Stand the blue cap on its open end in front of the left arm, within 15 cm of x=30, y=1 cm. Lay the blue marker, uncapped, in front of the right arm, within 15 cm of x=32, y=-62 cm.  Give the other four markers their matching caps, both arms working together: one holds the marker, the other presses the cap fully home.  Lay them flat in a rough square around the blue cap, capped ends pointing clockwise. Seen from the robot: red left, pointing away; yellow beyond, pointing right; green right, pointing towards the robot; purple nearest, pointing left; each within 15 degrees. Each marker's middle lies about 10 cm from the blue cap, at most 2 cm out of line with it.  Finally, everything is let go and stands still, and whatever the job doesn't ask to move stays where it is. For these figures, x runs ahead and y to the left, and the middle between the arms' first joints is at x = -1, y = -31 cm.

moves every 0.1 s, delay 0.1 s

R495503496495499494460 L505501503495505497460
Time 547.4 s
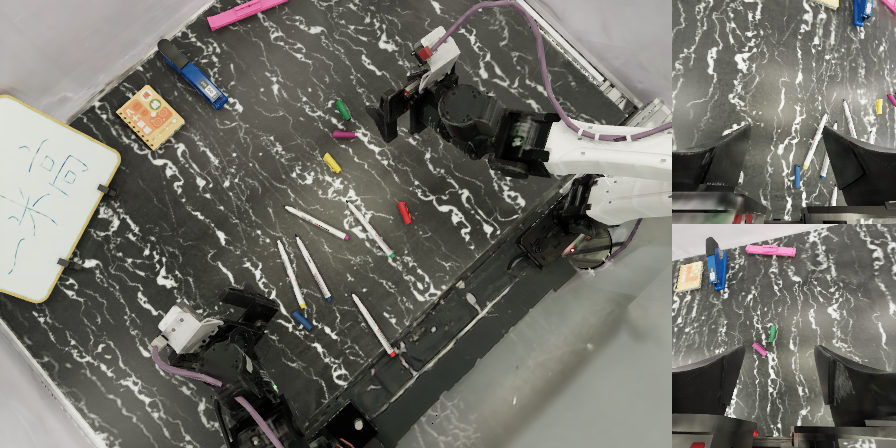C581 R522707336439536571579514560088 L454715251452555568564469570089

R491507492489497489460 L510503506489509494460
R486508488485496484460 L514502509484513493460
R483507485482496483480 L515496513484516493480
R486511482481496482485 L518494513484518493484
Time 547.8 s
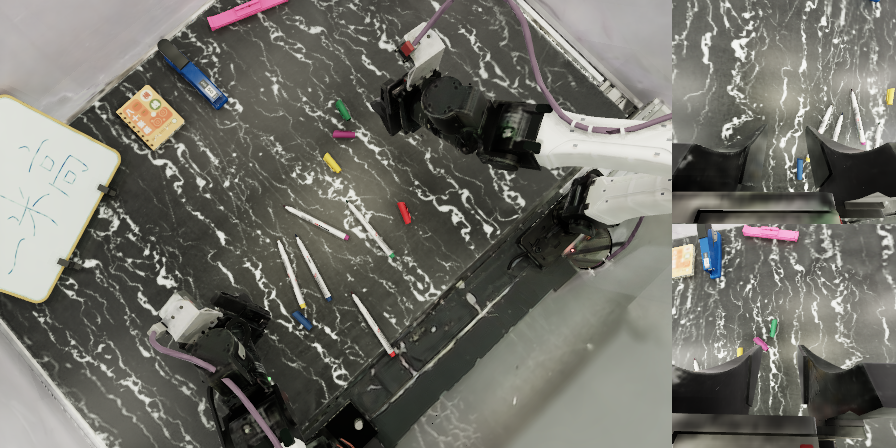C581 R518707335443550565579511561035 L456718252460567563567474570036

R489516479479496480495 L521497511482519492494
R491517478479497479500 L523499509481518492500
R492516478479497479500 L524500508480518492500
R492515477479497479500 L523500507479518492500
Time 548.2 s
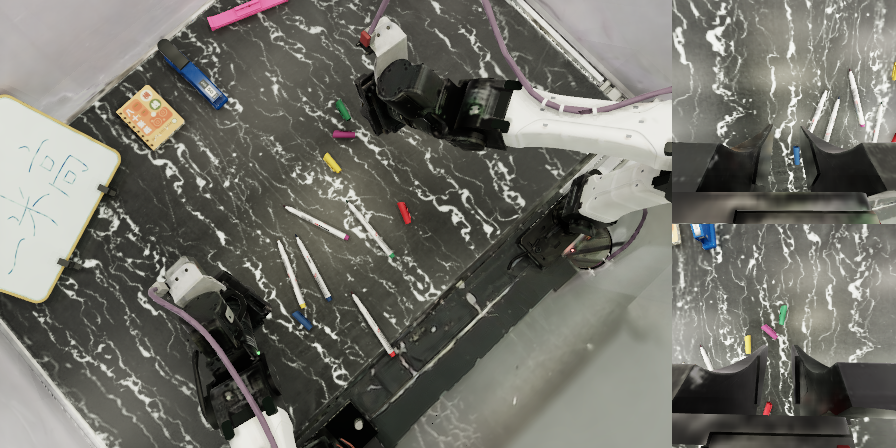C581 R512711331452570552578508562030 L460718255475580554575481563031

R494514476479498478500 L523500506479517492500
R494514476479498478500 L522500506478517493500
R495513475479498478500 L524500504478516493500
R497513475478498478500 L524500504478516494500
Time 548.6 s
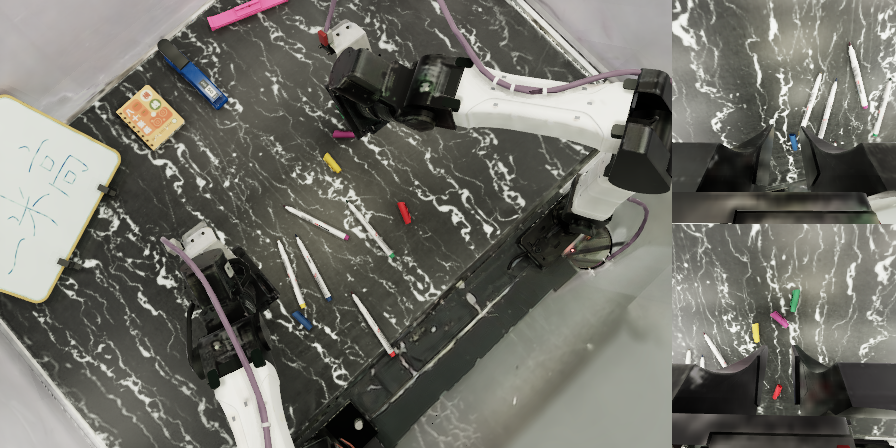C581 R506714327465586537578505562030 L466719259488591539583488554031

R499512474478499477500 L523500502477515494500
R499511474478499477500 L523499501476514495500
R500511473479499476500 L522499500475514496500
R500515471479500476500 L522504500475513497500
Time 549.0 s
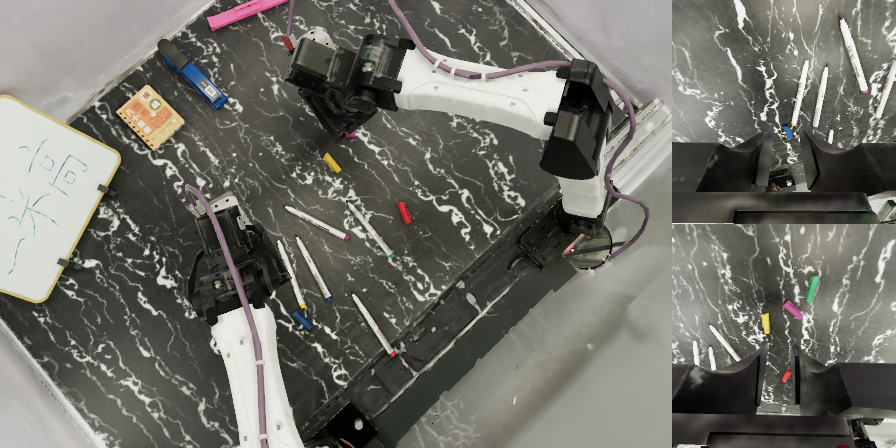C581 R500718323481596519578503563030 L472721264498598521589493544031

R501517471480500477500 L521509498476512498500
R507514474484500480500 L516508494480509498500
R512514479488500485500 L510509491487506499500
R515510484492501489500 L505507491492503500500
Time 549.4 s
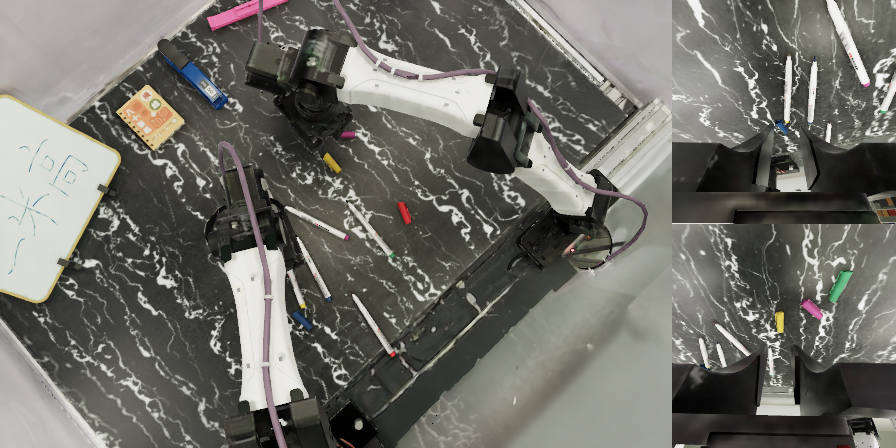C581 R496725319495600505577501564030 L477726265501600503593498537031

R511508488495501493500 L502506493496502501500
R506510491497501495500 L503509494496502500500
R505513493498501495500 L503512494496502500500
R504515493498501495500 L503513495496502500500
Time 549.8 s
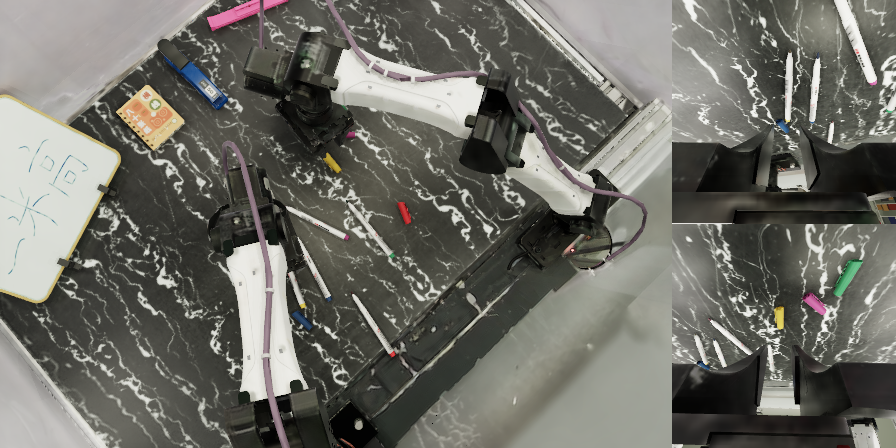C581 R497726318498600502577500563030 L477727265501600501593499537031

R504516493498501495500 L504513495497502500500
R502515494498501496500 L504512495497502500500
R502514494498500497500 L504511495497502500500
R502511494499500497500 L503508496497502500500
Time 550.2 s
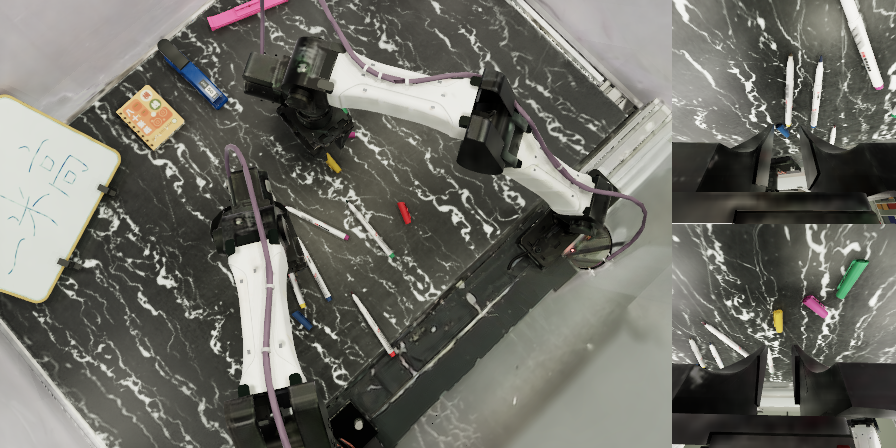C581 R497729318500600501578499563030 L477730264501600501593499537031

R502508494 L503506496497502500500
R502505495 L503504495497502500500
R503504495 L504503494496502500500
R503504495 L504503494496502500500
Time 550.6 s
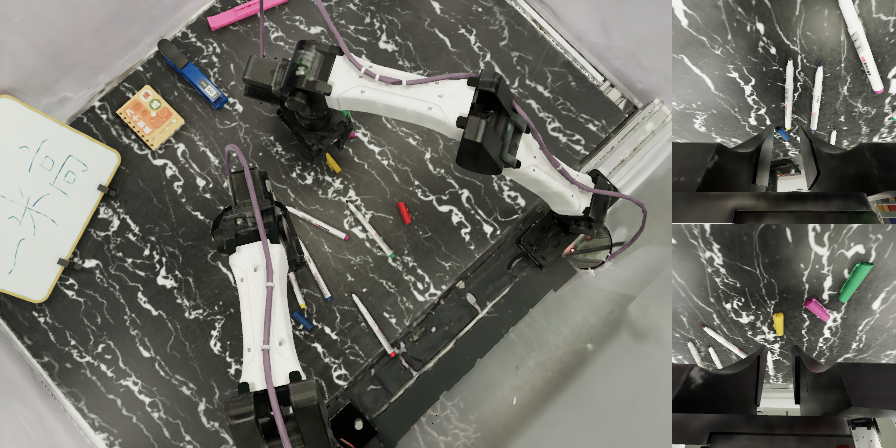C581 R497730317500600501577499563030 L477731265500600502593499537031

R503503495 L504503494496502500500
R503503496 L503503495497502500500
R502503497 L502501495
R501501498 L501500495
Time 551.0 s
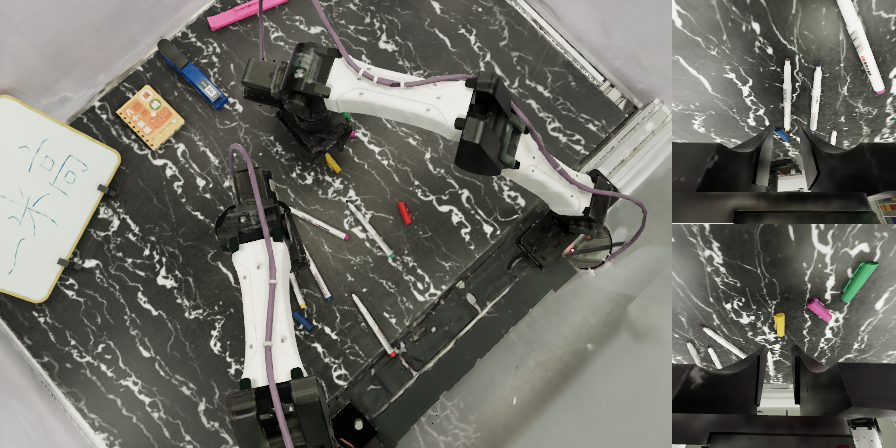C581 R497731316501600501577498563030 L478731265500600501594500535031

L500500496
R501497500 L500499497
R501496500 L500500498
R500496500
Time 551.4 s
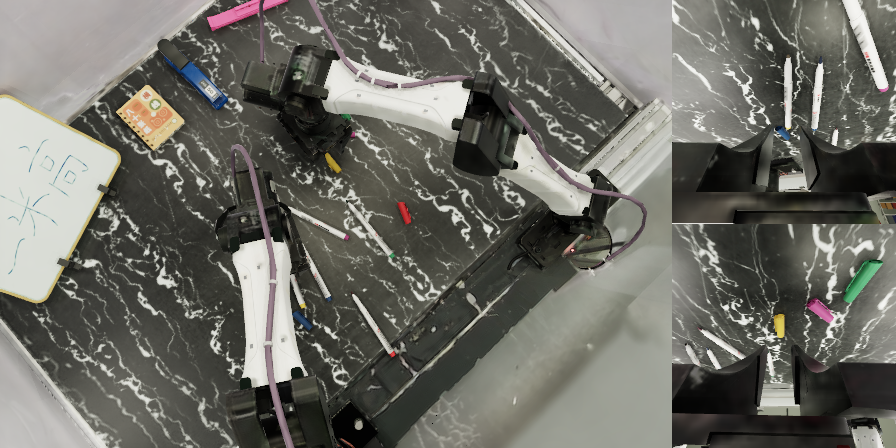C581 R497732316502600501578498563030 L478731264500600499594500535031

R500497500
R499497500
R499498500
R499498500
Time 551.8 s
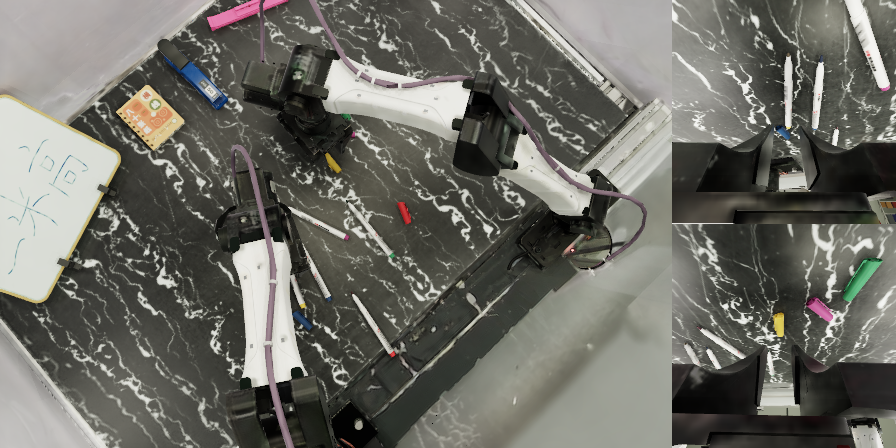C581 R497732316503600501578498563030 L478731264500600499594500535031

R499498500
R498506502 L500509501
R498513503500499501500 L501516501
R497519503 L501521502
R498521503499498500500 L500519505
R498520503 L499516509503499500500
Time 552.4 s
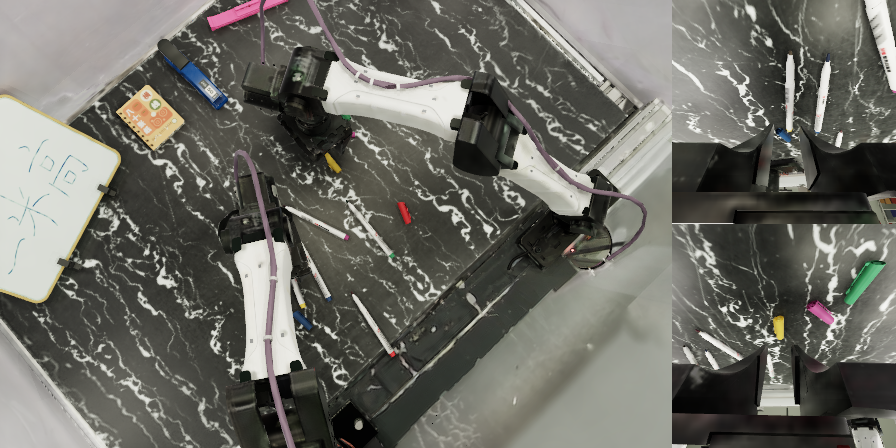C581 R497733316503600500578498563030 L478736262501600496594501534031

R498519503 L499513510504499500500
R500522503 L499512510504499500500
R501522503 L500512508503499500500
R501522503 L500511508
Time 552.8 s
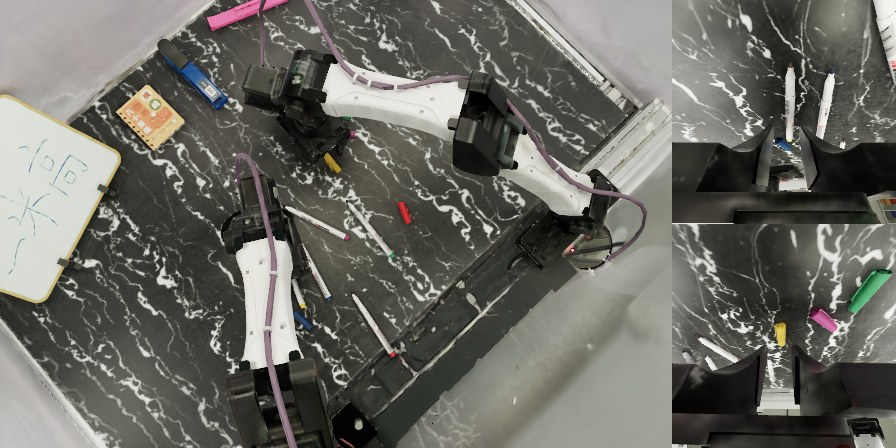C581 R497736316501600501578498563030 L478740262501600497594500534031

R502523503 L500511507
R503522503 L500509507
R503519502 L500506507
R502515503 L500504507
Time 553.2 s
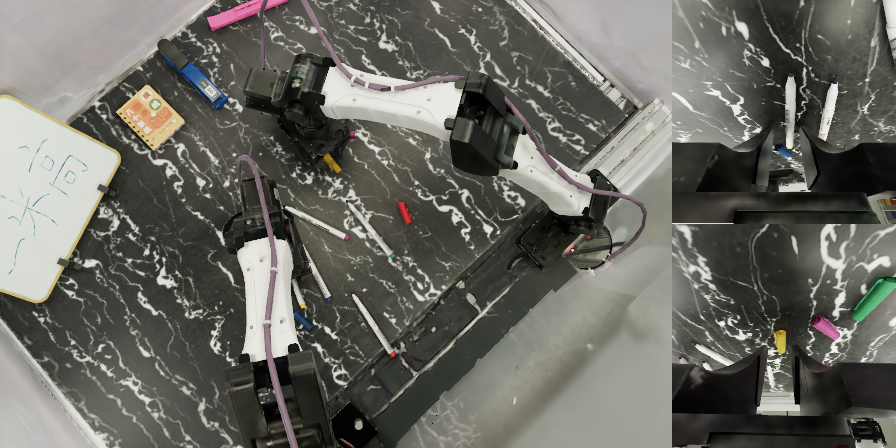C581 R497739316502600501578498563030 L478742262501600497594500534031

R502513503 L500503507
R503512502 L500503506
R503512502 L500502506
R503511502 L500502506
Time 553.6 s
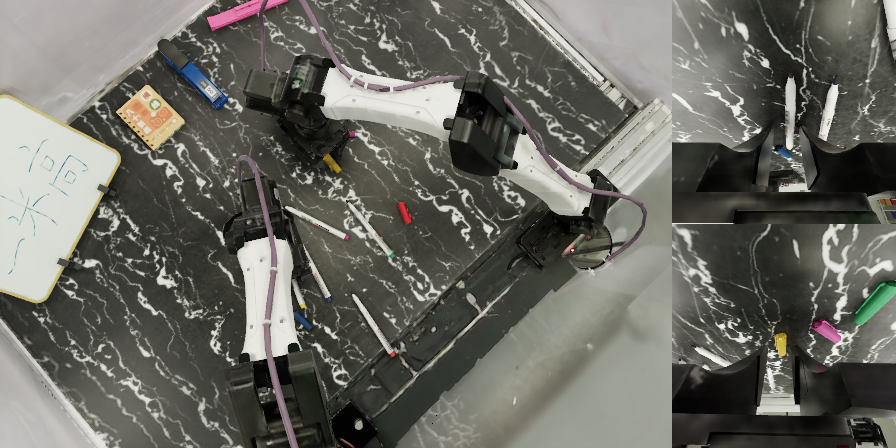C581 R497740316501600501577498564030 L478742262501600497594500534031

R502508502 L500503506
R501504501 L500502506
L500503506
L500502506
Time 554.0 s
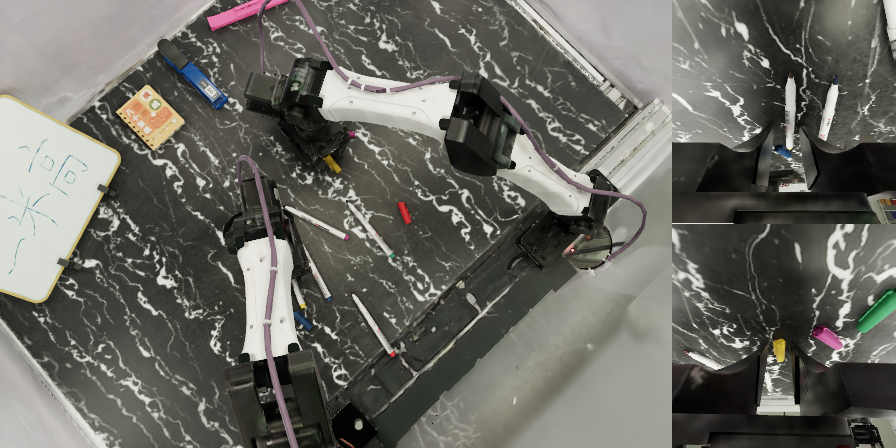C581 R497742316502600500576498565030 L478742262501600497594500534031

L500502506
L500502506
L500502506
R501501500500501500470 L500502505502499501469
R501501500500501500470 L500501505502499501469
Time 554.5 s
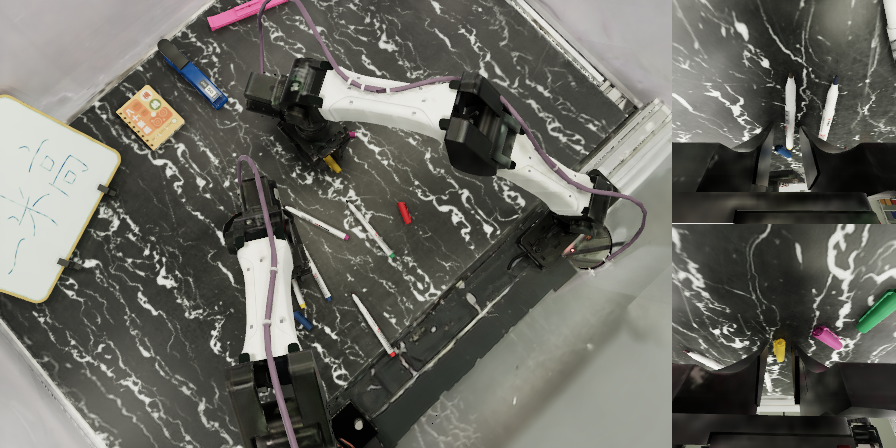C581 R497742316502600500576499565018 L478742263502600497594499535019

R501501500500501500482 L499500504501499501481
R500501500501501500488 L497500503501499501491
R500501500500501500488 L497501503501499501491
R500500500500501500488 L497501503501499501491
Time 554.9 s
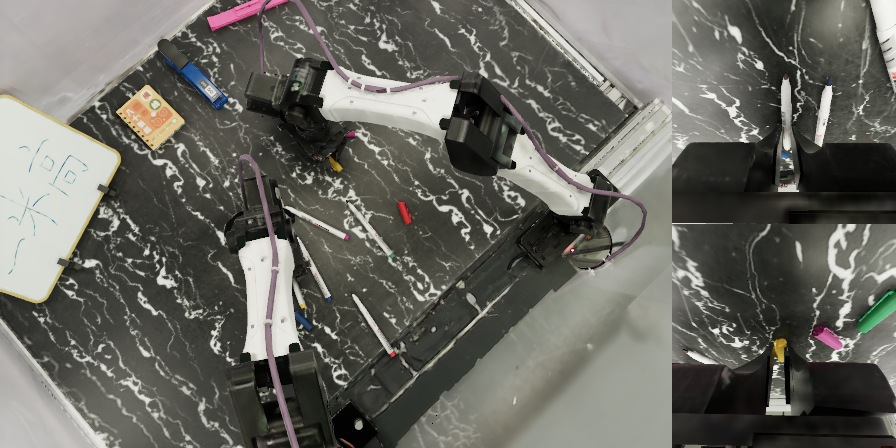C581 R497742316502600500576498565013 L479742263502600498594499534009

R502482500 L497484503
R504464499 L497468503
R507444496498503503490 L500448502501500500491
R508426493496506507490 L503430500502500498491
R510430488492510513490 L516430492503502492491
R510433487490514518490 L528434483504504486491
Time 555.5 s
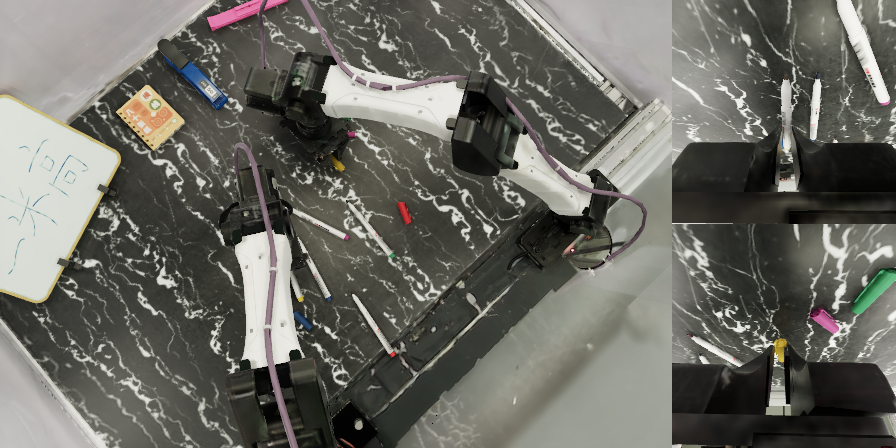C581 R499733314501600497577501564013 L478732266502600500594498534009

R507448491492512516490 L527451481503504487491
R498462493492513519490 L533464481503506483491
R491474492492514522490 L538473482505508480491
R496480487489516524490 L545476479506510476491
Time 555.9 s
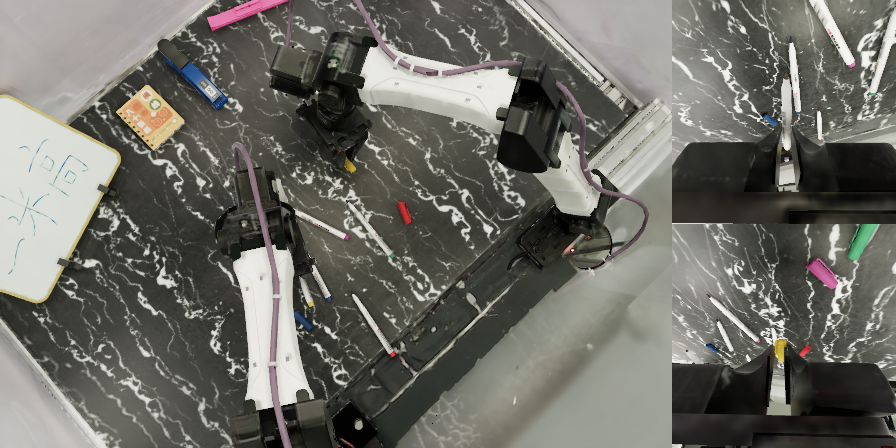C581 R503724311491599489582514556013 L484724264512599503594487532009

R493473488490518528490 L550477477506511474491
R484465491492519532490 L552476480508511473491
R481464492493518534490 L552476482508511473491
R480465491493518534490 L554476482508510472491
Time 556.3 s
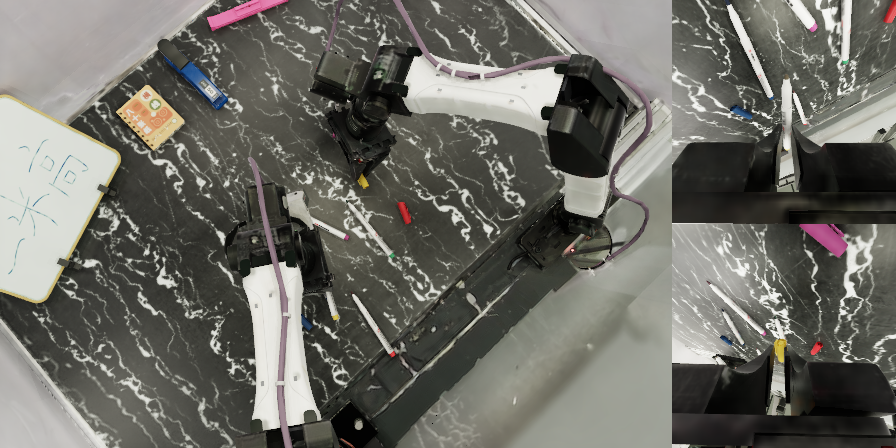C581 R509725304471594482586534538013 L498722257536593504590464524009

R482467491493518533490 L555474484508510472491
R479468497495514527490 L542476488508507478491
R478466498496513528490 L531477503507505483491
R479465498497514530490 L521479516506504488491
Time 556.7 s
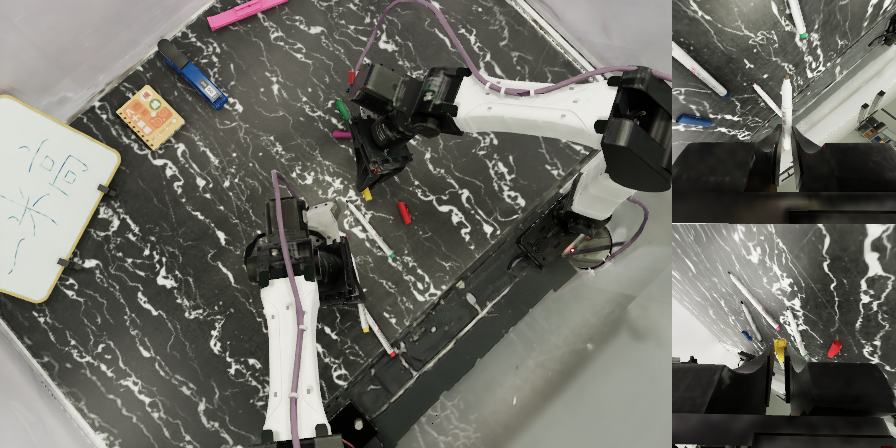C581 R509723300451585482582552524013 L510719254553585503583447517009

R487468493496516531490 L515481516505503491491
R488464491497516533490 L512483513504502493491
R483458490498516535490 L508485504503501494491
R481457488499516536490 L506484501502501494491
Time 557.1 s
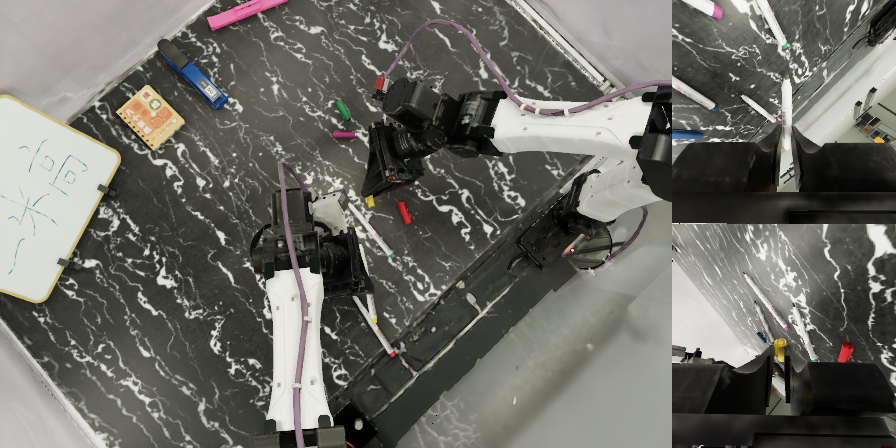C581 R513724297436576487575565511013 L512719258556583505582444514009

R480459492501513529490 L506484501502501495491
R479460495502510523490 L506485501502501495491
R478461499502508519490 L505486500502501496491
R483466497502506515490 L503489498501501497491
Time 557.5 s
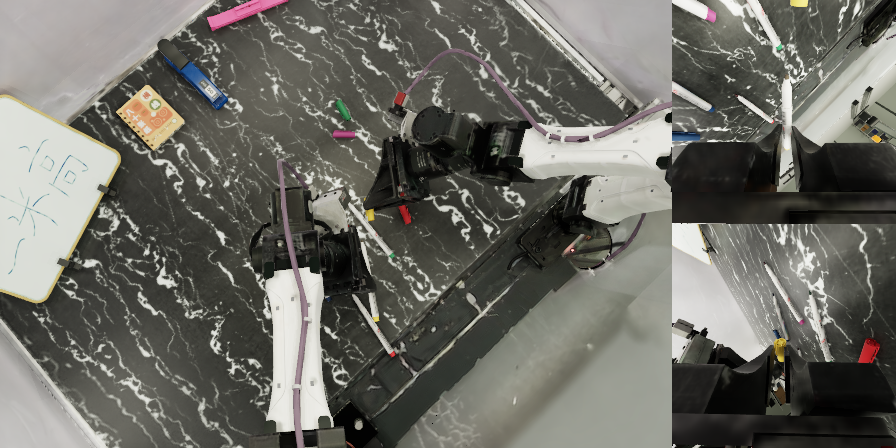C581 R512720291422562493562579503013 L513717259558581506580441513009

R489472495502505512490 L502493497
R490474495502504511490 L500494498
R491474496502504510490 L500496499
R491475496502503510490 L499497500
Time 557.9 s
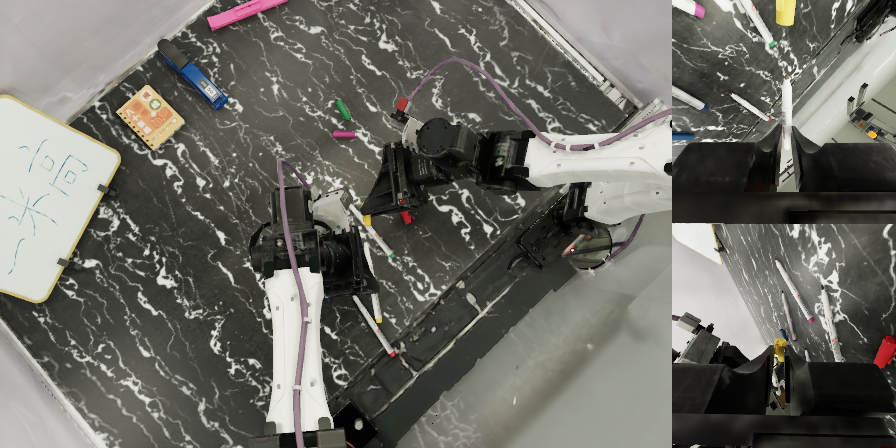C581 R512720288420559494559581502013 L514715258560580505579440513009

R491475496502503510490 L499498501
R491476499502503509490
R491476501502503509490
R490476503502503509490
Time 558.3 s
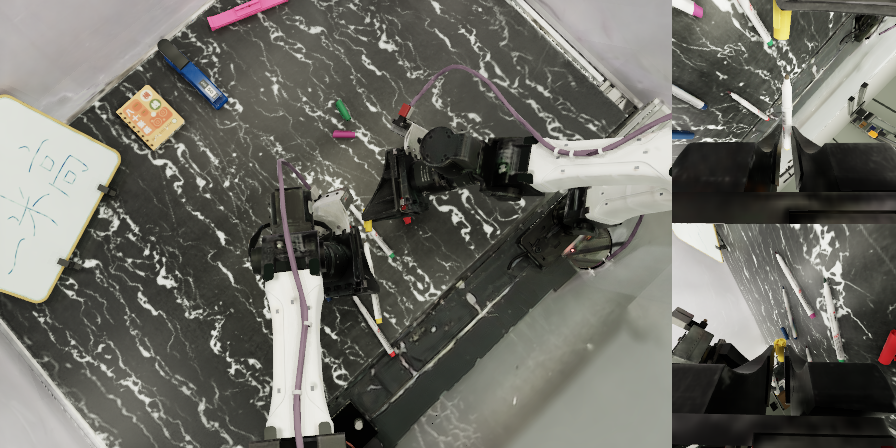C581 R512719287419559494559581502013 L514715258560580505579440512009

R490476503502503509490
R490476503502502508490
R490476502502502508490
R491478502502501508490
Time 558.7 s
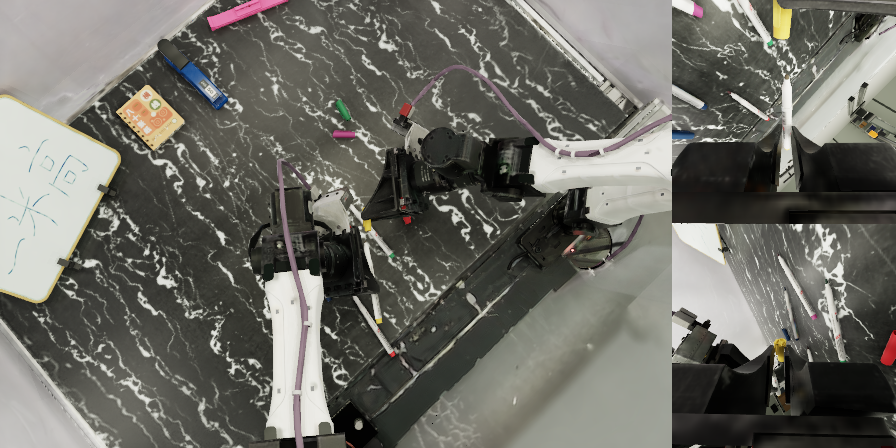C581 R512718287418557496557582502013 L514715258560580505579440512009

R492483502501501506490
R493488502501501504490
R495493502
R496494501
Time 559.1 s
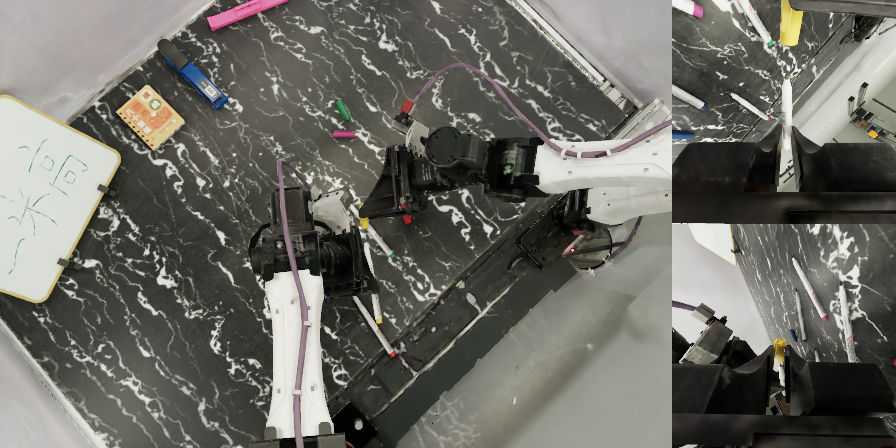C581 R510715287415553497553585502013 L514715258560580505579440512009

R498497500
hold
hold
hold
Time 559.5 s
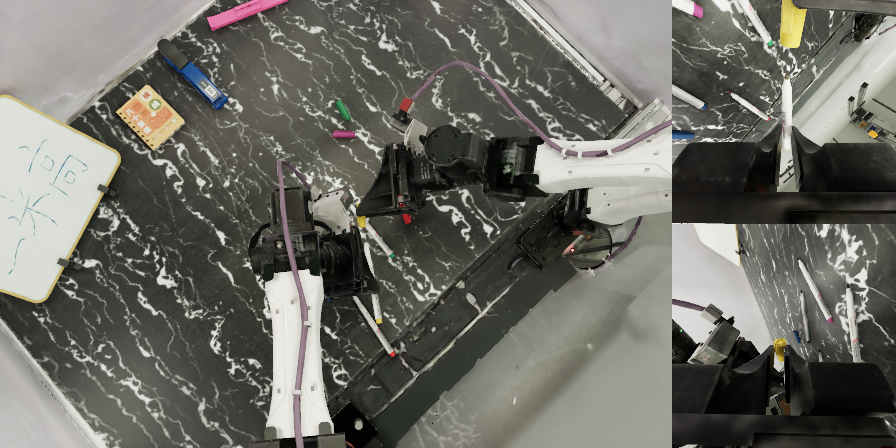C581 R509713287415552498552585502013 L514715258560580506579440512009

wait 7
R502503497500499500490
R503505495
R504506493500498500490
R504506495
R504506498
R504507500
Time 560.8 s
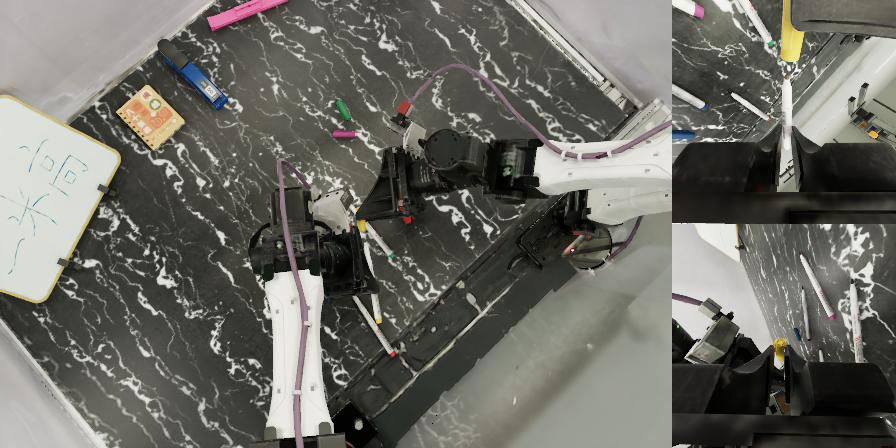C581 R509713286414551497551586503013 L514715258560580506579440512009

R504507500
R505507500
R505508500
R504507499
R503504500
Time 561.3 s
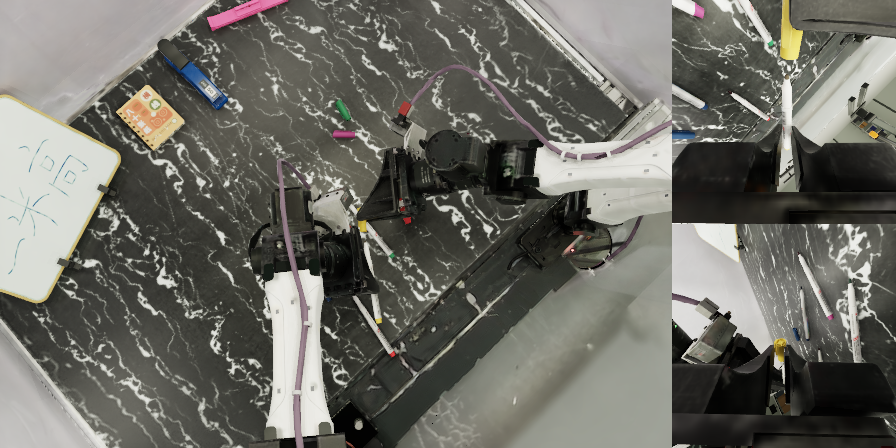C581 R510714286415552496552585503013 L514715258560580506579440512009

hold
hold
hold
hold
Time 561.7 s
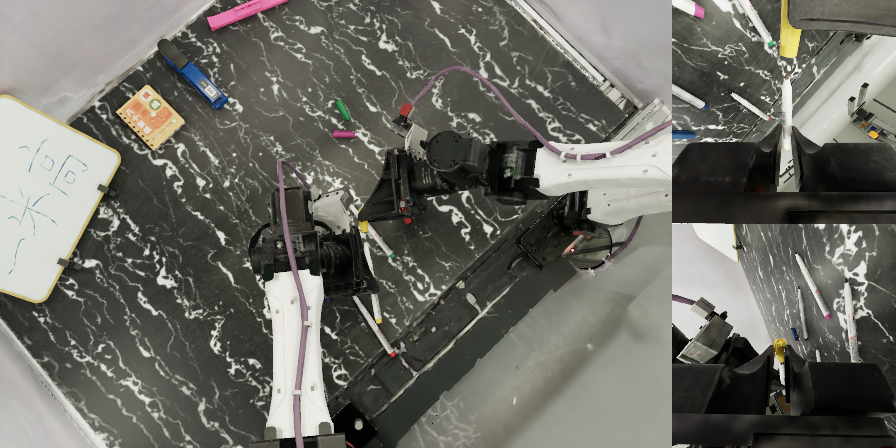C581 R510715286415552496552585503013 L514715258560580506579440512009

R500500495500498499490
R500500491500497499490
R501500489500496499490
R501500490500497499490
R501500490500497499490
R501500490500497499490
R501500488500496499490
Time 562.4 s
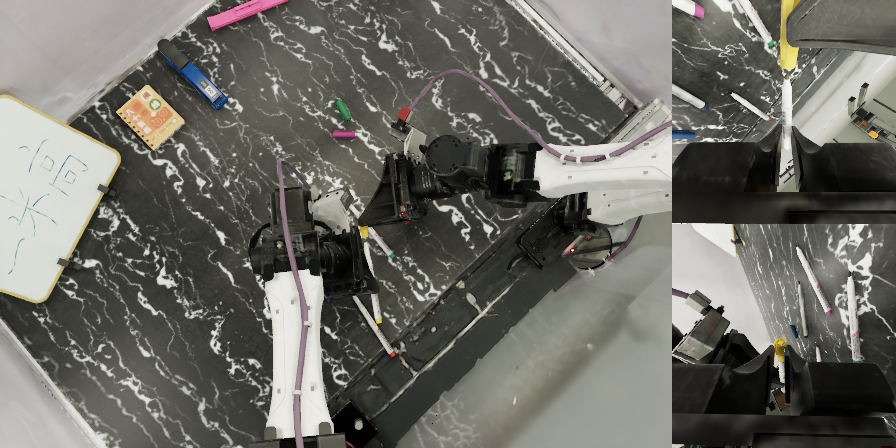C581 R510715283415552494552585505013 L514715258560580506579440512009

R501500488500496499490
R501500491
R501501494
R501501495
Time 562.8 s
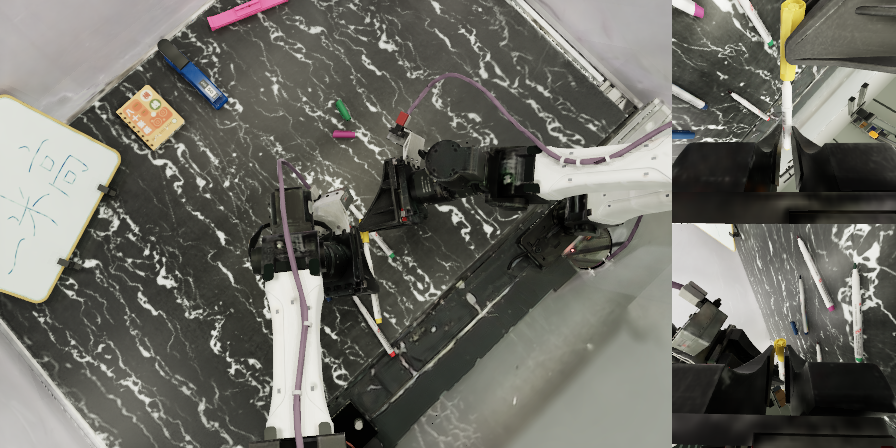C581 R510714281415552493552586506013 L514715258560580505579440512009

R501501496
R501501496
R501501496
R501501496
R501501496
R501501497
hold
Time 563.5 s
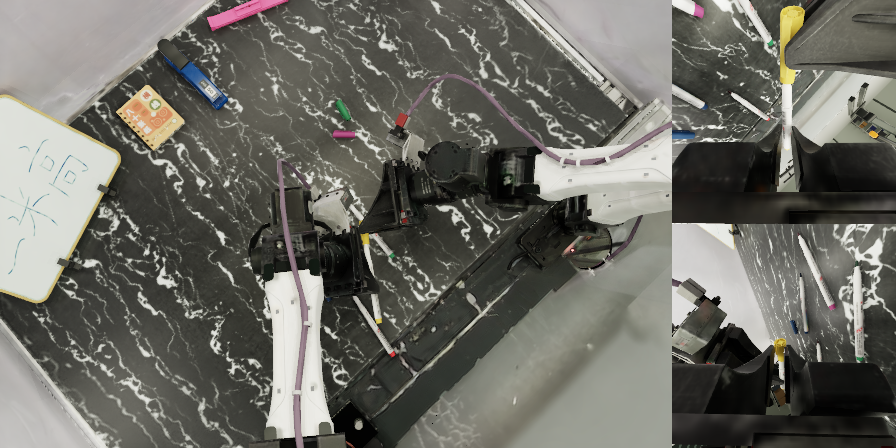C581 R510714281415552492551586506013 L514715258560580505579440512009

hold
hold
R501500493500498499506 L500500500500500500506
R501500486500496500500
R502500485500495500500
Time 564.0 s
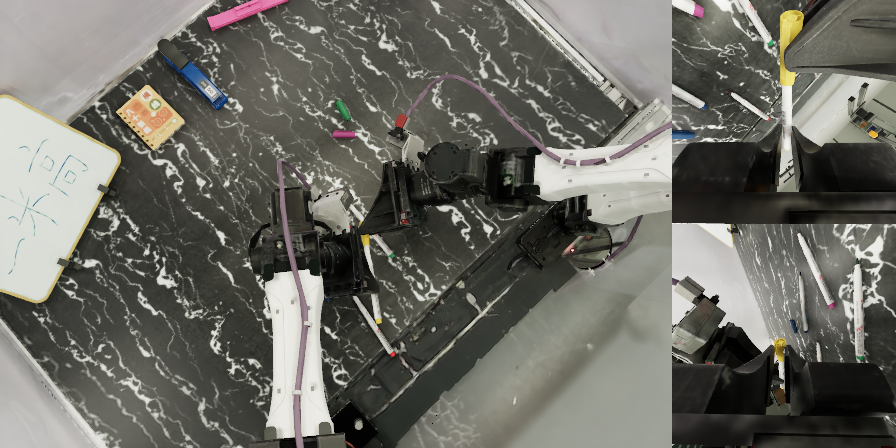C581 R510715279416553490552585507013 L514715258560580505579440512010

R501499488500496501500
R500499495
R500499495
R500498496
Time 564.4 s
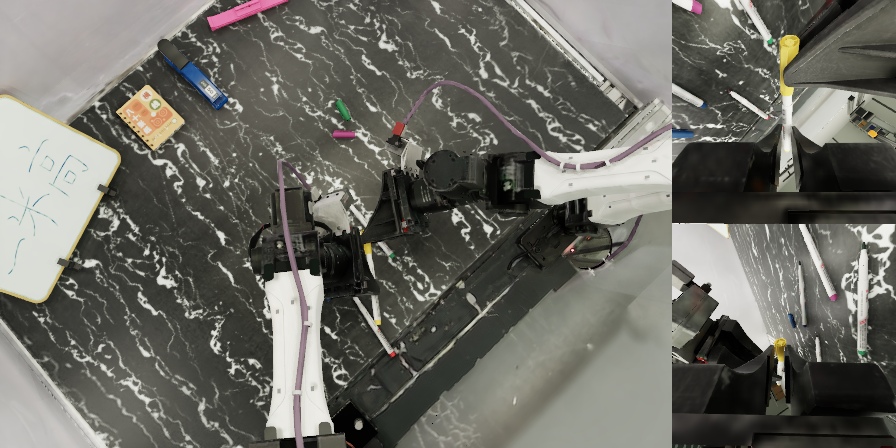C581 R511715277416553489552585508013 L514715257560580505579440513010

R500499496
R503500488499495500500 L498499513507500501500
R505501479498492499500 L497498525512499501500
R507502476497491499500 L495496537518499502500
R510504473496489498500 L494494548524499503500
R510503473495489498500 L495494547524500502500
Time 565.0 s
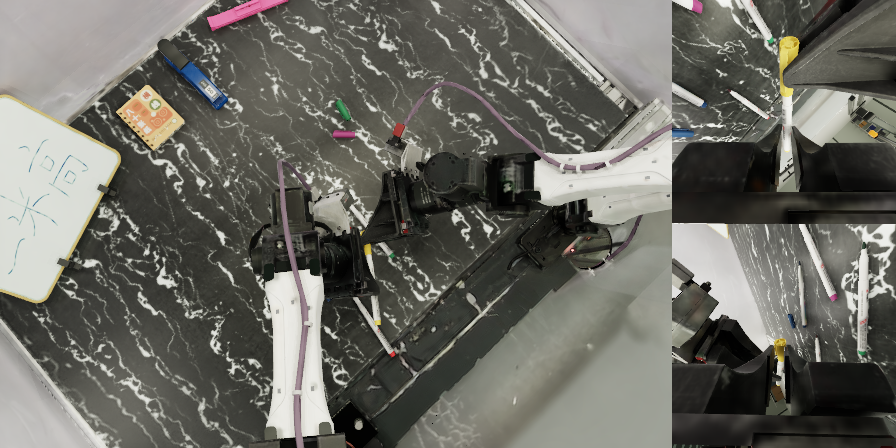C581 R511715277416553490553585509013 L514715257559580505579440513010

R510503473495489498500 L495494547523500502500
R510503473495488498500 L495493545523500502500
R510503472495488498500 L496493545522500502500
R510503472494488498500 L496493545522500502500
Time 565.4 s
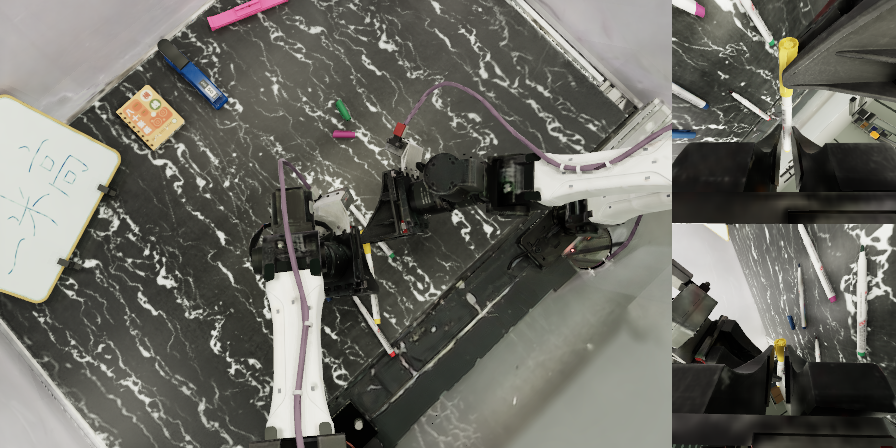C581 R511715277416553491553585509013 L514715258559581505580441512010

R509502475495489498500 L497495535518500501500
R507501478496490499500 L498496528514500500500
R506500480496491499500 L499497522511500500500
R505500481497492500500 L499497518509500500500
R505500481497492500500 L499497517509500500500
R504499485497493500500 L500498514507500500500
R503499488497494500500 L500498512506500499500
R503498491497495501500 L500498509505500499500
R502498493497496501500 L501499506503500499500
R501498495498497501500 L501499503502500499500
R500497498498497501500 L502499500500500499500
R500497497498497501500
R500498497498497501500
R500498497498497501500
R501498497498497501500
R500498497498497501500
R500498497498497501500
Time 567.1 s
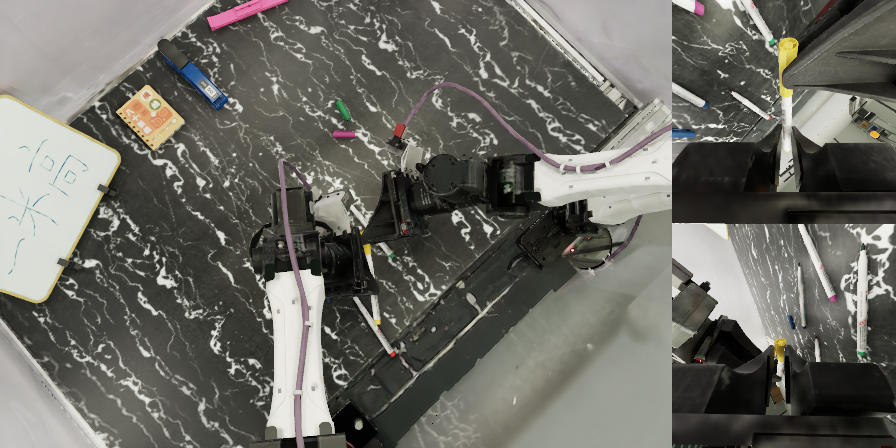C581 R511715277416553490553585509013 L514715257559581505580441512010

R500498497498498501500
R500498497
R500498498
R500498498
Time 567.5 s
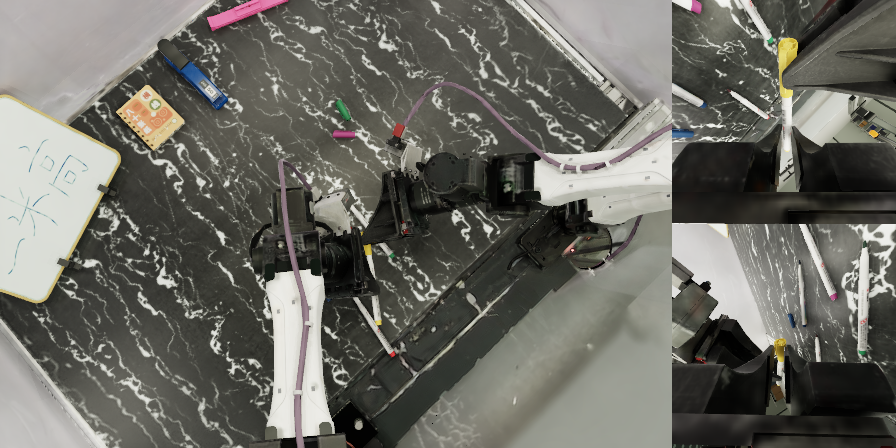C581 R511715276416553489552585509013 L514715257560580504579440513010

R500498499 L499500502
L499500502
L499500502
hold
R503500488499496500500 L498499514507500501500
R506501478498492499500 L496498526513500501500
R508502474497490499500 L495496538519499502500
R510503471496489498500 L493494550525499503500
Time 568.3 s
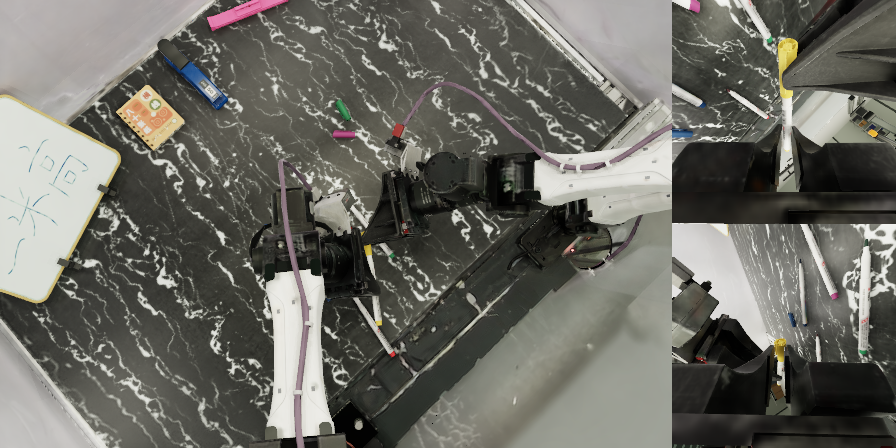C581 R511715276416553488552585509013 L514715257560580504579440513010

R510504472496489497500 L493494549525499503500
R510505476496491497500 L494493542521499503500
R510505476496490497500 L494494542521499503500
R510505476496490497500 L494494542521499503500
R511506476496490497500 L494494542521499503500
R509505480497492497500 L495495532516500502500
R507504482498493498500 L496496524512500502500
R506504484498494498500 L497497518509500501500
R505503486499495498500 L498498514507500501500
R505503486499495498500 L498498513507500501500
R504503489499496498500 L498498510505500501500
R504503492499497499500 L499499507503500501500
R503503494 L499499504502500500500
R502502496500499499500 L499499501500500500500
R501502499 L500499498499500500500
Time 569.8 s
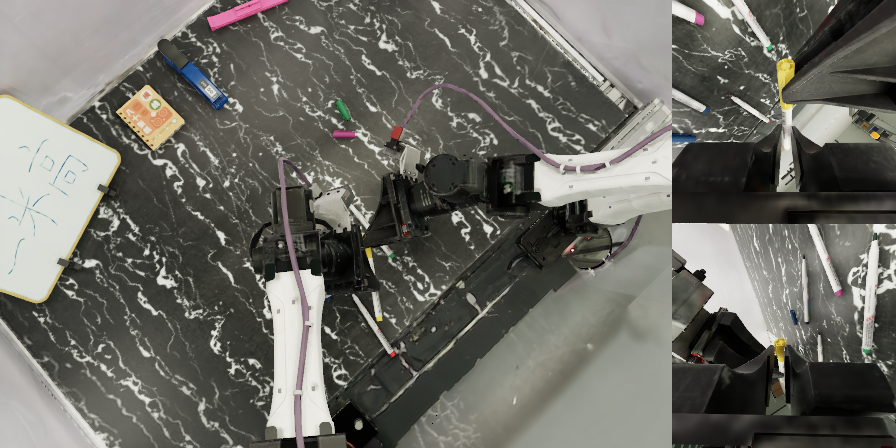C581 R511714275416552487551585509013 L514715259560580507579440511010

R501502502500501499500 L500500495498500500500
R500502502 L500500496
R500502502 L500500496
R500502502 L500500496
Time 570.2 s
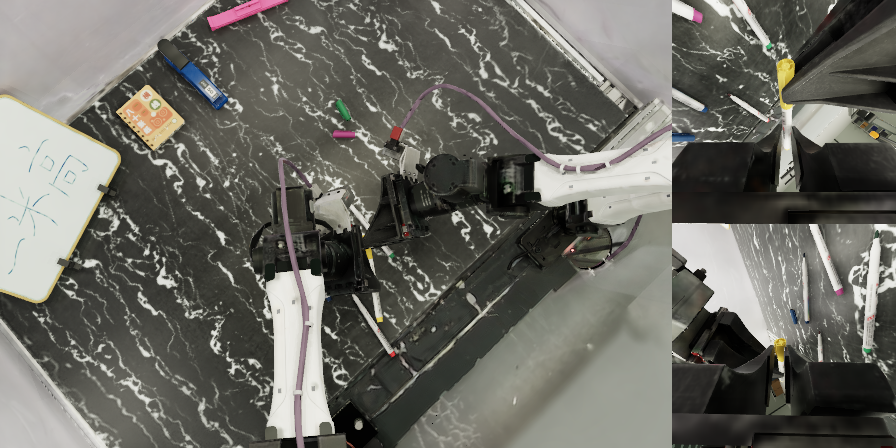C581 R511714274416552486551586509013 L514715258560580506579440511010

R500502502 L500500496
R500502502 L499500497
R500502502 L499500497
R500502502 L500500497
R500502502 L500500497
R500502502 L500500497
R500502502 L499500497
R500502502 L500500497
R500502502 L500500497
R500502502 L500500497
R500502502 L500500497
R500502502500501499517 L500500497
R500502502500501499517 L499500498
R500501502501501500514
R499501504
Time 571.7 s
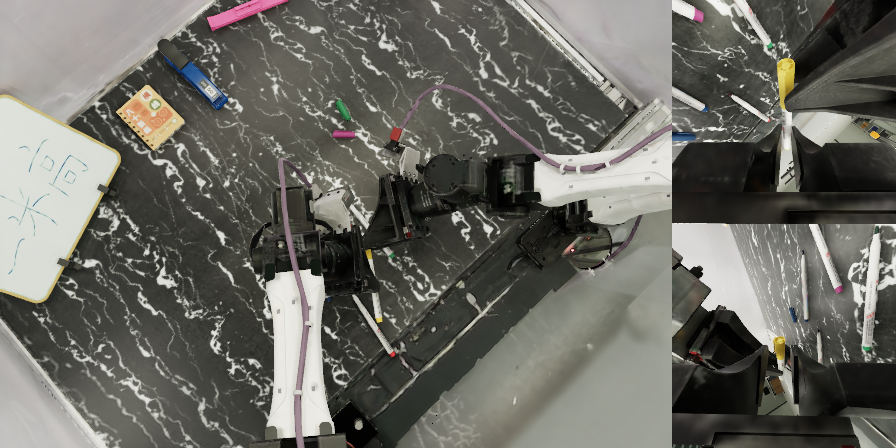C581 R511715274416552485552585509029 L514715258560580506579440511010

R499500504
R499500503
R499500503
R499500503
R499500503
R499500502
R499500502
R512492504501501500500 L487501501499505504500
R525485506501500499500 L474502504499511507500
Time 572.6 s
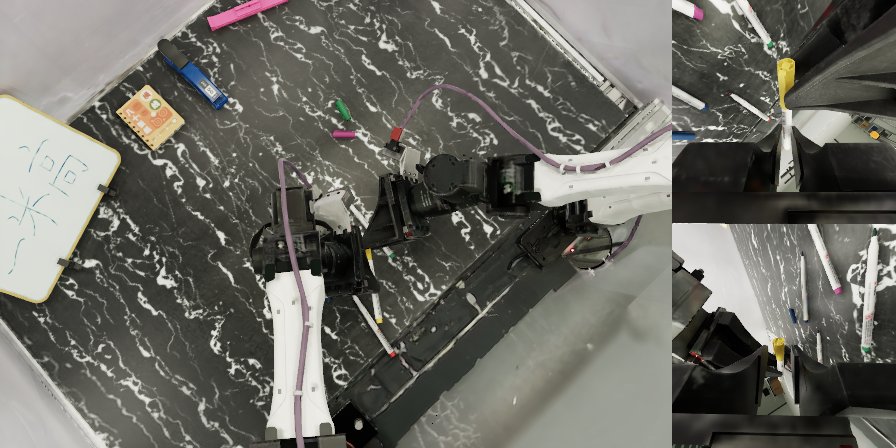C581 R511715274416552486552585509029 L514715258560580506579440511010

R529484506 L472502506499513508500
R525488507502497491500 L464506510499517511500
R520501507503494481500 L460510505498521513500
R515509504502494479500 L466509503498518511500
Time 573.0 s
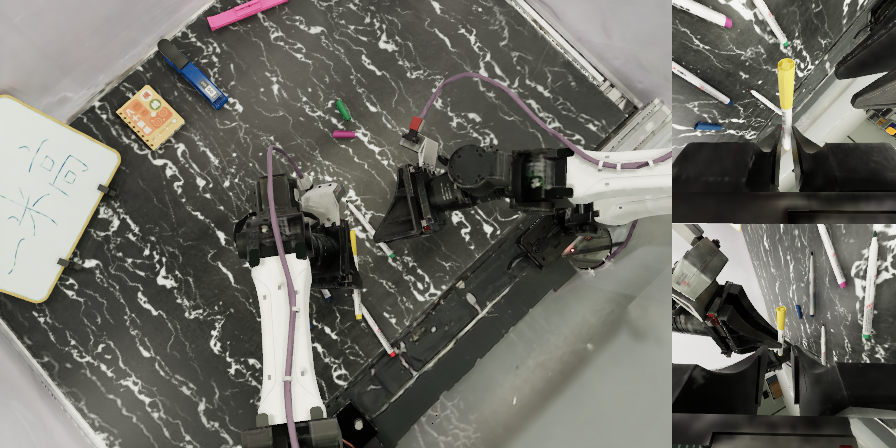C581 R517708277417554488553584511029 L505714260553585499585447501010

R509506502502492479500 L461509503499519512500
R507510500502491477500 L458509503499521513500
R506510499502492479500 L465507504499518511500
R505508500503492479500 L461509506499519511500
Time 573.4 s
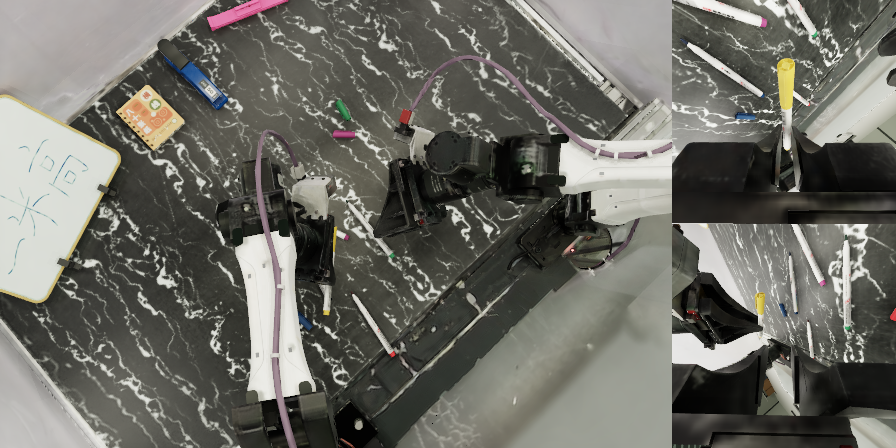C581 R516709279427567487565574516029 L495715262544590494589456488010

R507507501503492478500 L458509504499521512500
R506506501503493481500 L464508505499518510500
R505507502503493480500 L459509506500519511500
R507508502504492478500 L457509505501521512500
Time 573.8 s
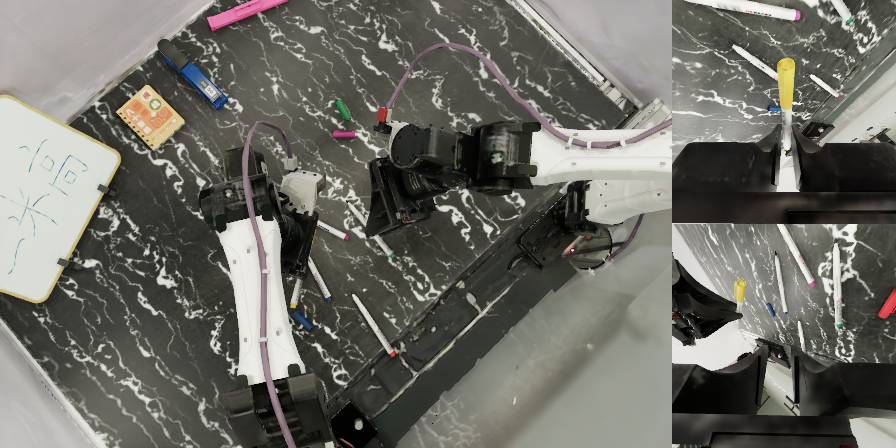C581 R514710279441579485576561523029 L484716264532594490590466472010

R507506502504494481500 L463508506501518511500
R506506504505493480500 L459509507502519511500
R510507504506493478500 L456509509502521512500
R508505504505494480500 L461509510502518510500
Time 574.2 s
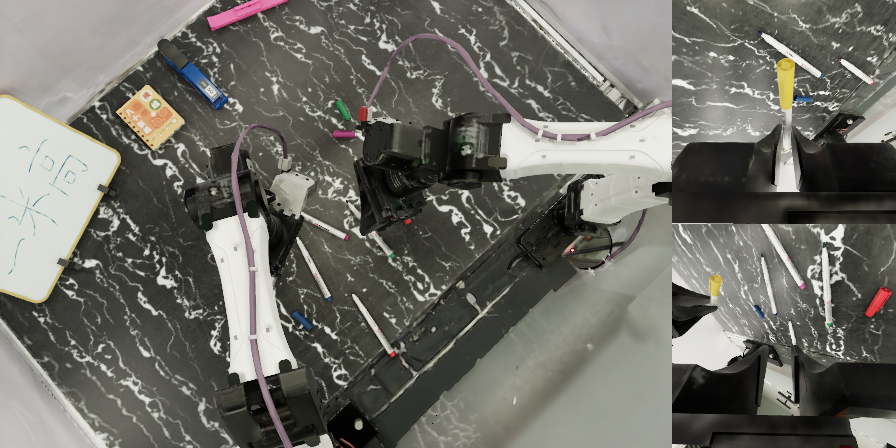C581 R512711281455588486583547529029 L473717265521597489587476456010

R508506503506494479500 L456509512503519511500
R512507502507493478500 L453510514505521511500
R511504501506493480500 L458509515505519510500
R511505501507493479500 L454511517506519511500
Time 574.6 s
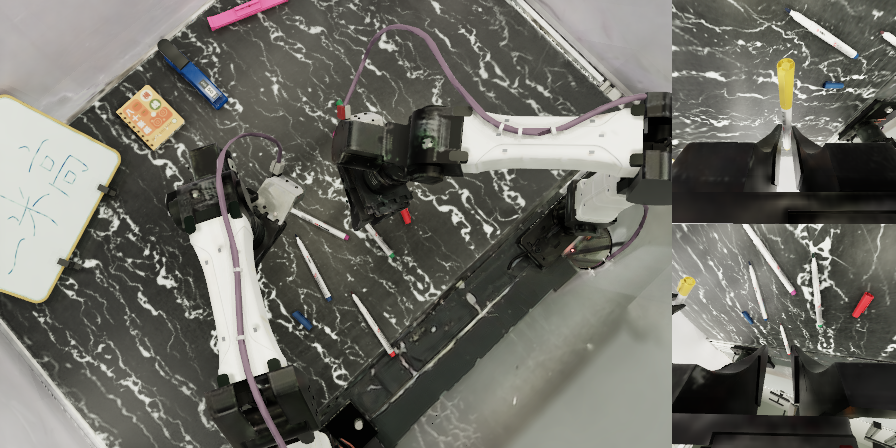C581 R509712283469594489587533536029 L462717266511599490580485442010

R513505502507493478500 L452513519507520511500
R513504502507494479500 L455513519507519510500
R512504503507494479500 L461526516505515508500
R514504504507494478500 L470539512502512506500
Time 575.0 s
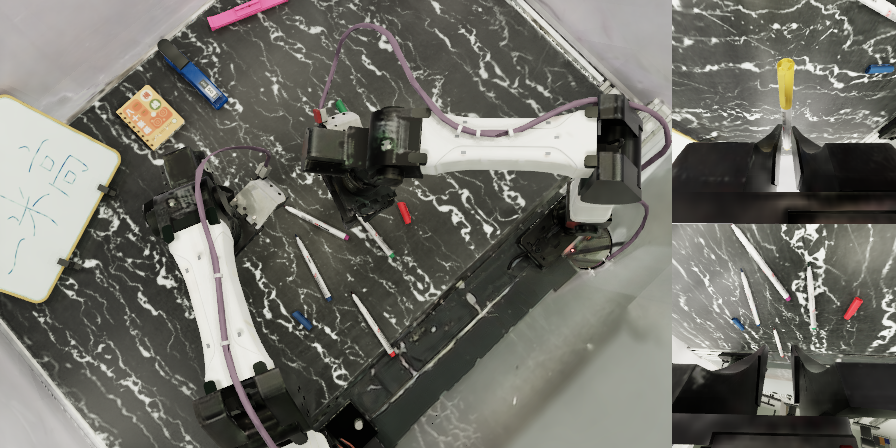C581 R507713284481598494589520541029 L452718269503600496573495432010

R513502504507494479500 L477547510501509504500
R515502503506495482500 L482542510500507504500
R520501500504496485500 L486538511501505503500
R522498499502497488500 L490533509501503503500
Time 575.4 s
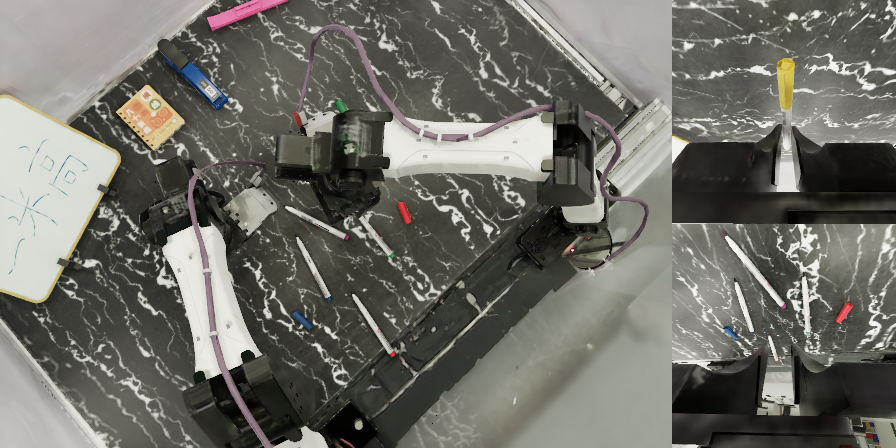C581 R504715286492600499589507545029 L446727270501600498568498426010

R518497499501498491500 L493532507500502502500
R515497498501498493500 L494530505
R513498498501499493500 L495528505
R512498498501499494500 L495523504
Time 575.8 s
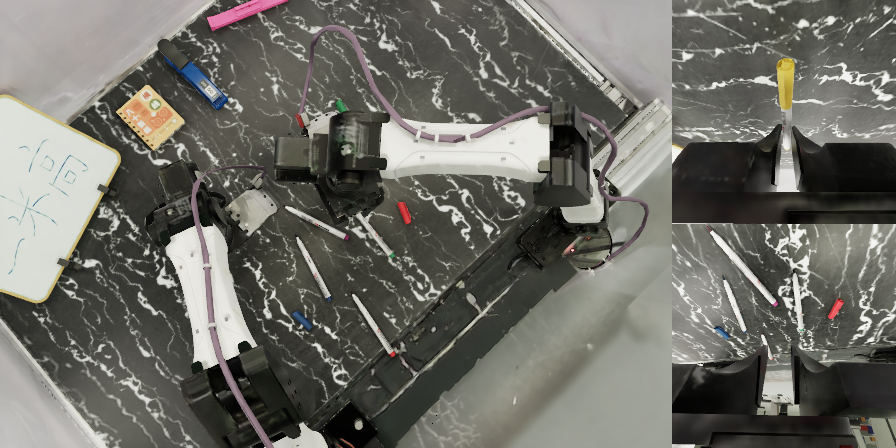C581 R507714286498600500589502546029 L445734271500600499567500425010

R509499498500499495500 L496521503
R507500499500500497500 L496521502
R504500500 L497523501
L497525500497501501500
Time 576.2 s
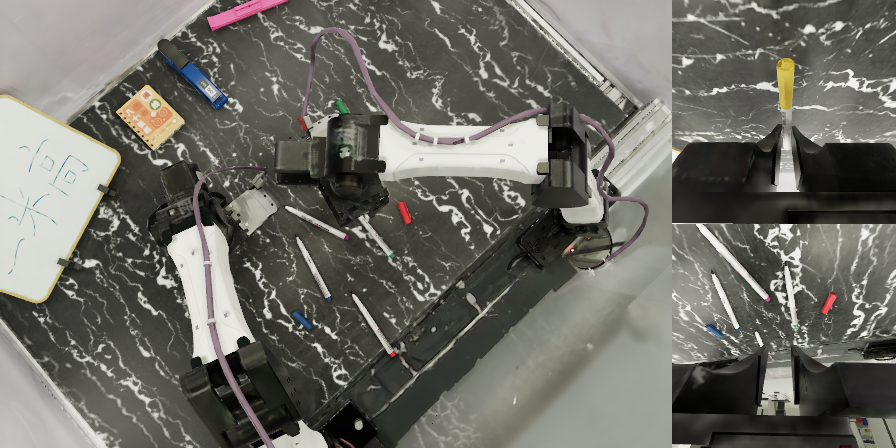C581 R509714285502600501588498547029 L445736271499600500567501425010

L497522500497501501500
L497519501
L497516501
L497515501
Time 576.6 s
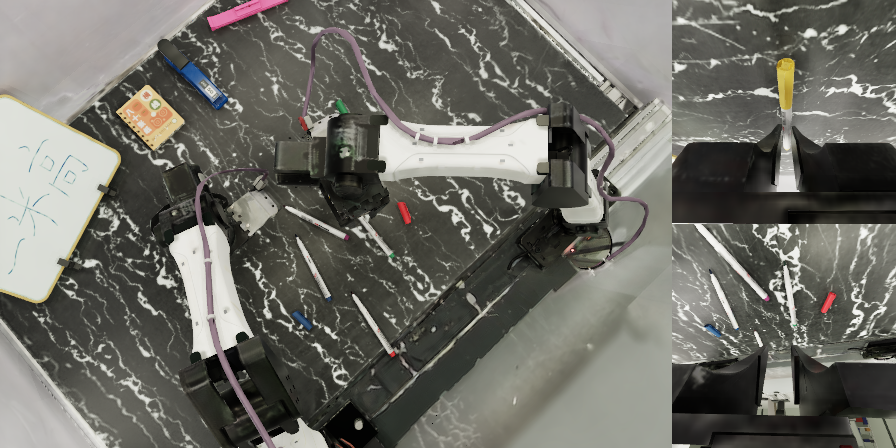C581 R509714285502600501588498547029 L445738271499600500567501425010

L497514500
L498514500497501501500
L498513500
L499507500
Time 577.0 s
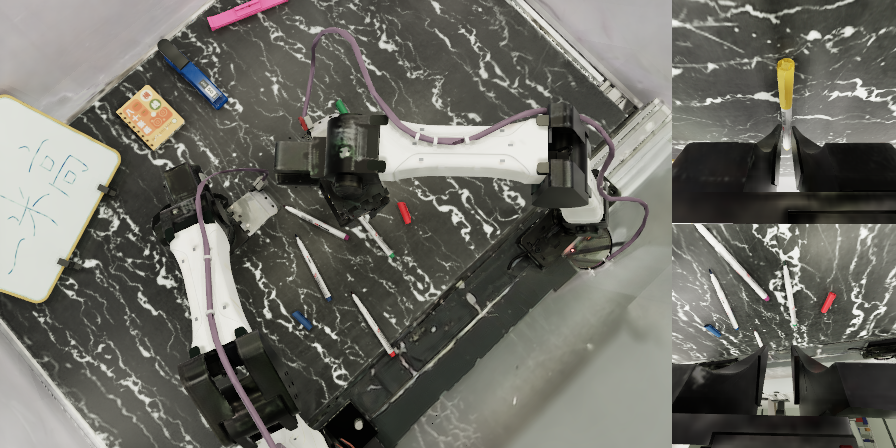C581 R509714285502600501588498547029 L445740271499600498566500425010

L499502501
hold
R498499500
R498498500
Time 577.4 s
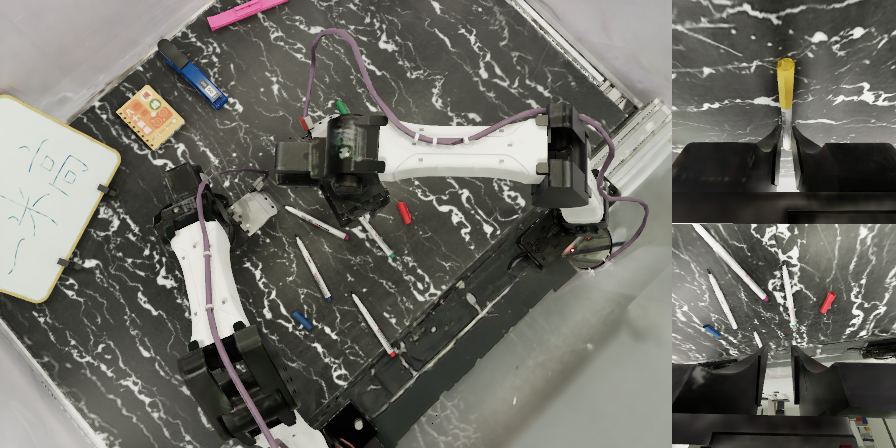C581 R509714285502600501588498547029 L444742271498600498566500425010

R499498500
hold
L501499499500500499521
L501499499500500499521
L501499500500500499517
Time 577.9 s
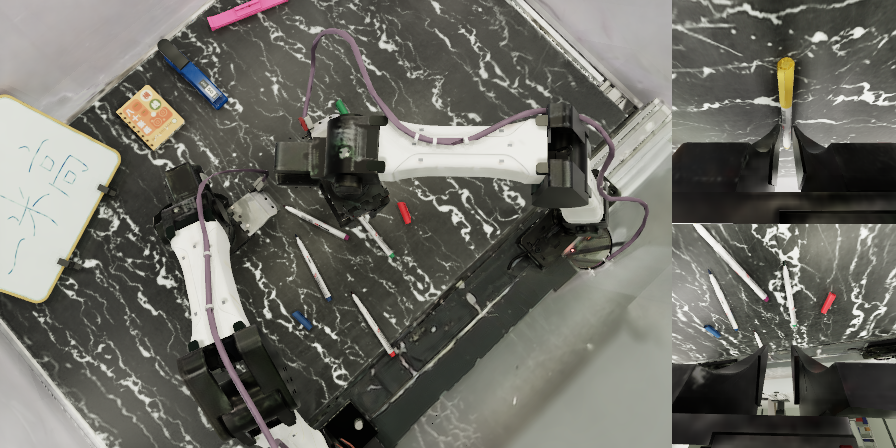C581 R509714285502600501588498547029 L444742271498600498566500425021

hold
hold
hold
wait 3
L501484500
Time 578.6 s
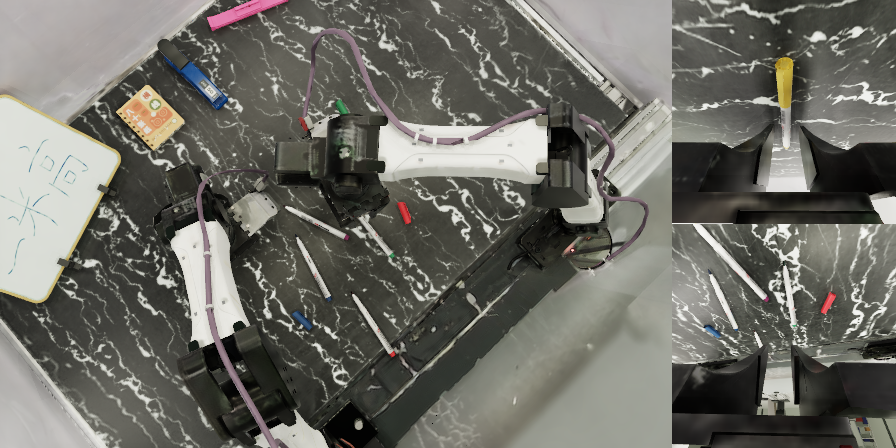C581 R509714285502600501588498547029 L444742271498600497566499425030

L500469501
L499466502
L497455503503498501500
L498450498503495501500
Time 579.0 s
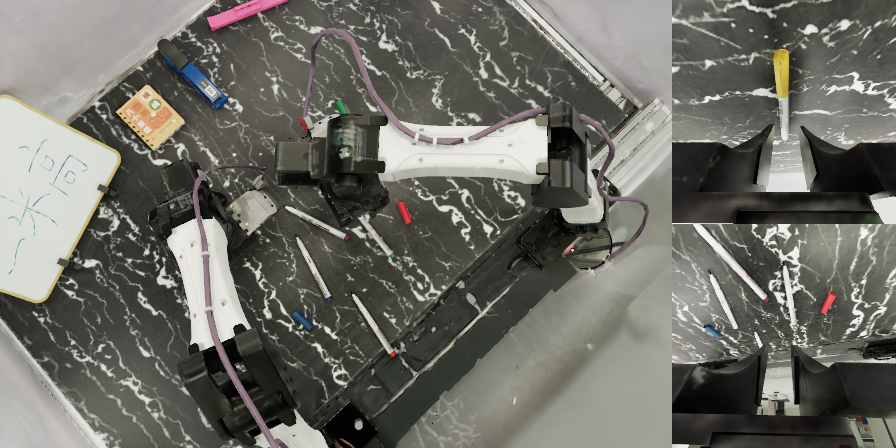C581 R509714285502600501588498547029 L444737271500600495566497425030

L497444496503493501500
L494446492504486502500
L493454486503479502500
L493467480502474501500
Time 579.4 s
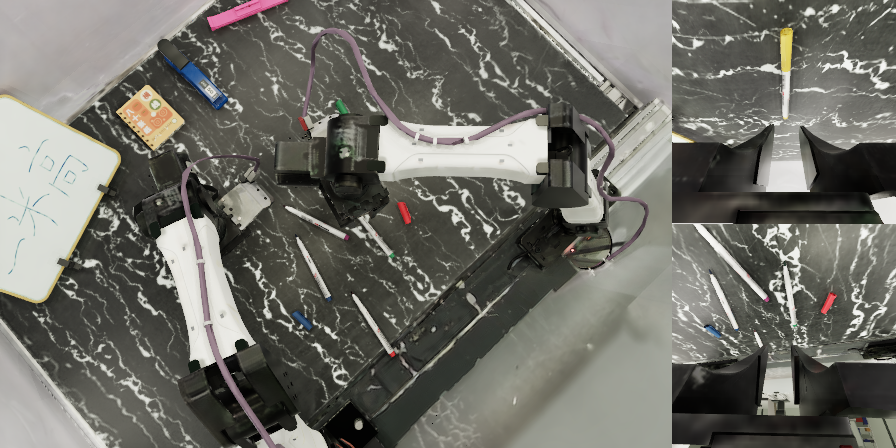C581 R509714285502600501588498547029 L443725270500600496571498429030

L492475480502471501500
R490504489 L492479483503472501500
R481508479 L493479486504473502500
R478510474 L494479490505477502500
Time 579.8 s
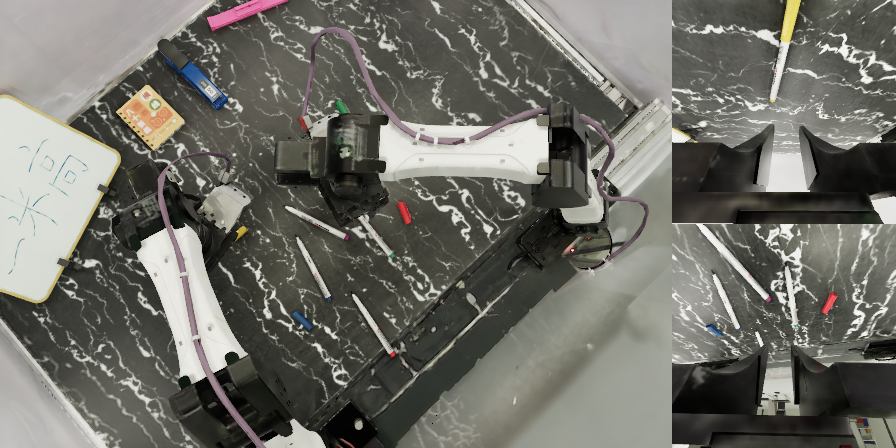C581 R506712284498600501588502547029 L441723264502600493585495448030

R477522468500500496500 L494479491505477503500
R480529468500501492500 L494479490505477503500
R482528473500502492500 L494481491505479503500
R482532475500502493500 L493481490504478503500
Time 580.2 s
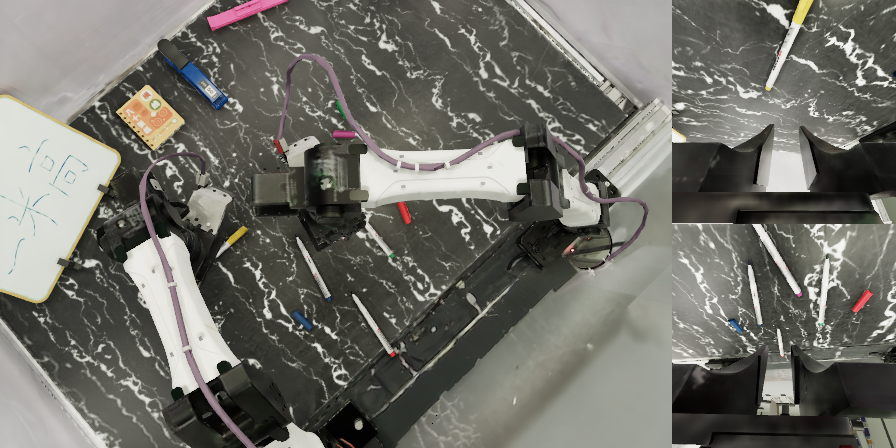C581 R496715274495600501587504549029 L439721260502600494594496465030

R485535478500502493500 L494482489504478503500
R487535482500502493500 L495483489504479502500
R490538488500501493500 L494483489504480503500
R495538492501501493500 L495483490504481503500
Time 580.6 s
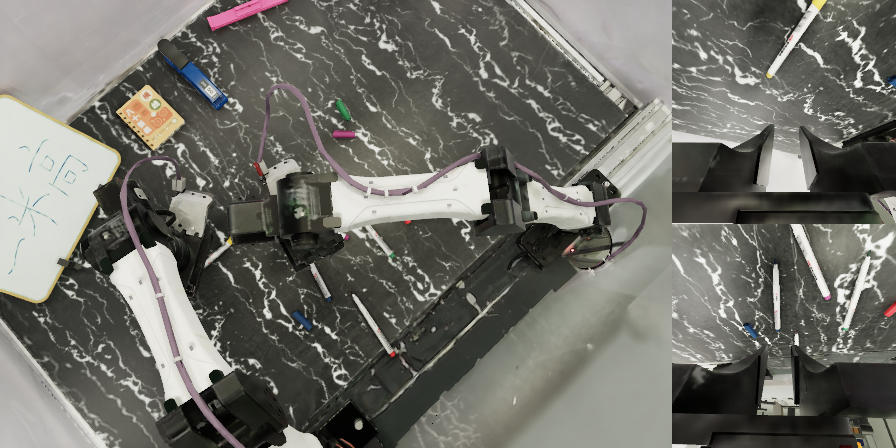C581 R490720269496600500588504548029 L437720258503600495598496479030

R497535496501501493500 L496484490504482503500
R496532497500501495500 L497486491503484502500
R497527497500500496500 L498488493503487502500
R501523497500500495500 L498488492503488502500
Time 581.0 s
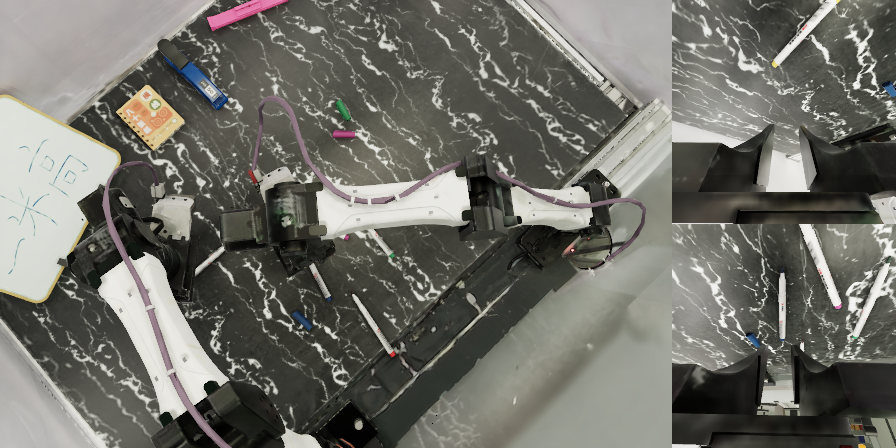C581 R488726268498600500588502547029 L435718255502600496600498494030

R502520497500500495500 L498488492503489502500
R503520497500500495500 L498488490503488502500
R502520497500500495500 L497488489502488502500
R503519497500500495500 L497489488502488502500
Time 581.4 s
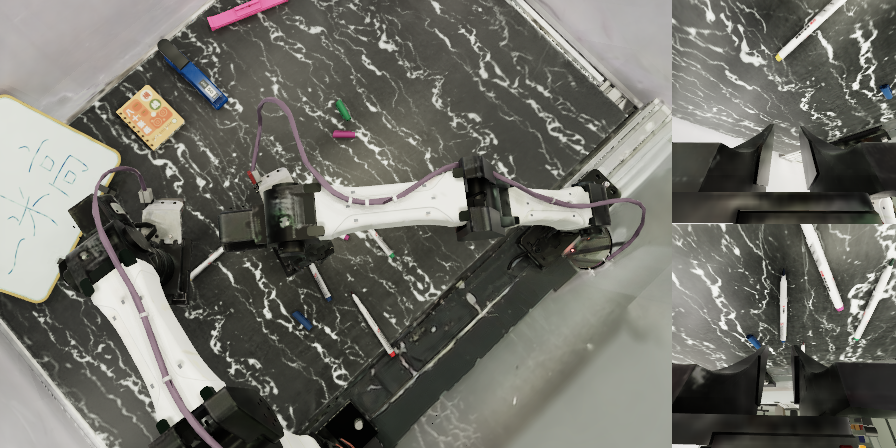C581 R488726268498600500588502547029 L434717253502600497600498501030

R503517497500500496500 L498489489502488502500
R503511498500500497500 L499490492502491502500
R502503498 L500490495502493502500
L501491497502495502500
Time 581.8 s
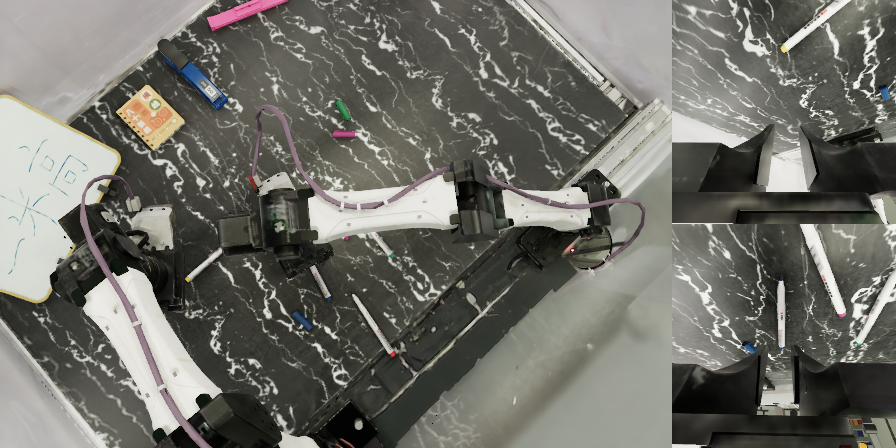C581 R488731267501600501588498547029 L433717251502600497600498508030

L501491498502496502500
L501491498502496502500
L501491498502496502500
L500492498502497502500
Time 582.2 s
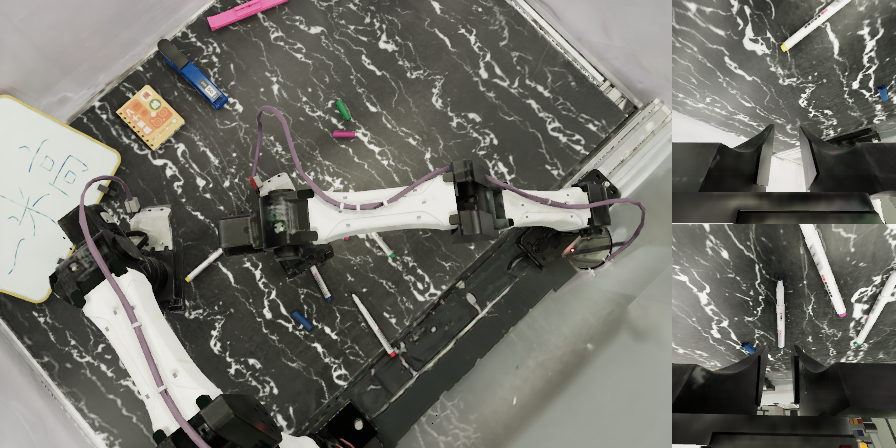C581 R489731267502600501588498547029 L433716251502600497599498510030

L500495498502498501500
hold
hold
L499503501
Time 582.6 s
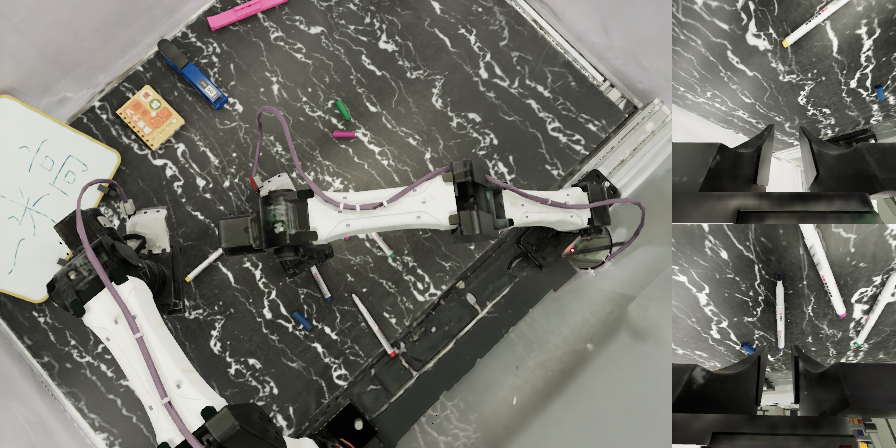C581 R489731267502600501588498547029 L434714250501600499599499512030

L499502502
L499502502
L499502502
L499502502
L499502502
L499502502
L499502502
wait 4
R500508501
R500515501
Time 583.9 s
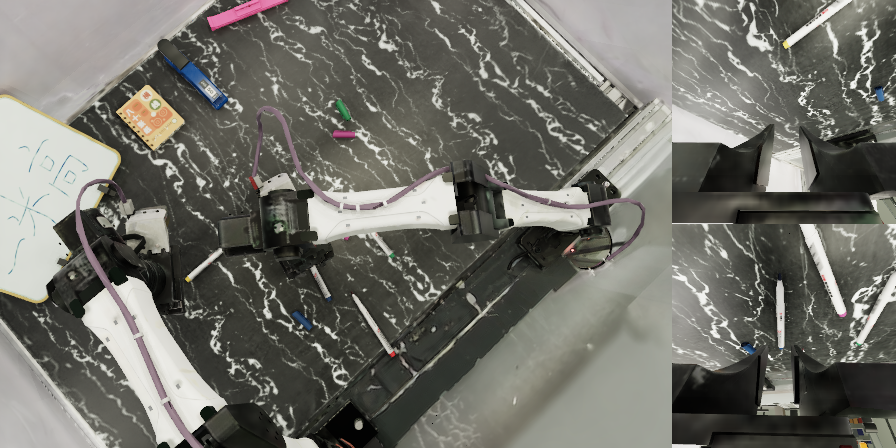C581 R489732267502600501588498547029 L433714250501600500599499512030

R500519501
R495511500500500503500
R491504500500500505500
R490500500500499506500
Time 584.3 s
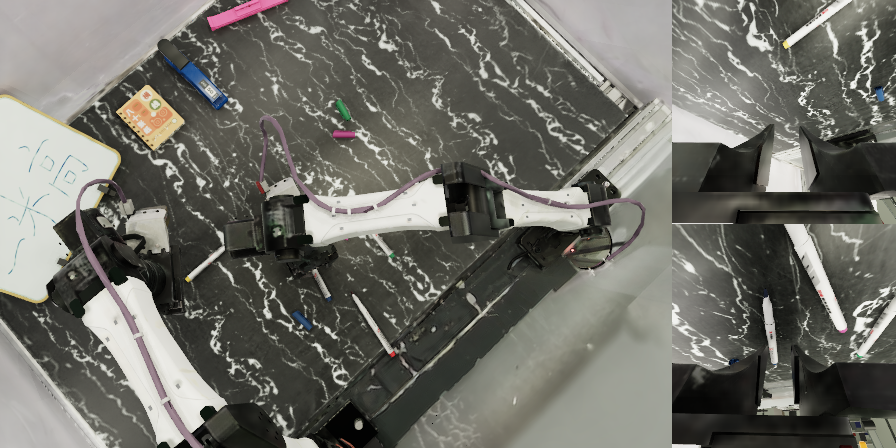C581 R491740267506600501588494547029 L433714250501600499599499512030

R493501500500499505500
R495501501500499504500
R495497501500499504500
R495499501500499503500
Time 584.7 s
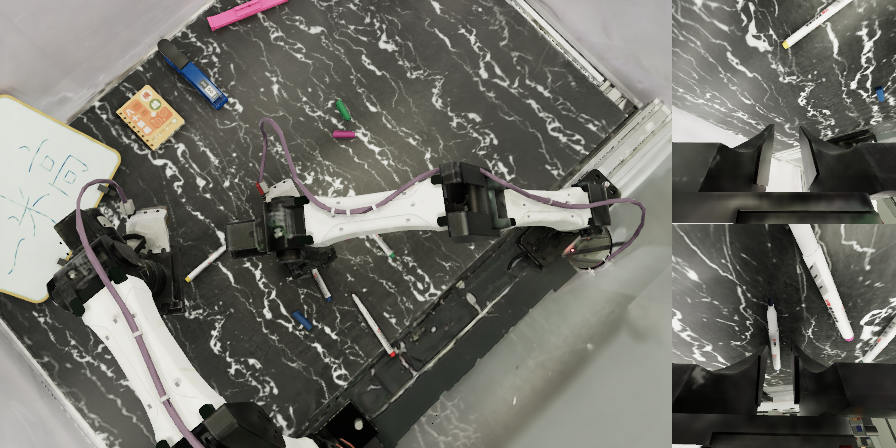C581 R490742267505600501588495547029 L433714250501600499599499512030

R495502501
R496503501
R496503501
R497503501
R497503501
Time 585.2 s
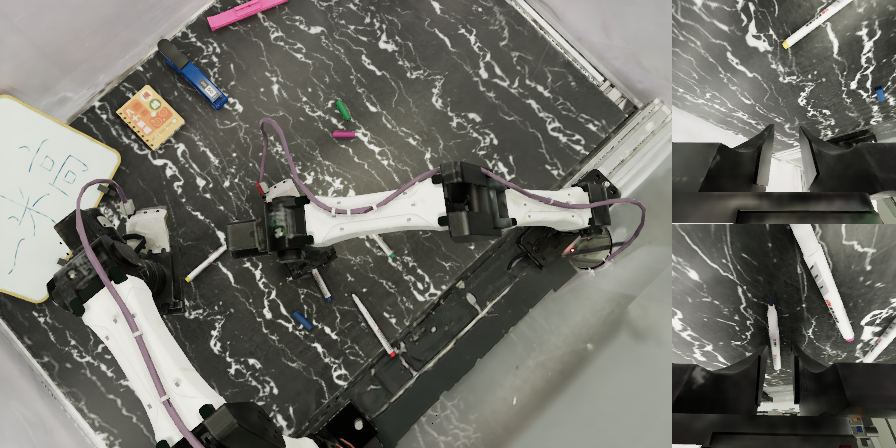C581 R490742267504600501588496547029 L433714250501600499599499512030

R497503501
R497503501
R497503501
R497503501
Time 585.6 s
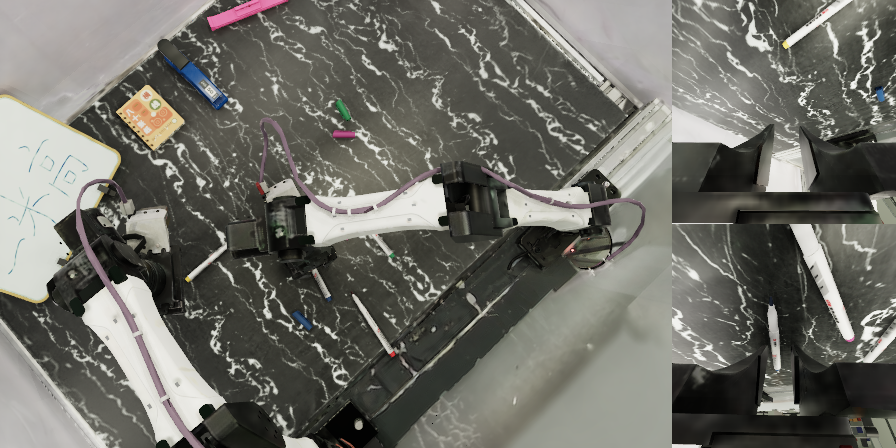C581 R490742267504600501588496547029 L433714250501600499599499512030

R497502501
R498502501
R498502501
R499502502
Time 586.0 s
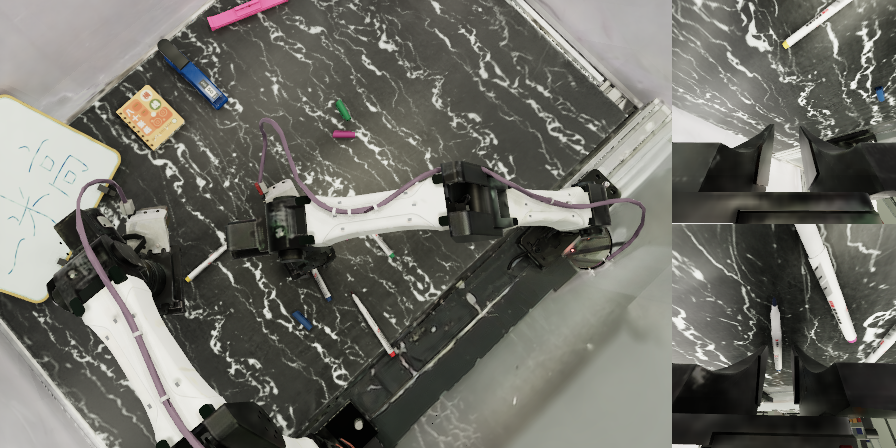C581 R489742267503600500588497547029 L433714250501600499599499512030

R499502502
R499502502
R499502501
R499502501
R499502501
R499502501
R499502501
R499502501
R499501501501501500471
R500500501501501500471
R502500501501501500482
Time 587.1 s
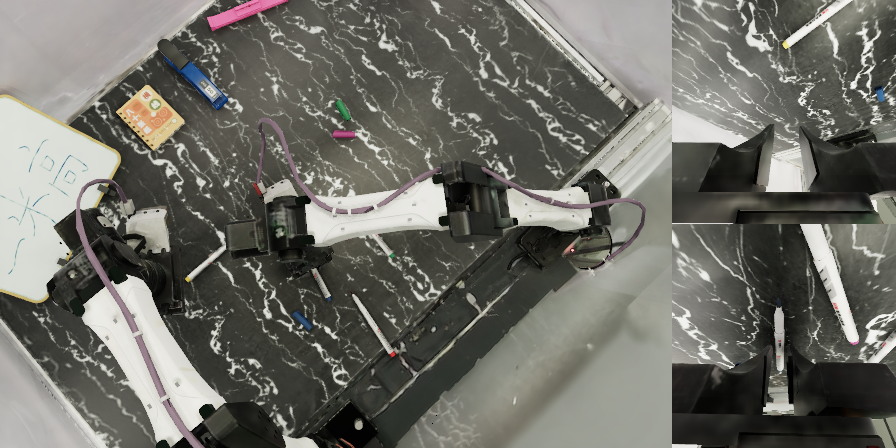C581 R489742267501600500588499548009 L433714250501600499599499512030

R503500501500501499492
R503501501500501499492
R503500501500501499492
R507486502
R510471502
R511466502
R516454506 L513501498498494500500
R519441510 L525503497497489500500
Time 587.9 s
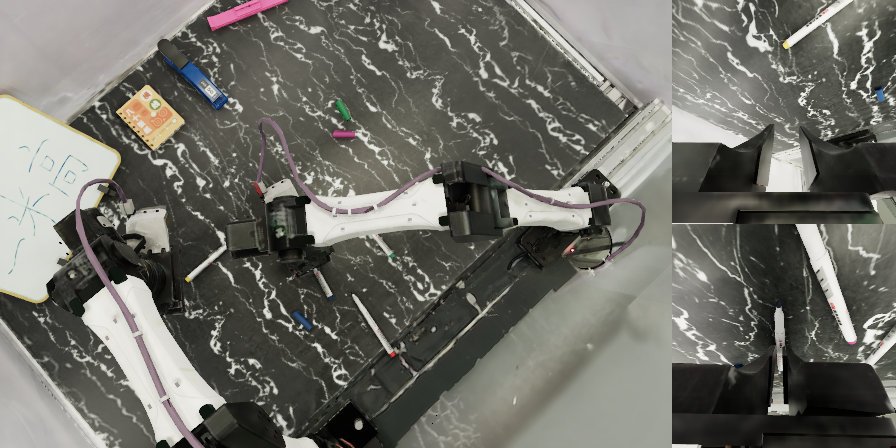C581 R490741267504600501588496548009 L433714250501600499599499513030

R521431513 L535504494495484500500
R528437522 L544505492495482499500
R535451532 L545500492496480501500
R540465538 L542498492497479502500
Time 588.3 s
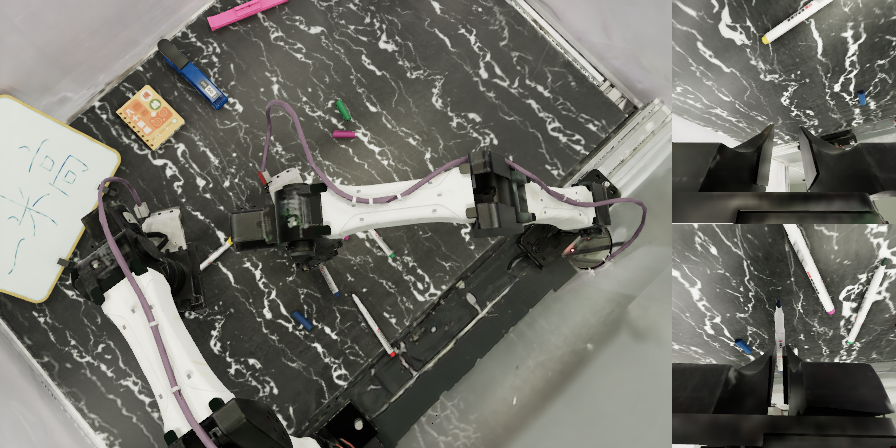C581 R493728270500600501588500547009 L442717249505600494597497524030

R537475541 L542498492496478502500
R532479539 L543500492496478501500
R530482539499497502492 L544502491495478500500
R528482539499496503492 L545503491496478500500
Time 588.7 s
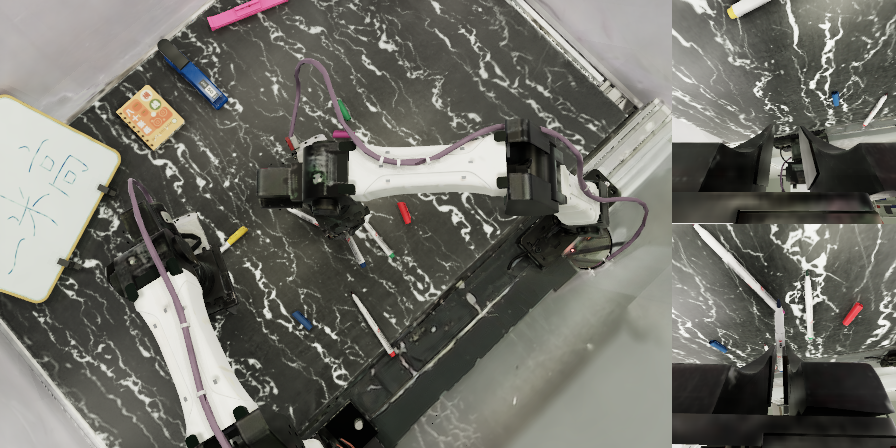C581 R506725284505600501589495545009 L456718248506599490591499542030

R527482539500496503492 L546502491497477499500
R528483539500496503492 L547502492497477499500
R529484538500496503492 L548505492497478499500
R530484538499497503492 L548509493497478498500
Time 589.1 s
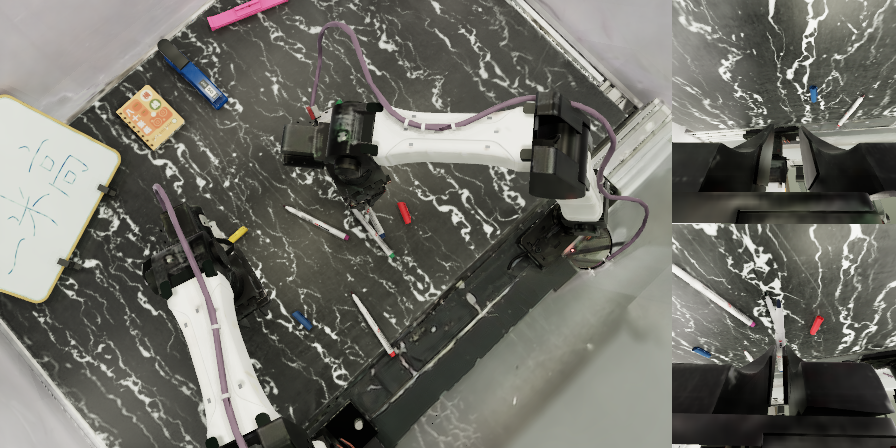C581 R514724296505600501589495545009 L469719246509599487582500558030

R530484539499497503492 L549512492497479498500
R530485538499496503492 L536520493498483499500
R530486537499496503492 L523527495500488500500
R530486536500496502492 L512534497501492500500
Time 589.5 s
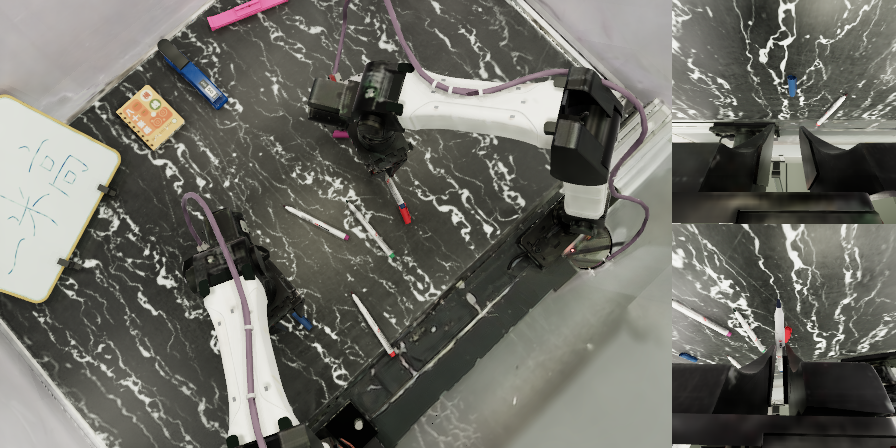C581 R523724308505600501589496545009 L480725244513598485573501569030

R530489536500496502492 L506525499501495501500
R531492536500496502492 L504516500501497501500
R531495535499495502492 L504508500
R526506529499495502492 L505507496
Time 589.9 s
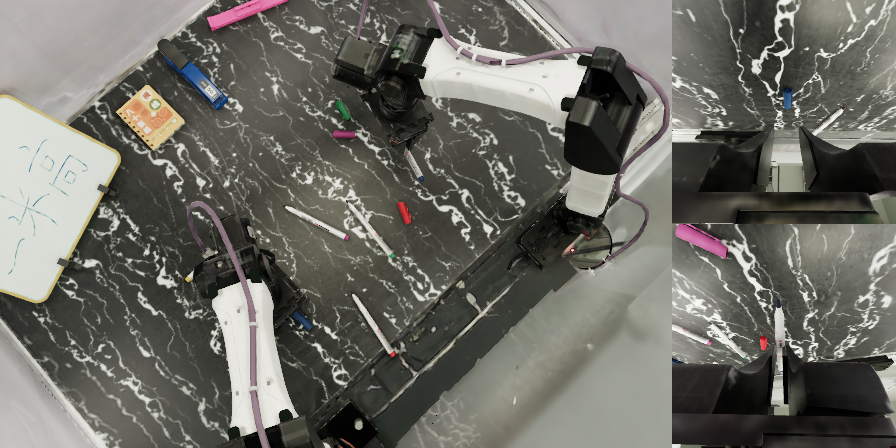C581 R532725320505600500590495544009 L480729245512599489570499571030

R519515522500495503492 L506506493
R514520514500495503492 L506506492497499499500
R508514510500496503492 L505505492
R501510508501497504492 L503503494
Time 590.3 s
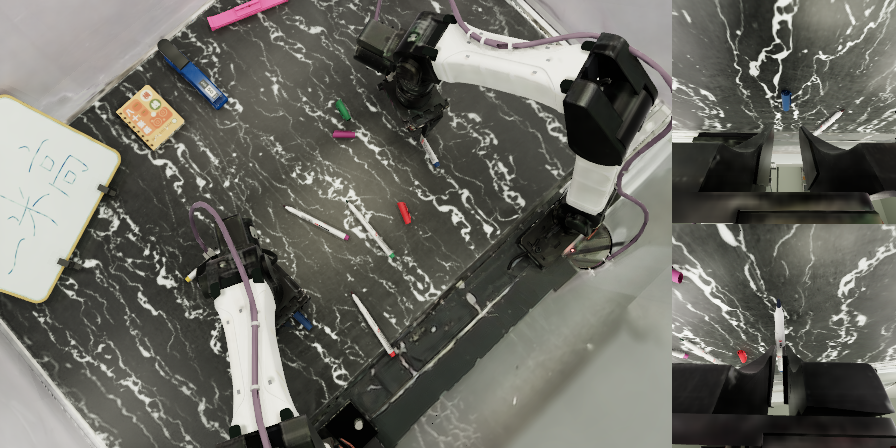C581 R538732325506600500588495547009 L481731244513598488570500572030

R499510505500498504492 L501501498
R500511502
R502511500
R502509500
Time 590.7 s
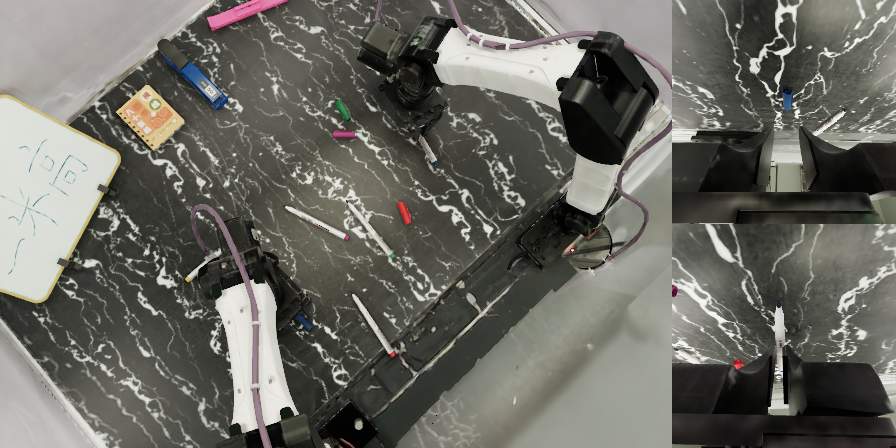C581 R537736327503600502588497548009 L482731244513598487569501572030

R502507500
R503506499
R503506499
R504507498
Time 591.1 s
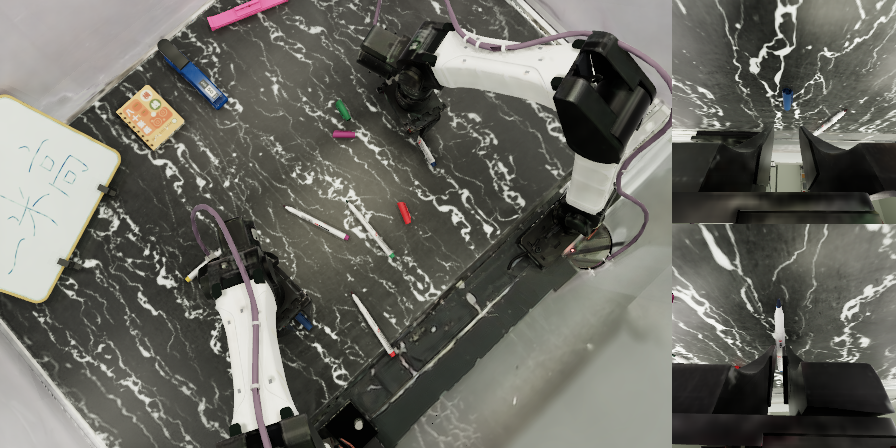C581 R537738327502600502588497548009 L482731244513598487569501572030

R504508498
R504506498
R504503498
R504500498
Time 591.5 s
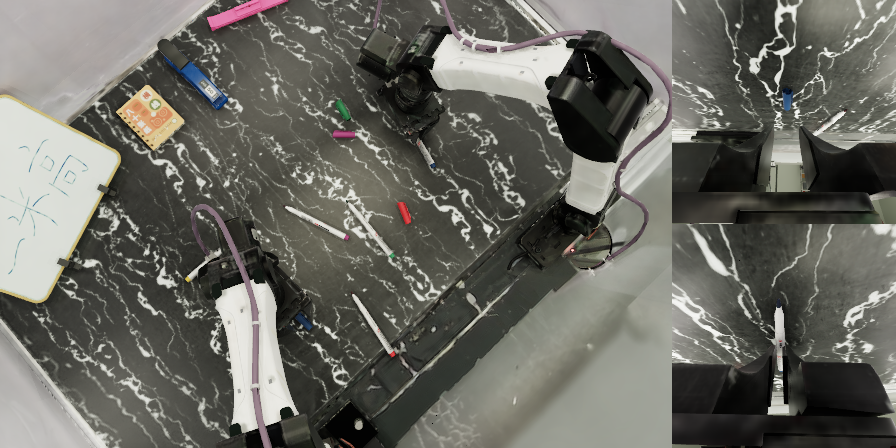C581 R537741327502600502588497548009 L482731244513598487569501572030

R504499498
R505499498497500499492
R505499498
R503499497
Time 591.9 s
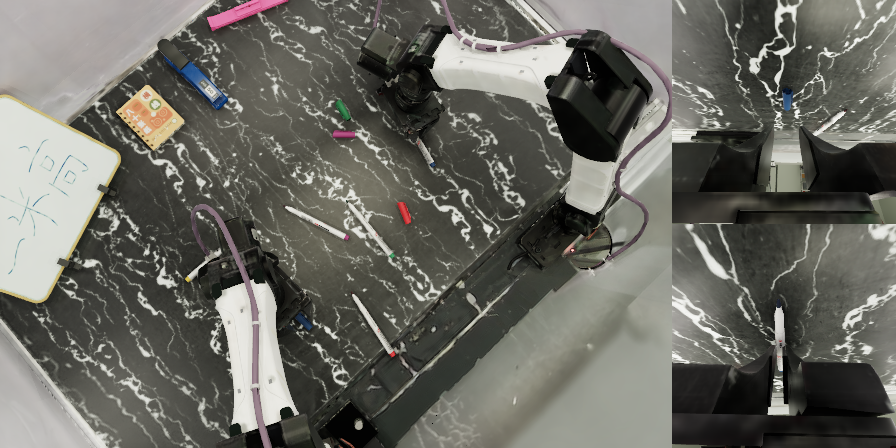C581 R537741328502600502588497548009 L482731244513598487569501572030

R502499496
R501499496
R501499496
R501499498
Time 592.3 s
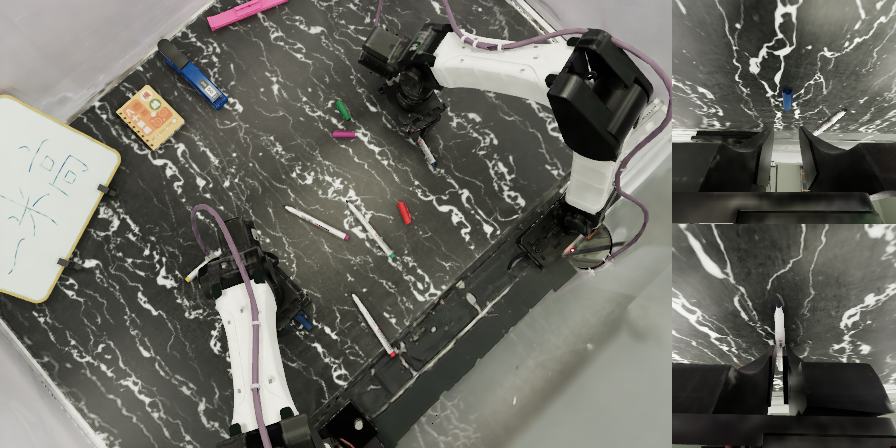C581 R538741327502600501588497548009 L482731244513598487569501572030

hold
hold
hold
hold
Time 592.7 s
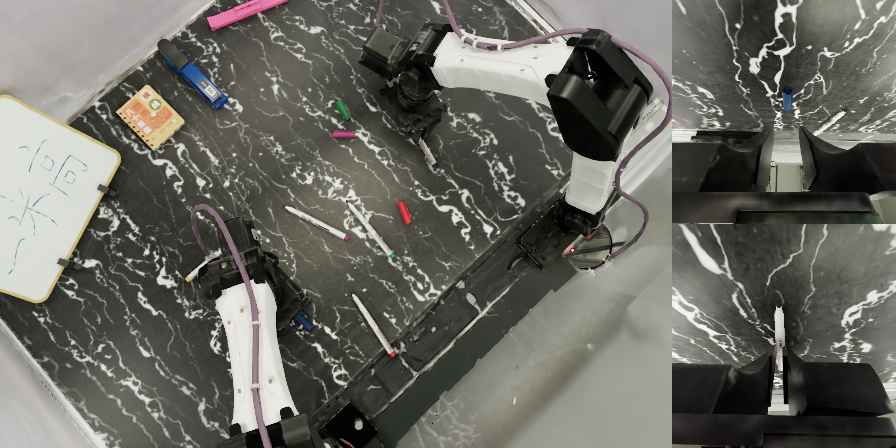C581 R538741327503600500588498548009 L482731244513598487569501572030

R499500501501500500522 L500503500
R499499501501500500522 L500507500
R499499500501500500519 L500511500
L500514500
R498484500 L500514500
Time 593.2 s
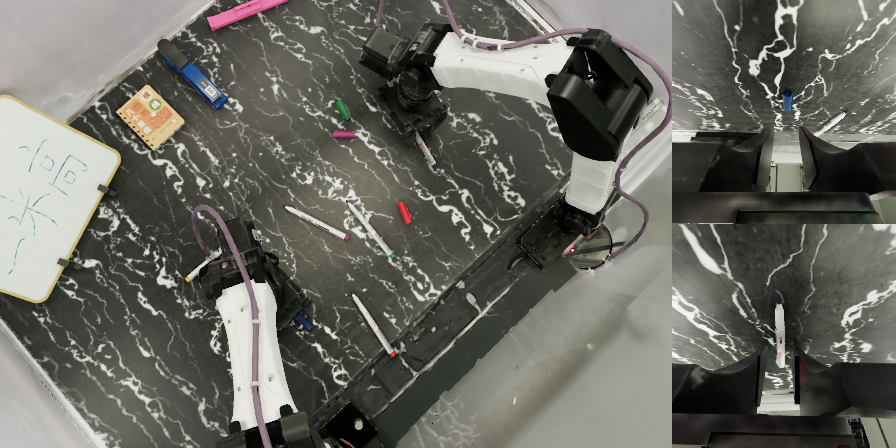C581 R538741327503600500588498548030 L482733243513598486569501572030

R499469500 L500513501
R498464500 L500510502
R493455501501496502500 L500509502
R491449500501493502500 L500509502501499501500
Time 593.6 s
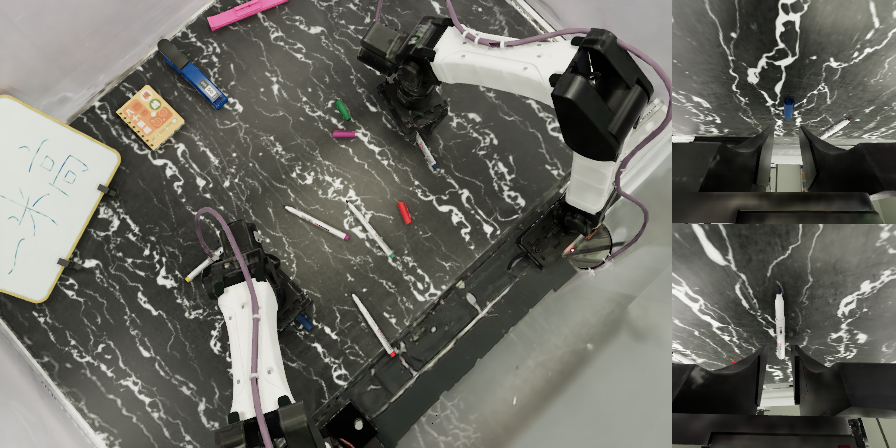C581 R538735327504600499588497548030 L482736243513598486569501572030

R490448499501490502500 L500508501
R487457498501484502500 L500508501
R485469494500478501500 L500508501
R481481492500473500500 L500509501
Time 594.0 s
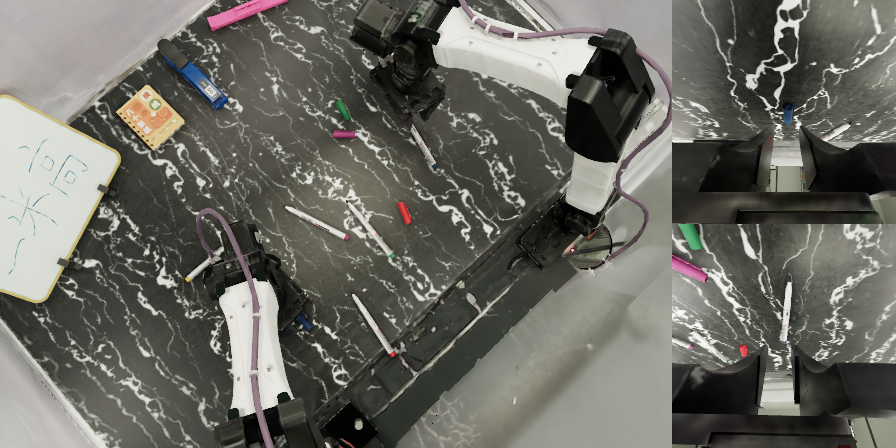C581 R533722329501600501582498557030 L482737244513598487569501572030

R478492493499471499500 L500509501
R477499494499471498500 L500509501
R477501495499471498500 L500509501
R475498496500470500500 L500507501
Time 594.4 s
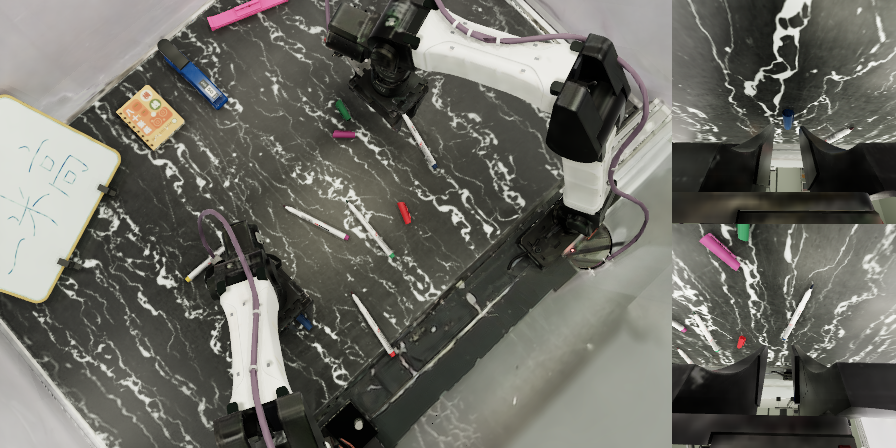C581 R526721328502600501565498576030 L482740243513598487569501572030

R474496497500470501500 L500505501
R474496497500470501500 L500504501
R474497497500470500500 L500503501
R473498497500470500500 L500503500
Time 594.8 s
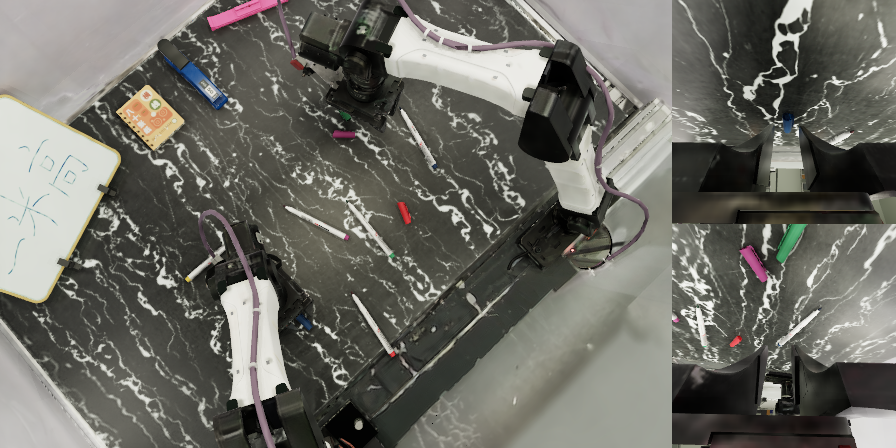C581 R519721328501600501545499589030 L482740244513598487569500572030

R473498496500469499500 L500503500
R470502496500470499500 L500503500
R471505497500473499500
R477507497499478499500
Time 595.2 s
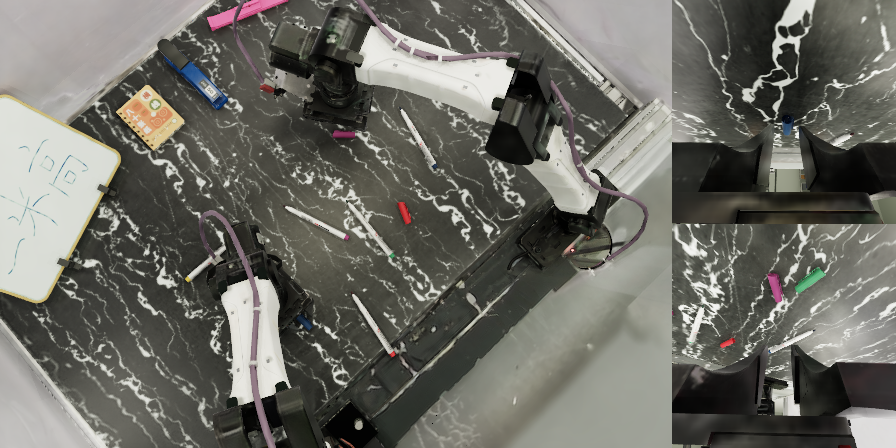C581 R509721328500600501519499598030 L482741244513598487569501573030

R485510498499485498500 L500501500
R491511498499491498500 L500502499
R492510498500495499500 L500502499
R492510498500496500500 L500502499
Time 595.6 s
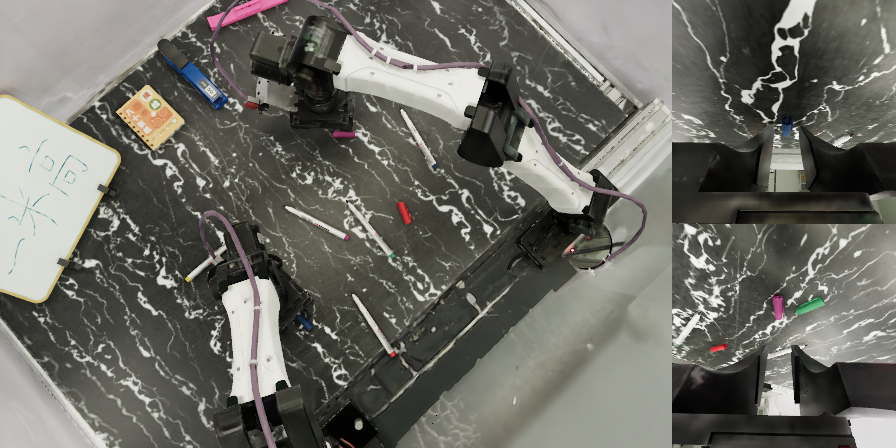C581 R504726329502600500505499600030 L482742244513598487569501573030

R491508498500497501500 L499502500
R489506498501498502500
R488506498501498502500 L499502500
R488506498501498503500
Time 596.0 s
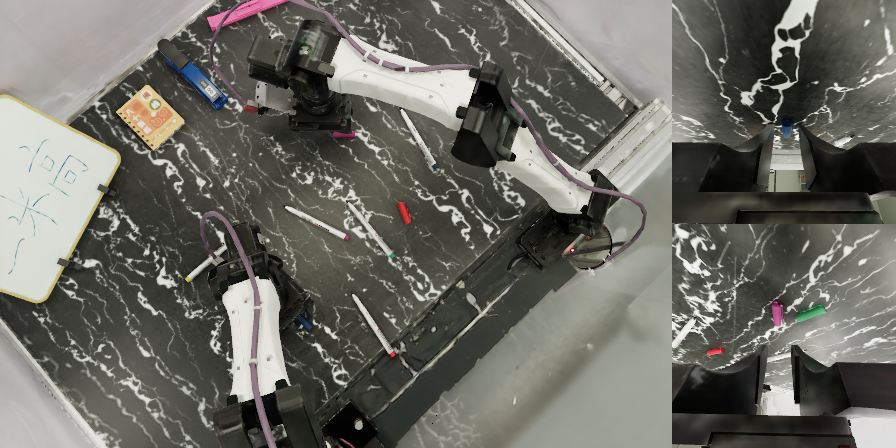C581 R503729329503600500505500600030 L482742244513598487569501573030

R488506498501498502500
R491504497
R491503497501498502500
R494501496
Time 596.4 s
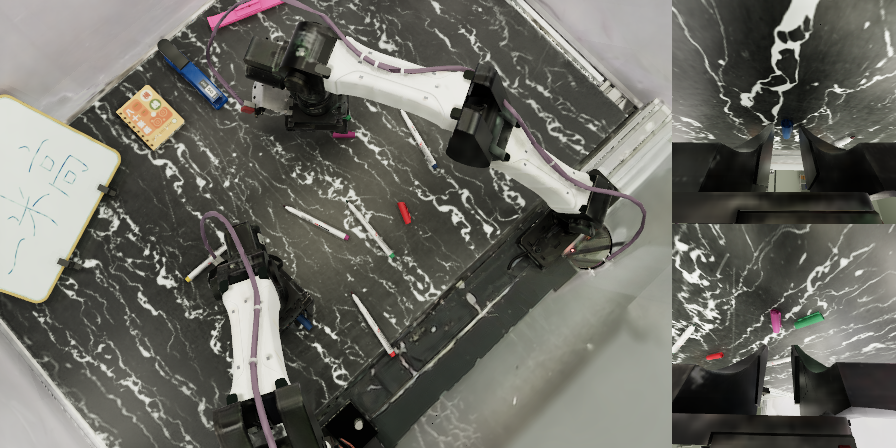C581 R502730330503600500504500600030 L482742244513598487569501573030

R494500496
R494500497
R494500497
R494500497
R496500498
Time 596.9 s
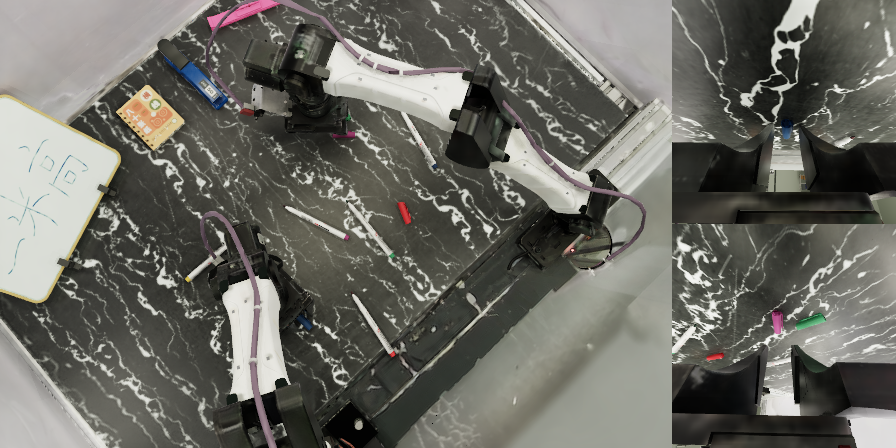C581 R502730329503600500504500600030 L482742244513598487569501573030

R497500500
R498500502
R499499502
hold
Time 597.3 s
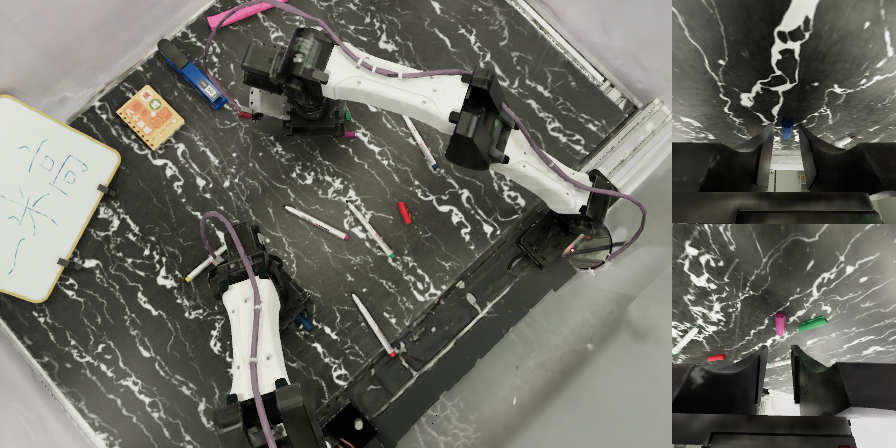C581 R501731328502600500502500600030 L482742244513598487569501573030

hold
hold
hold
hold
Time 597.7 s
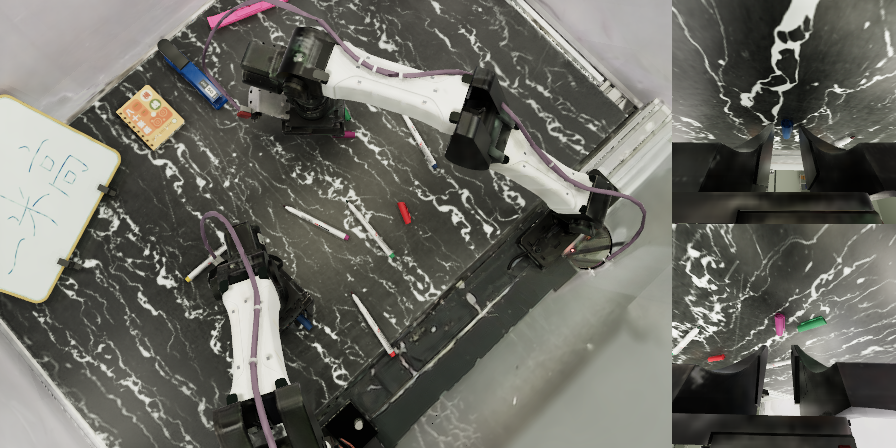C581 R500730329501600501502499600030 L482742244513598487569501573030

hold
hold
hold
hold
R500504499 L500500500500499500470
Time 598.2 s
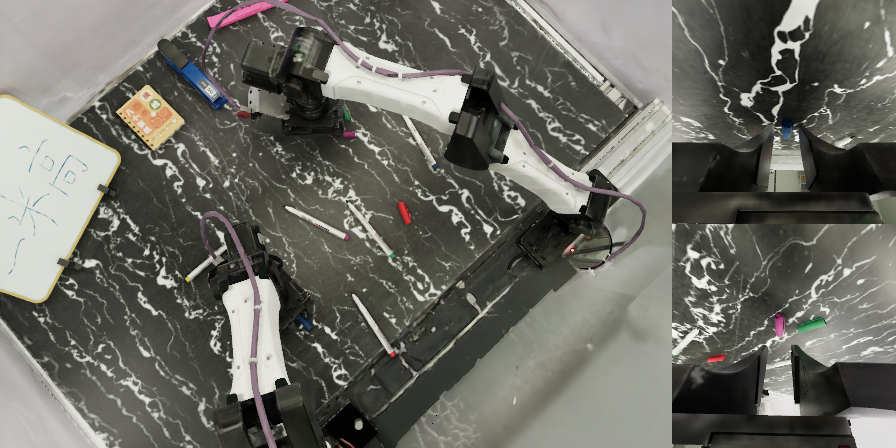C581 R500730329501600501502499600030 L482742244513598487569501573030

R500508499 L500500500500499500470
R501512499 L500500500500499500481
R502514499 L500500500500500500488
R501511499 L500500500500500500488
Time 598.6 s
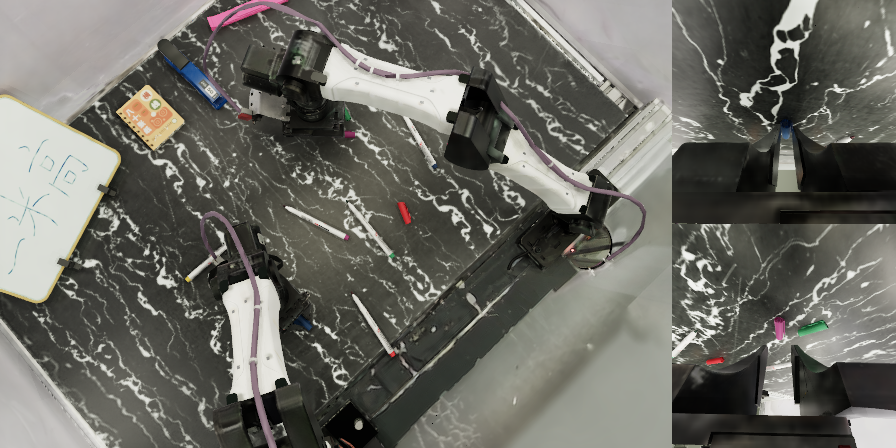C581 R501734328503600500502500600030 L482742244513598487569500573013

R499508499 L500500500500500500488
R499505500500499502500 L500485500
R499503500 L500470500
R499499500501499503500 L500464500
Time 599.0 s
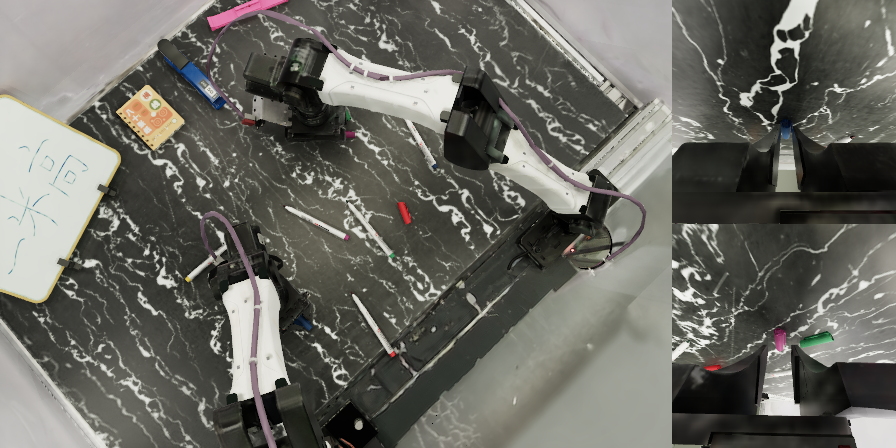C581 R501738328504600500502500600030 L483742243514598485569501573013

R500499499 L496452505506498504490
R501498499 L494444508511497509490
R498492500501500503500 L494449507511496510490
R497490500501499504500 L491458508513495513490
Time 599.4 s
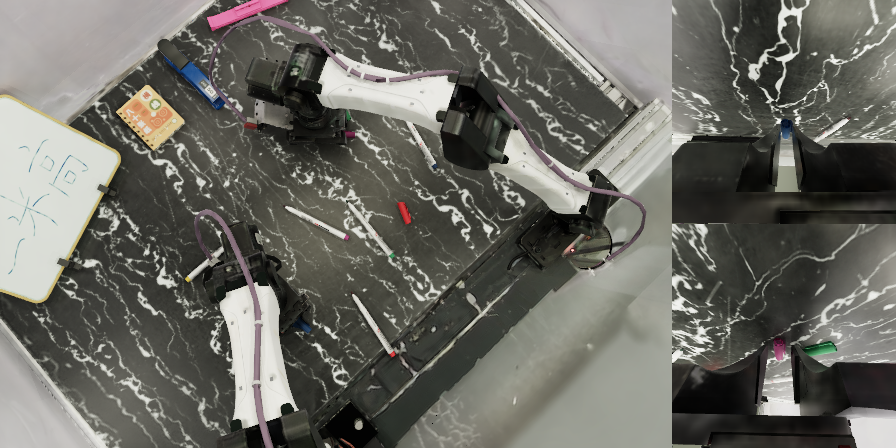C581 R502742328505600499502500600030 L481731243509599491567500574013

R498492500501499503500 L491470508514494516490
R498494500501499504500 L490480509516493519490
R498496499501499503500 L489485509518492522490
R498496499501499503500 L486490511519491523490
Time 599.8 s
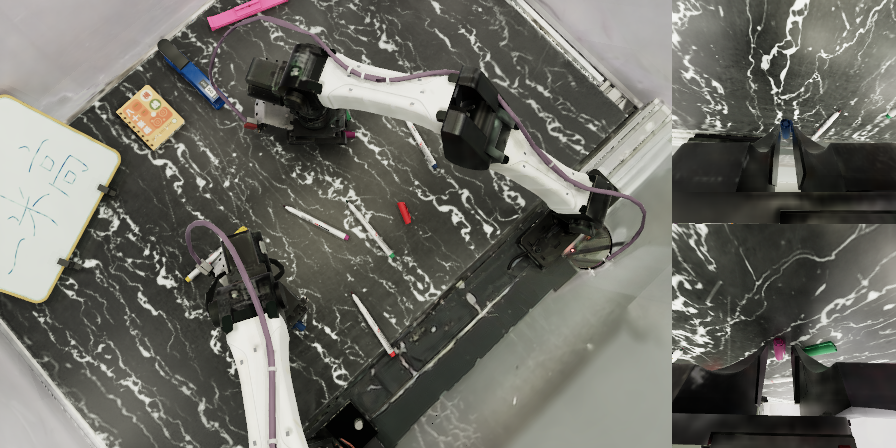C581 R502742328504600500501500600030 L480725244495600503564501577013

R498496499 L484492515520490524490
R498496499 L482492518521490525490
R498496499 L481491520521490526490
R498496499 L480489520522489526490
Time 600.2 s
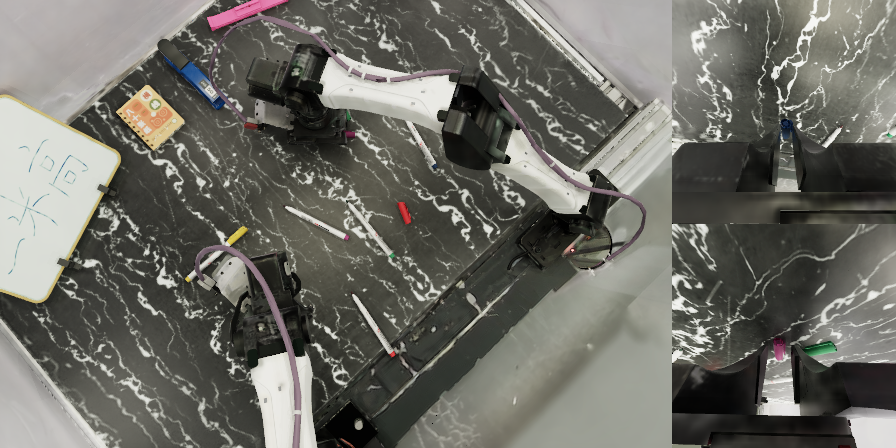C581 R502742328504600500501500600030 L478725243477596513560504580013

R498496500 L479487521522489527490
R498497500 L479486520522489527490
R498497499 L479485521522489527490
R498497500 L478484521522489528490
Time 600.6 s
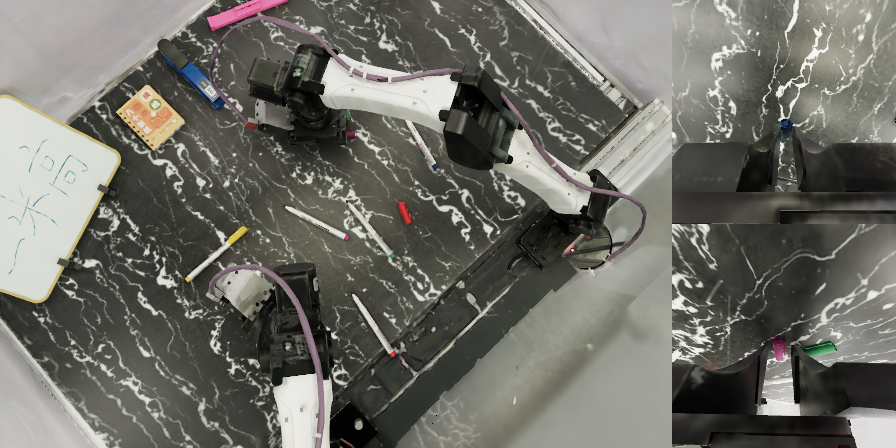C581 R502742328503600500501500600030 L474726245455586523554506584013

R498497500 L478483520523488528490
R499497499 L478481520523489529490
R499497499 L478479520523489529490
R500498499 L479477520523489529490
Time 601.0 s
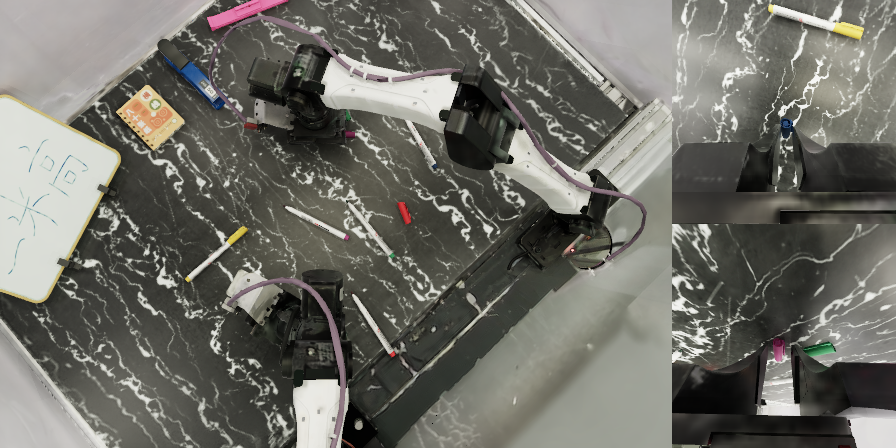C581 R501742328502600500501500600030 L470727247433567530547508588013

R501498499 L479478519522488529490
R501498499 L480481517521488529490
R501498499 L480482516520488530490
R502498499 L480492515519490528490
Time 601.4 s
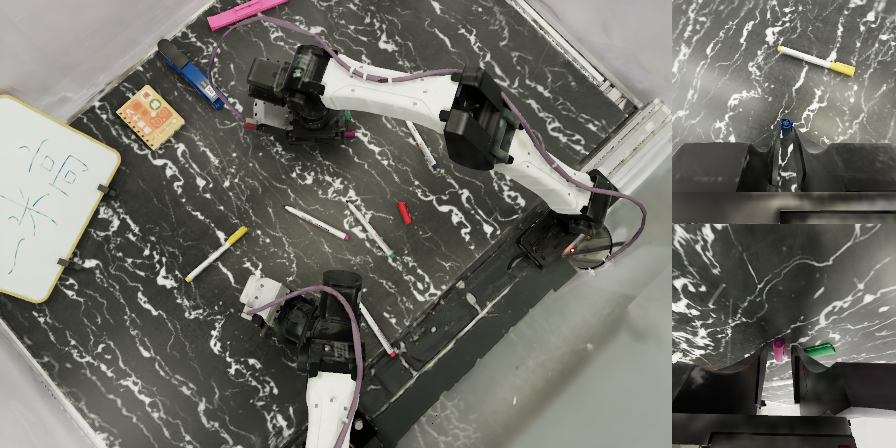C581 R501742328502600501500499600030 L465727250416545532539508592013

R502498500 L482499516519491526490
L486499514517493520490
L492496515515495513490
L497492516515496508490
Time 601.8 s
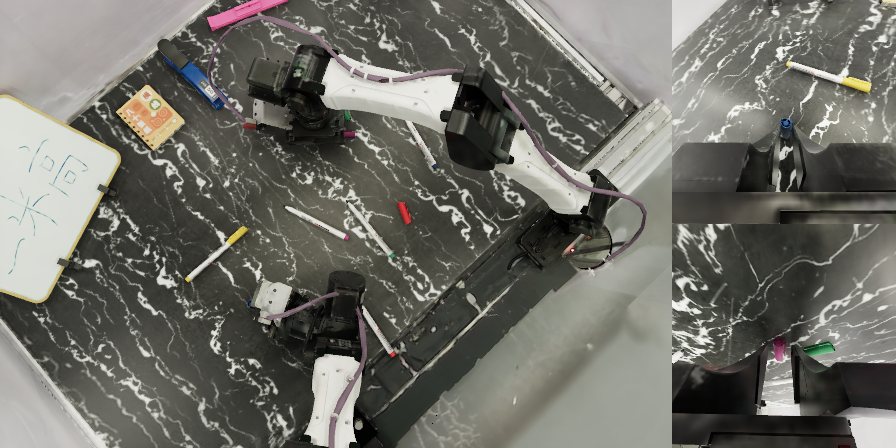C581 R501741328501600501500499600030 L461733251408526530533509594013

L498494513512497506490
L499499508508498505490
R501501500 L499500506507498504490
L500495506506499503490
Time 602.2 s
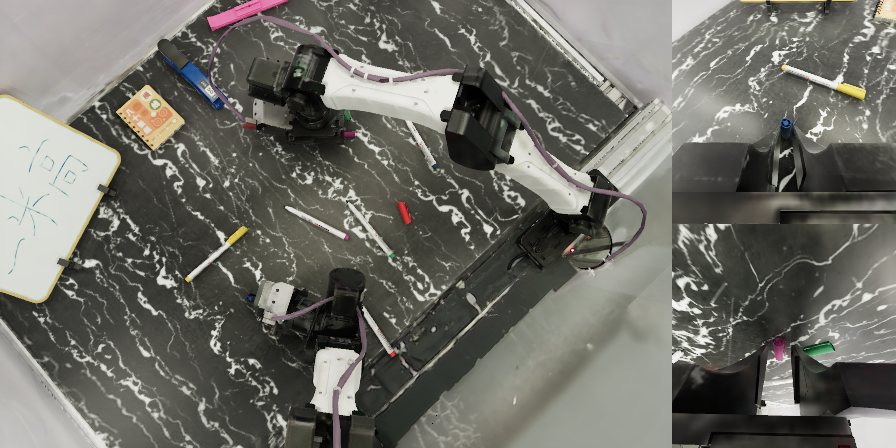C581 R501741328501600501500499600030 L461735253407522530531504595013

R501502500 L500497505505499503490
R500503500 L501500504504500502490
R500504500 L501503504503500502490
R499505500 L502505503
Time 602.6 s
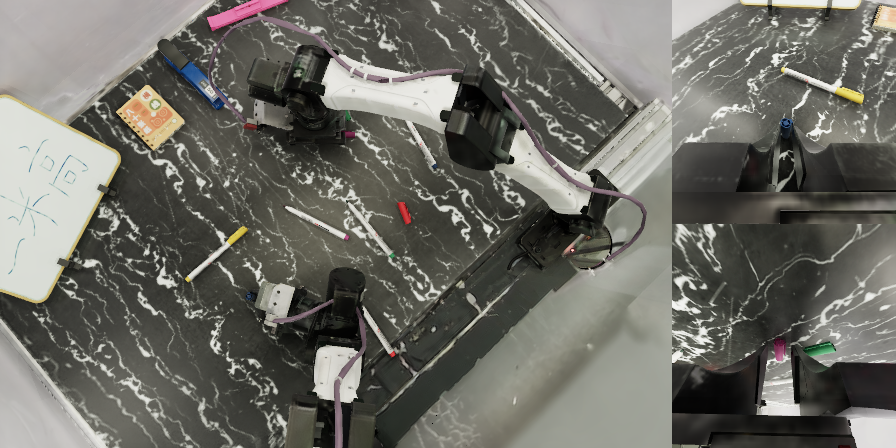C581 R501741328502600501500499600030 L460735254406518529530500596013

R499505500 L502505503
R499504500 L503505502
R499503500 L503505502498502498490
R499503500 L504505501498502498490
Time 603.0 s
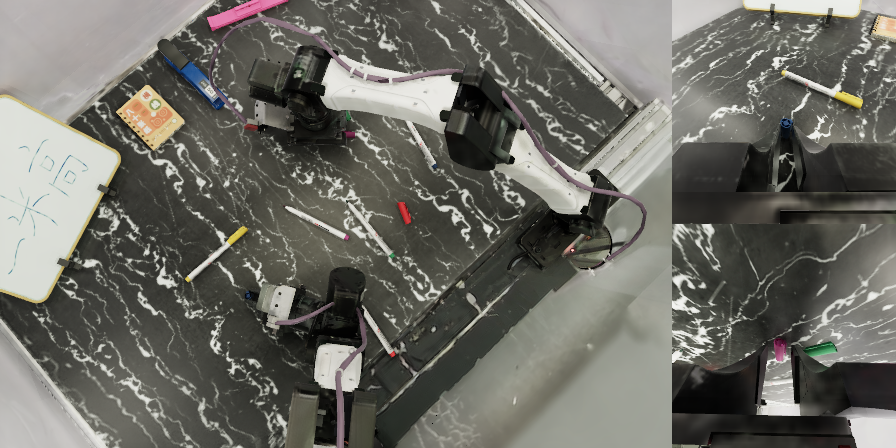C581 R501742328502600500500500600030 L460735254405516528528499596013

R499503500 L504505502497503498490
R499503500 L504505502498503498490
R499503500 L504505502498502498490
R499503500 L503504501498502499490
R499503500 L503504501498502499490
R499503500 L503504501498502499490
R499503500 L503504501
R499503500 L502504501
R499503500 L502503501
R499503500 L502504501
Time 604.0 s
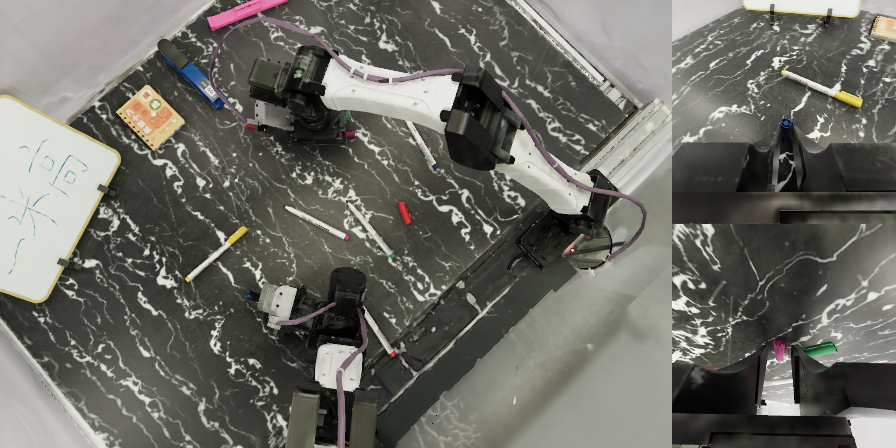C581 R501742328502600500500500600030 L460735254405516528529499596013

R499503500 L502504501
R499503500 L502503501
R499503500 L502503501
R499503500 L502503501
R499503500 L502503501
R499502500500500500470 L501502501498502498528
R499500500500500500470 L502501501498502498528
R500500499499500500482 L501500501499501499525
R501500498499500500488 L497491500503497503500
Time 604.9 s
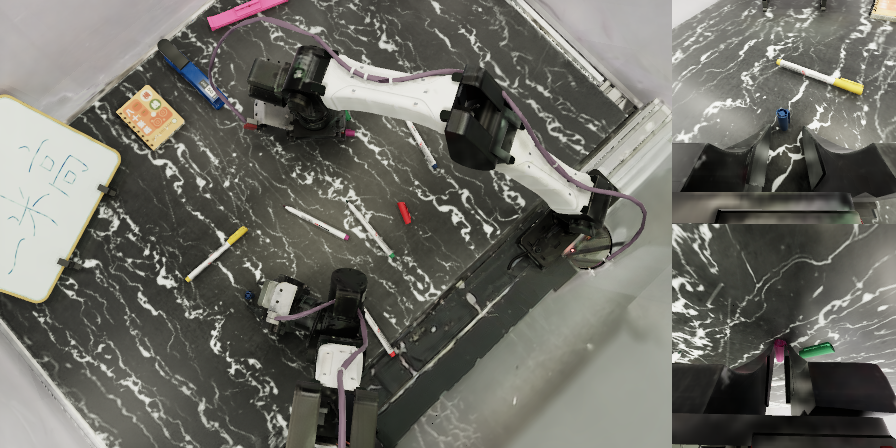C581 R501742329502600502500498600013 L462738254408522532533502594039

R501500498499500500488 L495489500504496503500
R501500498499500500488 L495489501504497503500
R503483497 L500476499504497503500
R505466497 L504463498504497503500
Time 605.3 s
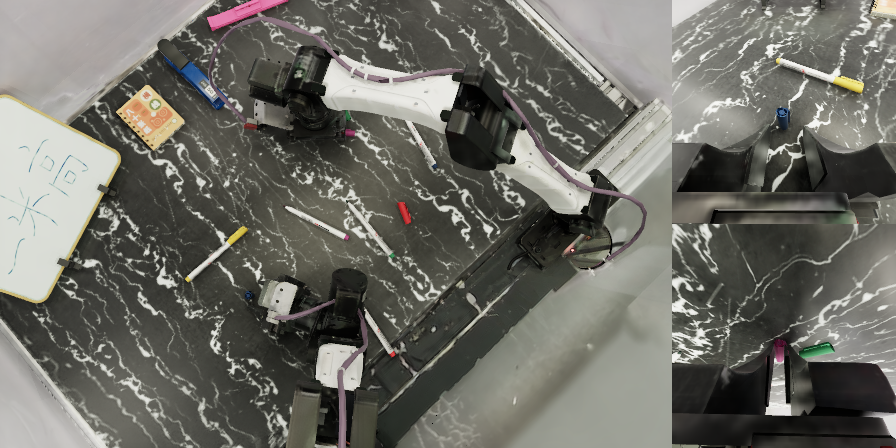C581 R501742329501600502500498600013 L462738254408522532533503594039

R511445494497501500490 L513446500503497499500
R516427492496502501490 L518433506504497494500
R530431487491504501490 L516444508501497489500
R543438482486505502490 L510464501496497486500
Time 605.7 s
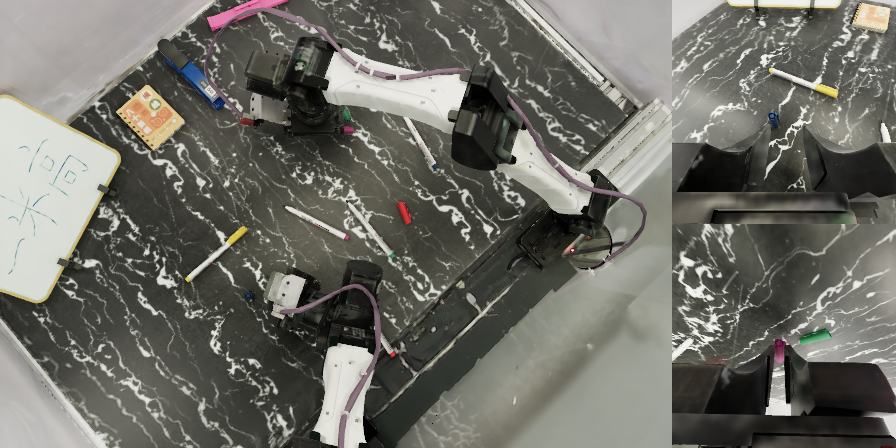C581 R501731327499600499500501600013 L469723259411529535536498593039

R544452482485506502490 L504484495493497488500
R546465483483507502490 L503492500493498486500
R543475484482508504490 L504491509496499484500
R537483484484507504490 L501489514499498486500
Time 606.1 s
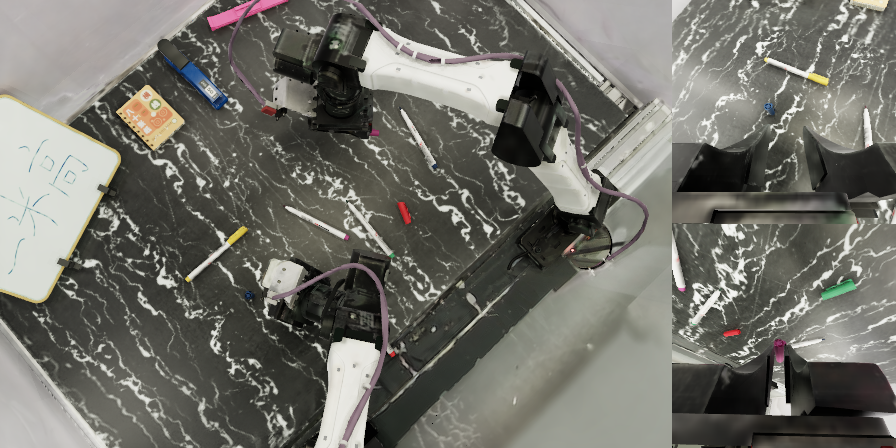C581 R514722321497599484506516598013 L473722258417547531537505593039

R535481483484507507490 L502489517499499485500
R532478483484508509490 L503491519497500485500
R529479484485507509490 L502492518497500487500
R532478484485507509490 L502492519497500487500
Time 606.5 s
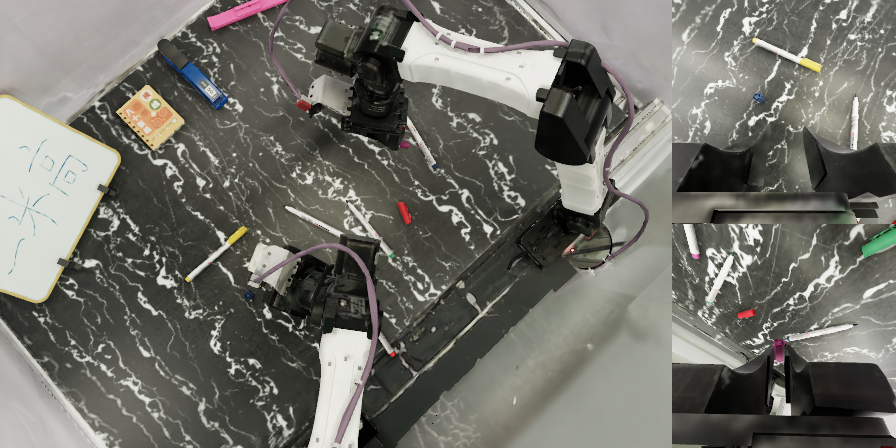C581 R526720316492595470514531594013 L475721262428563528538503593039

R533479483485506509490 L502492518497501486500
R536480481485505508490 L502491519497501486500
R525481486489503507490 L503491523496501484500
R511484492494501506490 L505492525495502482500
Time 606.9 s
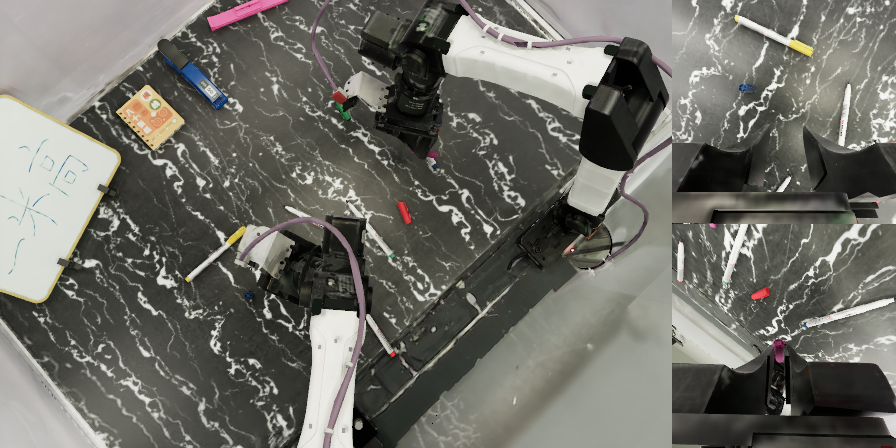C581 R536717311484590460518543588013 L479722265440577523539503592039

R502488495496499504490 L506492527494502480500
R502491496497499502490 L507493526493503478500
R503491496497500501490 L508493526492503478500
R504491497 L509493525492503477500
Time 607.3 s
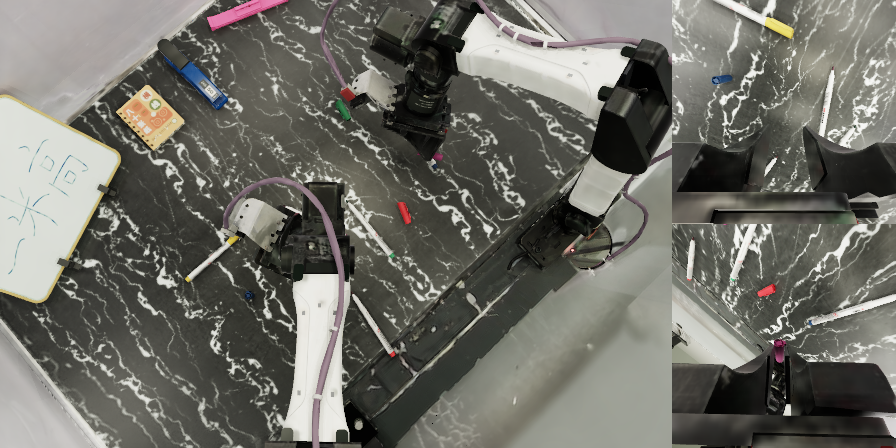C581 R536716311481589459517544588013 L482722272458589517541502591039

R504492497 L510493525491503477500
R505492498 L510493523491503477500
R504493499 L510496525490504477500
R502495500 L510500523490504478500
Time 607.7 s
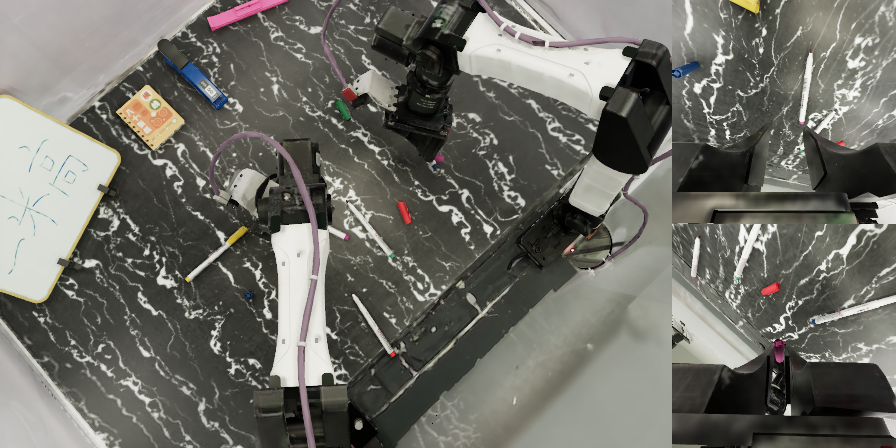C581 R537715310481588456517547587013 L488722282485599506544502590039

R500497501 L506500516493503484500
R499499501 L502505507496502491500
R498499502 L497505502499501497500
R498499502 L493506506
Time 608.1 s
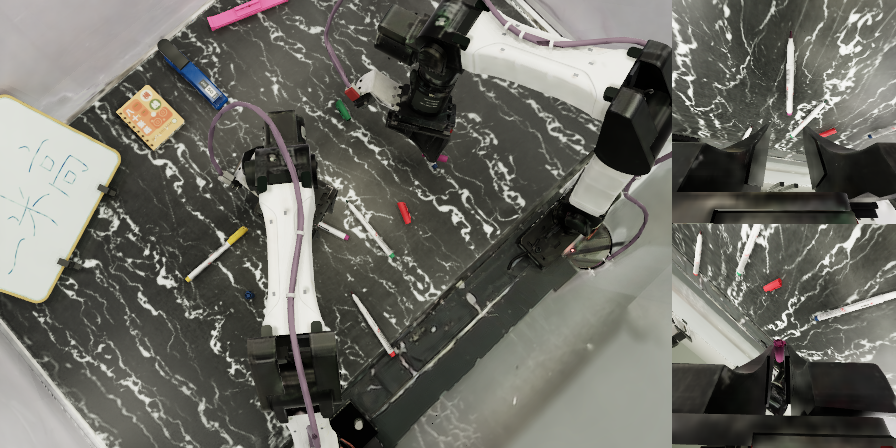C581 R537714310481588456517547587013 L492725284501600496547503588039

R498500502 L491509508503500502500
L490512509503499503500
L489513509504499503500
L489513509504499503500
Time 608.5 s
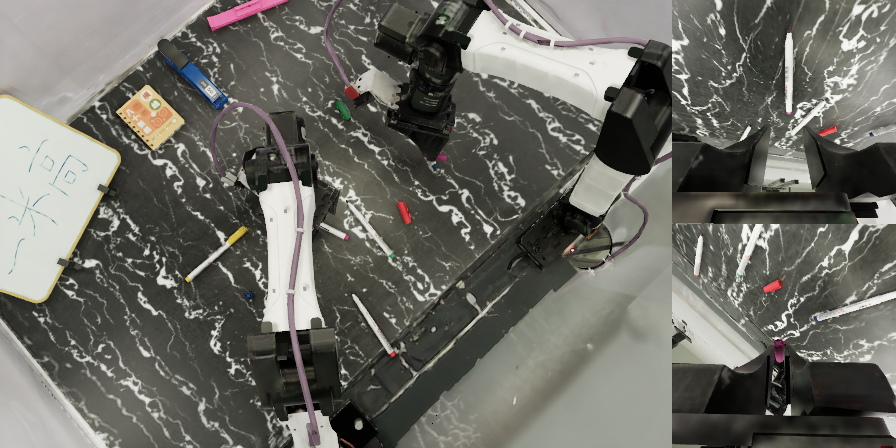C581 R537714310480588456517547587013 L492727285502600495547503588039

L488513510504499503500
L489512511504499504500
L488509510504499504500
L488507508504499504500
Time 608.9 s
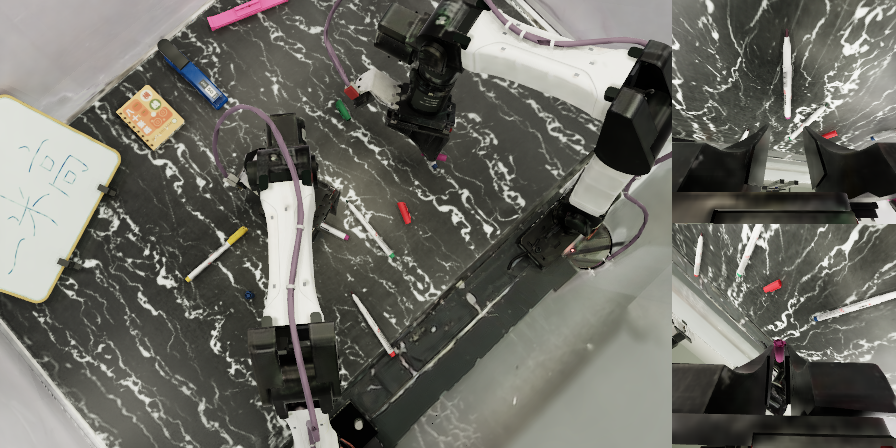C581 R537714310480588456517547587013 L493730285503600495547503588039

L487504508504499504500
L488503508504499504500
L488502508504499504500
L488502508504499504500
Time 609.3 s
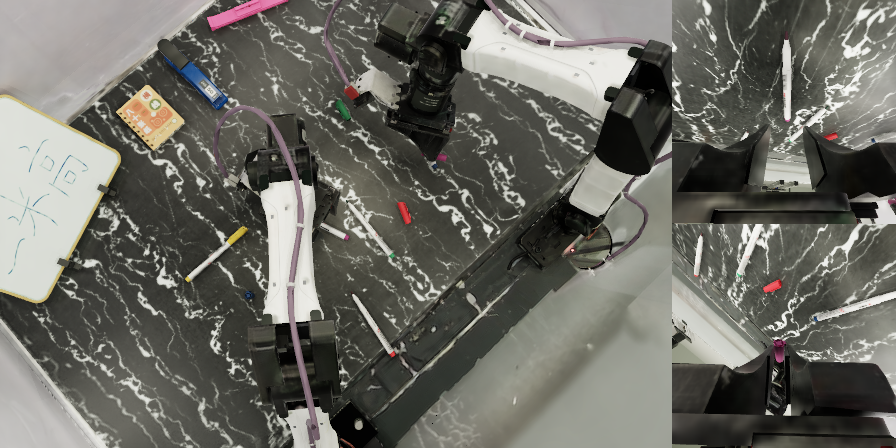C581 R537714310480588456517547587013 L493731285503600496547502588039

L489502507503500504500
L490501504502500503500
L492501502
L495500501
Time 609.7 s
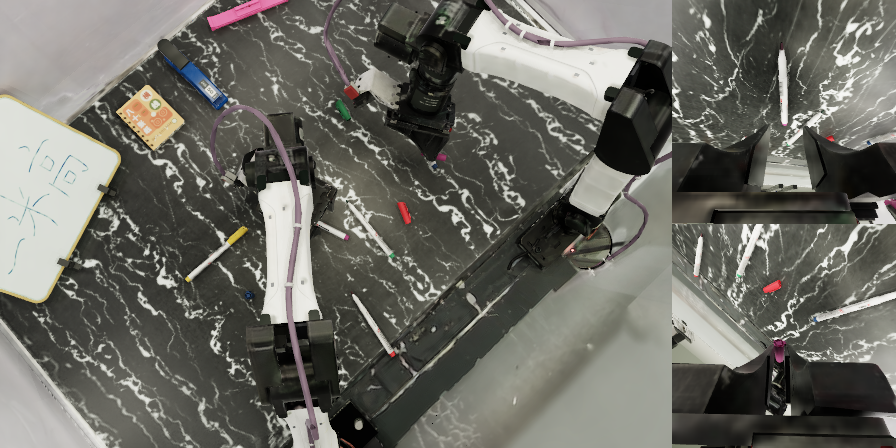C581 R537714310480588457517547587013 L491731287501600499547500588039

hold
hold
hold
hold
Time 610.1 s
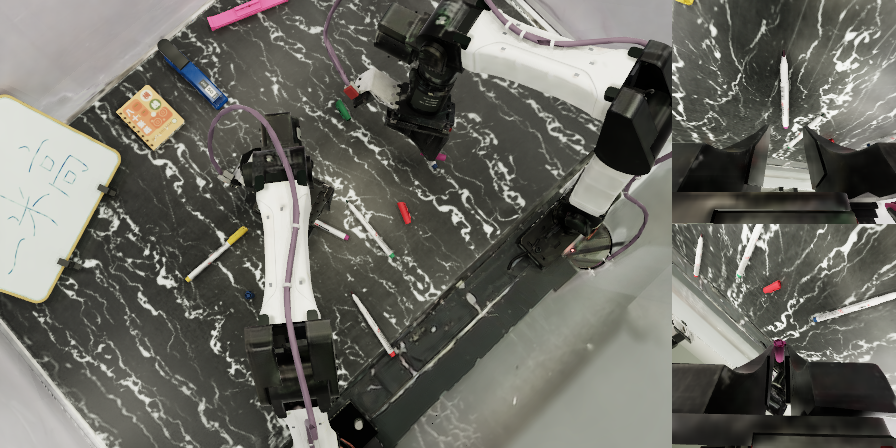C581 R537714310480588457517547587013 L490731287500600499547501588039

hold
L501509499500499500490
L500516499500499500490
L500522499500499500493
L500520501
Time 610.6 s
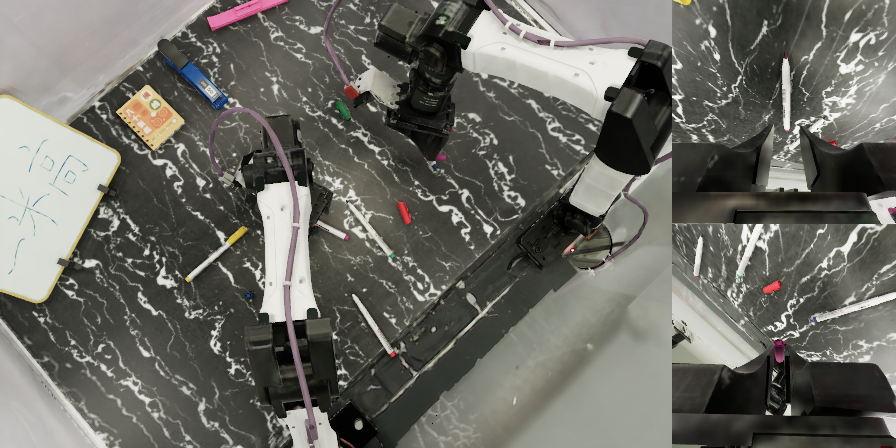C581 R537714310480588457517547587013 L490734286500600498547502588030

L499517503
L499514504
L499513503
L499513502
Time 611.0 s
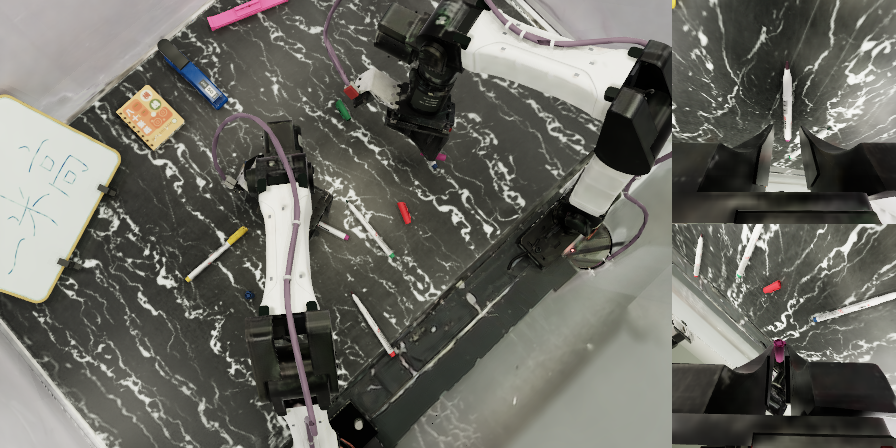C581 R537714310480588457517547587013 L490739287500600498547501588030

L499510501
L499510501
L499510501
L499510500
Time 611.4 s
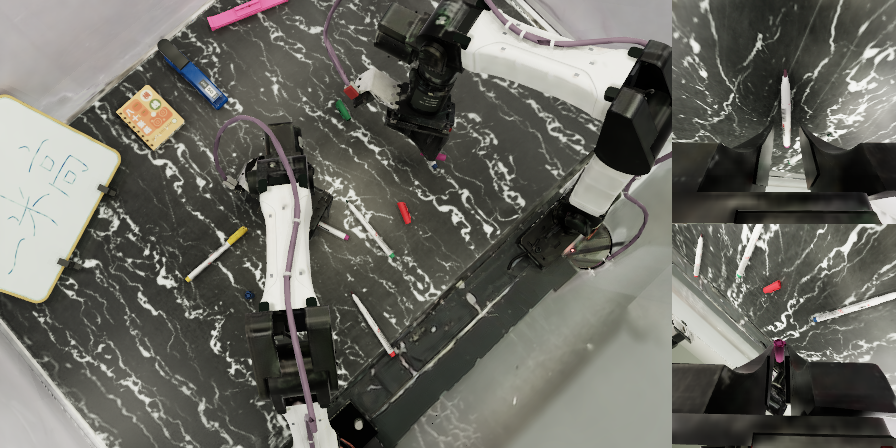C581 R537714310480588457517547587013 L490741287500600499547501588030

L499508499
L499505500
L499503500
L499503500
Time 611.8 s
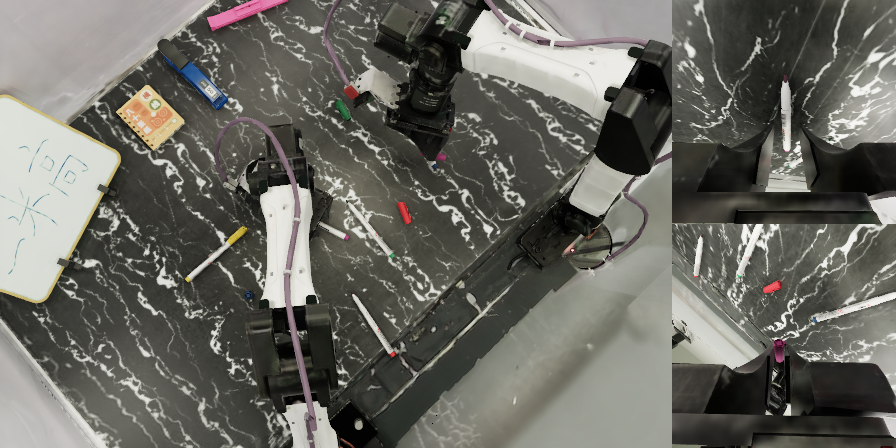C581 R537714310480588457517547587013 L490742287500600499547501588030

L499503500
L499503499
L499503499
L499503499
L499503498
L499502498
L499503498
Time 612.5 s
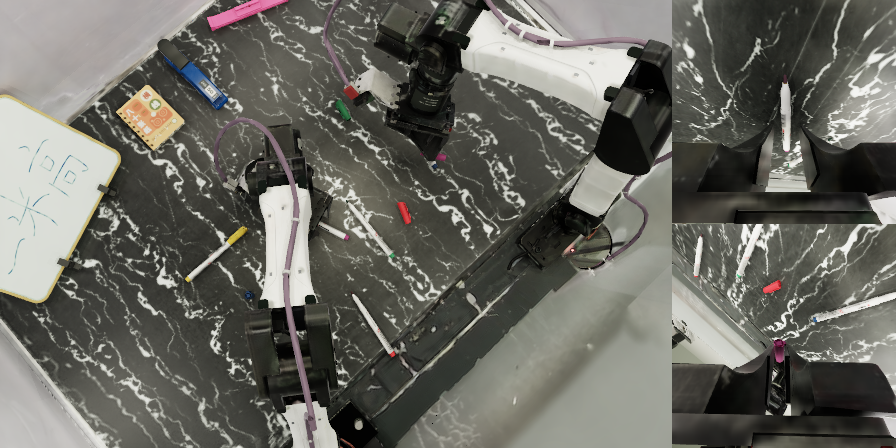C581 R537714310480588457517547587013 L490742287501600499547500588030

L499502498
L499502498
L499501498499500501470
L499500498499500501470
L499500497499500501480
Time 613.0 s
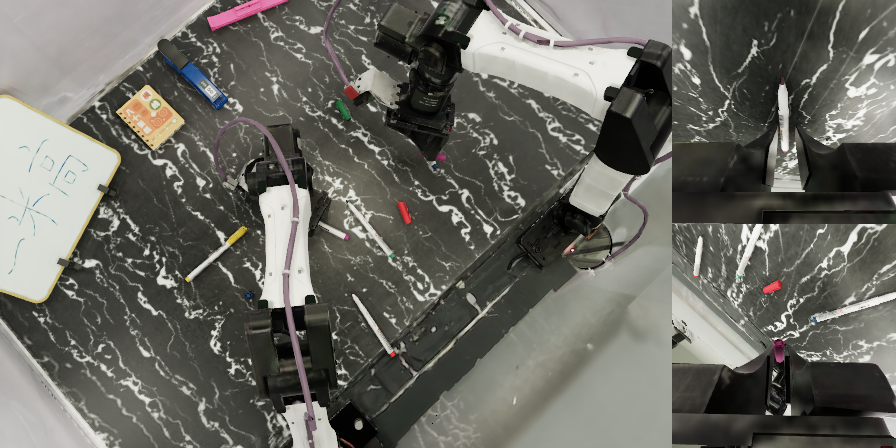C581 R537714310480588457517547587013 L490742287501600500547499588015

L499500496498500501492
L499500496498500501491
L499500496498500501491
L499485496
L498470496
L498466496
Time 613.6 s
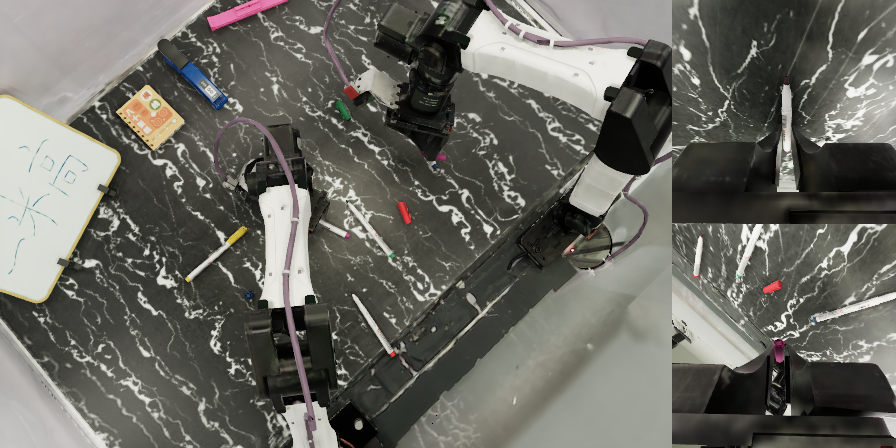C581 R537714310480588457517547587013 L490742286501600498547501588009

L499453496502499500491
L501445494506499498491
L502438489508499497491
R488500491497499500490 L506437482514499495491
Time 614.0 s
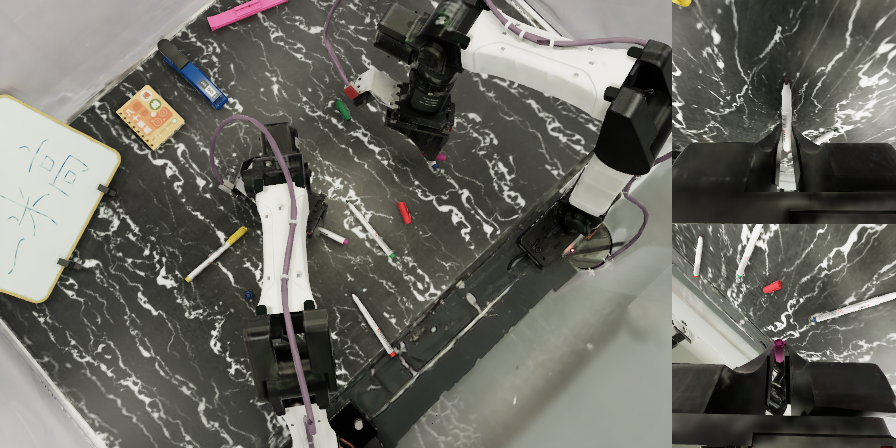C581 R537714310480588457517547587013 L488735284500600496546503589009

R476501482494499500490 L511445472517499493491
R467500476492498500490 L515458468517499491491
R460497469490498501490 L519468477521499490491
R457494465489499502490 L521474486524499489491
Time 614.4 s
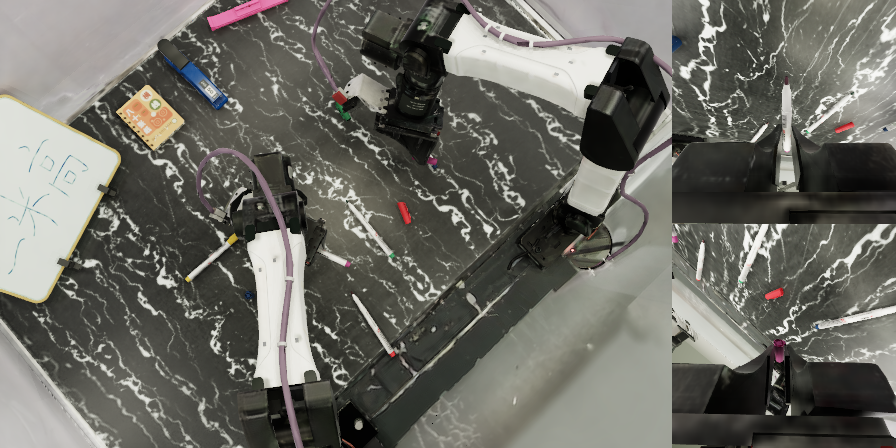C581 R531716307484587453516549585013 L490724270504600505543494590009

R459493466488500502490 L522479491524499489491
R460493464487500502490 L524477496526498489491
R459493463487500502490 L527476502527498489491
R461492464487500502490 L527476503526497489491
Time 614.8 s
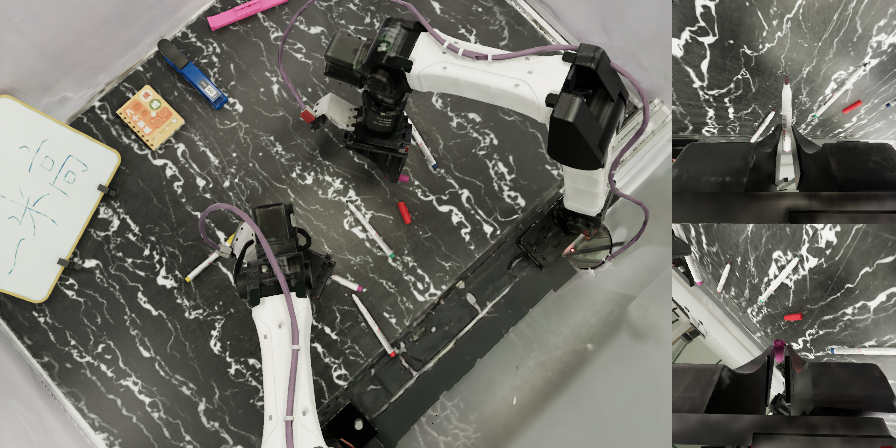C581 R519717300484583446515556582013 L495723261511597520541477589009

R460491463487500501490 L532475507527498489491
R460491462486500501490 L536475511527498489491
R463491463487500501490 L539475512526499489491
R465491460486500500490 L544473517526499489491
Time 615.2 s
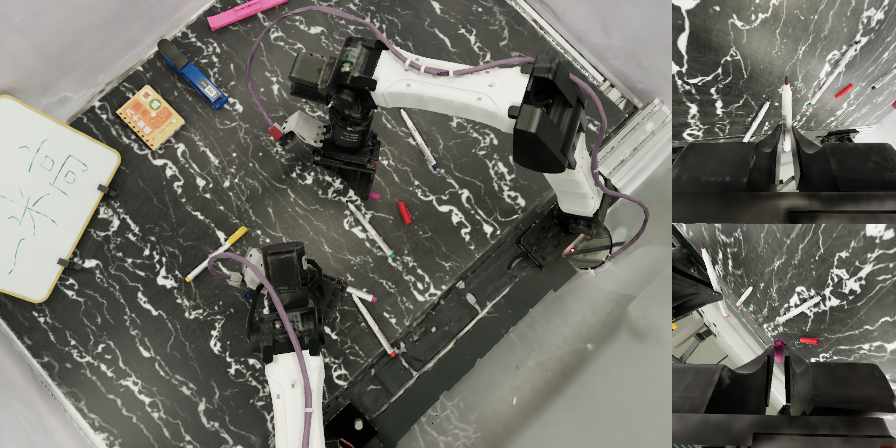C581 R508718293483579441514561578013 L501722257515593534536462585009

R465490459486499499490 L547472521527498488491
R467489461487499500490 L546473523526498488491
R482490466489499500490 L544472526525497489491
R499489471491500499490 L539471530523497490491
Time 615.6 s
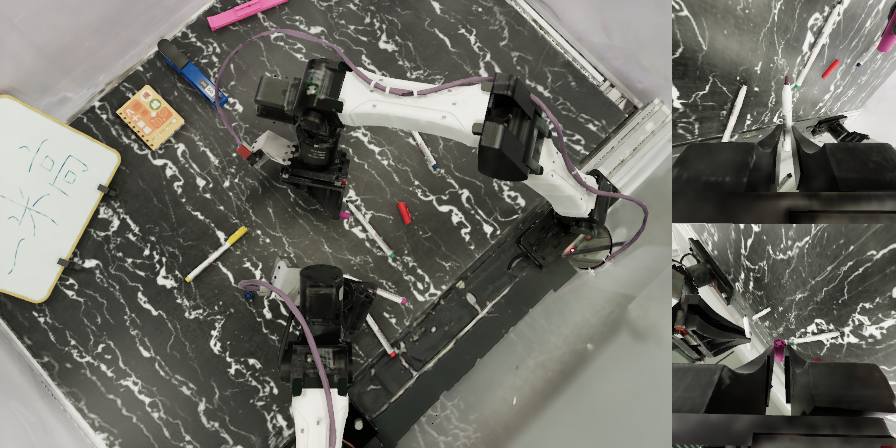C581 R496719284484574434513568573013 L514722257523584550532445577009

R507488477492500499490 L535470531521497491491
R507487481494500501490 L530471529519497492491
R504481482495500504490 L525473525517497493491
R502477482496499506490 L522476521515498494491
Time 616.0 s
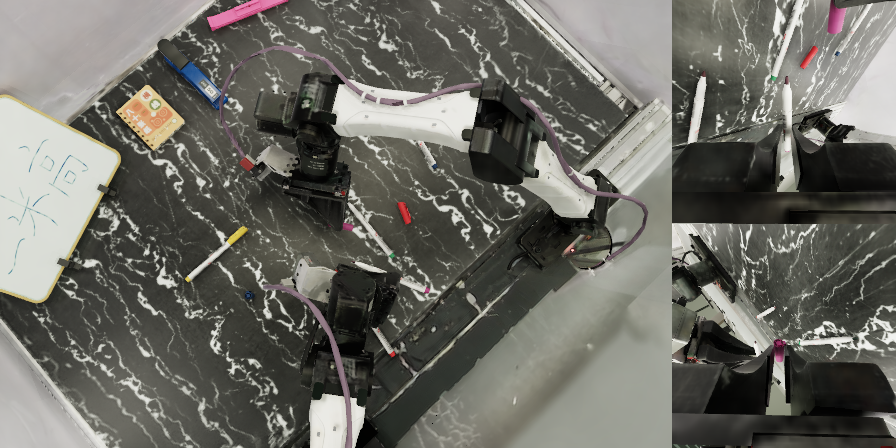C581 R499722282488572432518569570013 L522720261525577559529436571009

R499475484496499507490 L516478520513499494491
R498476485496499507490 L511479520511499495491
R498478486496499506490 L508480521510500495491
R499479487496499505490 L507481520509501495491
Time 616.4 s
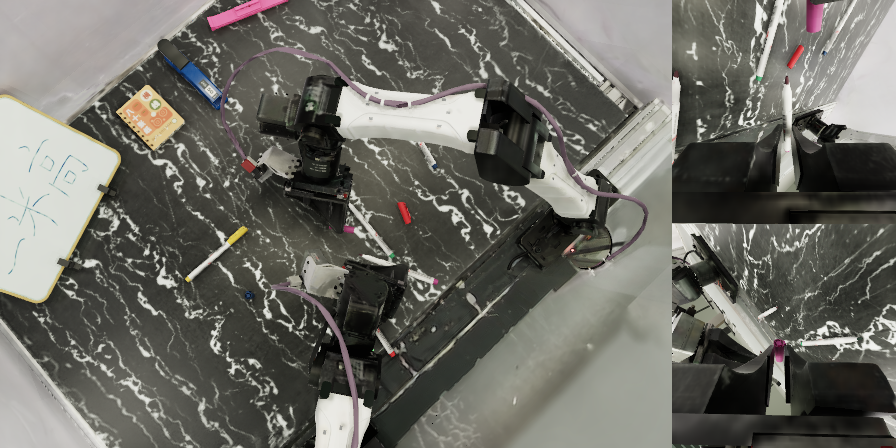C581 R499721281487572432518569570013 L524719264524573564526432568009

R499479487496499505490 L507479521509501495491
R499479487496499505490 L508477520509501495491
R499480488497499505490 L507476518509501496491
R499486492497499504490 L508474517510501496491
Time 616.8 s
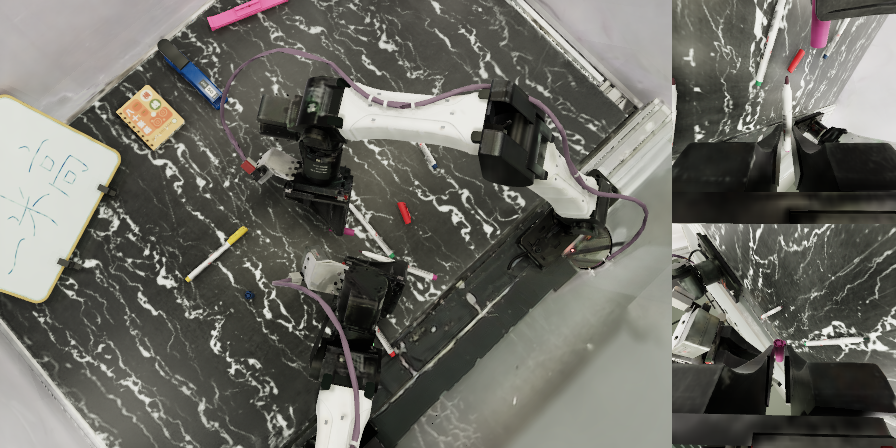C581 R499717278485570430515571568013 L524721266524573563526432569009

R500494496 L508473516510501496491
R500502500 L508473516510502495491
R501506502 L508473515509502495491
R500505502 L507475514508502496491
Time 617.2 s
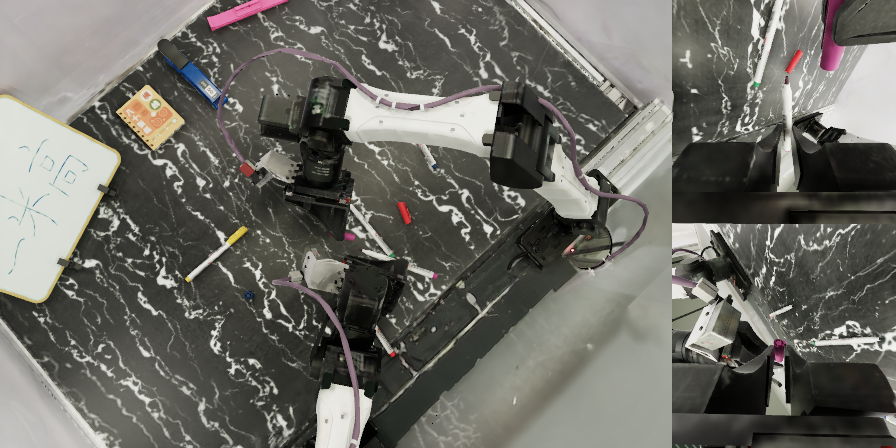C581 R499715277484568429513573567013 L524720267525572565525430567009

R500505502 L506478511507501497491
R500505502 L504486507504501497491
R500505502 L503494501
R500505502 L502498499
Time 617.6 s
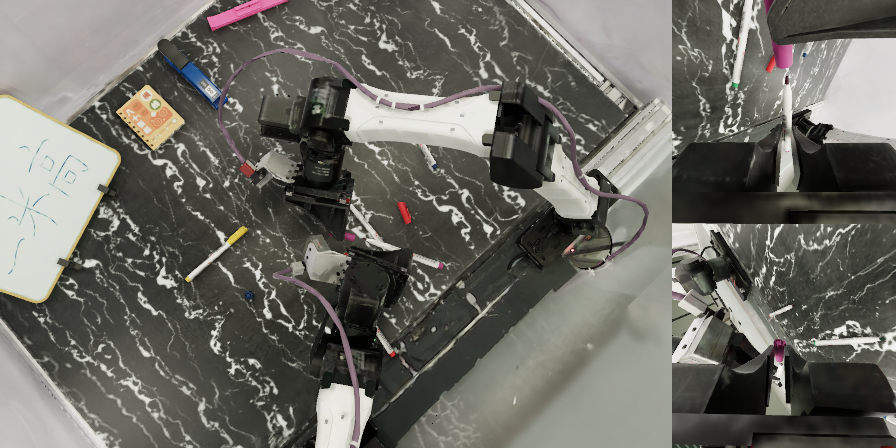C581 R499715277484568429513573567013 L526715270527567569524426563009

R500505501
R500504501
R500504501
R500504501 L497500499
R500504501 L495501498500499501491
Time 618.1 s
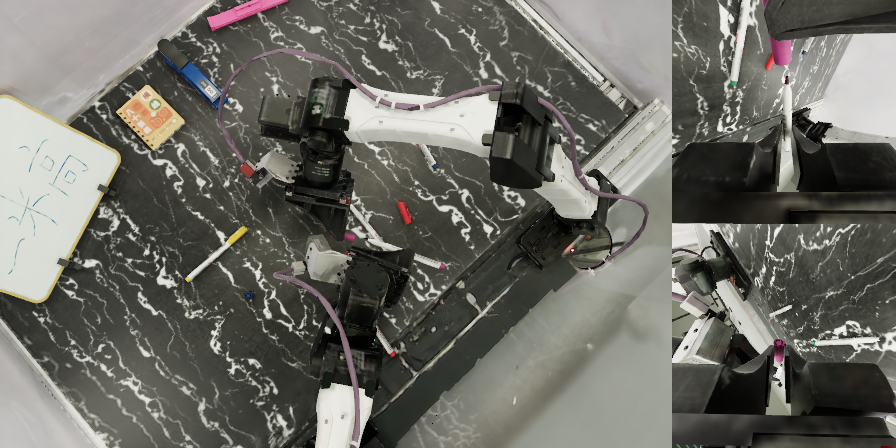C581 R499715277484568429513573567013 L526715270528567569523426563009

R500502500 L495501498
L496502498
L497504497
L497505497
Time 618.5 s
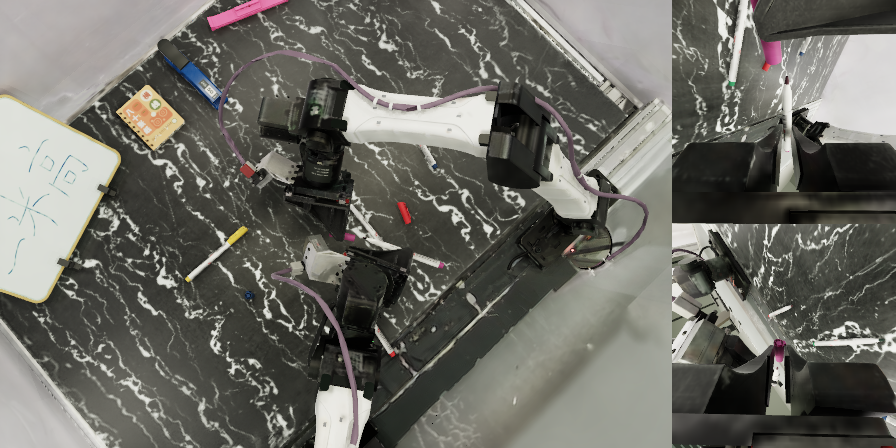C581 R499716277485568429514573567013 L526713271528566570523425562009

L498506497
L498505497
L498505497
L498505497
L498505497
L498505497
L498505497
L499506497
L499505497
L499508497
L499510496
L499508497
L500503500
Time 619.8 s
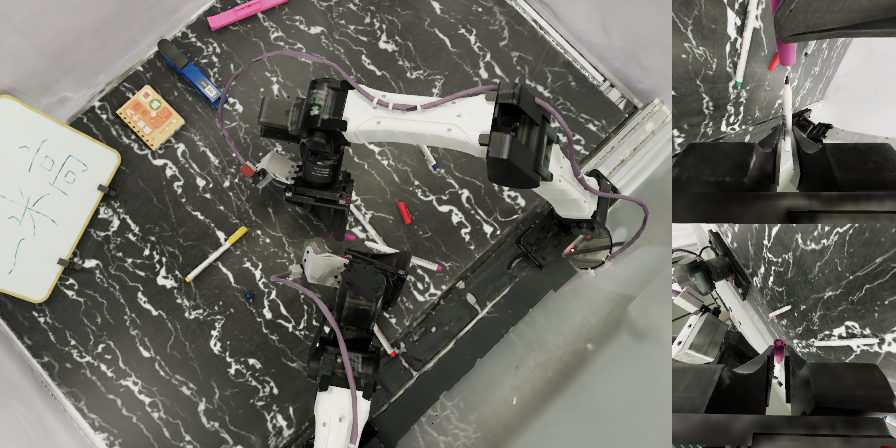C581 R499716277485568429514573567013 L525716269527568568523427564009

L500498503
L500497503
L500497503
L501498503
L501497503
L501498503
L501499502
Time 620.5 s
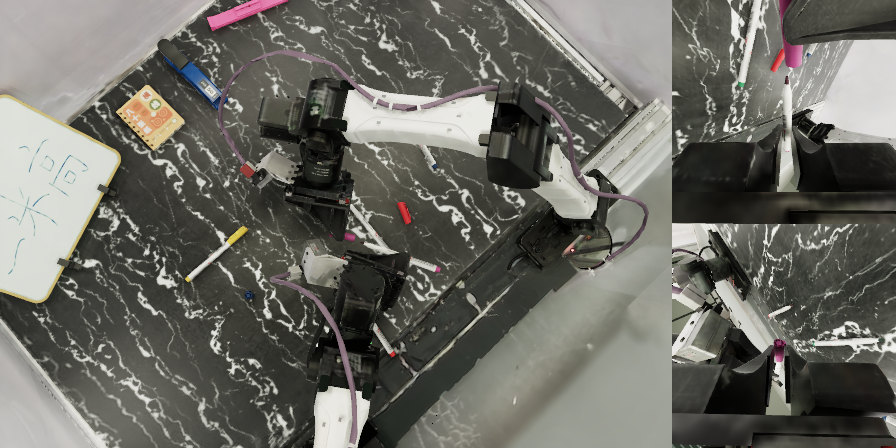C581 R499716277485568429514573567013 L525716269527568568523426564009

hold
hold
hold
hold
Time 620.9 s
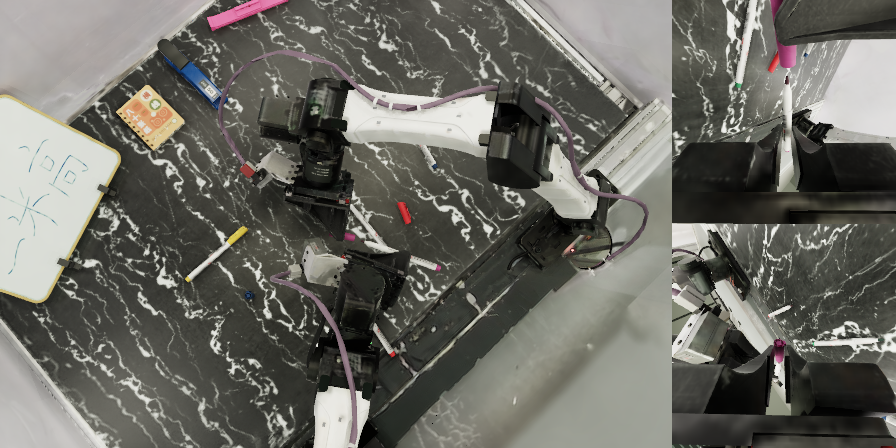C581 R499716277485568429514573567013 L525716270527567569523426563009

L500501500
L500500501
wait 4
L496500503500498500491
L492500504500497500491
L490500505500496500491
L492500504500497500491
L493500504500497500491
L492500504500497500491
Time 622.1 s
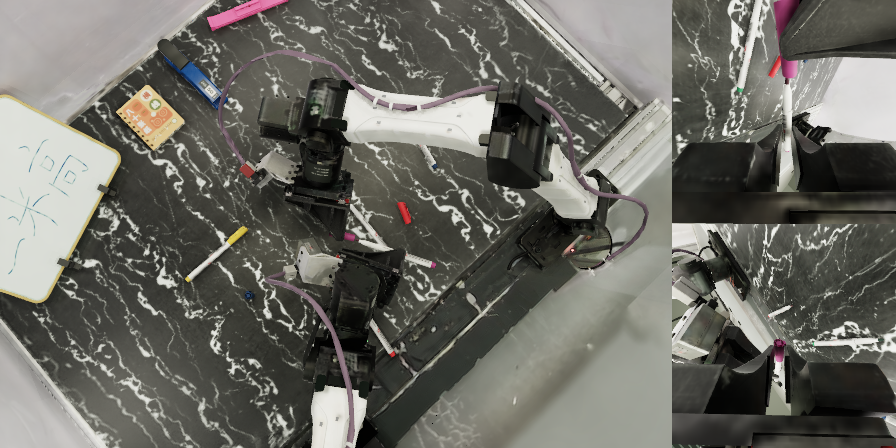C581 R499716277485568429514573567013 L523716270526567570521426563009

L490500504500496500491
L490500504500496500491
L493500503500497500491
L495501502
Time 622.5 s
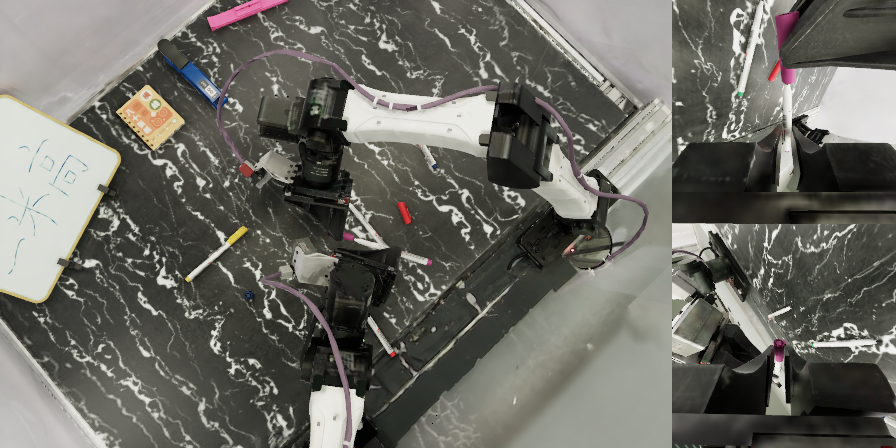C581 R498716277484568429513573567013 L521715271524566571520425563009

L496501502
L496501502
L496501502
L496501502
L496501501
L497501500
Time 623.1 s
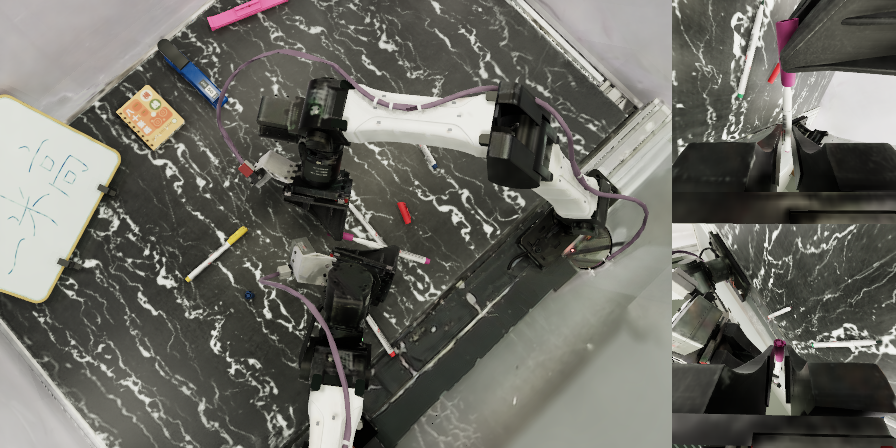C581 R498716277484568429513573567013 L520715272523566571519425563009

L499501500
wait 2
R501501500500500499506 L493501501499497500506
L487501503499495500500
L485501503499495500500
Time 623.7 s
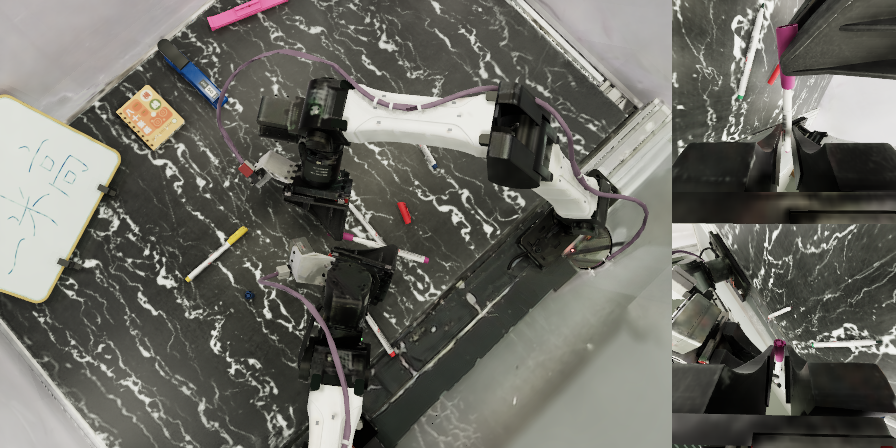C581 R498716277484568429513573567013 L519715272523566572519425563009

L487501502499496500500
L494501500
L495502500
L496502500
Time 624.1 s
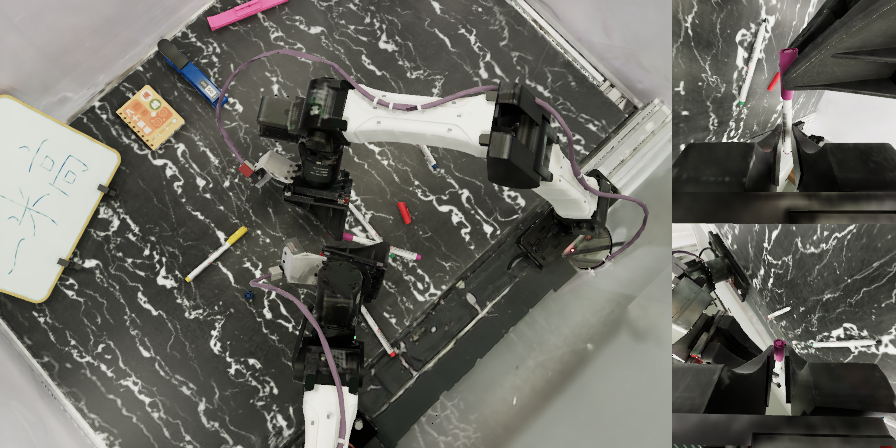C581 R498716277484569429513573567013 L517715273521566572517425564009

L496502500
R511500497499500493500 L488500503500495501500
R522499494497500487500 L480499507501492502500
R531497491496500481500 L478497509502491502500
R541495489495500475500 L475496511503489504500
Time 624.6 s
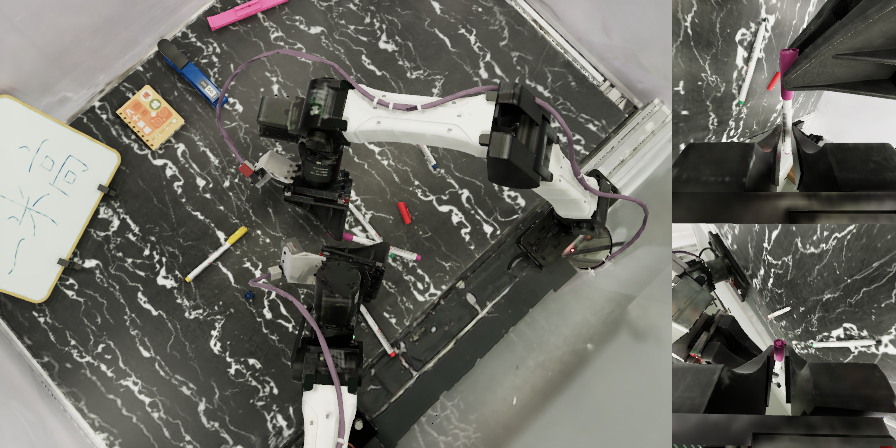C581 R498716277484569429513573567013 L516715273522566572516425564009

R541495489495500476500 L475497511503489505500
R539495490495500477500 L474497511503488505500
R537496490495500478500 L473498512502488506500
R536495490495500478500 L473498512502487506500
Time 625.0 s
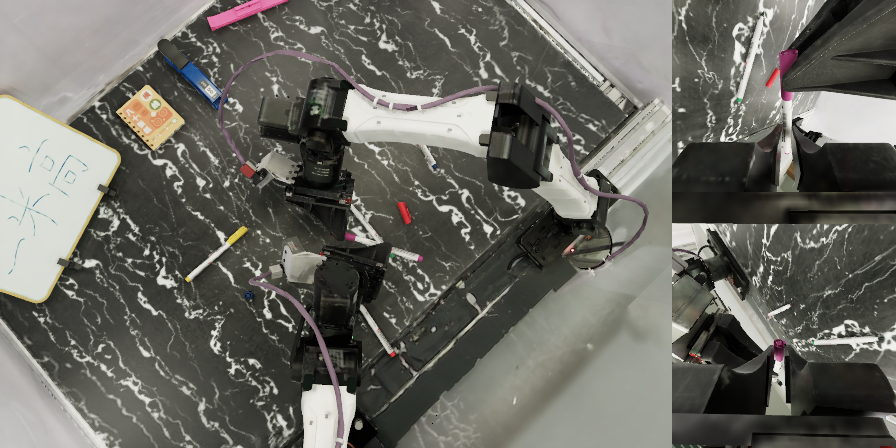C581 R499716277485569429514573567013 L517715273524565572516424563009

R528497493496500483500 L475499510502489506500
R521498494497500487500 L477500508501489505500
R516499496498500490500 L478501507500490505500
R512500497498500493500 L480502506500491505500
R512500497498500493500 L480502506500491505500
R509500498498500495500 L482502505500492505500
R506500499499500496500 L485502504500493504500
R503500499499500498500 L487503503499494504500
R501500500500500500500 L490503502499494504500
R498501501500500501500 L492504501499495504500
R497501501 L493504501499496504500
R498500501 L494504501499496503500
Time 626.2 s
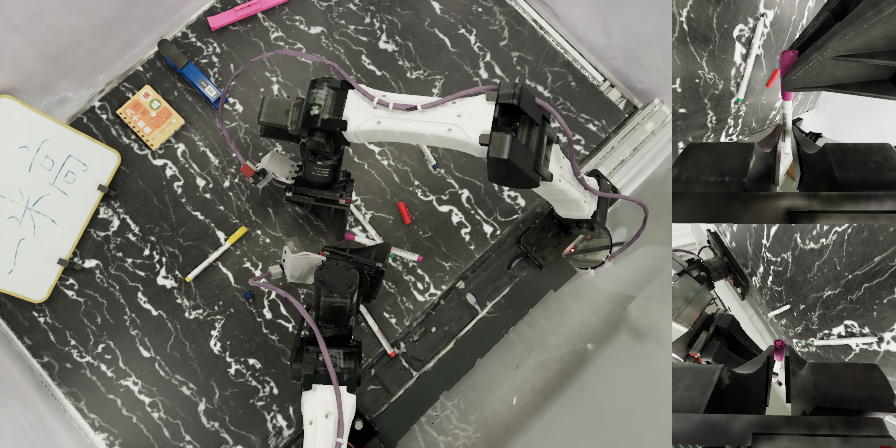C581 R499716277485569429514572567013 L517715273523565572516424564009

L494503500499497503500
L495503500499497503500
L496504499498497502500
L496504499498497502500
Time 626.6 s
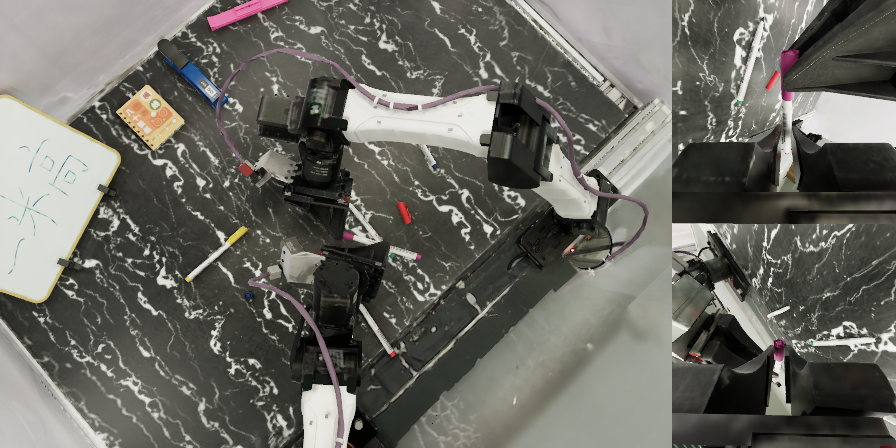C581 R498715277484569430513572568013 L516715273522565573516424563009

R501502499 L496504499498498502500
R501502499 L497504499498498502500
R502502499 L498503499
R502501499 L498503499
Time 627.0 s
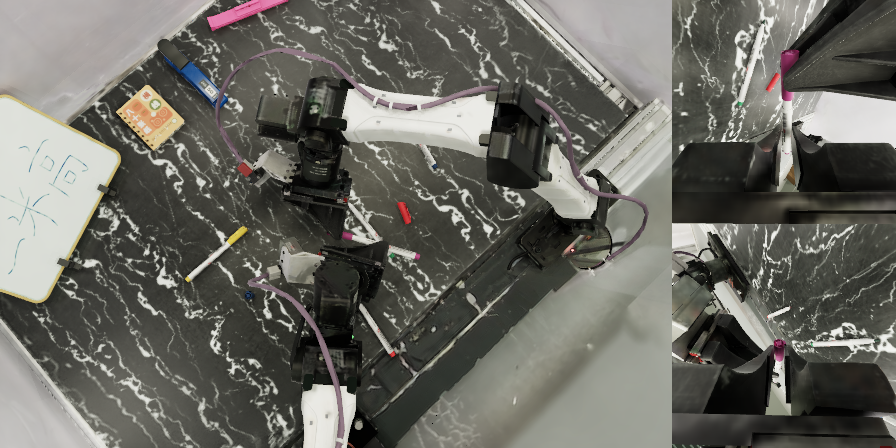C581 R498716277484569429513572568013 L516715273521566573516424564009

R502501499 L498502499
R502500499 L498501499
R502500499 L498501499
R502500499
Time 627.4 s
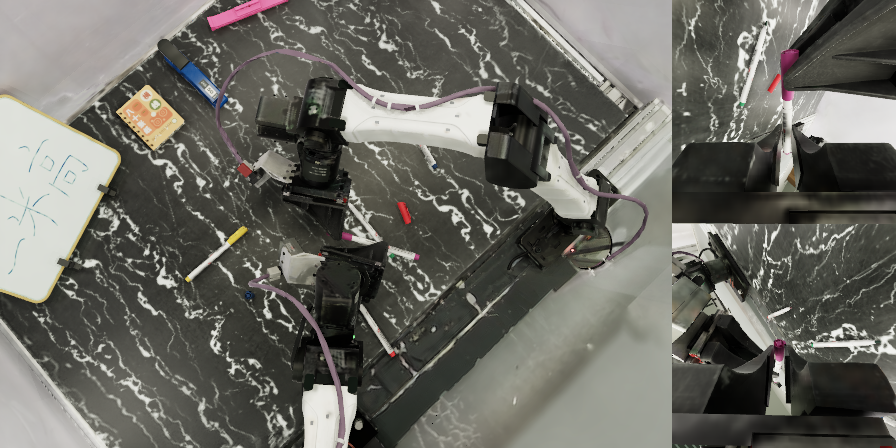C581 R498716277484569429513573567013 L516715273520566572516425564009

R502500500
R502500500
R502500500 L497501500
R502500500 L496501500500498500500
R502500500 L495501501
R502500500 L495501501
R502500500 L495501501
R502500500 L495501501
R502500500 L495501501
R502500500 L495501501
R513499496499500494500 L487500504501495501500
R524499494497500488500 L480498507502492502500
R534497491496500482500 L477497509502491502500
R543494489495499476500 L473496511503489504500
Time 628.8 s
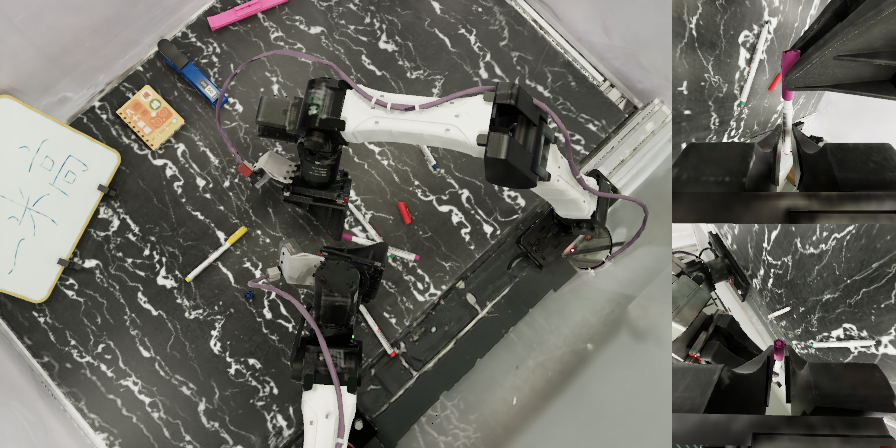C581 R498716277485568429514573567013 L516715273521567571516426565009

R541493490496499477500 L472496512504489505500
R540492491496500478500 L472495513505488506500
R538493491496500479500 L470496514505488506500
R537493491496500479500 L470496514505487507500
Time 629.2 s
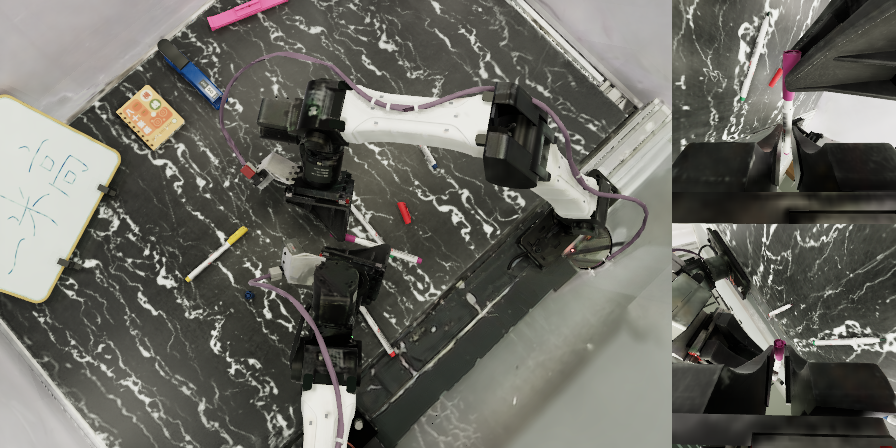C581 R500716277486568428515573566013 L517715272524567570515426565009

R528494494498500485500 L472497512504489506500
R521495496499500489500 L474498511504489506500
R516496497499500492500 L476498510503490505500
R512496499500500494500 L477499510503491505500
R512496499500500494500 L477499510503491505500
R509497499500500496500 L480499509503492505500
R507497500500500497500 L484499507503493505500
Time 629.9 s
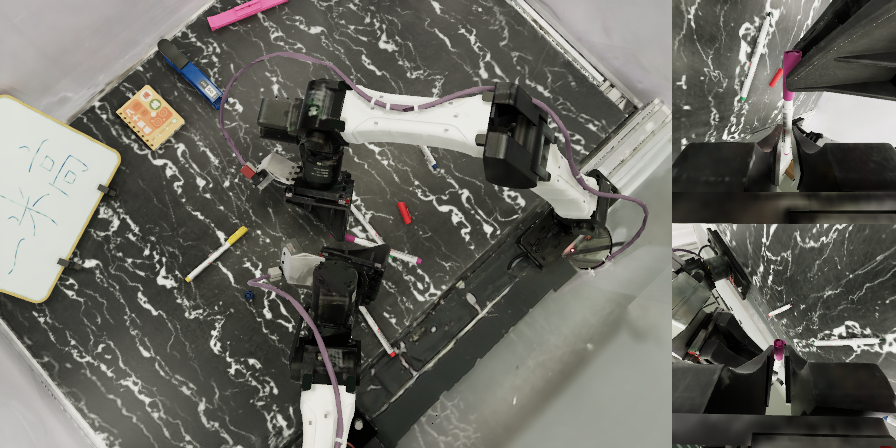C581 R499716277486568428515573566013 L517715272524567570515426566009

R504497501501500498500 L486499506502494504500
R501497501501500500500 L489500506502495504500
R499497502501500502500 L491500505502496504500
R497498502502500503500 L493500504502496504500
R497498502502500503500 L492500504502496504500
R498498501 L492500504502496504500
R498498502 L493500504502497504500
R498498502 L493500504502497503500
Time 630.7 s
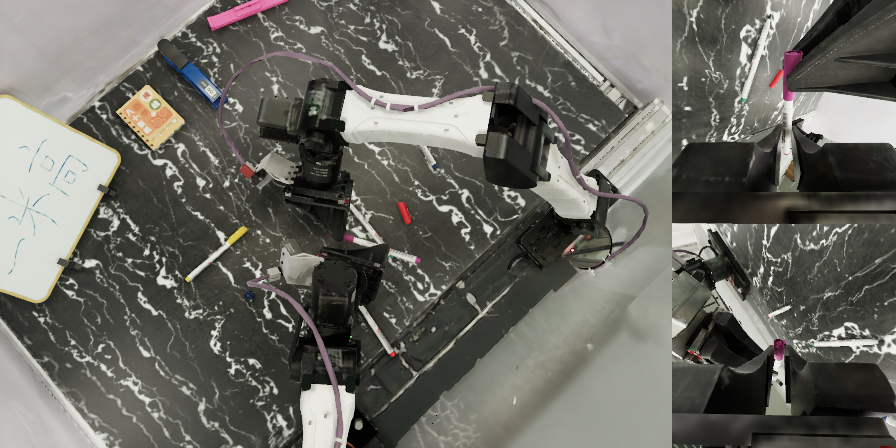C581 R499716277485568428514573567013 L516715272523567570515426566010

R498498502 L493500504502497503500
R499498502 L493500504502497503500
R499498502 L494500504502497503500
R499498502 L494499504502497503500
R499498502 L494499504502497503500
R500497502 L495499503502497503500
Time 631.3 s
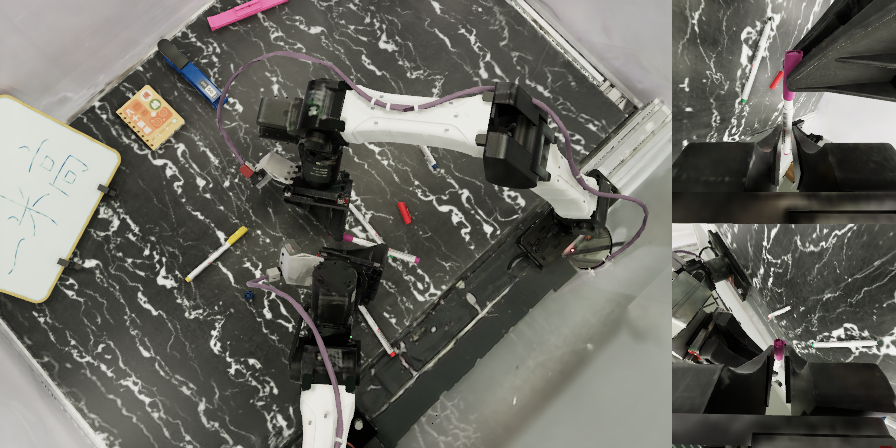C581 R498717277485568428514573567013 L516716272522567571515426566010

R500498501 L495499503502497503500
R500497501 L495499503502498503500
R500497501 L495499503502498503500
R500497502 L495499503502498503500
R500497502 L495499503502498502500
R500497502 L495499503502498502500
R500497501 L495499503502498502500
R500498502 L496499503502498502500
R500497502 L496499503502498502500
R500498502 L498500503502497504500
R501498501 L500502502502497506500
R501497501 L501502502503496506500
R501497501 L501502501503496507500
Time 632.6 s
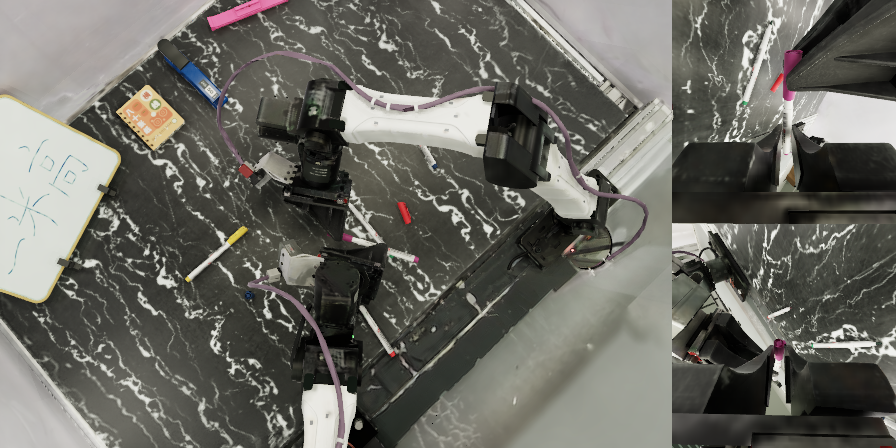C581 R498717277484568428513573567013 L516716273518568571517426566010

R501497501 L502503501503497507500
R501497501 L502502500502498505500
R501497501 L502501500502499502500
R499498501 L504501498
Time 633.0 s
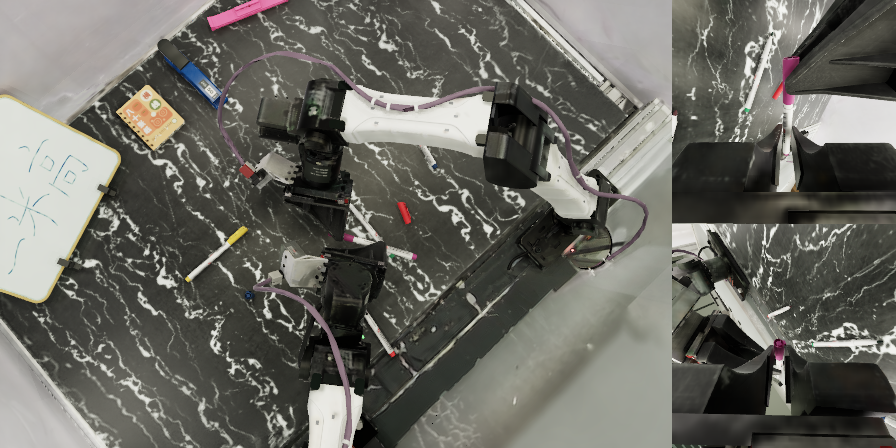C581 R499717277485568429514573567013 L515717273511568573519427565010

R499498501 L506501498
R498498501 L506502497
R498499500 L505502497
L505502496
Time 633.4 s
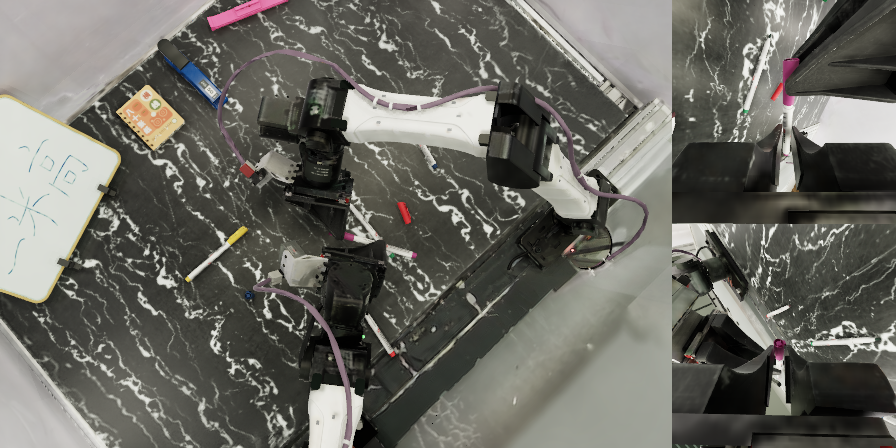C581 R499716277485569430514572568013 L515716274511567574519426565010

R498499499 L505502496
R498499500 L505502496
R498499500 L504502496
R498499499 L504502496
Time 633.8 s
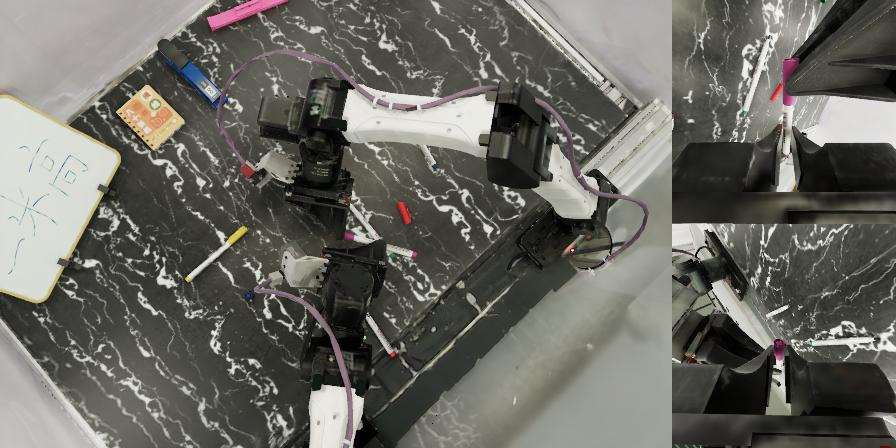C581 R499716277485570430513572568013 L515717274510566574518425564010

R498499499 L504502496
R498499499 L504502496
R498499499 L504502497
R509499496497500494500 L494500501499498500500
R520498493496500488500 L483499504500494501500
R531497491495500482500 L480498506501493501500
R540495488494500476500 L477497508502491502500
R538494489494500477500 L476497508502491503500
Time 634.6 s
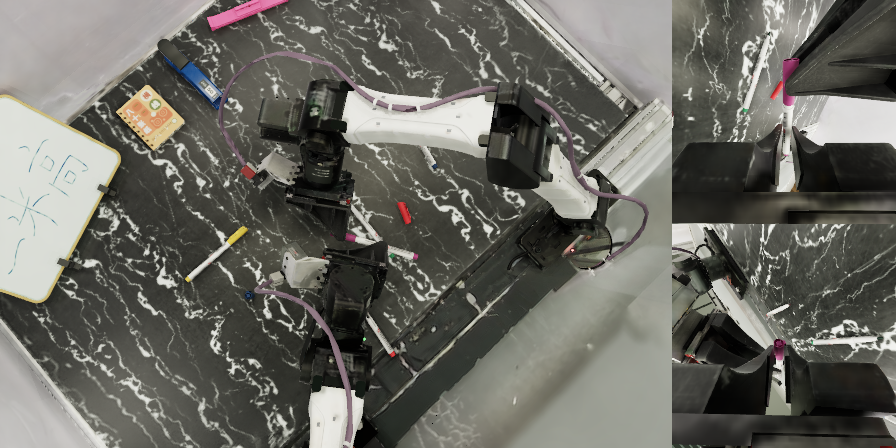C581 R501717277488569429516572567013 L516716273512566574518425564010

R533493492495500480500 L476497508502491504500
R530493493495500481500 L474497509502490505500
R529493493495500482500 L473498510502489505500
R520495495497500487500 L476499508502490505500
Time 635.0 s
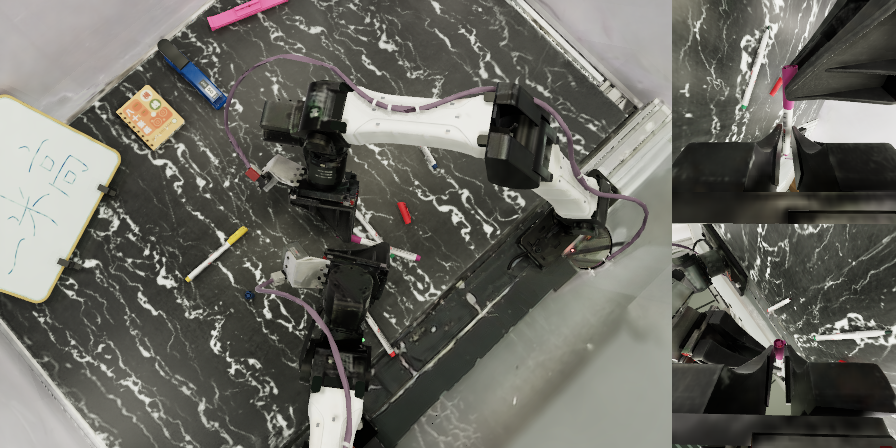C581 R502717276489569429517572567013 L516716273514566574518425564010

R513496497498501492500 L478500507501491505500
R507496498498501495500 L479500506501492504500
R503497500499501497500 L480501506500493504500
R503497499499501497500 L480501506501492504500
R501497499499501499500 L484501505500494504500
R498497500499501500500 L487501504500495504500
R495497501500501502500 L489502503500496503500
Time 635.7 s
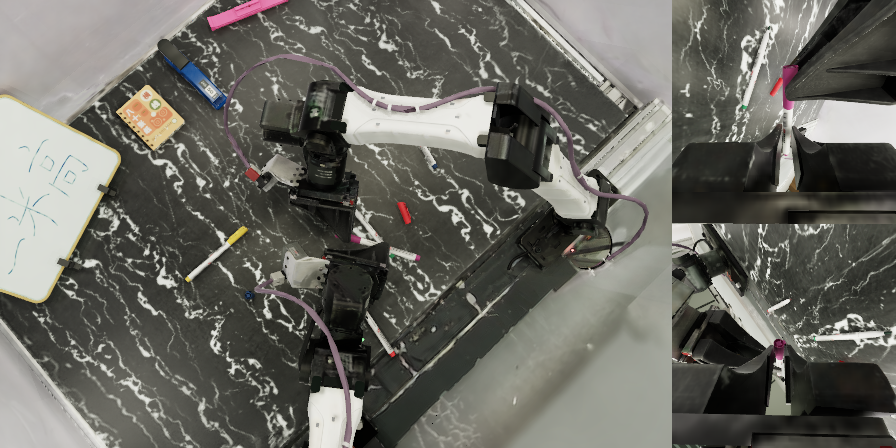C581 R502717276489569429517572567013 L516716273514566574517425564010

R493497501500501503500 L491502502500497503500
R490497502500501505500 L494502502500498503500
R489497502501501506500 L496502501500498503500
R489497502501501505500 L496502501
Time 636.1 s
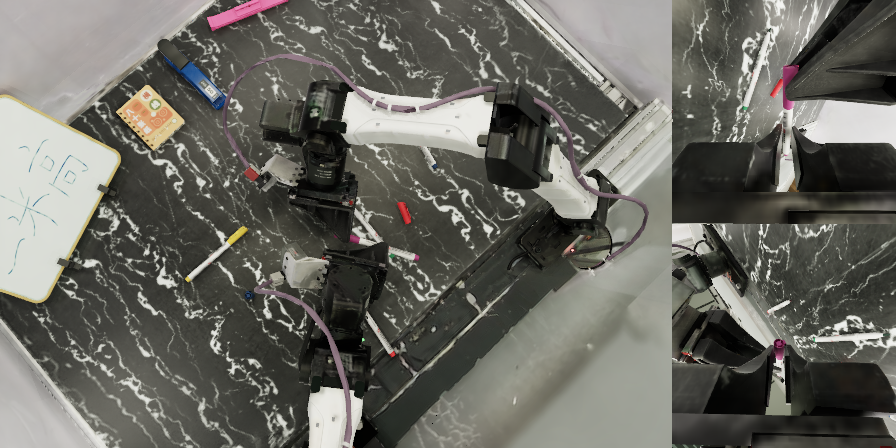C581 R501717276488569429516572567013 L516716273513566574517425564010

R491498502501501505500 L497501501
R492497502501501504500 L498501501
R492497502501501504500
R493497502500501503500
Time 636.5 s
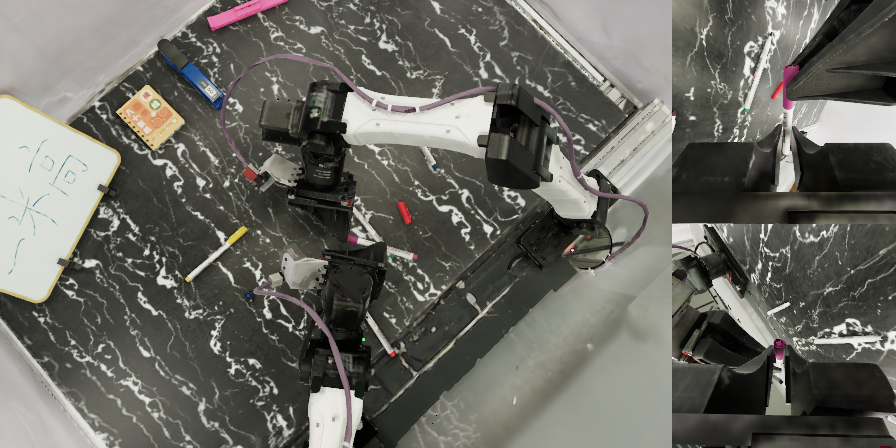C581 R500717276487569429515573567013 L515717273511566574518426564010

R493497502500501503500
R494497502
R494497502
R495498501
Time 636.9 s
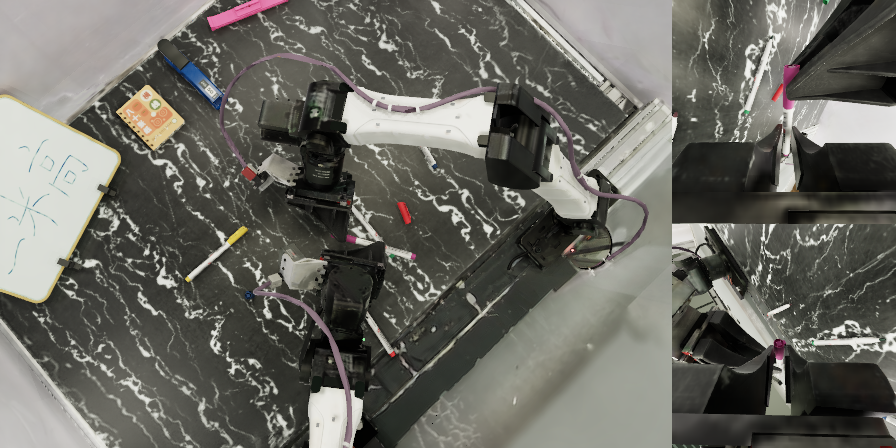C581 R500717277486569429514573567013 L514717273509566574518426564010

R497498501
R498499501 L502500499
R498499501 L503500499
R498499501 L503500499
R498499500 L503500499
L503500499
L503501499
R499499500500500500517 L503501499
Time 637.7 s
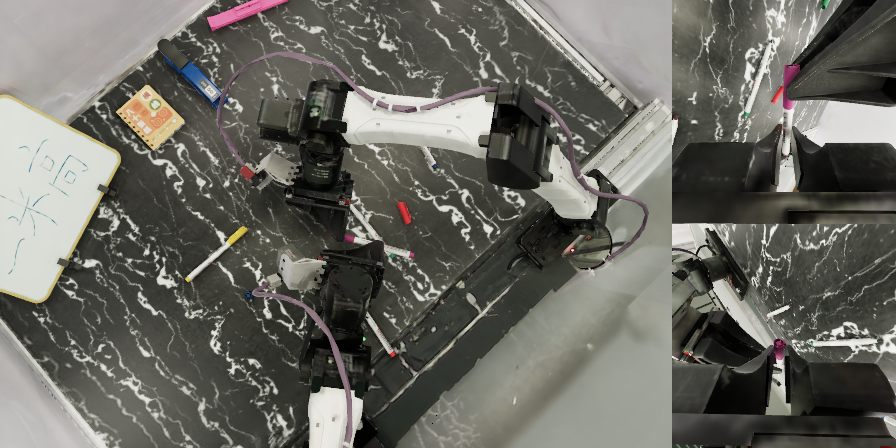C581 R499716277485569429513572568013 L514717274508566575518425564010

R499499500500500500517 L502501499
R499500500500500500514 L502500500
R502504499 L503493506503501498500
R503505498 L502490509505501499500
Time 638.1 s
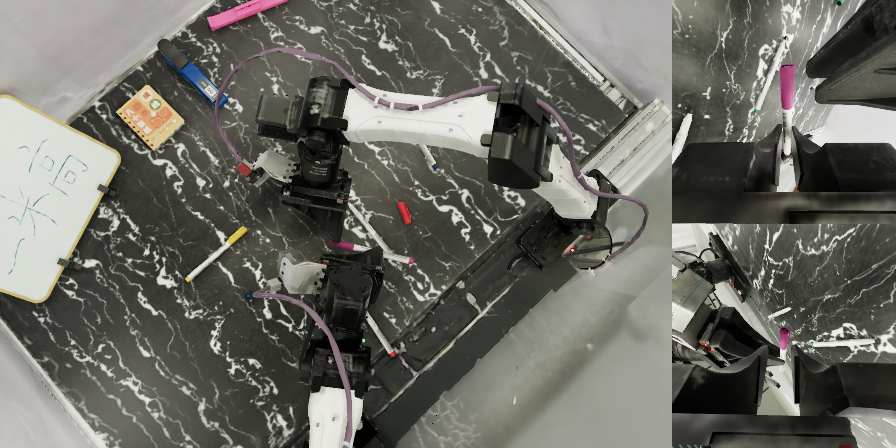C581 R498715277483569430512572568030 L514720271509570570518429568009

R503505498 L502489509506501499500
R503505498 L501489509506500499500
R503505498 L501489508505500499500
R503505498 L500492506504500500500
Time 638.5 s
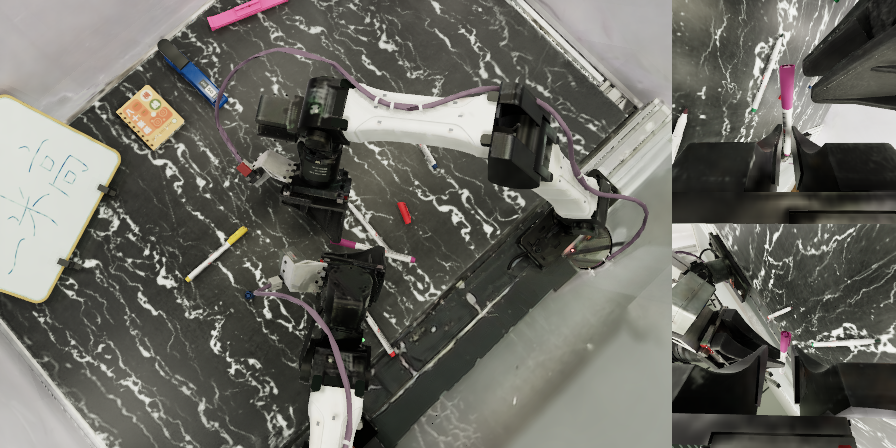C581 R498715277483569430512572568030 L514718272510568572518427566009

R508495509 L500495504
R513484520501501499500 L499496503
R514480524 L499497502
R516479528507507501500 L492499493495494501500
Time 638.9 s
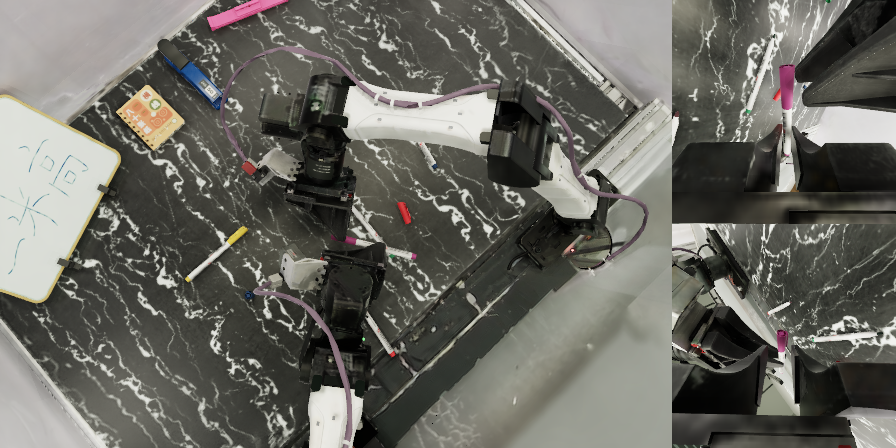C581 R501715280486569429518572567030 L515718273511567573518426565009

R518479525512512501500 L484500485490488502500
R520486519517516500500 L477501477485482502500
R516494516521519498500 L473498473483478502500
R509506516522521496500 L471500471481476501500
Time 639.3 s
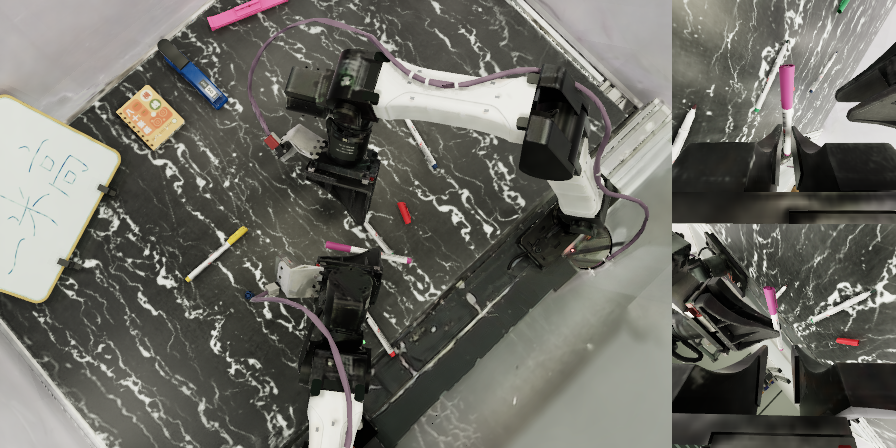C581 R510708284480575437527566570030 L511717269503573568512432573009

R505514517522523494500 L469504467479475501500
R504517517522523493500 L468507465477475500500
R505515517522524492500 L468507463477474499500
R505512515522523492500 L469505462478475498500
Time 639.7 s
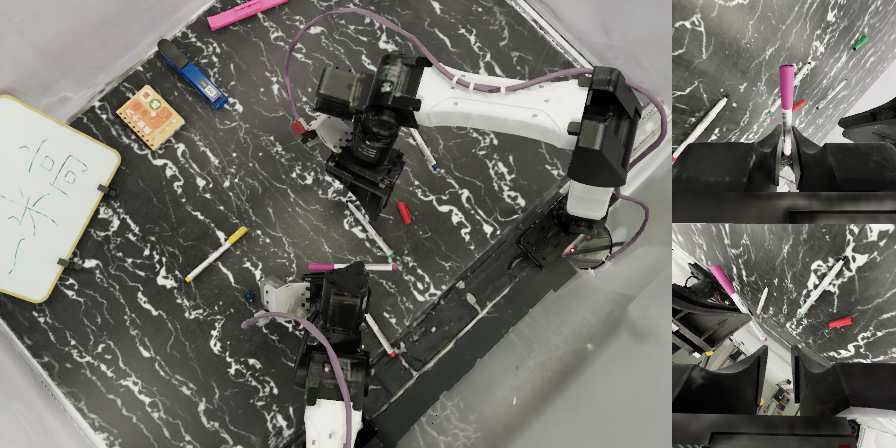C581 R515711287477584452545553571030 L505718264492583556498444583009

R506511514522523492500 L470506461478475497500
R507511514521524490500 L470506459477475496500
R509512515520524489500 L471506458477475496500
R509512516519525488500 L473506458477476494500
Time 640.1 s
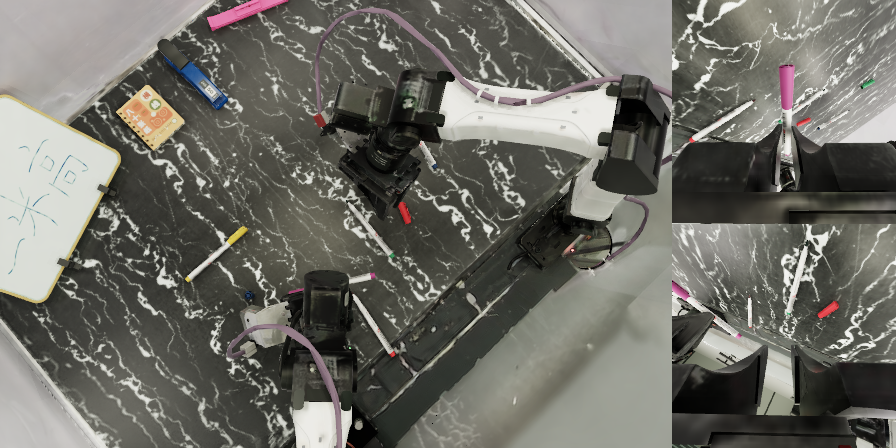C581 R520714288480594471567535566030 L495718255484592537474460588009

R512513516519525487500 L475508457477477493500
R514512516518524486500 L477508456477477491500
R517511515517524485500 L479506455478478489500
R521515515516524484500 L480507455478478488500
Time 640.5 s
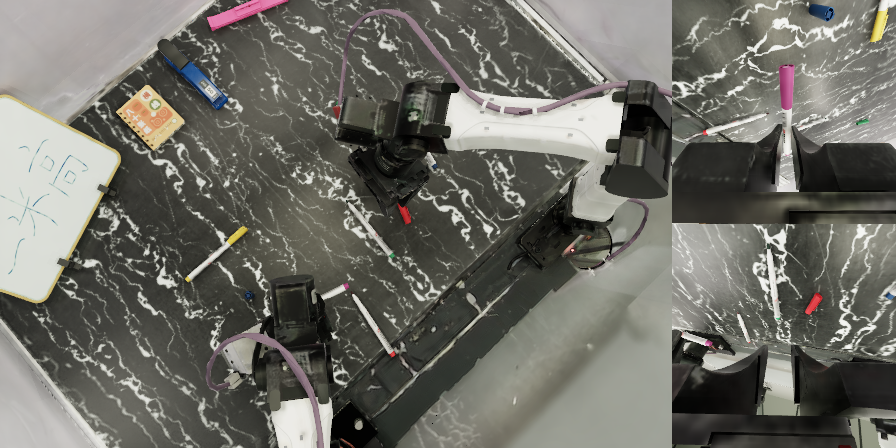C581 R523716290486598484581520555030 L487719248484597520455474586009

R524520515515524483500 L480509454479479487500
R520529513513518487500 L488523460482485489500
R513533512511512492500 L495532467486490491500
R506535511510506496500 L503539473489496493500
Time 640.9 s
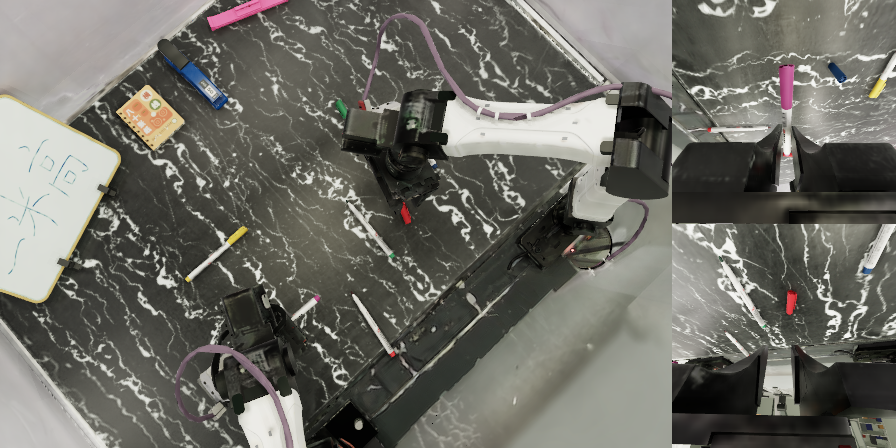C581 R531723291501600492593502537030 L477723240490599504434490575009

R499529510509503499500 L506536477491499494500
R493519511509501501500 L504530484493500496500
R492513510508500501500 L504524488495500497500
R494510509508500500500 L505523488495500498500
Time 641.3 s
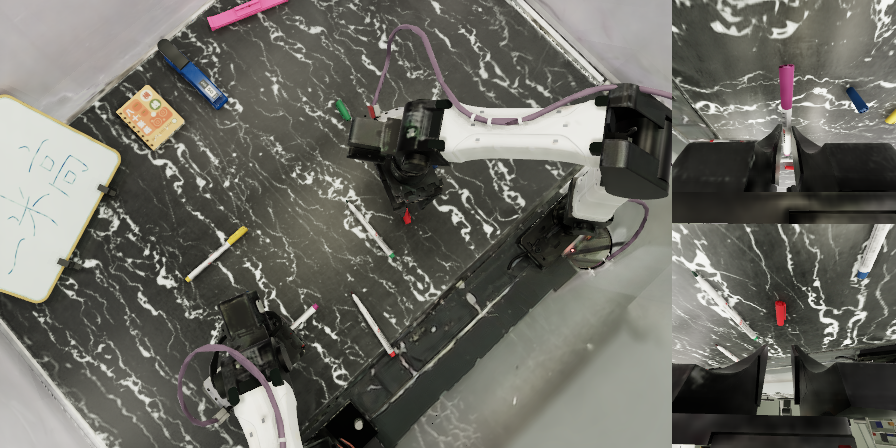C581 R531728291500600494594502535030 L478732237493600501433495574009

R497510509507500499500 L505522486494500498500
R498509508507500498500 L505519486494500498500
R499509508507500498500 L506515486494500497500
R500508507506500498500 L506514485494500497500
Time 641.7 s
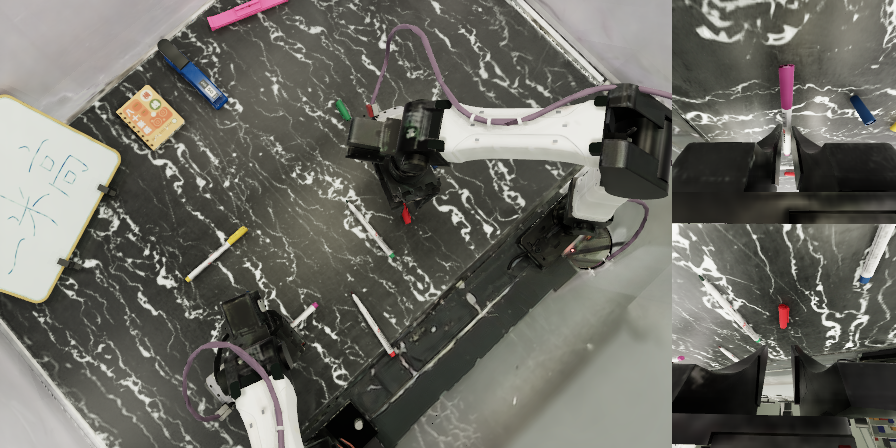C581 R530729292500600495594502535030 L477736238493600502433494574009

R500506506505500498500 L507514484493500497500
R500503504503500499500 L507516483493500497500
R500501503 L507517483492500497500
R500500501 L507513483492500497500
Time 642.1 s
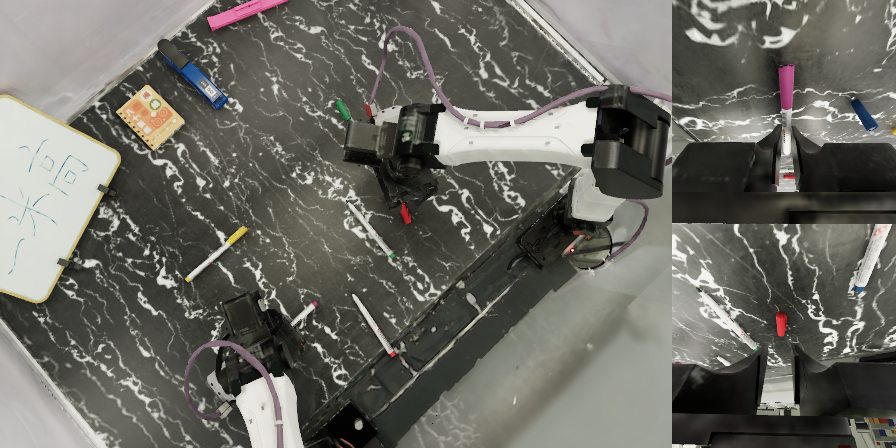C581 R530731293502600500594499535030 L477738238493600503433493574009

L507510483493500497500
L507508483493500497500
L508507482493500497500
L508507482492500497500
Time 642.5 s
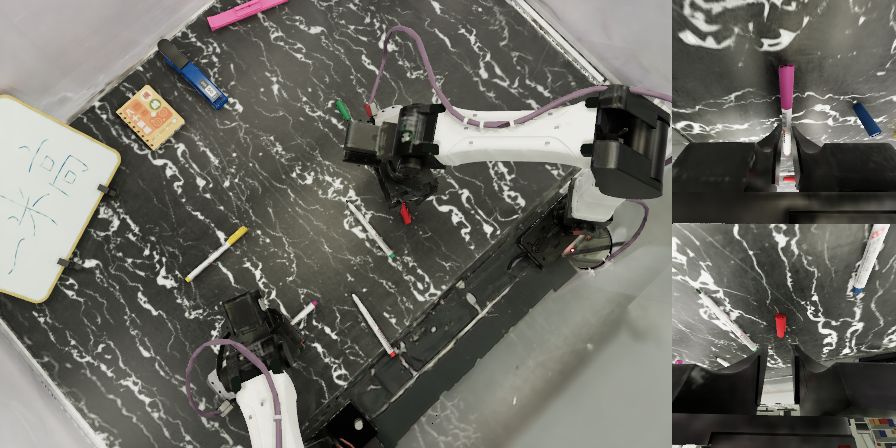C581 R530731294502600501594498535030 L477739239493600503433493574009

L508507481492500497500
L507506482493500497500
L506504485494500498500
L504502490496500498500
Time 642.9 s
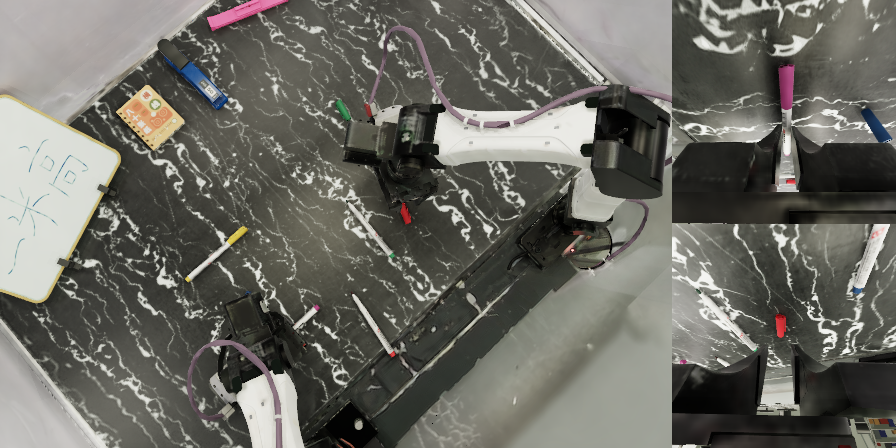C581 R530731294502600501594498535030 L478741235495600499433497574009

L502501494
L502500497
L501500498
L500500500
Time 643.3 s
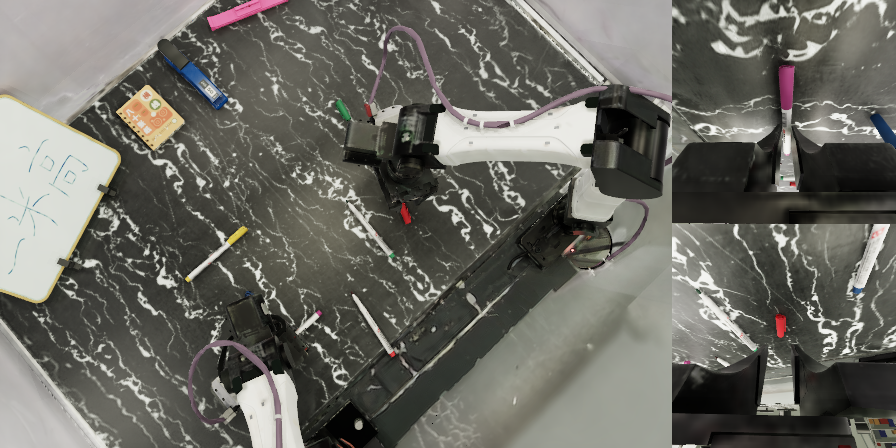C581 R530731294502600501594498535030 L479741234496600496433500574009

hold
L499500502
L499500502
L499500502
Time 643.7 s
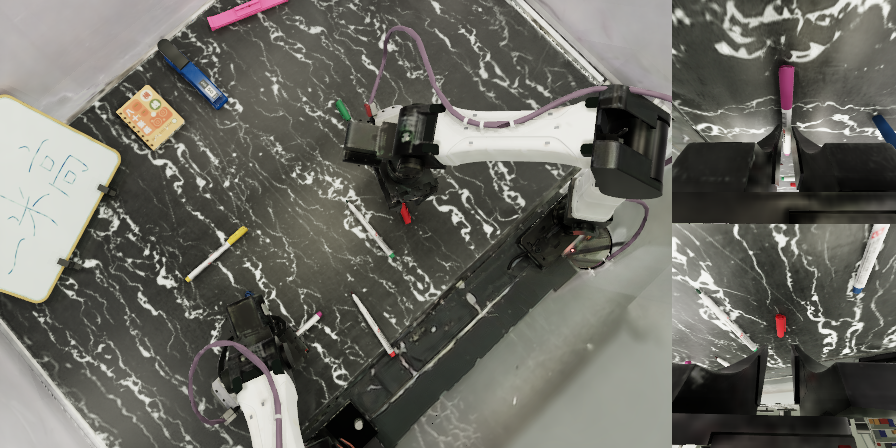C581 R530731293502600500594498535030 L479741233496600496433500575009

L499500502
L499500502
L499500502
L499500502
R500503500 L499500502500500501521
R500507500 L499500502500500501521
R500511500 L499500502500500501517
R501514500
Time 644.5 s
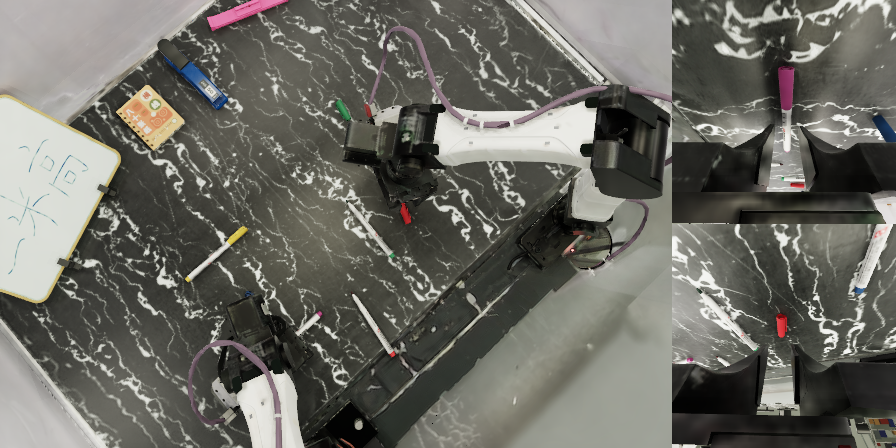C581 R530731293501600500594499535030 L479741233496600496433500575029

R500515500 L500484502
R500514501 L499469501
R499512501 L499461501
R499511501 L502452504502505500500
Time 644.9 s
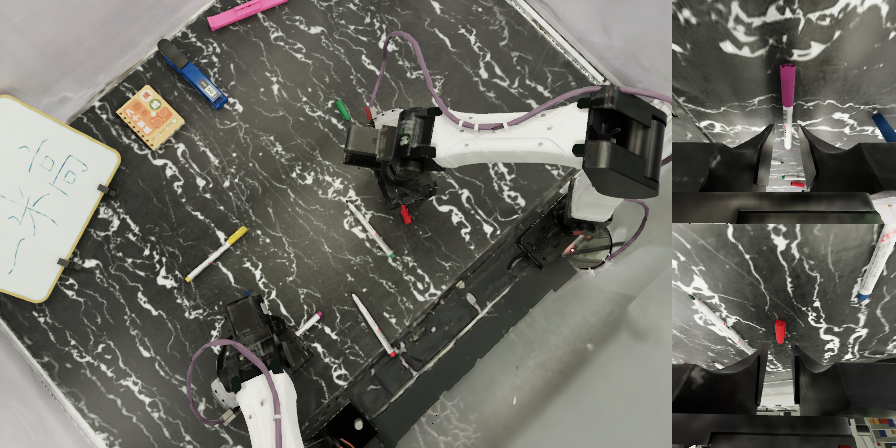C581 R530735293501600500594499535030 L479737234496600496433500575029

R499510500500499500500 L507450502500510500500
R500510500 L510455499498512499500
R501510500 L516463500498518499500
R501510501 L520472499497523498500
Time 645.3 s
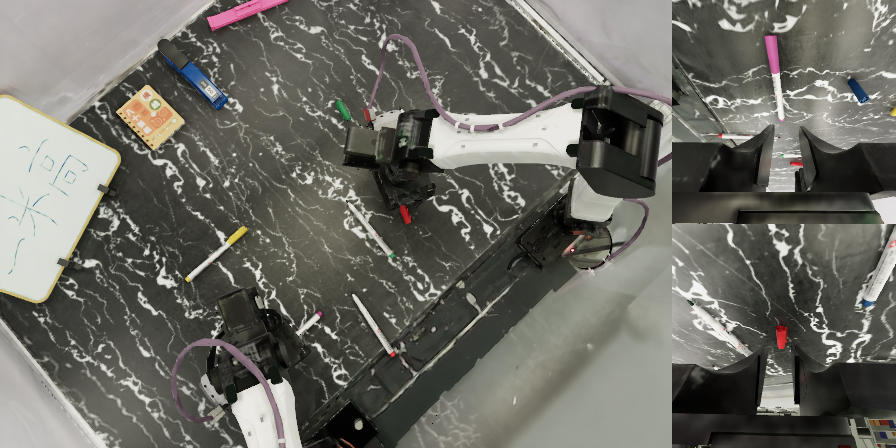C581 R530737293501600500594499535030 L479724237495600498440498580029

R501510500 L523481500498527498500
R501510500 L523486503499529498500
R501510500 L523491504499530498500
R501510501500498499500 L522493506499530498500
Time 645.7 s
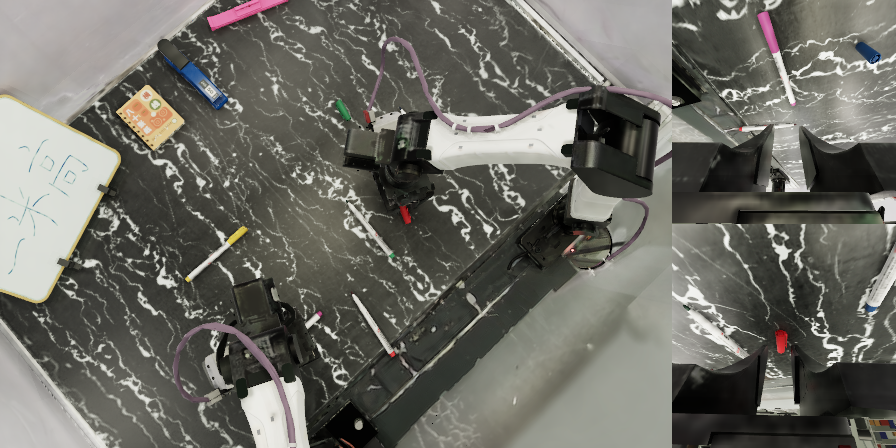C581 R530738293501600500594499535030 L485721237495600498459500591029

R501508501 L521492507500531499500
R501506500 L521492508500531499500
R502505500 L521492507501531499500
R502504500 L521492507501530499500
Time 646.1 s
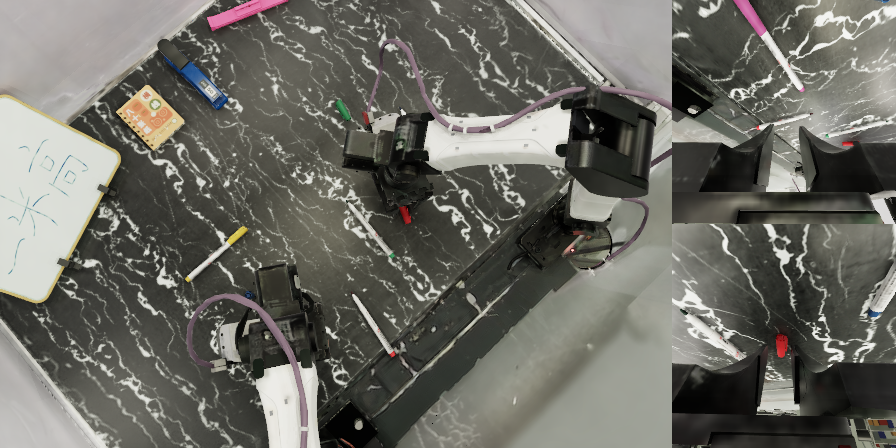C581 R530740293501600500593499535030 L492721239496600497490503600029

R502504500 L521492506501530499500
R502504500 L521492507501530499500
R502504500 L521493507501531499500
R502503500 L520493506501531498500
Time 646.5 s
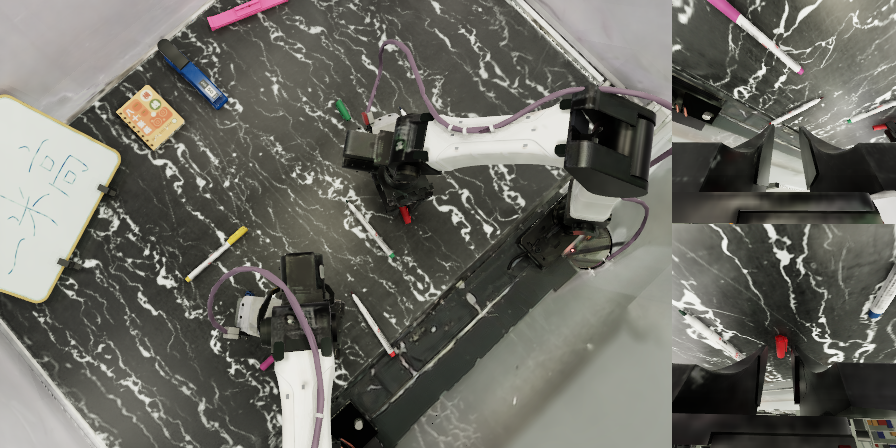C581 R530740293501600500593499536030 L498721240497600497519504598029

R501502500 L520493506502531498500
L521493506502530498500
L522493506503531498500
L522494507503531498500
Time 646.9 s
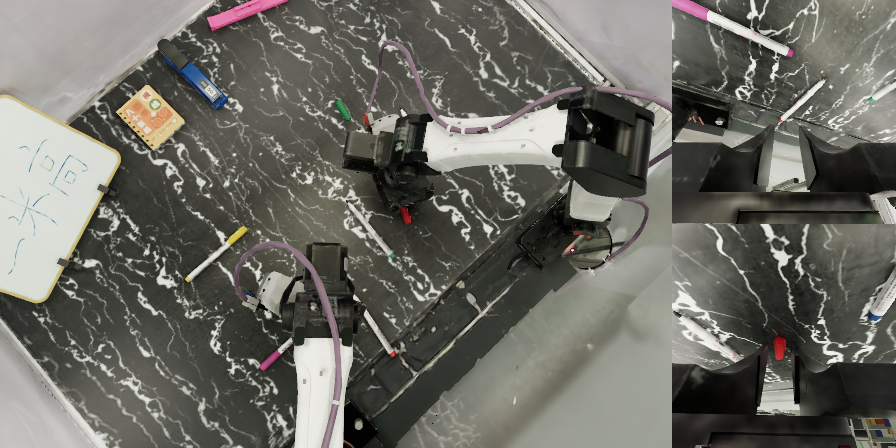C581 R530741293502600500593498537030 L503721240497600496543505590029

L521494507503531498500
R500501501 L521495508503530498500
L522499508503530498500
L523504507503530498500
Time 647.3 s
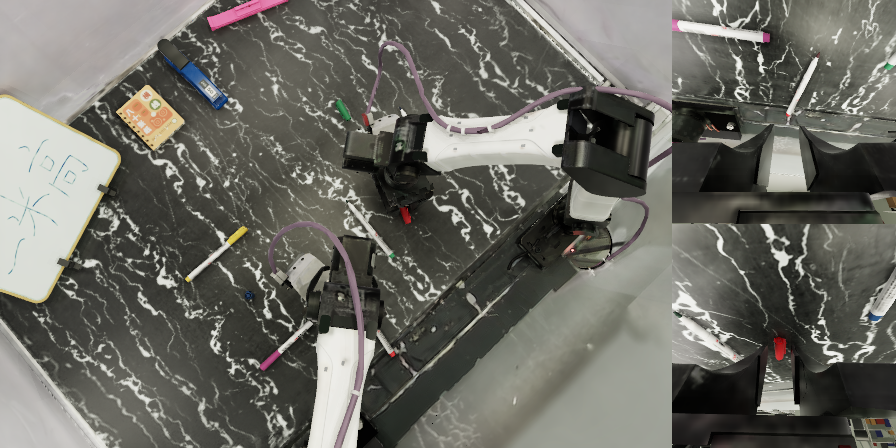C581 R530741293502600500593498537030 L509722240498600496567505574029

R500501500 L517509507504523498500
R500502500 L512511508504515498500
R500503500 L506512508504509498500
R500503500 L504514504502506499500
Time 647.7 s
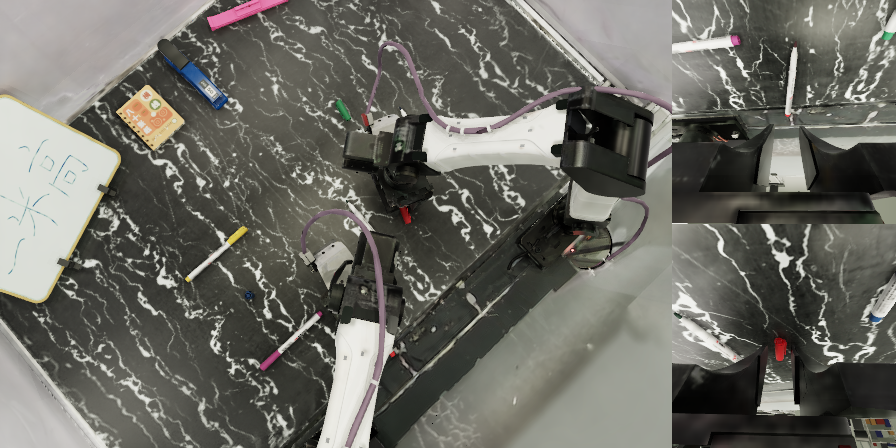C581 R530741293502600500593498537030 L513725241499600498581502559029

R500502500 L504514501501505499500
L505512501501504499500
R500502501 L505510501501503499500
R500502501 L505510502501503499500
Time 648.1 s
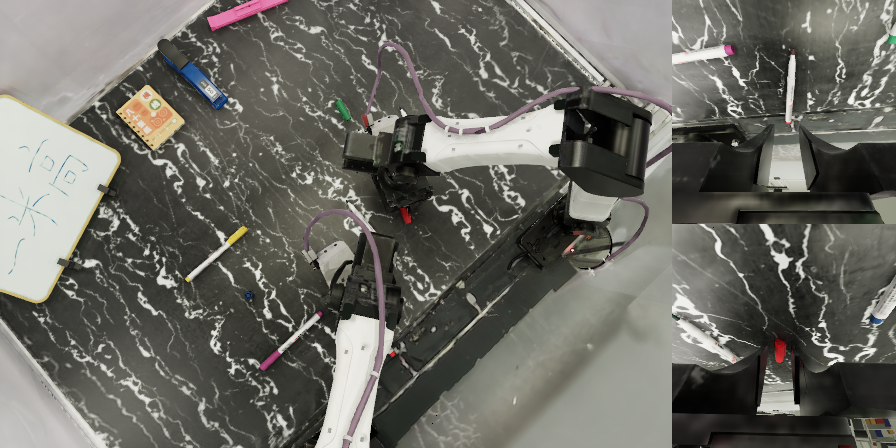C581 R530742293502600500593498537030 L513729241499600498582502557029

R501502500 L505510501501503499500
R501502500 L505507501501503499500
R501502500 L504504500
R501502500 L504501501
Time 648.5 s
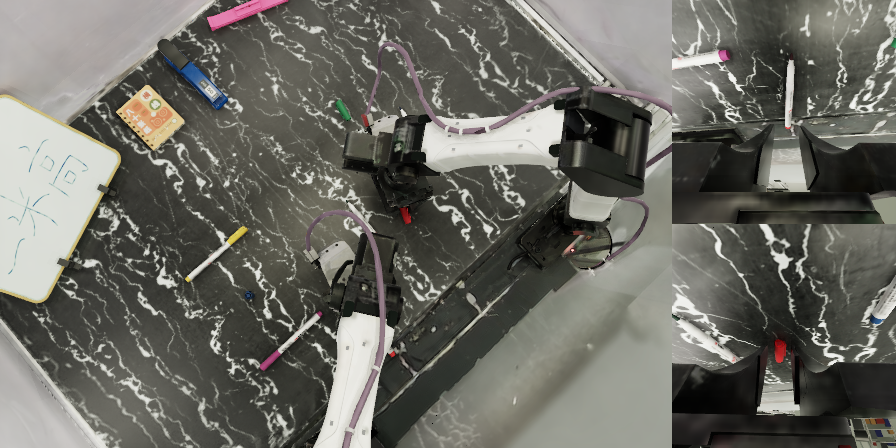C581 R530742293502600500593498537030 L513731242499600499583502556029

R501502500 L504501500
R501502500 L504501499
R501502500 L504501499
R501502500 L503501499
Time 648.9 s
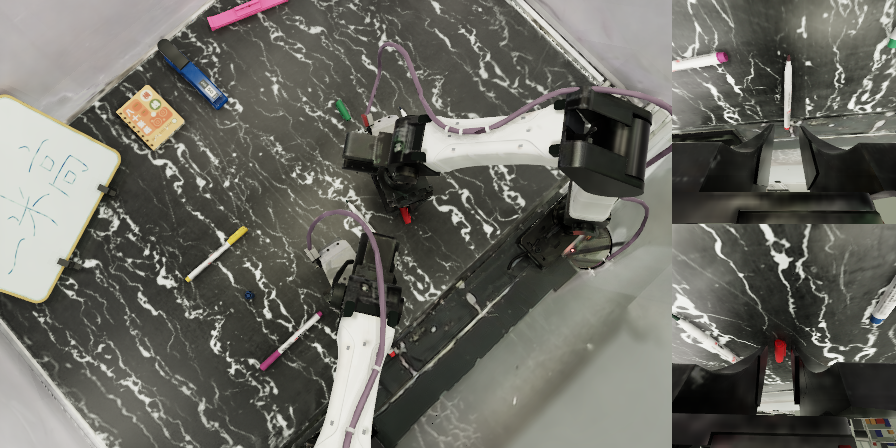C581 R530742293502600500593498537030 L514731242499600499583501555029

R501502500 L502501499
R501502500
R501502500
R501502500
R501502500
R501502500
R501501500500500500470 L500504499
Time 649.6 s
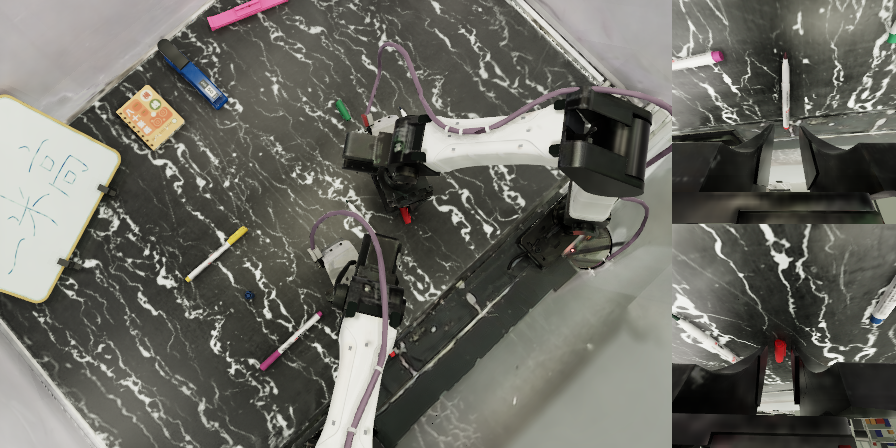C581 R530742293502600500593498537030 L514731242499600499584501554029

R501501500500500500470 L500508499
R501501501501500500481 L500512499
R501501501501500500488 L500513501
R501501501501500500488 L500514502
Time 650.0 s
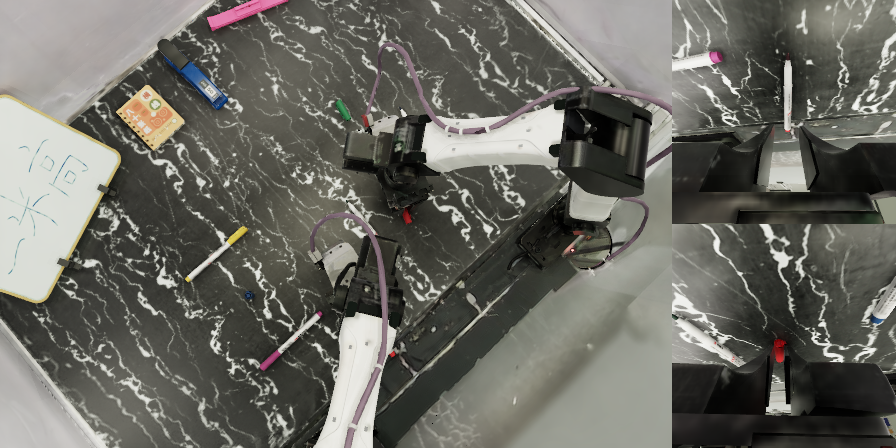C581 R531742293502600499593498537013 L514734240499600498584502554029

R501501501501501500488 L501513503
R501486501 L501511503
R501471501 L501509503
R500471501 L501505504
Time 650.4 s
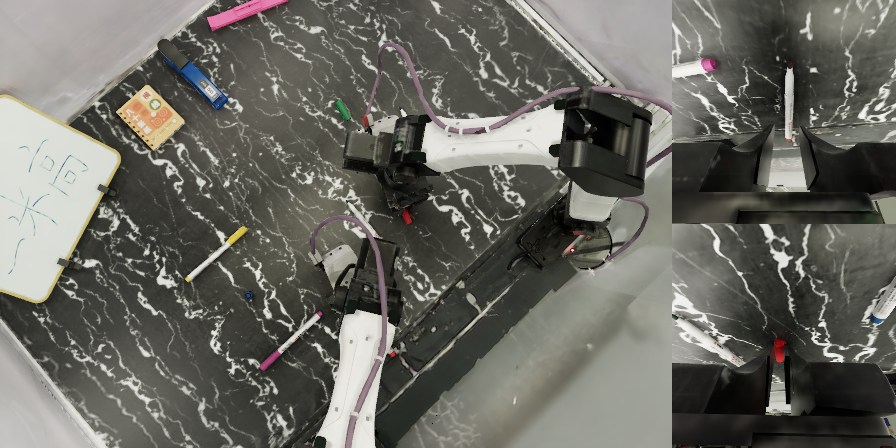C581 R531742293502600499593498537013 L514738240499600498584502554029

R497457502 L501504503
R493445503502501503490 L501504503
R493440504502501504490 L500504501
R490438508502504504490 L500505501
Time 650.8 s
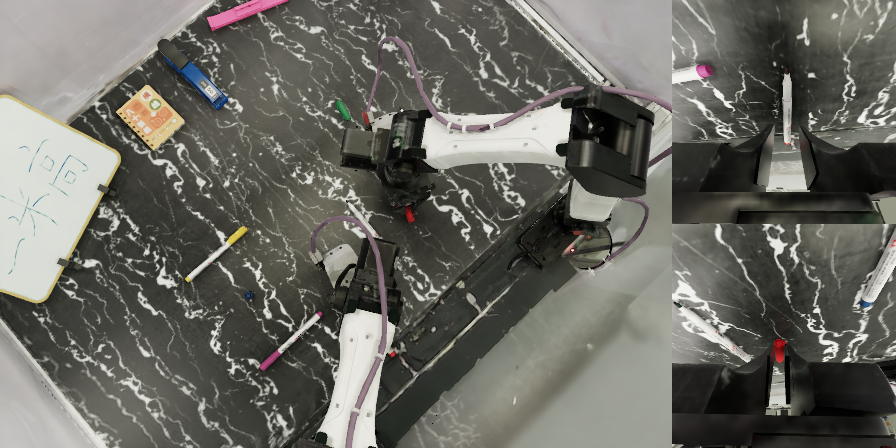C581 R530734293504600499593497537013 L514739241499600499584501554029

R491444510501507502490 L500505501
R491450511501509501490 L500505501
R491460514501511501490 L500505501
R493471513501511499490 L500504501
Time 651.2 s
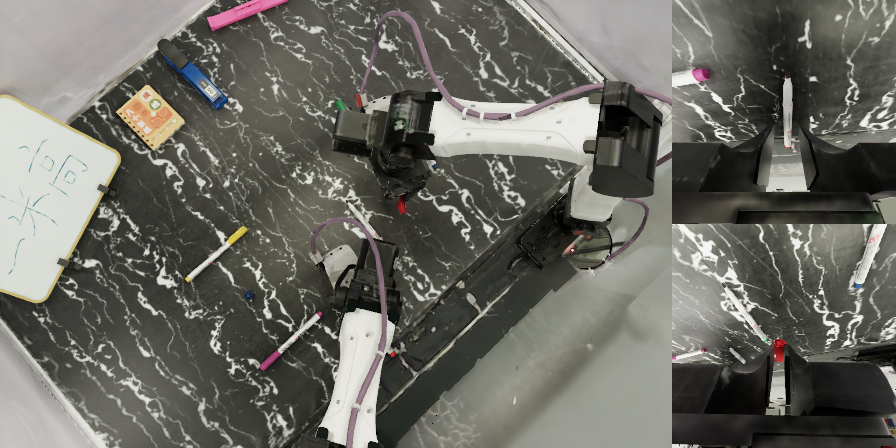C581 R525721296500600500594500533013 L514741240499600499584501554029

R493479512500511498490 L500504502
R493482511501510498490 L500503501
R493483511501509500490 L500503501
R494481510501508501490 L500502501
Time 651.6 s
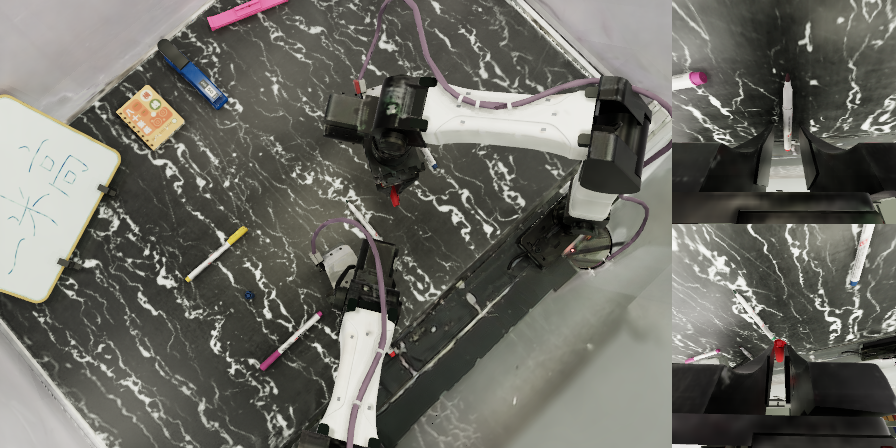C581 R523719298502600499596498527013 L514742241499600499584501554029

R494481510501508501490 L500502501
R493482510501507501490 L500502501
R493483509501507501490 L500502500
R495484507501506501490 L500502500
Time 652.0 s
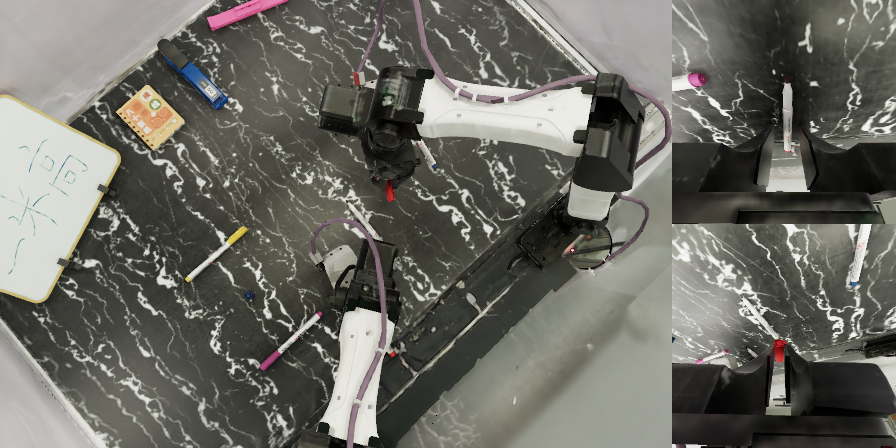C581 R521718300502600499597498523013 L514742241499600499584501554029

R498485506501505501490 L500502500
R499485505501504501490 L500502500
R499486505501504501490 L500502500
R498486505501504501490 L500502499
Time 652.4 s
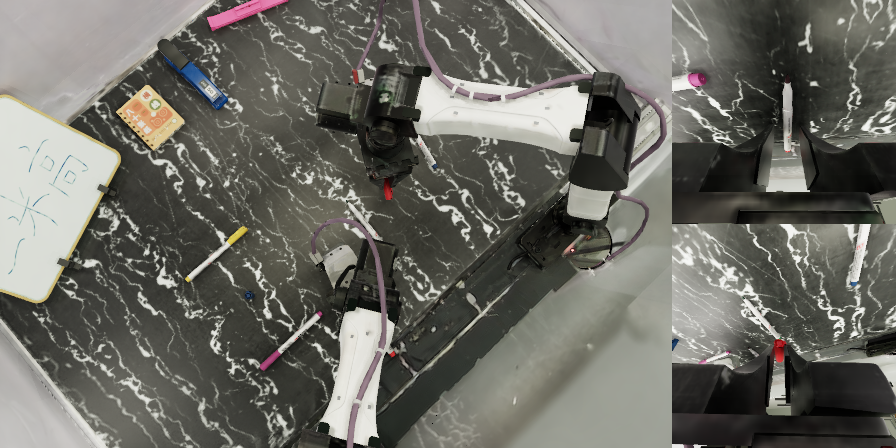C581 R521717300503600499597497522013 L514742241499600499584501554029

R498486505501504502490 L500502499
R499488504501503502490 L500502499
R501493503 L500502499
R501495501 L500502499
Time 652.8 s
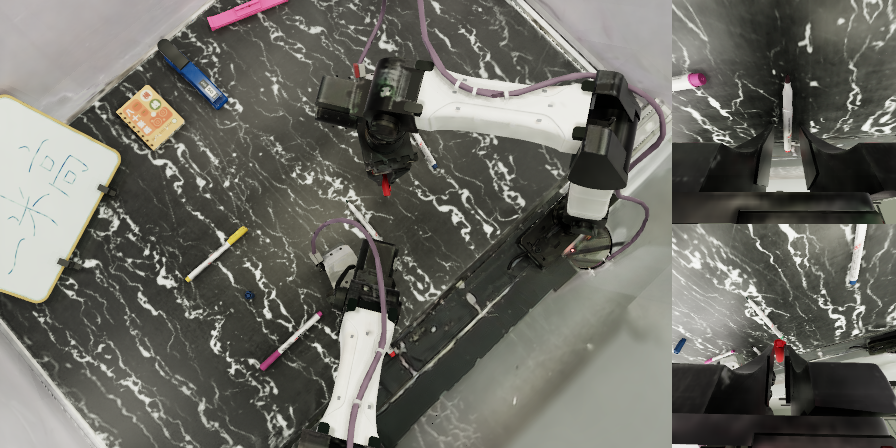C581 R520715301502600499598498519013 L514742241499600499584501554029

R500495501 L500502499
R499495501
R499496500 L500502499
R499496500
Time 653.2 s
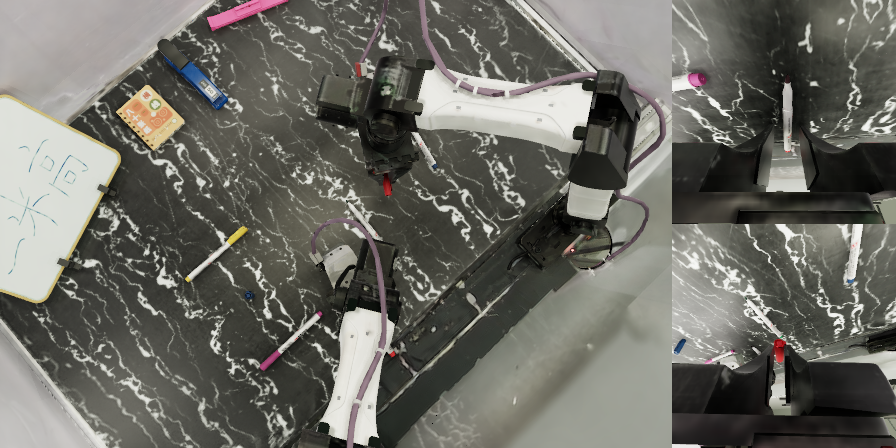C581 R520715301503600499598498519013 L514742241499600499584501554029

R499497500
R499497500
R499497500
hold
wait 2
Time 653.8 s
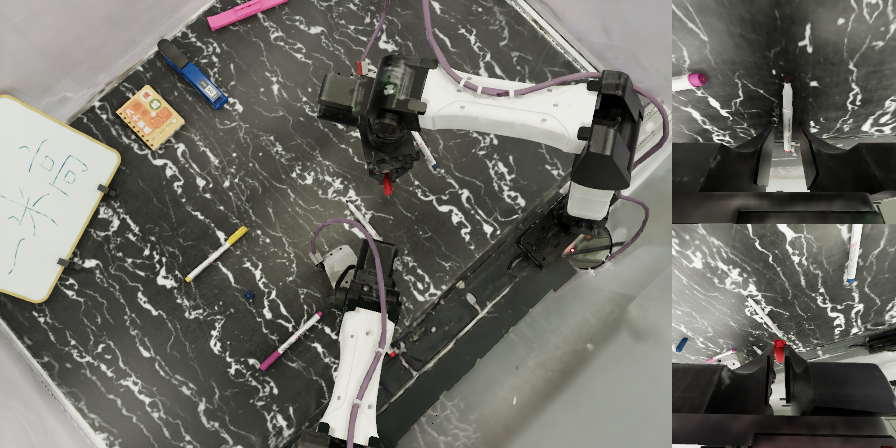C581 R520714301502600500598499519013 L514742241499600499584501554029

hold
L500501499500500500470
L500500499500500500470
L498500498499500501481
L497500497499500502491
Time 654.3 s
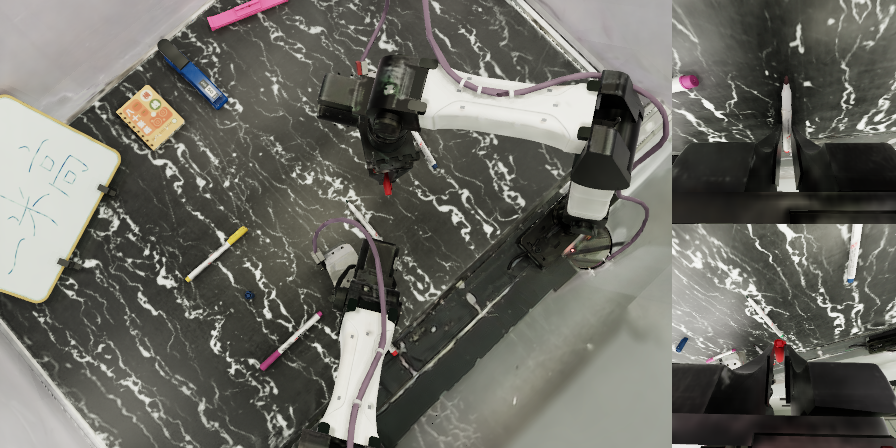C581 R520714301502600500598499519013 L515742241502600500584499554009

R492501495499500508490 L497500497499500502491
R485501489498500516490 L497500497499500502491
R480502484497500522490 L497485497
R476501480495500525490 L497470497
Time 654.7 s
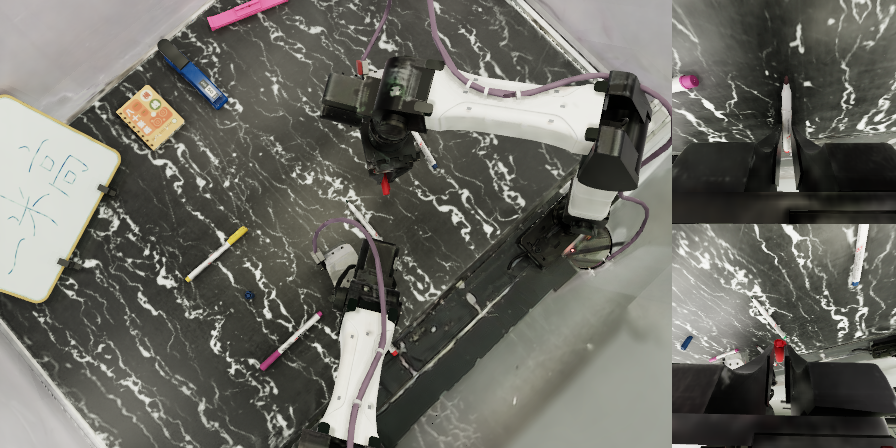C581 R520714301495600501598505518013 L515742241502600500584499554009

R475502482495500521490 L497466497
R473503481494499521490 L497452502502500500491
R473504480494498520490 L497443507505501498491
R475505479494498521490 L496438506506501497491
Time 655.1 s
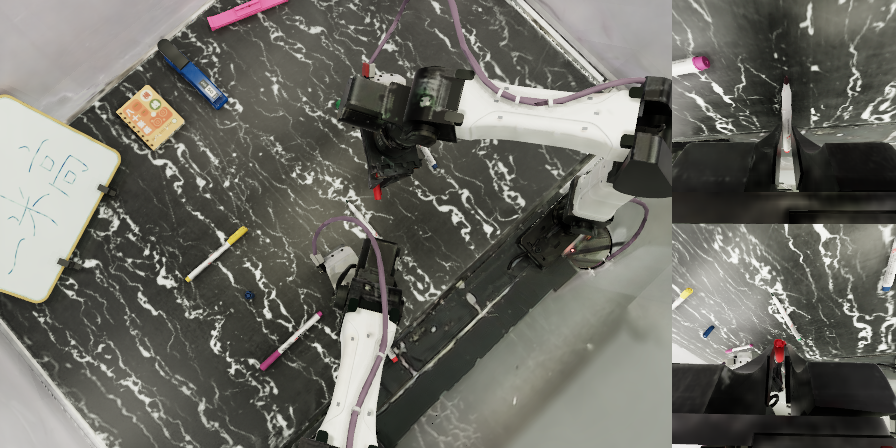C581 R515714299474597500595525517013 L515735240501600497584501554009

R471502477494498524490 L492443504508505492491
R467499475493498528490 L487450500509508487491
R464498473493498531490 L484462498510510483491
R462496472492498533490 L485469499512513480491
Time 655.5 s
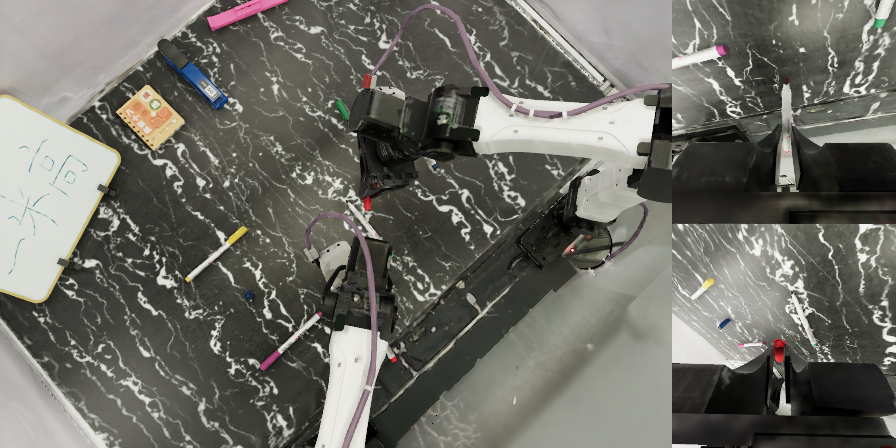C581 R511716295459591498590541516013 L513725241507600503586492551009

R460494472493498534490 L488477499513515478491
R458491472493498535490 L489482497513516477491
R457488471493498536490 L491482499513517476491
R457486470493497537490 L491481501515517475491
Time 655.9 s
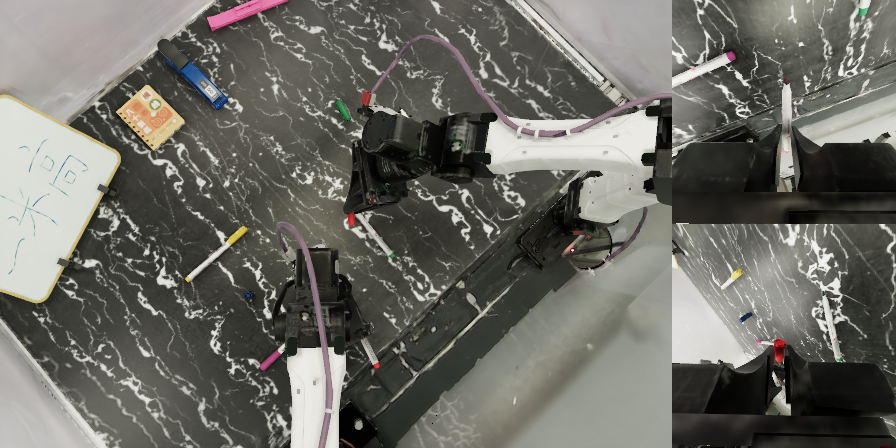C581 R503719288435576495575565513013 L506721240529595508586470542009

R465483466494497531490 L493480503515517476491
R473483464495497524490 L494482501513516479491
R482487465496497517490 L497484500510514481491
R489494473497498511490 L500484500508511485491
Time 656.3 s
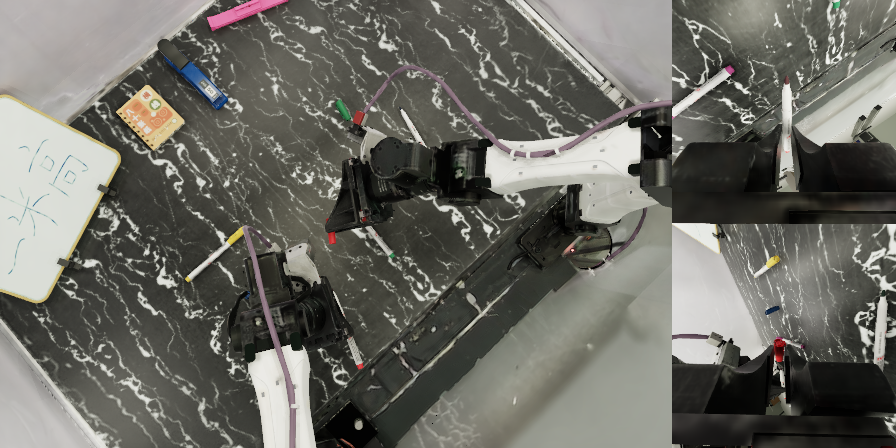C581 R496715279419558490557581511013 L502719240548587512582451528009

R494501485498500506490 L499482507507508489491
R495503493499500504490 L499481512507505492491
R497504495499500503490 L497481517507503494491
R498506494 L496482517506502495491
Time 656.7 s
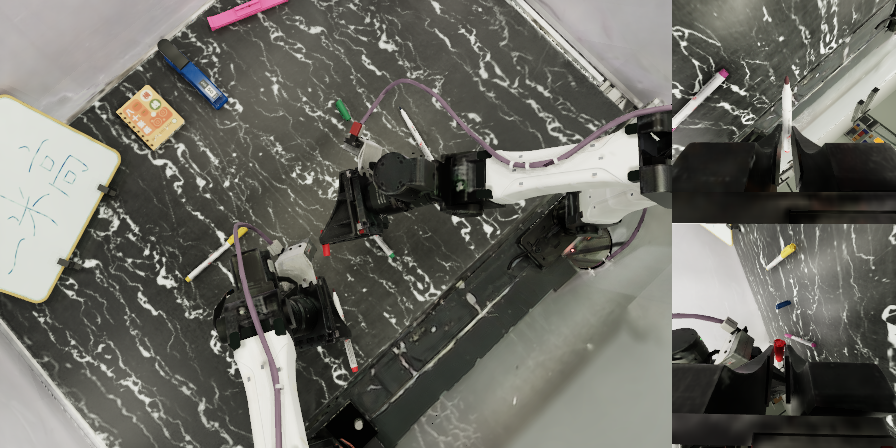C581 R494713277417555490554584510013 L502719241555583510580444522009

R499507494 L496482516506501496491
R499507493 L496483515505501496491
R499507494 L496483515505500496491
R499505495 L497483513505500496491
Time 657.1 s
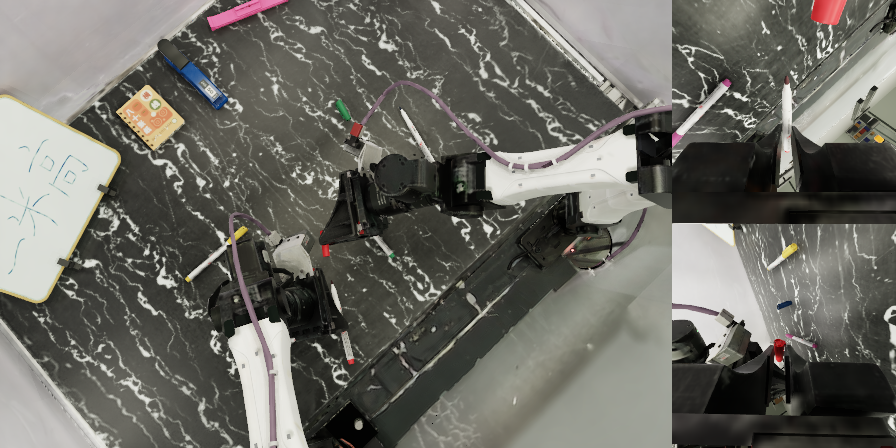C581 R494714276416554490553584510013 L501719243556582509580443521009

R499502498 L498483510505499496491
L499483508505499496491
L499483507505499497491
L499483507505499497491
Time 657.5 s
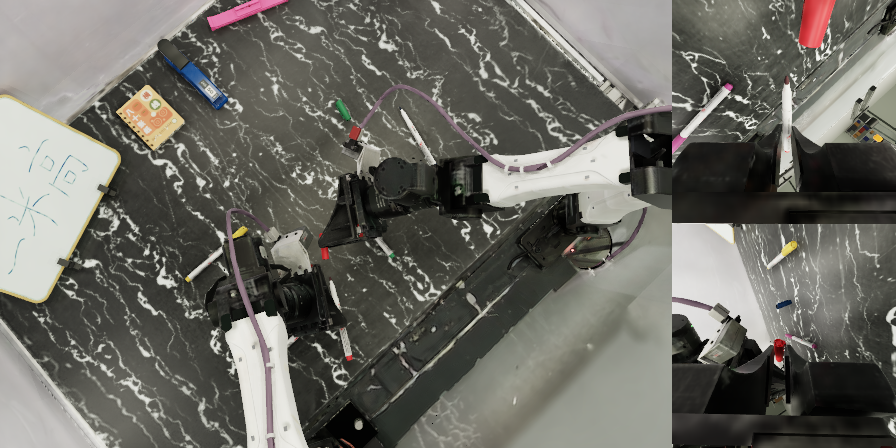C581 R494715275416553490552585510013 L501719245557582510579443520009

L499483507505499497491
L499485506504499497491
L500490503503500498491
L501494501
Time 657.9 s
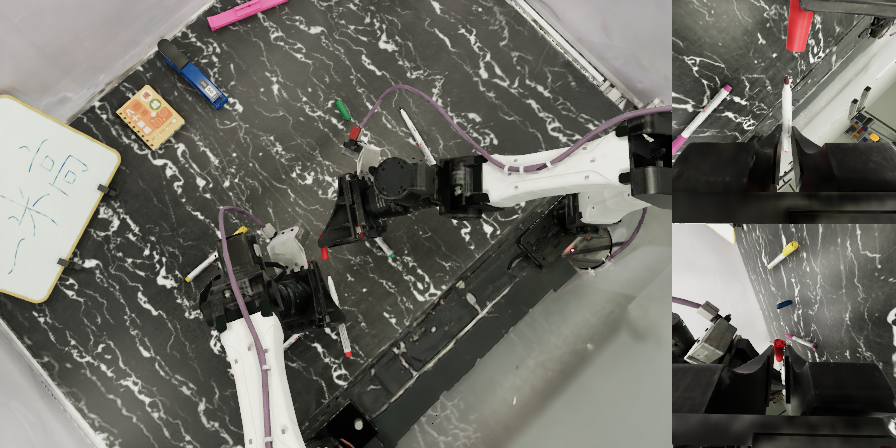C581 R494715275416553490552585510013 L500715246559580513578440519009

L501497500
L500498500
hold
hold
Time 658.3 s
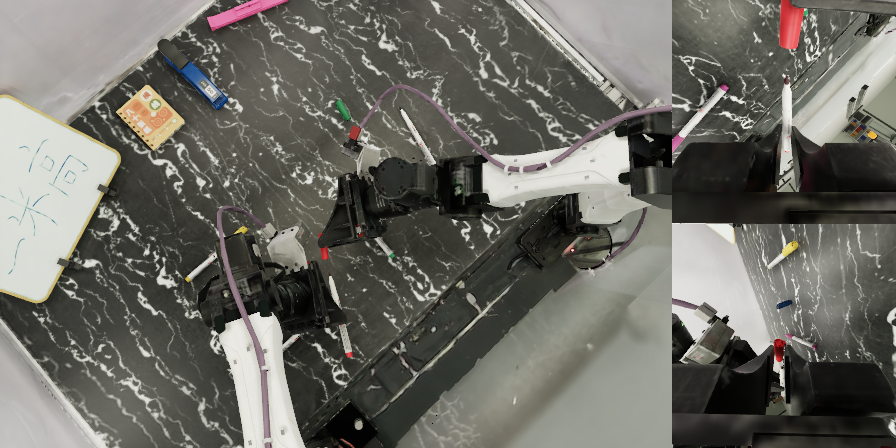C581 R494715275416553490552585510013 L501715246560579512577439519009

hold
hold
hold
hold
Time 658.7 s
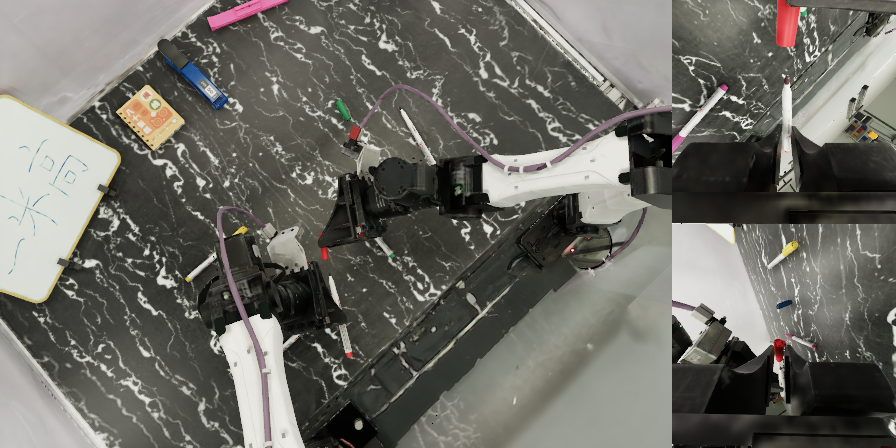C581 R494715275416553490552585510013 L501715246559579513577439519009

hold
R501500497500499499490
R502500494
R502500492500497500490
R502498490
R501498493
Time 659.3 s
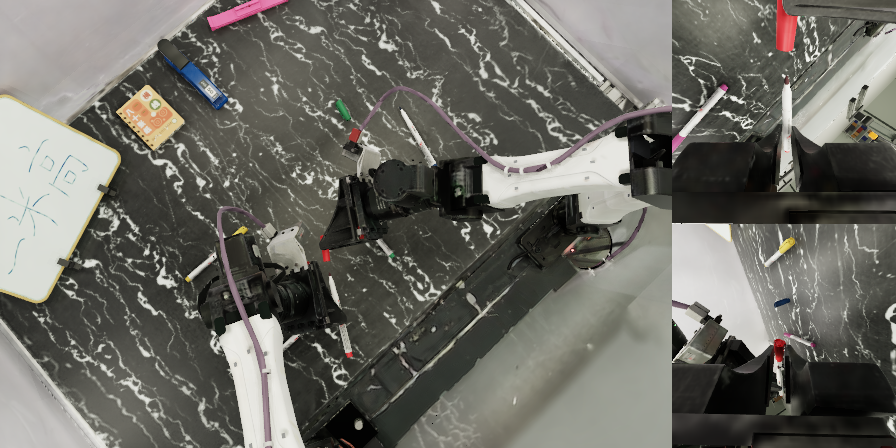C581 R494715274417554489553584510013 L501714246559579513577439519009

R501498495
R501498496
R501498497
R501498497
R501498497
R501498497
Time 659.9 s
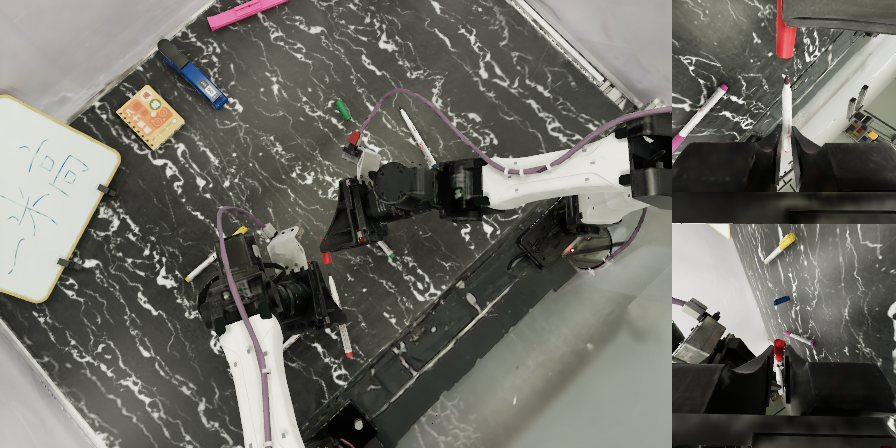C581 R495716273417554488553584511013 L500715246559579513577439519009

R500497498
R500497499
R499496500
R499496500
R499496500
R499496500
R498495500
R497493500
R497493500
R497493500
R498493500
R497493500
R497494500
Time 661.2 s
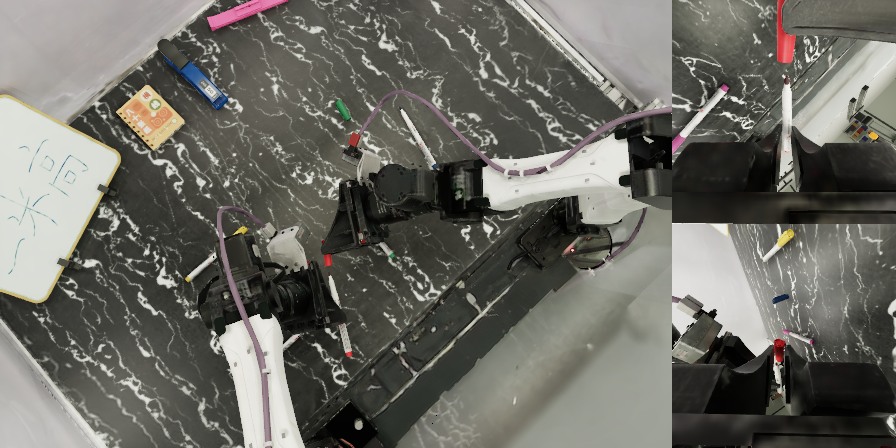C581 R495716273417554487553584511013 L500715246559580513577439518009

R497495500
R498496500
hold
hold
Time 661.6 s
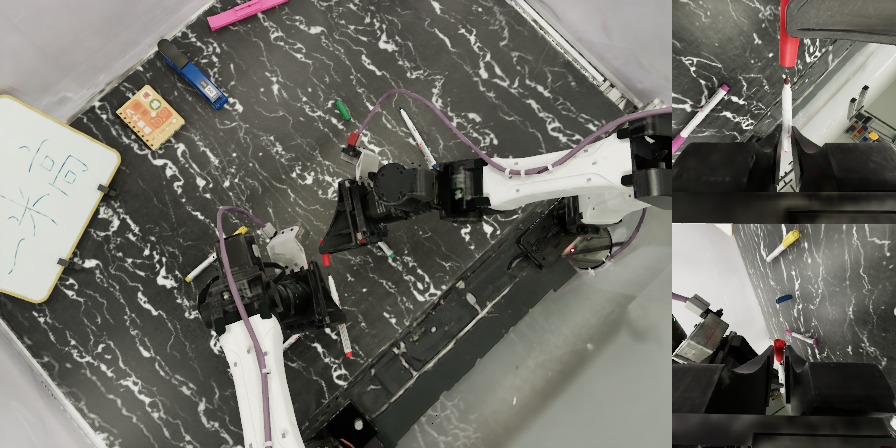C581 R494714273416553487552585511013 L500715246559580513577440518009

hold
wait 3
R501500495500499500490
R501500491500498500490
R501500489500497500490
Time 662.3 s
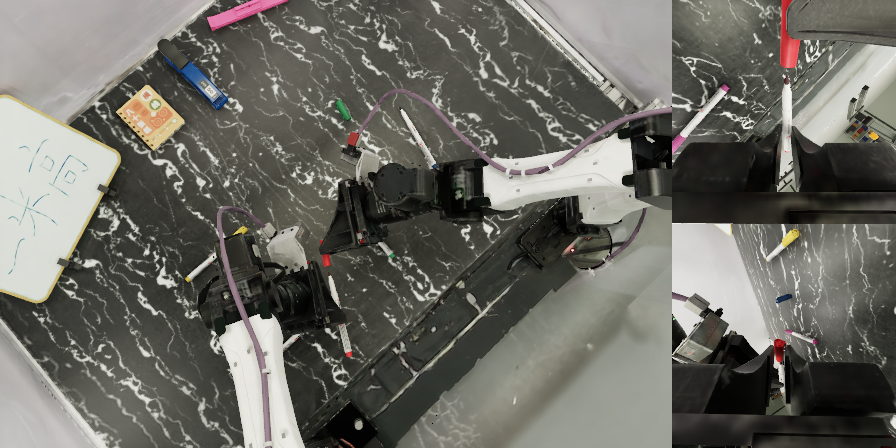C581 R494714272417554487552584512013 L500715246559580513577440518009

R501500493
R501500495
R501501494500499500490
R502501492500498500490
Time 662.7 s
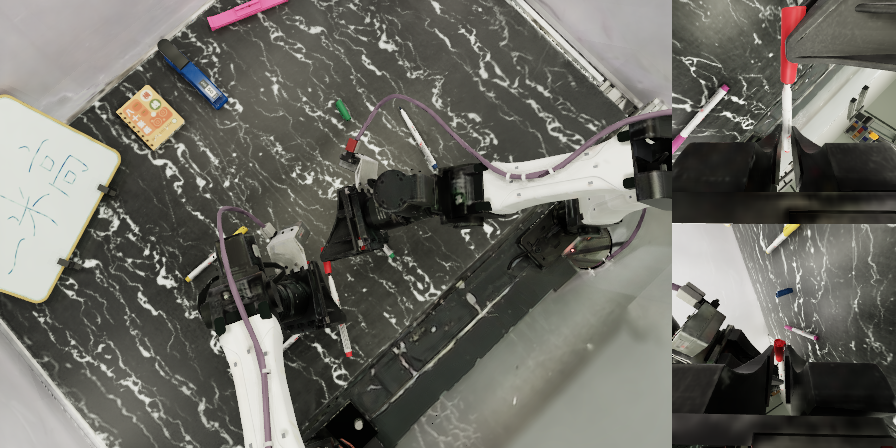C581 R495714269417553485552584513013 L500715246559580513577440518009

R502501492
R501500495
R501500497
hold
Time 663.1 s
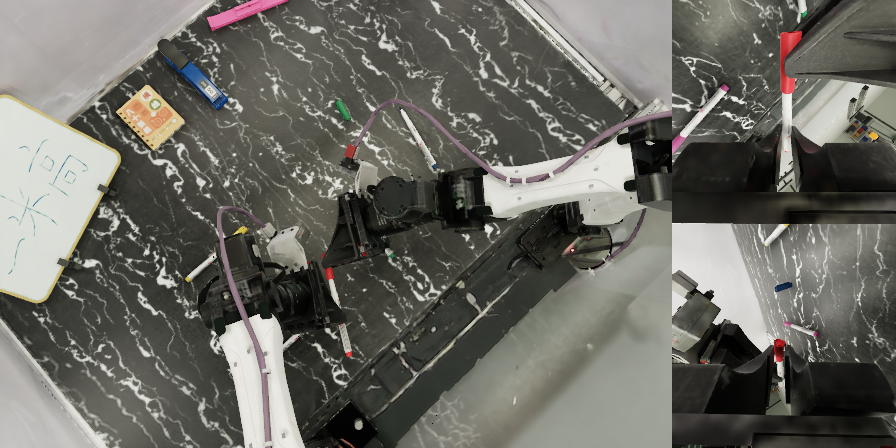C581 R495714267417554483552584514013 L500715246559580513577439518009

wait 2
R501500495500498501506 L500500500500500500506
R502500489500497501500
R503500487500496501500
R503499487500496501500
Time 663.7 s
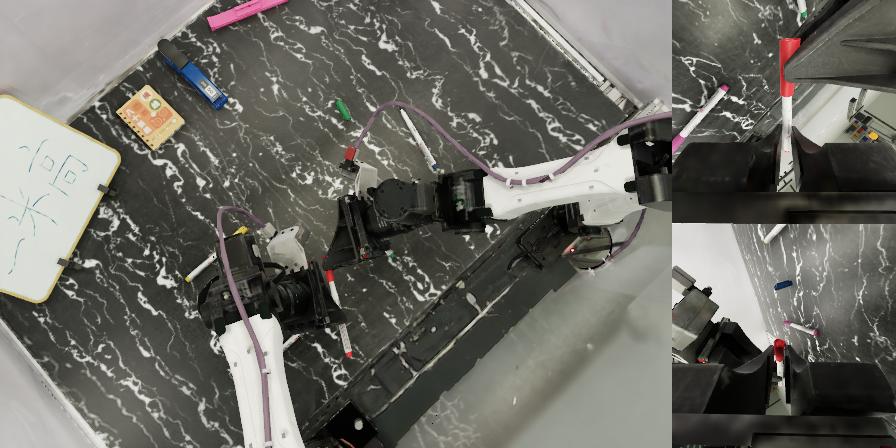C581 R496714265418554482552584515013 L500715246559579513577439518009

R502500493
R501500496
R501500496
R501499496
R504500487499496500500 L496500512506500502500
R508501478498493499500 L492500523512500504500
R510502475497491498500 L489498534517499506500
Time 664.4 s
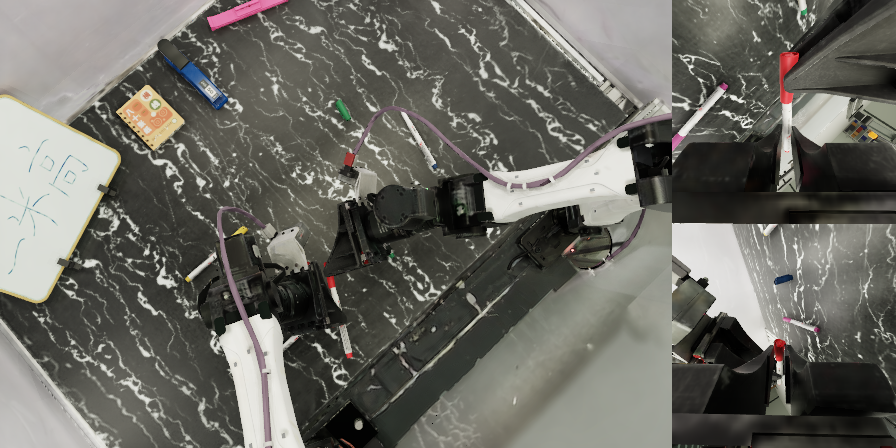C581 R496714264418554482552584516013 L500715246559580512577440519009

R513502471496489498500 L485497545522499507500
R513502472495488498500 L486496545522499507500
R513502471495488498500 L486496544522500506500
R513502470494487497500 L486496542521500506500
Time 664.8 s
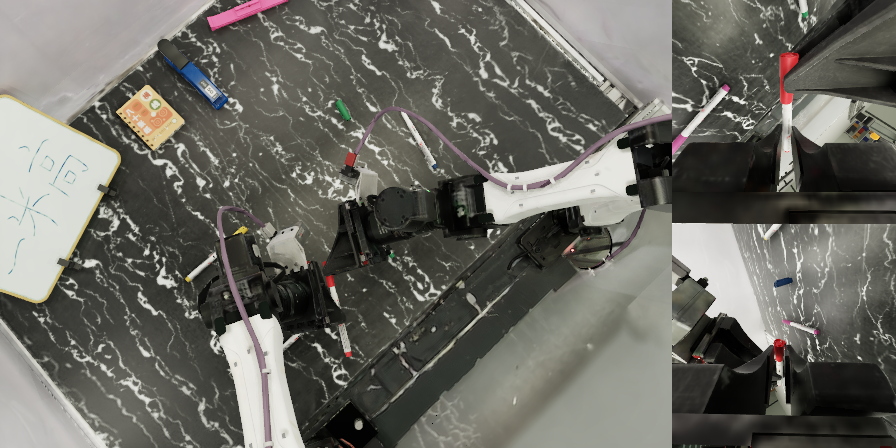C581 R495714264417554483552584516013 L500715247558580515578440517009

R513502472495488497500 L487496538519499506500
R513502474495488497500 L488496535517499505500
R511502478495490498500 L491497526513499504500
R509501481496491498500 L494497518509500503500
R508501484496492499500 L496498513506500502500
R507501485497493499500 L497499508504500501500
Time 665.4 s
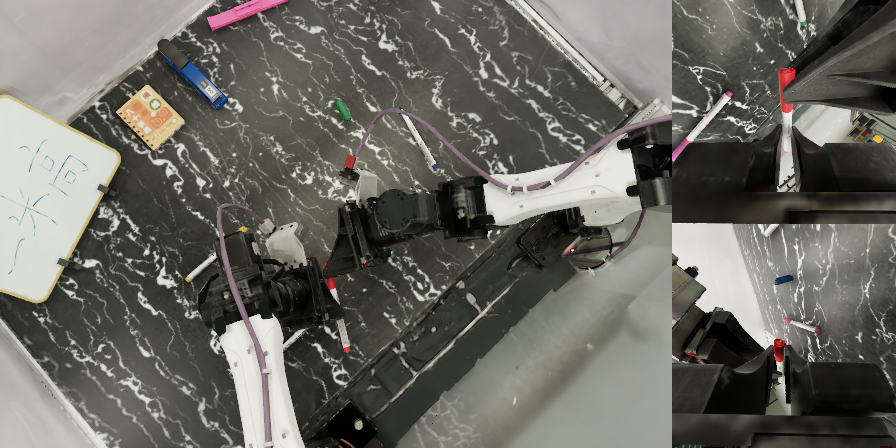C581 R495714263417554483551584516013 L500715248558580516578440516009

R507501486497493499500 L497499508504500501500
R505501489497494499500 L498500506503500500500
R504501493497496499500 L499500504502499500500
R503501496498496499500 L500500501501500500500
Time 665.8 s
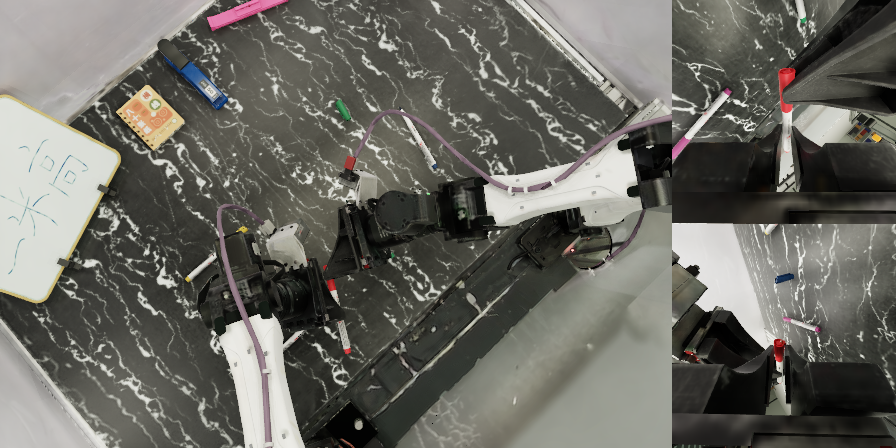C581 R496714263417554482551584517013 L500714248558580515578440517009

R502501499498497499500 L501500499499500499500
R501500501498498500500 L502500496498500499500
R501500503 L502500494497500499500
R500500503 L502500494497500499500
R500500504 L502500495497500499500
R500500504 L502501495
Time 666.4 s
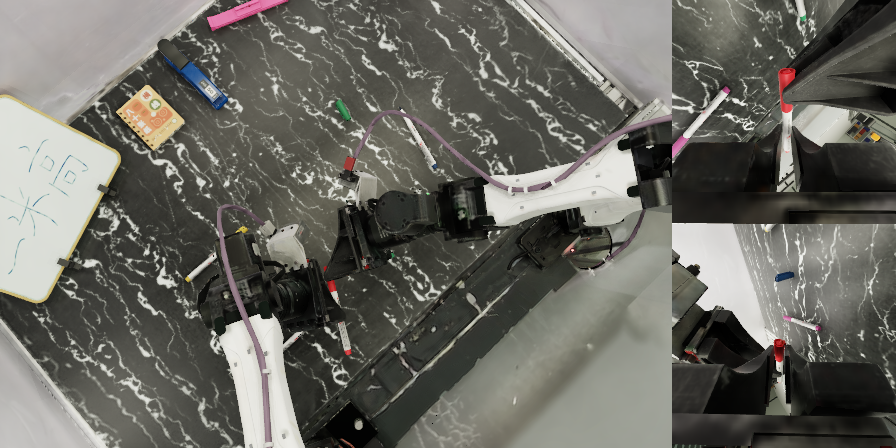C581 R496714262418554481551584517013 L500714247559580514578440517009

R500500504 L501501496
R500501505 L501501496
R500501505 L501501496
R500501505 L501501496
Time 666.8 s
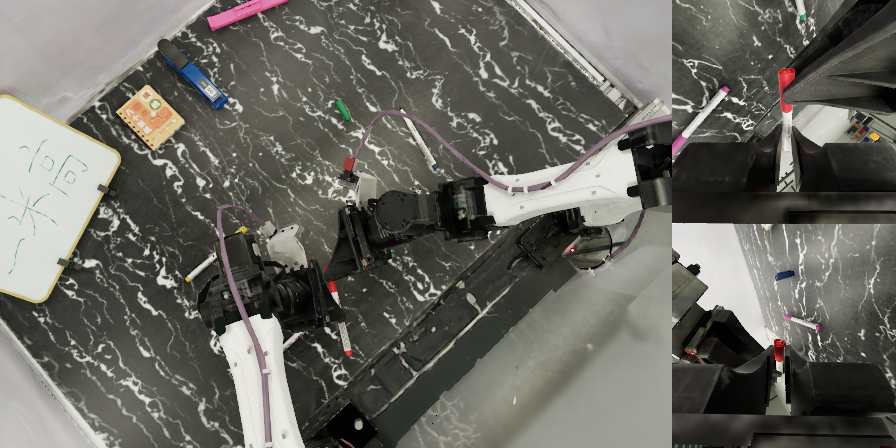C581 R496714262418553480551584516013 L500714247559580514578439518009

R499501504 L501501496
R499501504 L500502496
R499501504 L500502496
R499502503 L500502496
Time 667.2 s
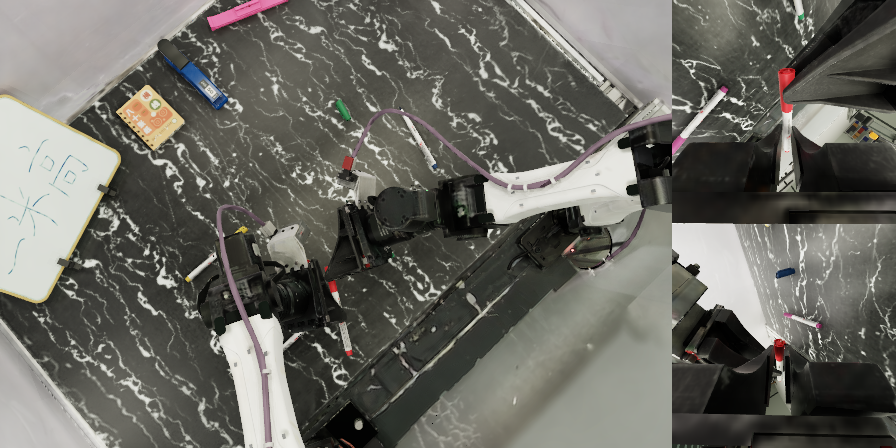C581 R496714262418553478551585516013 L501714247559579514577439518009

R499502502 L500502497
R499502502 L500502497
R499502502 L500502497
R499502502 L500502497
R499502502 L500502497
R499502502 L500502498
R499502502 L500502498
R499502502 L500502498
R499502502 L500502498
R500501502 L500501498
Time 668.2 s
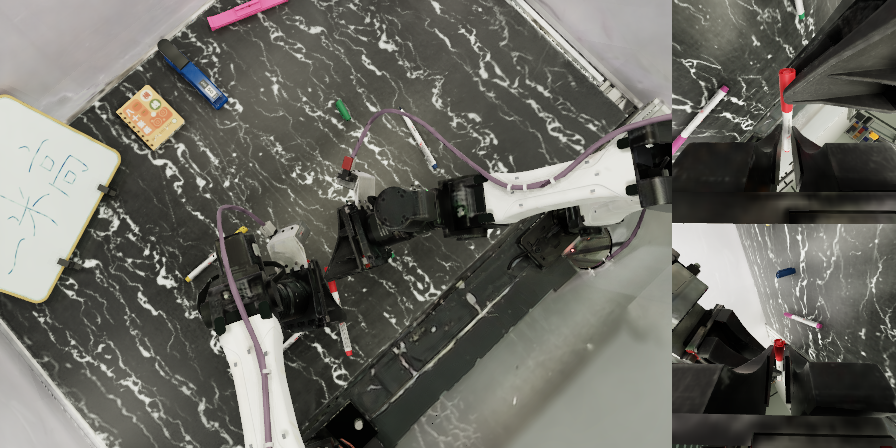C581 R496714262418553478550585516013 L500714247559580514578439518009

R500501502 L501501498
R500501502 L501501498
R500501502 L501501498
R500501502 L501501498
R500501502
R500501502500502499517 L501501498
R500501502500502499517
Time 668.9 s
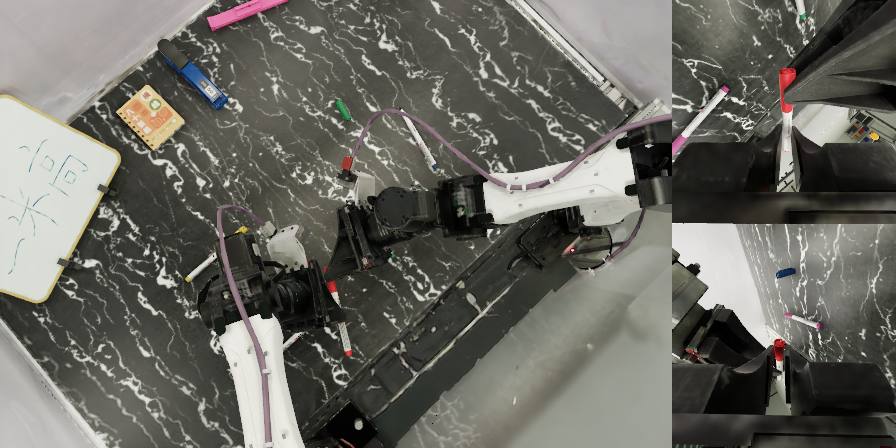C581 R496714262418553478550585516016 L500714247558580513578440518009

R500501502500502499514
L502497501
L503497502501499497500
L503496502501499497500
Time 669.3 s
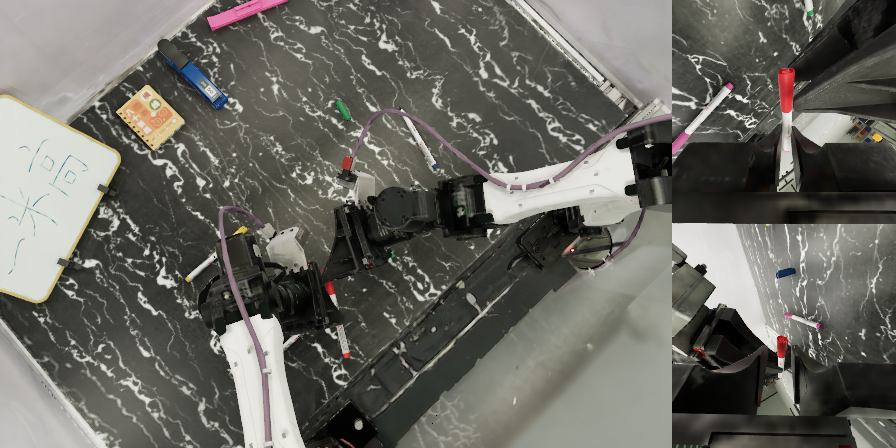C581 R496714262418553478550585516030 L500715246557581512579442519009

L503497502501499497500
L503497502501500497500
L503497502
R513493505 L502497502
R525486510501500498500 L501498501
R528483511
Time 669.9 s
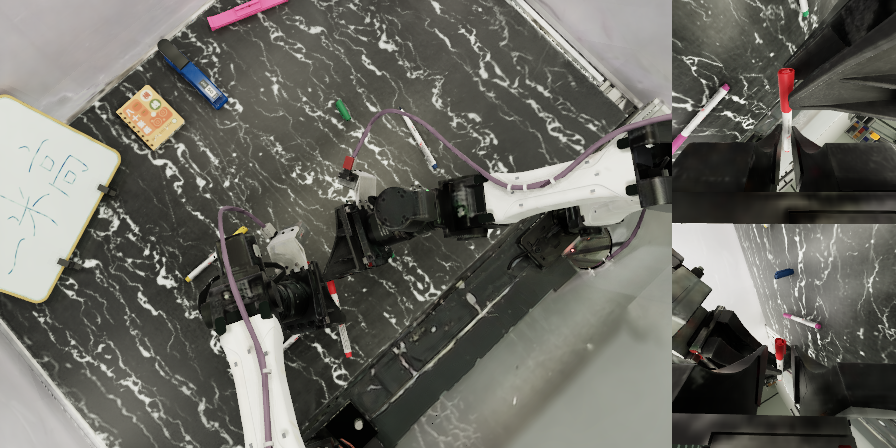C581 R497714262418554479552584516030 L500715246559580513578440518009

R524484523502498494500 L487501498499496504500
R520495531504495488500 L474502496498493509500
R519505533505494484500 L468503494497492511500
R514504532506491482500 L460504491496491515500
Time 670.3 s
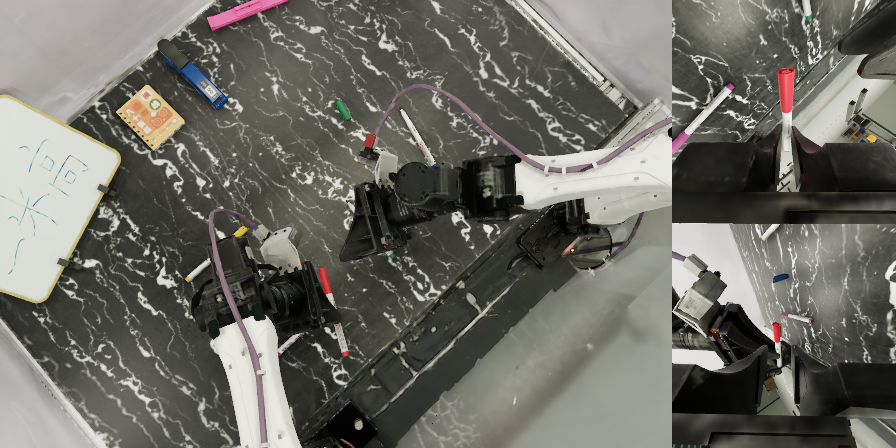C581 R504710274422560484559580515030 L496715246556581516578441524010

R512505529506489482500 L455504490495491518500
R509507525505489482500 L457502490495491518500
R510513528505489480500 L453501490494491519500
R513516528504489479500 L450500491494491520500
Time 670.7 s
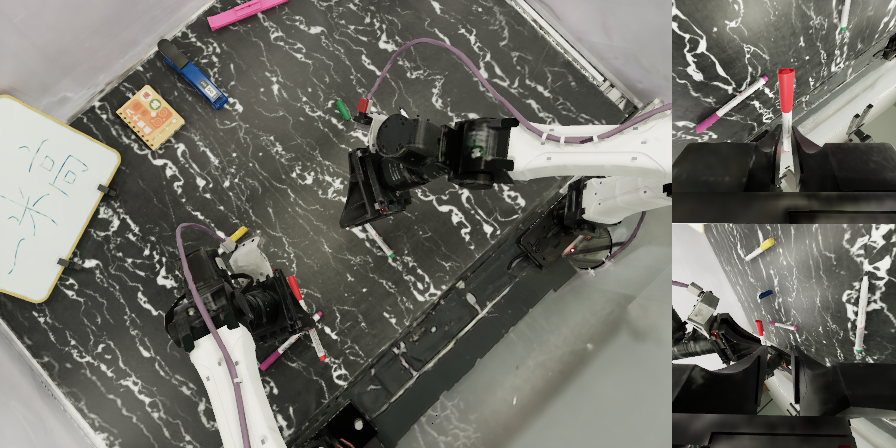C581 R504709284431571486568571521030 L486717244547587516580450533010

R512513526503489481500 L452499492494491519500
R511511529504489481500 L450500491493490519500
R512511529504489480500 L449501490491490519500
R511509527504490482500 L452502490491490518500
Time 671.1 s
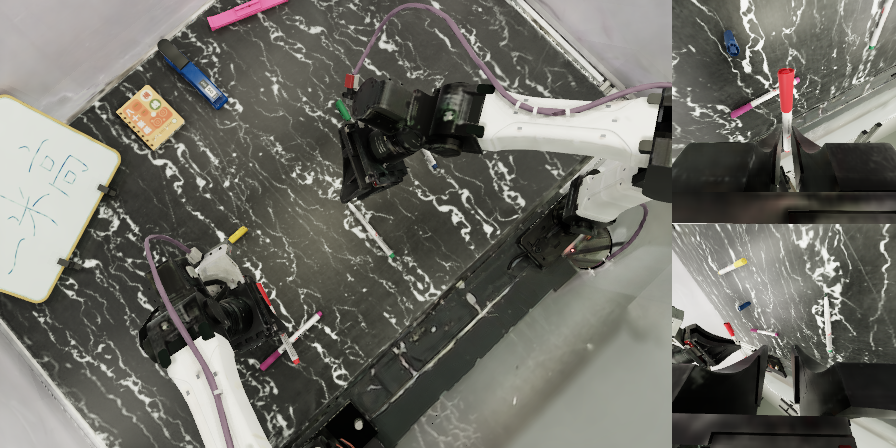C581 R505712296447584486579555528030 L472718242531594516582465544010

R512510531504491481500 L449503490489490518500
R515512533505491480500 L448505489488489517500
R513511534505492480500 L448504490489490517500
R514512536505492480500 L446506489489489517500
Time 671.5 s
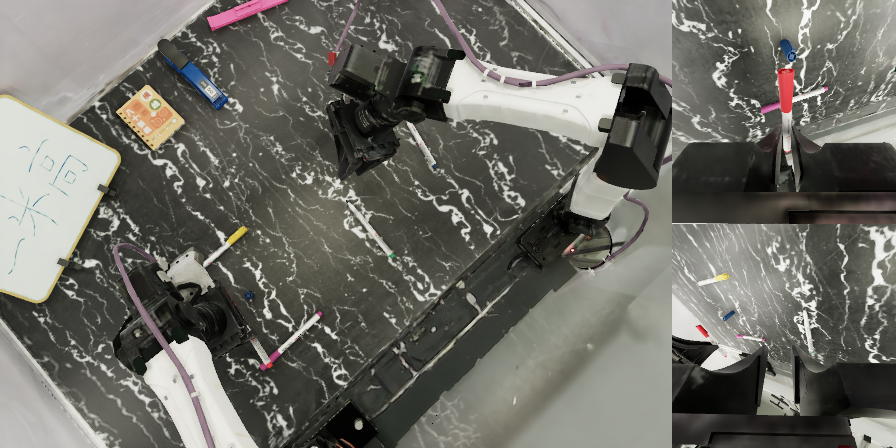C581 R504714307461591488585541534030 L460719239519598511580478555010

R516512536505492479500 L446508489489490517500
R515511535505492479500 L445509491489490517500
R516511538506493479500 L454521494491493514500
R518512539506493478500 L463531495494495512500
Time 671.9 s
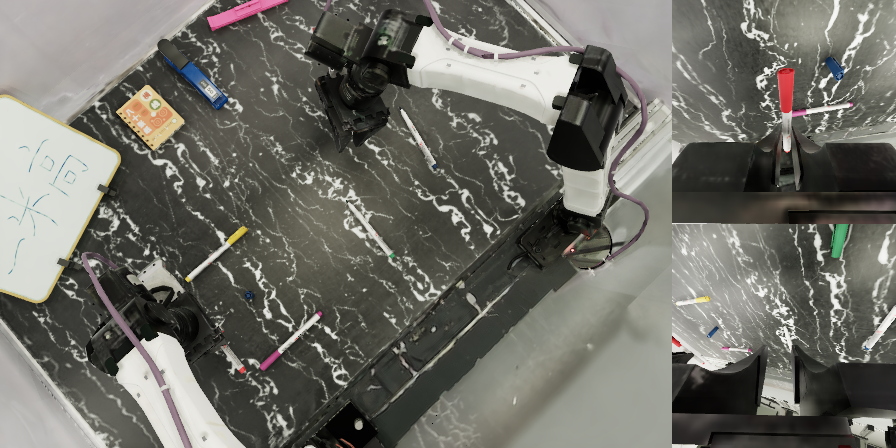C581 R504716319476597493588525540030 L448723236509600503576491564010

R519511539505493478500 L472537497496497510500
R516515539504494480500 L480538497497498508500
R515518536503494481500 L485534497497499507500
R514519531502495483500 L486528499498500507500
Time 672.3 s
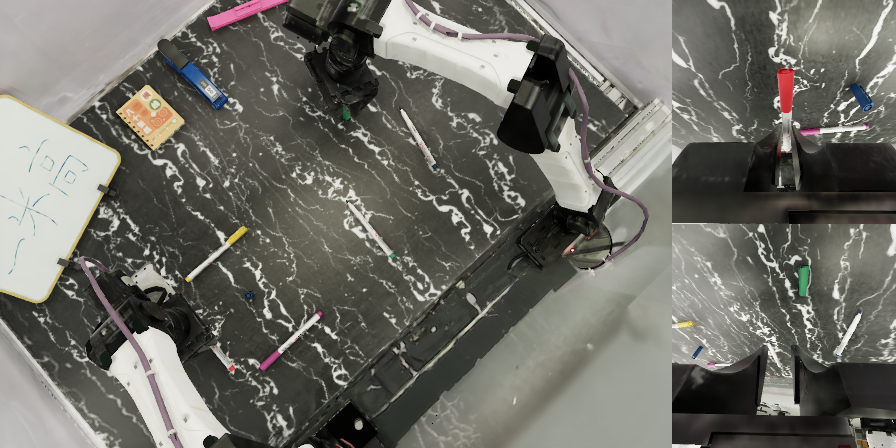C581 R503720333489599500589510543030 L444733236506600502575494566010

R514516524501495485500 L487522499498500507500
R512515514499496488500 L488517498497500506500
R511514507498496490500 L490514497497500506500
R509513503497497492500 L491511496497500505500
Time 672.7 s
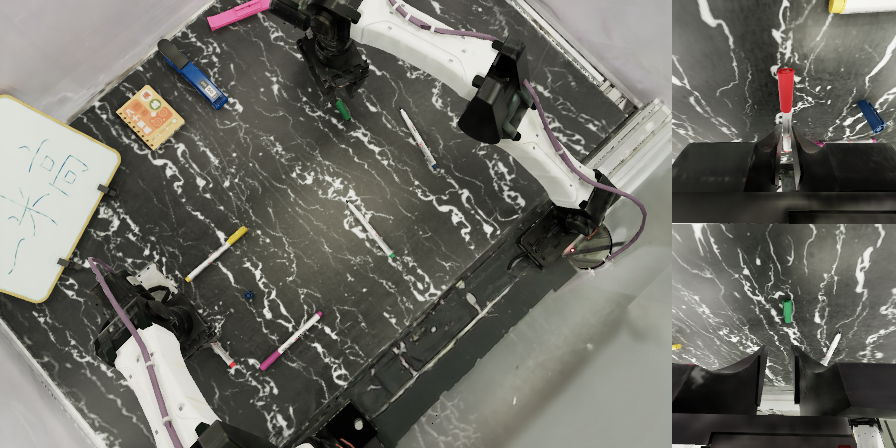C581 R502725341496600502589503545030 L443737237505600503575495566010

R508513501497497493500 L493510495496500505500
R508512501497498494500 L493509495496500504500
R508511500497498494500 L493509494496500504500
R507510501498498495500 L494509494496500504500
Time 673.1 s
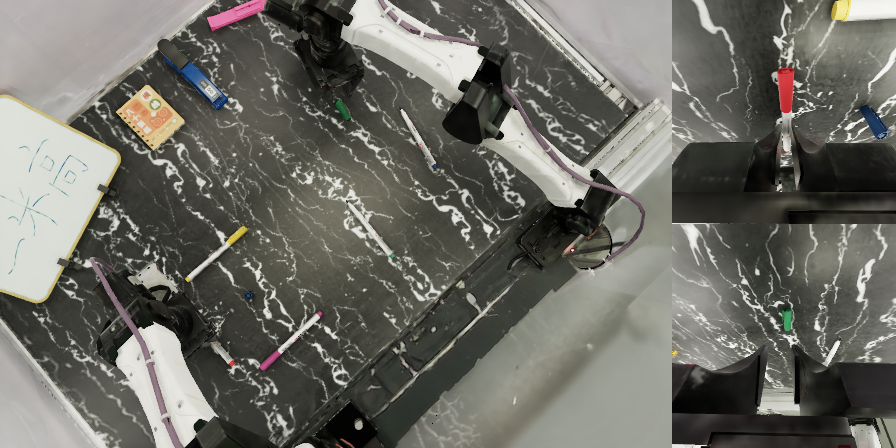C581 R501728341498600501589501546030 L442739237504600503575495566010

R505510503498498496500 L494509493496500504500
R505510503498498496500 L494508494496500504500
R506508502498499495500 L494507494496500504500
R508506501498499495500 L494506494496500504500
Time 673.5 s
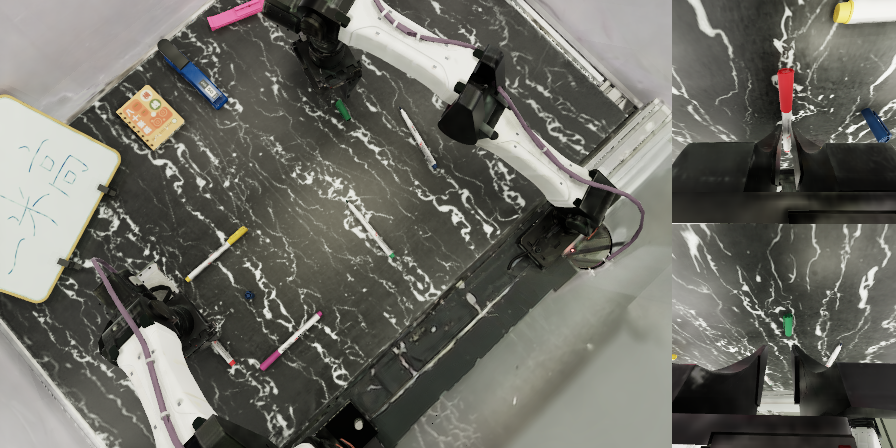C581 R500730342497600502589501546030 L442740237504600503575495566010

R508504500498499495500 L494506493496500504500
R508503500498499495500 L494506493496500504500
R508503500498499495500 L495505493496500504500
R507503500498499496500 L495504494496500503500
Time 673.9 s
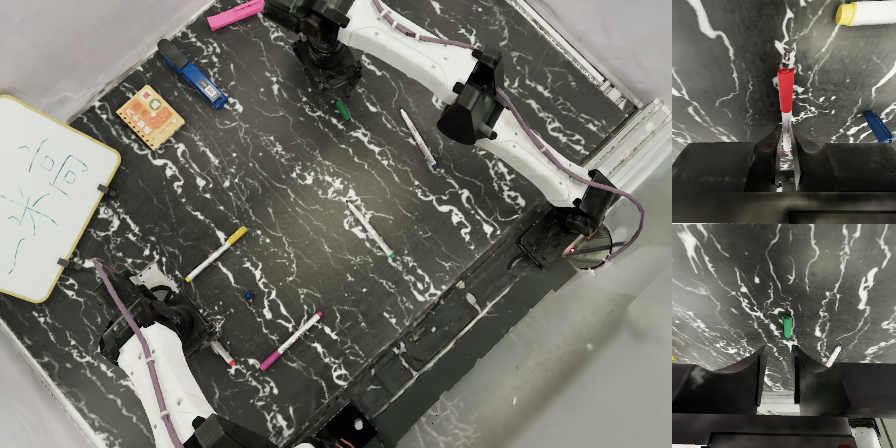C581 R501730342498600502589501546030 L442740236502600502575497566010

R506503500498499496500 L496503496497500502500
R505501499498499497500 L497501498
R504499498498499497500 L499500500
R503498497498499498500
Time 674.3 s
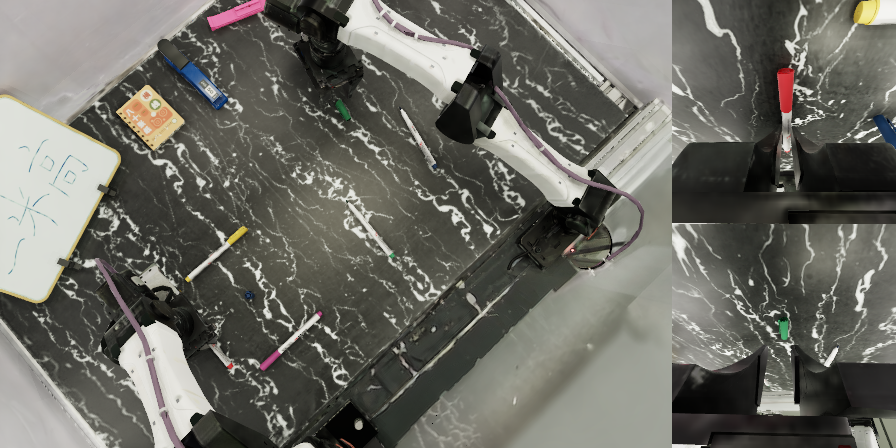C581 R501731343499600501588500547030 L441741235501600500575499566010

R503498497498499498500
R503499497498499497500
R503499497498500497500
R503499497498500497500
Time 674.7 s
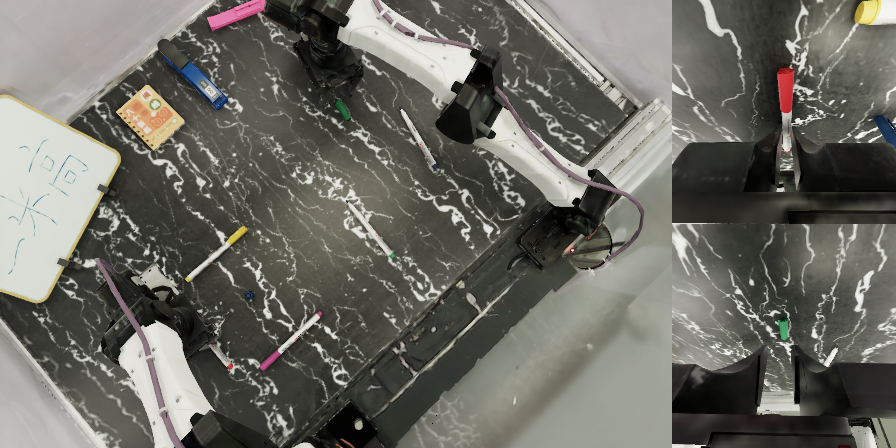C581 R501731343499600502588500547030 L441741235501600500575499566010

R503499497498500497500
R503499497498500497500
R503499497498500497500
R503499497498500497500
R504503497498500499500 L499499501500499500521
R504506497 L499499501501499500521
R504510498 L499499501501499500517
R495504503502499504500
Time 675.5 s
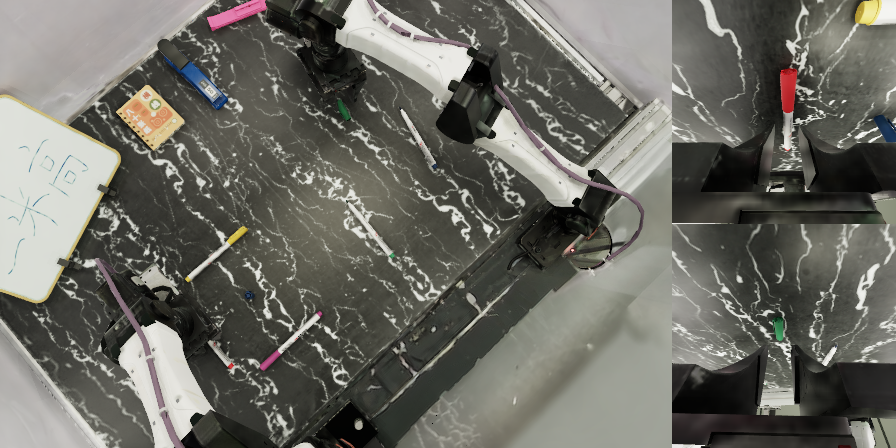C581 R507737339511599494588493548030 L441741235501600500575499566030

R481495511506499512500 L499484501
R474492515508499516500 L499469501
R473493516509500516500 L499462501
R473495516508500515500 L506455504
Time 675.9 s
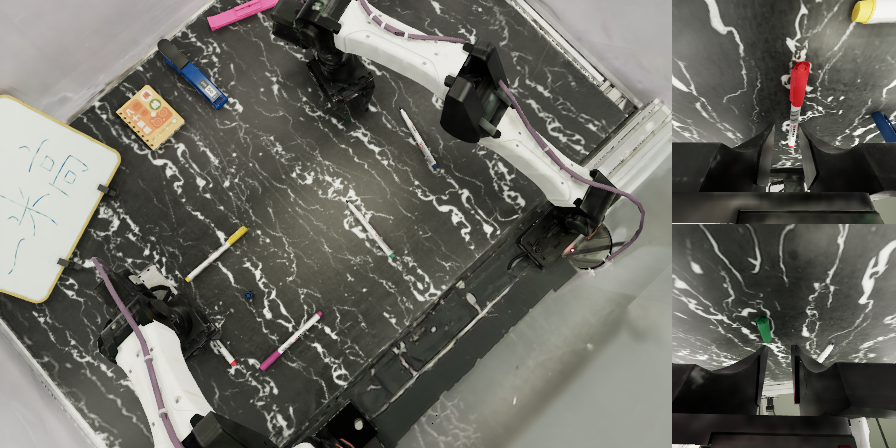C581 R510738338514599493587491549030 L440737236501600500575499566030

R473496516508500515500 L515452506
R473496516508500515500 L521451508
R474497515508500514500 L531460514499501500500
R475498515507500514500 L539471518
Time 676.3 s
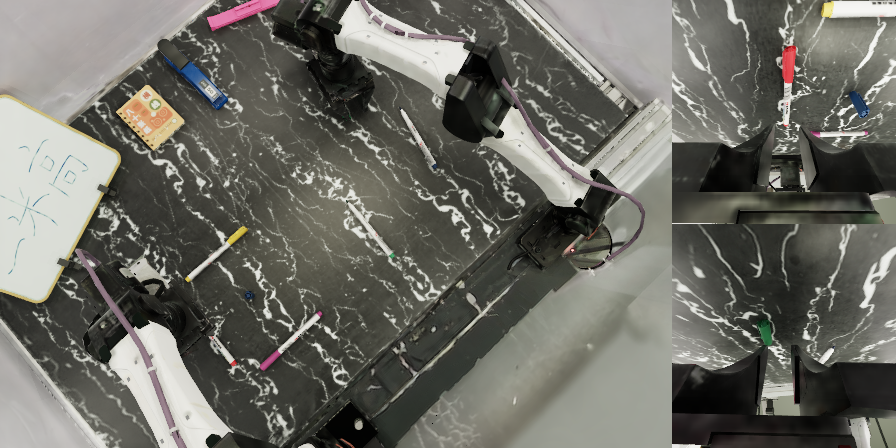C581 R509739339512599494587492549030 L443725239500600501575500566030

R475499515507500514500 L545480520499501499500
R475499515507500514500 L533485514
R475500515508500513500 L530487516
R475501515508499513500 L530488519
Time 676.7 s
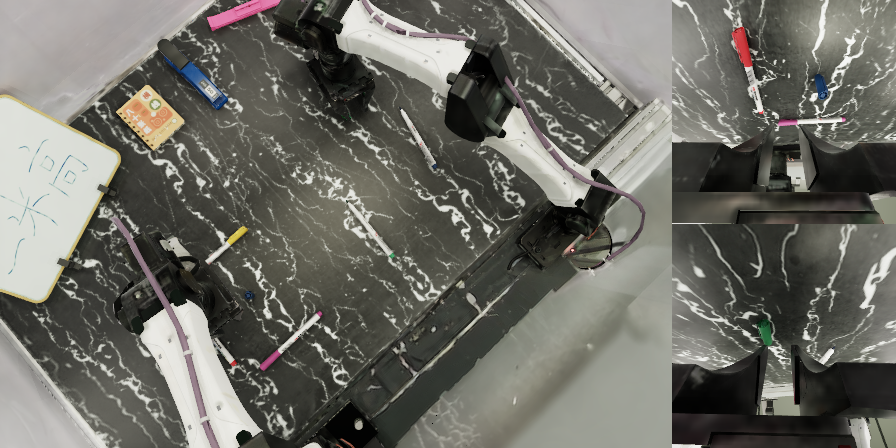C581 R509739339512599493587493549030 L455723245502600498577500564030

R475502515508499513500 L536489525502499501500
R475502515507499512500 L530489521
R475503515507500512500 L530490521
R475505515507500512500 L531493520
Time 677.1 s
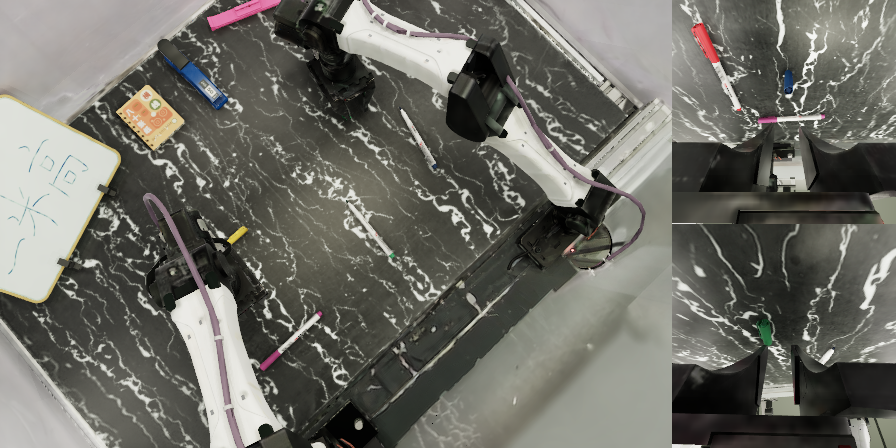C581 R509739339511599494587493549030 L464722251501600499578500563030

R475506515507500512500 L537494523
R475506515507500512500 L531496519
R476506515507500512500 L531499519499499500500
R476506515507500512500 L531500519
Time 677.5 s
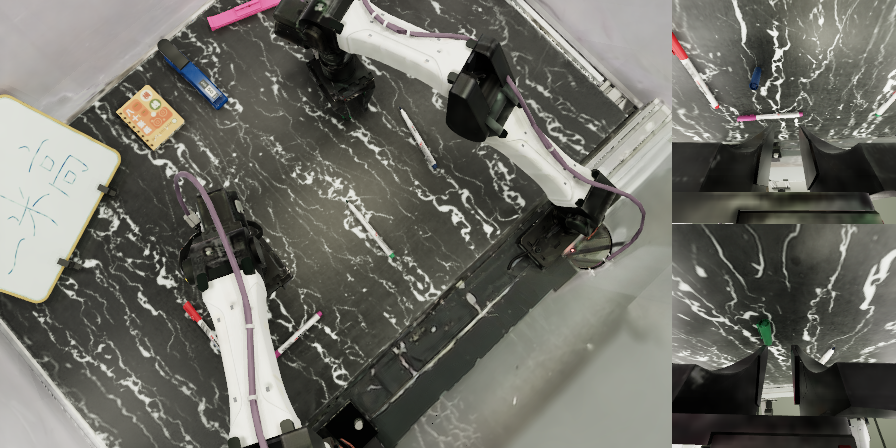C581 R509739339511599494587494549030 L474720258500600500578500563030

R477506514507500511500 L537499524
R477506514507500511500 L531499519
R477506514507500511500 L532499518499500499500
R477506514507500510500 L531499518
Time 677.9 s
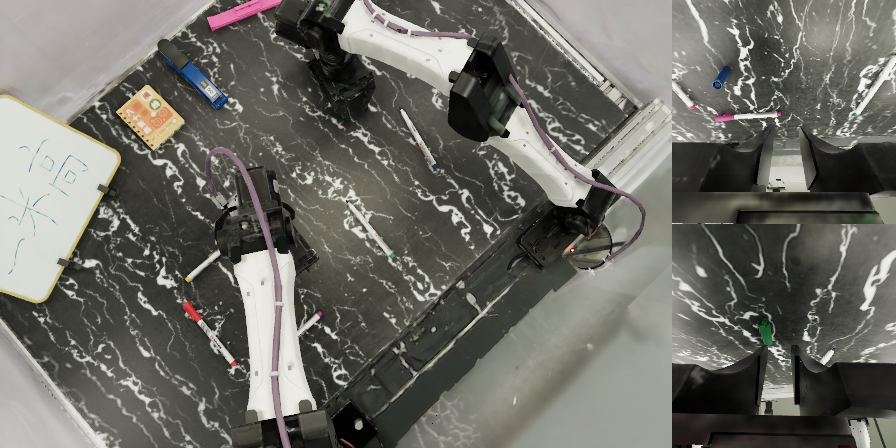C581 R509739339510599494587494549030 L484721264500600500578500562030

R477506514507500510500 L537499523
R478506514506500509500 L532500517
R478506513506500509500 L533500516
R480506513506500509500 L532499516
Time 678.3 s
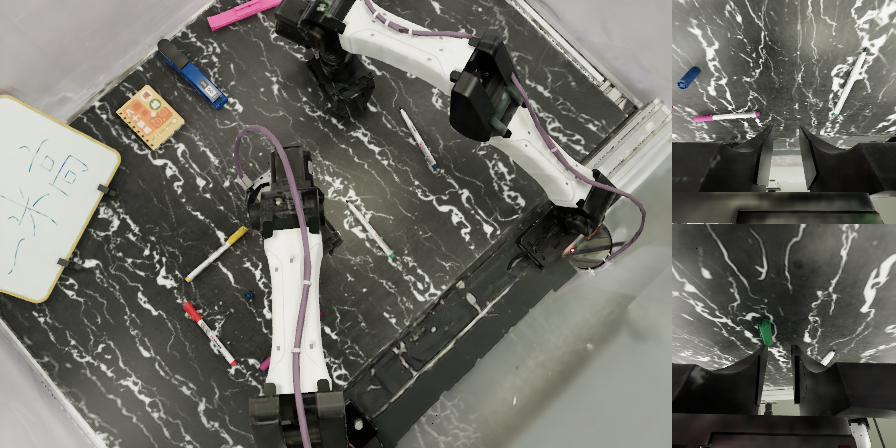C581 R508739339508600495587495549030 L493721271500600500579500562030

R481506512506500508500 L537499522498499500500
R482506511505500508500 L532500516
R485507510504500506500 L533504514
R487507508504500505500 L530505513
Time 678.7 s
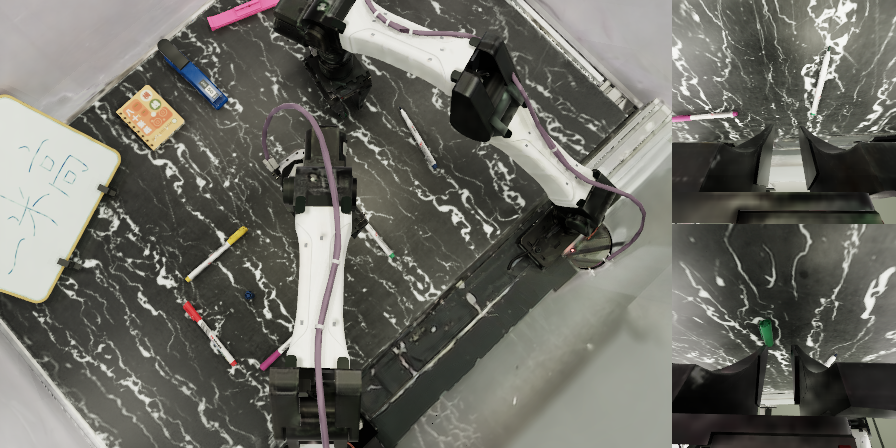C581 R506739340505600497587497550030 L502721277500600501579500561030

R490507507503500504500 L531506516
R490507507503501504500 L530507514
R490508507503501503500 L522511506
R491508507503501503500 L513513502
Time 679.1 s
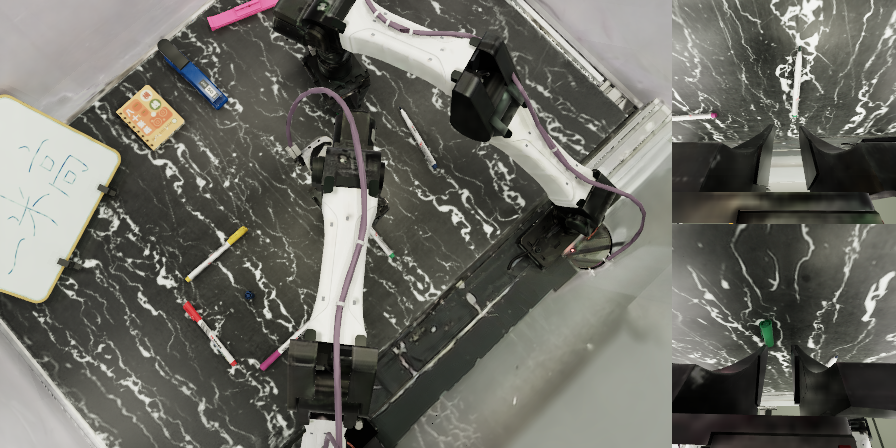C581 R506739341504600497587498550030 L511723283500600500579500562030

R491509506503501503500 L507515500
R492509506503501503500 L506515501
R492510506503500503500 L506517500
R492510506503501503500 L507518498498502500500
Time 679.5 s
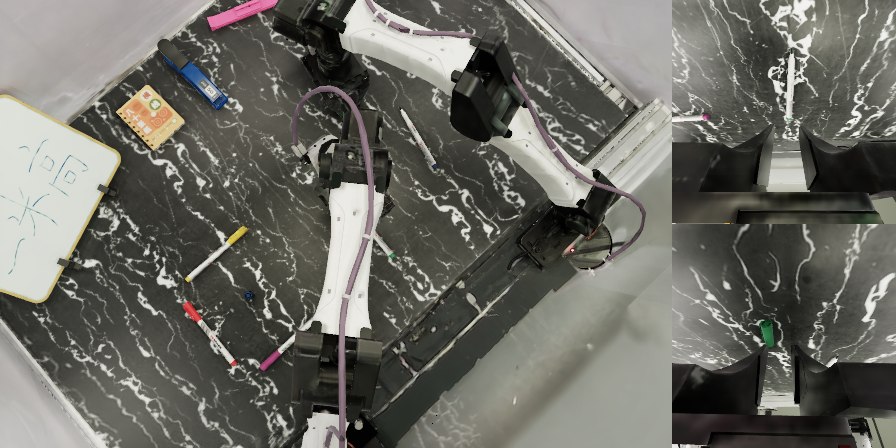C581 R505739341503600497587498550030 L512725284500600501578500563030

R492511506503501502500 L507519497
R492511506503500502500 L507518498
R492511506503501502500 L507517497
R492511506502501502500 L506514497
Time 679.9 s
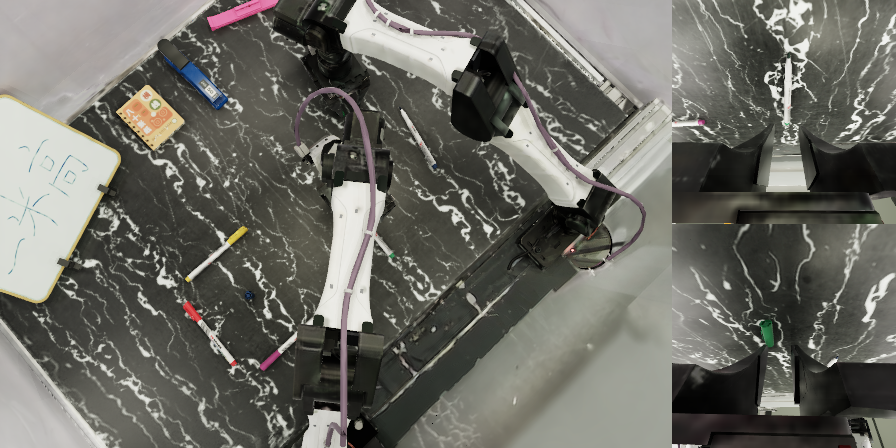C581 R505739341503600497587499550030 L513728285500600501578500563030

R492511506503501502500 L505512496
R492511506503501502500 L504510495
R492511506503501502500 L504509495
R492511506502500502500 L504509494
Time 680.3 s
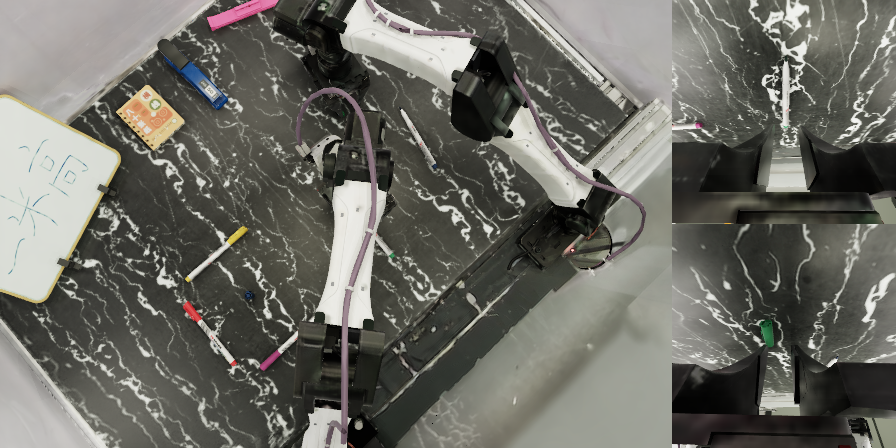C581 R505739341503600497587499550030 L513729285500600501578500563030

R492511506503501502500 L504508494
R492511506503501502500 L504507495
R492511506503501502500 L503505497
R492511506503501502500 L501502499
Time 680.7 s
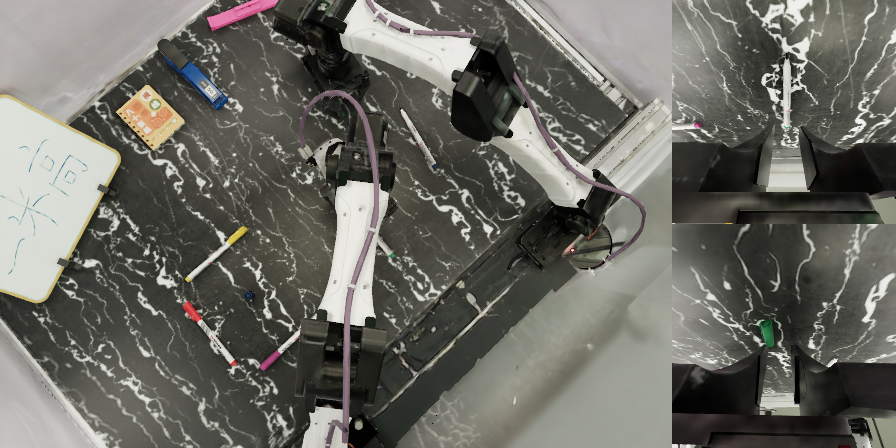C581 R505739341503600497587499550030 L514731284500600499579501562030

R492511506502500502500
R492511506502501502500
R492511506503501502500
R492511506502501502500
R501493502503501502500 L499486500
R509475497503500502500 L500472500
R508464496506501504500 L500485500
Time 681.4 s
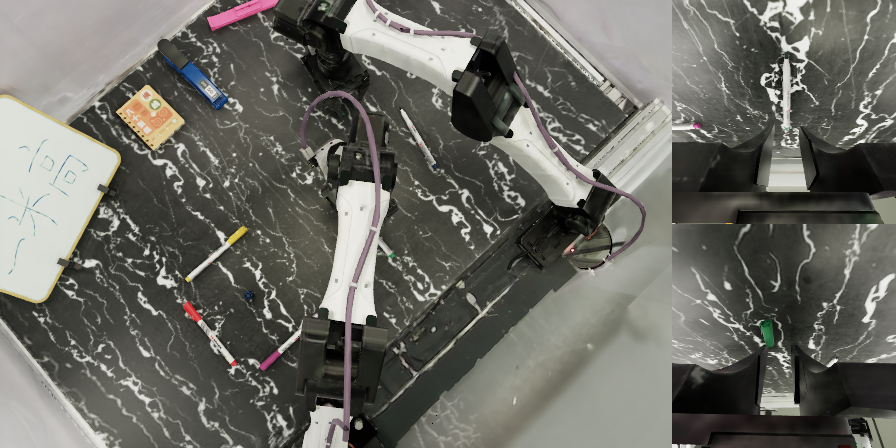C581 R505739341502600498587499550030 L514730283499600498579502562030

R507456497509501505500 L500499501
R502455498510501506500 L499512498
R493461501513501508500 L499510499
R488471502514501508500 L500503503
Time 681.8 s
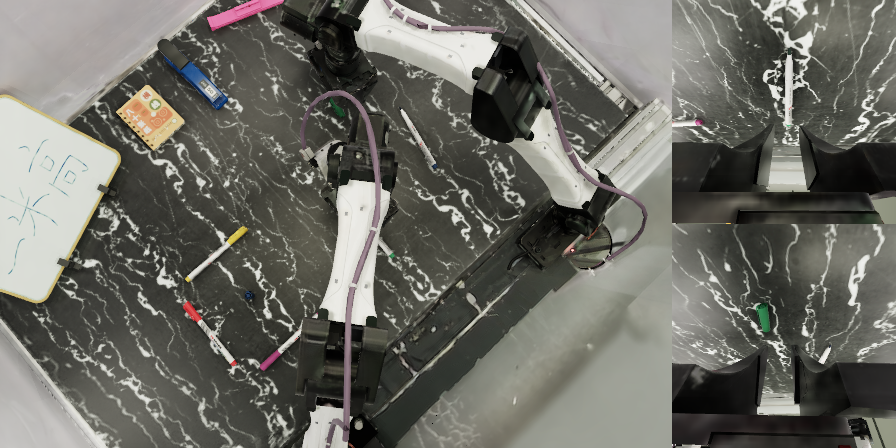C581 R507731342497600506587500549030 L514732283499600496579503562030

R486480500514501507500 L500499505
R487488498511501505500 L500499503
R489489499509501505500 L500498502
R492490500507502504500 L500498501
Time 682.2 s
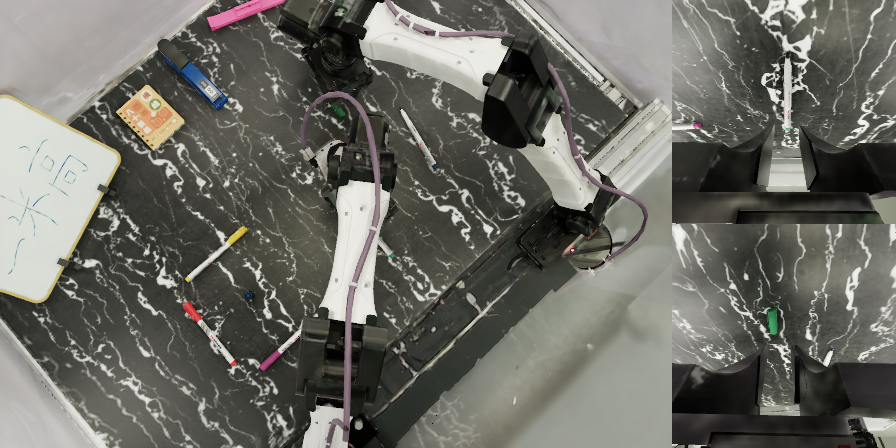C581 R503731342493598516587499550030 L514732284499600498579502562030

R495491500506502504500
R495490499505501504500
R494489498505501504500
R494486497505501503500
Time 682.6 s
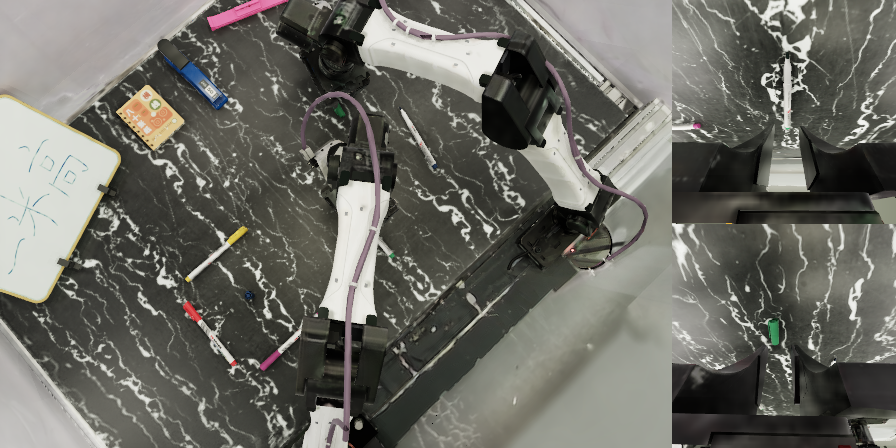C581 R502734344491598519587498549030 L514732284499600498579502562030

R495483496504501503500
R497483495503500502500
R499483495
R501483495
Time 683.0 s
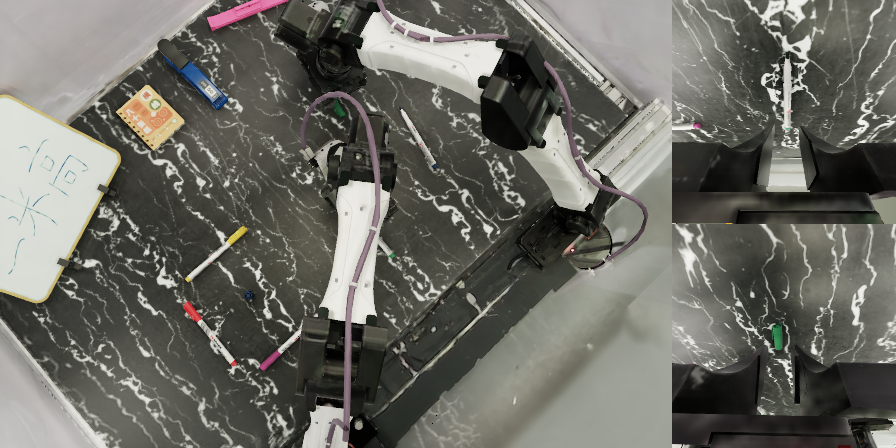C581 R501734344490597521587499549030 L514732284499600498579502562030

R501483494
R501484494
R502488495
R503495497
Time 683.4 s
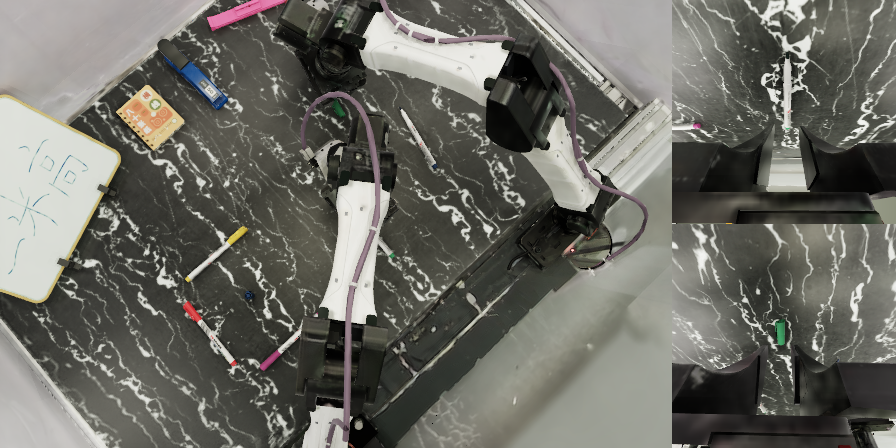C581 R500730343487596523587500549030 L514732284499600498579502562030

R504502499
R504504500
R502504500
R501504501
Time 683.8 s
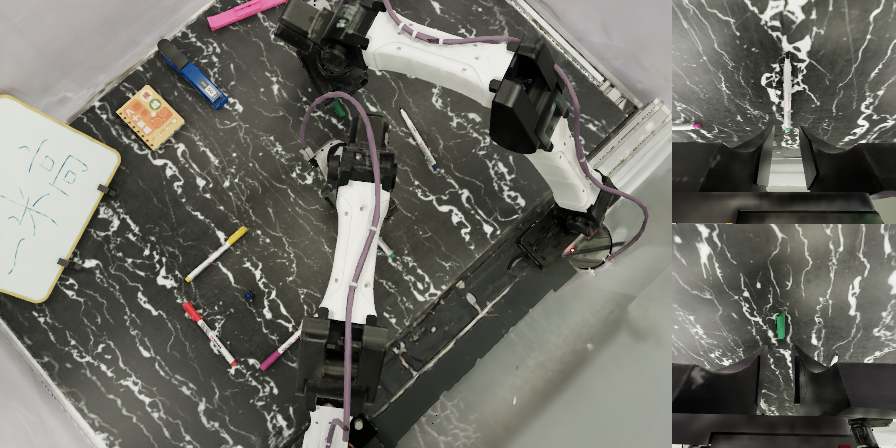C581 R501729343489597523587499549030 L514732284499600498579502562030

R500504501
R500504501
R500504501
R500503501
R500503501
R500503501
R499503500
R499503500
R499503500
R499512501 L500508501
R499520501 L500515501
R499525500 L500521500
R499524500 L500522498
R497519502 L500520499
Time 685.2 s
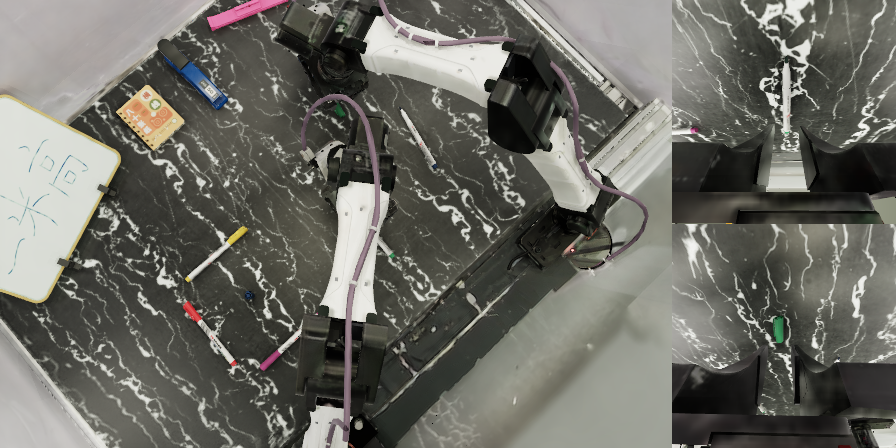C581 R502735342490597522587498549030 L514735283499600499579501562030

R495515503 L500518501
R495513502 L500518500
R496514501 L500519499
R498511501 L500518497
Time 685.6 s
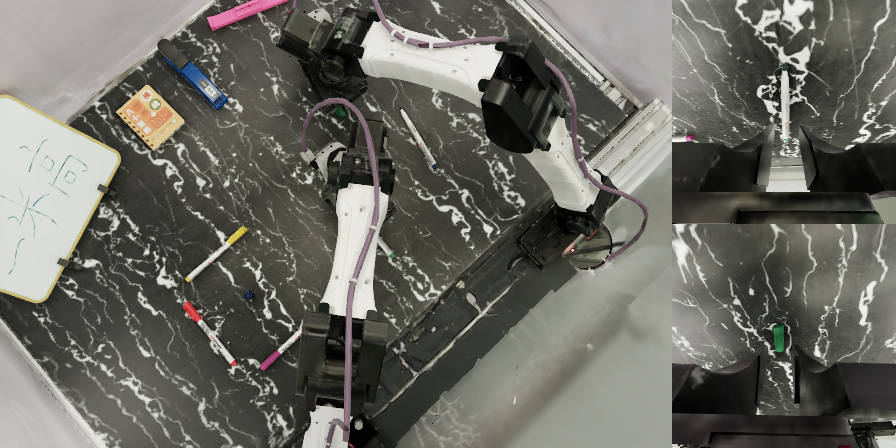C581 R501738342489597522587498549030 L514737284500600501579500562030

R498511501 L500518497
R498511501 L500520497
R498511500 L500520496
R499509501 L500518496497499500500
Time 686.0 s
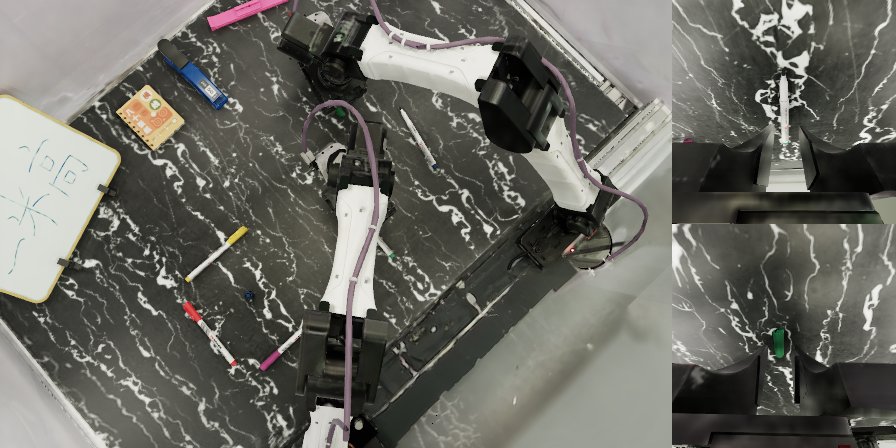C581 R501740342489597522587499549030 L514738285500600502579499562030

R499507500 L500517495497499500500
R499505500 L500516495496499500500
R499504500 L499515495496499500500
R499504500 L500514495496500501500
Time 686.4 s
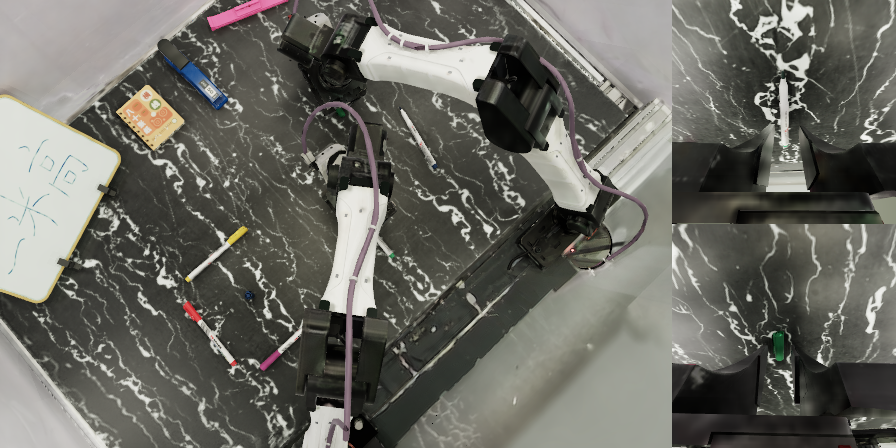C581 R501741343489597522587499549030 L514739285500600502579499562030

R499504500 L500513495497500500500
R500504500 L500511496497500500500
R500503500 L500506497
R500503500
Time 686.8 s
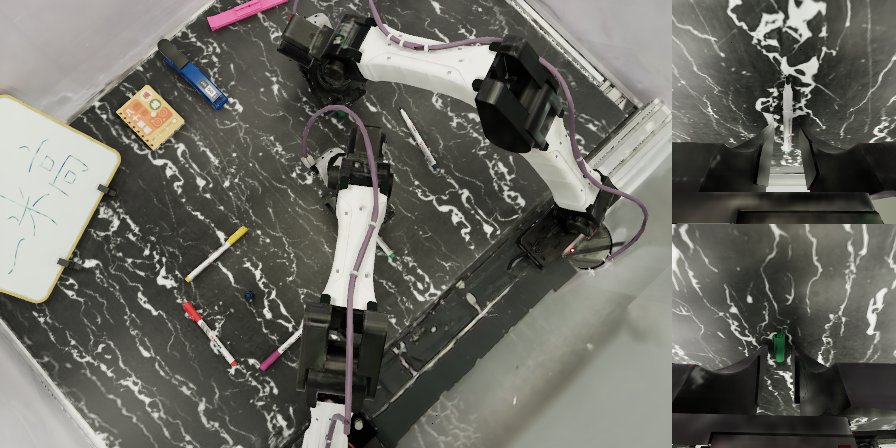C581 R501741343489597523587499549030 L514742283500600499579501562030

R500502499
R500503499
R500503499
R500503500
R500502500
R500502500
R500502499
R500502500
R500502500500499500470 L500501500500500500470
R500500500500499500470 L500500500500500500470
R499500499499499500481 L500500500500500500481
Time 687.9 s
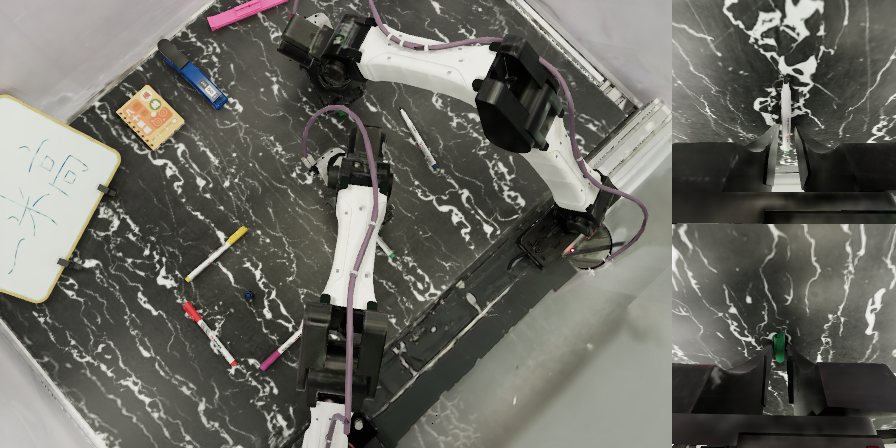C581 R501741343489597523587498549013 L515742284501600499579500562009

R500500499499499500488 L499500500499500501491
R500500499499499500488 L499500500499500501491
R500500498499499500488 L499500500500500501491
R499501498 L499485500
R500501498 L499470500
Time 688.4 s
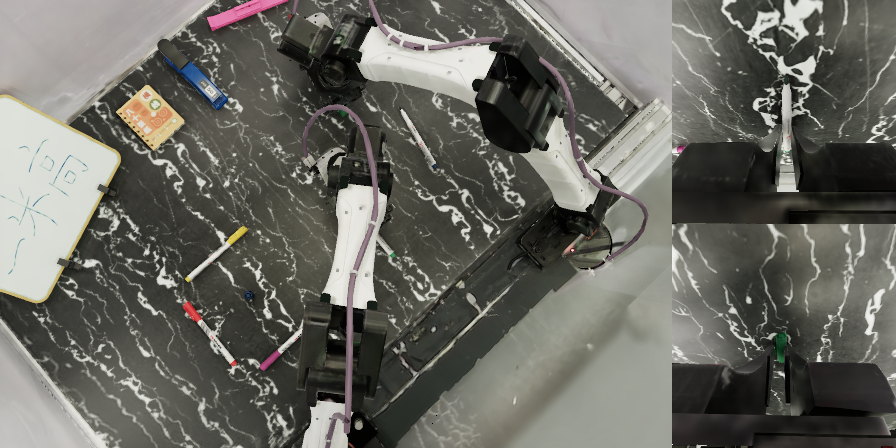C581 R501741343489597523587498549013 L515742284501600499579500562009

L499464500
R500485499 L498447497503501498491
R500469498 L496434489505503495491
R506457493499496500490 L493436478509506490491
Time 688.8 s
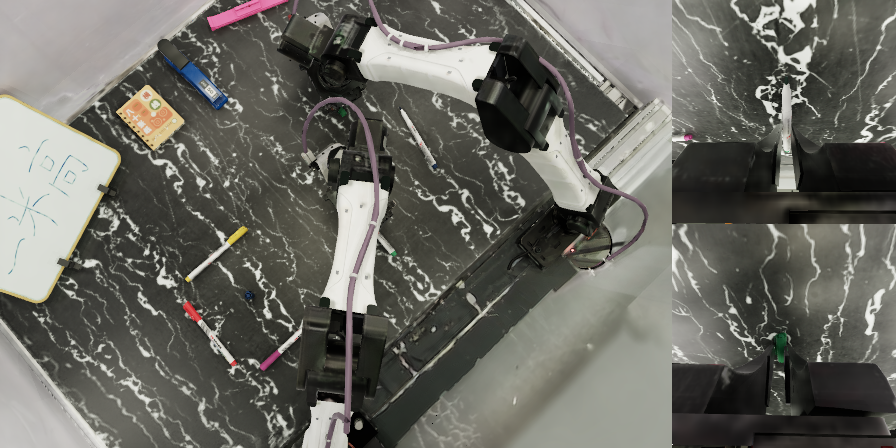C581 R501741343490597523587498549013 L514736282500600496579502562009

R512446488500493501490 L492437474515510485491
R514452487500493501490 L492451477514509486491
R522456481501489502490 L493468480514511485491
R527464475502485504490 L497481483514512484491
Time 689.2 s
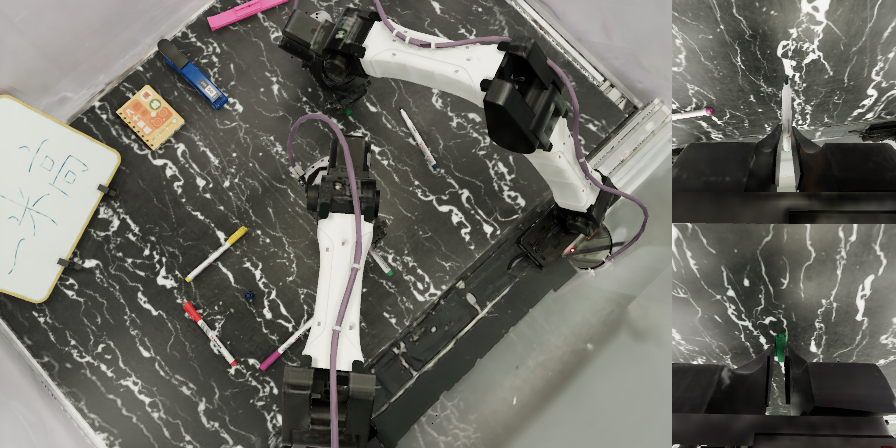C581 R504734341491597521585497553013 L511722274511599504581489558009

R528473472502484503490 L498488481513512484491
R520485475503484506490 L496482479516513482491
R510495480504486508490 L495476481520514480491
R504496487503489508490 L498477487519512483491
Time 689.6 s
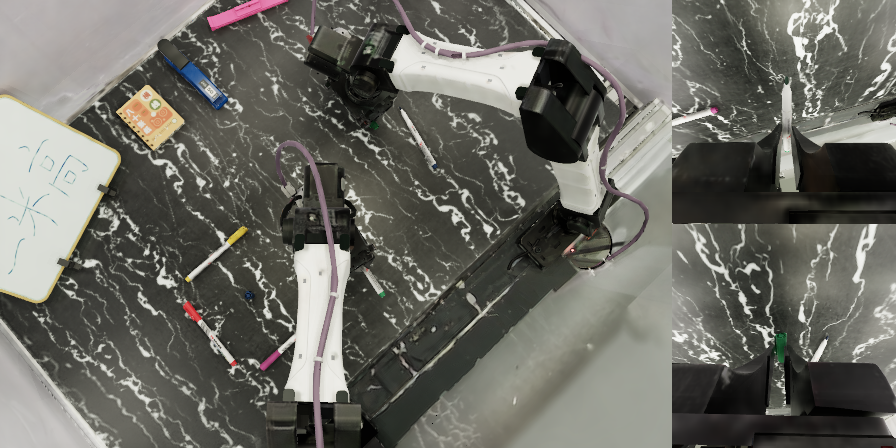C581 R517735331492598518577495564013 L508723265526596506582475551009

R495499495503493508490 L498478484519513481491
R486499502504496509490 L499480481519515479491
R486499503504497509490 L497482470518516476491
R490499501503498507490 L495479468518516476491
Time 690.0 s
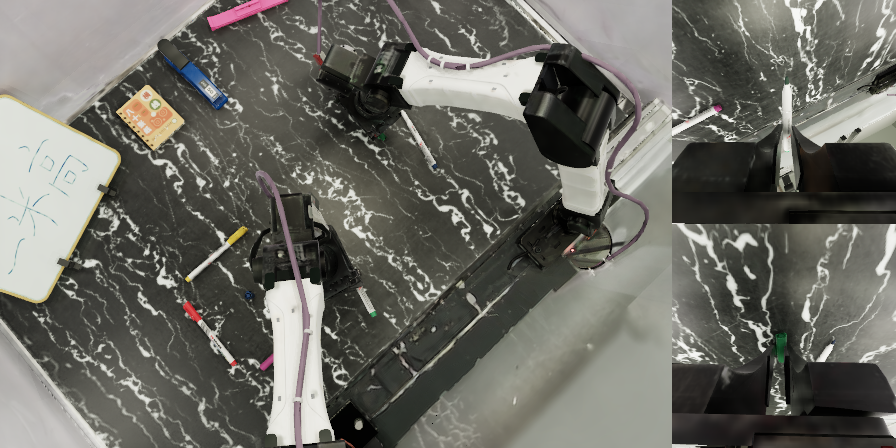C581 R518741330489598518574496567013 L505721257543590512579457542009

R490496500502498506490 L499479478517514481491
R491496500502498505490 L503480480516514483491
R491495500502498504490 L504482480514513484491
R491495500502498504490 L504483478512511484491
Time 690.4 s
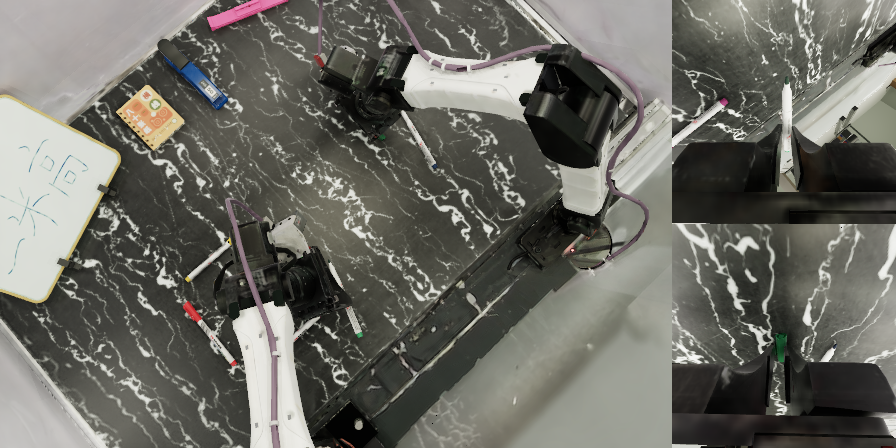C581 R518741330488598518574497567013 L503719251557581515575441531009

R492495500502498504490 L502483480511509486491
R492495500502498504490 L503483483511508488491
R493496500501499504490 L506484487510507490491
R493495500501499504490 L504485493509506491491
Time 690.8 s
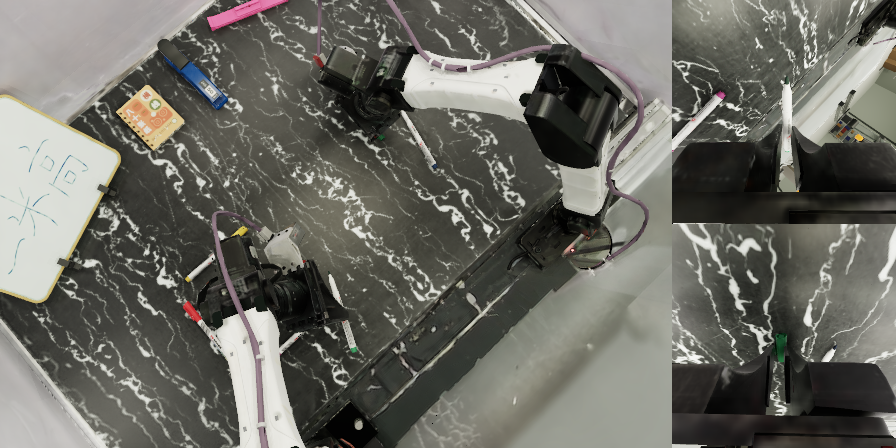C581 R518741330487597519574497568013 L501718246565575514571434525009

R493495500501499504490 L502485497508505492491
R493495500501499504490 L500486501507504492491
R493496500501499504490 L498486504507503492491
R493496499501499504490 L498486507507503492491
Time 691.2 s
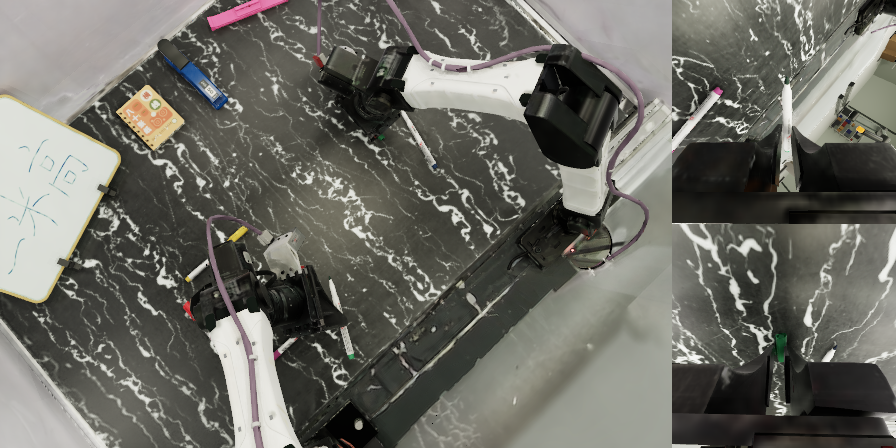C581 R517741330487597519573497568013 L501718245568572513569431522009

R493495500501499504490 L499486507508502494491
R493495500501499504490 L501485505507502495491
R493496499501499503490 L503486504507501495491
R493495499501499503490 L503486504507501495491
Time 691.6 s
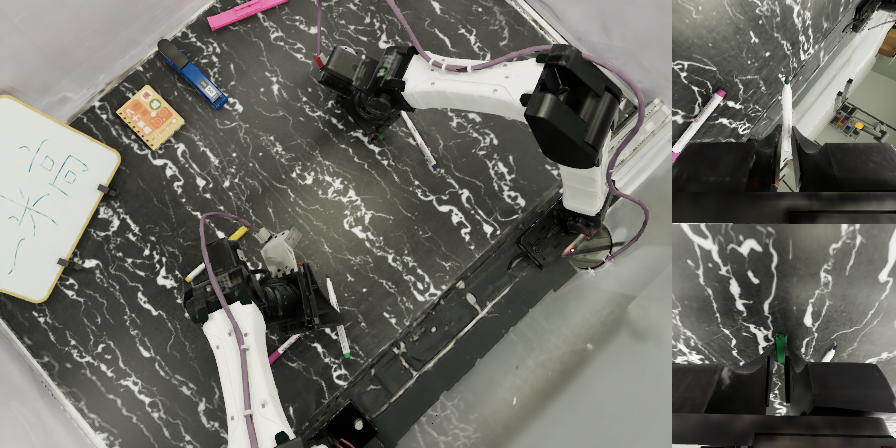C581 R517741330487597519573497568013 L500718245570571512568429520009

R493496500501500503490 L503486505507500496491
R493495500501500503490 L502487505506500496491
R494495500501500503490 L502488505506500497491
R494496499501500503490 L501490504505500498491
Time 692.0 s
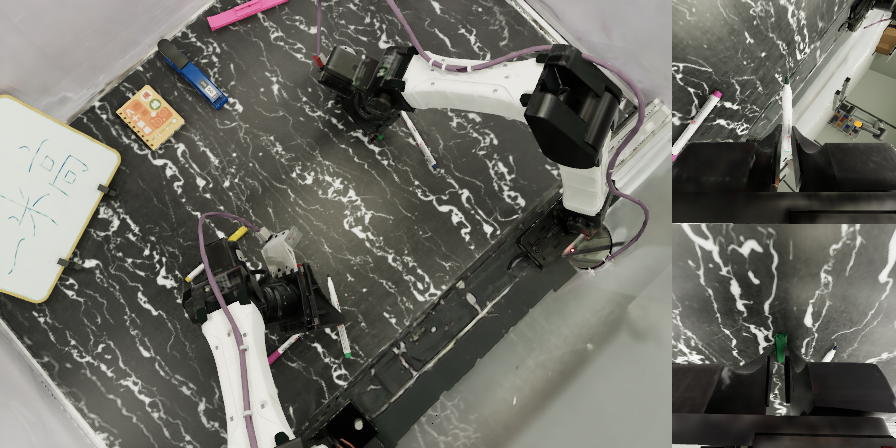C581 R517741330487597519573497568013 L500717246572569513566427518009

R494496499501500503490 L501493502503500499491
R494496499501500503490 L501495500
R496496499 L500497500
R498496499
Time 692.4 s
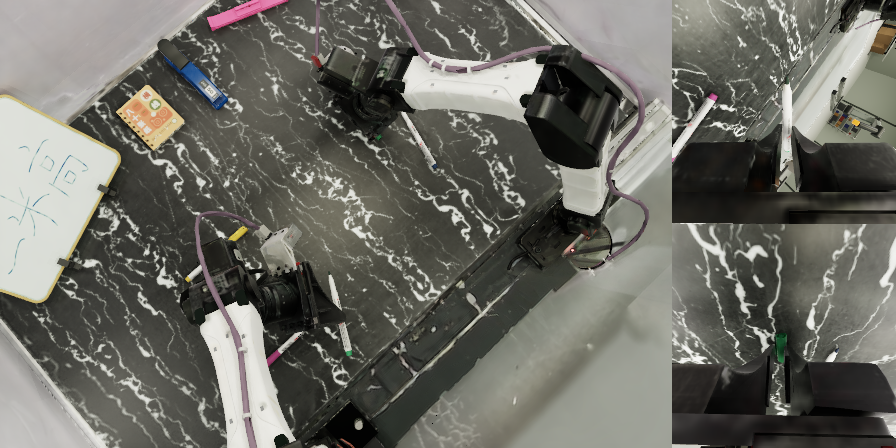C581 R516741330484597520573498568013 L501715247573567516565425516009

R500496499
R501496499
R501496499
R501496499
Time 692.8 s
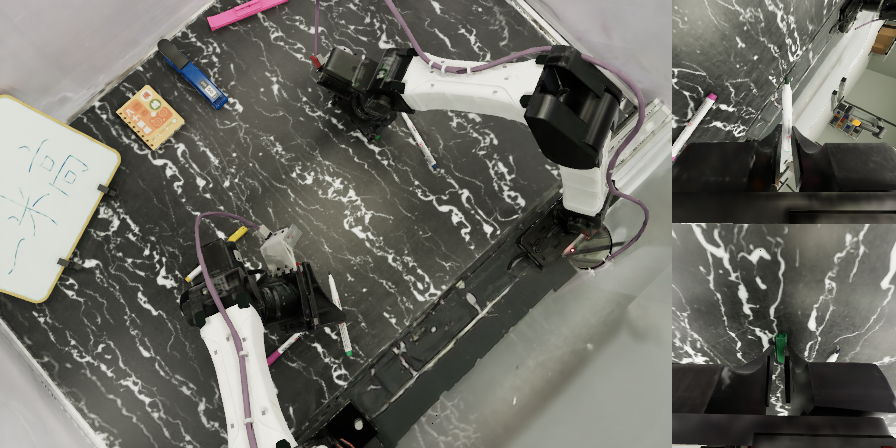C581 R516741330484597520573498568013 L501714247573567516565425516009

R501496499
R501497499
R501497499
R501497500
R501497500
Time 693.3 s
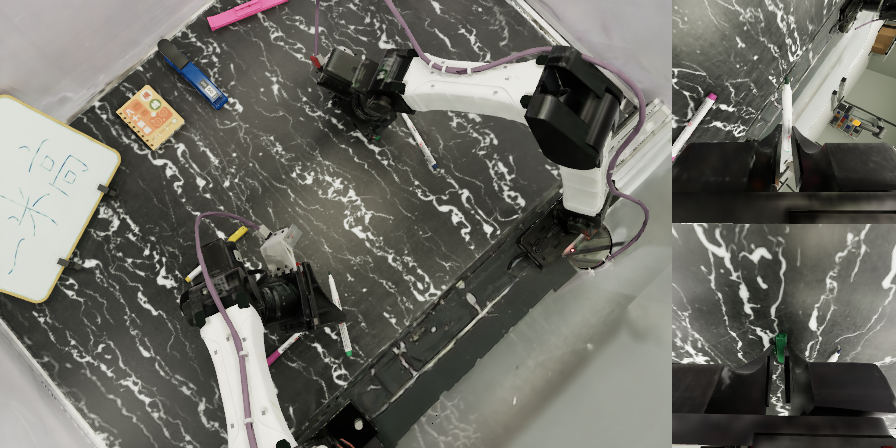C581 R515741330484597520573498568013 L501714247573567516565425516009

R501497500
R501495501500500500518
R501493501500500500518
R501494501500500499516
R501496501
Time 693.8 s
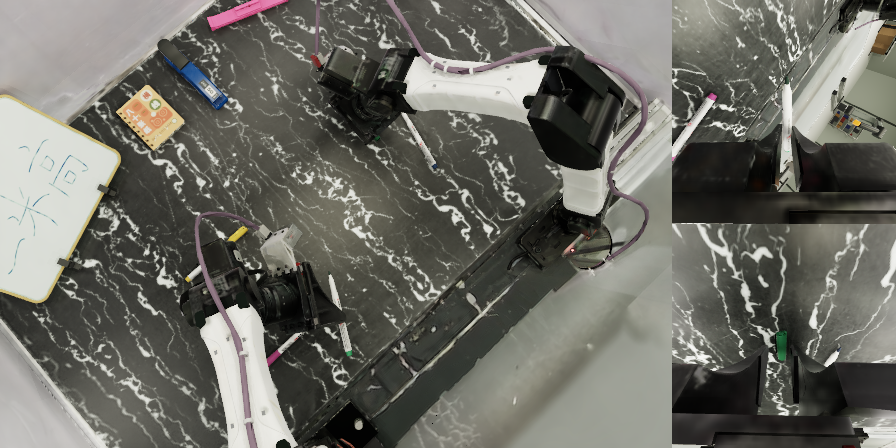C581 R516740330483597520573499568030 L501714247573567516565425516009

R500480501
R499464502
R497452503497499498500
R496448504494499495500
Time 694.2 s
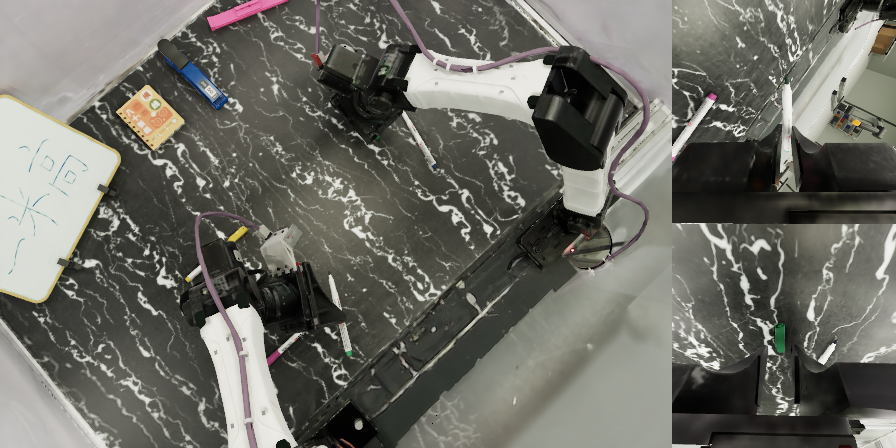C581 R515734330484597519573499568030 L501714247573567516565425516009

R499466503488499489500
R506490502483499482500
R515519499483499479500
R523533498485499480500
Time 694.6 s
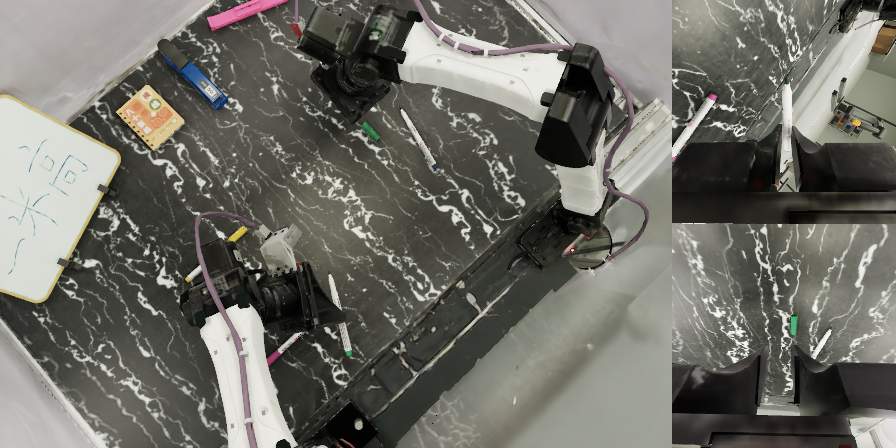C581 R508720331484598513573503569030 L501714247573567516565426516009

R523528497489498485500
R514518500493498491500
R508517504495498493500
R506520506495499494500
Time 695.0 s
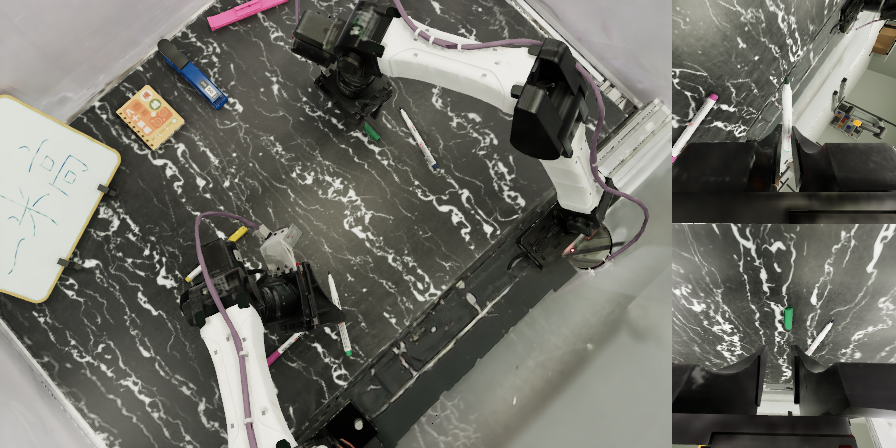C581 R512726330495600504573500569030 L500714247572567516565426516009

R505520507496499494500
R505516507497499495500
R504512507497499496500
R504510507498499497500
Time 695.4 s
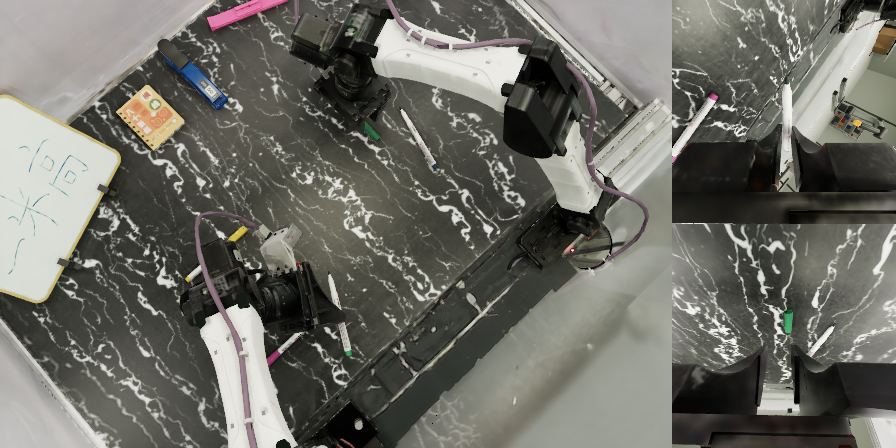C581 R513728329498600502573500569030 L500714247572567516565426516009

R504510507498499497500
R505511507498499496500
R504510506498499496500
R503506503499499497500
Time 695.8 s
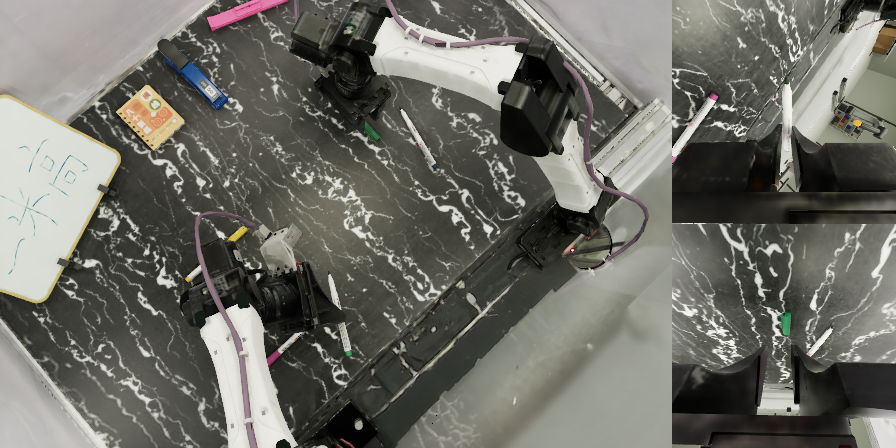C581 R513730331500600501573500569030 L500714247572567516565426516009

R502501500
R501498499
R500498499
R499498500
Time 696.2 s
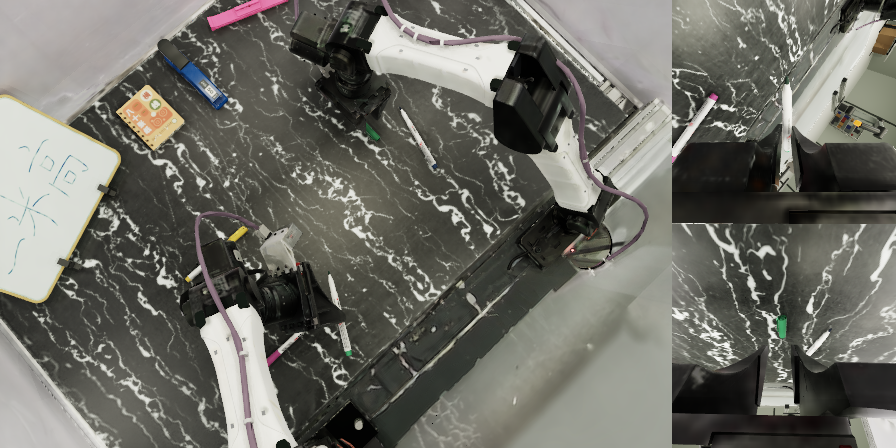C581 R514731331501600500572499569030 L500714247572567516565426516009

R499498500
R499498499
R499498499
R499498499
R499498499
R499498499
R499507500
R500515501
R501521501
R502522501
R500520501
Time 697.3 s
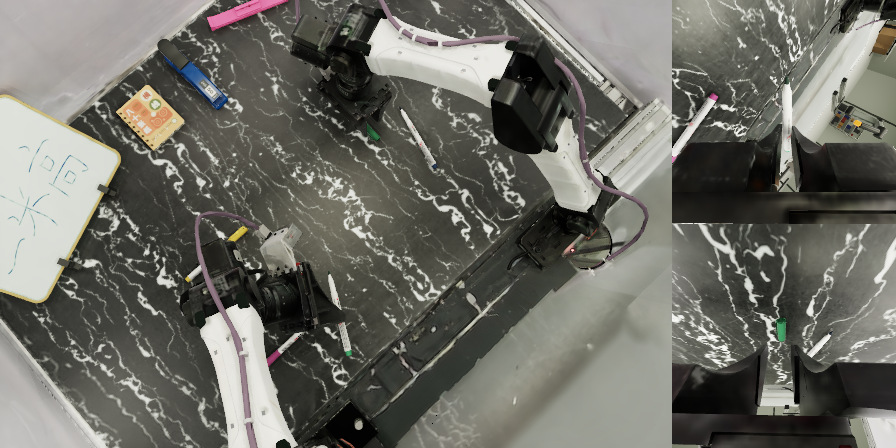C581 R515734331502600500572499570030 L500714247572567516565426516009

R499517502
R500518501
R501518501
R502515501
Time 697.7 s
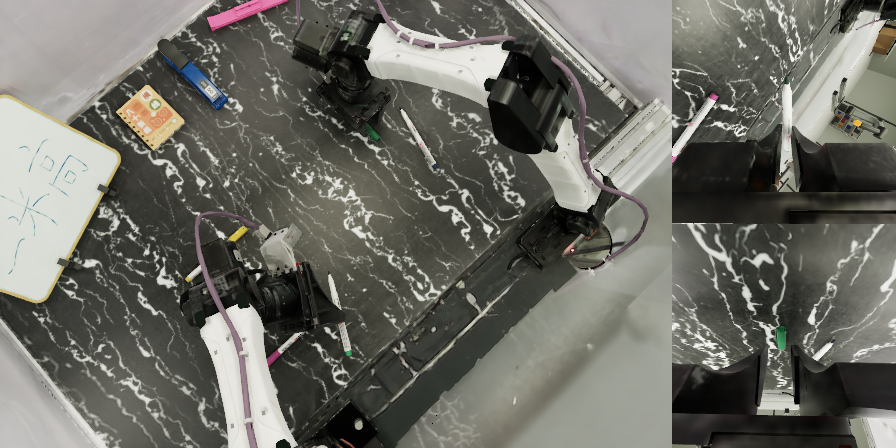C581 R514737331501600500572499570030 L500714247572567516565426516009

R502515501
R503517501
R504517500
R503515500
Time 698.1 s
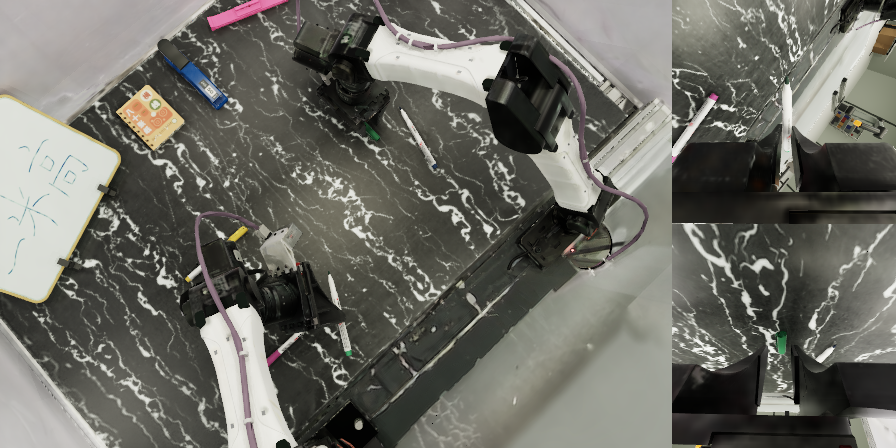C581 R514739331500600501572499570030 L500714247572567516565426516009

R503514500
R503512501
R504512500
R504512500
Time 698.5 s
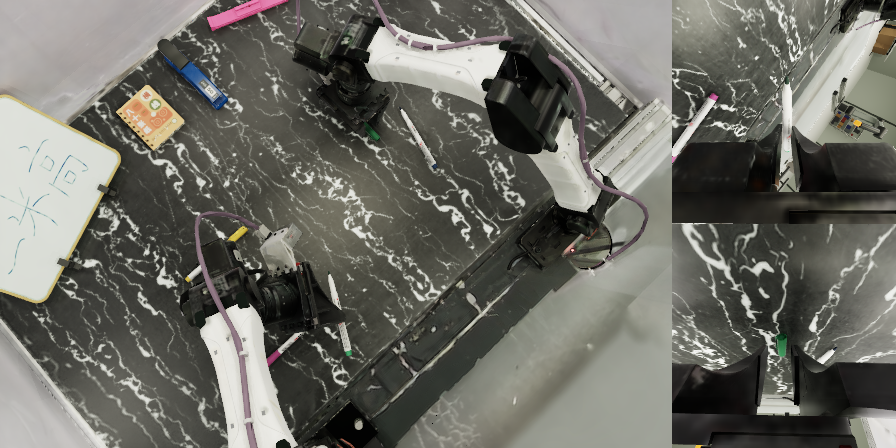C581 R514739331500600501572500570030 L500714247572567516565426516009

R504512500
R504511500
R504509500
R503505500
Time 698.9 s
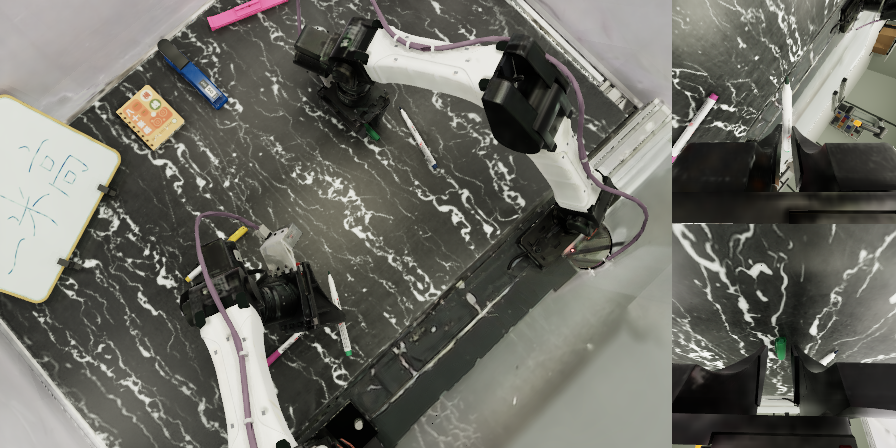C581 R515742331501600500572499570030 L500714247572567516565426516009

R501501501
R501501501
R501501501
R501501501
hold
R501501501
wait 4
R501501501500500500470
R501500501500500500470
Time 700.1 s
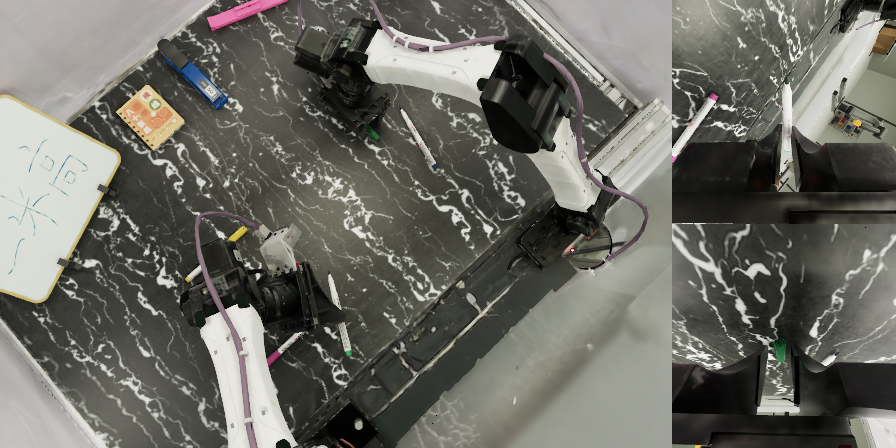C581 R515742331501600500572499570018 L500714247572567516565426516009

R500500500500500500482
R499500499500499500488
R499500499500499500488
R499500499500499500488
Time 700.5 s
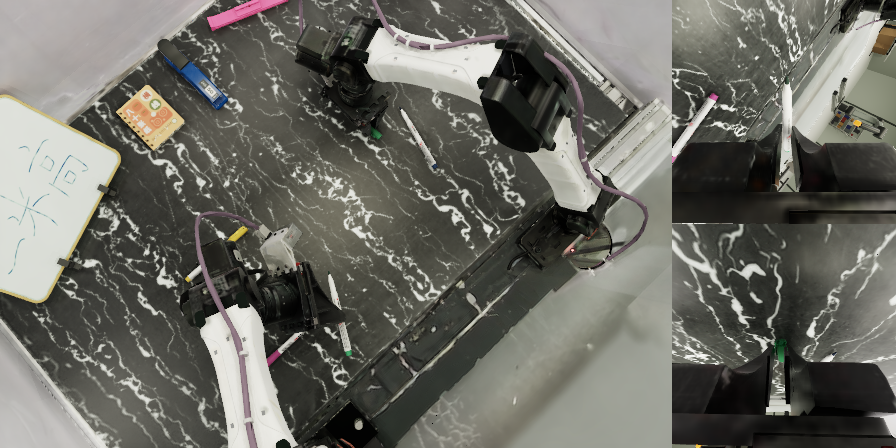C581 R515742332501600500572499570013 L500714247572567516565426516009

R499482499
R499464499
R496443493498502503490
R493427487496505506490
R492434473492509510490
R491441461488514513490
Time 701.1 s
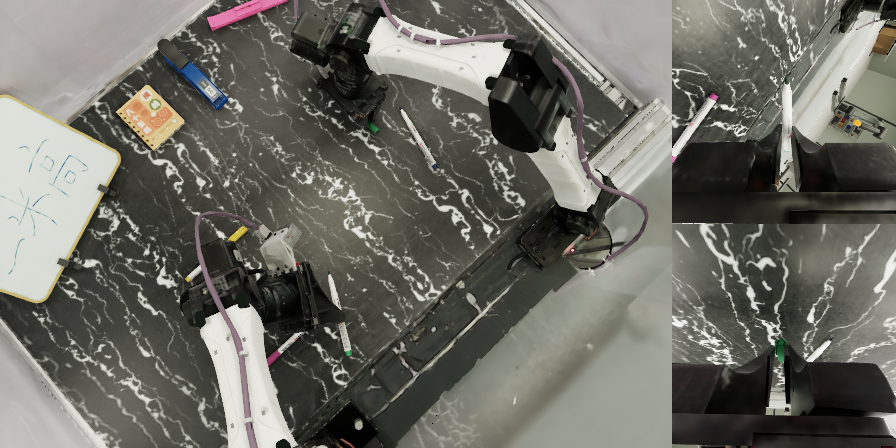C581 R513731331498600498573503568013 L500714247572567516565426516009

R488453453487517517490
R484464448486519519490
R479473447486519521490
R471475450487519524490
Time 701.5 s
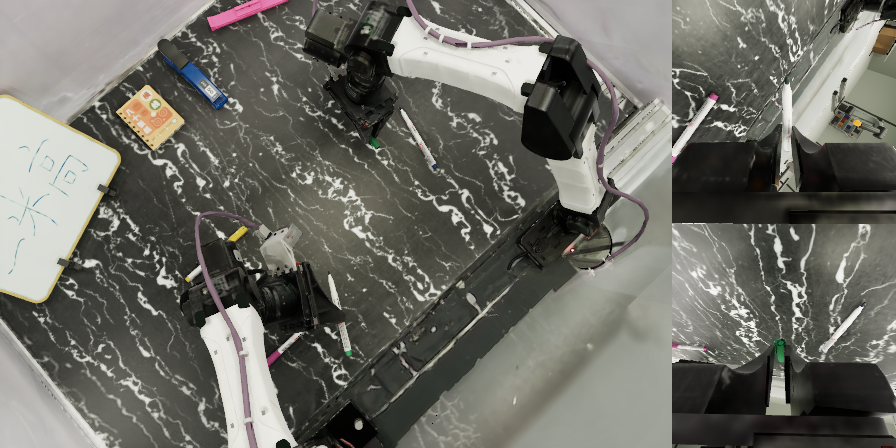C581 R513724318487598487581518555013 L500714247572567516565426516009

R466473454489520527490
R463471456490520528490
R461469456491520530490
R459468456491520530490
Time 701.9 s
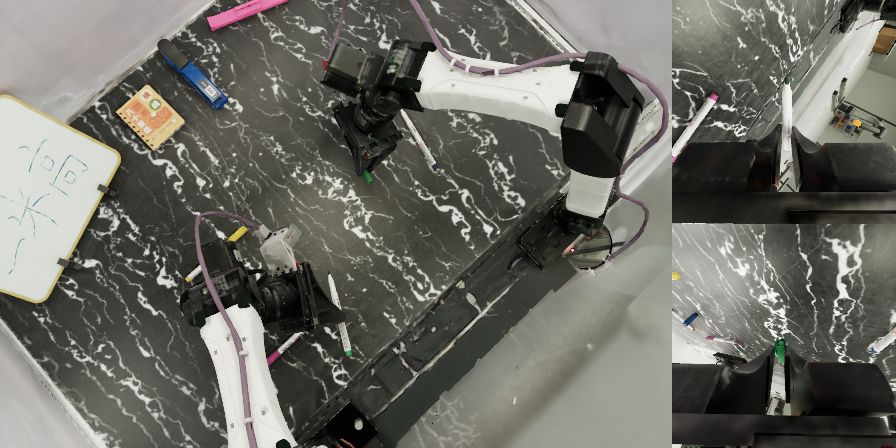C581 R510724306470594482585534540013 L500714247572567516565426516009

R459467456492520531490
R458466457492521531490
R463466471494516526490
R464465474496515525490
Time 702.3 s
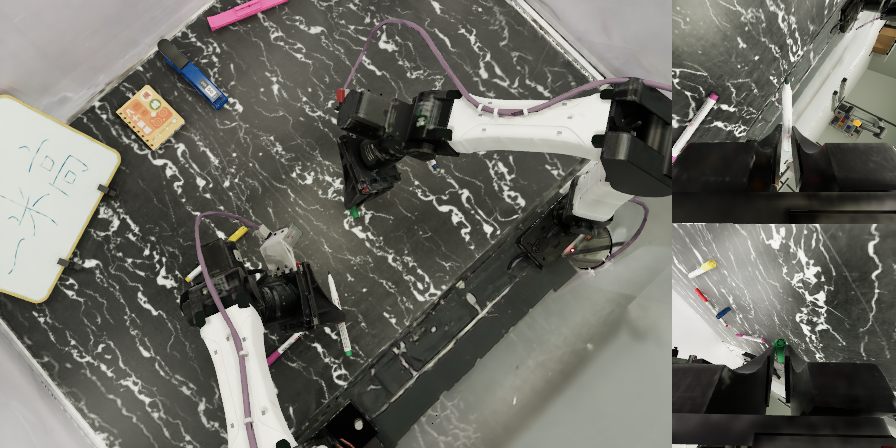C581 R505724291450585482581553525013 L500714247572567516565426516009

R465465479498515523490
R471469477499514521490
R474469477499512519490
R477469483499510517490
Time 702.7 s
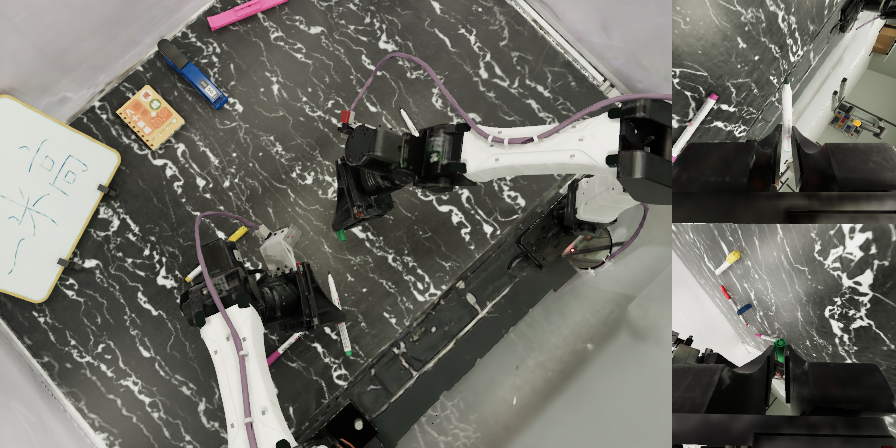C581 R499722281437577486575564515013 L500714247572567516565426516009

R481470489499509514490
R485471491500507512490
R488472491500505510490
R490473491500504509490
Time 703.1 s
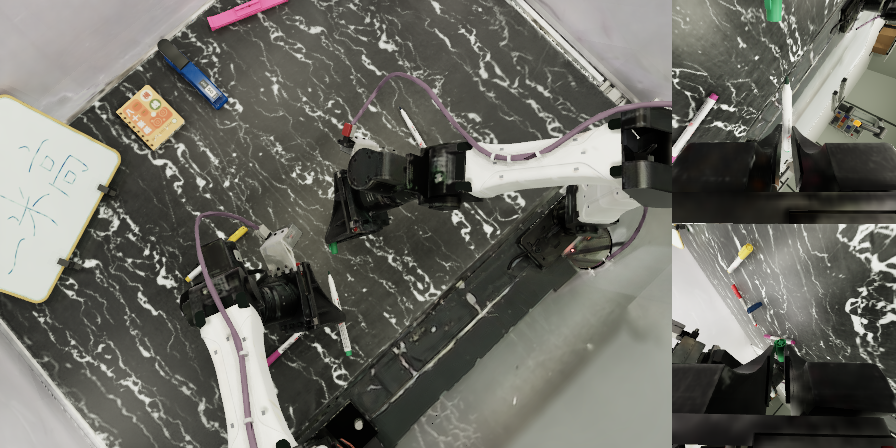C581 R497721277433574489573568512013 L500714247572567516565426516009

R491475491500504509490
R492476491500504508490
R492476491500503508490
R492475494500503508490
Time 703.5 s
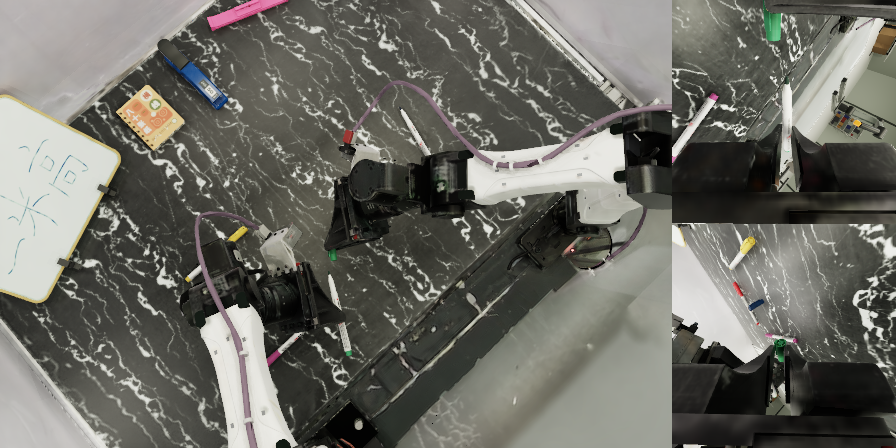C581 R497721275433573489572568511013 L500714247572567516565426516009

R492475497500503508490
R492476499500503508490
R492476499500503508490
R492476498500502508490
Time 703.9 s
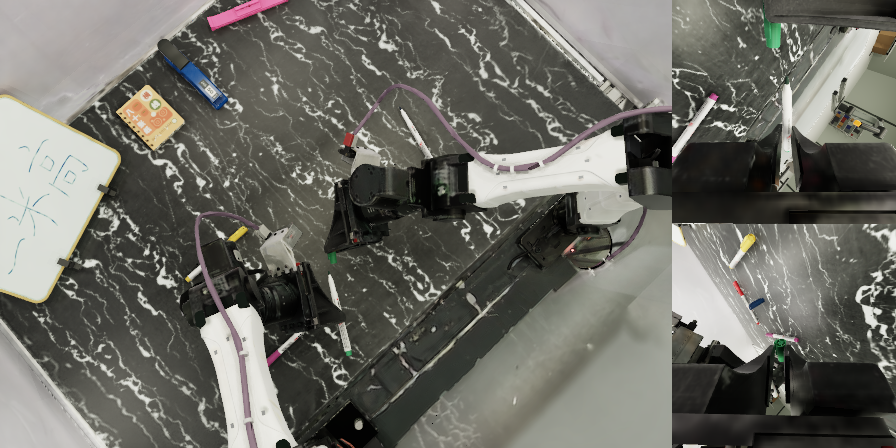C581 R497720274432573490572569511013 L500714247572567516565426516009

R493478499500502508490
R494485499500501505490
R496493501
R498500500
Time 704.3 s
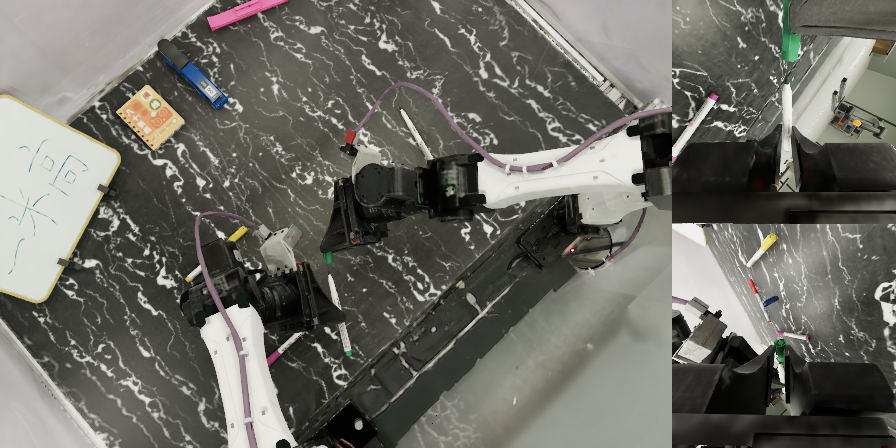C581 R495714273427568491567573509013 L500714247572567516565426516009

hold
hold
hold
hold
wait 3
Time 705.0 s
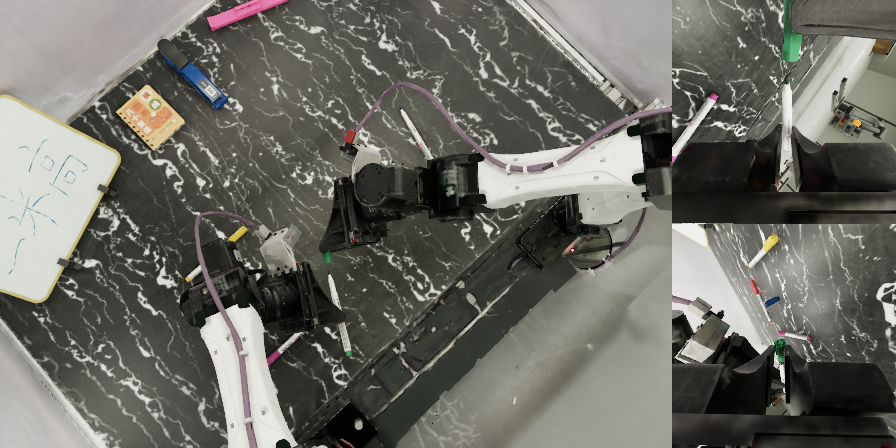C581 R494714274427567492567574509013 L500714247572567516565426516009

R500503500
R501504500
R501504500
R502503500
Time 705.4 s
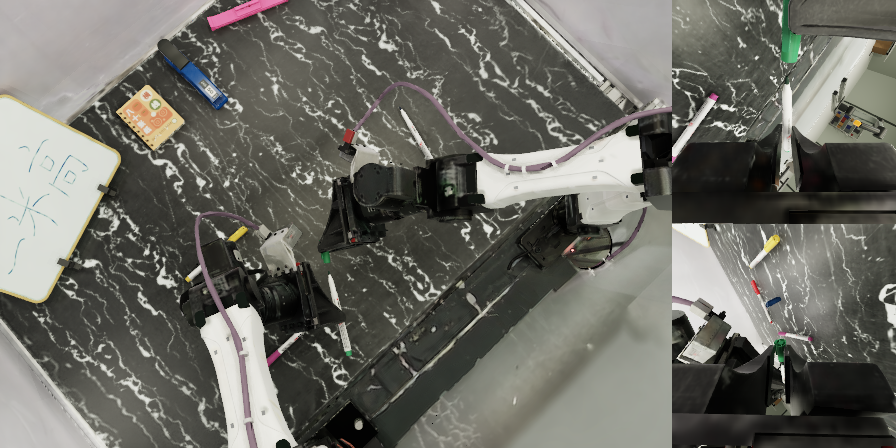C581 R494714274427568492567574509013 L500714247572567516565426516009

R501501500
R501501500
hold
hold
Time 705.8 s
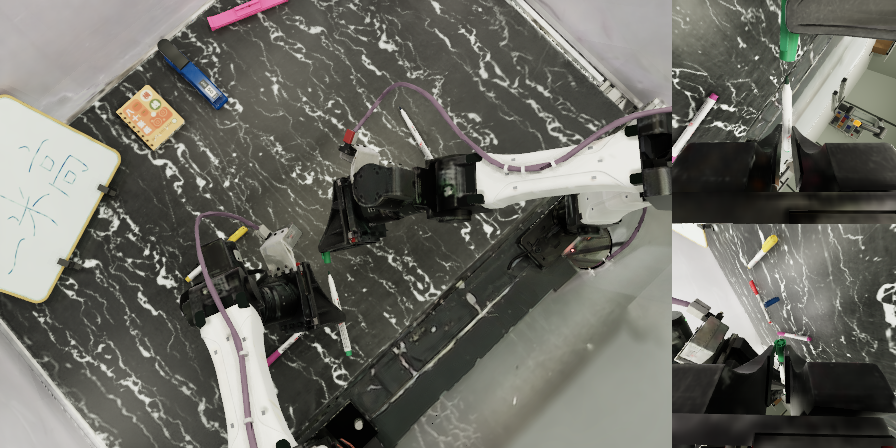C581 R494714273427568491568573509013 L500714247572567516565426516009

hold
R501500495500499500490
R502500491500498500490
R502500488500497500490
R502500490
R502500492500498500490
R502500493
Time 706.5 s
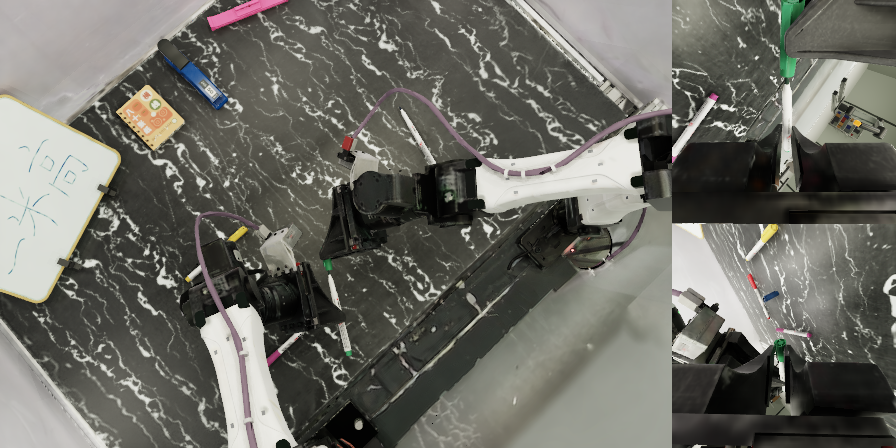C581 R495714270428568489567573511013 L500714247572567516565426516009

R502500491500498500490
R502500490500497500490
R502500492
R502500495
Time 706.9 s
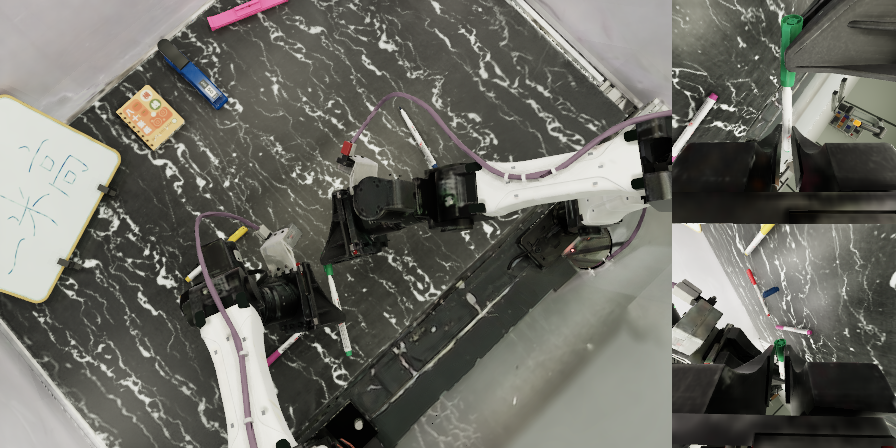C581 R495714268428568488567573512013 L500714247573567516565426516009

R502501496
R502501497
R502501497
R502501497
R502501498
R502501498
R501501499
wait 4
R502501493500498500506 L500500501501500500506
R504501487500497500500
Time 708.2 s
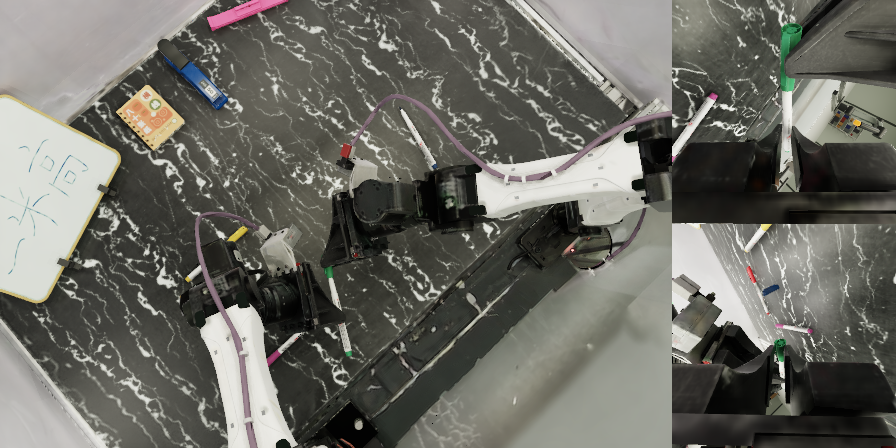C581 R495714267428568488567573513013 L500714247573567516565426516009

R504501485500496500500
R504501487500497500500
R502501495
R502501496
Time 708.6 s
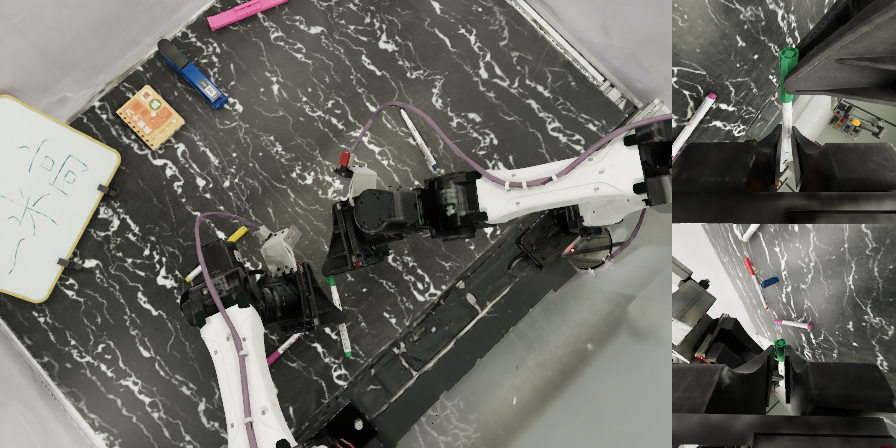C581 R496714264428568486566573515013 L501714246573567516565426516010

R502501496
R502501496
R506501487498496499500 L496501510506500502500
R509502478497493498500 L492501519511500504500
R512502474496491498500 L488501527515500505500
R514502470495489497500 L485501536520500507500
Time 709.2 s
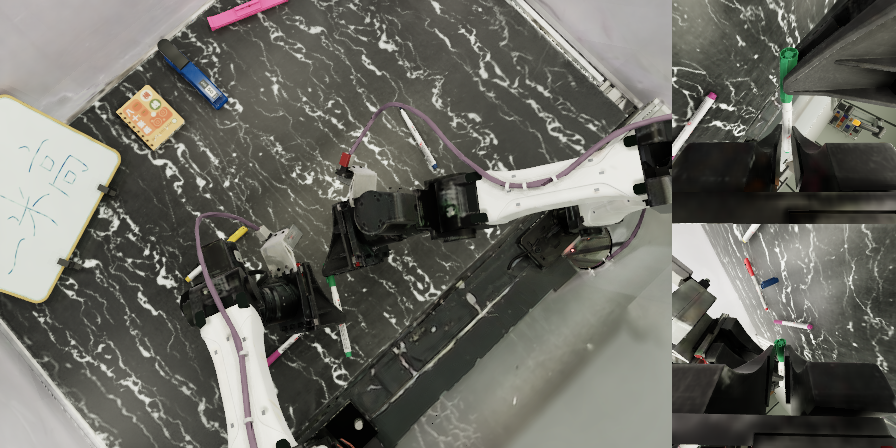C581 R496714264428568487566573516013 L501714246573567516565426516010

R514502471494489497500 L485501536519500507500
R514502471494489497500 L485500534519500507500
R513502475494490497500 L487499528515500506500
R513502475494490497500 L487499528515500506500
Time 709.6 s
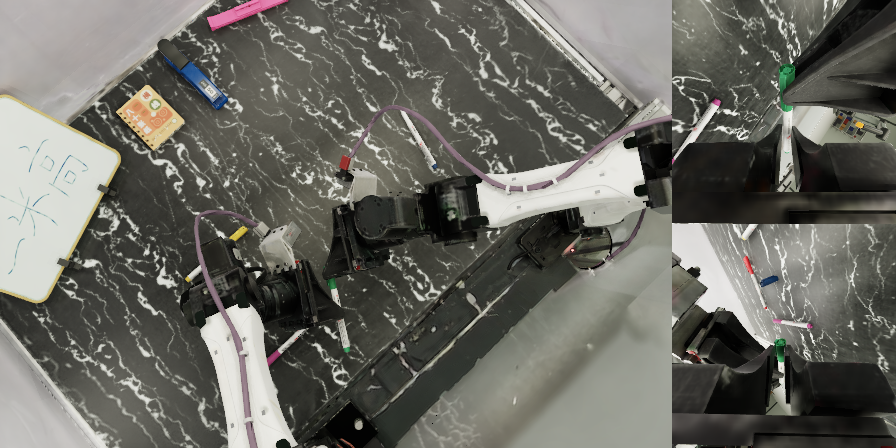C581 R496715263428568487566573517013 L500715248572567518565426514010

R511502479494492497500 L490499521511500505500
R509501482495493498500 L493499515508500503500
R508501485496494498500 L495499510505500502500
R507501486496494499500 L496499507503500502500
R506501489496495499500 L497499504502500501500
R505501492497496499500 L498499502501500501500
R504500495497497499500 L499499500500500500500
R503500498497498499500 L500498497498500500500
R502500500497499500500 L501498495497500499500
R501500502 L502498493496500499500
R501500502 L502498494497500499500
R501500502 L501499495497500499500
R501500502 L501499495
R501500502 L501499496
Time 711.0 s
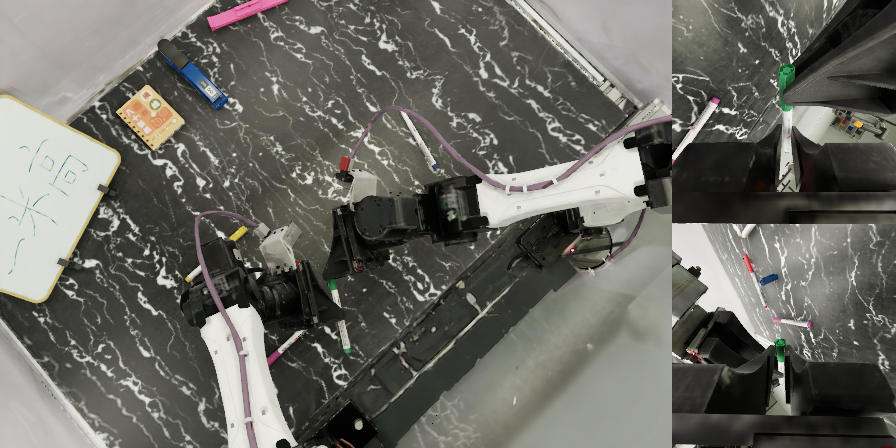C581 R496714262428568486566573516013 L500715248573567517565425514010

R501500502 L501499496
R501500502 L500499496
R501500502 L500499496
R501500502 L500500497
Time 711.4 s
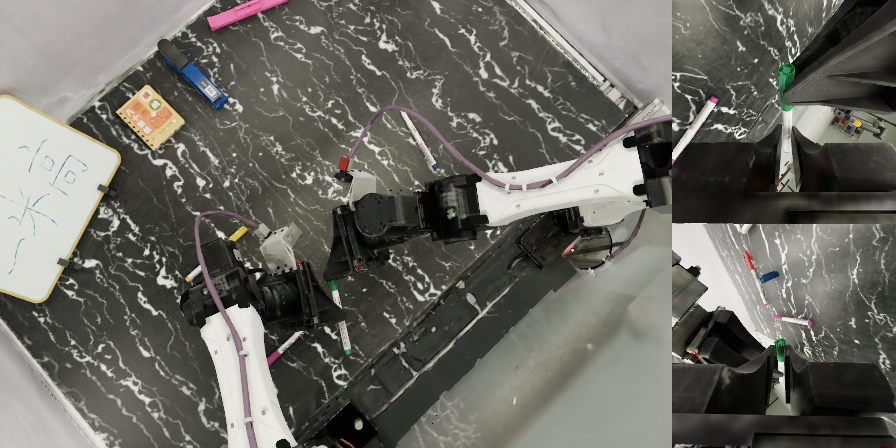C581 R496714262428567484566574516013 L501714247573566517565425515010

R501501502 L500500498
R500501502
R500501502
R500501502
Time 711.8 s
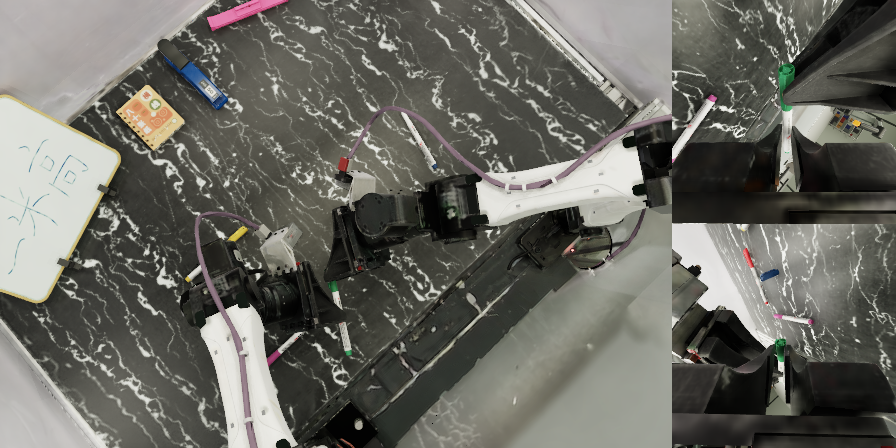C581 R496714262428567483565574516013 L501714247573566517564425515010

R500501503
R500501502 L499500499499500501521
R500501502 L499500499499500501521
R500500503 L500500499499500501517
R497497503
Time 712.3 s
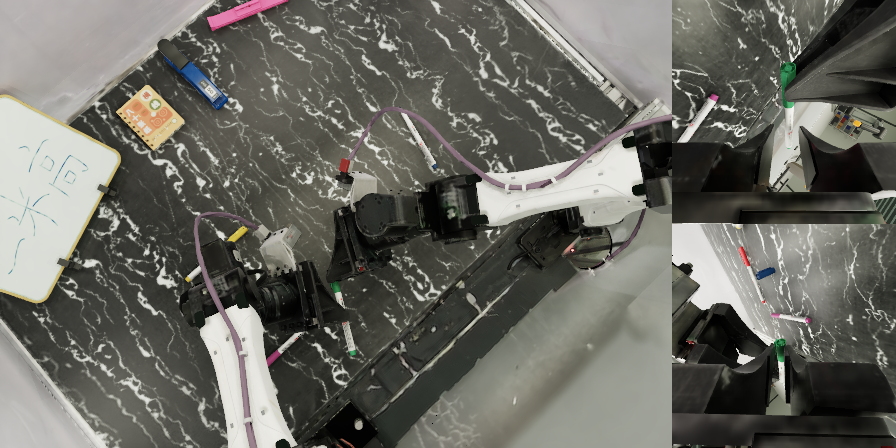C581 R497716261430569482567573516013 L500715247572567516565426516029

R495495503502502502500
R495495503502502502500 L501499500
R496495502 L501499500
R496495502
R496495502
R496495502 L489489497
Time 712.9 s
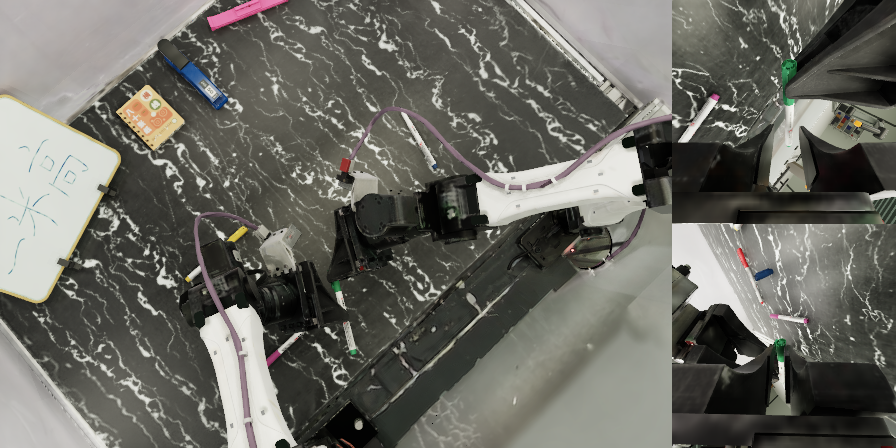C581 R497716262430569483567572516013 L500715247572567516565426516029

R496495501 L478480494
R497495500 L474477493500501501500
R497495498504495501500 L467483489498502507500
R497497497509491501500 L465490484495505512500
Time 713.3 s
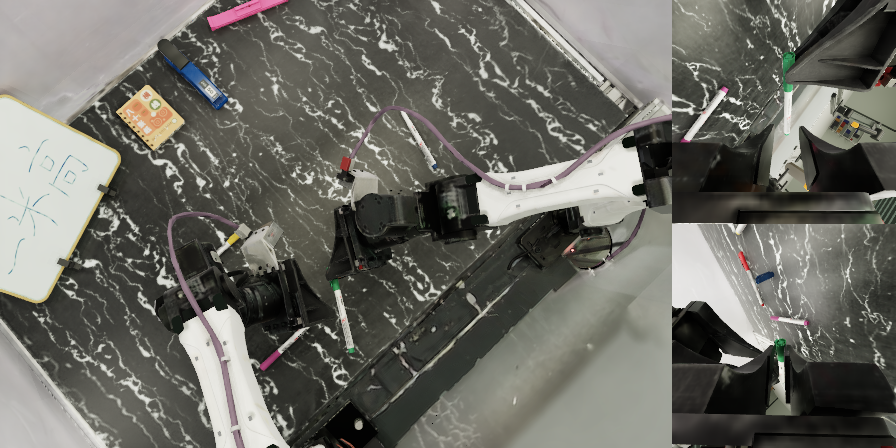C581 R497716262429569484567573516013 L493709248571568519566427517029

R497498497511489500500 L467495484494506513500
R500505497514486498500 L463501484494506517500
R503512496517483496500 L461507483493506521500
R504517496520480494500 L457510483492506524500
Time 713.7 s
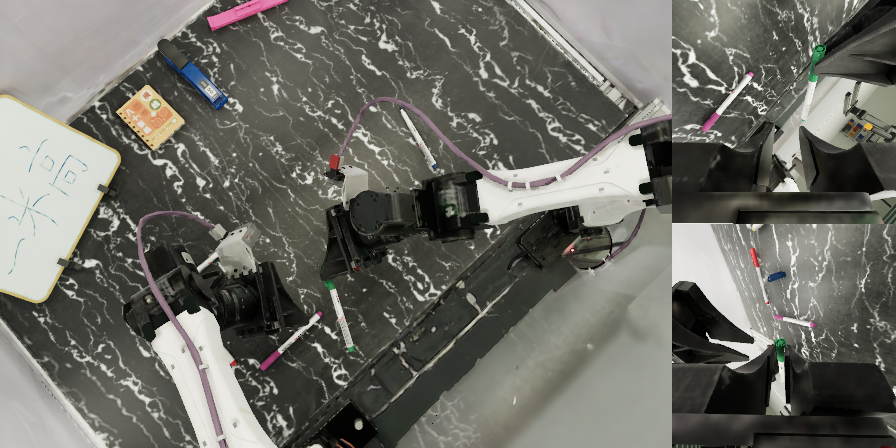C581 R494710263428567484561573531013 L482707245559579514577439518029

R506520495521479493500 L453511485492506527500
R506520495521478493500 L449511485493506528500
R508520496521477493500 L447511486493506529500
R508520497521476493500 L443512488494506530500
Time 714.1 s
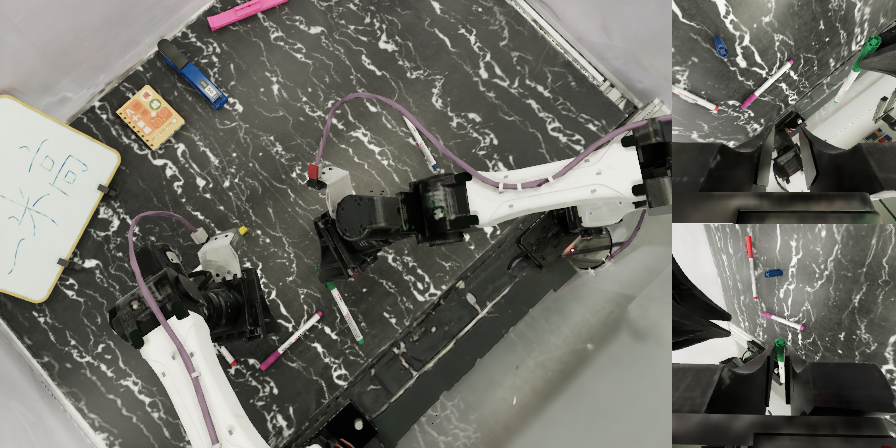C581 R494711262432572484554564555013 L470710241539592506590461518030

R508519498521476493500 L441511490495506530500
R508519498516482494500 L454508494497505523500
R508518498514483494500 L453507495498505522500
R509519498514483494500 L451507495499505521500
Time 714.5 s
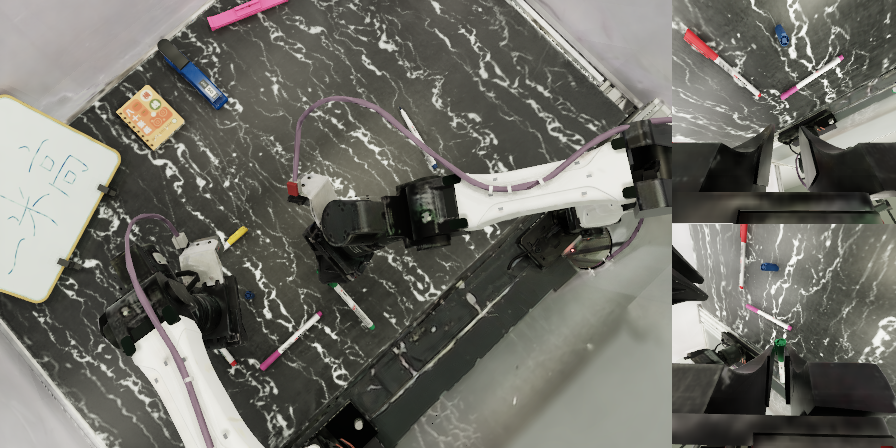C581 R494712262436575484543552573013 L457712238518598500597482516030

R506517498513484494500 L452507496499504520500
R505516497514482494500 L463505497500504515500
R506516498516480494500 L477504499500503510500
R506517499517477493500 L487503501500503506500
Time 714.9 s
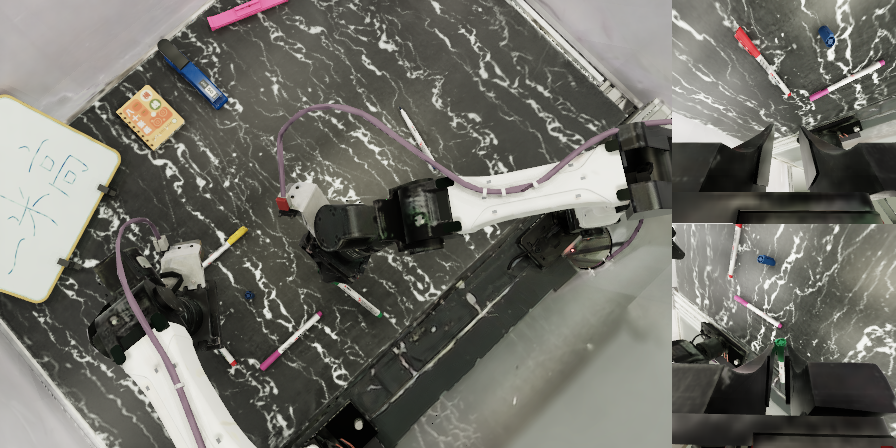C581 R494712262439578485532542585013 L447713237504600499599496515030

R507517499518476493500 L491503500500503504500
R508518500518475493500 L493503500500502503500
R509518500518474493500 L494503500500502503500
R509518500518473492500 L495503500
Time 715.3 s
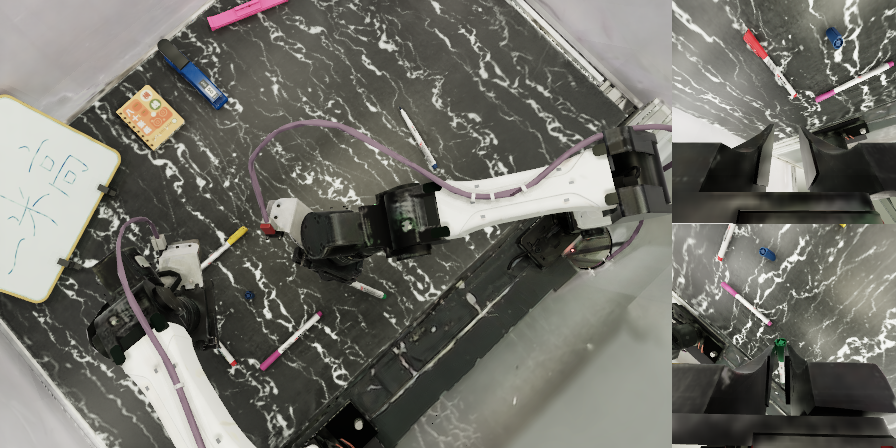C581 R493713263444581485513526596013 L446713237502600500599498513030

R507517500517473493500 L497502499
R507517501517473493500 L499502498
R508518501517473492500 L501502498
R508518501517473492500 L502502498
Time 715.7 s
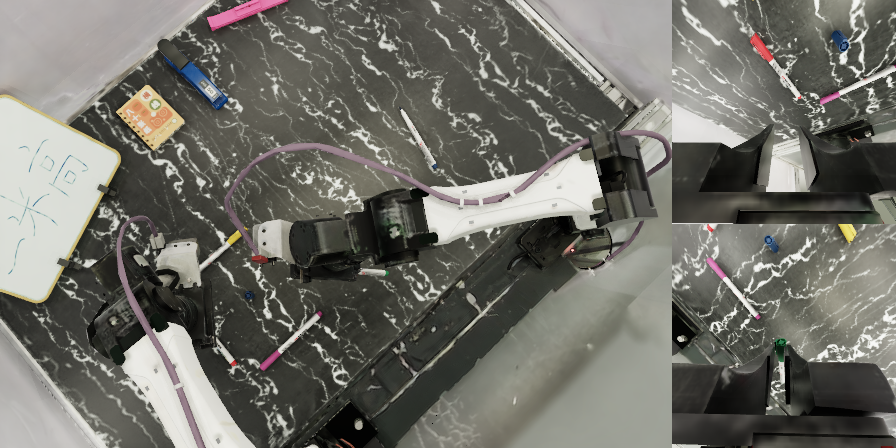C581 R493713263449585485490511599013 L445714238500600500599500512030

R507517500516473492500 L502501498
R508517501515473492500
R508517501515472492500
R507517501515472492500
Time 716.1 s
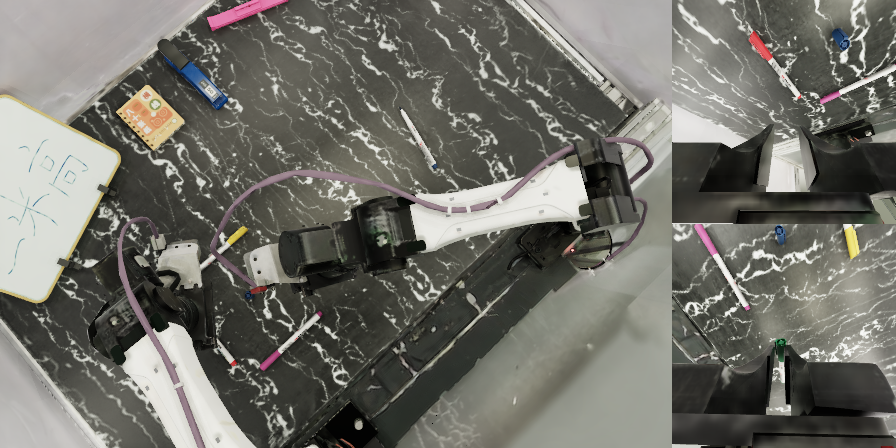C581 R492714264454588486466497594013 L445714237500600499599500512030

R507517500515472491500
R507517499514472491500
R507517499514472491500
R508517500513472491500
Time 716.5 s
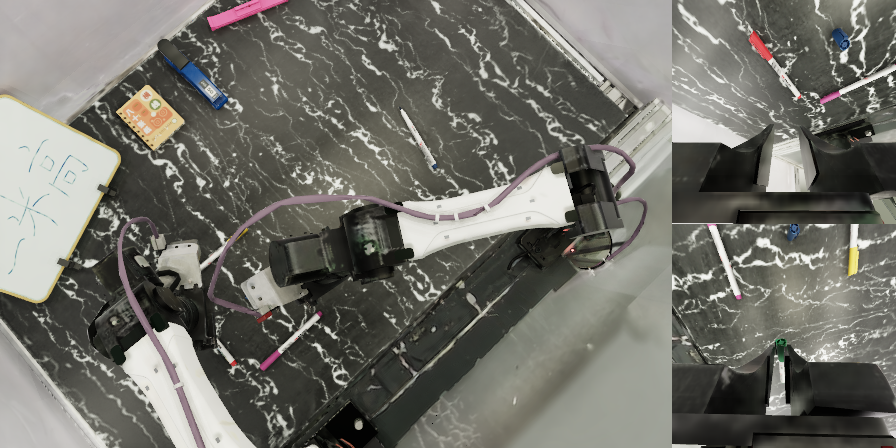C581 R491714264460591487444487582013 L445714237500600499599500512030

R507517499513471491500
R507517499512471491500
R507517498512471490500
R507517498512471490500
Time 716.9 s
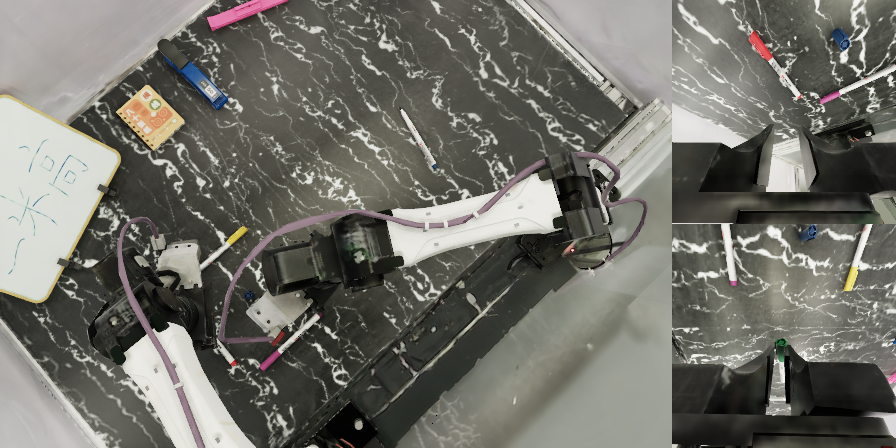C581 R490715265465593489425480563013 L445714237500600499599500512030

R507517497512471490500
R508517497511470490500
R508517496511470489500
R508517496510470489500
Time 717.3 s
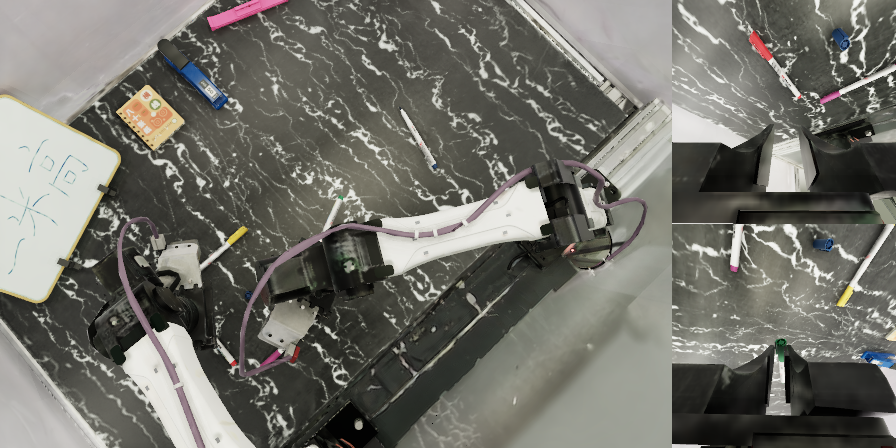C581 R488715264471595490411477539013 L445714237500600499599500512030

R508517495510471489500
R510518495510471488500
R510517495509470488500
R510517494509470488500
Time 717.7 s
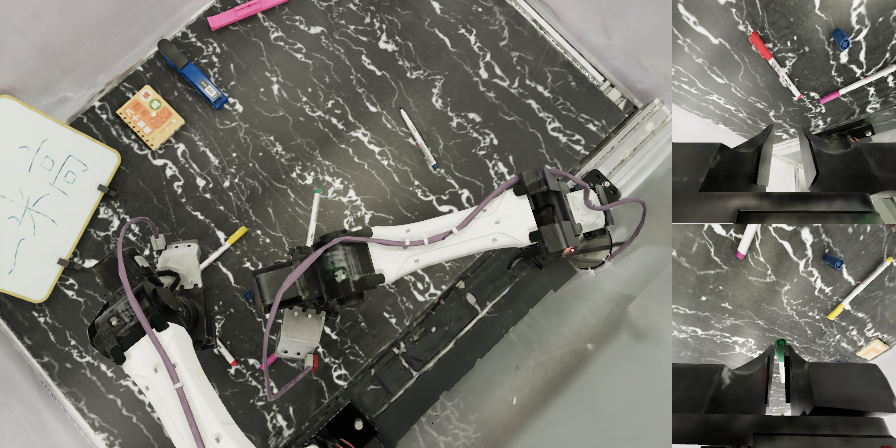C581 R486715263477597492403478512013 L445714237500600499599500512030

R511518495509470488500
R511518494509470488500
R511518493508470487500
R511519492508470487500
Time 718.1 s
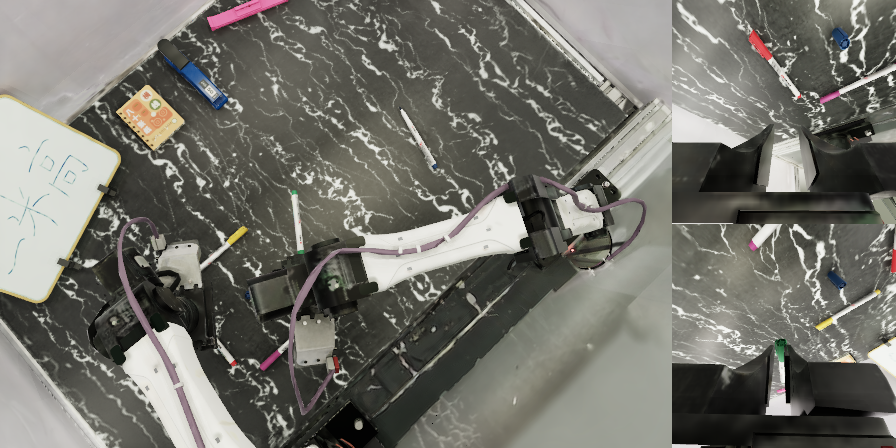C581 R485716262482598494403481484013 L445714237501600499599500512030

R512519492507470487500
R514524492507470486500
R515527491507470486500
R514540492506473487500
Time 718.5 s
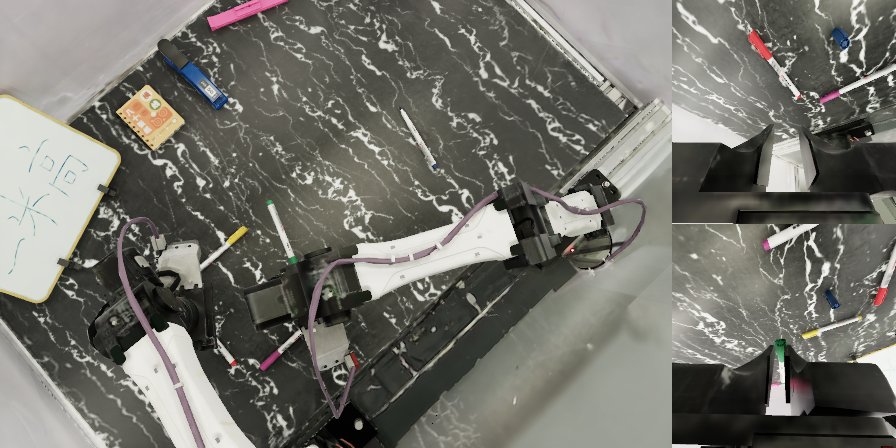C581 R484717260487599496411486457013 L445714237501600499599500512030

R515548493505477487500
R515552495504482488500
R512549496503488490500
R510544496502493492500
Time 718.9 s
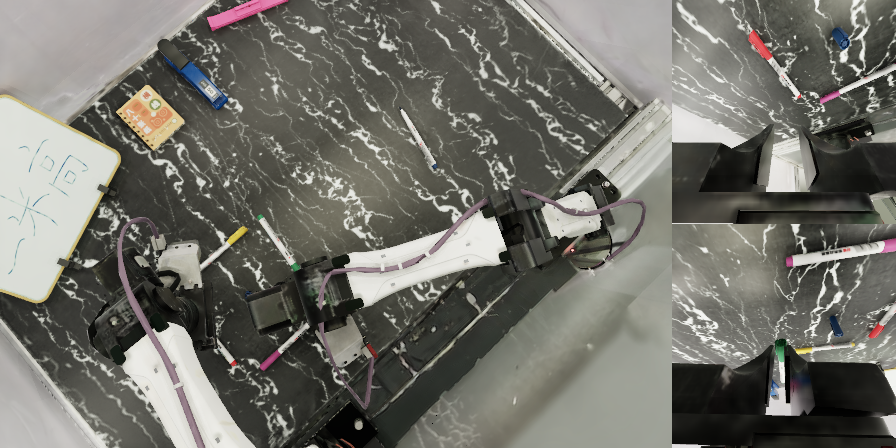C581 R486725259493600498419493442013 L445714237501600499599500512030

R510541496501496493500
R511538496501497493500
R512535497501498493500
R512529497501499493500
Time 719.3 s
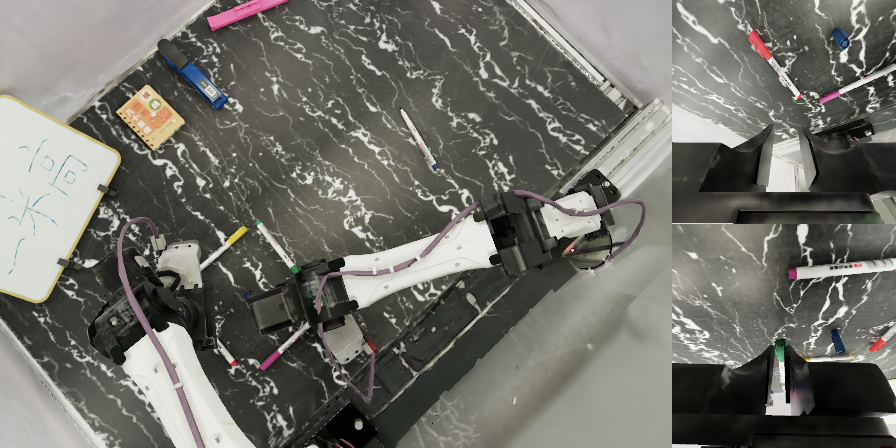C581 R485731259493600498421494439013 L445714237501600499599500512030

R514529498501499492500
R515530498501499492500
R516533498501499491500
R517533498501499491500
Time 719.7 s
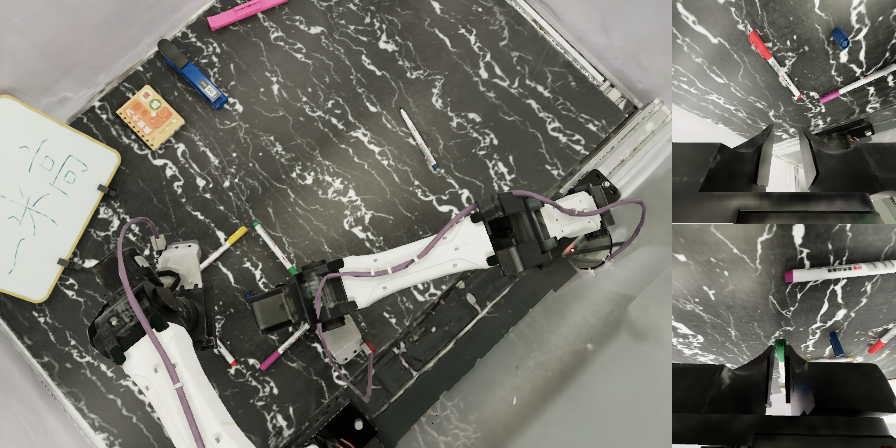C581 R485734259492600498421493439013 L445714237501600499599500512030

R516529498501499491500
R516527498501499491500
R517524498501499491500
R517523499501499491500
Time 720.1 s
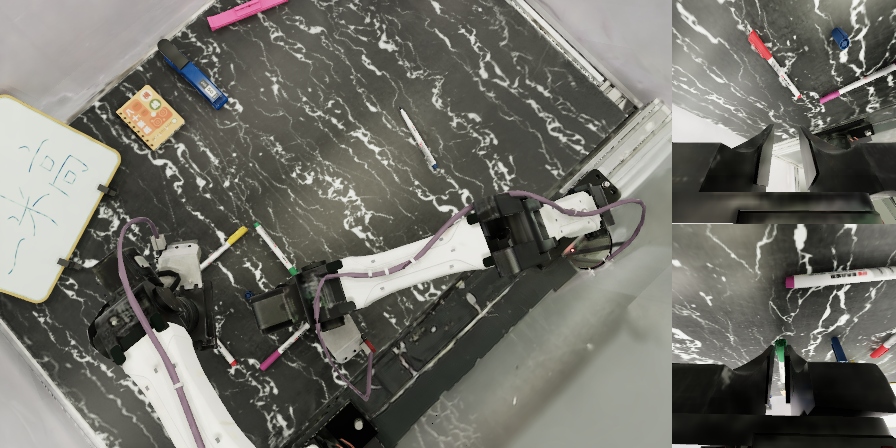C581 R484735258492600498421492439013 L445714237501600499599499512030

R517523499501499491500
R518523499502499490500
R516521499501499491500
R512514499501500494500
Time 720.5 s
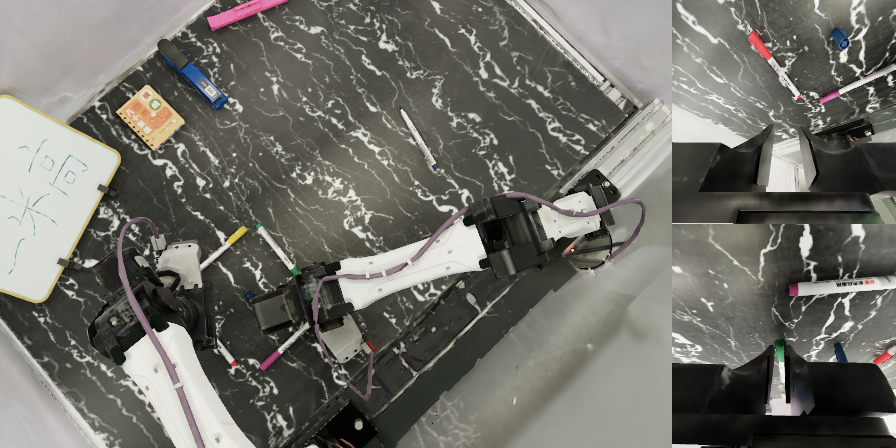C581 R486739258496600499421496438013 L445714237501600499599499512030

R509505500500500496500
R505498500
R502496500
R501497499
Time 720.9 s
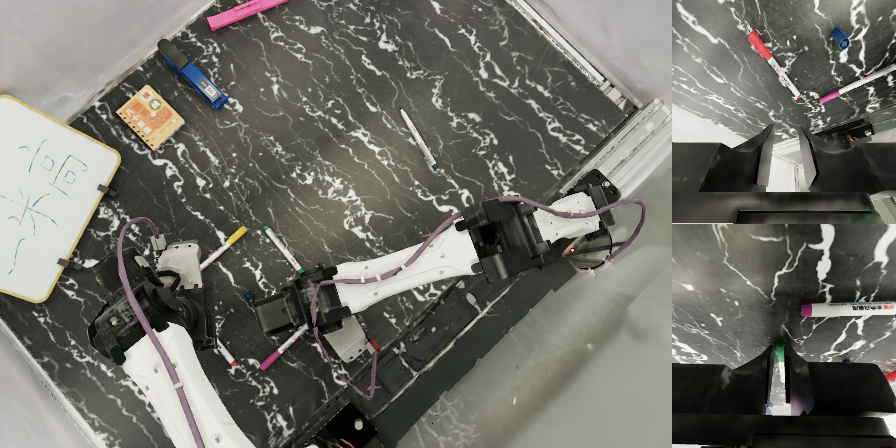C581 R488742258499600500422499438013 L445714237501600499599499512030

R500497499
R499497499
R499497499
R499497499
R499497500
R499497500
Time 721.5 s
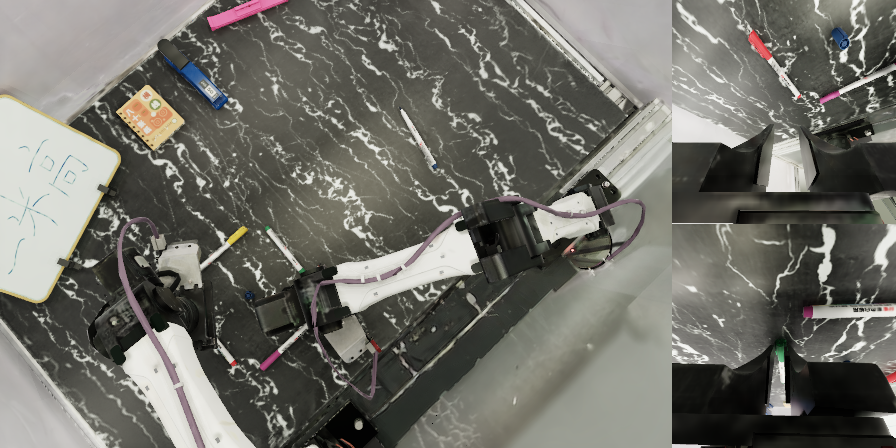C581 R489742258500600499422500438013 L445714237501600499599499512030

R499497500
R499497500
R499495500500500501514
R499493500500500501513
R499493500500500501511
R498493500
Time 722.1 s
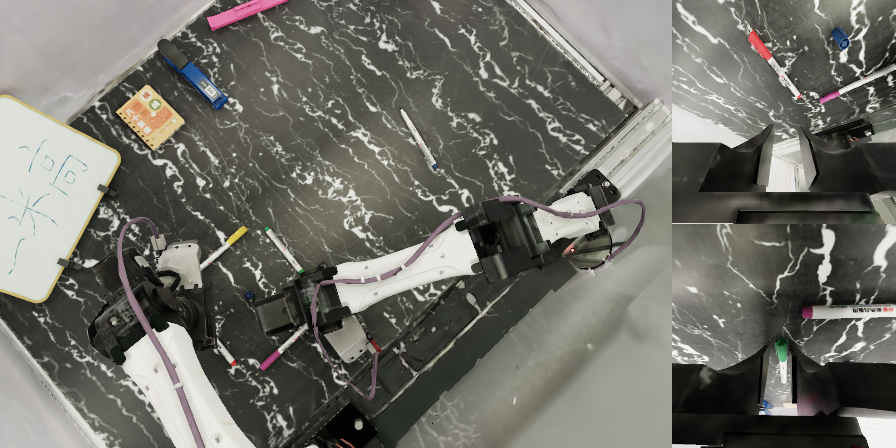C581 R489742258500600499422500438025 L445714237501600499599499512030

R498475500
R497457500
R496440500
R497433500
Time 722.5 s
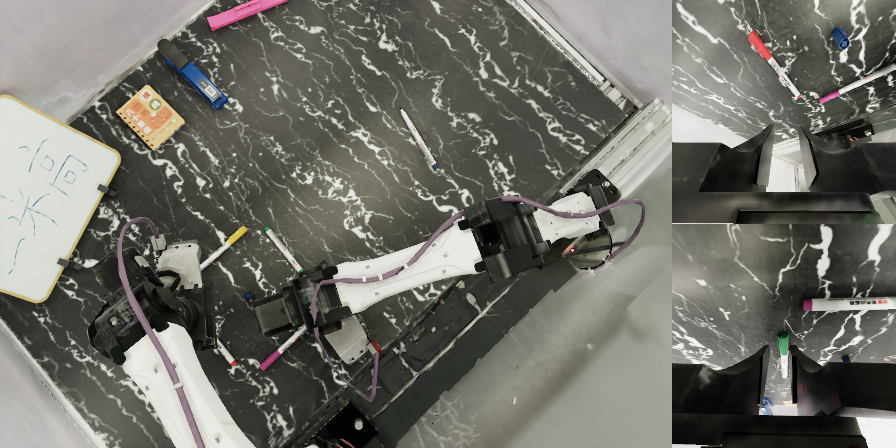C581 R487734258499600499422499438025 L445714237501600499599499512030

R503452502
R508475504502500497500
R511497505502500495500
R508502504502500496500
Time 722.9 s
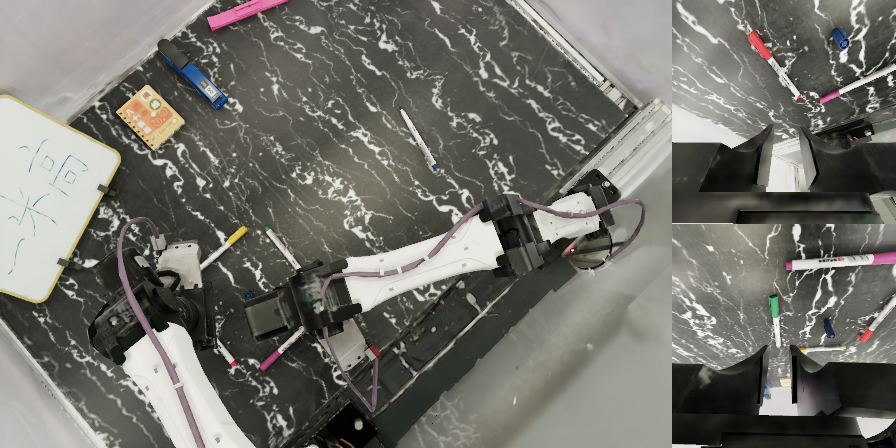C581 R487722257497600498422496438025 L445714237501600499599499512030

R502502502
R500502502
R499501501
R499501501
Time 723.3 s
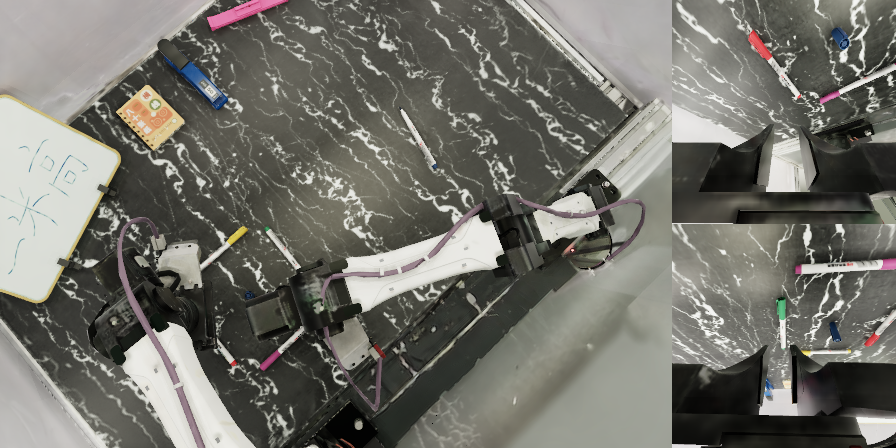C581 R488722258499600499422499438025 L445714237501600499599499512030

R498501501
R498502501
R498502500
R498502500
R498501500
R498502501
R498502501
R499503501
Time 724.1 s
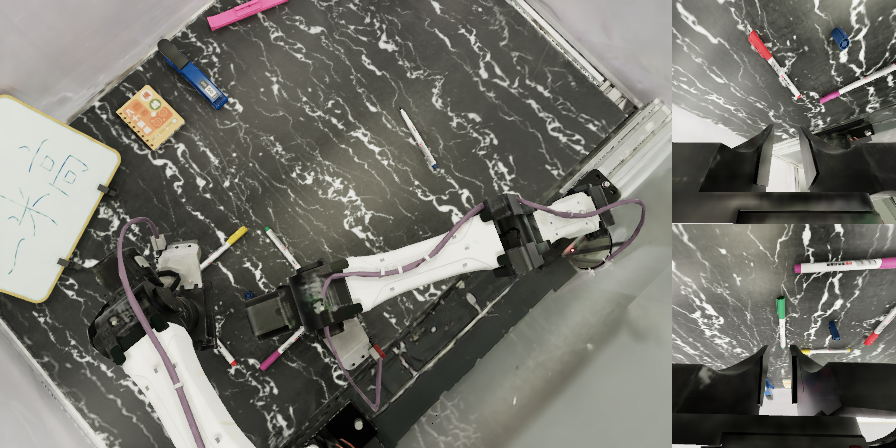C581 R488721258499600499422498438025 L445714237501600499599499512030

R499503500
hold
hold
hold
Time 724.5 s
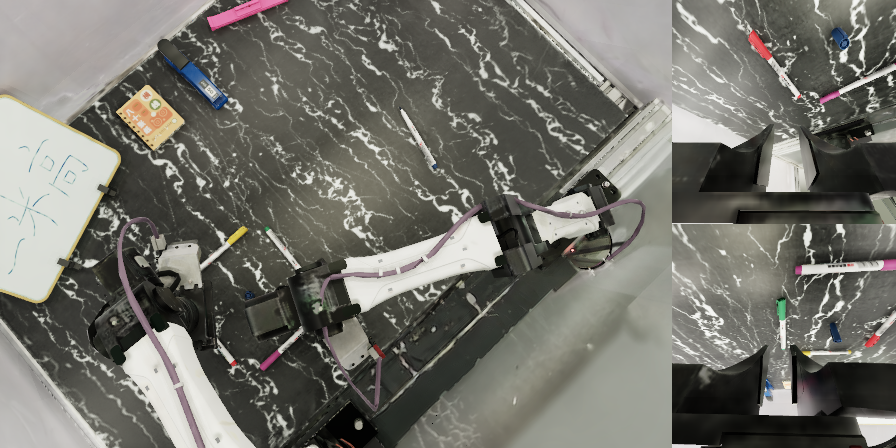C581 R488722258500600499422499438025 L445714237501600499599499512030

hold
hold
hold
hold
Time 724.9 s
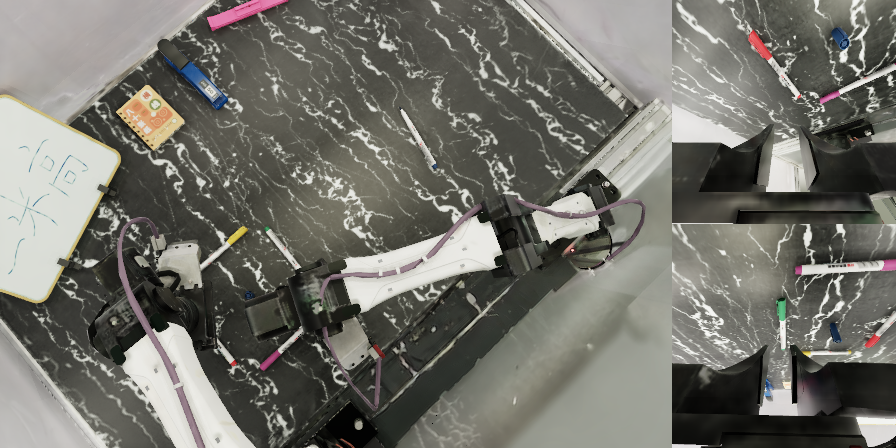C581 R488722258500600499422499438025 L445714237501600499599499512030

hold
hold
hold
hold
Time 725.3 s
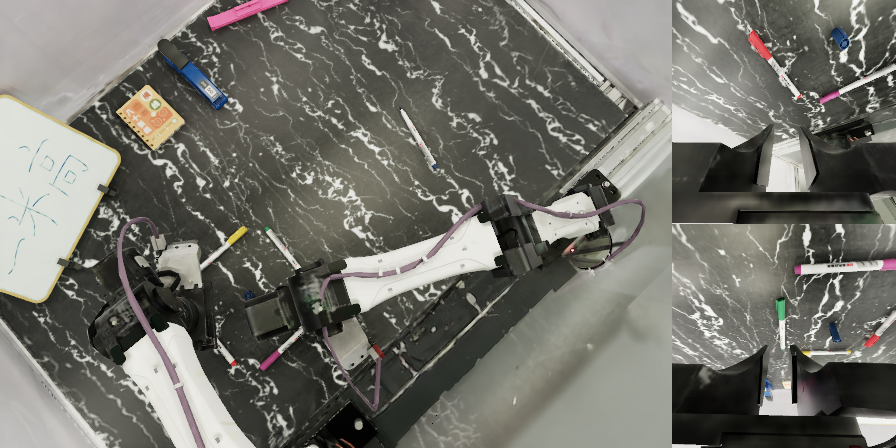C581 R488722258499600499422499438025 L445714237501600499599499512030

hold
hold
hold
hold
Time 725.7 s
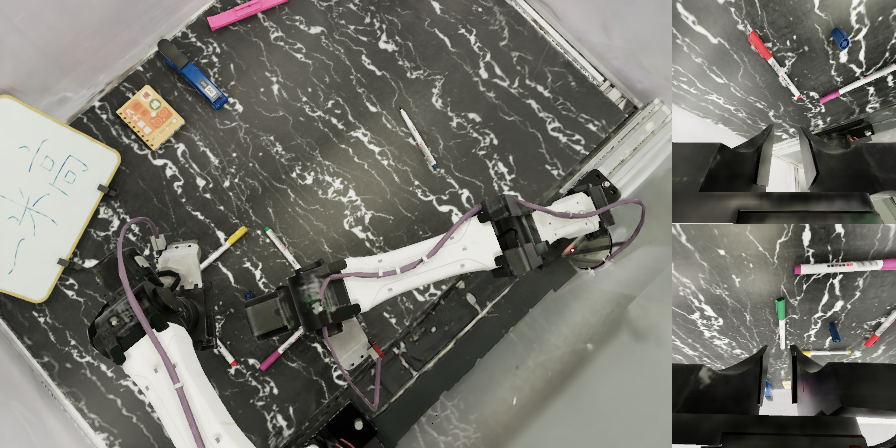C581 R488722258499600499422499438025 L445714237501600499599499512030

done
